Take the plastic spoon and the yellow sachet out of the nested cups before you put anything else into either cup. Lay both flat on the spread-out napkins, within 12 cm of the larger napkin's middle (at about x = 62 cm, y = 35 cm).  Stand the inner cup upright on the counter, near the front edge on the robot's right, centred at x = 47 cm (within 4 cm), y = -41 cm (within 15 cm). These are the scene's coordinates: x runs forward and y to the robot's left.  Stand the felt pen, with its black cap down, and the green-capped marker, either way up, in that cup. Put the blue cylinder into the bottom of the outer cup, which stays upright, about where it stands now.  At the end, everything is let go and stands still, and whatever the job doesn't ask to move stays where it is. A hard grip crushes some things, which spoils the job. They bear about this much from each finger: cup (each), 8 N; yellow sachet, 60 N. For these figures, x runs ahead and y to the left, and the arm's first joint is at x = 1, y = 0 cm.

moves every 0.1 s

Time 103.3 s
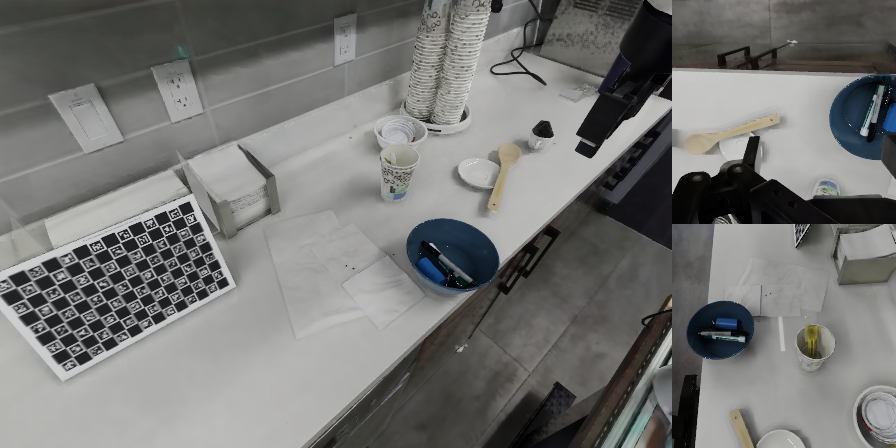C547 R585565346518596521424527440088e671504263

R494505508499505501460
R487510516498511502460
R479516527497518504460
R473519535496522505460
R475515530496518504462
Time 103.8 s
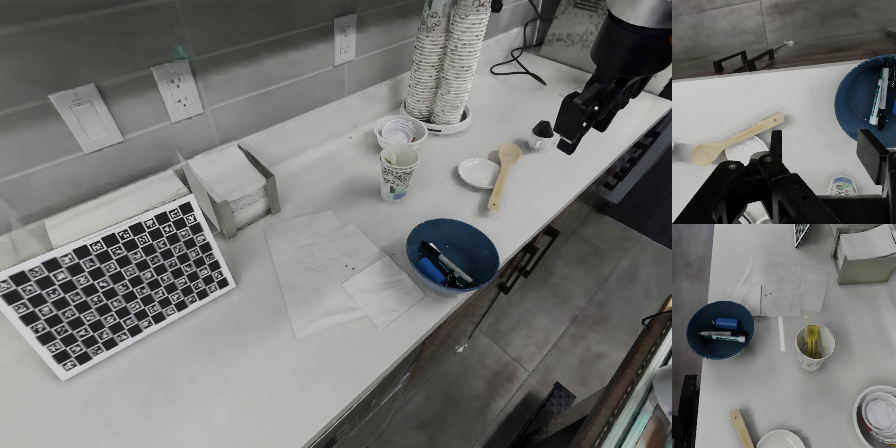C547 R582569352519597517416525452054e666501268

R471515530496519505471
R468514529496521506480
R472510523497518505489
R471511526496519505500
R469513528496521505500
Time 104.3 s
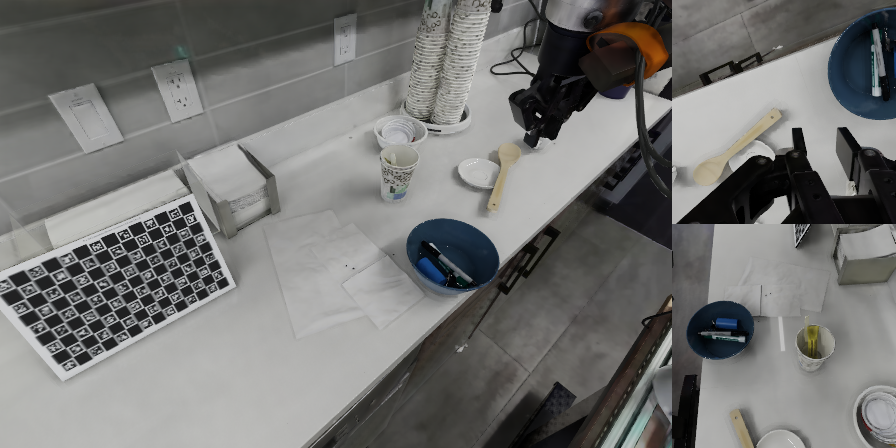C547 R575575362517598510406519471029e656498279

R473510524496517505500
R471513527496519505500
R469515529496521506500
R472511524496517505500
R470513526496519506500
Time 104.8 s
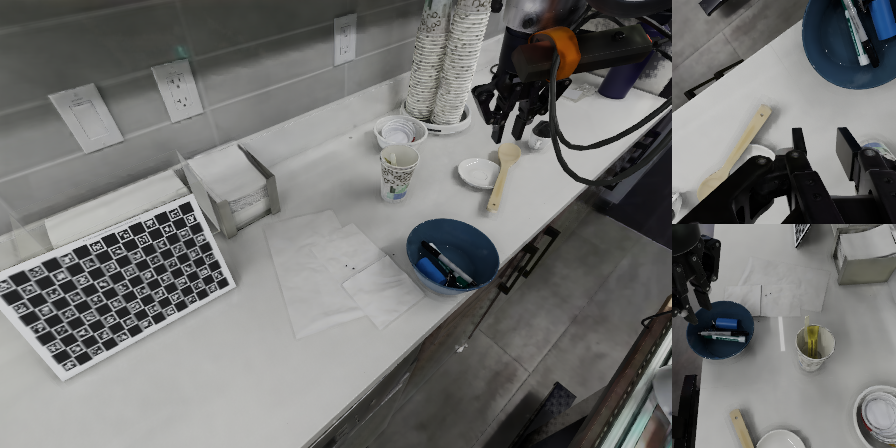C547 R568581372514599504401514492029e649498291

R468514529496521506500
R473510524496518505500
R471513527496519506500
R469514530495521506500
R473511525496517506500
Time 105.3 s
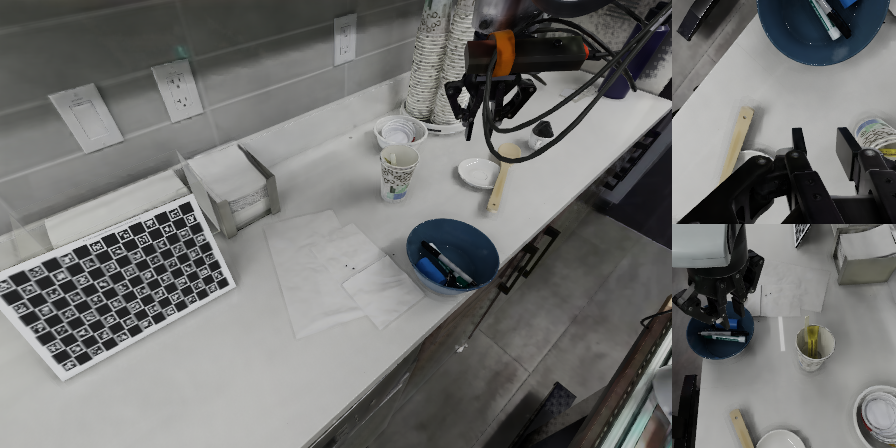C547 R560587381509600498401509515029e642499302

R471513528496519506500
R469514530496521506500
R473511525496518505500
R472513528495519506500
R470514531495521506500
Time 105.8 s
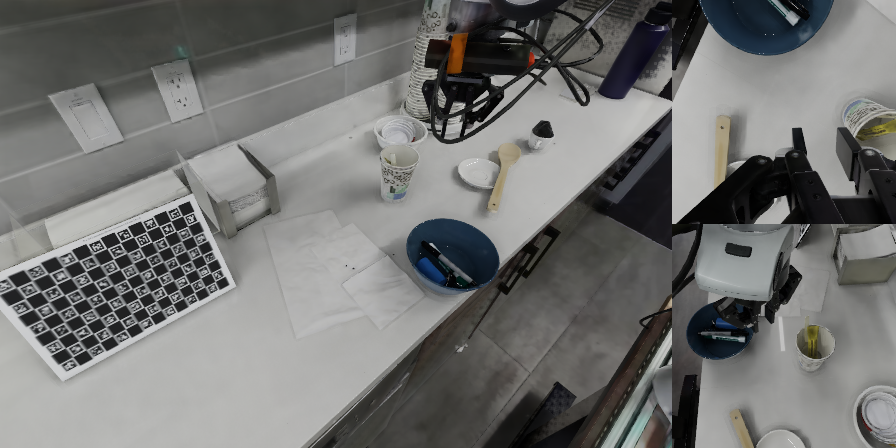C547 R552593390504600494407505535029e637503313

R474511527496518506500
R472513530496519506500
R471514531496521506500
R475511527496518506500
R475511526496517505500
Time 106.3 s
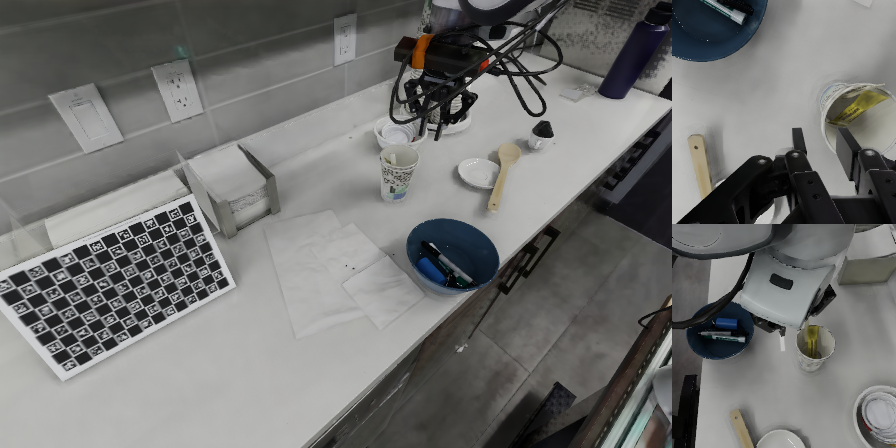C547 R545599400497600491416502555029e632508323

R477509524496516505500
R478508522496515505500
R479506520497513505500
R483504516497510504500
R485503513498509503500
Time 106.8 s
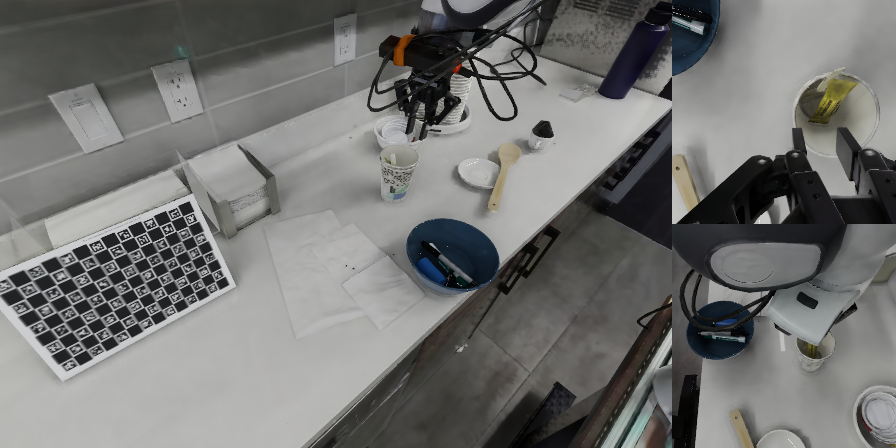C547 R540603407492599489425501566029e629512330

R486502511498508503500
R487501510498508503500
R487501510498507503500
R488501510498507503500
R488502509499507503500
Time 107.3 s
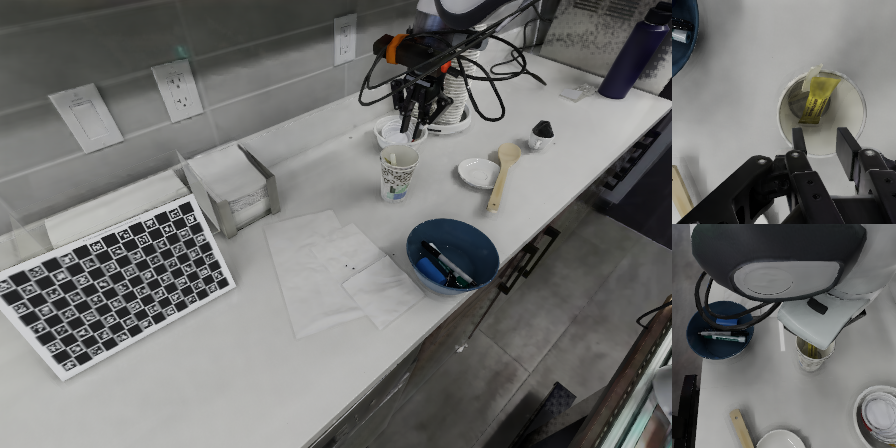C547 R538604410490599489430501571029e627514332

R489501507499506503500
R491500505499504502500
R492498503499503502500
R493497502499502502500
R494497502499502502500
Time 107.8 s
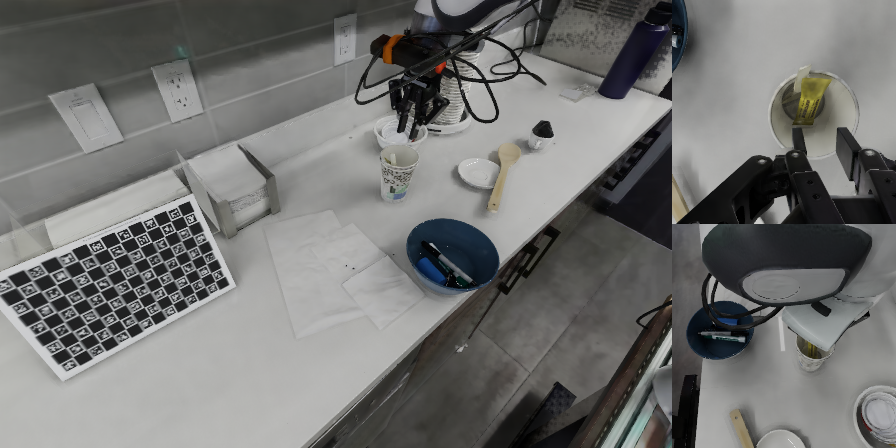C547 R536605411488599489431500573029e627515333

R495497502
R496498502
R497499501
hold
hold
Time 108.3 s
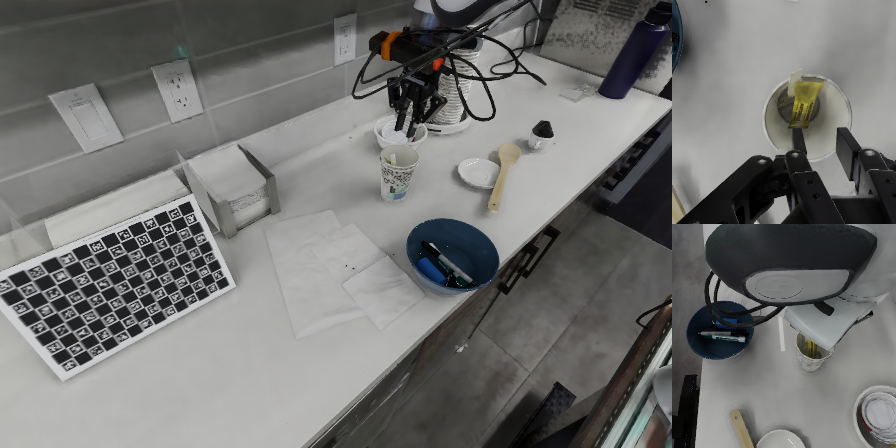C547 R535604411487598488433500574029e626516333

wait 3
R500515498
R498529497
R498531497
R498536495
R499533494
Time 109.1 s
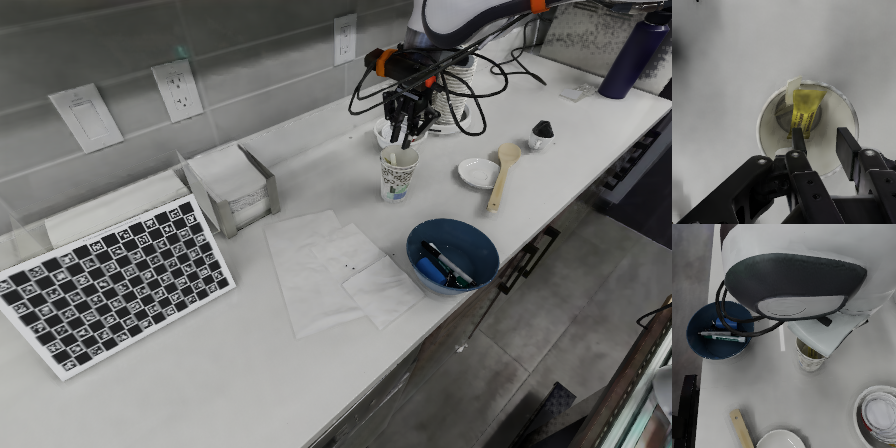C547 R533613411486598487433500574029e624518335

R500529494
R501523495
R502519495
R503515496
R503513496
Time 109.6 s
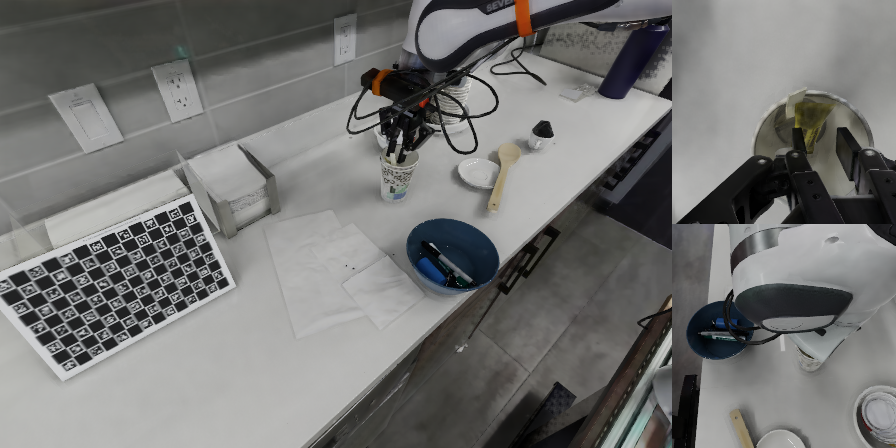C547 R532620410486598487433500574029e623520337

R503510496
R503510496
R503510496
R503511496
R503511496
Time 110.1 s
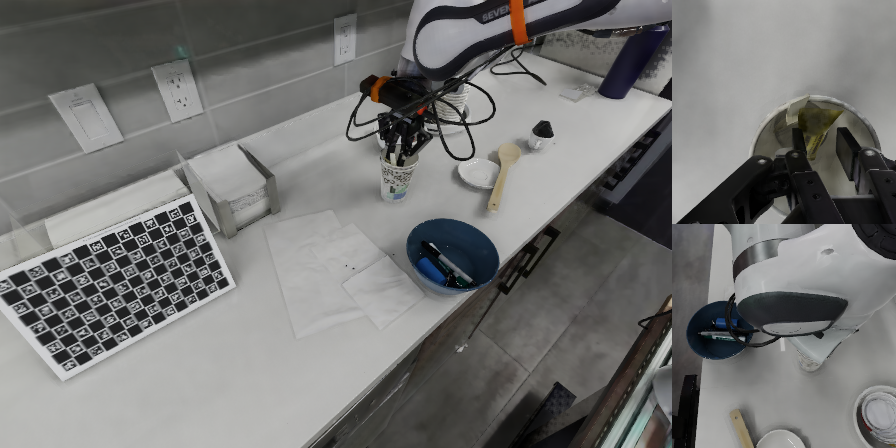C547 R532623409486598487433500574029e622521338

R504509497
R504506497
R504503497
R504502497
R504502497
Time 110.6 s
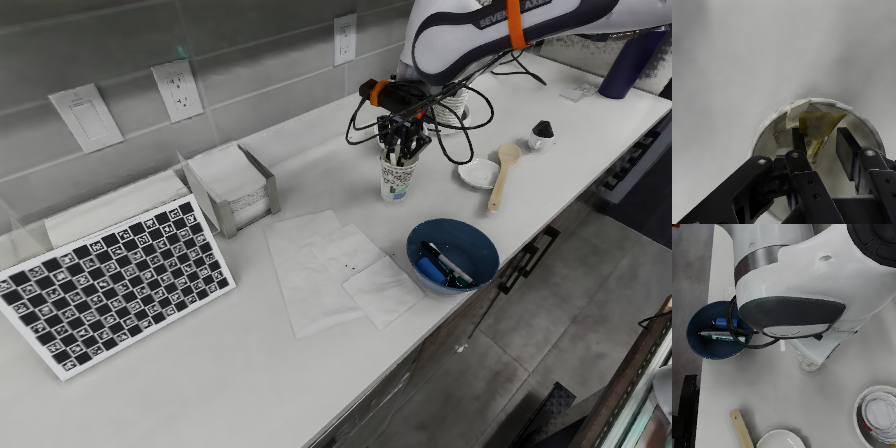C547 R532625409486598487433500574029e622521338

R505501497
R505500498
R505498498
R504497499501499499471
R504496500501499499471
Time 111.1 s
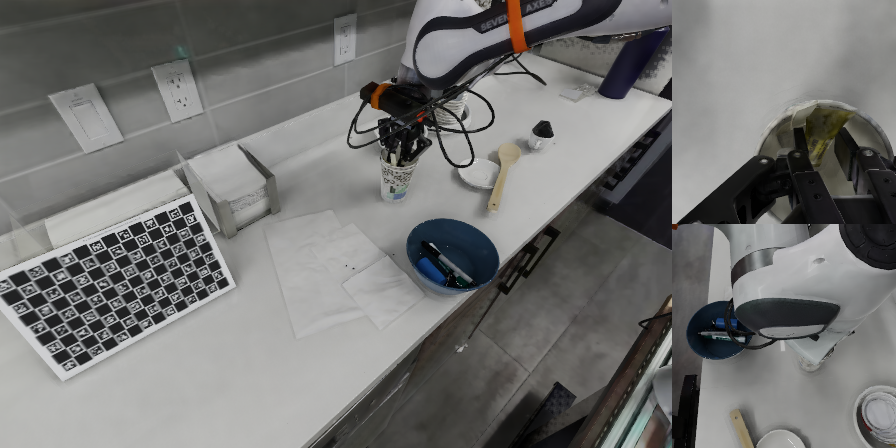C547 R532626409486598488433500574023e622521337

R503497500501499499474
R502499500500499499481
R501501500500500499483
R500501500500500499483
R500501500499500499483
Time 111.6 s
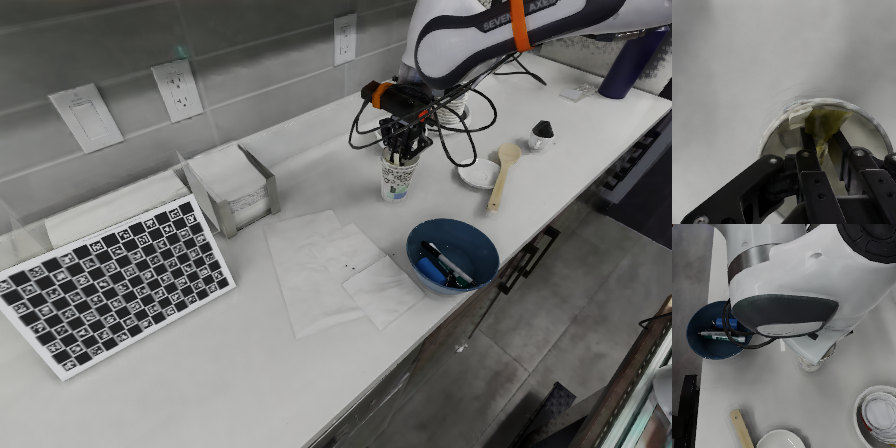C547 R533625409487598489432500574017e623520337

hold
hold
hold
hold
hold
R498500502
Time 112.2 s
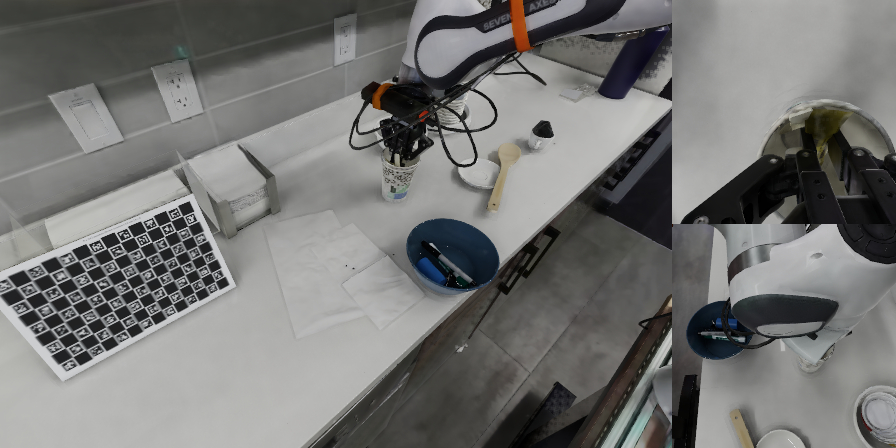C547 R533625408488599488432501574017e623520337

R498500502
R497500502
R497501502
R497501502
R498502501
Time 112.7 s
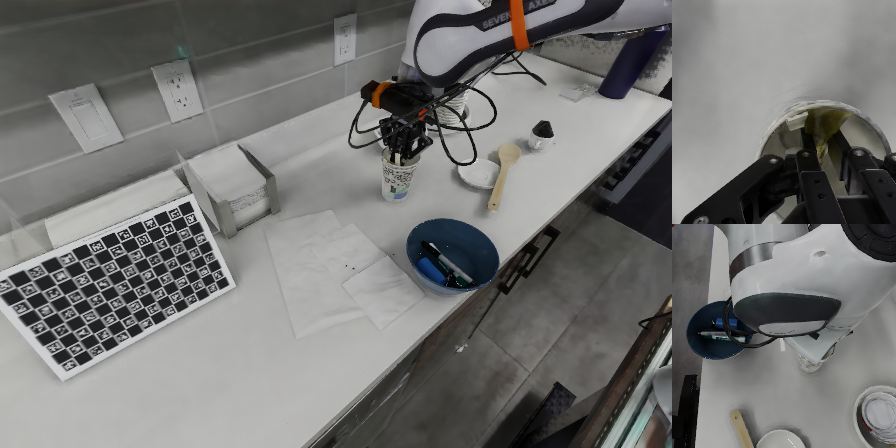C547 R533625408488598488432501574017e622520337

R499502501
hold
hold
hold
hold
R498487498
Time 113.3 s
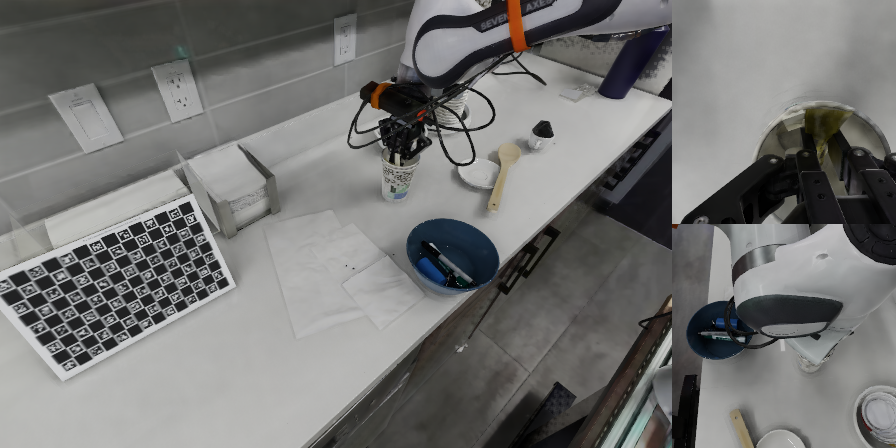C547 R533625409488598488432501574017e622521337

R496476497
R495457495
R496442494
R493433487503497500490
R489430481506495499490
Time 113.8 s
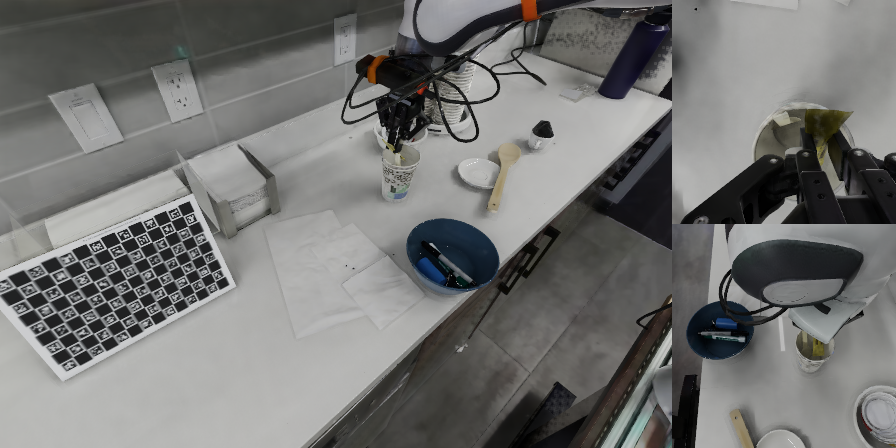C547 R530610408488599489431500573017e622518334

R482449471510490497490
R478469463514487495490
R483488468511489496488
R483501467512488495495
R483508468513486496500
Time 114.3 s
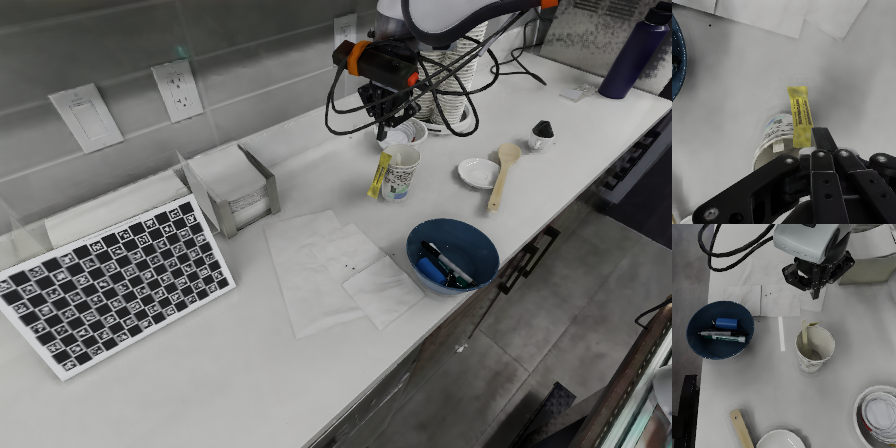C547 R520599398495600501421495562000e620514327

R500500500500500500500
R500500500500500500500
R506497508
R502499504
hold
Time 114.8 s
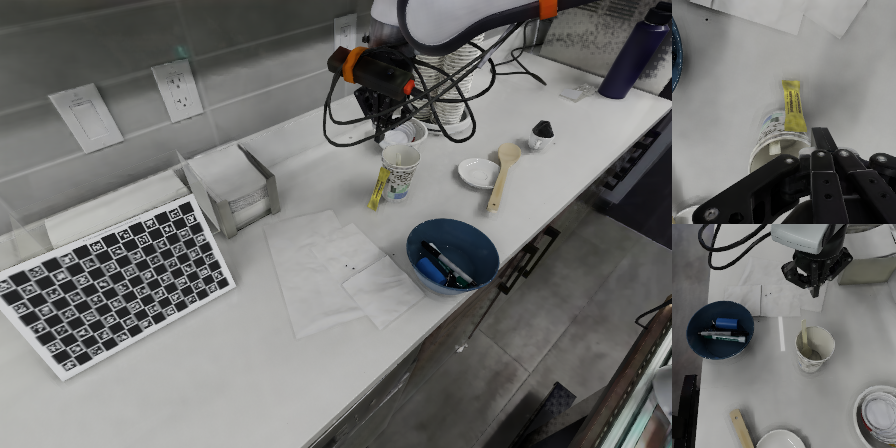C547 R520599398496600504421494561000e620514326

R499501497
R499501497
R496507495502499497538
R493514492506500494538
R490522490511501489536
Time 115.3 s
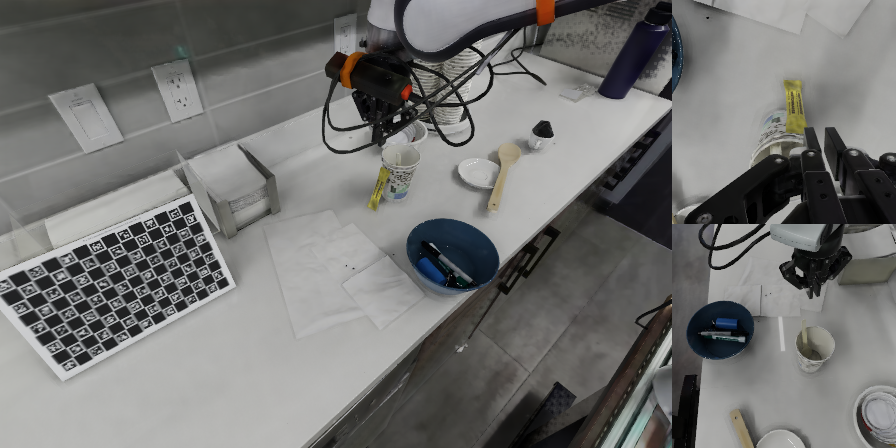C547 R519601397499600507421495561016e618515326

R488529489515502486527
R489533491517503485518
R491534495518504484510
R496534501519504484500
R499533505518504485500
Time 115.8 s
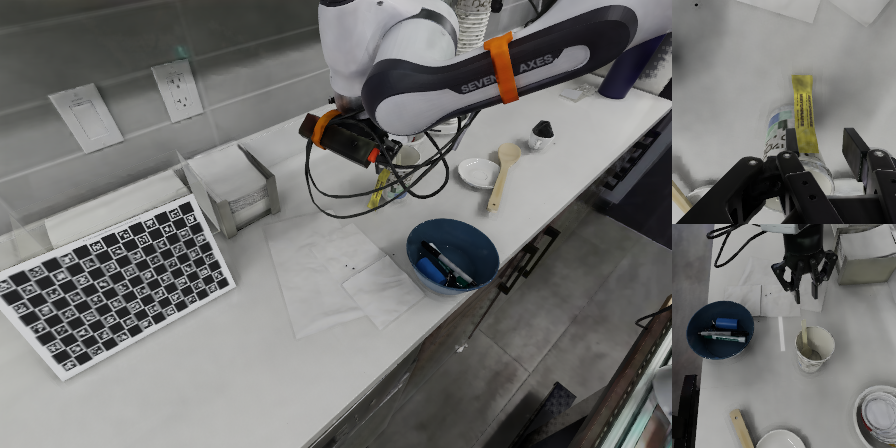C547 R517613392520594527422499562038e609520323

R500524507514503489500
R501521508512503491500
R502516508511502492500
R502514508510502493500
R501513506509501493500
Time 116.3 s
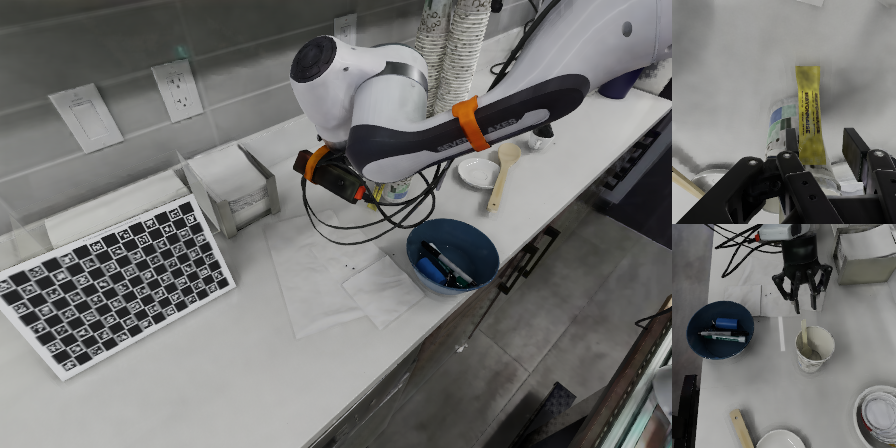C547 R518622394532586539424499564038e601526322

R500511504507501495500
R500510504506501496500
R500509504505501496500
R500508504505501496500
R500509504506500496500
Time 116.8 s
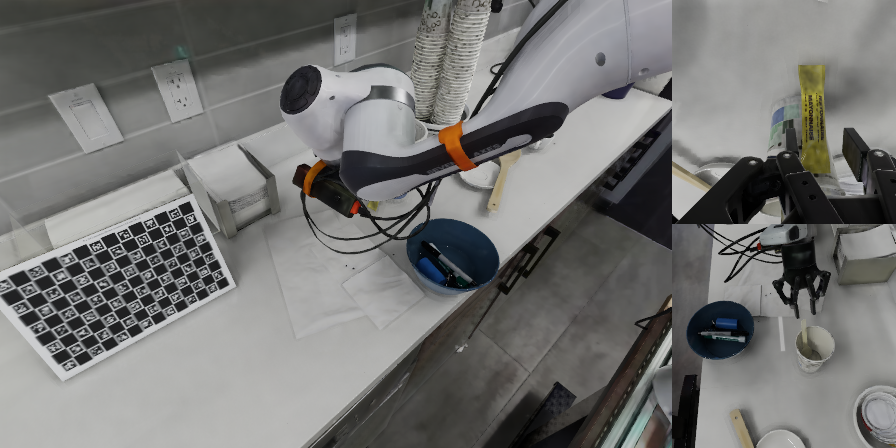C547 R519625395538582544425500566038e598529321

R499508503505500497500
R499505502504500498500
R499502502
R499500502
R499499502
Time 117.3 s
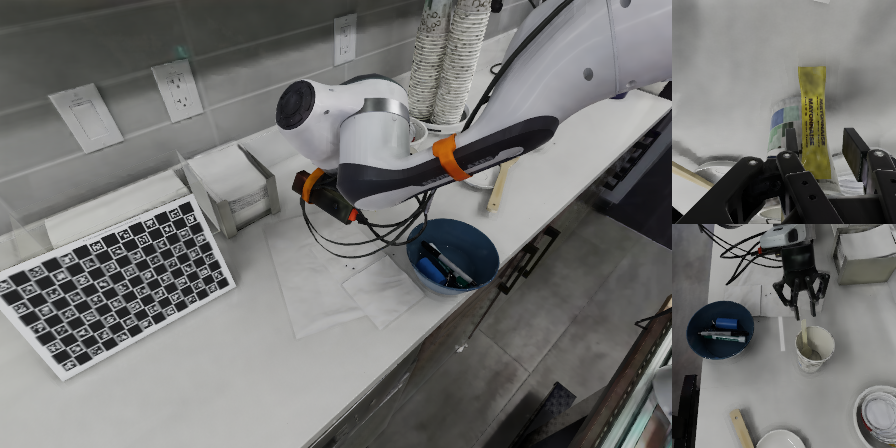C547 R519627395539580546425499566038e596531321

hold
hold
hold
hold
hold
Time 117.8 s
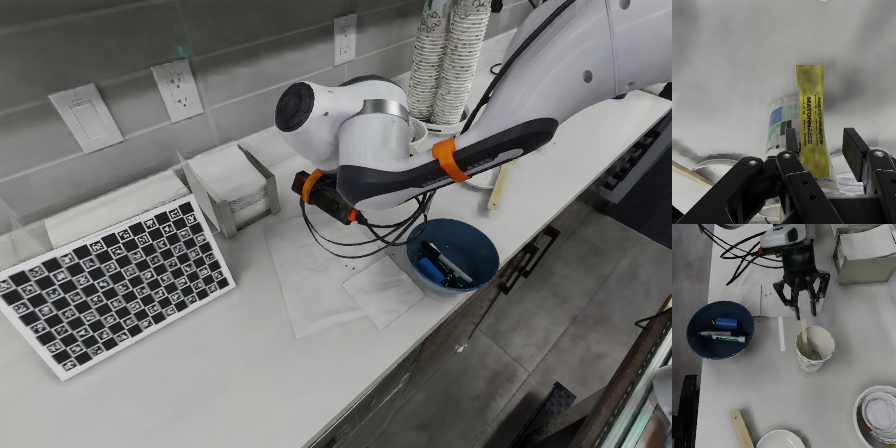C547 R519627395540579547425499566038e596531320

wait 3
R503508505
R507514508
R509519511
R507517509
R506516508
R505514507
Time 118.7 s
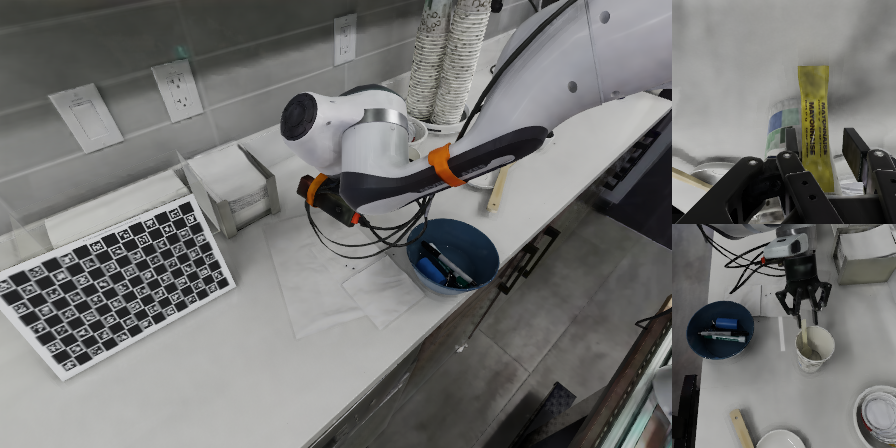C547 R521631398541578547425499566038e595533322

R505512506
R504510504
R505510503
R505510503
R506511503
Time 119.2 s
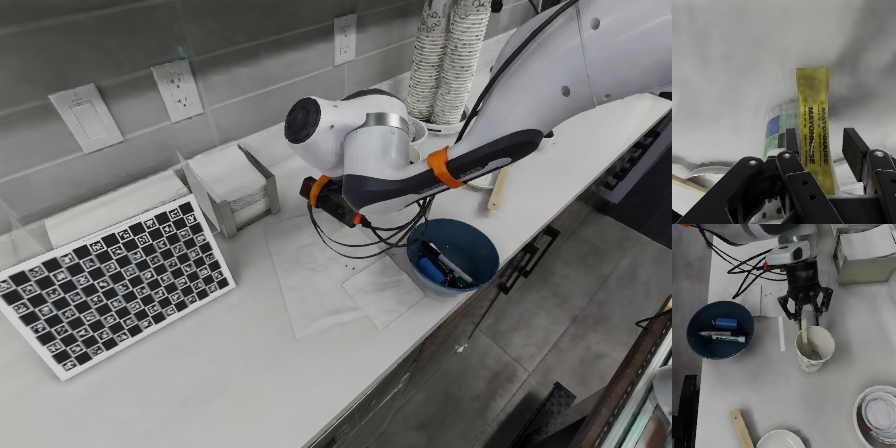C547 R522634400541578547425499566038e595534323

R506511503
R505509502
R504507500
R502505499
R502504499
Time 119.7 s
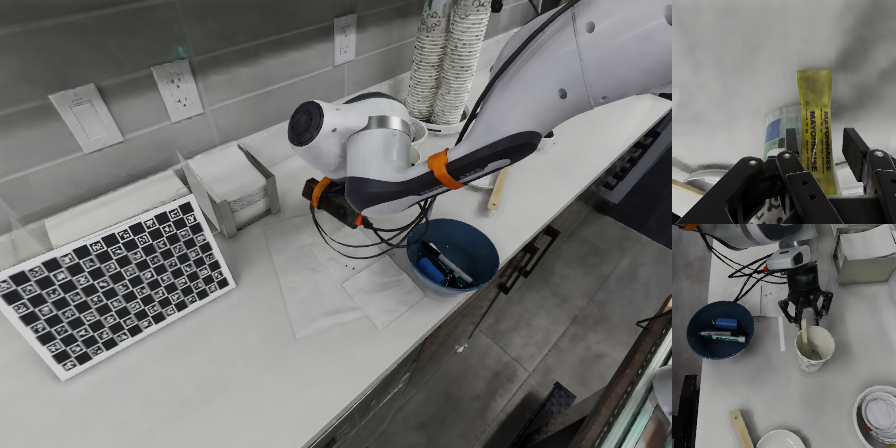C547 R523635401541578547425499566038e595534323

R502504499
R502504499
R503503499
R503500498
R503498498500500500462
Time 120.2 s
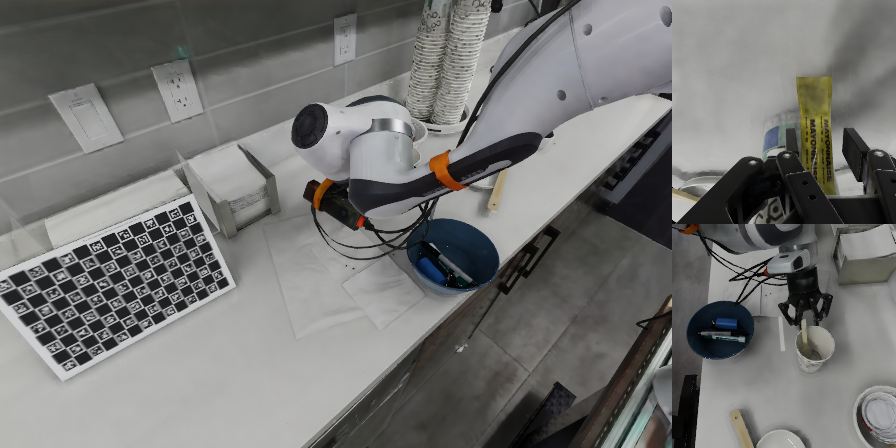C547 R523637402540579547425499566037e595534324

R502496497500500500462
R501496497500500500464
R500497497500500500474
R500498498500500500482
R500500499500500500484
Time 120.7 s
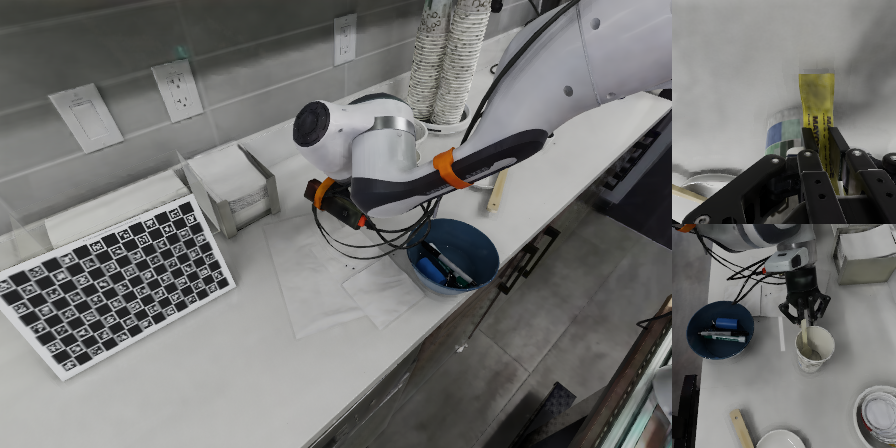C547 R524636401539579547425498566015e596533323

R500501500500500499486
R500501501500500499486
R500501501500500499486
hold
hold
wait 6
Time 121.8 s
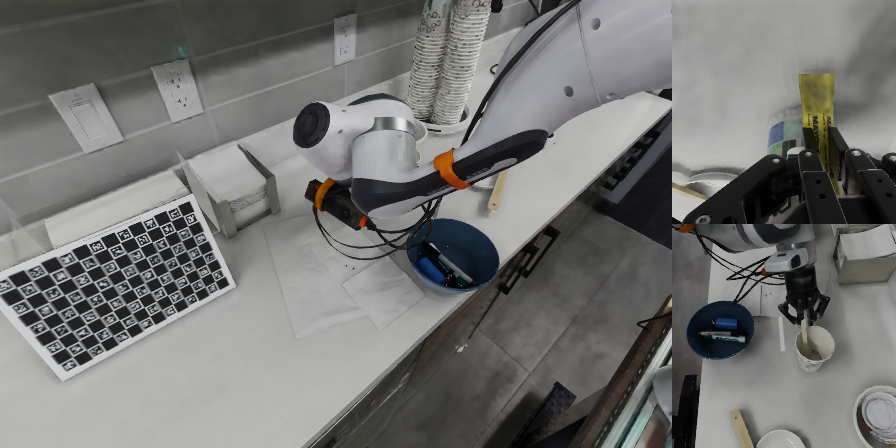C547 R524636401540578547425499566014e596533323

R498501501
R498500501
R497499501
R498499501
R498499501
hold
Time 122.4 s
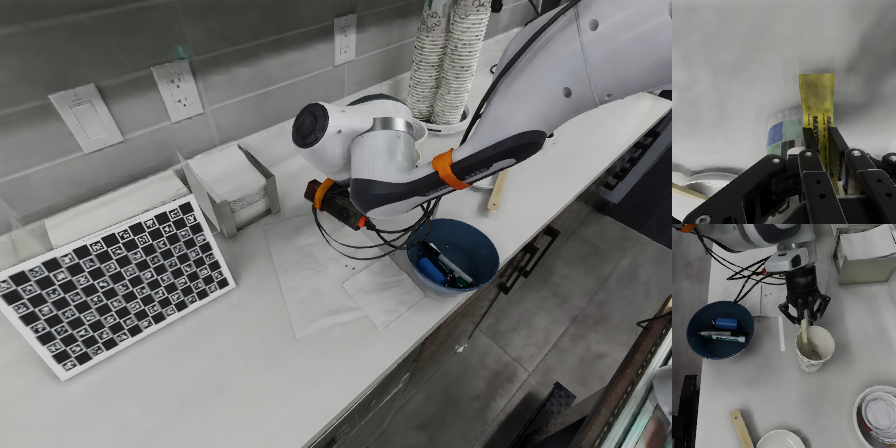C547 R524636401540578547425499566014e596533323

hold
hold
hold
hold
R492495490498499501490
R483490481
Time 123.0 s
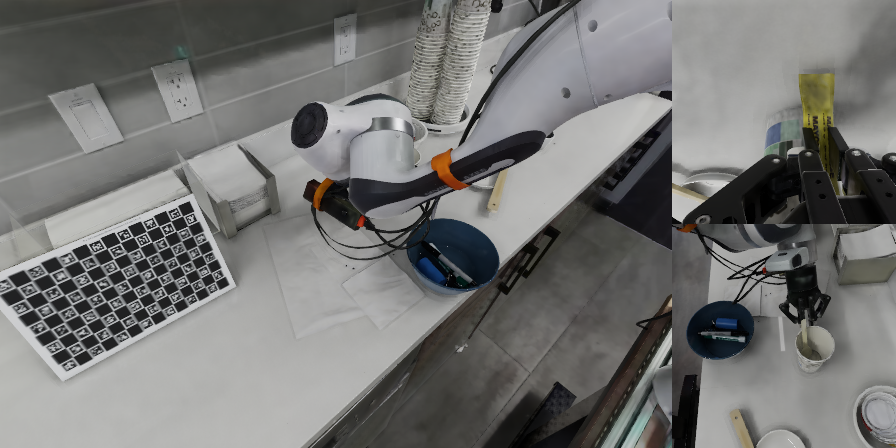C547 R523636400540579547424499565014e596534323

R475492474491498505490
R470496469485497509490
R468502468480496512490
R468505470477496515490
R467506472475495517490
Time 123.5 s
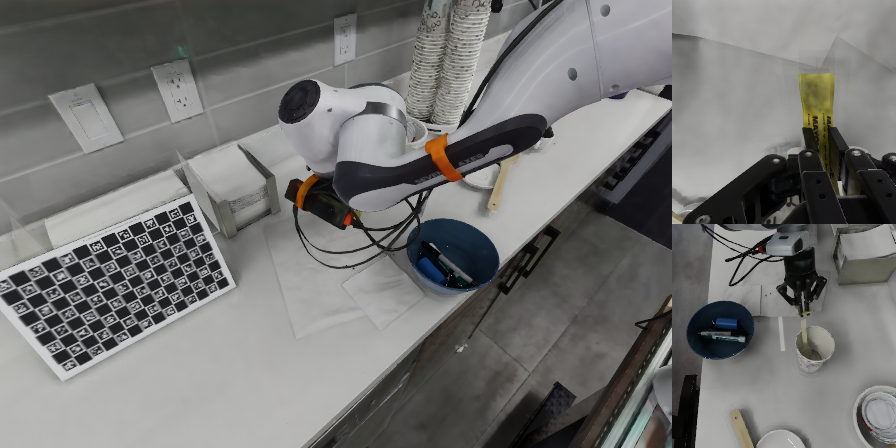C547 R512635390529589534421503561014e596534324

R467505472474495517490
R466503471475495517490
R465502470475495518490
R463502469475495518490
R462503469475495518490
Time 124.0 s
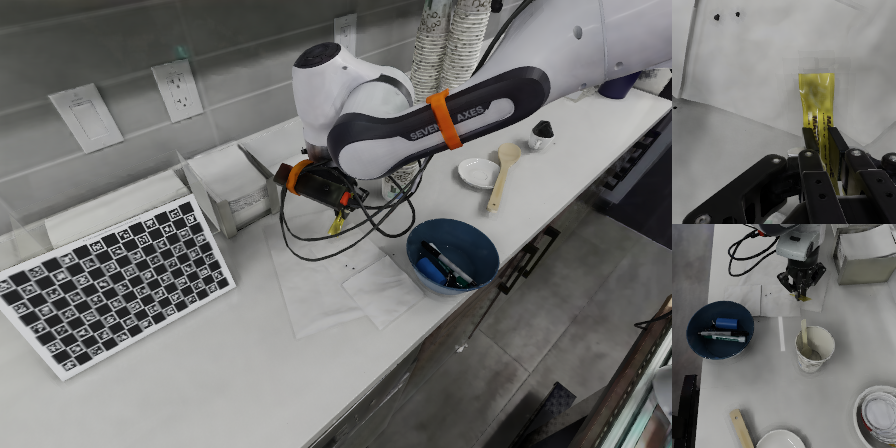C547 R501636379510599506416505554014e600534331

R461503470475496517490
R460503470475496517490
R460501470475496517490
R459500470475496518490
R460498471475496518490
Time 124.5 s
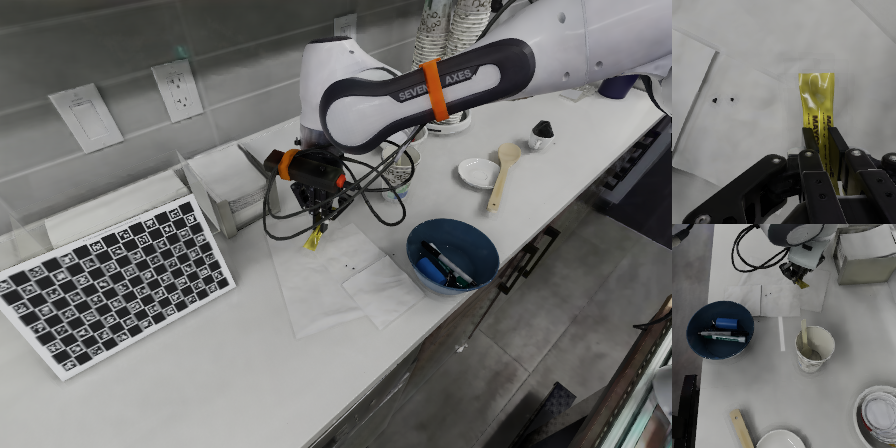C547 R488635368492597476411504546014e601540337

R461496472475496517490
R470497479481498512490
R478508485486499508490
R485516488490500505490
R488520488492500504490
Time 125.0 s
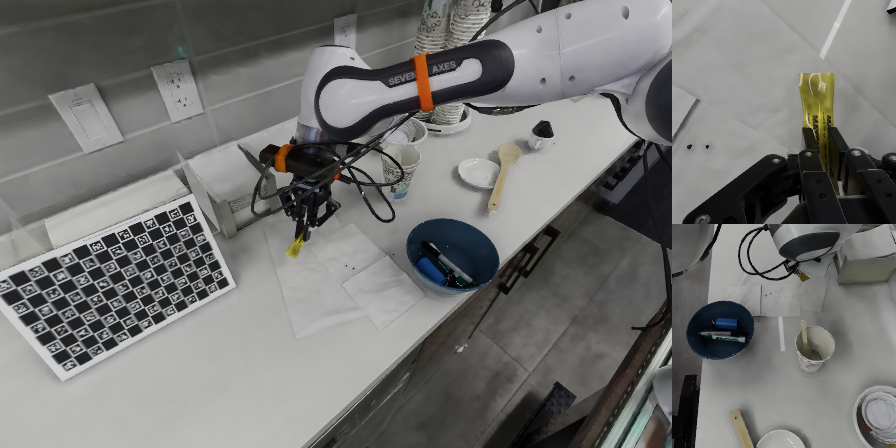C547 R480637363481589458409500541014e600549342

R490519489493501503490
R491514492495501502490
R492511494496502502490
R493509495497502502490
R494509495498502501490
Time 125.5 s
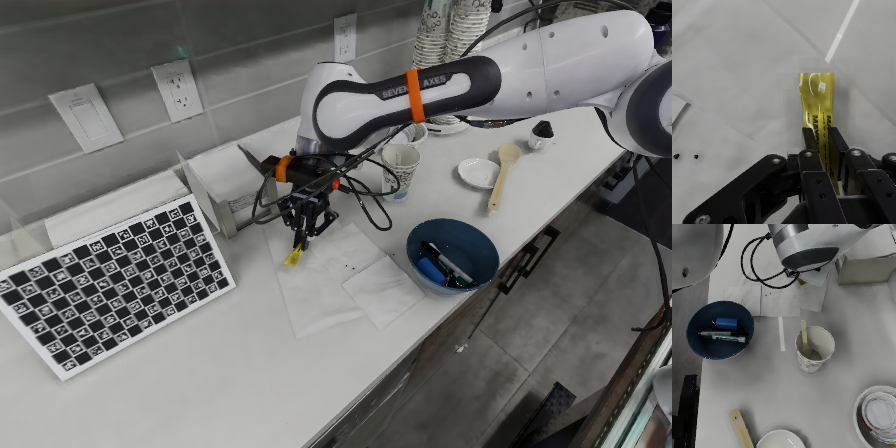C547 R479642362481587454408501540014e598553343

R494510496498502501490
R494511496499503501490
R494511496499503501490
R494508496
R494506496
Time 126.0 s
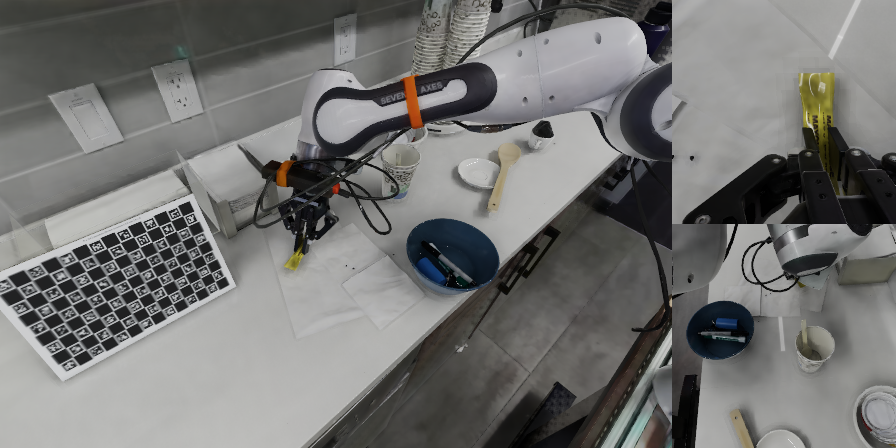C547 R479645361481586454408501540014e598555343

R494504496
R494503496
R494503496
R494503496
R496503496500502501520
R498503497500501500520
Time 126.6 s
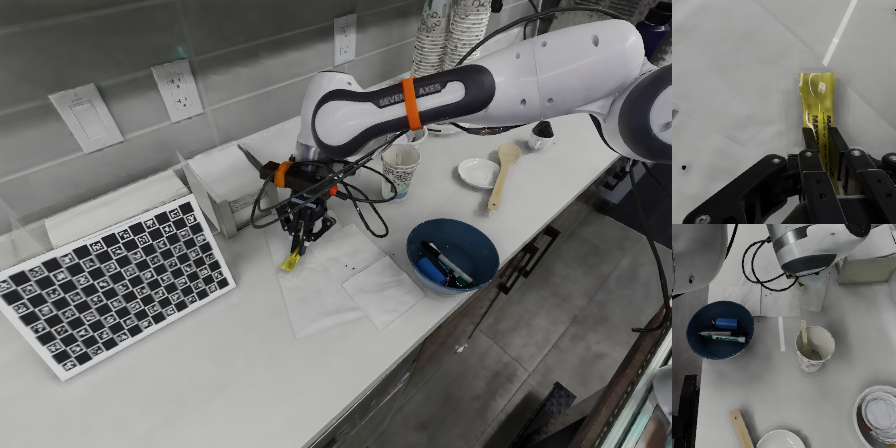C547 R478645361478586453409500541018e598555343

R501503499500501499520
R503502501500500499512
R503501501
R502500501
hold
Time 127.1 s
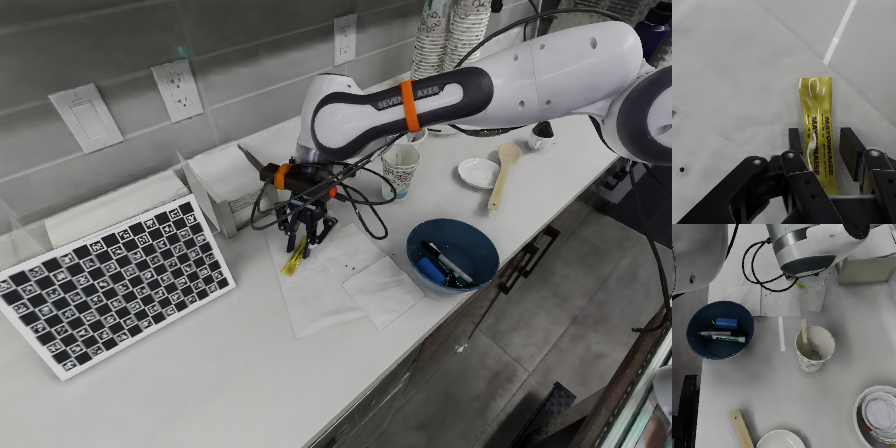C547 R478646361479586453409500542034e597555343

hold
hold
hold
hold
R501498500
R501499500
R501499500
R501498500
R501499500
R501499500
R501499500
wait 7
R501483503
R502467505
R510448513502501499500
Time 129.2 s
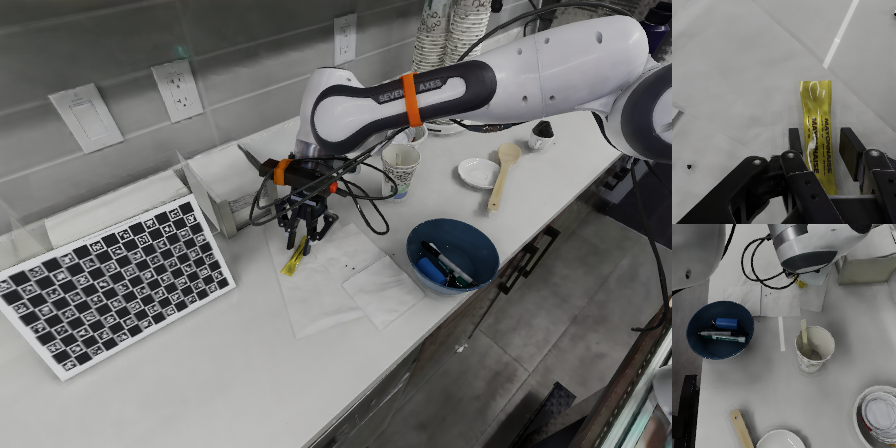C547 R478641361479586453409500541034e598553343

R518437520503501498500
R528445526503501496500
R535459528503502494500
R538473529503502493500
R529489520502502494500
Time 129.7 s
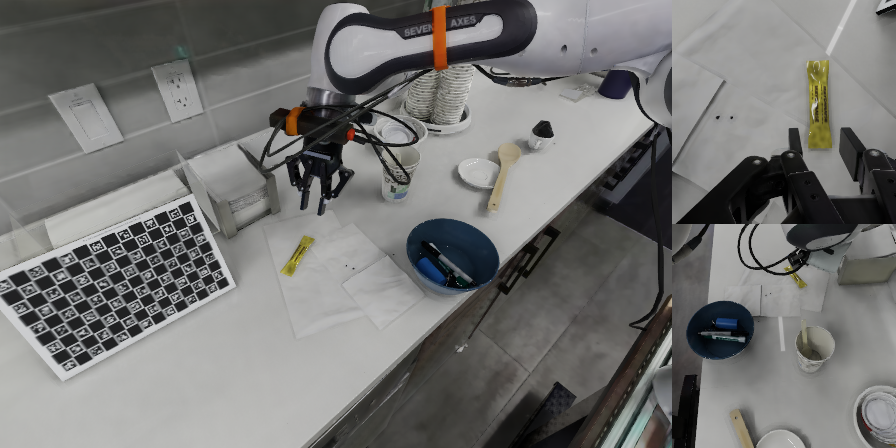C547 R487622371483589457408502540034e603543342

R530493519503501494500
R532493519504501494500
R537489523505500493500
R532491520505500494500
R534489522506499494500
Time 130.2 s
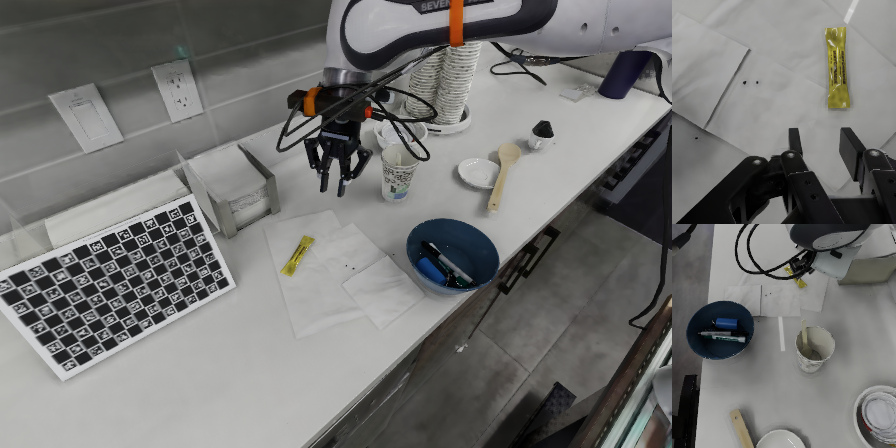C547 R497617378487590459409506542034e607539343

R536490524506498494500
R539489527507498493500
R532493521506498494500
R533492522506498494500
R535492523506498494500
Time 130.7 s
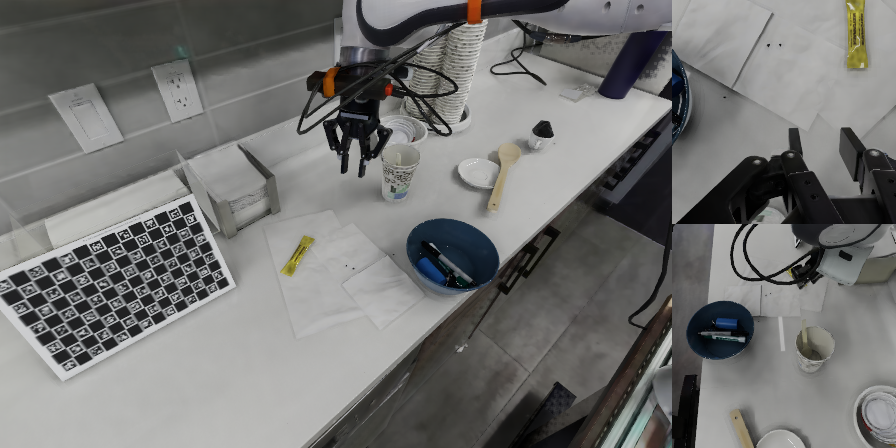C547 R508611386493593464409510541034e610535342

R539490527506498493500
R532493522505498494500
R532491523505498494500
R530492523506498494500
R529492524506498494500
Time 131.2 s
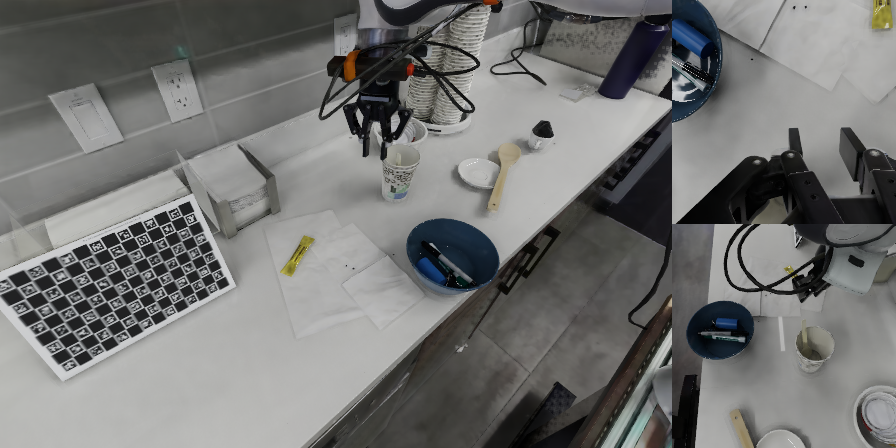C547 R519606394500595467410514541034e613532342

R526493523506498495500
R520495518505499496500
R517497516504499497500
R515498514504498497500
R513500513503498497500
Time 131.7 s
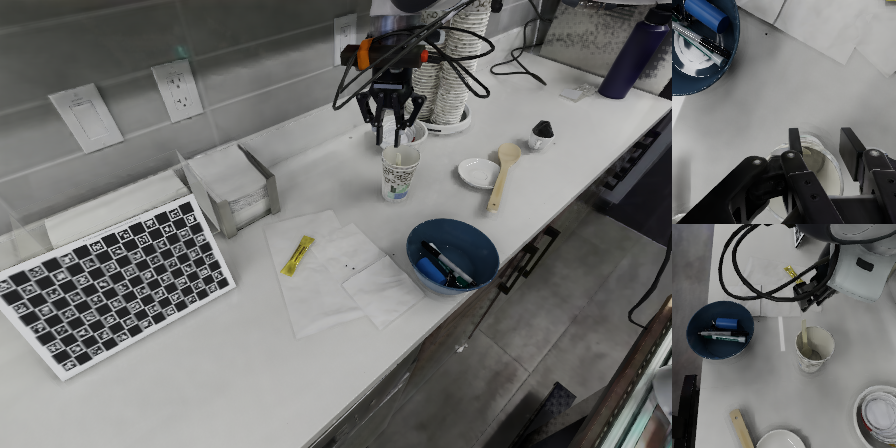C547 R525603399503595470410515541034e615530342

R512500512503498497500
R511500512503499497500
R510500512503499497500
R509500513504499498500
R508500512503498498500
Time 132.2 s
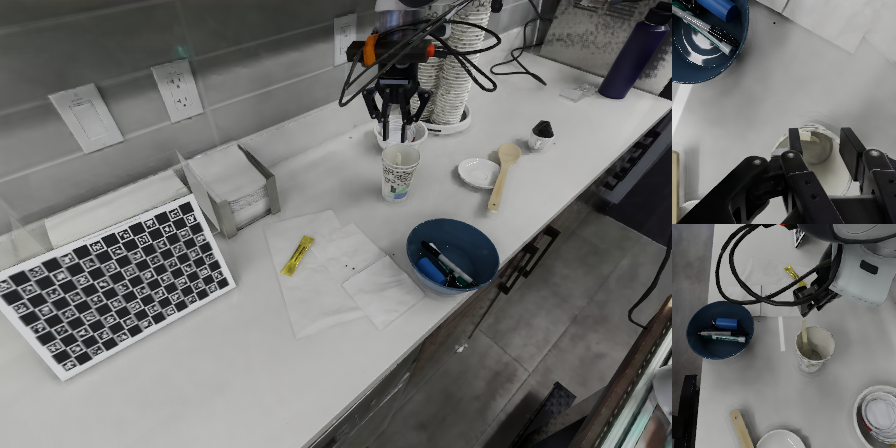C547 R529602401505596471410517541034e616529342

R506502510503498498500
R505503508503498498500
R503504508503499499500
R502504507502499499500
R502504507
R502504507
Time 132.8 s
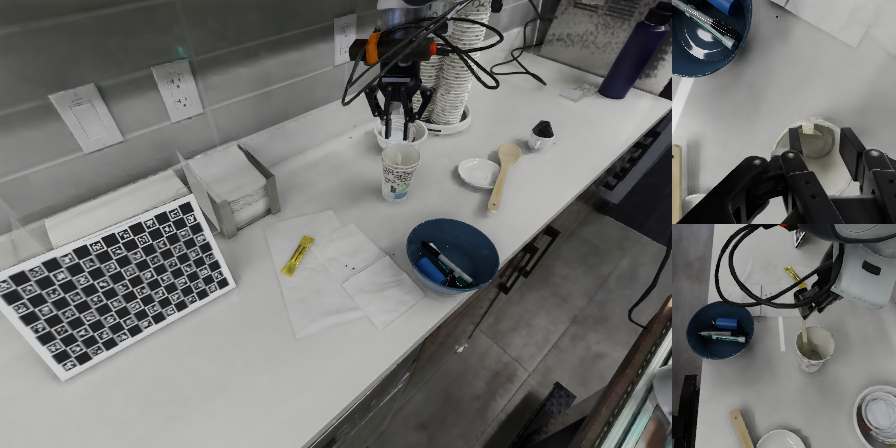C547 R530601402506596473410517541034e616529342

R501504506
R499503503
R497503501
R496503500
R497503500
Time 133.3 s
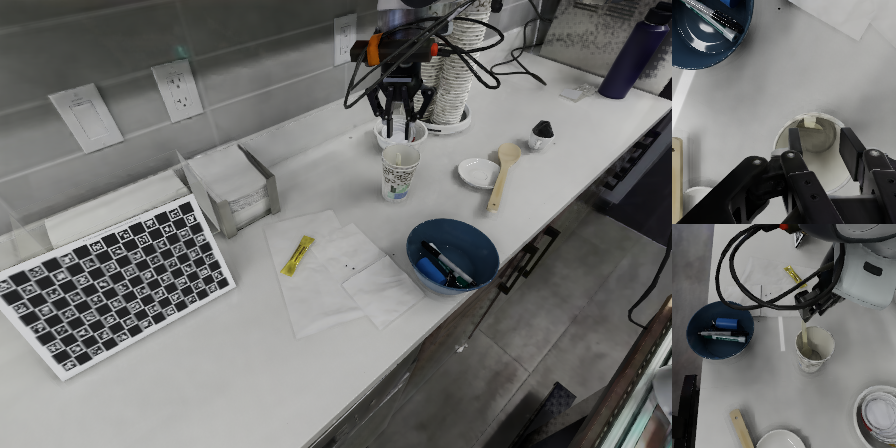C547 R531602403507596474410517540034e616529342

R497502501
R497501501
R497500502
R498500501
R498500501
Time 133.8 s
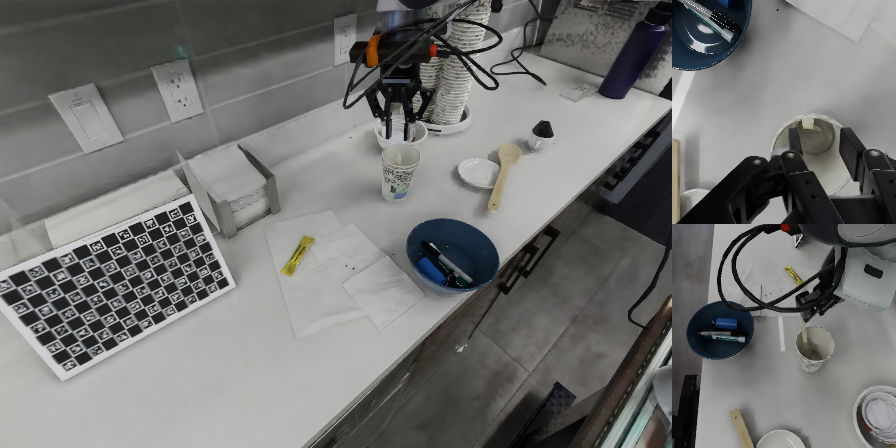C547 R530602403506596473410517540034e616530343

hold
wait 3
R500506498498499503500
R501512496495497507500
R503518493492495511500
R505521490489494513500
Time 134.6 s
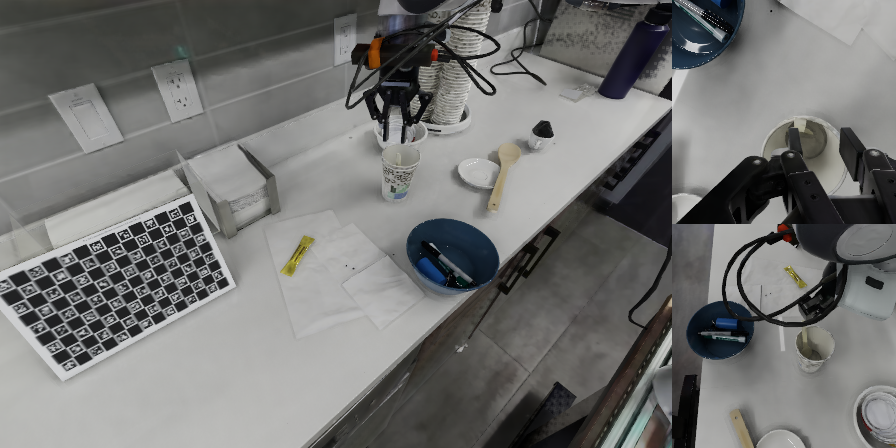C547 R529605404501596471408513537034e617530344

R507518490490495511500
R507515489492497508500
R505512487494498506500
R503510486495498504500
R502507487496498503500
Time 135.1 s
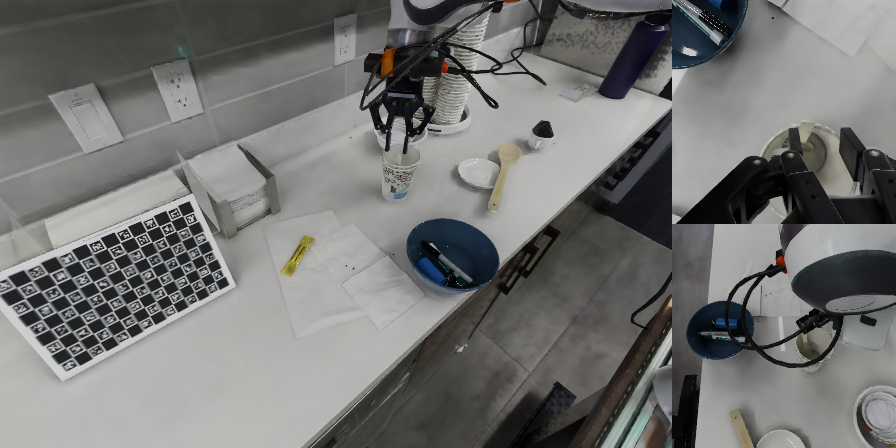C547 R531611403496593464406508533034e621530346

R503506488497499503500
R503507489498499503500
R504508489498500502500
R506507489
R506503490
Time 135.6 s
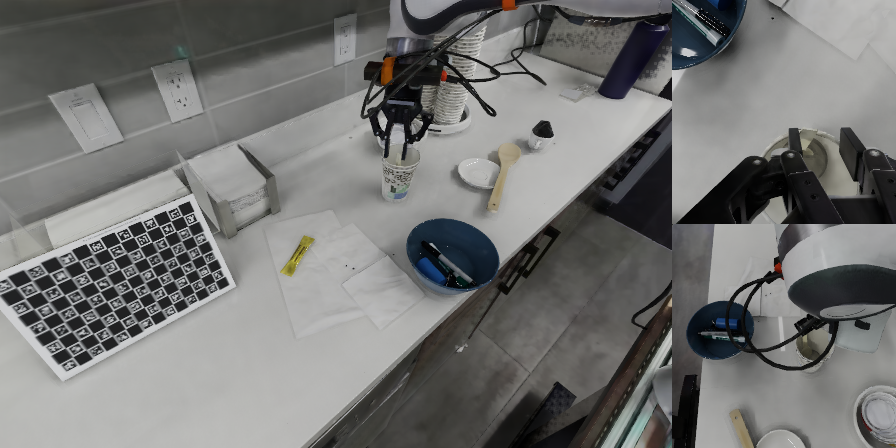C547 R530614402495593464406508532034e621530346

R506500491
R505498491
R505498491
R505498491
R506498492
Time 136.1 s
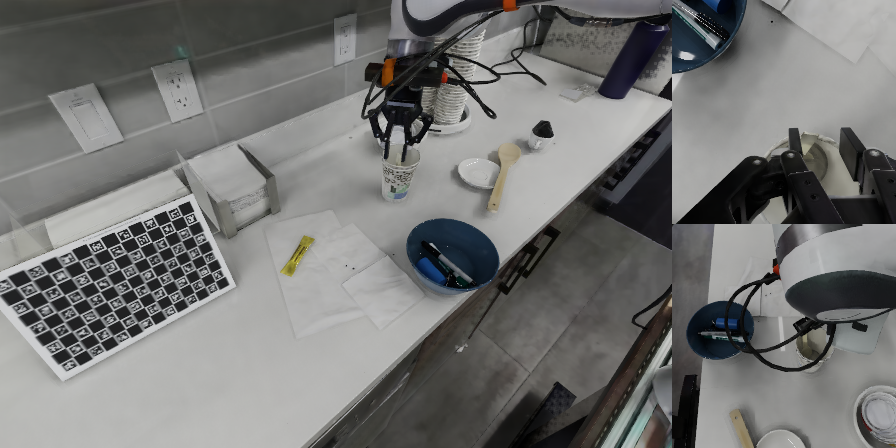C547 R530614401494593463406507532034e622529346

R506498494
R505499496
R503500498500500500466
R501501499500500500466
R500501500500500500469
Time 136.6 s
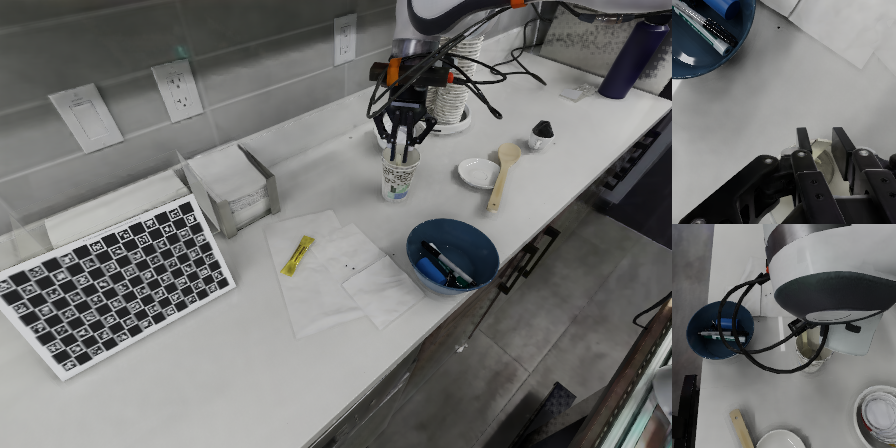C547 R532614399494592462406507532018e623527345

R499501501500500500478
R499501502500500500487
R499501502500500500490
R499501502500500500490
R499500502500500500490
R499500502
R499500502
R499500502
R499500502
R499500502
R498500501
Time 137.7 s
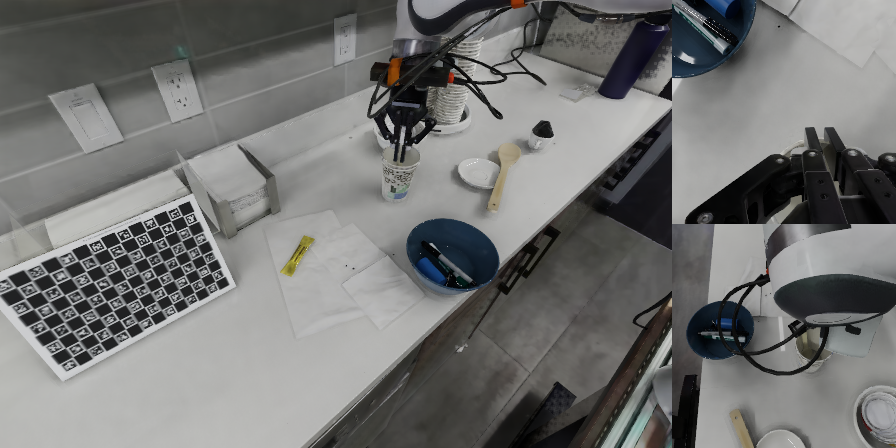C547 R532614400493592462406507532010e623527345

R498500500
R498500500
hold
hold
hold
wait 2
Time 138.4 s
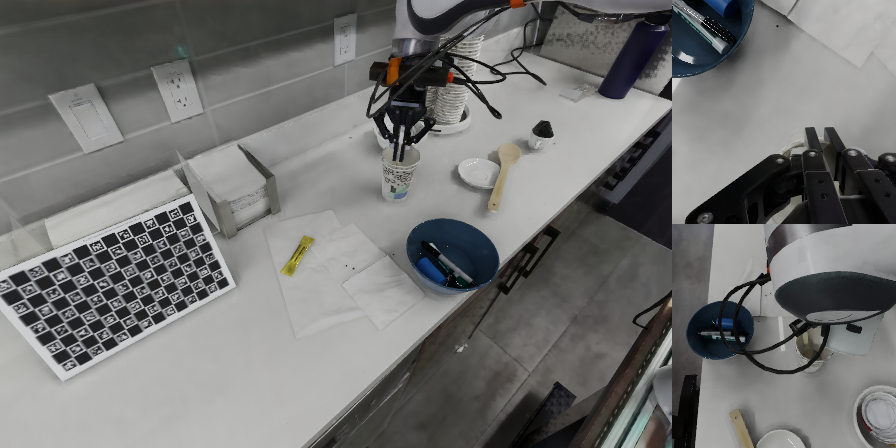C547 R532614400493592463406506532010e623527345

hold
hold
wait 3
R500486501
R500471503
R500449507
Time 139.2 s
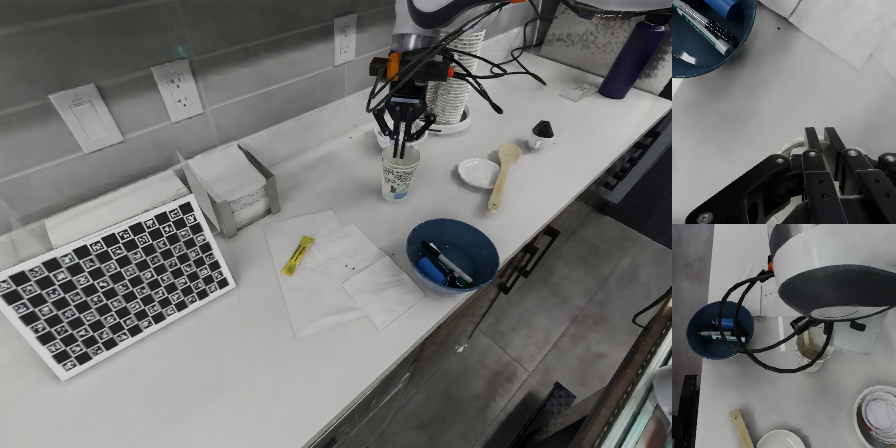C547 R532610400494592462405507532010e622527345

R499432510
R496424506504499500490
R492422500507499500490
R486440486514496500490
R484457474521494499490
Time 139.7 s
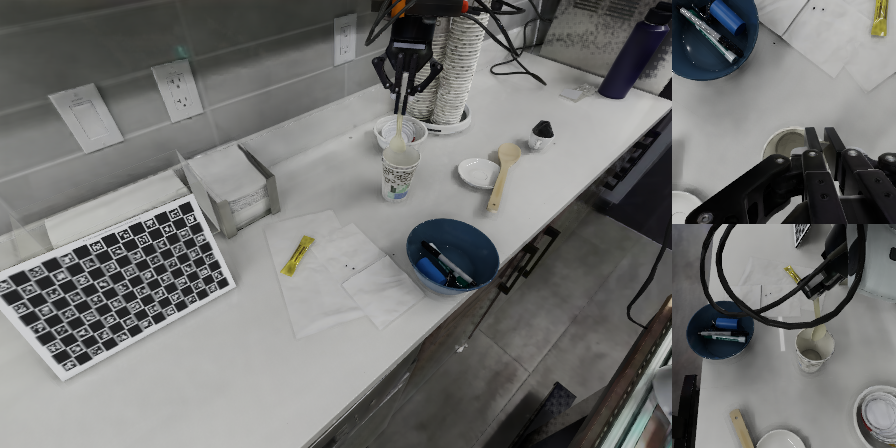C547 R528585401493594467404502527010e621525341

R484479465525492498490
R486494460528492497490
R492512460528492497490
R496522463528492498490
R503523469523494499490
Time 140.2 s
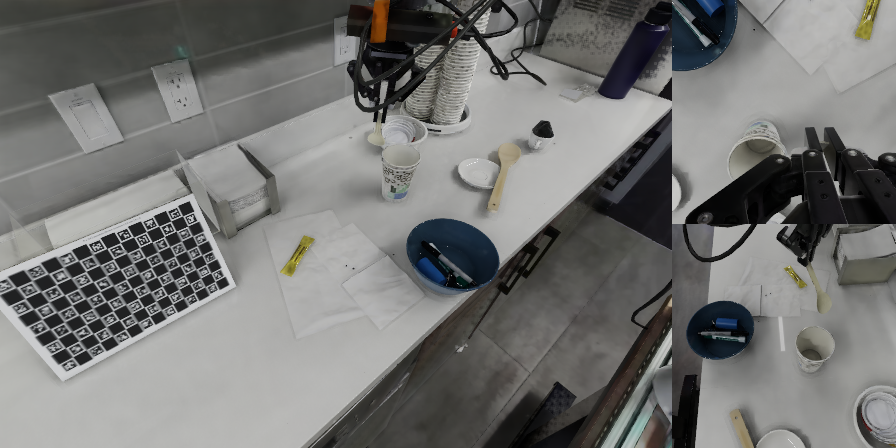C547 R517584388496600495401496515010e622514327

R507531473521495499490
R508536476519496499490
R506541477519496500490
R506532480515497500490
R504532479515496500490
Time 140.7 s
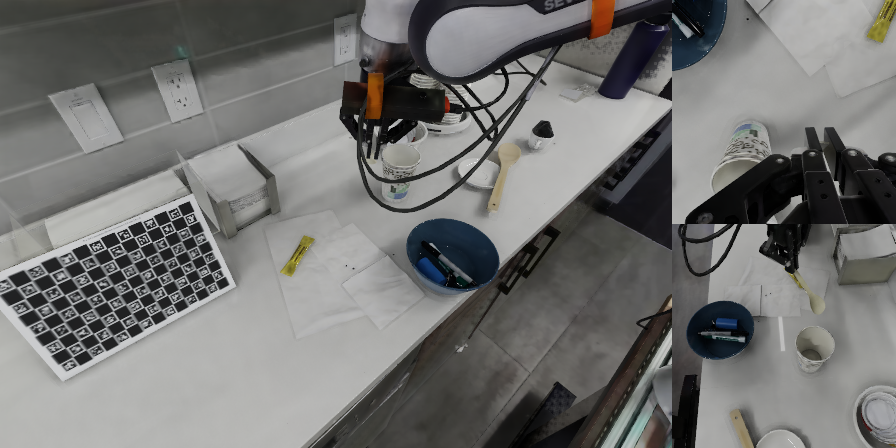C547 R515597380497599513400496507010e623509319

R503531479516495501490
R500535477518495501490
R502528479514496502490
R501529478515495502490
R499529479516495502490
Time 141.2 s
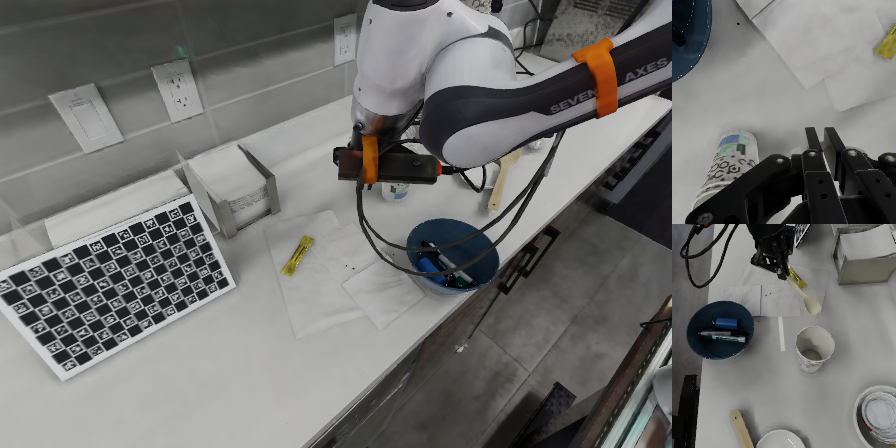C547 R512610373496595529400495500010e622509316

R497533478517494502490
R498527479513495502490
R494528475514494502490
R491528474516492503490
R490527474516492503490
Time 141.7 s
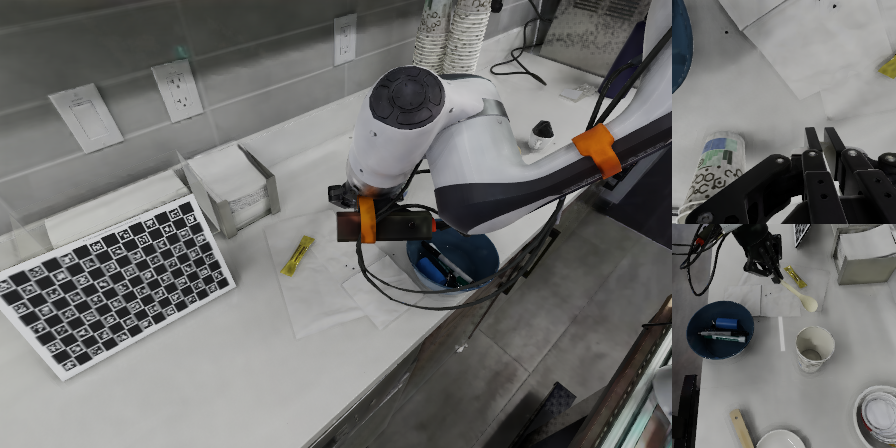C547 R509620366494588548400497493010e618510314

R487528467518491503490
R485526463519490503490
R489519470515491502490
R490520469516491501490
R490519471517492501490
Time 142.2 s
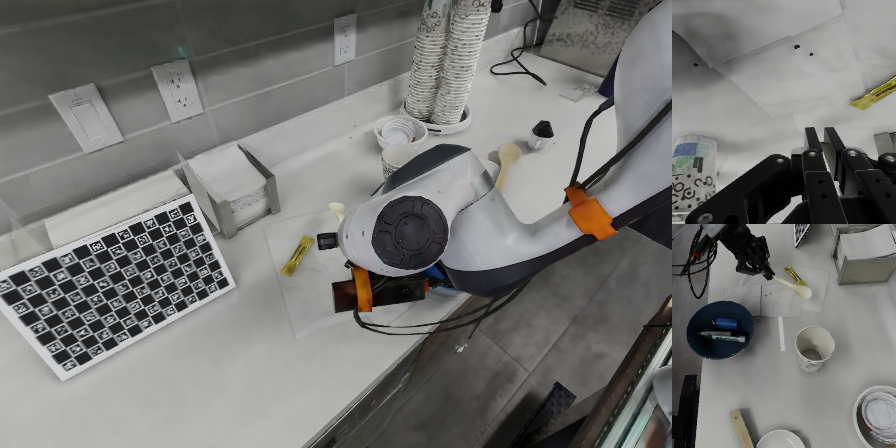C547 R503628356487575564402499481010e611514311

R493516477515493501490
R496523481509495501490
R499524489505496501490
R500524495503497502490
R500523497
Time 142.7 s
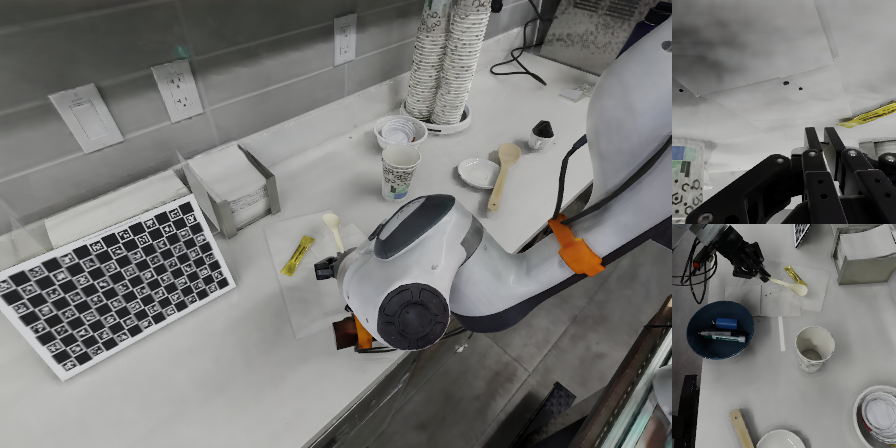C547 R501636351484568572403501477010e605517309

R499520496
R498516494
R498513494
R498512494
R498511494
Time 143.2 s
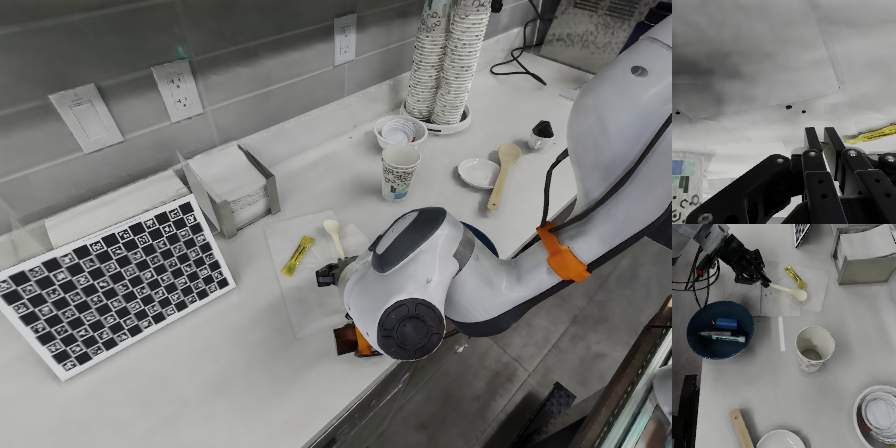C547 R502641351484567572403501477010e602520310

R498512494
R498510494
R498508494
R498505494
R499503493
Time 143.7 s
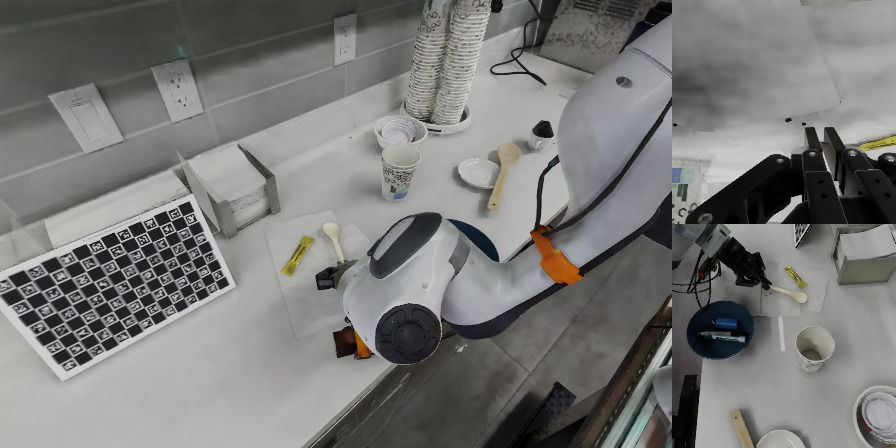C547 R501643351484567572403501477010e601521310

R499502493
R499502493
R500502494
R501502495499499500518
R502502497499499500518
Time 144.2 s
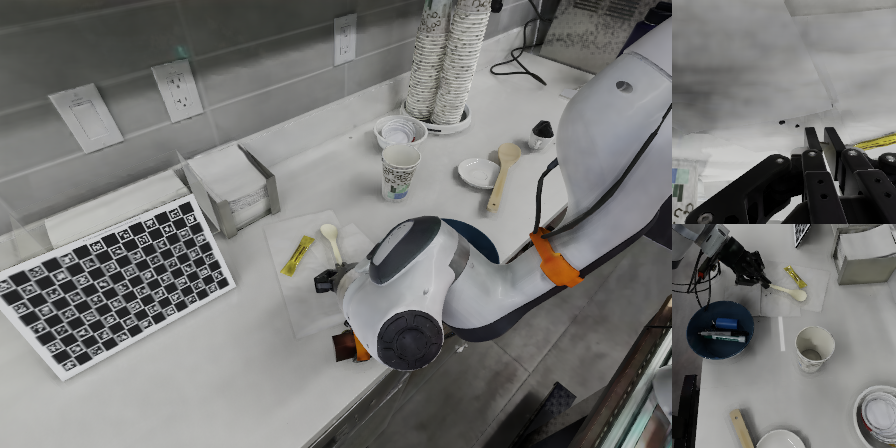C547 R500644350482567572403500476014e600521310

R503502498499499500518
R503501498499500500510
R503500499
R502499500
R501498501
R501498501
R501498501
R501498501
R501498501
R501498500
hold
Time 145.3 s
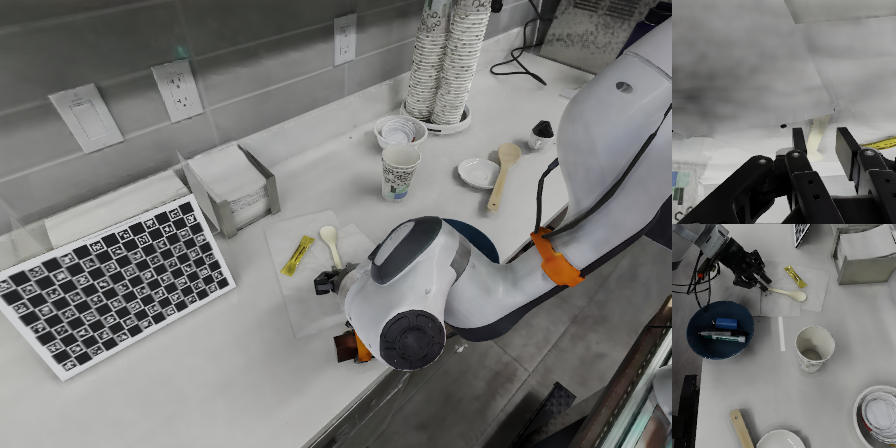C547 R501644350482567572403500476028e601521310

hold
hold
R502500499
R501501499
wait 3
R501485497
R502469495
R506450500497499499514
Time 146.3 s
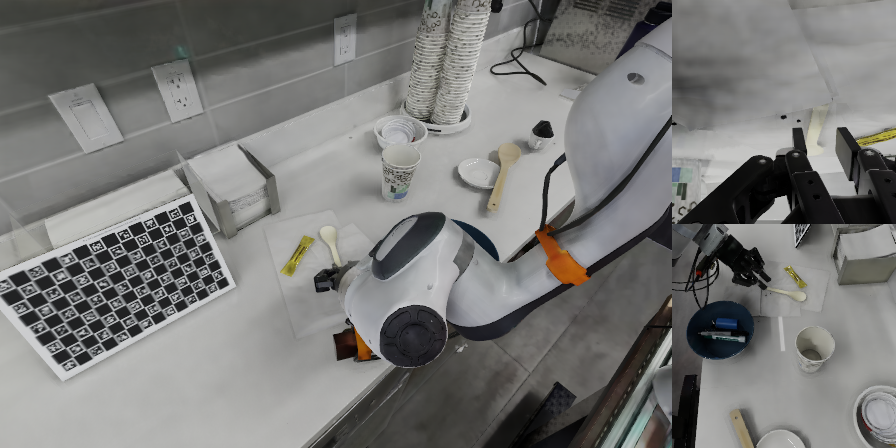C547 R501640349482568571403499477029e603519309

R511437506495498497514
R518444520491497496512
R523456531489497495500
R526470537488497495500
R527481539487497494500
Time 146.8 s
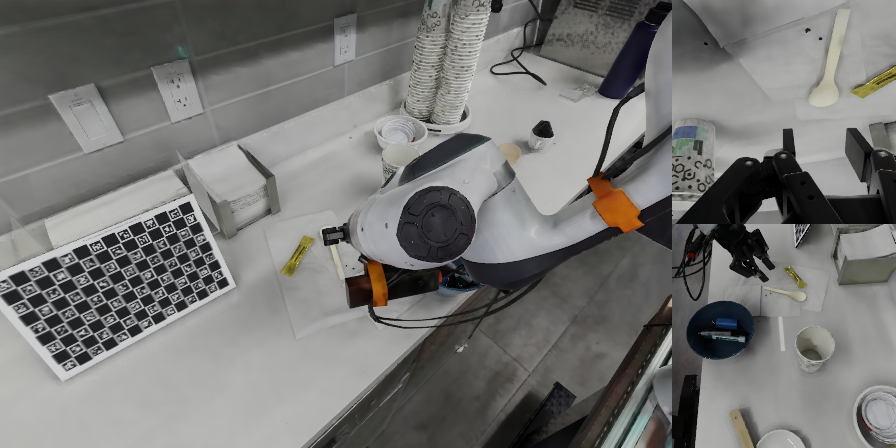C547 R506622358484577562403499477042e616510309

R525485537486496494500
R523487536486496494500
R522486536486496495500
R521485536486496495500
R520485535485496495500
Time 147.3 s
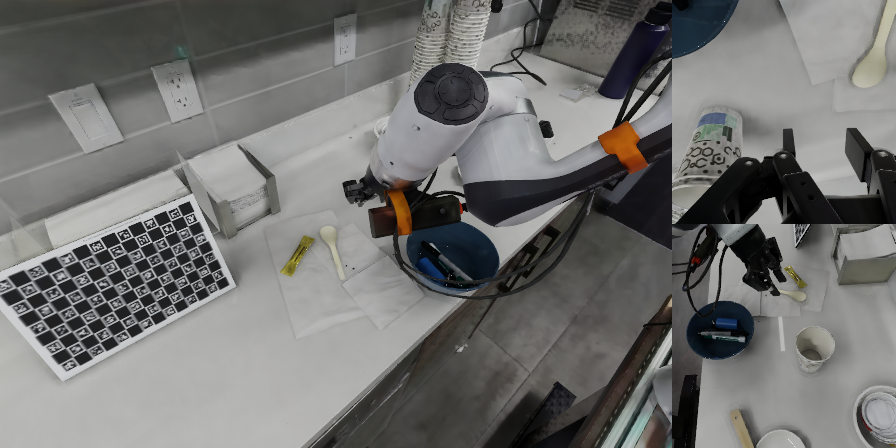C547 R516617374488588546403500475042e624507312

R519485536485495495500
R517485537486495495500
R515485538486495494500
R516485538486496493500
R515485538485496493500
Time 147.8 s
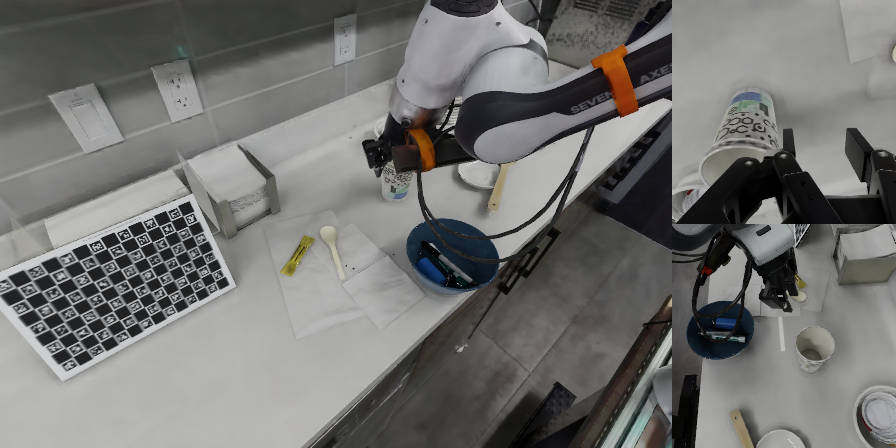C547 R525610388491595530404499472042e629506316

R514486538484496493500
R512489538483496494500
R508492536484496494500
R505495532485496495500
R501498527487497496500
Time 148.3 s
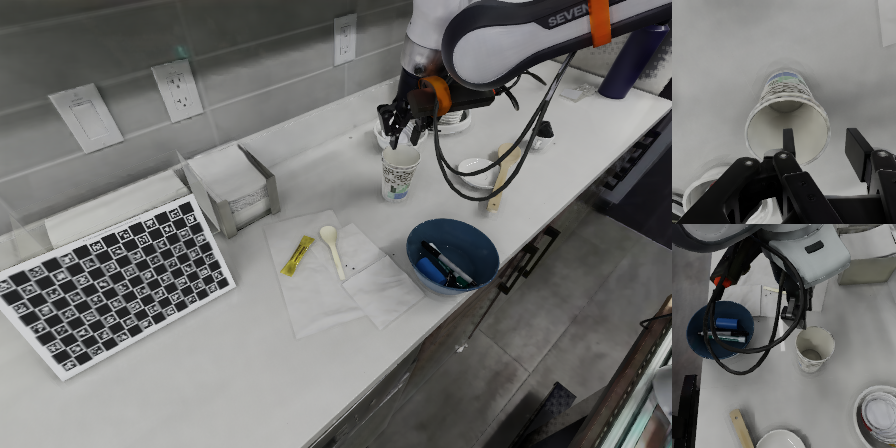C547 R533604401496599514404500470042e630508322

R498500520489497497500
R497501516490497497500
R497501513491498497500
R498501512492498497500
R498501512493498498500
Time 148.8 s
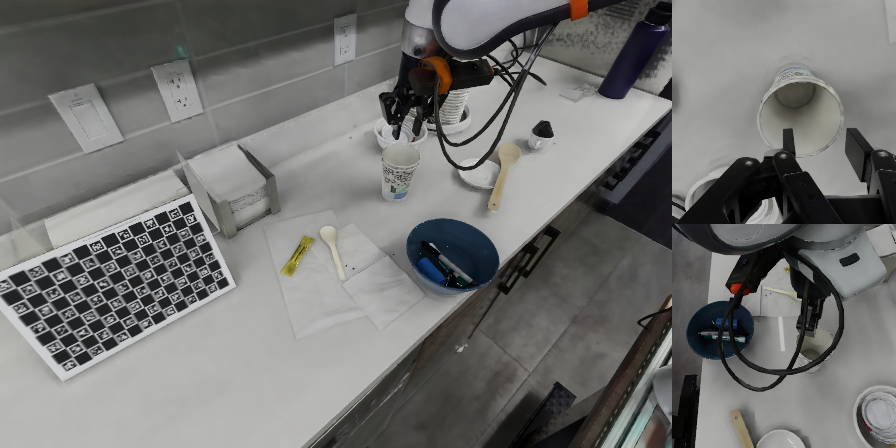C547 R535602407498600507405500469042e628511327

R499502511493498498500
R499502511493498498500
R500502511493498498500
R498503509494498498500
R497504507495499498500
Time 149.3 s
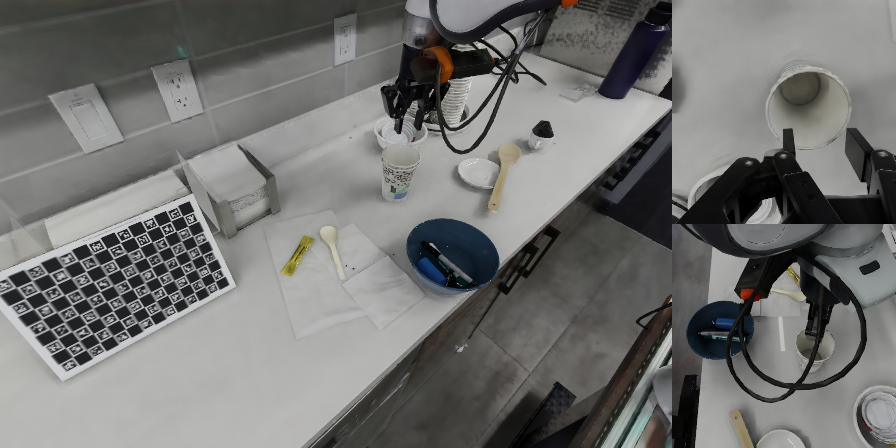C547 R536601410499600503405500469042e627513330

R497505504496499498500
R497505502496499498500
R497505502497499499500
R497505501497499499500
R496504502
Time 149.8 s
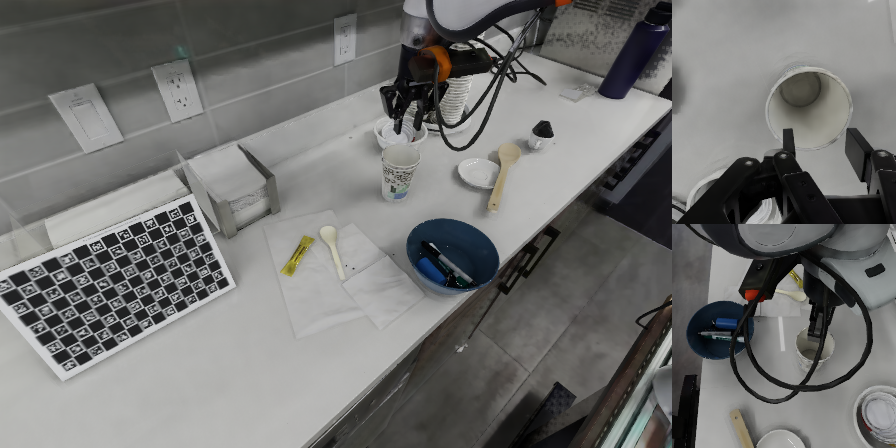C547 R536602410500600501405500468042e626514332

R497503502
R498501503
hold
hold
R501498499
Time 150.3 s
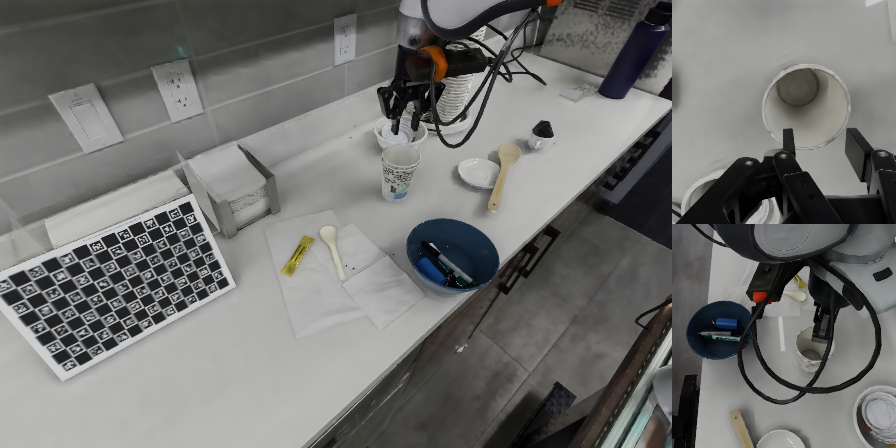C547 R535603411500600499405499468042e625516334

R501499499
R502499498
R502500499
R502500499
R502500499
R502500499
R503513499
R503526498
R503539499
R501548501
R500545503
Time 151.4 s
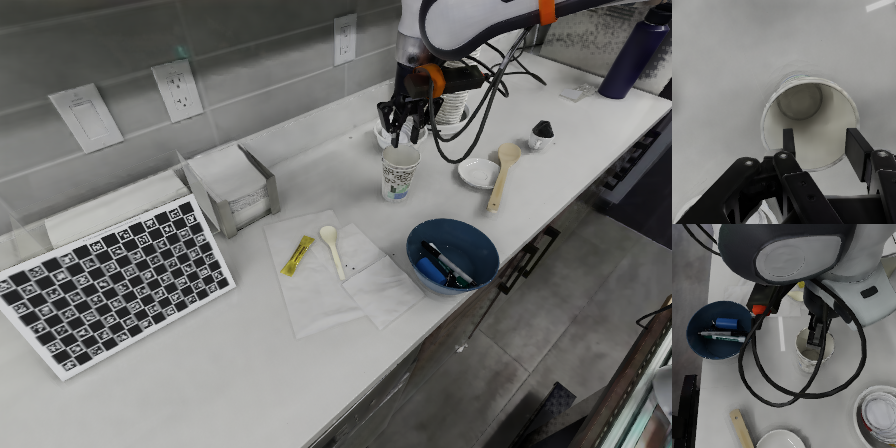C547 R535611409500600497405499467042e625517335

R500538505
R500529506503500500500
R500524507504500500500
R500522507504500499508
R500522507504500499508
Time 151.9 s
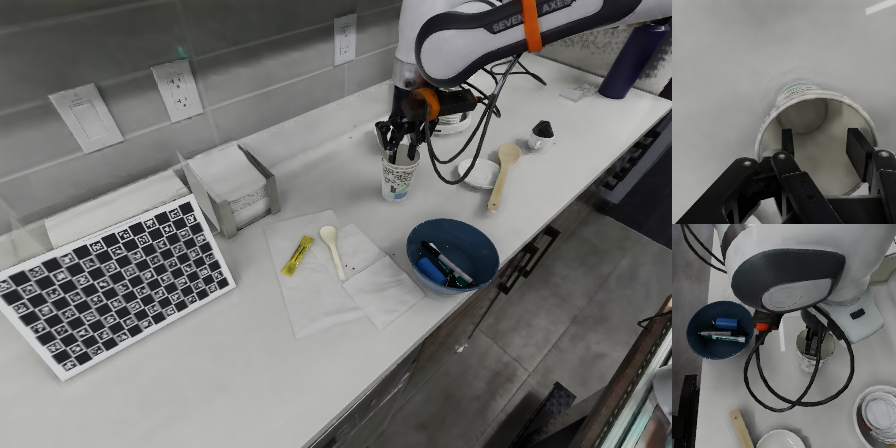C547 R535621409500600496406499467047e624519337

R500523507504501499506
R499524507504501500500
R499519506504501500500
R500515505503501499500
R500512504503501499500
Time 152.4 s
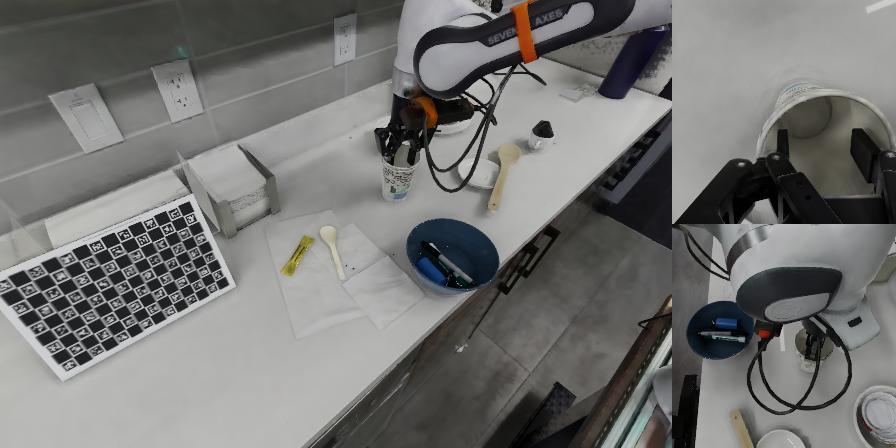C547 R535625409499600496406498467050e624520338

R500510504503501499500
R500509504503501499500
R500509504504501499500
R500500503503501499500
R500491501
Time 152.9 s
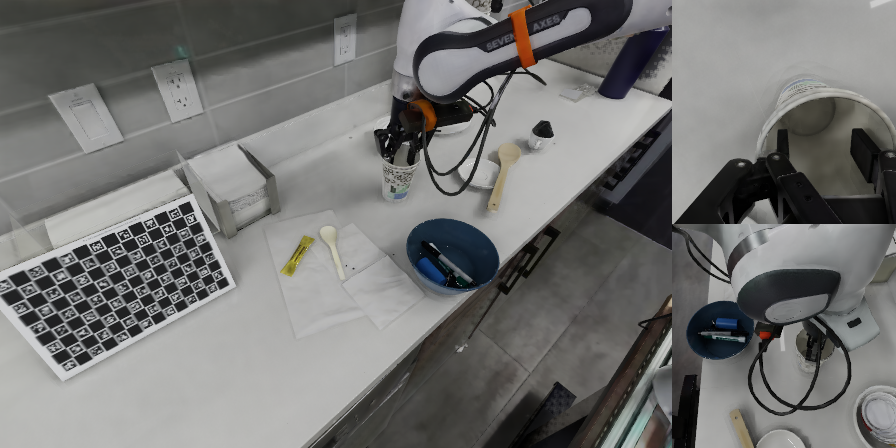C547 R535626410500600499406499467050e623520338

R500472500
R500455500
R501433500
R502416499
R501418496
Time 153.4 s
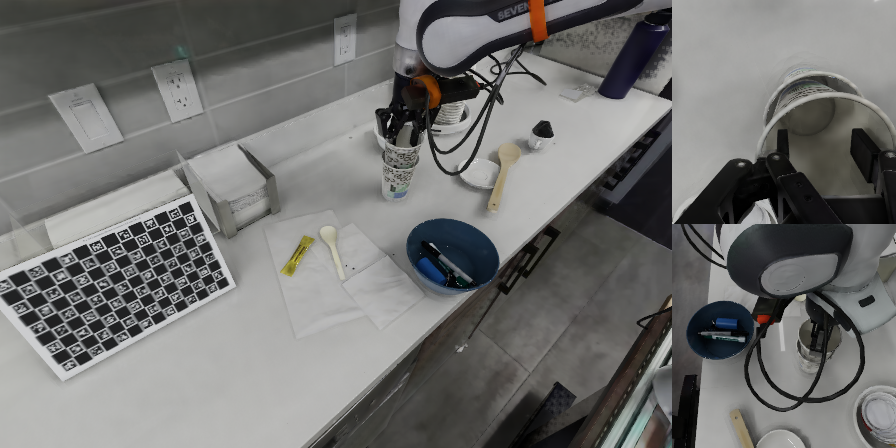C547 R536611412501600502405501468050e624517335

R500426494
R499451493497500501500
R498472493496499501500
R498487493496499501500
R498493493496499501500
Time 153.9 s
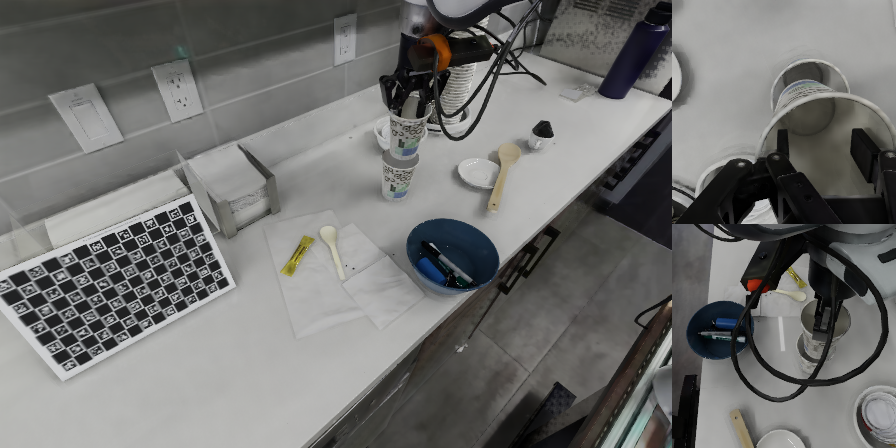C547 R536597412501600503405502469050e626515331

R497494493496499501500
R497494493496499501500
R497493495497498501500
R497494497
R498496499
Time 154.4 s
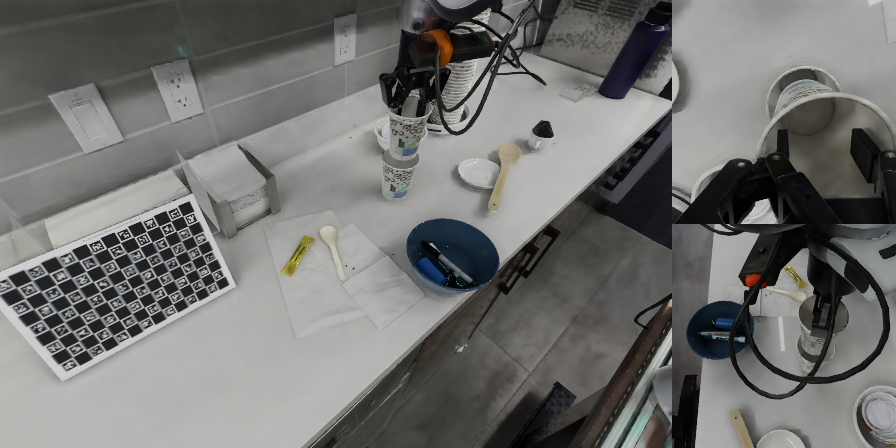C547 R536596410501600500405501468050e626515331

hold
hold
hold
R500502501
hold
hold
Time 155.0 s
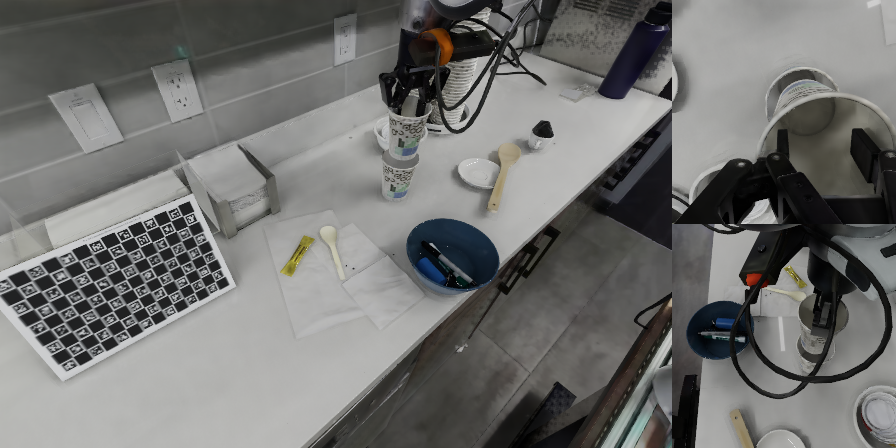C547 R535596410501600499406500467050e626515331

hold
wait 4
R514499496
R529498492
R533498491
R543497486
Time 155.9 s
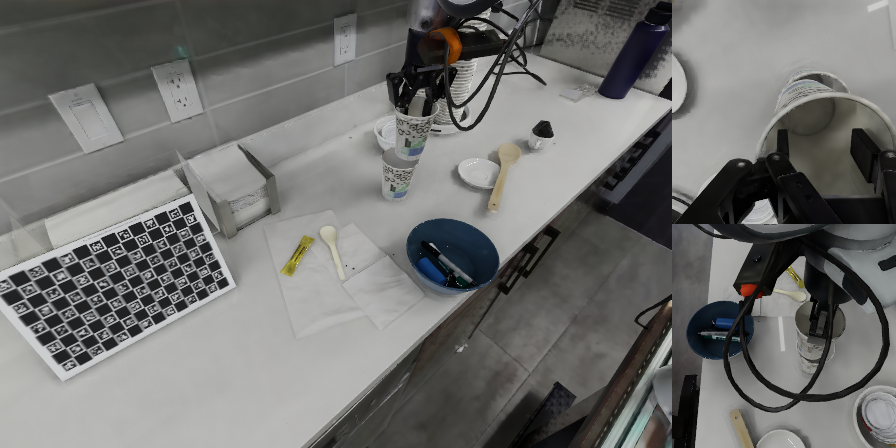C547 R540596410501600498406500467050e628513330

R548497483
R554498480
R546499482
R549501483
R551503485
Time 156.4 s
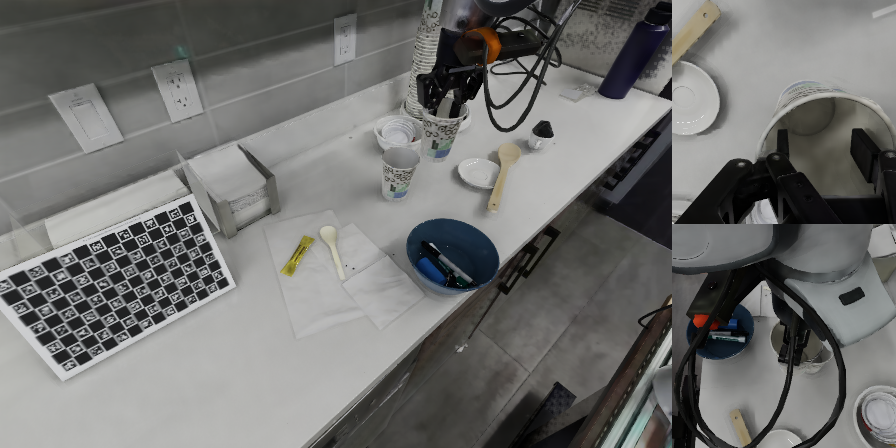C547 R554595407501600497406500467050e635507323

R556506486
R548505489
R550506491503502501500
R550507492503501501500
R555509493
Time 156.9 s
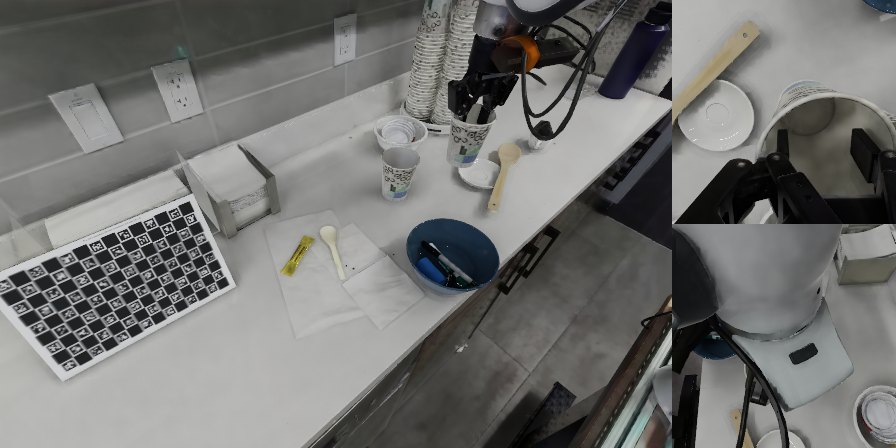C547 R569598406501600497406500467050e641502315

R546508494
R546510496
R546511498502501501500
R550514500
R542511499502501502500
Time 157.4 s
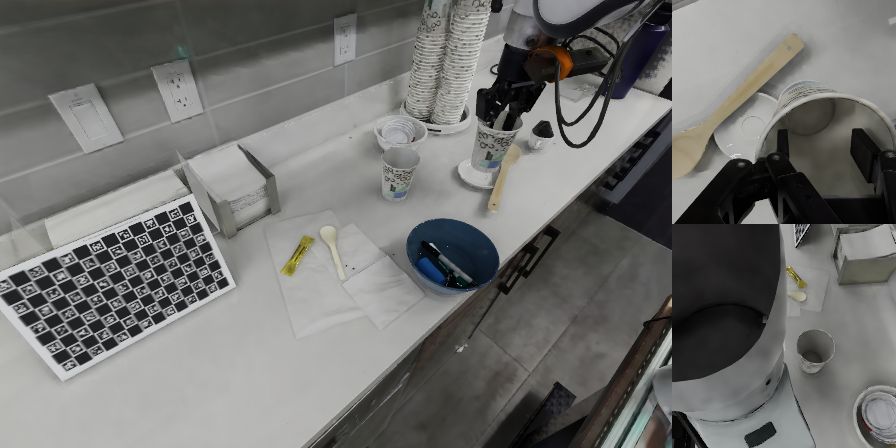C547 R584602407501600497406500467050e645501311

R542513501503501502500
R542514502503501502500
R546517504503501501500
R539514503
R540514504
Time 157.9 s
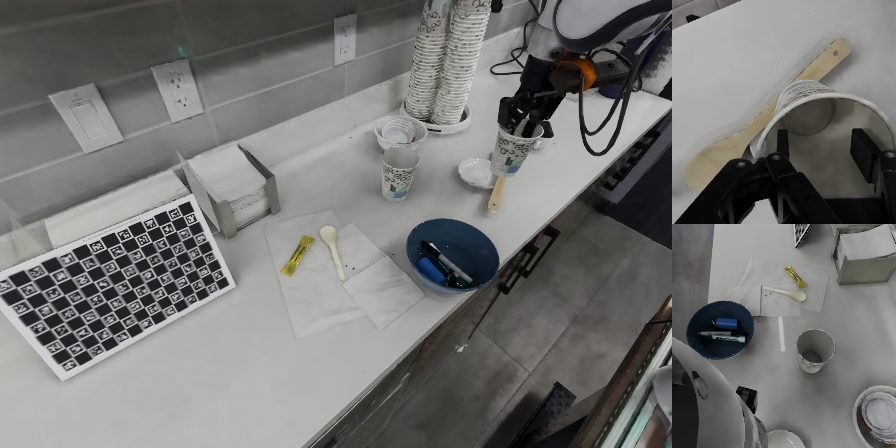C547 R598608410501600497405500467050e647500310

R541514505
R545516507
R538513505
R539512508
R539511510
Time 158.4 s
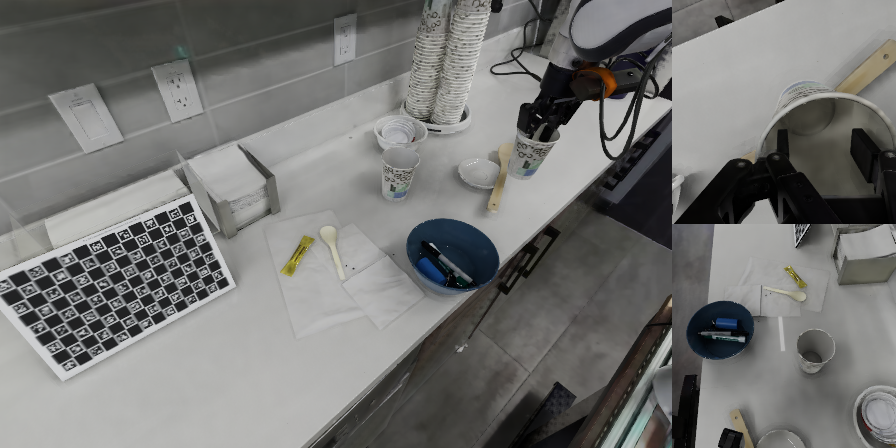C547 R611613414501600498405500468050e649500311

R543511514
R536510512
R537509515
R538508517
R542506521
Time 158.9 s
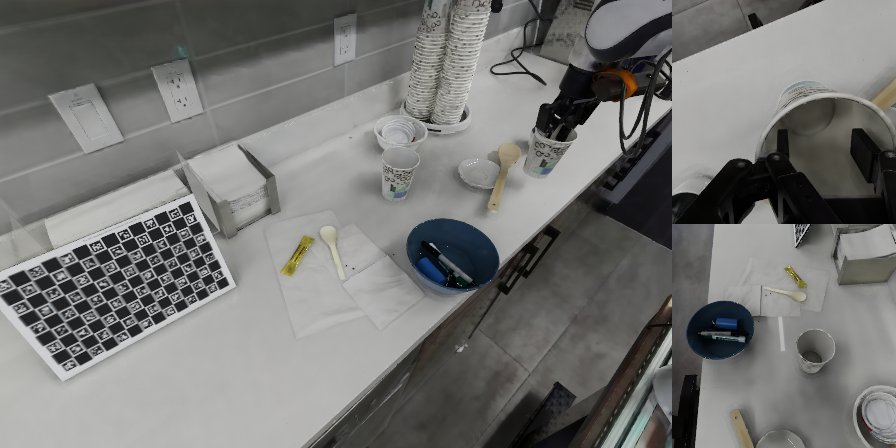C547 R625616419500600498405499468050e651501314

R535504519
R535501523
R535500526
R539498529
R533499524
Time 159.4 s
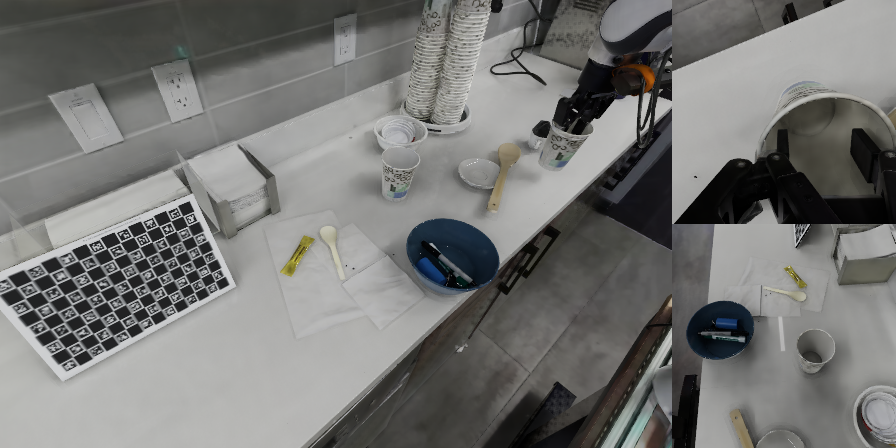C547 R638616427500600499405499468050e653502318

R533506522
R529512519
R527515518
R521512514
R513514511
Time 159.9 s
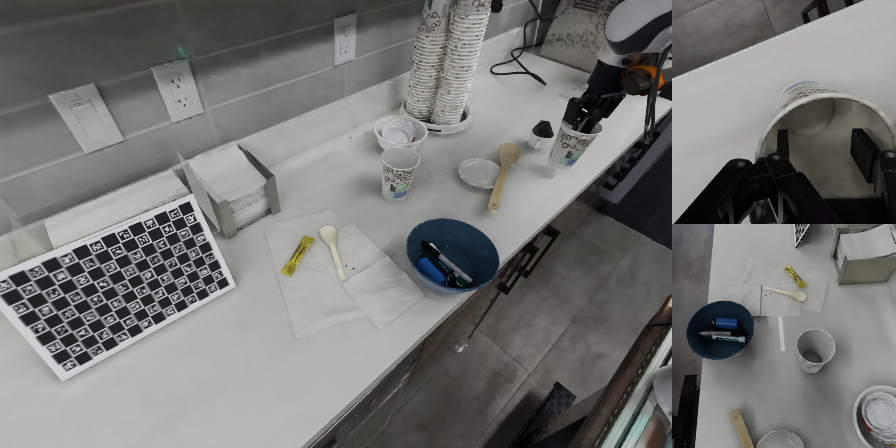C547 R647620432500600498405499468050e654504324

R507515508
R504515505
R503514504
R503513503
R504509502
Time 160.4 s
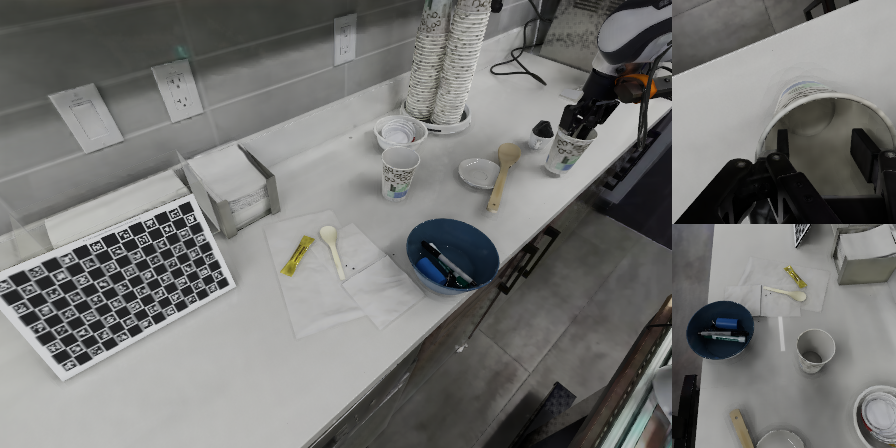C547 R647625433500600498405499468050e654506327

R504508502
R504508501
R504509501
R504508500
R504506500
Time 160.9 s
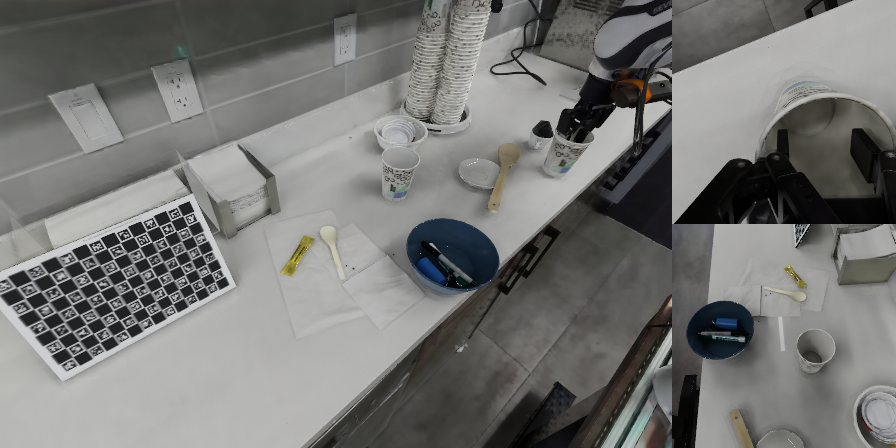C547 R647627434500600498405499468050e654507329

R504504499
R504502499
R504501499
R504501499
R504501498
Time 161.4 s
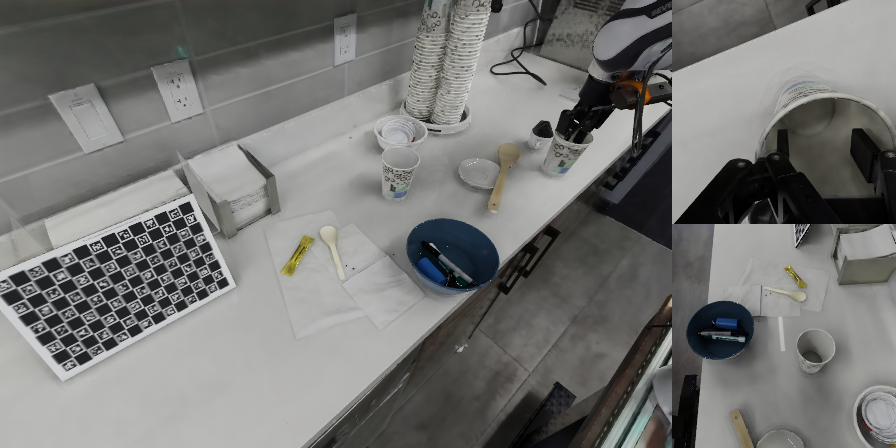C547 R648628435500600499405499468050e654507329

R503500497501500500488
R501499497501500500488
R500498497500500500490
R499497497
R499496498
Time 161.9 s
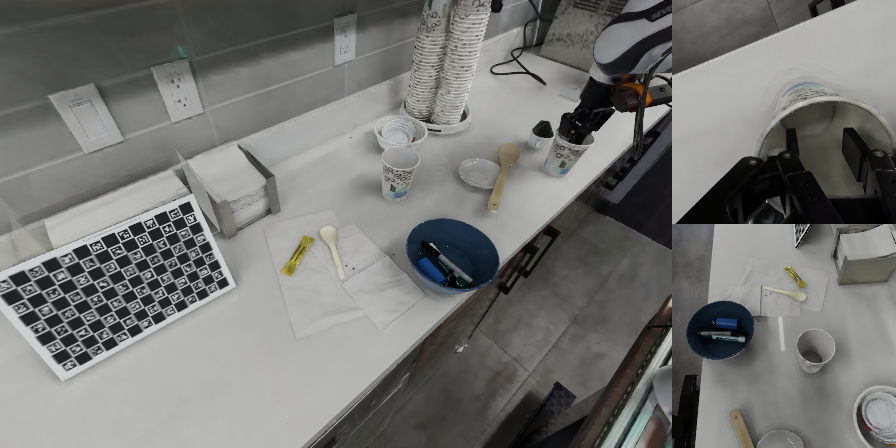C547 R648629434500600500405500468038e654507329

R500500500
R500500500
hold
hold
R500485500500500500485
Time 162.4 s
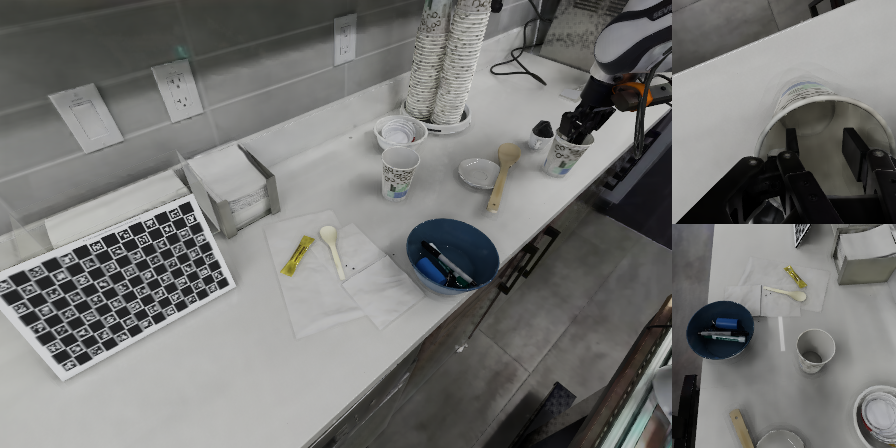C547 R648628434500600500405500468037e654506328

R500469499500500500485
R496450495500500500487
R492435490
R481448482499499500500
R472468475499498501500
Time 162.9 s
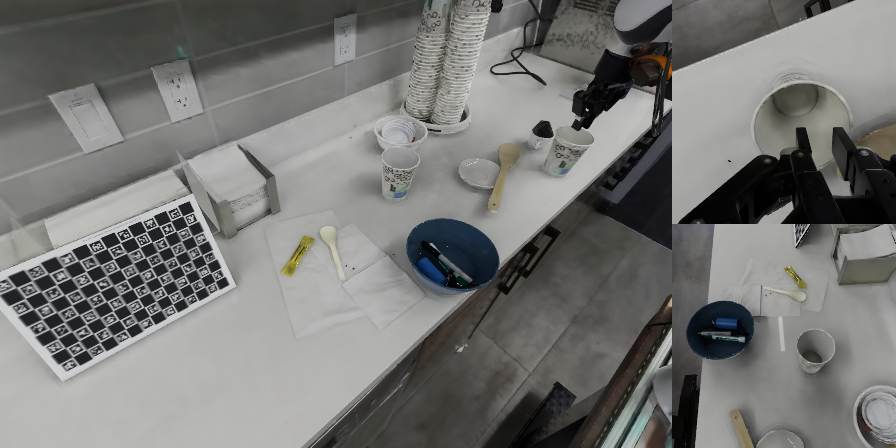C547 R645612432500600502406500466023e654502319

R465488469500498501500
R462503464
R461508462500499501500
R461507464
R473504474
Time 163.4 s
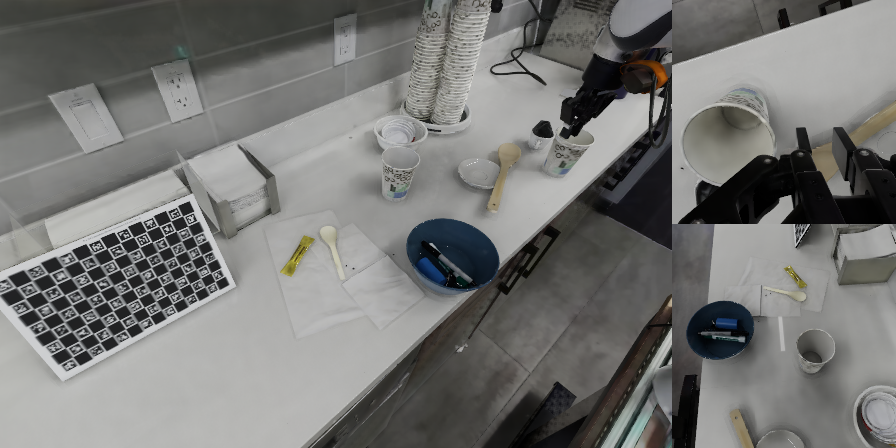C547 R632612420499600501408499461023e653500310

R473503475502501501500
R472502474503500501500
R466504471503500501500
R473502477
R471502476502500501500
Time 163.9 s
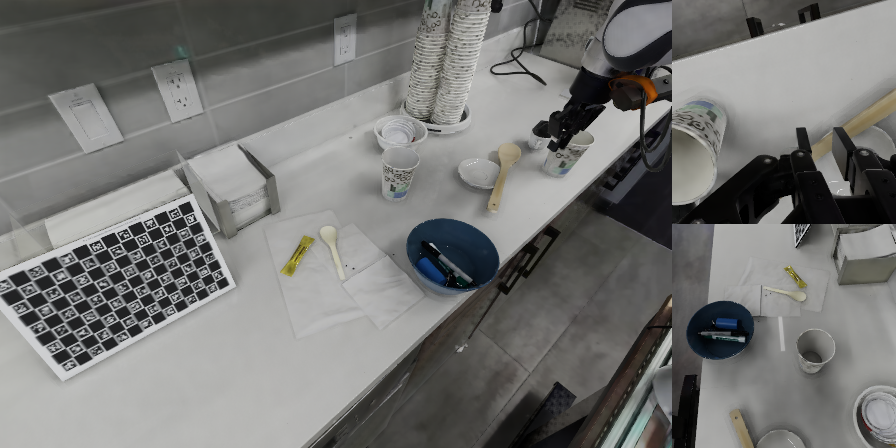C547 R622614411498600503409499458023e652498303

R470502475
R466503472502500501500
R473502478
R472502477503500501500
R471502476503500501500
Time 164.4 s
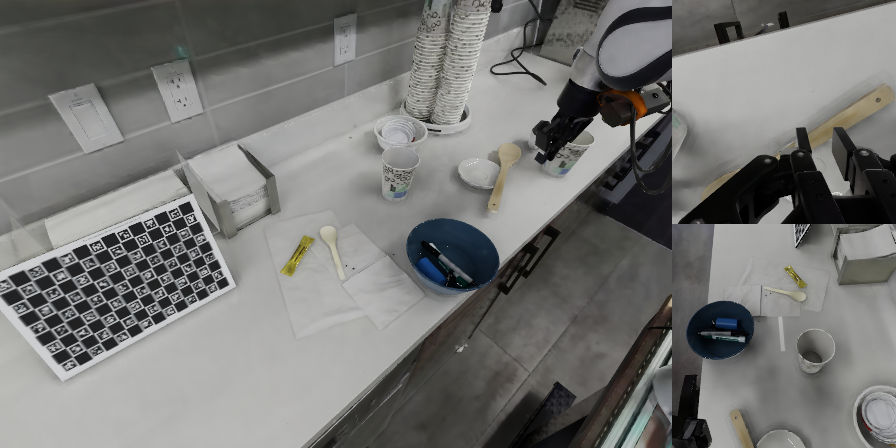C547 R611615402497600504411499455023e652498298

R466503472503500501500
R473501478
R471501477502501501500
R470501476502501501500
R465503472502500502500
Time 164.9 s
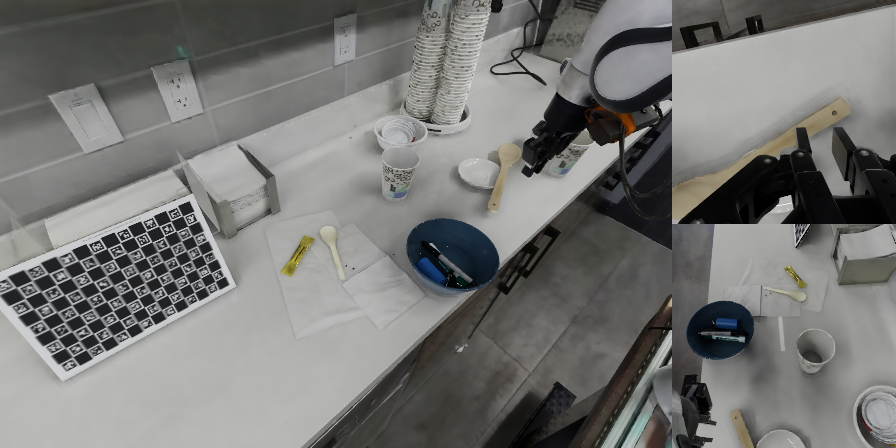C547 R602617393496600506412499453023e652497293

R472502478
R471502477502500501500
R470501476503500501500
R465502473503500501500
R472501479
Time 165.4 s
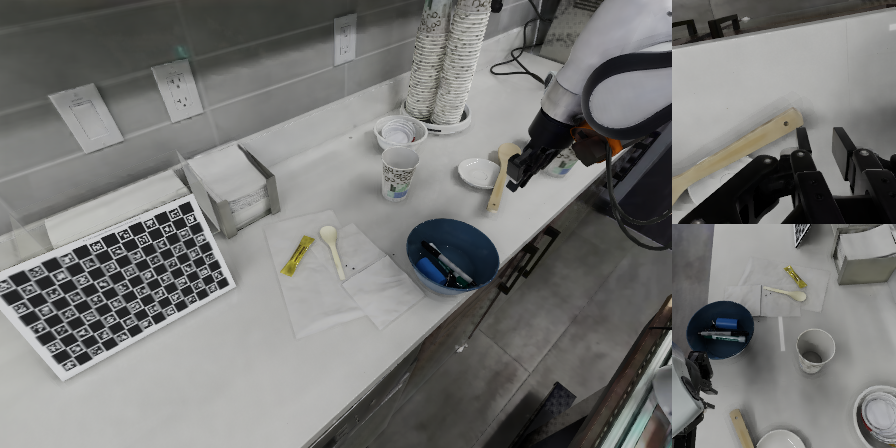C547 R590619383494600508414499449023e651497289

R471501477502501501500
R469502476502500501500
R464503472
R471502478
R470502477502500501500
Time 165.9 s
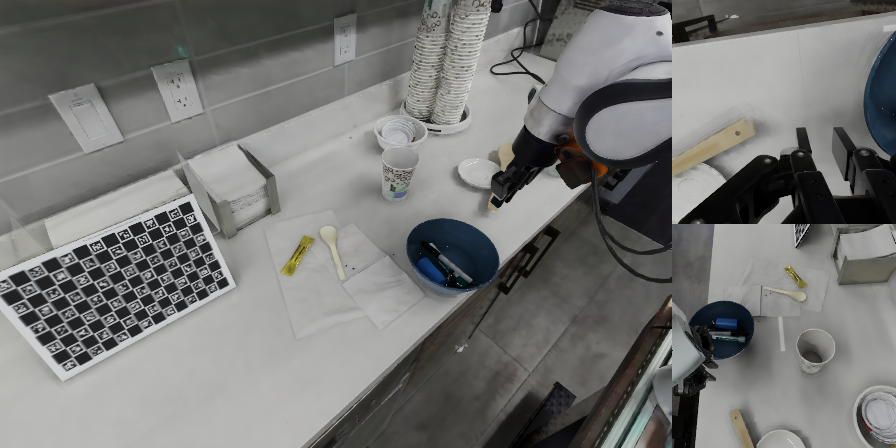C547 R580620373494599509415500447023e650497287

R468502477502500502500
R463502472502500502500
R470501478
R468502477502500501500
R467503476502500501500
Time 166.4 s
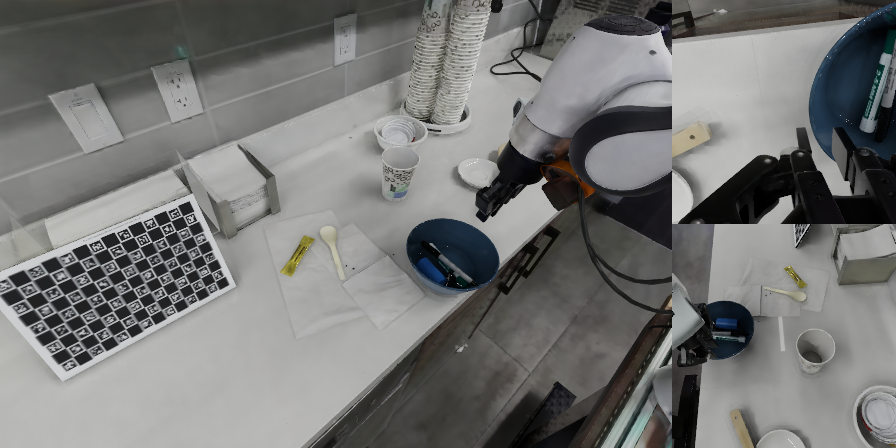C547 R570621364492599511417500444023e650498286

R462505472502499502500
R469505478
R470512480
R472517484501500500500
R472521484
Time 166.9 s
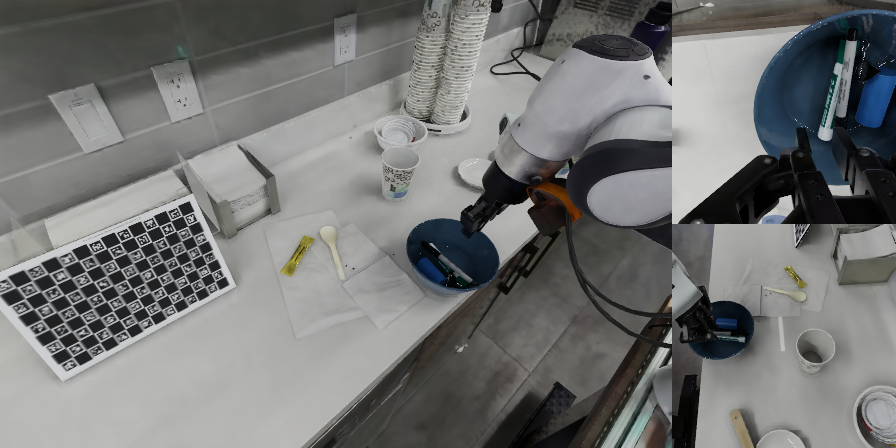C547 R561623356490599513418500442023e648498286

R473521485
R477517490500500500500
R482515495
R485514499
R487514501
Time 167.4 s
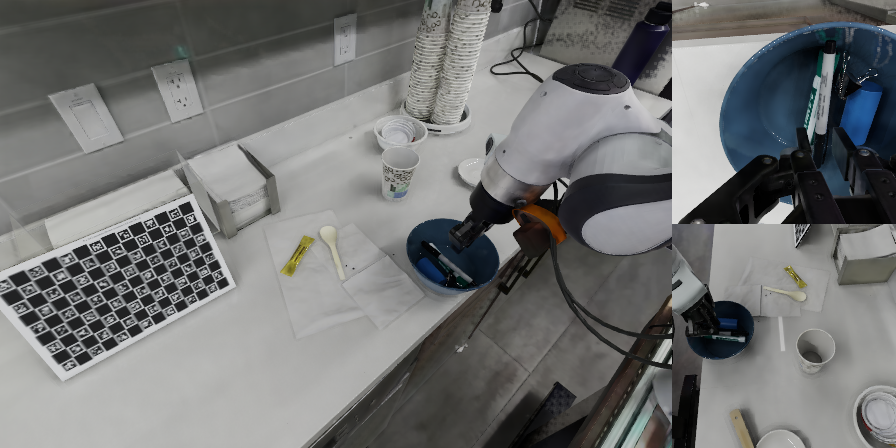C547 R557629352491599514419500441023e644498290

R488514501
R489513502
R490513502
R490512502
R490510501
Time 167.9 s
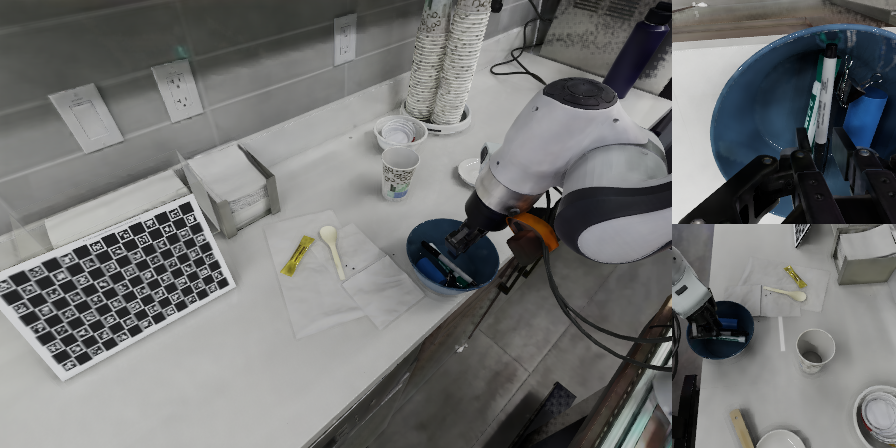C547 R557633352491599514419501441023e642498294

R490508501
R491505501
R491503502
R491502502
R491501502
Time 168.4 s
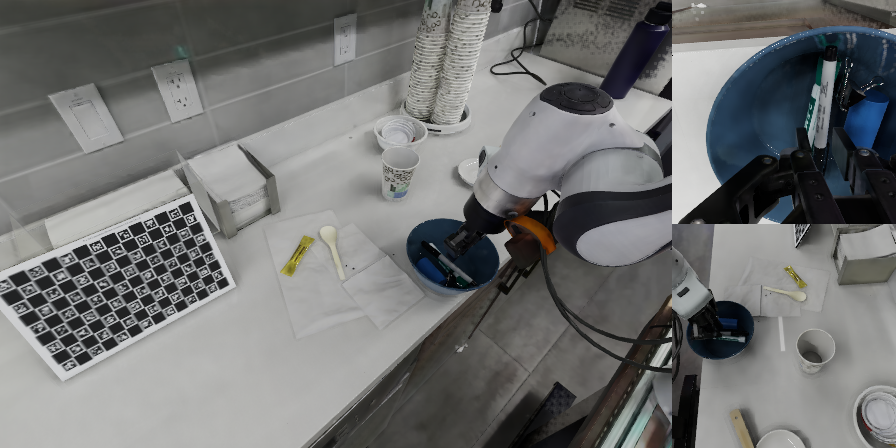C547 R556634351491599514419500441023e641498295

R491501502
R492501502
R493501502
R494500502
R496500502
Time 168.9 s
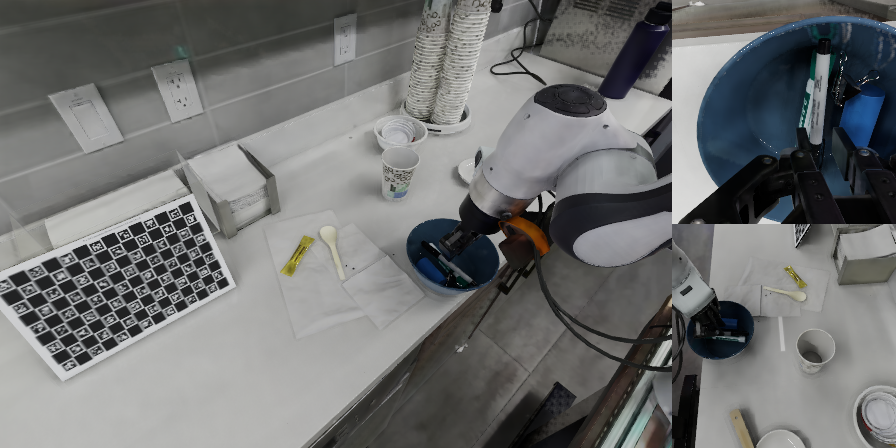C547 R554634352490599514418500442023e640499297

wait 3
R502499499
R502499499
R502499499
R502499499
R502499499
R502499499
R502499499
R503504498
R504508498500501500500
R504511498
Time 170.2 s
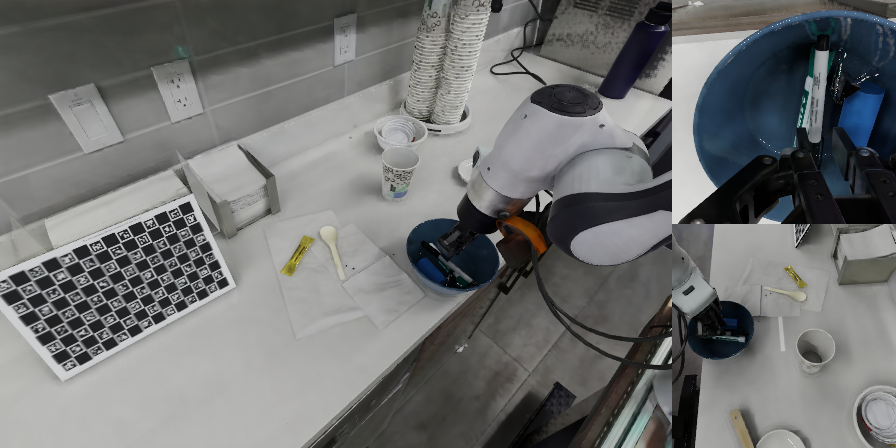C547 R554635352491599514418500442023e640499298

R503514498
R501514499
R499515500
R498515501
R498515501
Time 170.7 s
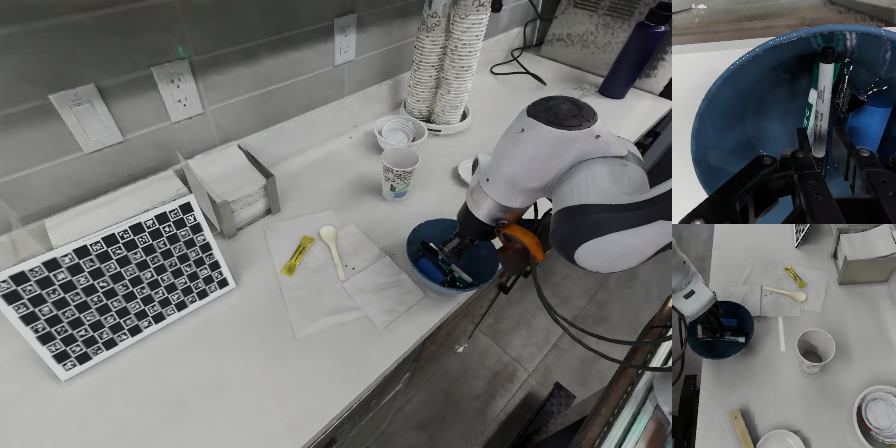C547 R555638351492599514418502443023e639499300

R498512501
R498509501
R498506502
R498504502
R499503502
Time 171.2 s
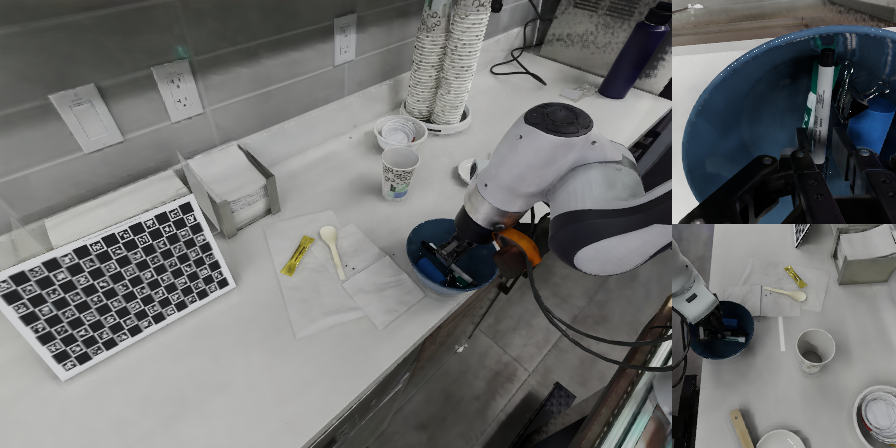C547 R554640351491599514418500443023e638500303

R500503501
R501502501
hold
R501500500500500500477
R501499500500500500477
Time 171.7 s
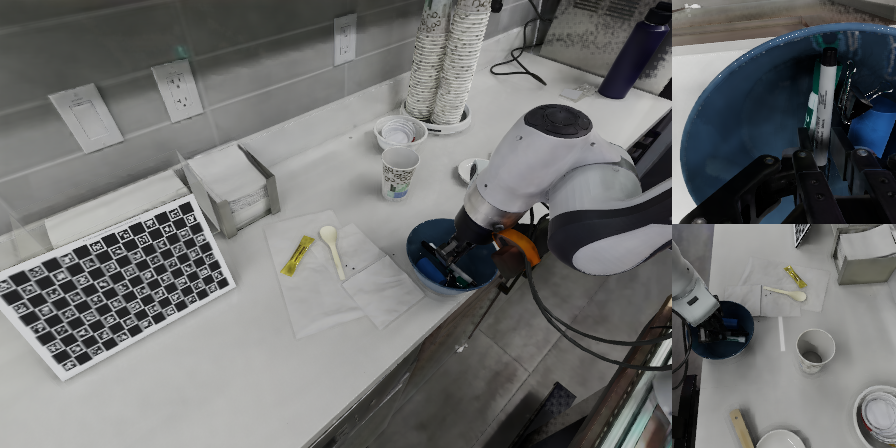C547 R554641352490599513418499443016e638500304

R501499499501500500479
R501499499501500500489
R501499500500500500491
R501499500500500500491
R501499500500500500491
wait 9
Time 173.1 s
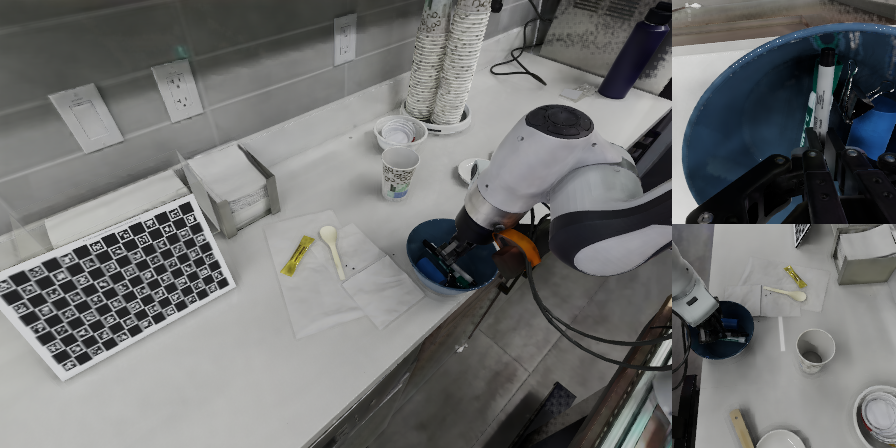C547 R555641352490599514418500443010e638500304

hold
hold
hold
hold
hold
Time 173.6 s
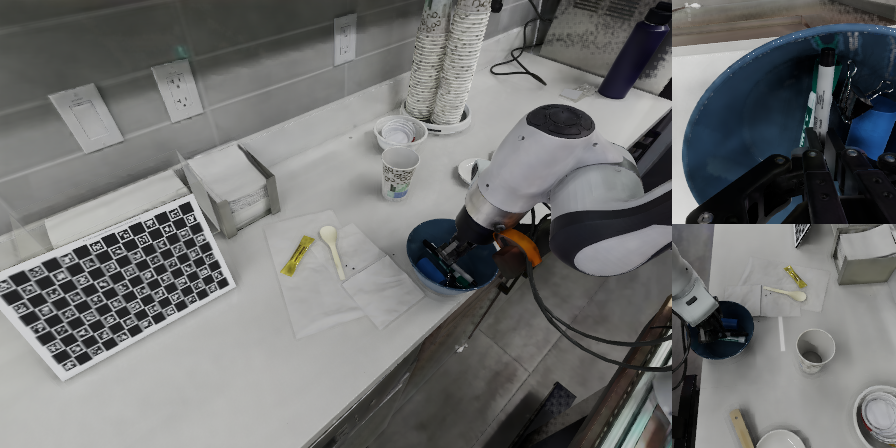C547 R555641352490599514418500443010e638500303

hold
hold
R500489500
R500477500
R509463507499499497491
R520452514498498494491
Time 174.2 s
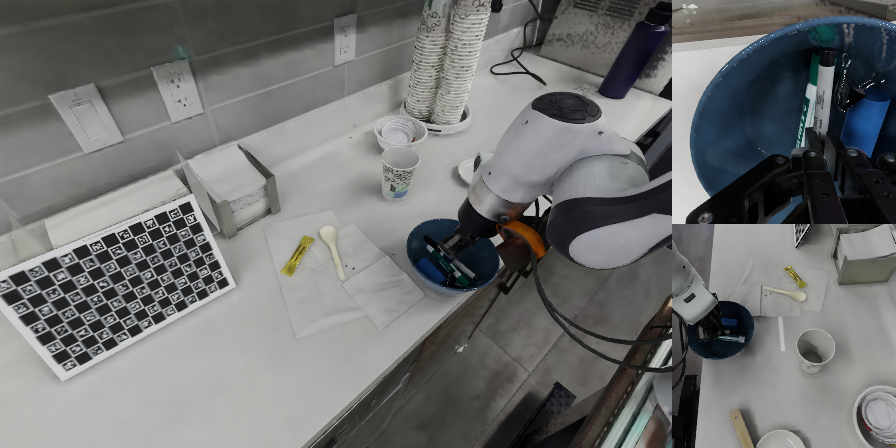C547 R555636352490599512418498443010e640499299

R529455522496496492491
R533462527494495491491
R535472529493495491491
R525484522494496493491
R525487523493496493491
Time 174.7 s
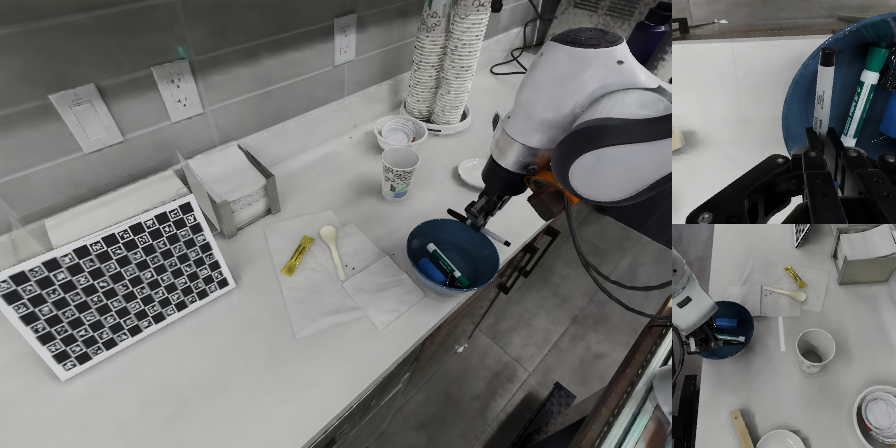C547 R567624361498600507421503439010e646498290

R527488524492496492491
R532485529491496490491
R525487526493497492491
R526487528493496492491
R529489530493496491491
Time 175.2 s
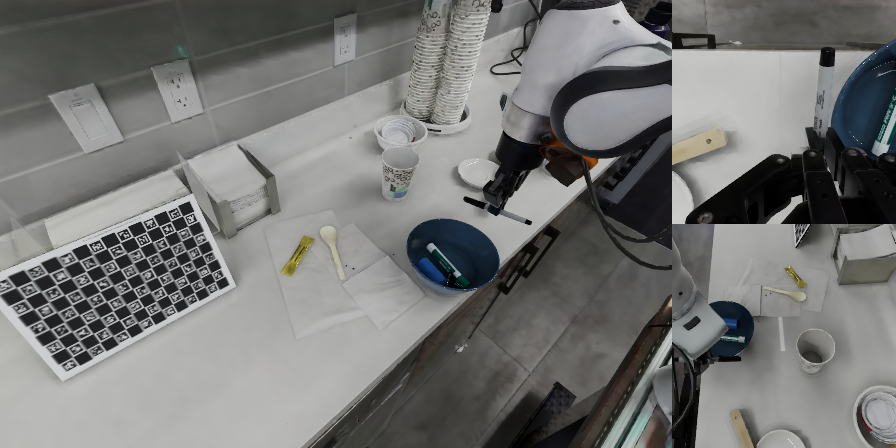C547 R577619368505600498424503435010e647498292

R534489535493495489491
R528493531494496490491
R529495534494496490491
R531496535493495489491
R536495539492495488491
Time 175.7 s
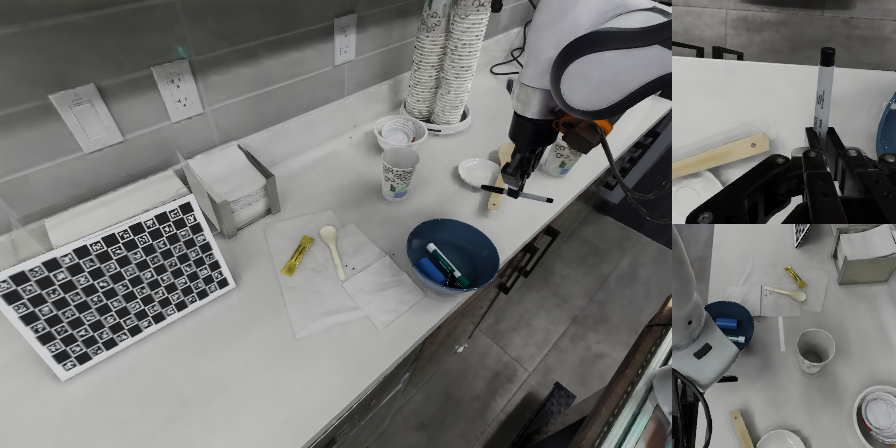C547 R588615376514599492429504430010e647498296

R529497534493496490491
R530497536493496489491
R533498538493496489491
R538497541492495487491
R531498536494497490491
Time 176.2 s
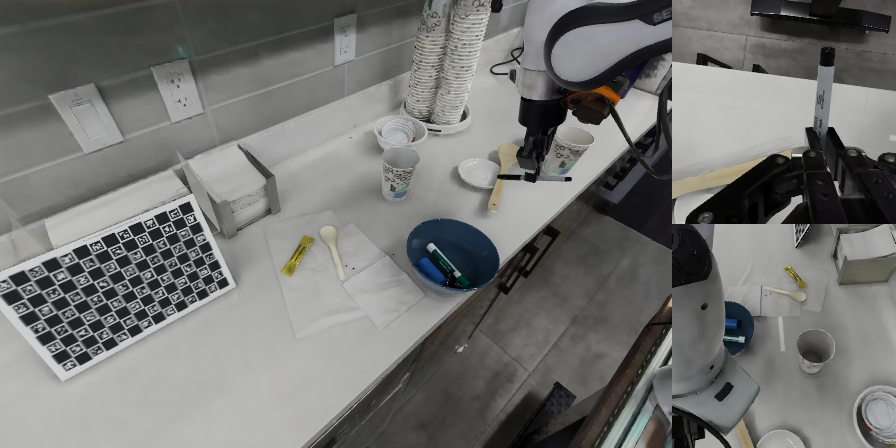C547 R599613385523596485433505426010e646499304

R532498538493497489491
R534498539493496489491
R539496542492495487491
R532498536494496489491
R533498538494497489491
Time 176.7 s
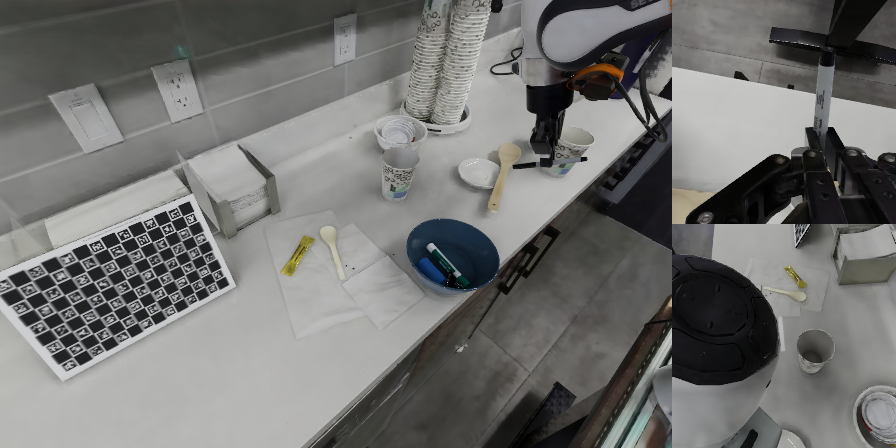C547 R610611394533592479438504422010e645501313

R536497539493496489491
R541495542492496487491
R533497537494497489491
R534497539494497489491
R536497540494497488491
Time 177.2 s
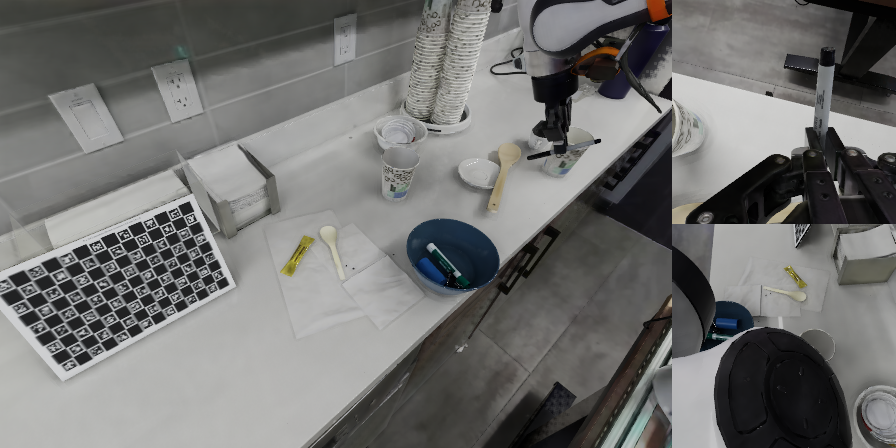C547 R620609402542587475443504418010e644504321

R541495543493496487491
R534497537494497489491
R535497538494497489491
R538496540493497489491
R543493543493496487491
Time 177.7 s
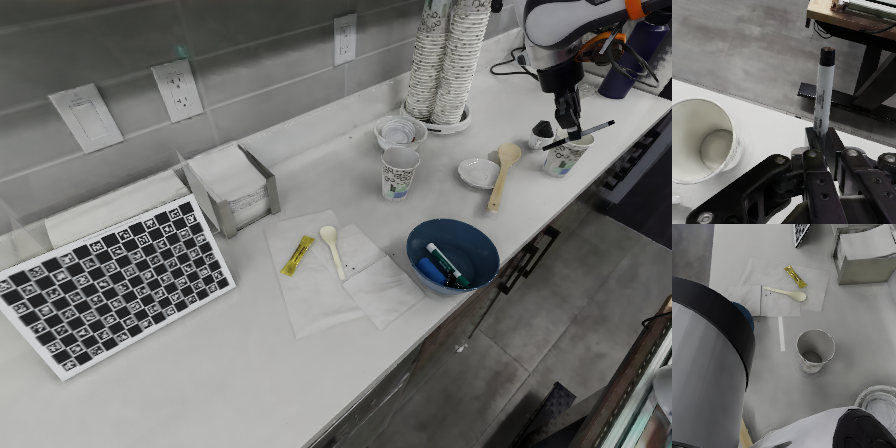C547 R631606412552580471449502414010e643508330

R535496537495498489491
R536496538495498489491
R535496537494498489491
R535495537494497489491
R533496535495498490491
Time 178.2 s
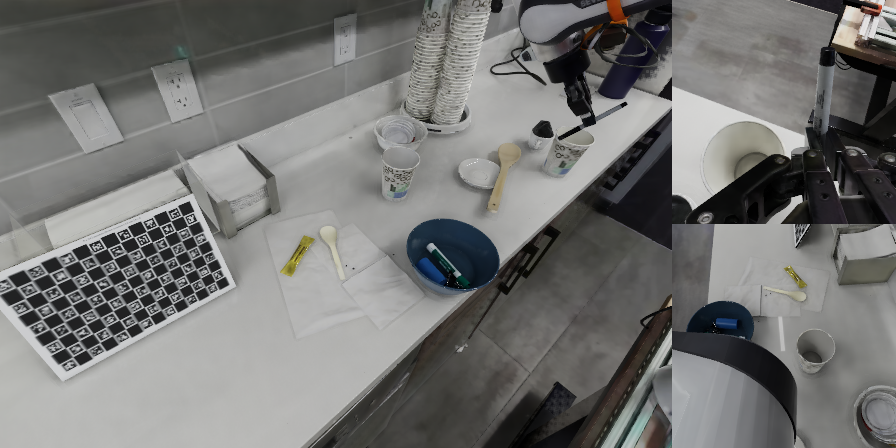C547 R642603421560574468453500412010e642513337

R527498530496499491491
R524499526497500491491
R522499524498500492491
R521499522498500492491
R520499520499500493491
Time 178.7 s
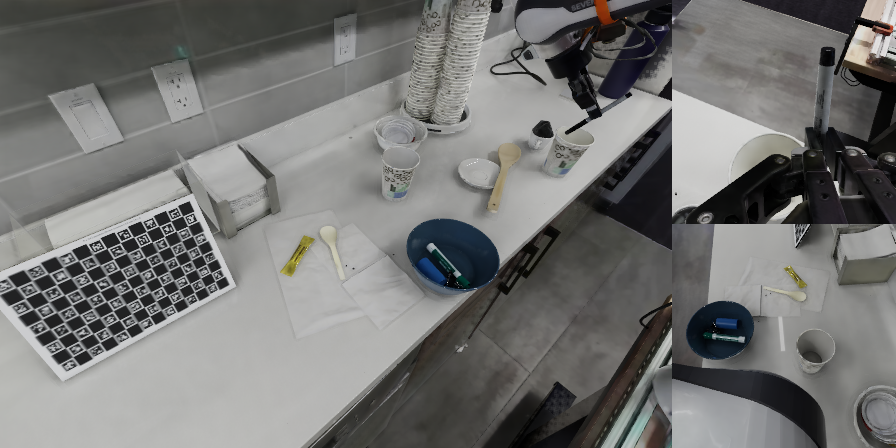C547 R647602426564570467455498411010e641517342

R520500519499500493491
R519500519499500493491
R519500518499500493491
R518500517499500493491
R516501515499501493491
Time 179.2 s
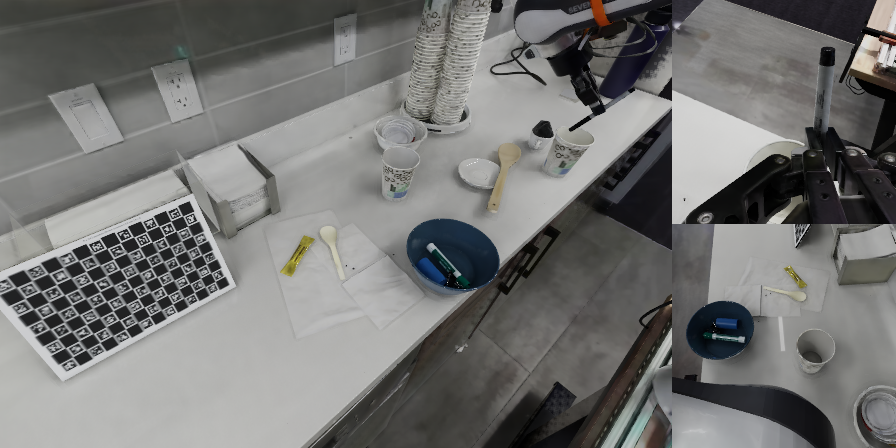C547 R649601428566568467457497410010e641519344

R514502514500501494491
R513502513500502494491
R512502512501501494491
R512502511501501494491
R512502511501501495491
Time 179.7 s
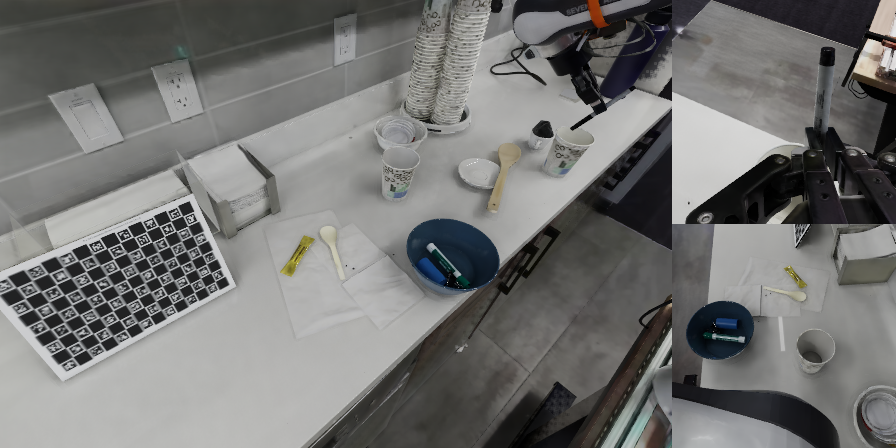C547 R651600429567566467457498410010e640520345

R510503509500502496491
R506503506500502497491
R503502504
hold
R498499500
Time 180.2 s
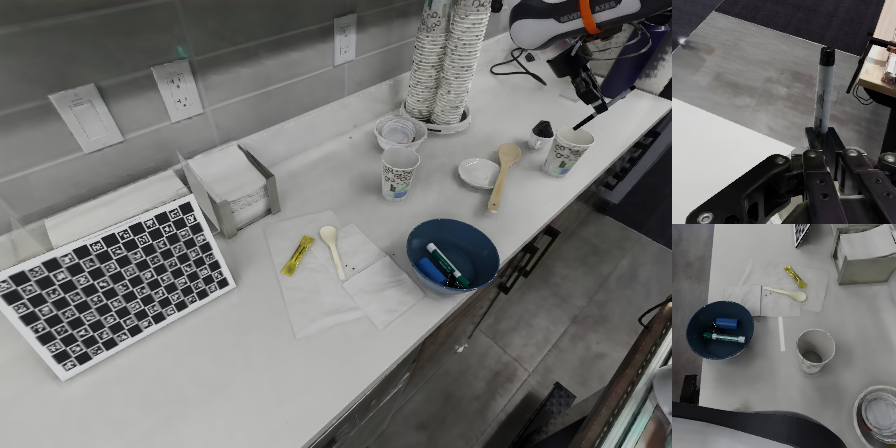C547 R653602432569564465456499410010e640523348

R498498498
R498498498
R498499497
R498499497
R499499497
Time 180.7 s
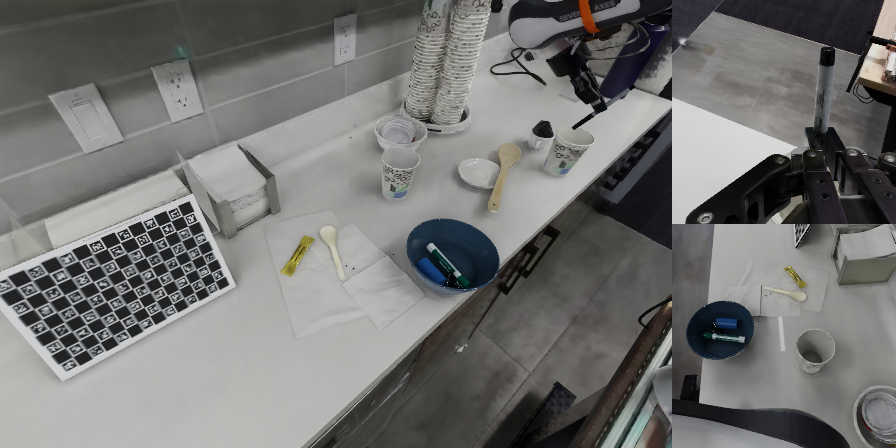C547 R653601432569564466456499410010e640523348

R500499498
R501499498
R501499498
R501510498
R501520497
R501532498
R501541500
R500536502
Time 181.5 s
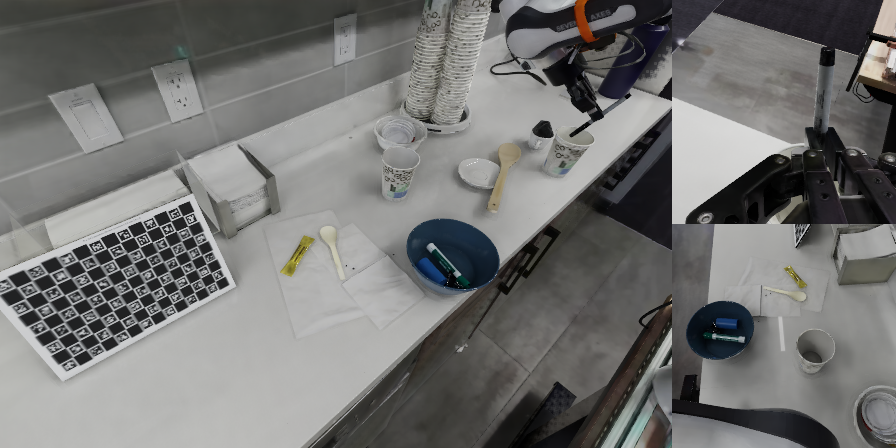C547 R653607430569563465456499410010e640523349

R501536503
R501532503
R500530504
R500526504
R500524504
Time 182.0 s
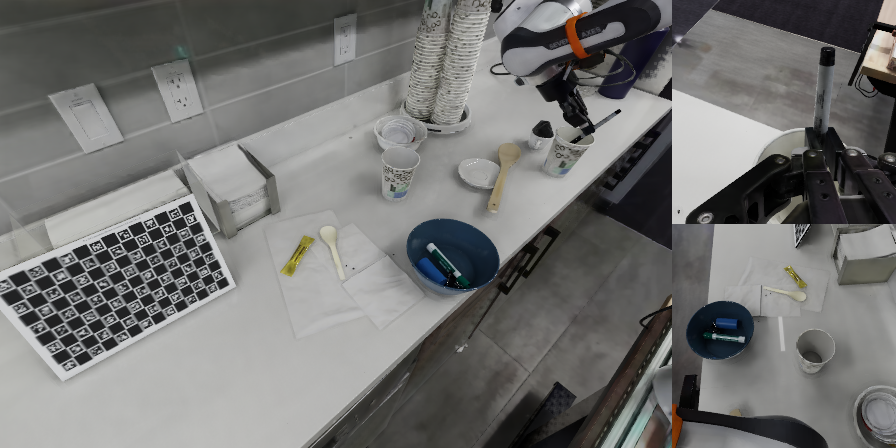C547 R653616430569563465456499410010e640526351

R500522504
R501520504
R501520504
R501519504
R501519504
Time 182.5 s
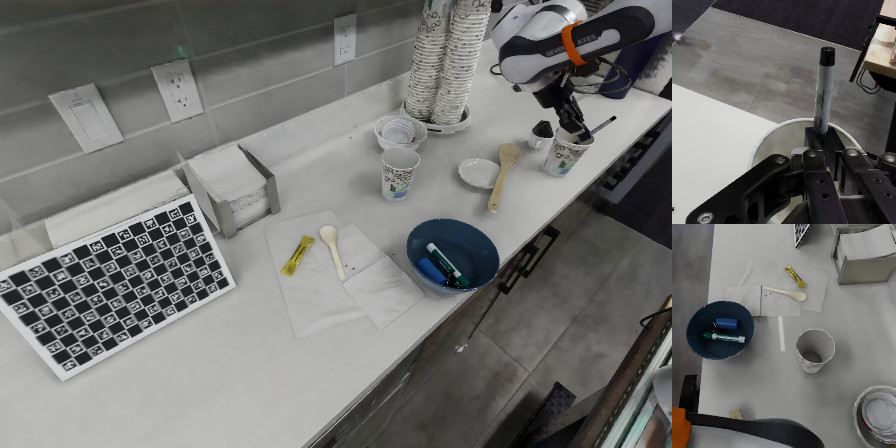C547 R652620430569563465456499410010e640527352

R501517504
R501514504
R501512504
R501510504
R501510504
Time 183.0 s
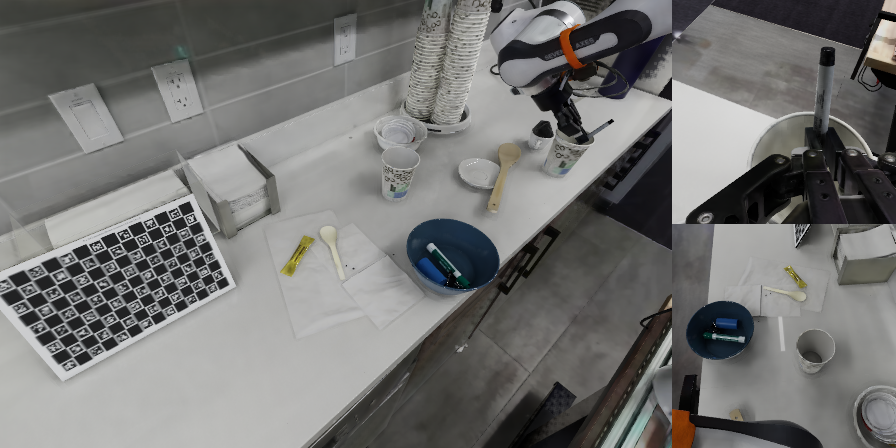C547 R652622431569563465456499410010e640528352

R501508503
R501506501
R501503500501500501514
R500501500501500500509
R500499500500500500509
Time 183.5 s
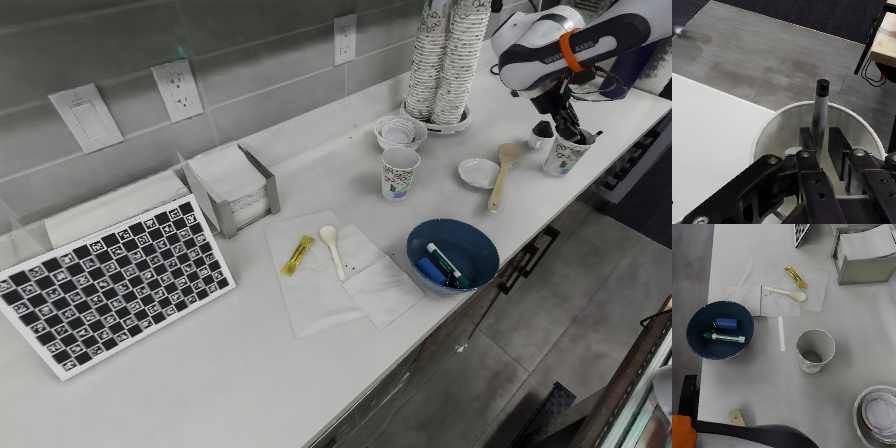C547 R653624431569564466456500410018e640528353

R500498499
R500498499
R500498499
R499498499
R499498499
R499498499
R499498499
R499498499
R500498499
R500498499
R500498499
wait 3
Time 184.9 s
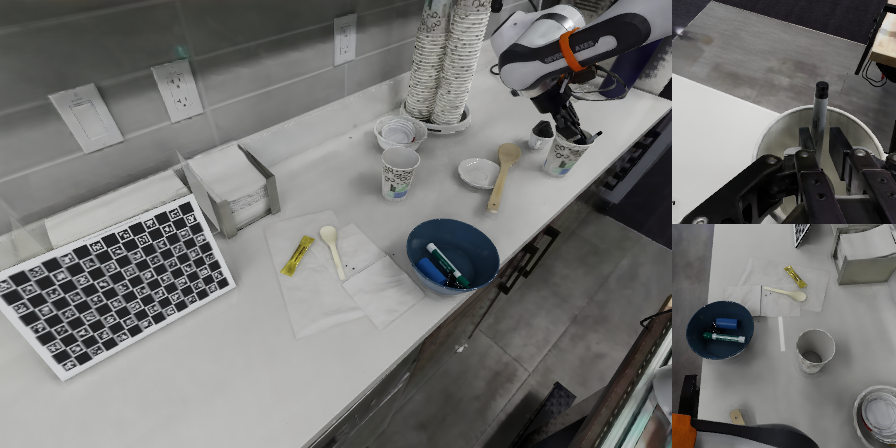C547 R653624431569564466456500410018e639528352

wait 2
R492485502
R485470506
R474452506501501501508
R467442506502502502508
R462458495503504503506
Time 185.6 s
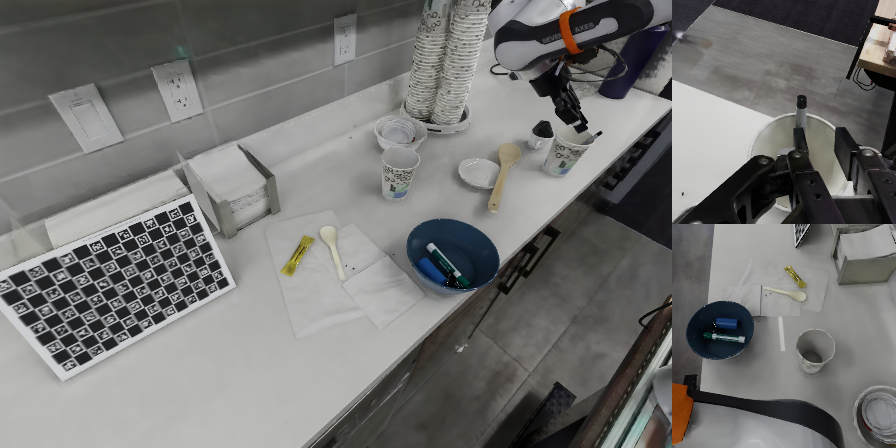C547 R646611431568565466455500411027e637526350

R461479485504506504500
R461498477504507505500
R472507480504507503500
R473510476504507502500
R472510473505508502500
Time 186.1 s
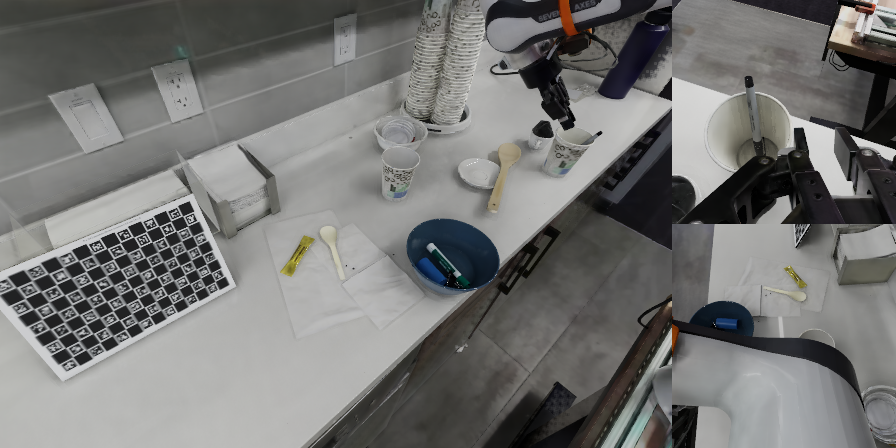C547 R633608424562569463450499414026e635523347

R467510469506509503500
R473508476506507502500
R472508476507506503500
R470509475507507503500
R466510471508508504500
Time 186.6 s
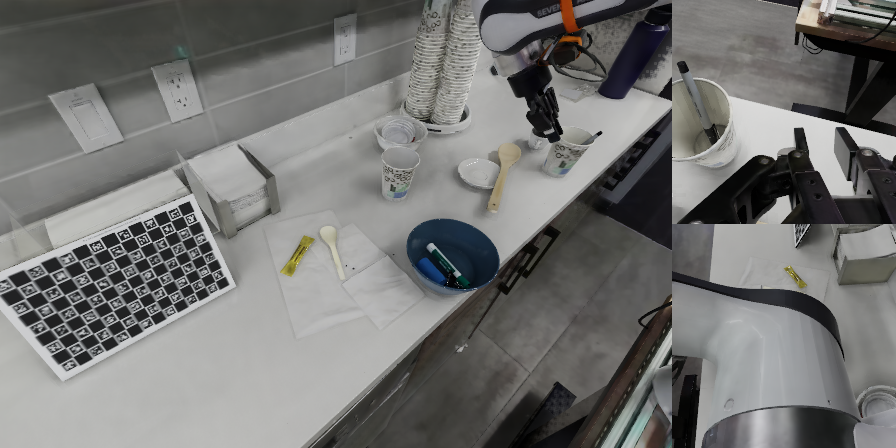C547 R622610414556573461443500418026e635519343

R473509477507507503500
R473509476507507503500
R471509475507507504500
R467511472507508504500
R473509477507507503500
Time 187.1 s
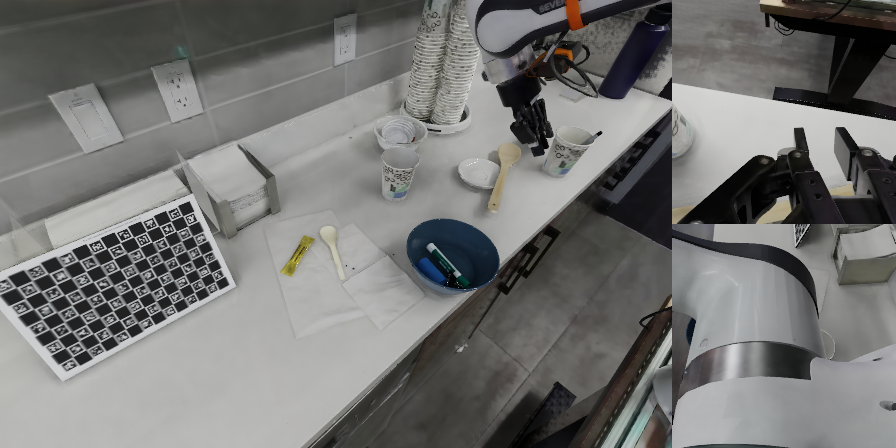C547 R610612404550577460437501423026e634516338

R472508476507507503500
R470509475507508503500
R466510472508509504500
R473508477507507503500
R472508476507507503500
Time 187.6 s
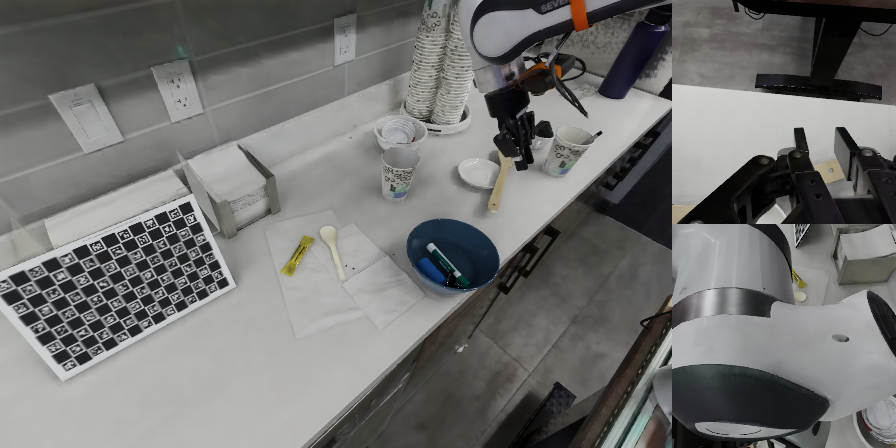C547 R599615395543581460431502428026e634512333

R470508475507508503500
R466509472507509504500
R472508478506507503500
R472508476507507503500
R470508475507508503500
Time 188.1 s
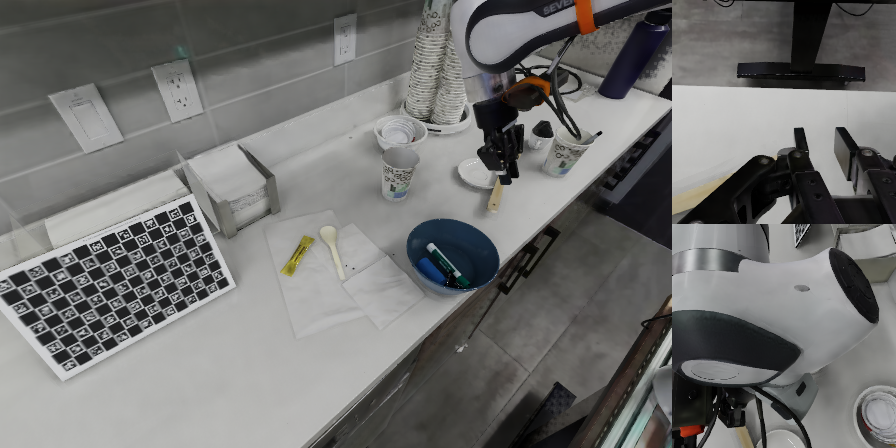C547 R588617385537584461426502433026e633510329

R466509472507509504500
R472507477506507503500
R471507477506507503500
R470507476507508504500
R465508473507509504500
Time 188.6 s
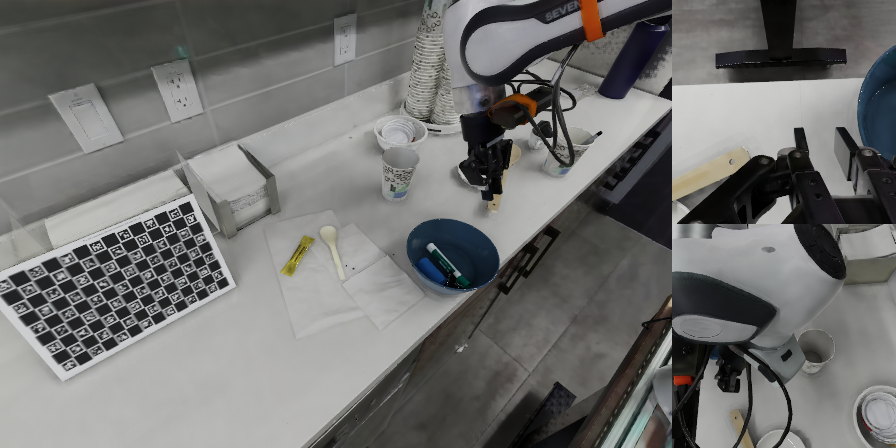C547 R576619376530588462421501439026e633508324

R473506478506508503500
R472506476506508503500
R469507475506508504500
R465508472507509504500
R472506477506507503500
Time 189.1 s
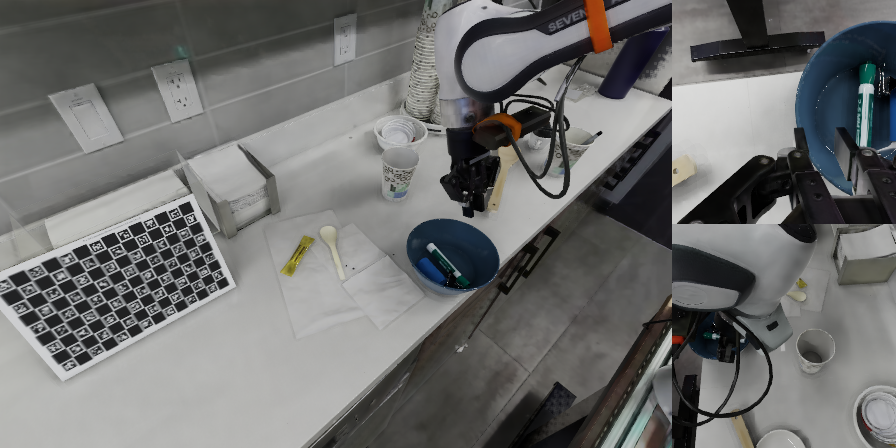C547 R565622366523591465416500446026e632507320

R472510477506507503500
R473513479505508503500
R474515481505508503500
R476515482505507503500
R482512487504505502500
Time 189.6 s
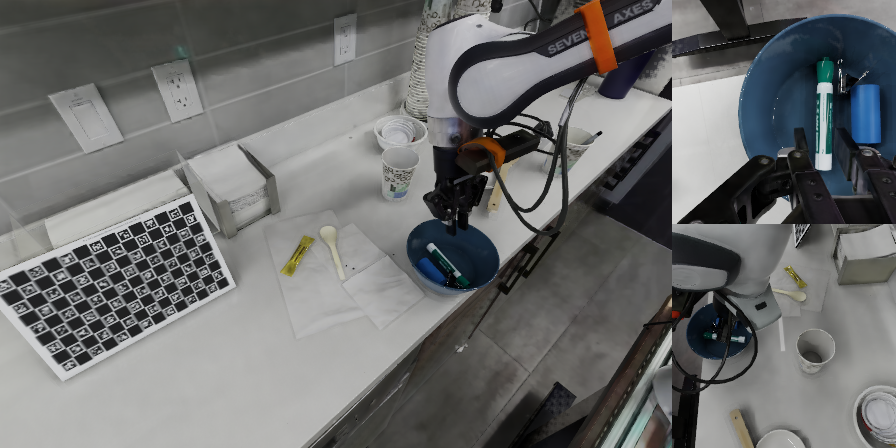C547 R556626358518593468413500451026e631506318

R487513492503504502500
R491514496502504501500
R493515499502503501500
R493515499501503501500
R492515499
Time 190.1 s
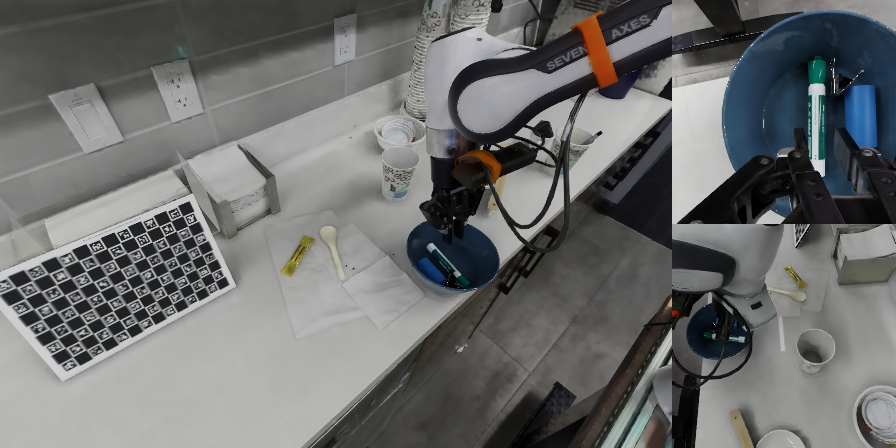C547 R555629357517593469412500453026e630506318

R491516500
R491516500
R491515500
R491512500
R492509500
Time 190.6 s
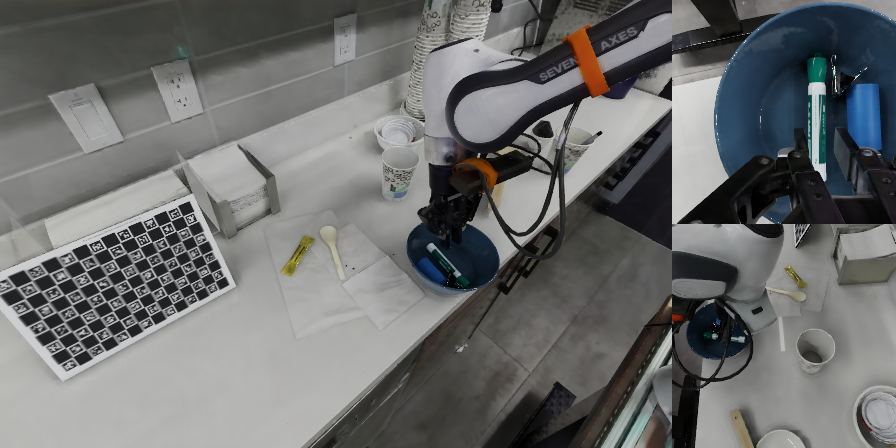C547 R555633356516593468412499453026e629507319

R492506501
R492505501
R492505501
R492505501
R493504501
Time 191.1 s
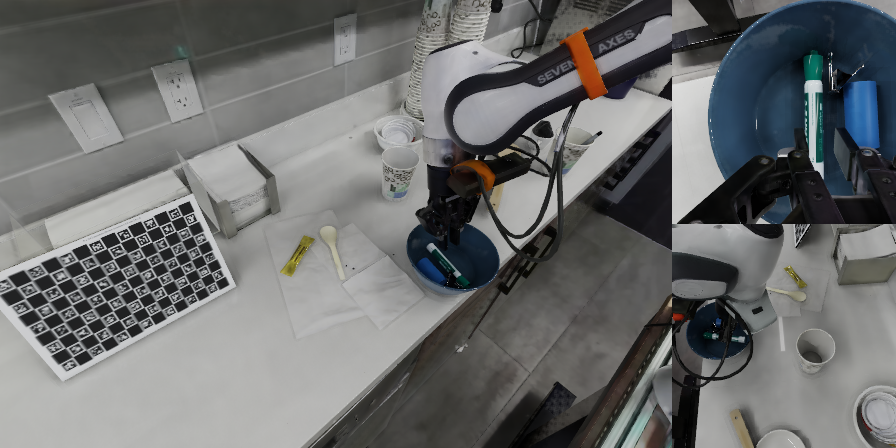C547 R554633356516594468411499454026e629507320

R495503501
R498502502
R499500503
R500499504
R500499504
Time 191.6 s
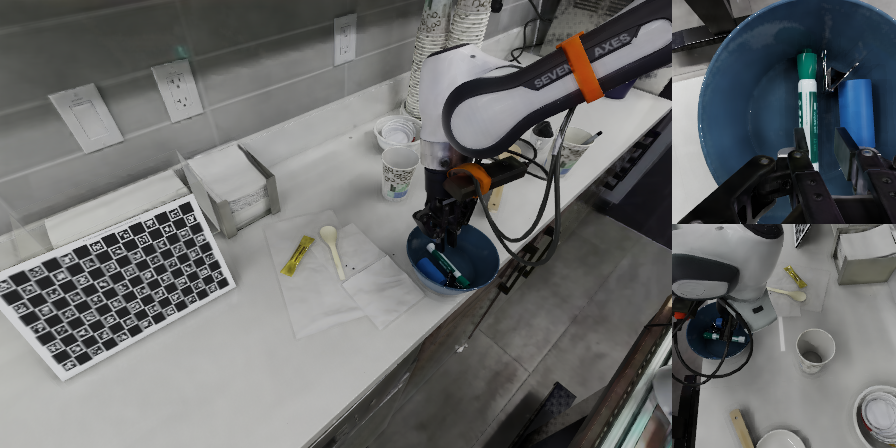C547 R553634356515594468411499455026e628508320

R501499503
R501500502
hold
hold
hold
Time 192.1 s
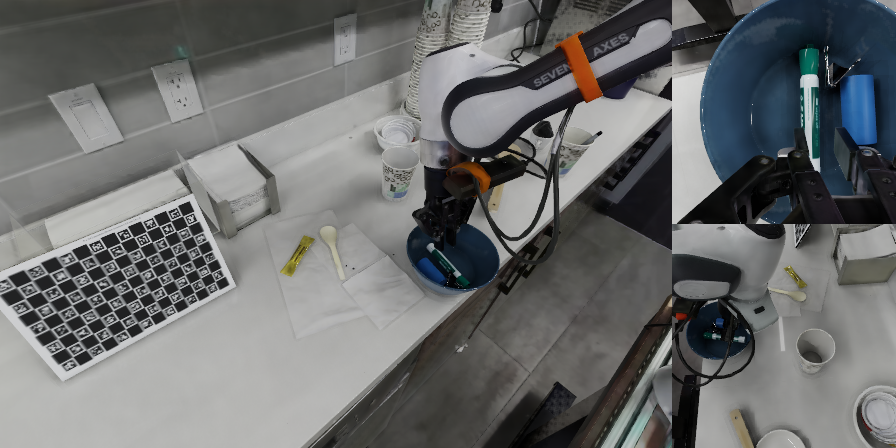C547 R553634357515594469411499454026e628508321

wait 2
R501505499
R501511500
R501515500
R501518500
R499515501
R499514502
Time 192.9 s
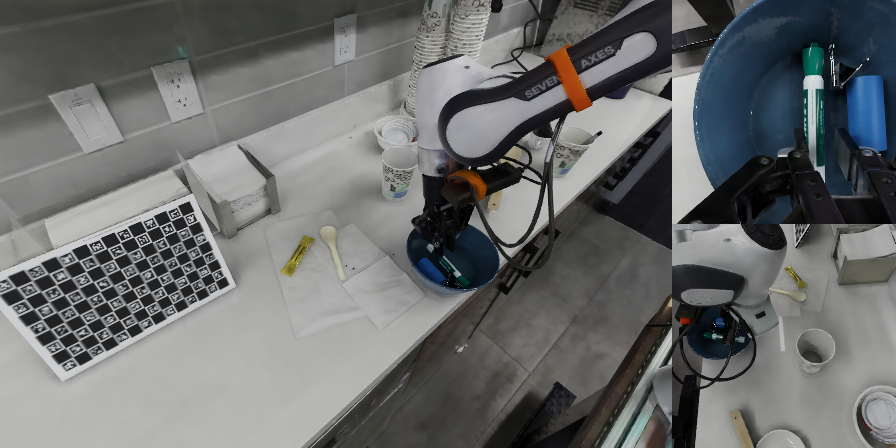C547 R553639356517593468411500454026e627509323

R499513502
R499512502
R500512502
R500512502
R500512502
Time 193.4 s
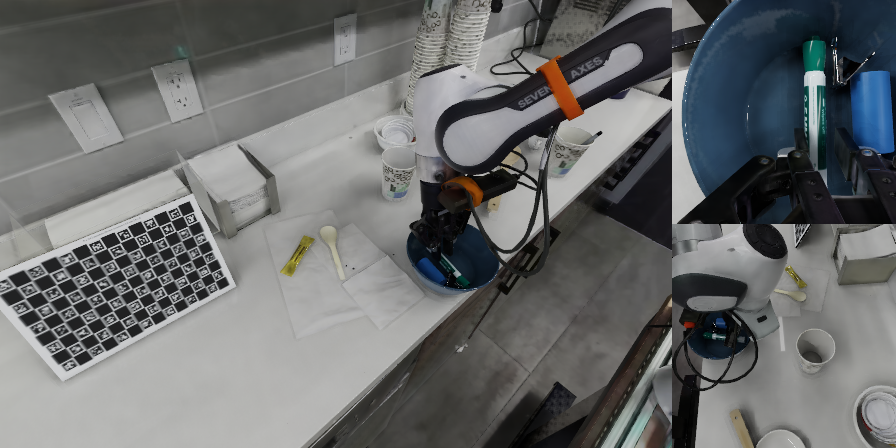C547 R553642356517593468411500454026e626511325

R501511502
R501508502
R501506502
R501504502
R501503502
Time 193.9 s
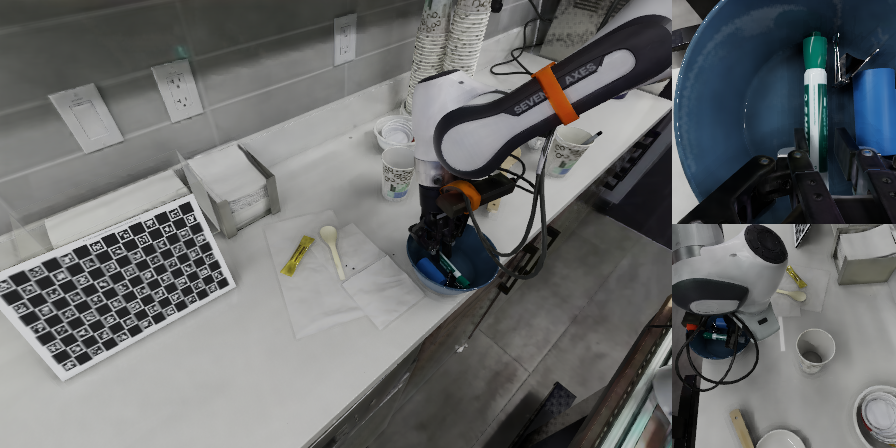C547 R553644356517593468411500454026e625512326

R501502502
R501502502
R502502501
R503502501
R503502500501499500474
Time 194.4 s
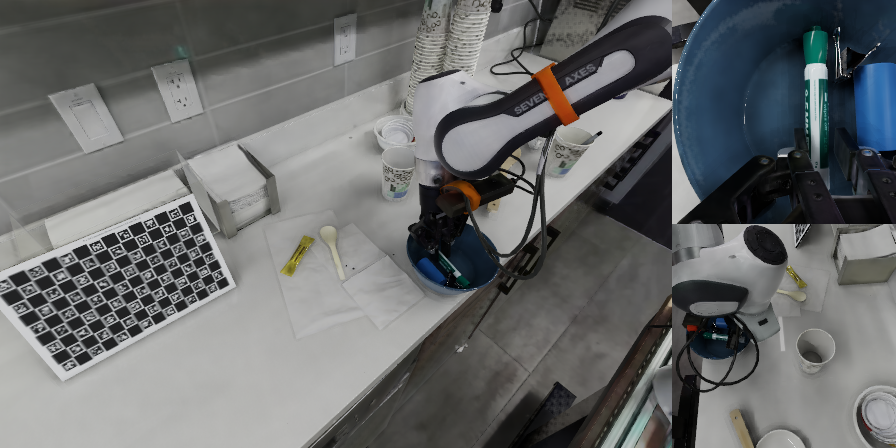C547 R552644357516594468411499455025e625512326

R502501499501499500474
R501500498501499500477
R501499498501499500484
R501499498501499500484
R501499499500500500484
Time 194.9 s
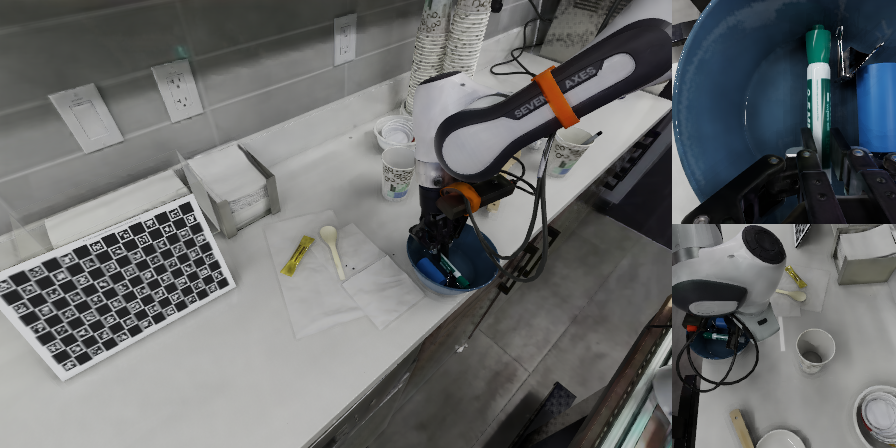C547 R552645357516594469411500454016e625511325

R502499499
R502499499
R502499499
R501499499
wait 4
R500488500
R500477500
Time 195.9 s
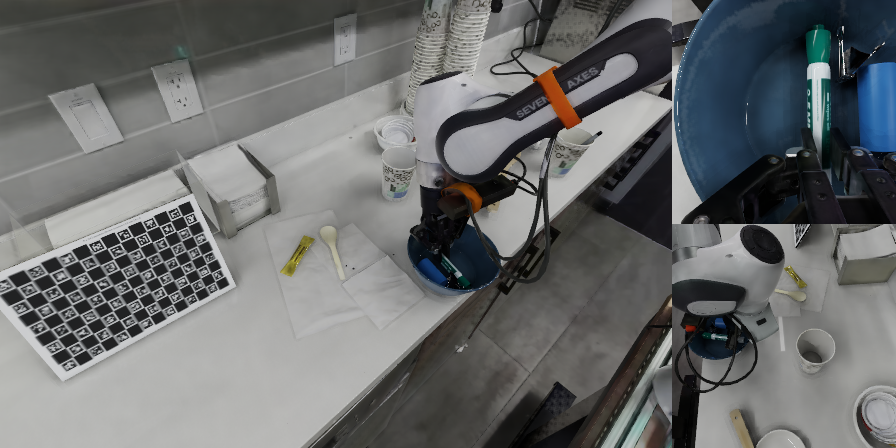C547 R553644357516594470411500454016e626511324

R503457503501501500490
R507441504502503499490
R517443512506507498490
R526452518510510498490
R529467519510511497490
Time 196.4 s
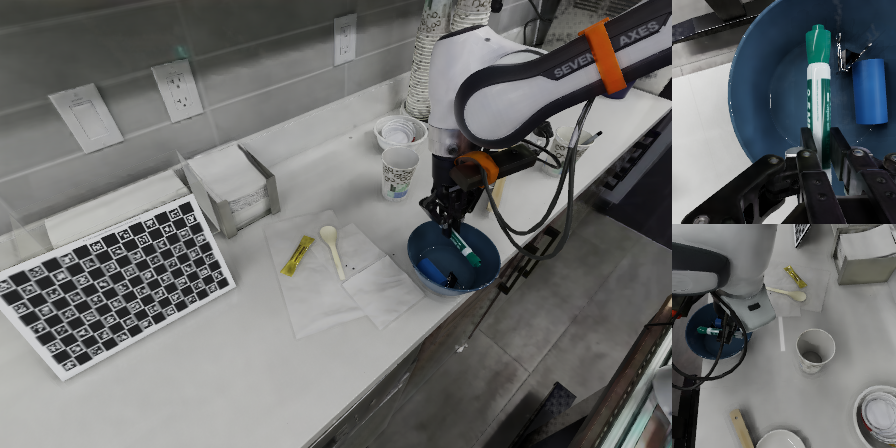C547 R556628361515596476409504459016e632505316

R536477521512511496490
R539481524514512495490
R534484523513511495490
R534484525515511496490
R534483527516512496490
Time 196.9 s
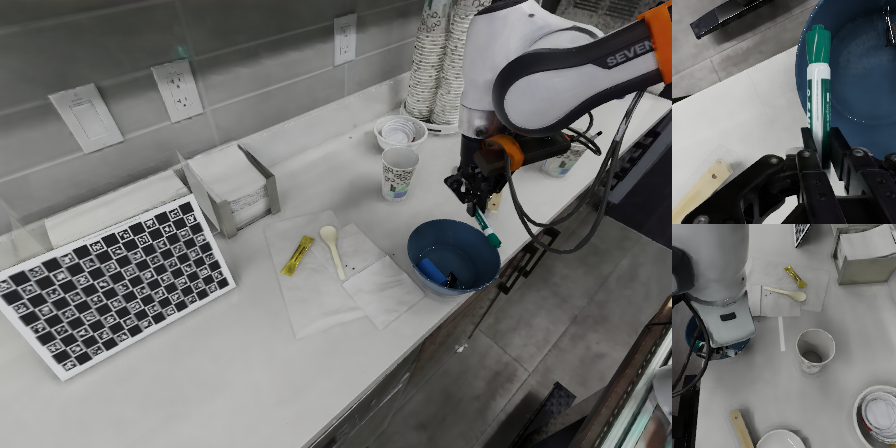C547 R569621369517598488404514475016e639501308

R530485525515510496490
R532485527515511496490
R534484529516512496490
R530487526515510497490
R532487528515511497490
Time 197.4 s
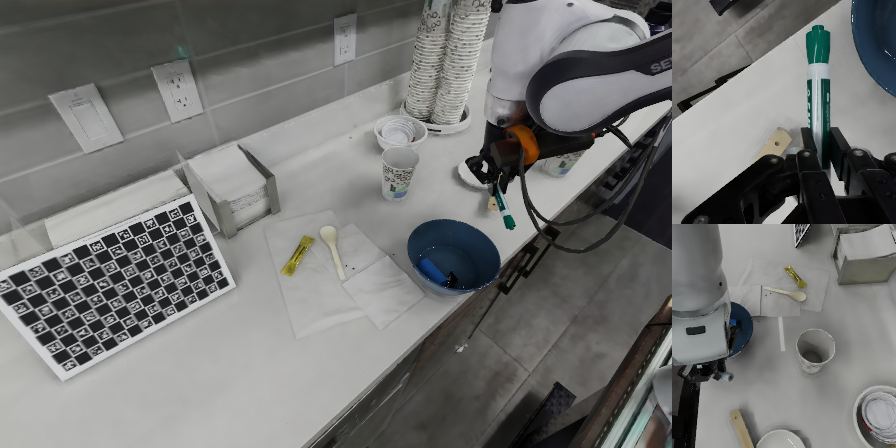C547 R580616379521598503403521492016e644499301

R534487529516511496490
R530489526514510496490
R531489527515511496490
R533489529516512496490
R529491527515510497490
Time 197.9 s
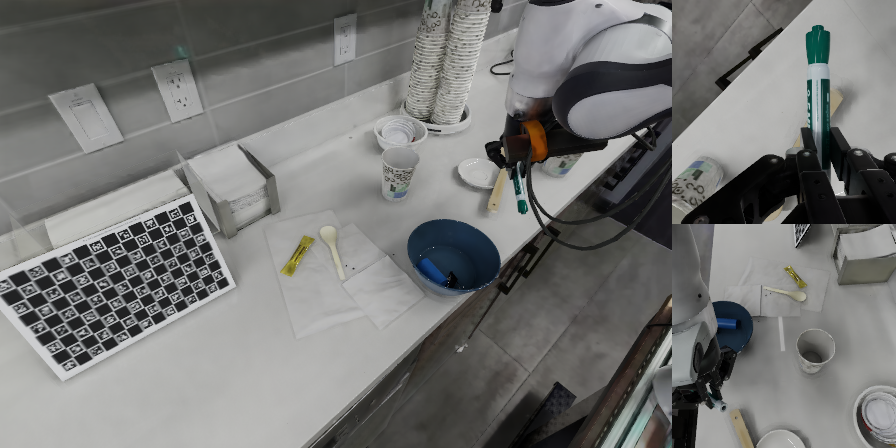C547 R592613388527595517404526510016e647498297

R531491528515510497490
R533490530516511496490
R528491527514510496490
R530490529515511496490
R531489531516511496490
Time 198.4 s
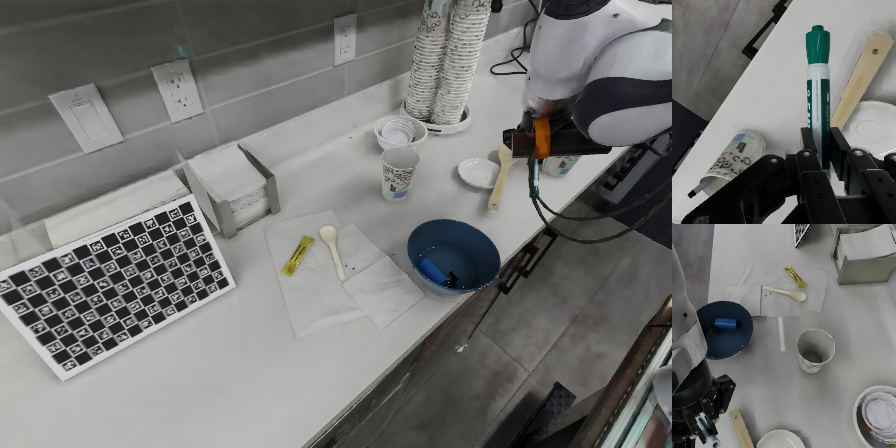C547 R604610397535589528408527528016e649498295

R528490528514510497490
R530489529515510497490
R532488531516511497490
R528489528514509497490
R529489529515510496490
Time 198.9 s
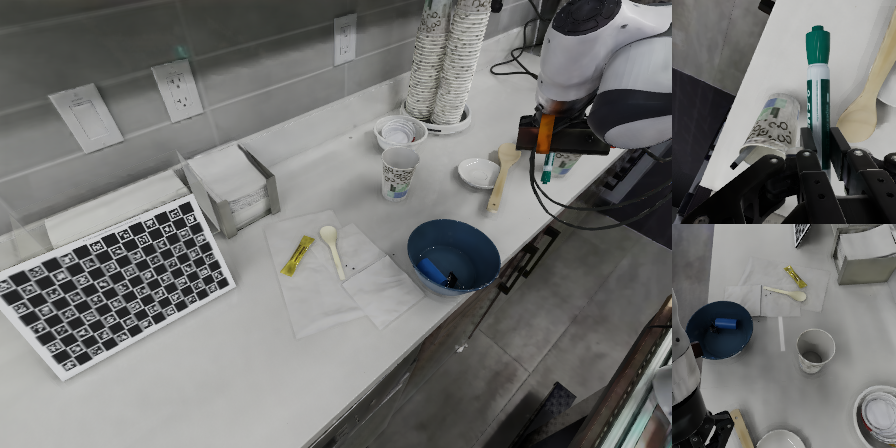C547 R616607406543582538414524546016e650497295

R531488531516511496490
R527489529514510496490
R529489530514511496490
R531489532515512495490
R528491530513511495490
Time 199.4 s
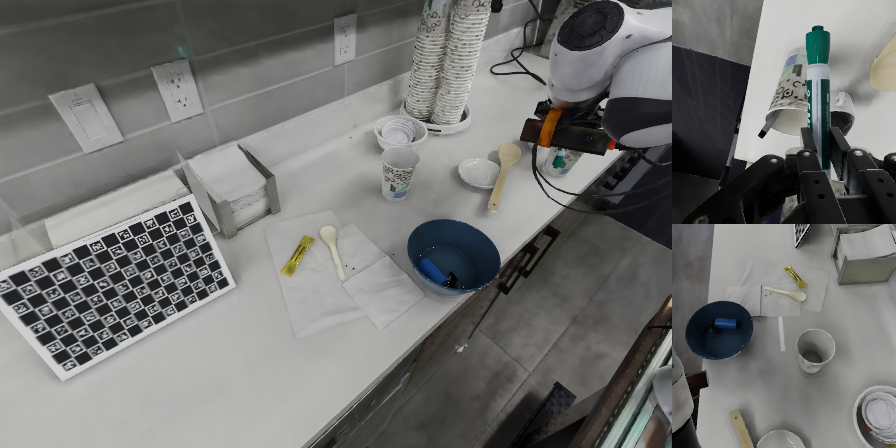C547 R627603414552572546422517561016e650498296

R530490533513511495490
R531489536514512495490
R527488535513511495490
R525489536513511495490
R522490534512510495490
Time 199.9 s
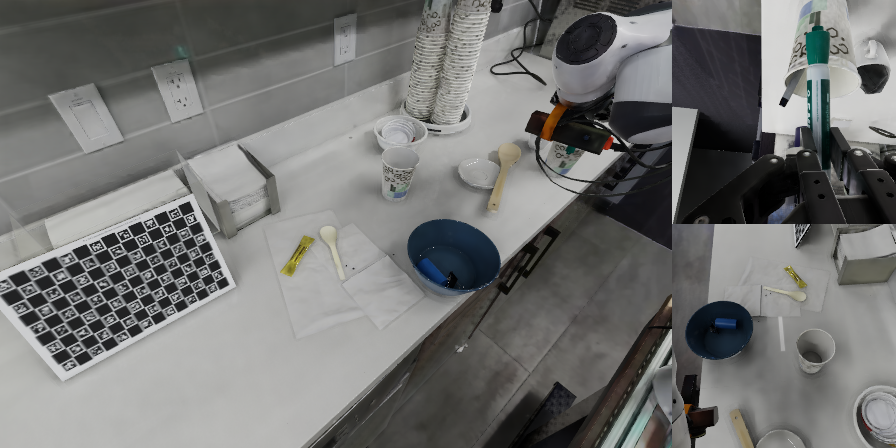C547 R639600421561562549432509573016e650498299

R520490533511509496490
R517492530509508496490
R513493526507506497490
R510494524506505497490
R508494522505505497490
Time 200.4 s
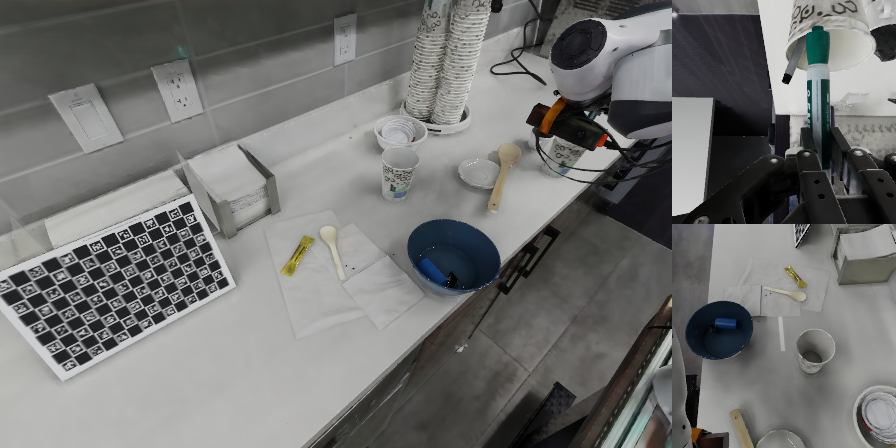C547 R645598426566556550438503579016e649498303

R508494522505504496490
R507494521504504496490
R507495521504504497490
R507495521504504497490
R506496520504503497490
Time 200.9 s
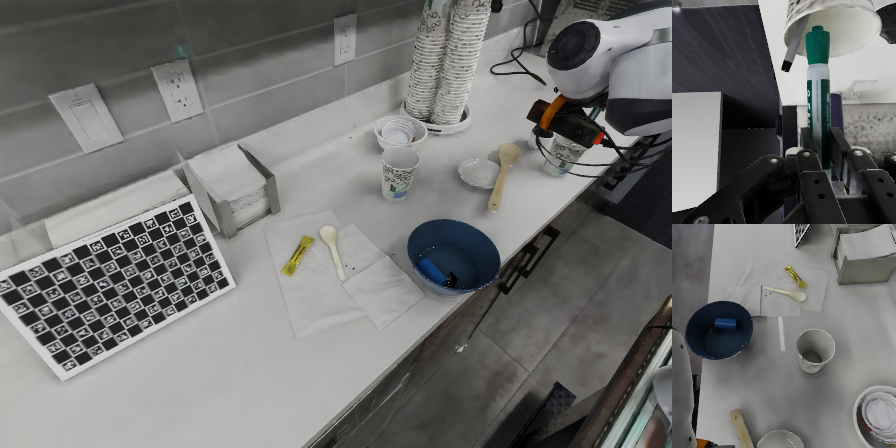C547 R647596429569553549442500581016e649499305

R504497518503502497490
R502498516502501497490
R501498515
R500497514
R500498513
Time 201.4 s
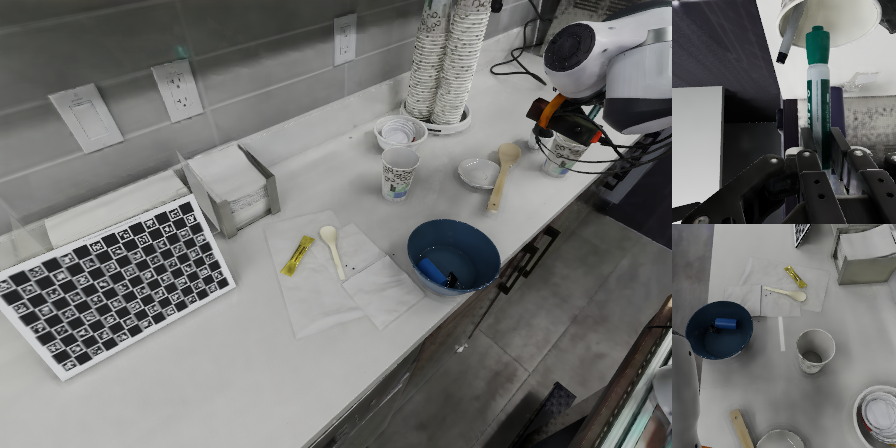C547 R648596431570551550442499582016e649499307

R499500509
R499501505
hold
R498499499
R499498497
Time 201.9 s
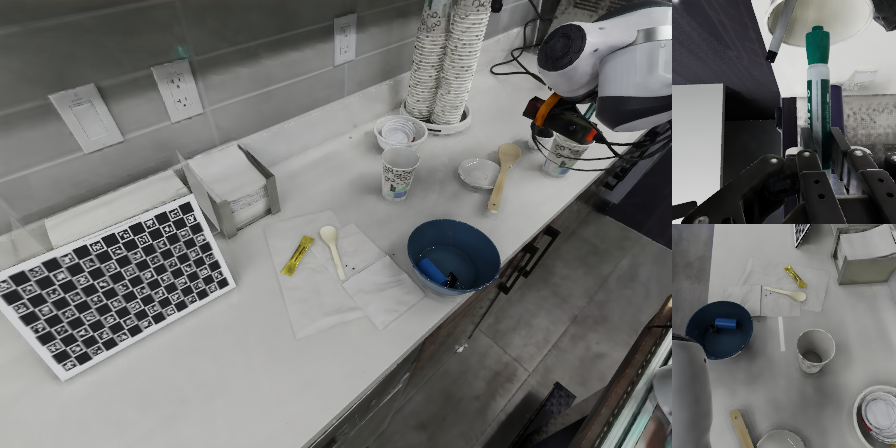C547 R648596434571550549443500582016e648500310

R500498497
R501498497
R501498497
R501498497
R501498497
R501498497
R501499497
R501500497
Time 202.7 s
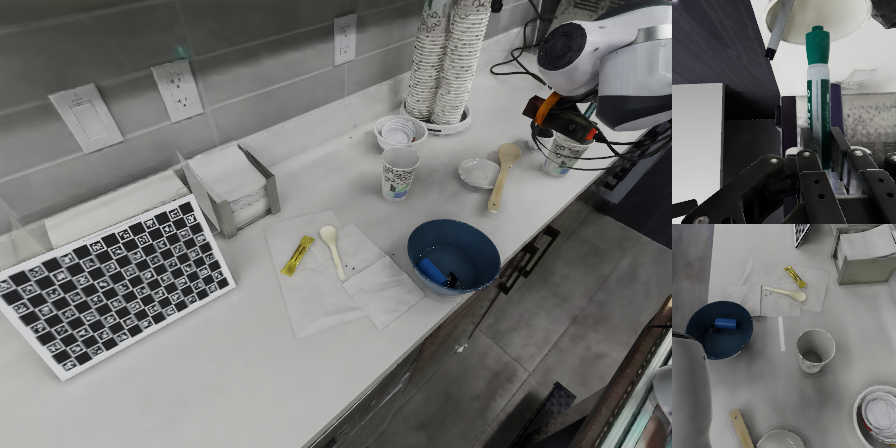C547 R648595434571550550443500582016e648500310

R501501497
R501501497
R500501498
hold
hold
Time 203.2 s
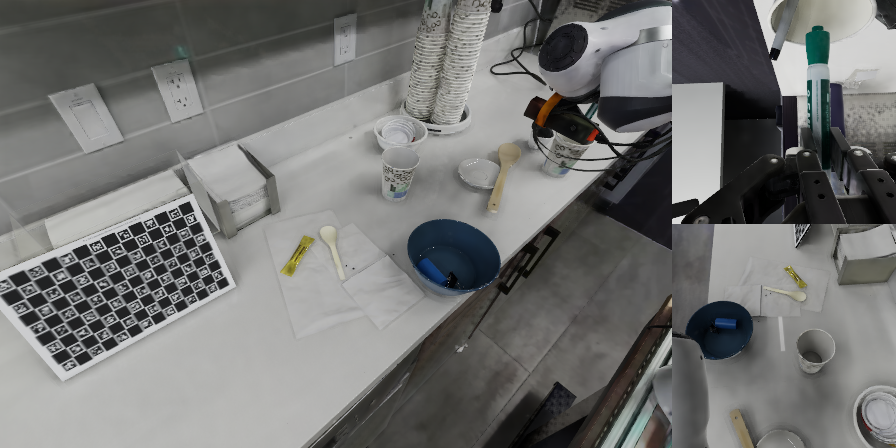C547 R648596433571550550443500582016e648500310

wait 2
R499511501
R499522500
R499534501
R498543503
R497537506
R496535507
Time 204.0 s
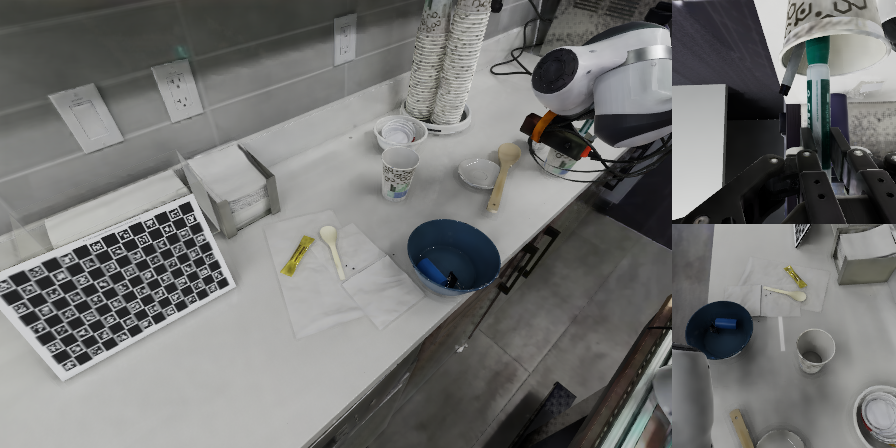C547 R649605431572550549443501582016e647501314

R496531508
R496529508
R496525508
R496523508
R497520508
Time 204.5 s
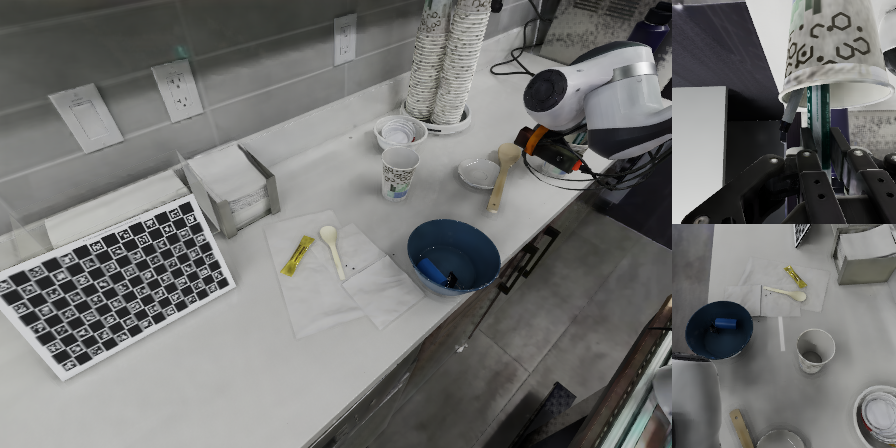C547 R649613431572550549443501582016e646503318

R497518509
R497517509
R497517509
R497517509
R497516509
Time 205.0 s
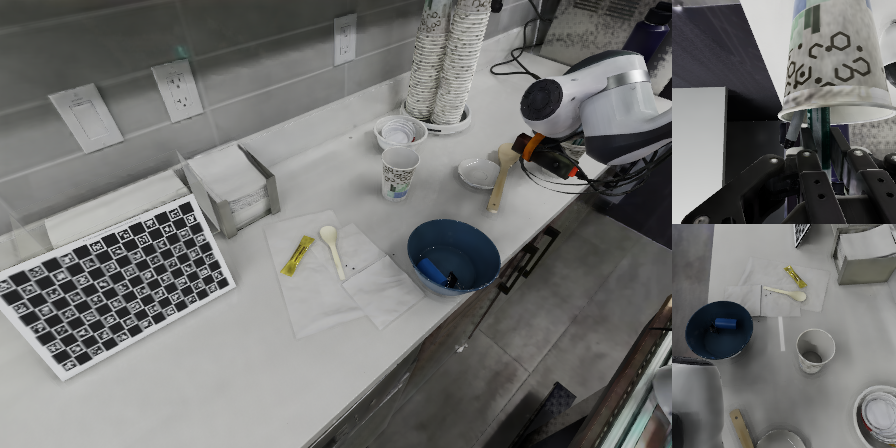C547 R649616430572550549443501582016e646504321

R497513509
R497510509
R497508510
R497507510
R497506509
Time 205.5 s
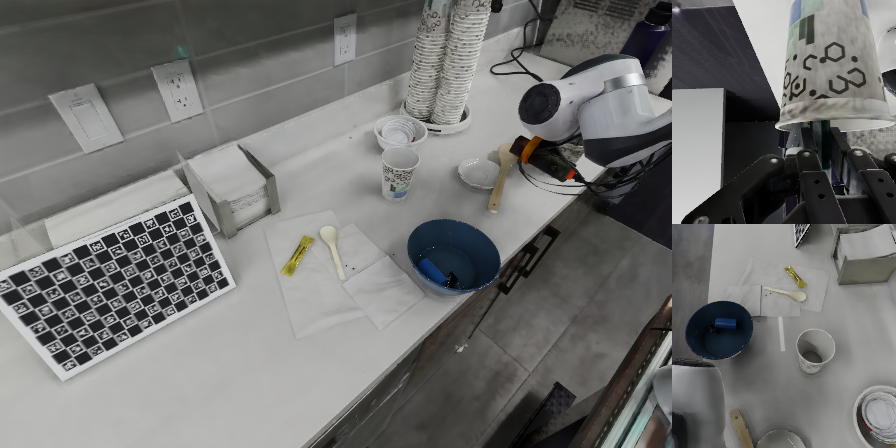C547 R648618431571550549443500582016e645504322

R498505507
R499503505500500501514
R499501502500500500509
R499499500500500500509
R499498499
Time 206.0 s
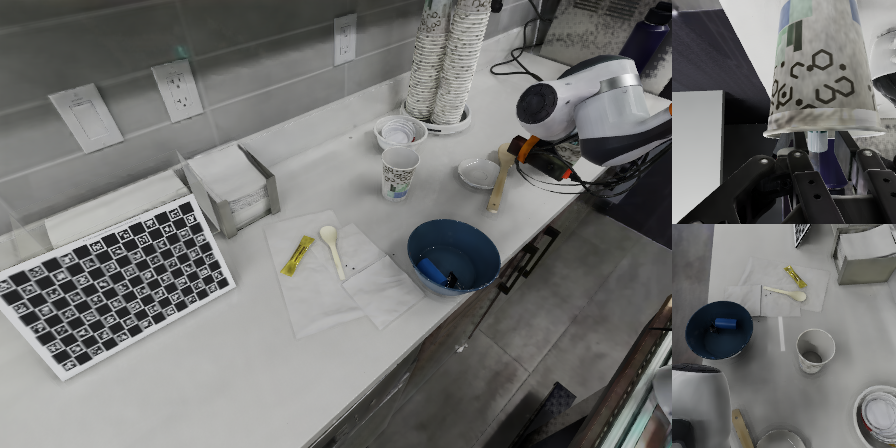C547 R648620433571551550443500582026e645505324

R500498498
R501498498
R501498498
R501498498
R501498498
R501498498
R501498498
R501499498
R501499498
R501499498
R501499498
R501499498
R501499498
R501499498
R501500498
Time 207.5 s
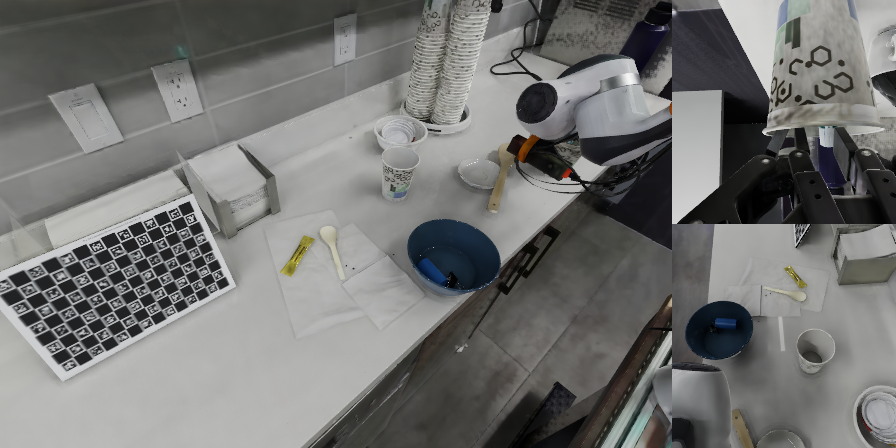C547 R648619433570551550443499582025e645505324

R501500498
R501500498
R501500498
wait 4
R492487494
R484473489
R475455483498499500512
R468442478497497500512
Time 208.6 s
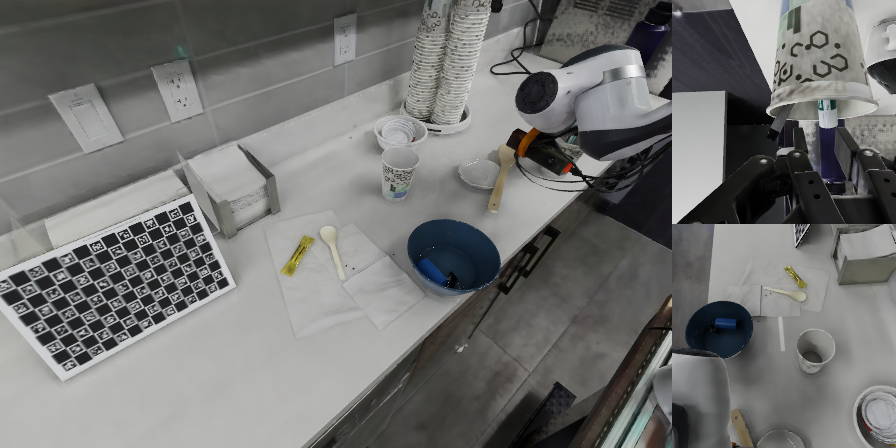C547 R644612430571552548443500582031e645503319

R464456472492492503510
R463475467488488504500
R474492473489489504500
R473503474487487505500
R470509474485486506500
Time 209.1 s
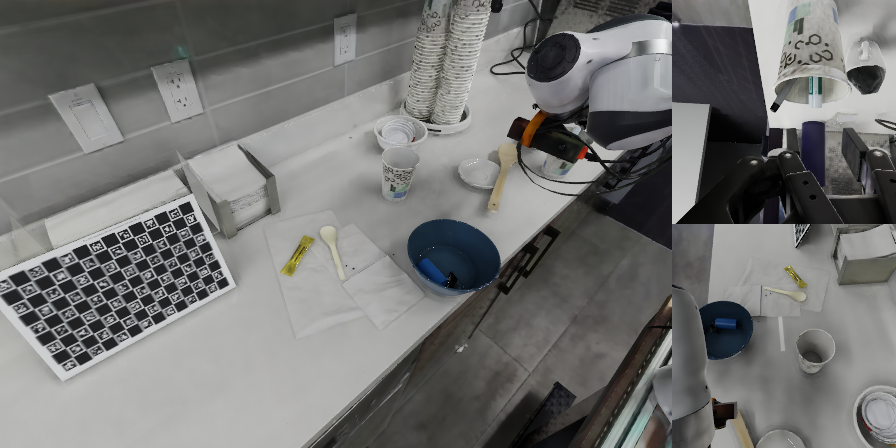C547 R633604420563561548435508575037e647499305

R474508480488488506500
R469506478487487506500
R466506476486485507500
R471505480488488506500
R470504478487487506500
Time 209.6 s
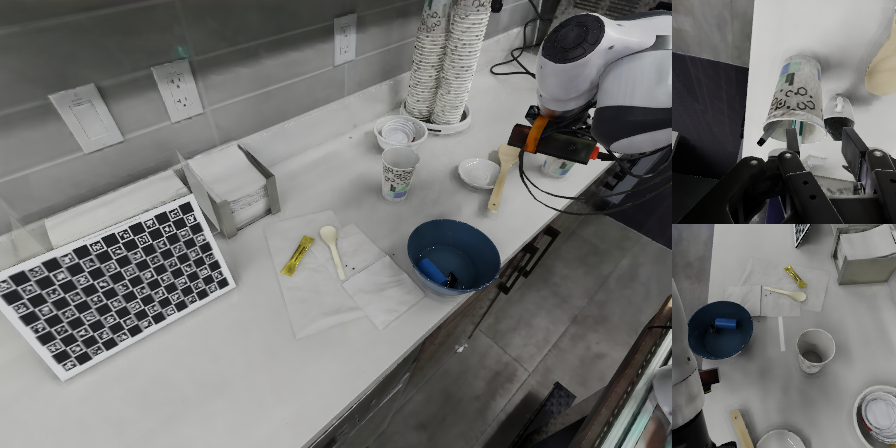C547 R622607412551574545424515563037e648498298

R467505476486486506500
R472505481488488505500
R470505479488487506500
R467506477486485507500
R473506482489488506500
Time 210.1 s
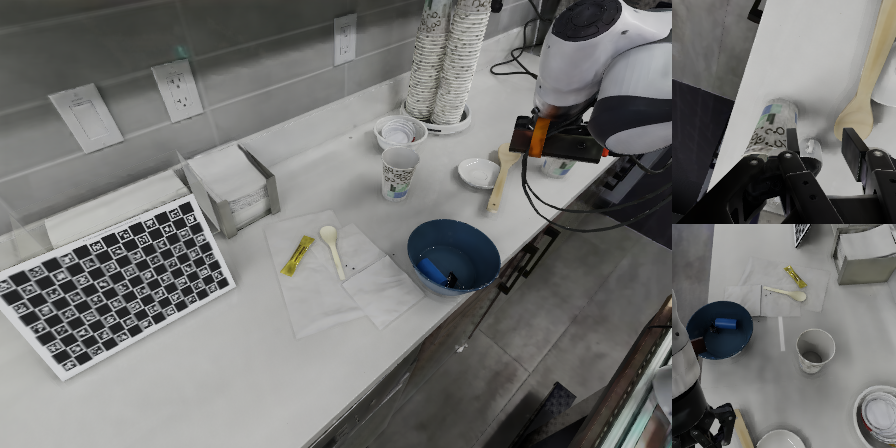C547 R611609403540584537414519548037e650497294

R471505480488487506500
R469506478486486507500
R474505482488488506500
R471505481488487507500
R469506479486486507500
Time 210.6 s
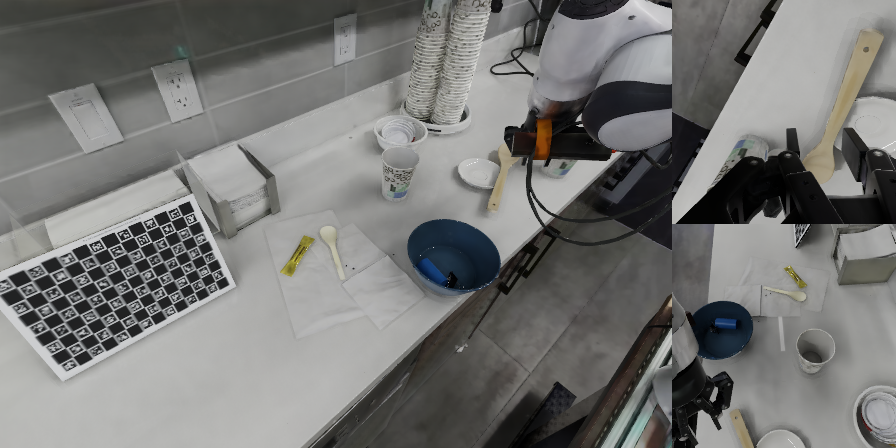C547 R601611393529592527407520532037e650497292

R474505484489489506500
R471505482488488506500
R468505481486487507500
R473504485488489506500
R470504484487488506500
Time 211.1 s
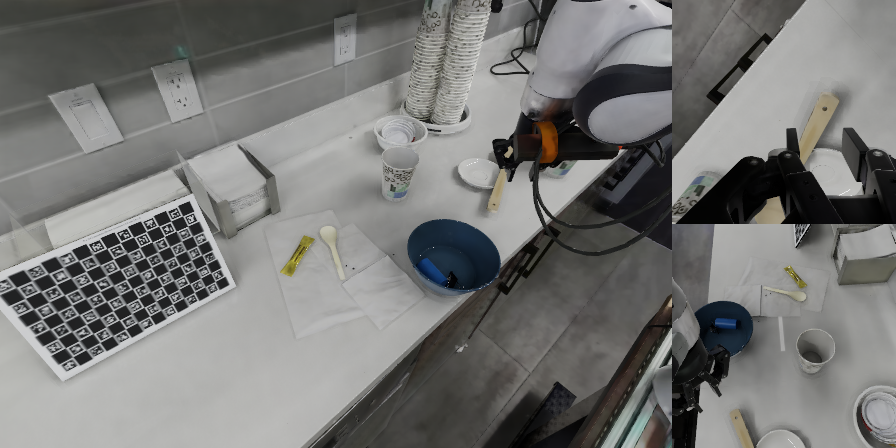C547 R591614384517597515402515514037e651497292

R467504482486487506500
R472504486488489504500
R469505485486489504500
R466507483484487504500
R471507488486490504500
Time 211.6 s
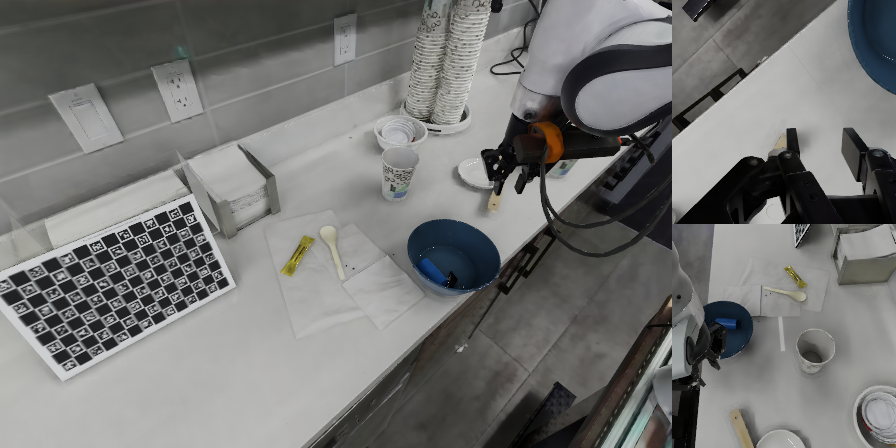C547 R582615375509600502400509497037e650497294

R467508486485489504500
R465508484484488505500
R470507488486490504500
R467507486485489504500
R465508483484487504500
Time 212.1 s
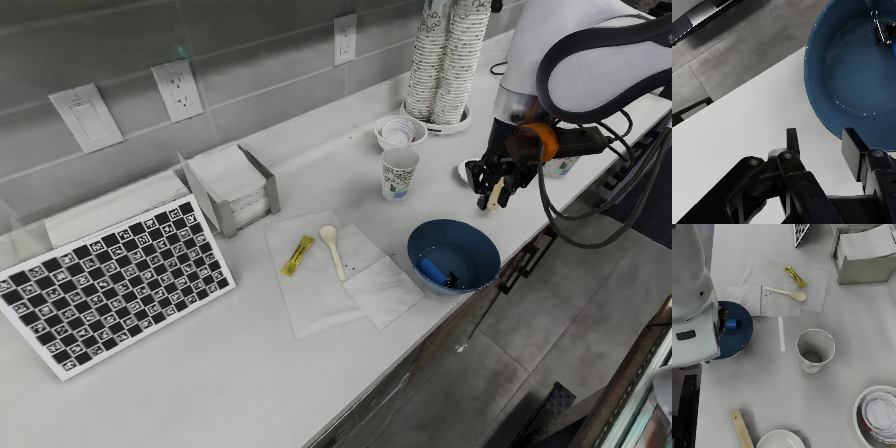C547 R572617366503599486402501483037e646498299

R470507488487489504500
R466508486485489504500
R464509483484488505500
R469508487486490504500
R466509485485489504500
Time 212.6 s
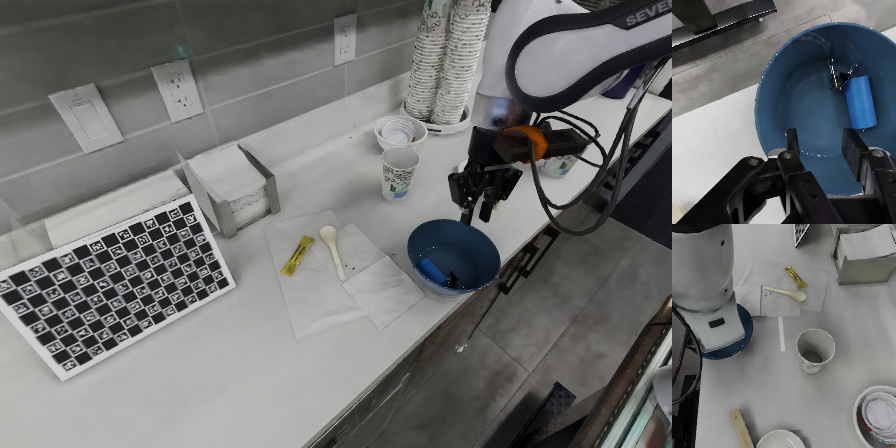C547 R562618358500595469405490469037e641500305

R463510482484487504500
R468508486486489503500
R467512487487490503500
R469514489487491503500
R471516489487491503500
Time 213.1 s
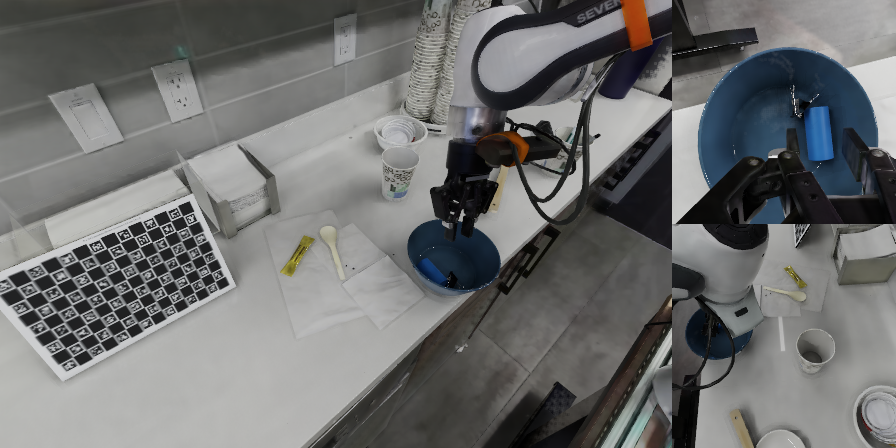C547 R553621350500589455411479459037e635503311

R474515492489493503500
R480517497492495502500
R485517501495497501500
R489516503496499500500
R491515503
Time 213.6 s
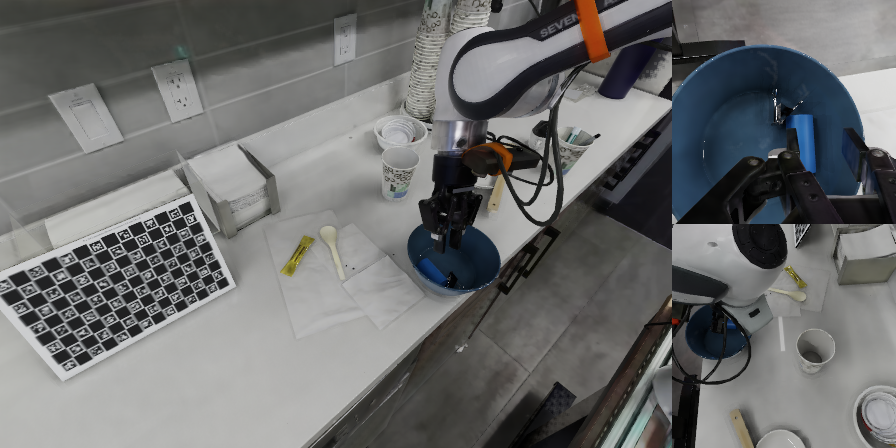C547 R549625347501586449415474455037e630506317

R491514504
R491515505
R490515505
R490515506
R489512506
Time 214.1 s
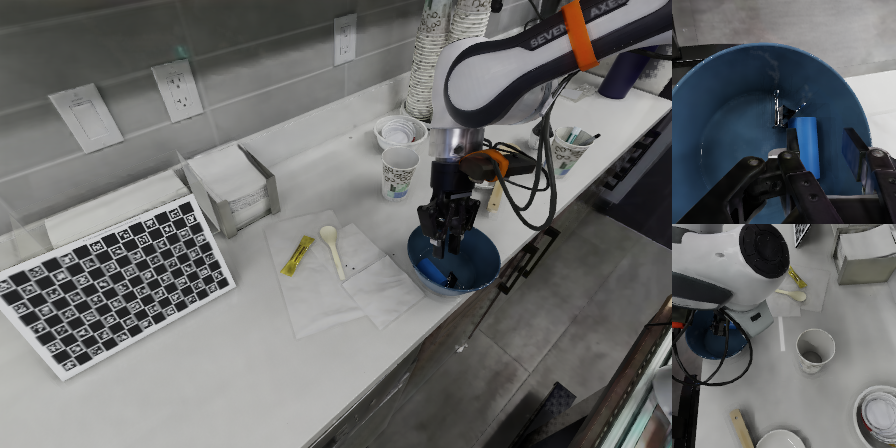C547 R549628346501585447415473455037e629507318

R490510506
R490508506
R490507506
R490507506
R490507507
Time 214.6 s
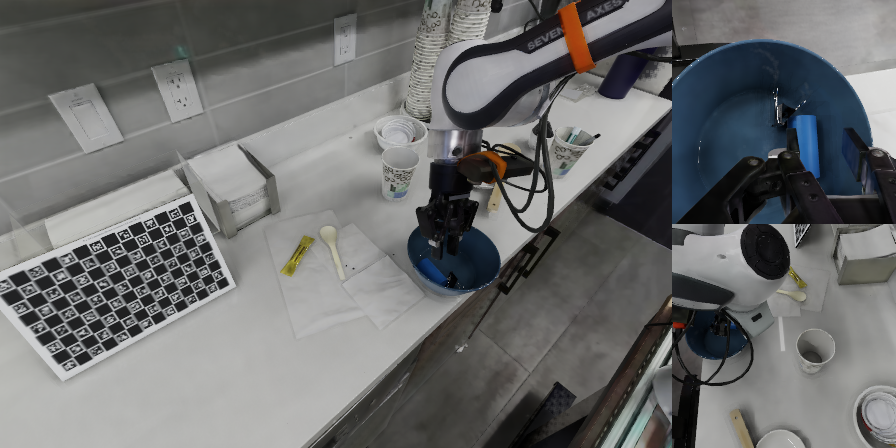C547 R548629346501585447415473455037e628507319

R492507506
R494505504
R497503503
hold
R501499501
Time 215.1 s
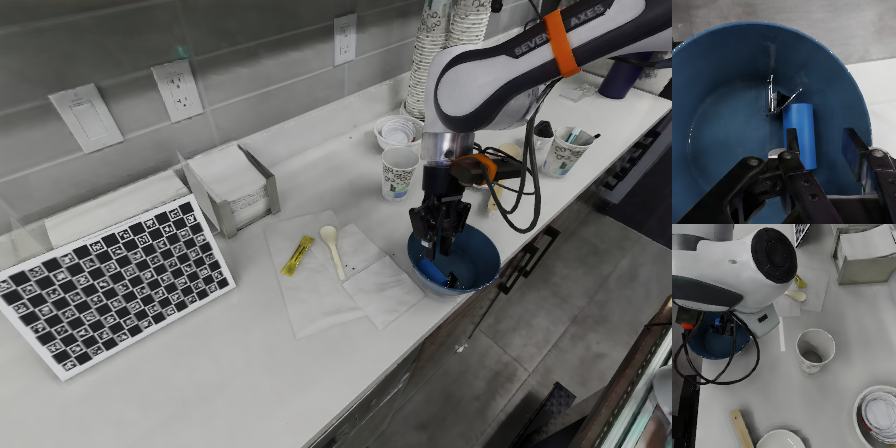C547 R546631348500585447415472456037e627509321

R502498500
R502498500
R502498499
R503498499
R503498499
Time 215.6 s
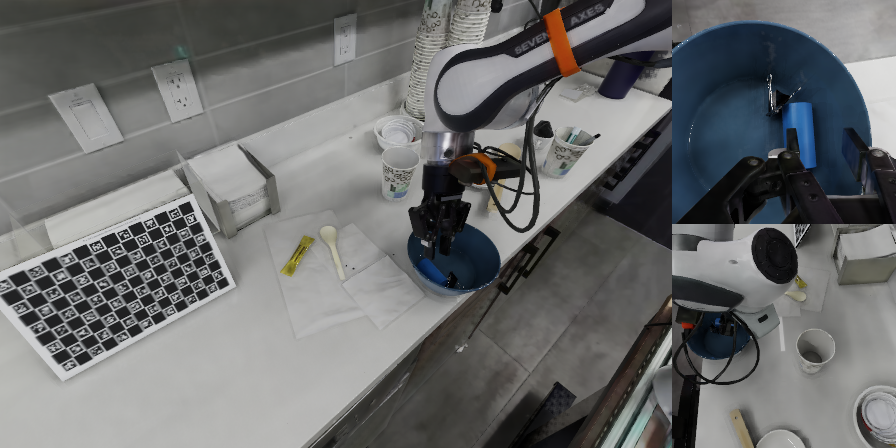C547 R546631348500585447414473456037e627509321

R503498499
R503498500
R503498500
R501507501
R500515503
R500522503
R500529503
R500531503
R500530503
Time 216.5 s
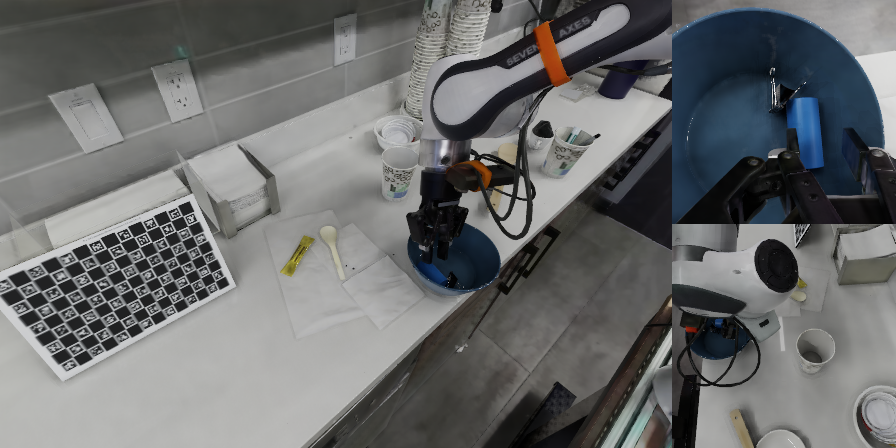C547 R546636348500585447414473458037e625510323

R500526502
R501519502
R501514502
R501510502
R501509502
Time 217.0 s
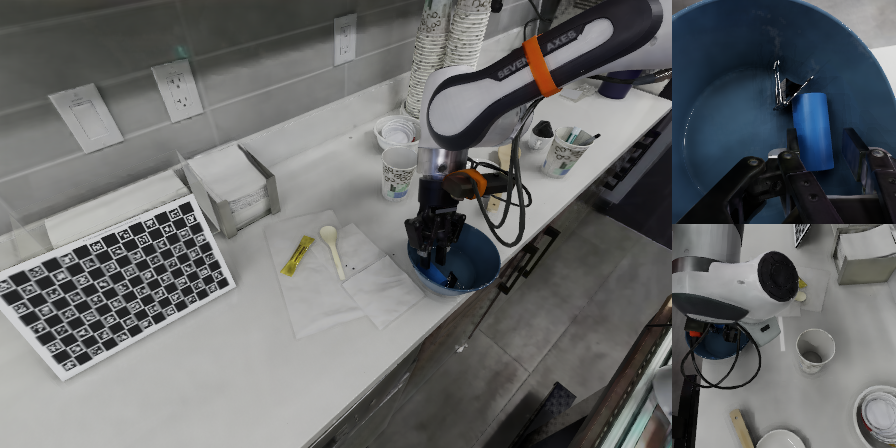C547 R546639348500585447413473458037e624512325

R503509503
R505510505
R507510505
R508511506
R506512504
R504513503
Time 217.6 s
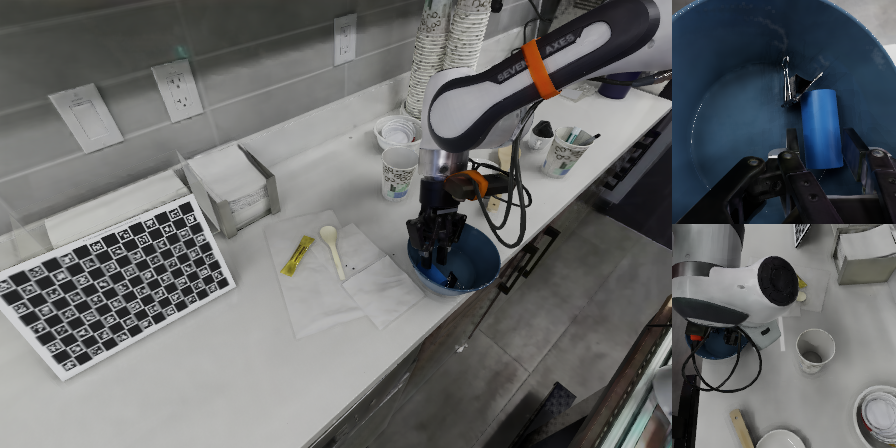C547 R547641349500585447413473458037e624512326

R503512502
R502510502
R502509502
R502508502
R502507502
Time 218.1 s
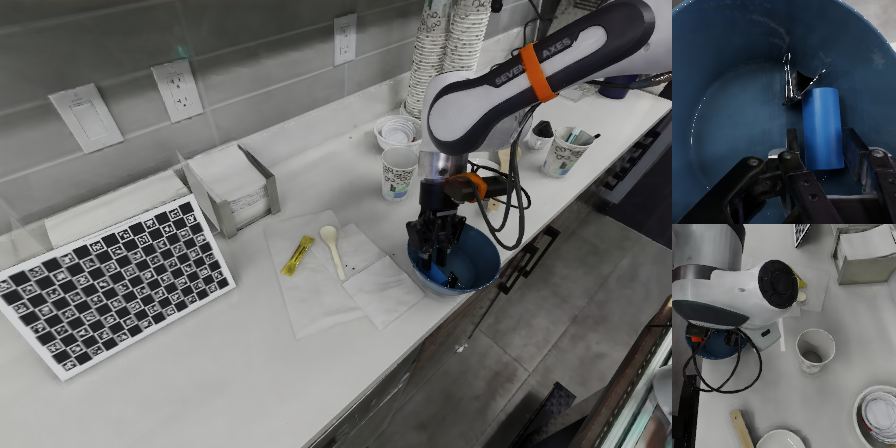C547 R547642349500585447413473458037e623512326

R502507502
R502506501500498500463
R502504501500499500463
R502502501500500500465
R501501501500500500471
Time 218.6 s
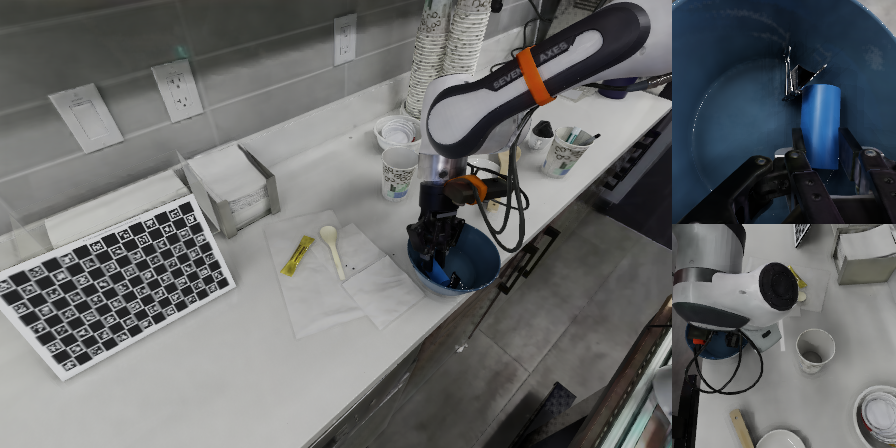C547 R547643349500585447414473456030e623513327

R501501501500500500471
R501501501500500500471
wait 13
R501491501
R501480501
R500464507502502500490
R499447511505503500490
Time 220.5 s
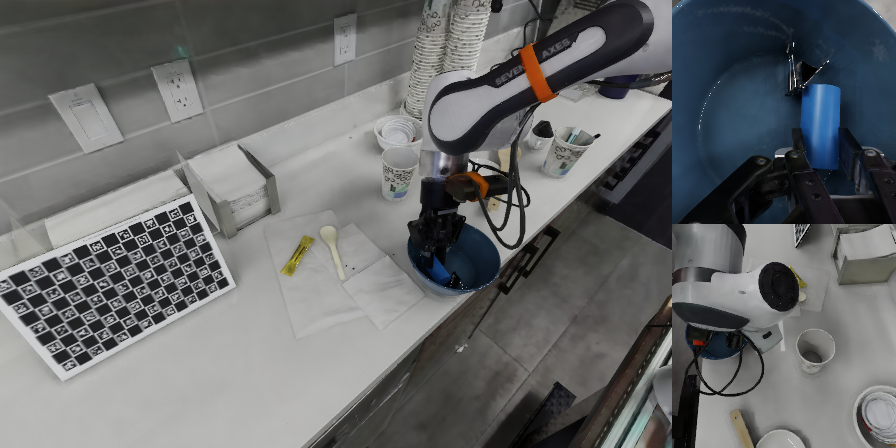C547 R547641351499586448414473456030e624512326

R498445522510507499490
R499449531514510498490
R500463526512510497490
R498471530513511497490
R495476533515512497490
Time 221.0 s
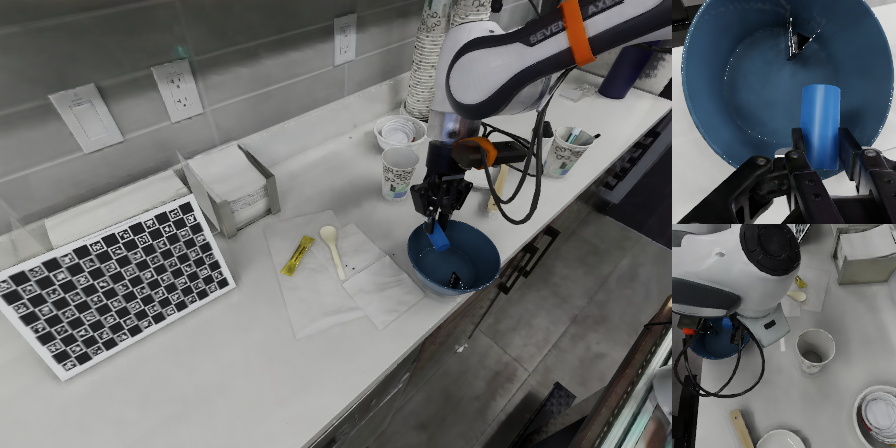C547 R547628363496592462410480460029e629507319

R494480528513511497490
R491477530514512498490
R489473533515513498490
R490475529514511498490
R489473531514512499490
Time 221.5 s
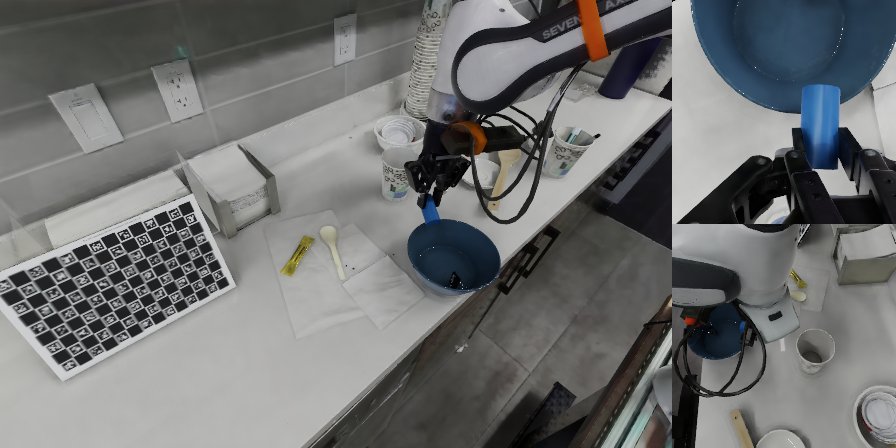C547 R545623376494598480406488468029e630506317

R487472533515513499490
R488475529513511499490
R487474531514512499490
R487474534516513499490
R488477529514512499490
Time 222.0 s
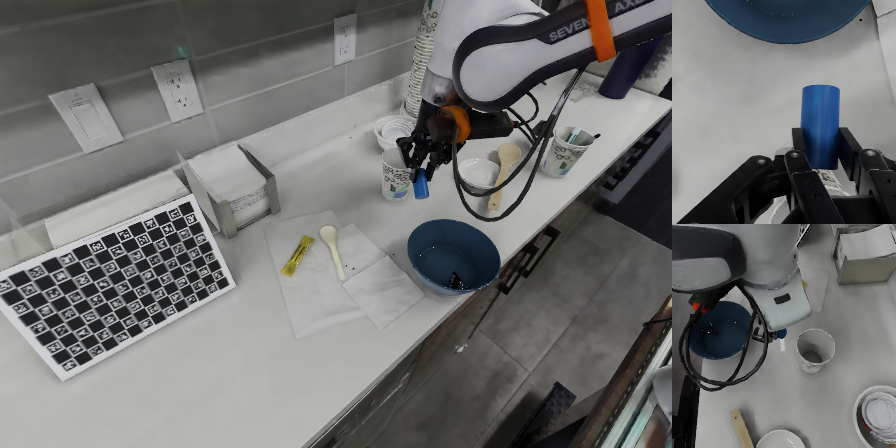C547 R542616389494600500403495478029e630506317

R488477532514512499490
R487478535515513499490
R488481531513512500490
R487484530512511500490
R487488528511511500490
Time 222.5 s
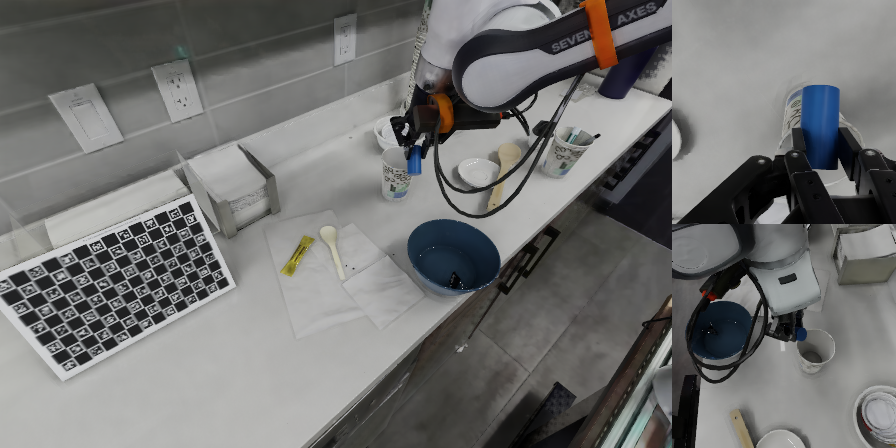C547 R540610401497598518401499489029e629506316

R488490527510510500490
R488491524509509500490
R489492519507508501490
R490492516506507501490
R490493513505506501490
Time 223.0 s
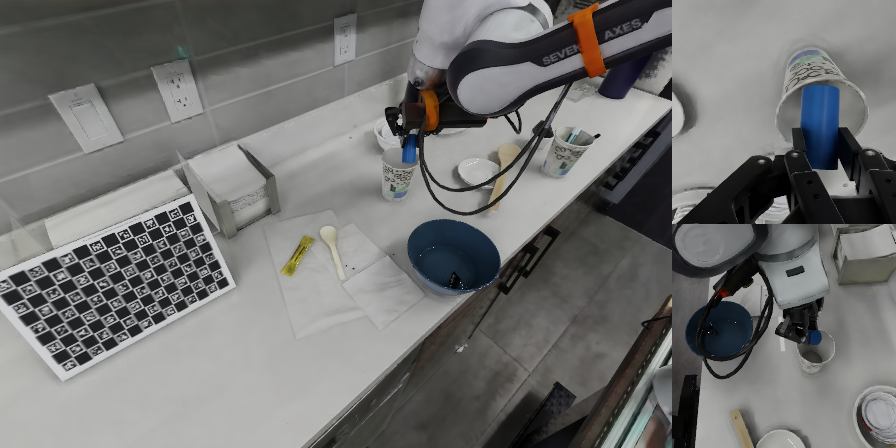C547 R538608408499596528400500496029e627507318

R491493512504506501490
R491493512504506501490
R491493512504506501490
R491493512505505501490
R492494509503504501490
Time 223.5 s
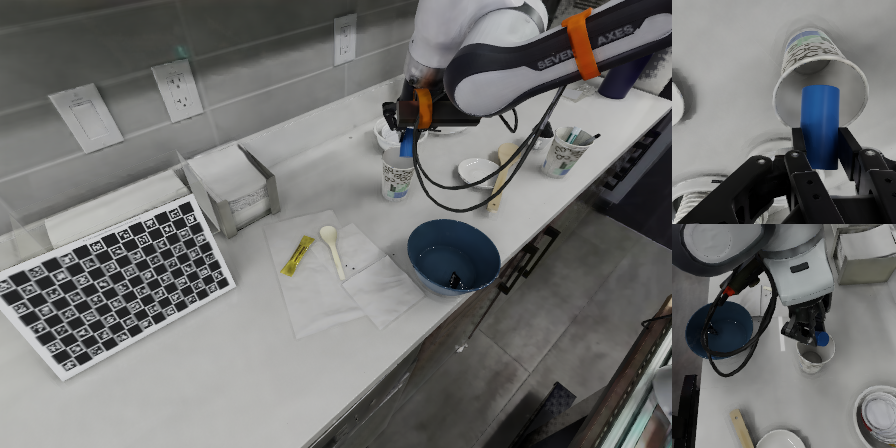C547 R538607411500595532400500499029e626508318

R493495506502504501490
R493496504501503501490
R494496503501503501490
R494496502501503501490
R494496502501503501490
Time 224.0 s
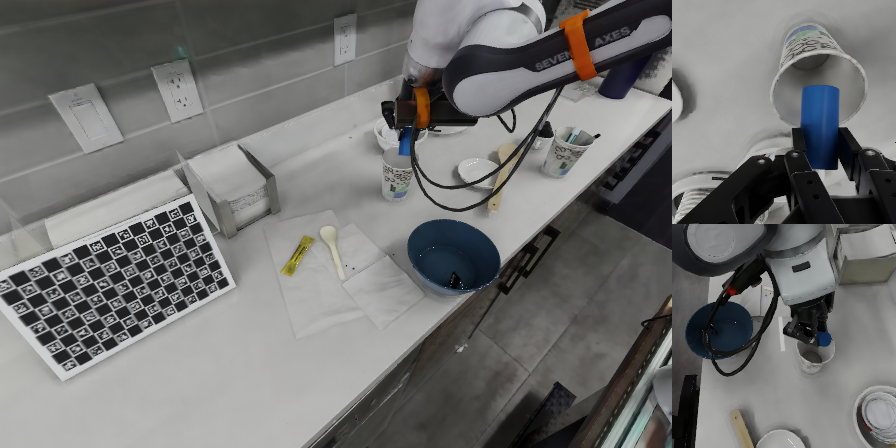C547 R537607412500594533400500500029e625508319

R494496502
R496498501
hold
hold
R502500499
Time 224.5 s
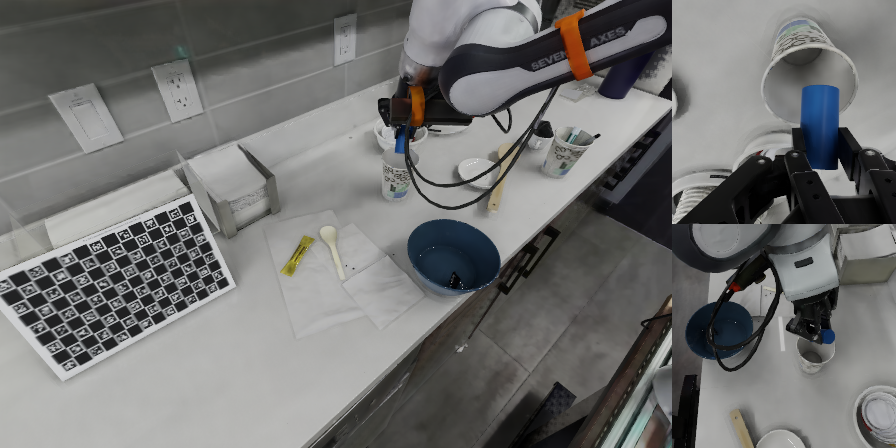C547 R535606413500594534400499502029e625509319

R502500498
R502499498
R501499498
R501499498
hold
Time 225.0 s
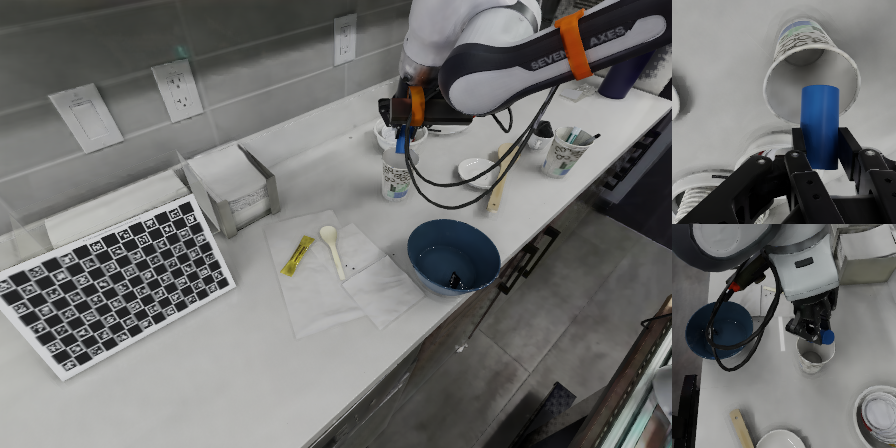C547 R536607413500594534400500502029e625509319

hold
hold
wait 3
R501509500
R501518501
R501530500
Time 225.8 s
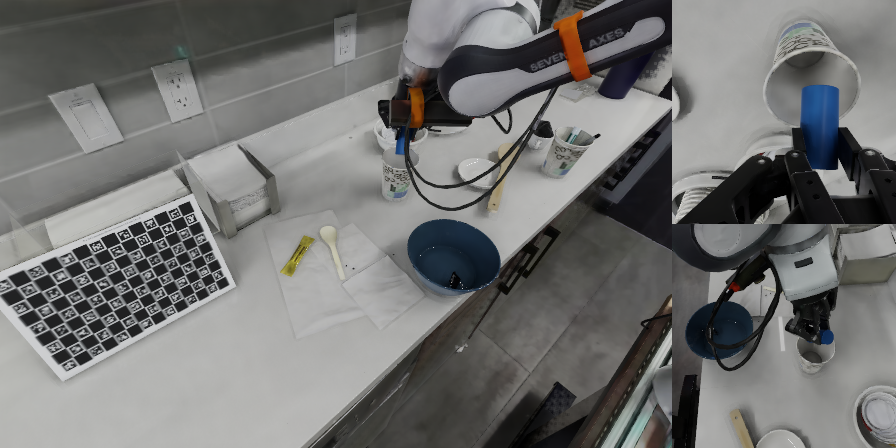C547 R536608412501594534400500502029e624509319

R500539500
R499534501
R498532502
R498527503
R499524503
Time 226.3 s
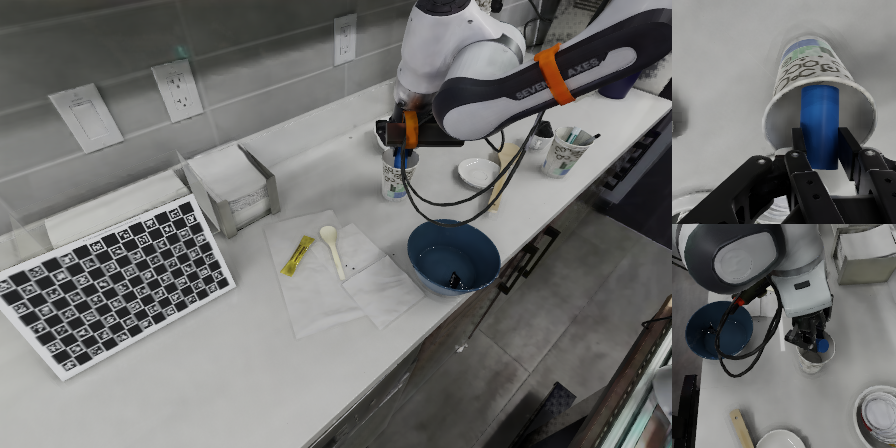C547 R536618412502594533400502502029e621512322

R499521502
R500519502
R500517502
R500516503
R500515503
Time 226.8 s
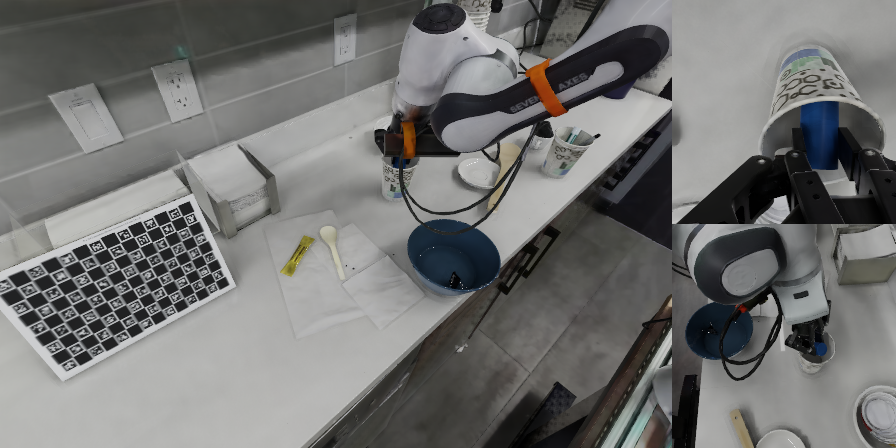C547 R536623412502594533400502502029e620513324

R500515503
R500515503
R501512503
R501509503
R501507502
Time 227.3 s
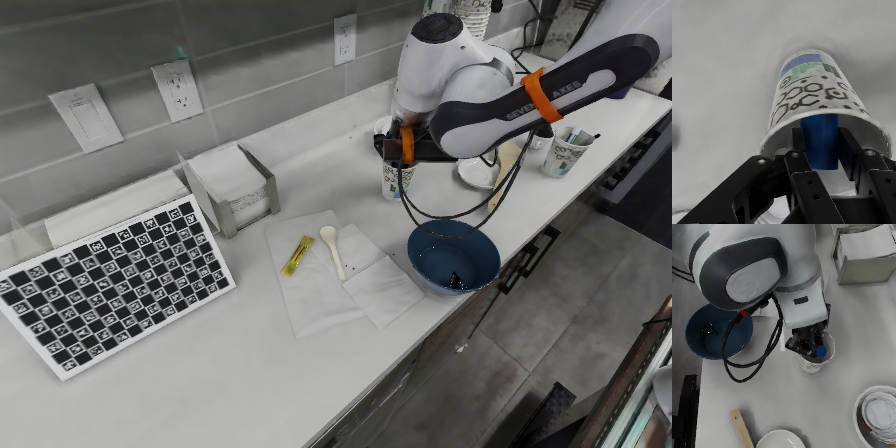C547 R536626412502594533400502502029e619514324

R501505502
R501505502
R501505502
R501503501501500501514
R500502500500500500506
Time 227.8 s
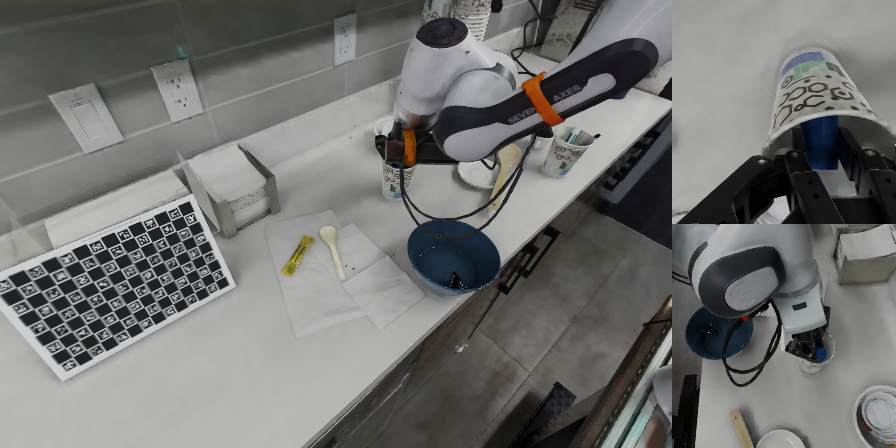C547 R536627413500594534400500502032e619514325

R499500499500500500506
R498499499
hold
hold
hold
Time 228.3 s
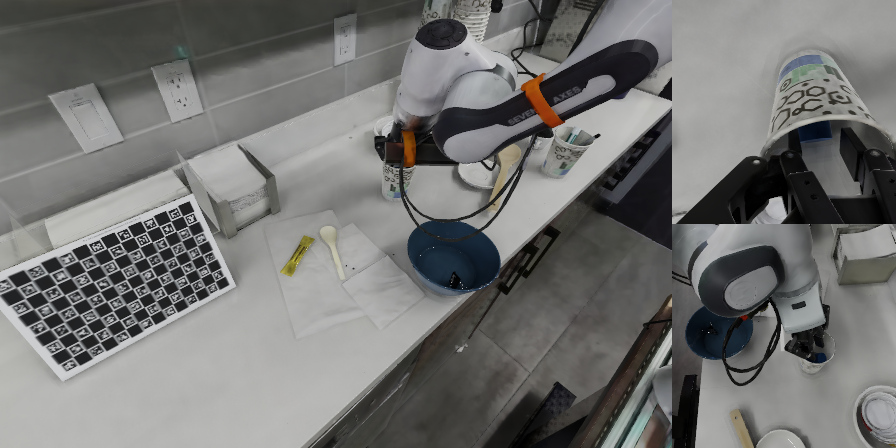C547 R536627413500594534400500502035e619514324

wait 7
R499486497
R500472494
R501453490
R503439487
R503439486
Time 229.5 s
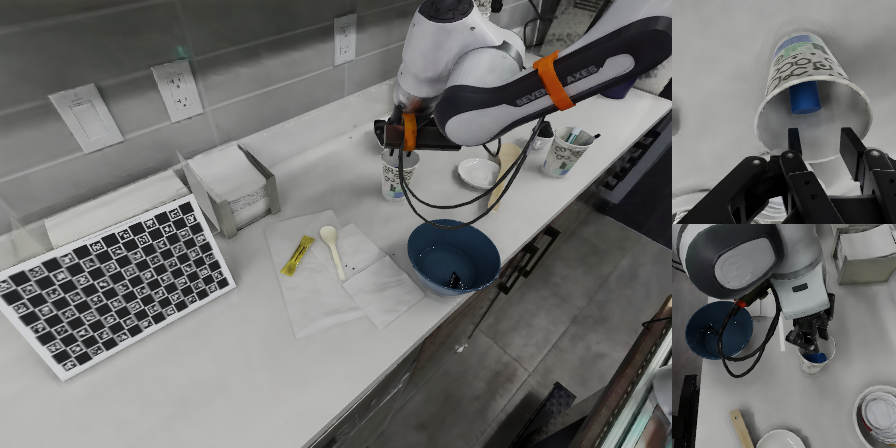C547 R535616413500593536400498503035e622511321

R504446486
R504467488498498498500
R504485490498498498500
R504497492497498498500
R503502493497498498500
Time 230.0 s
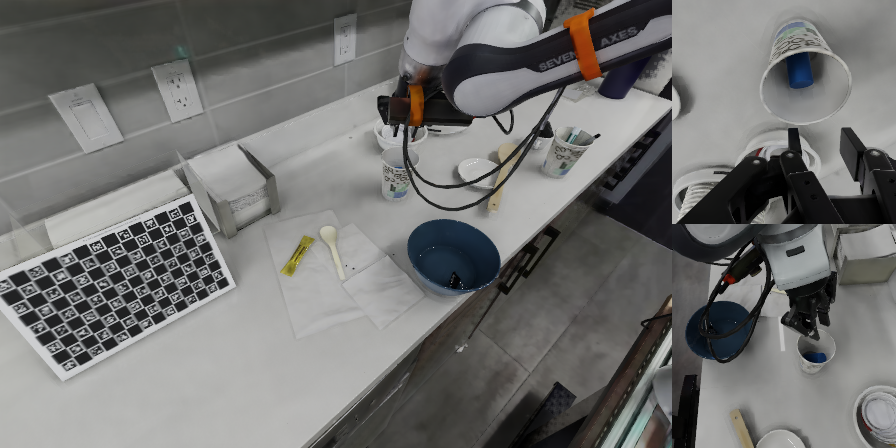C547 R535604411500593536400498504035e625508317

R503502494497498498500
R503502494497498499500
R502501495
R502500497
R502499499
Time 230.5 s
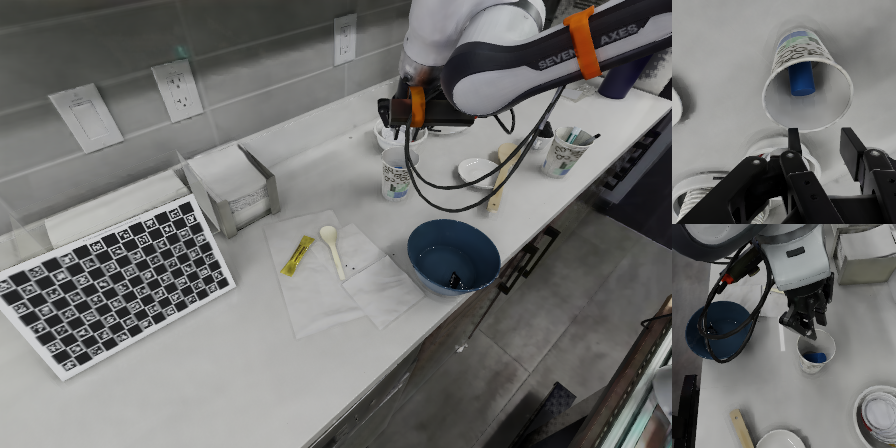C547 R535605409500594534400500502035e625508317

R502499500
R502499500
hold
hold
hold
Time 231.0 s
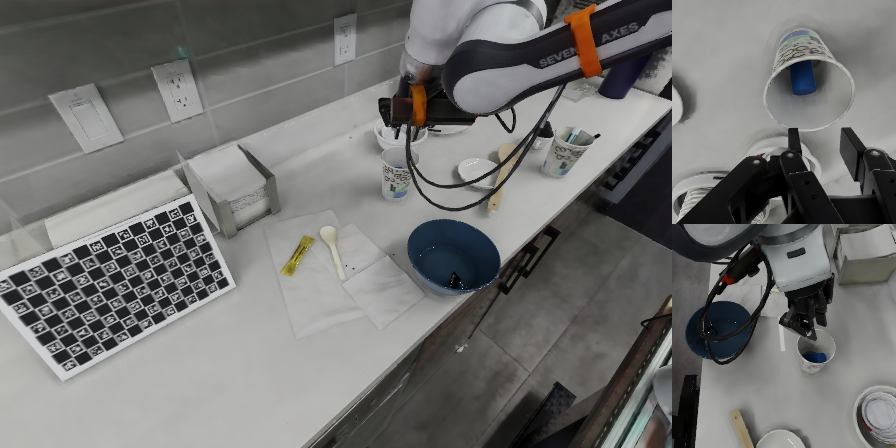C547 R535605410500594534400500502035e626508318

hold
hold
hold
hold
hold
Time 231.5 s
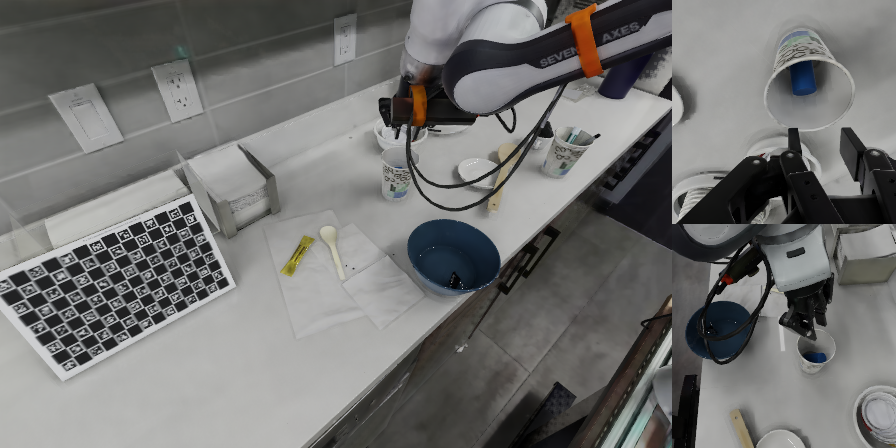C547 R536605410500594533400500502035e626508317

hold
hold
hold
hold
hold
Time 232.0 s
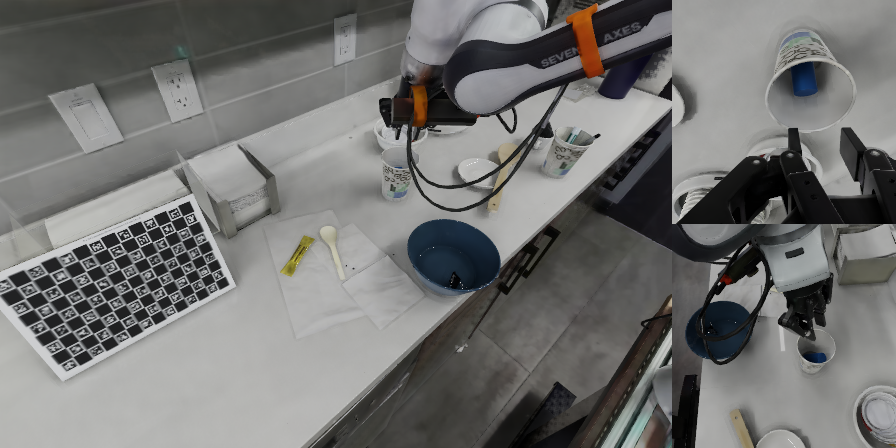C547 R536605409500594533400500502035e626507317

hold
hold
hold
hold
hold
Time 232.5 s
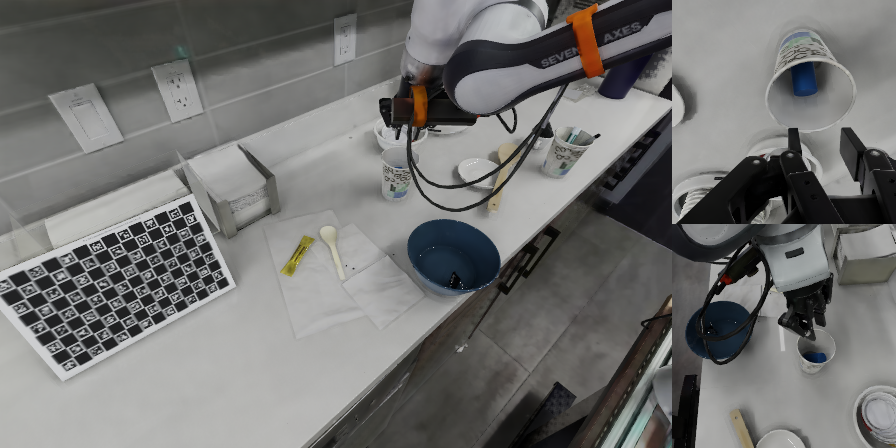C547 R536605409500594533400500502035e626507317

done
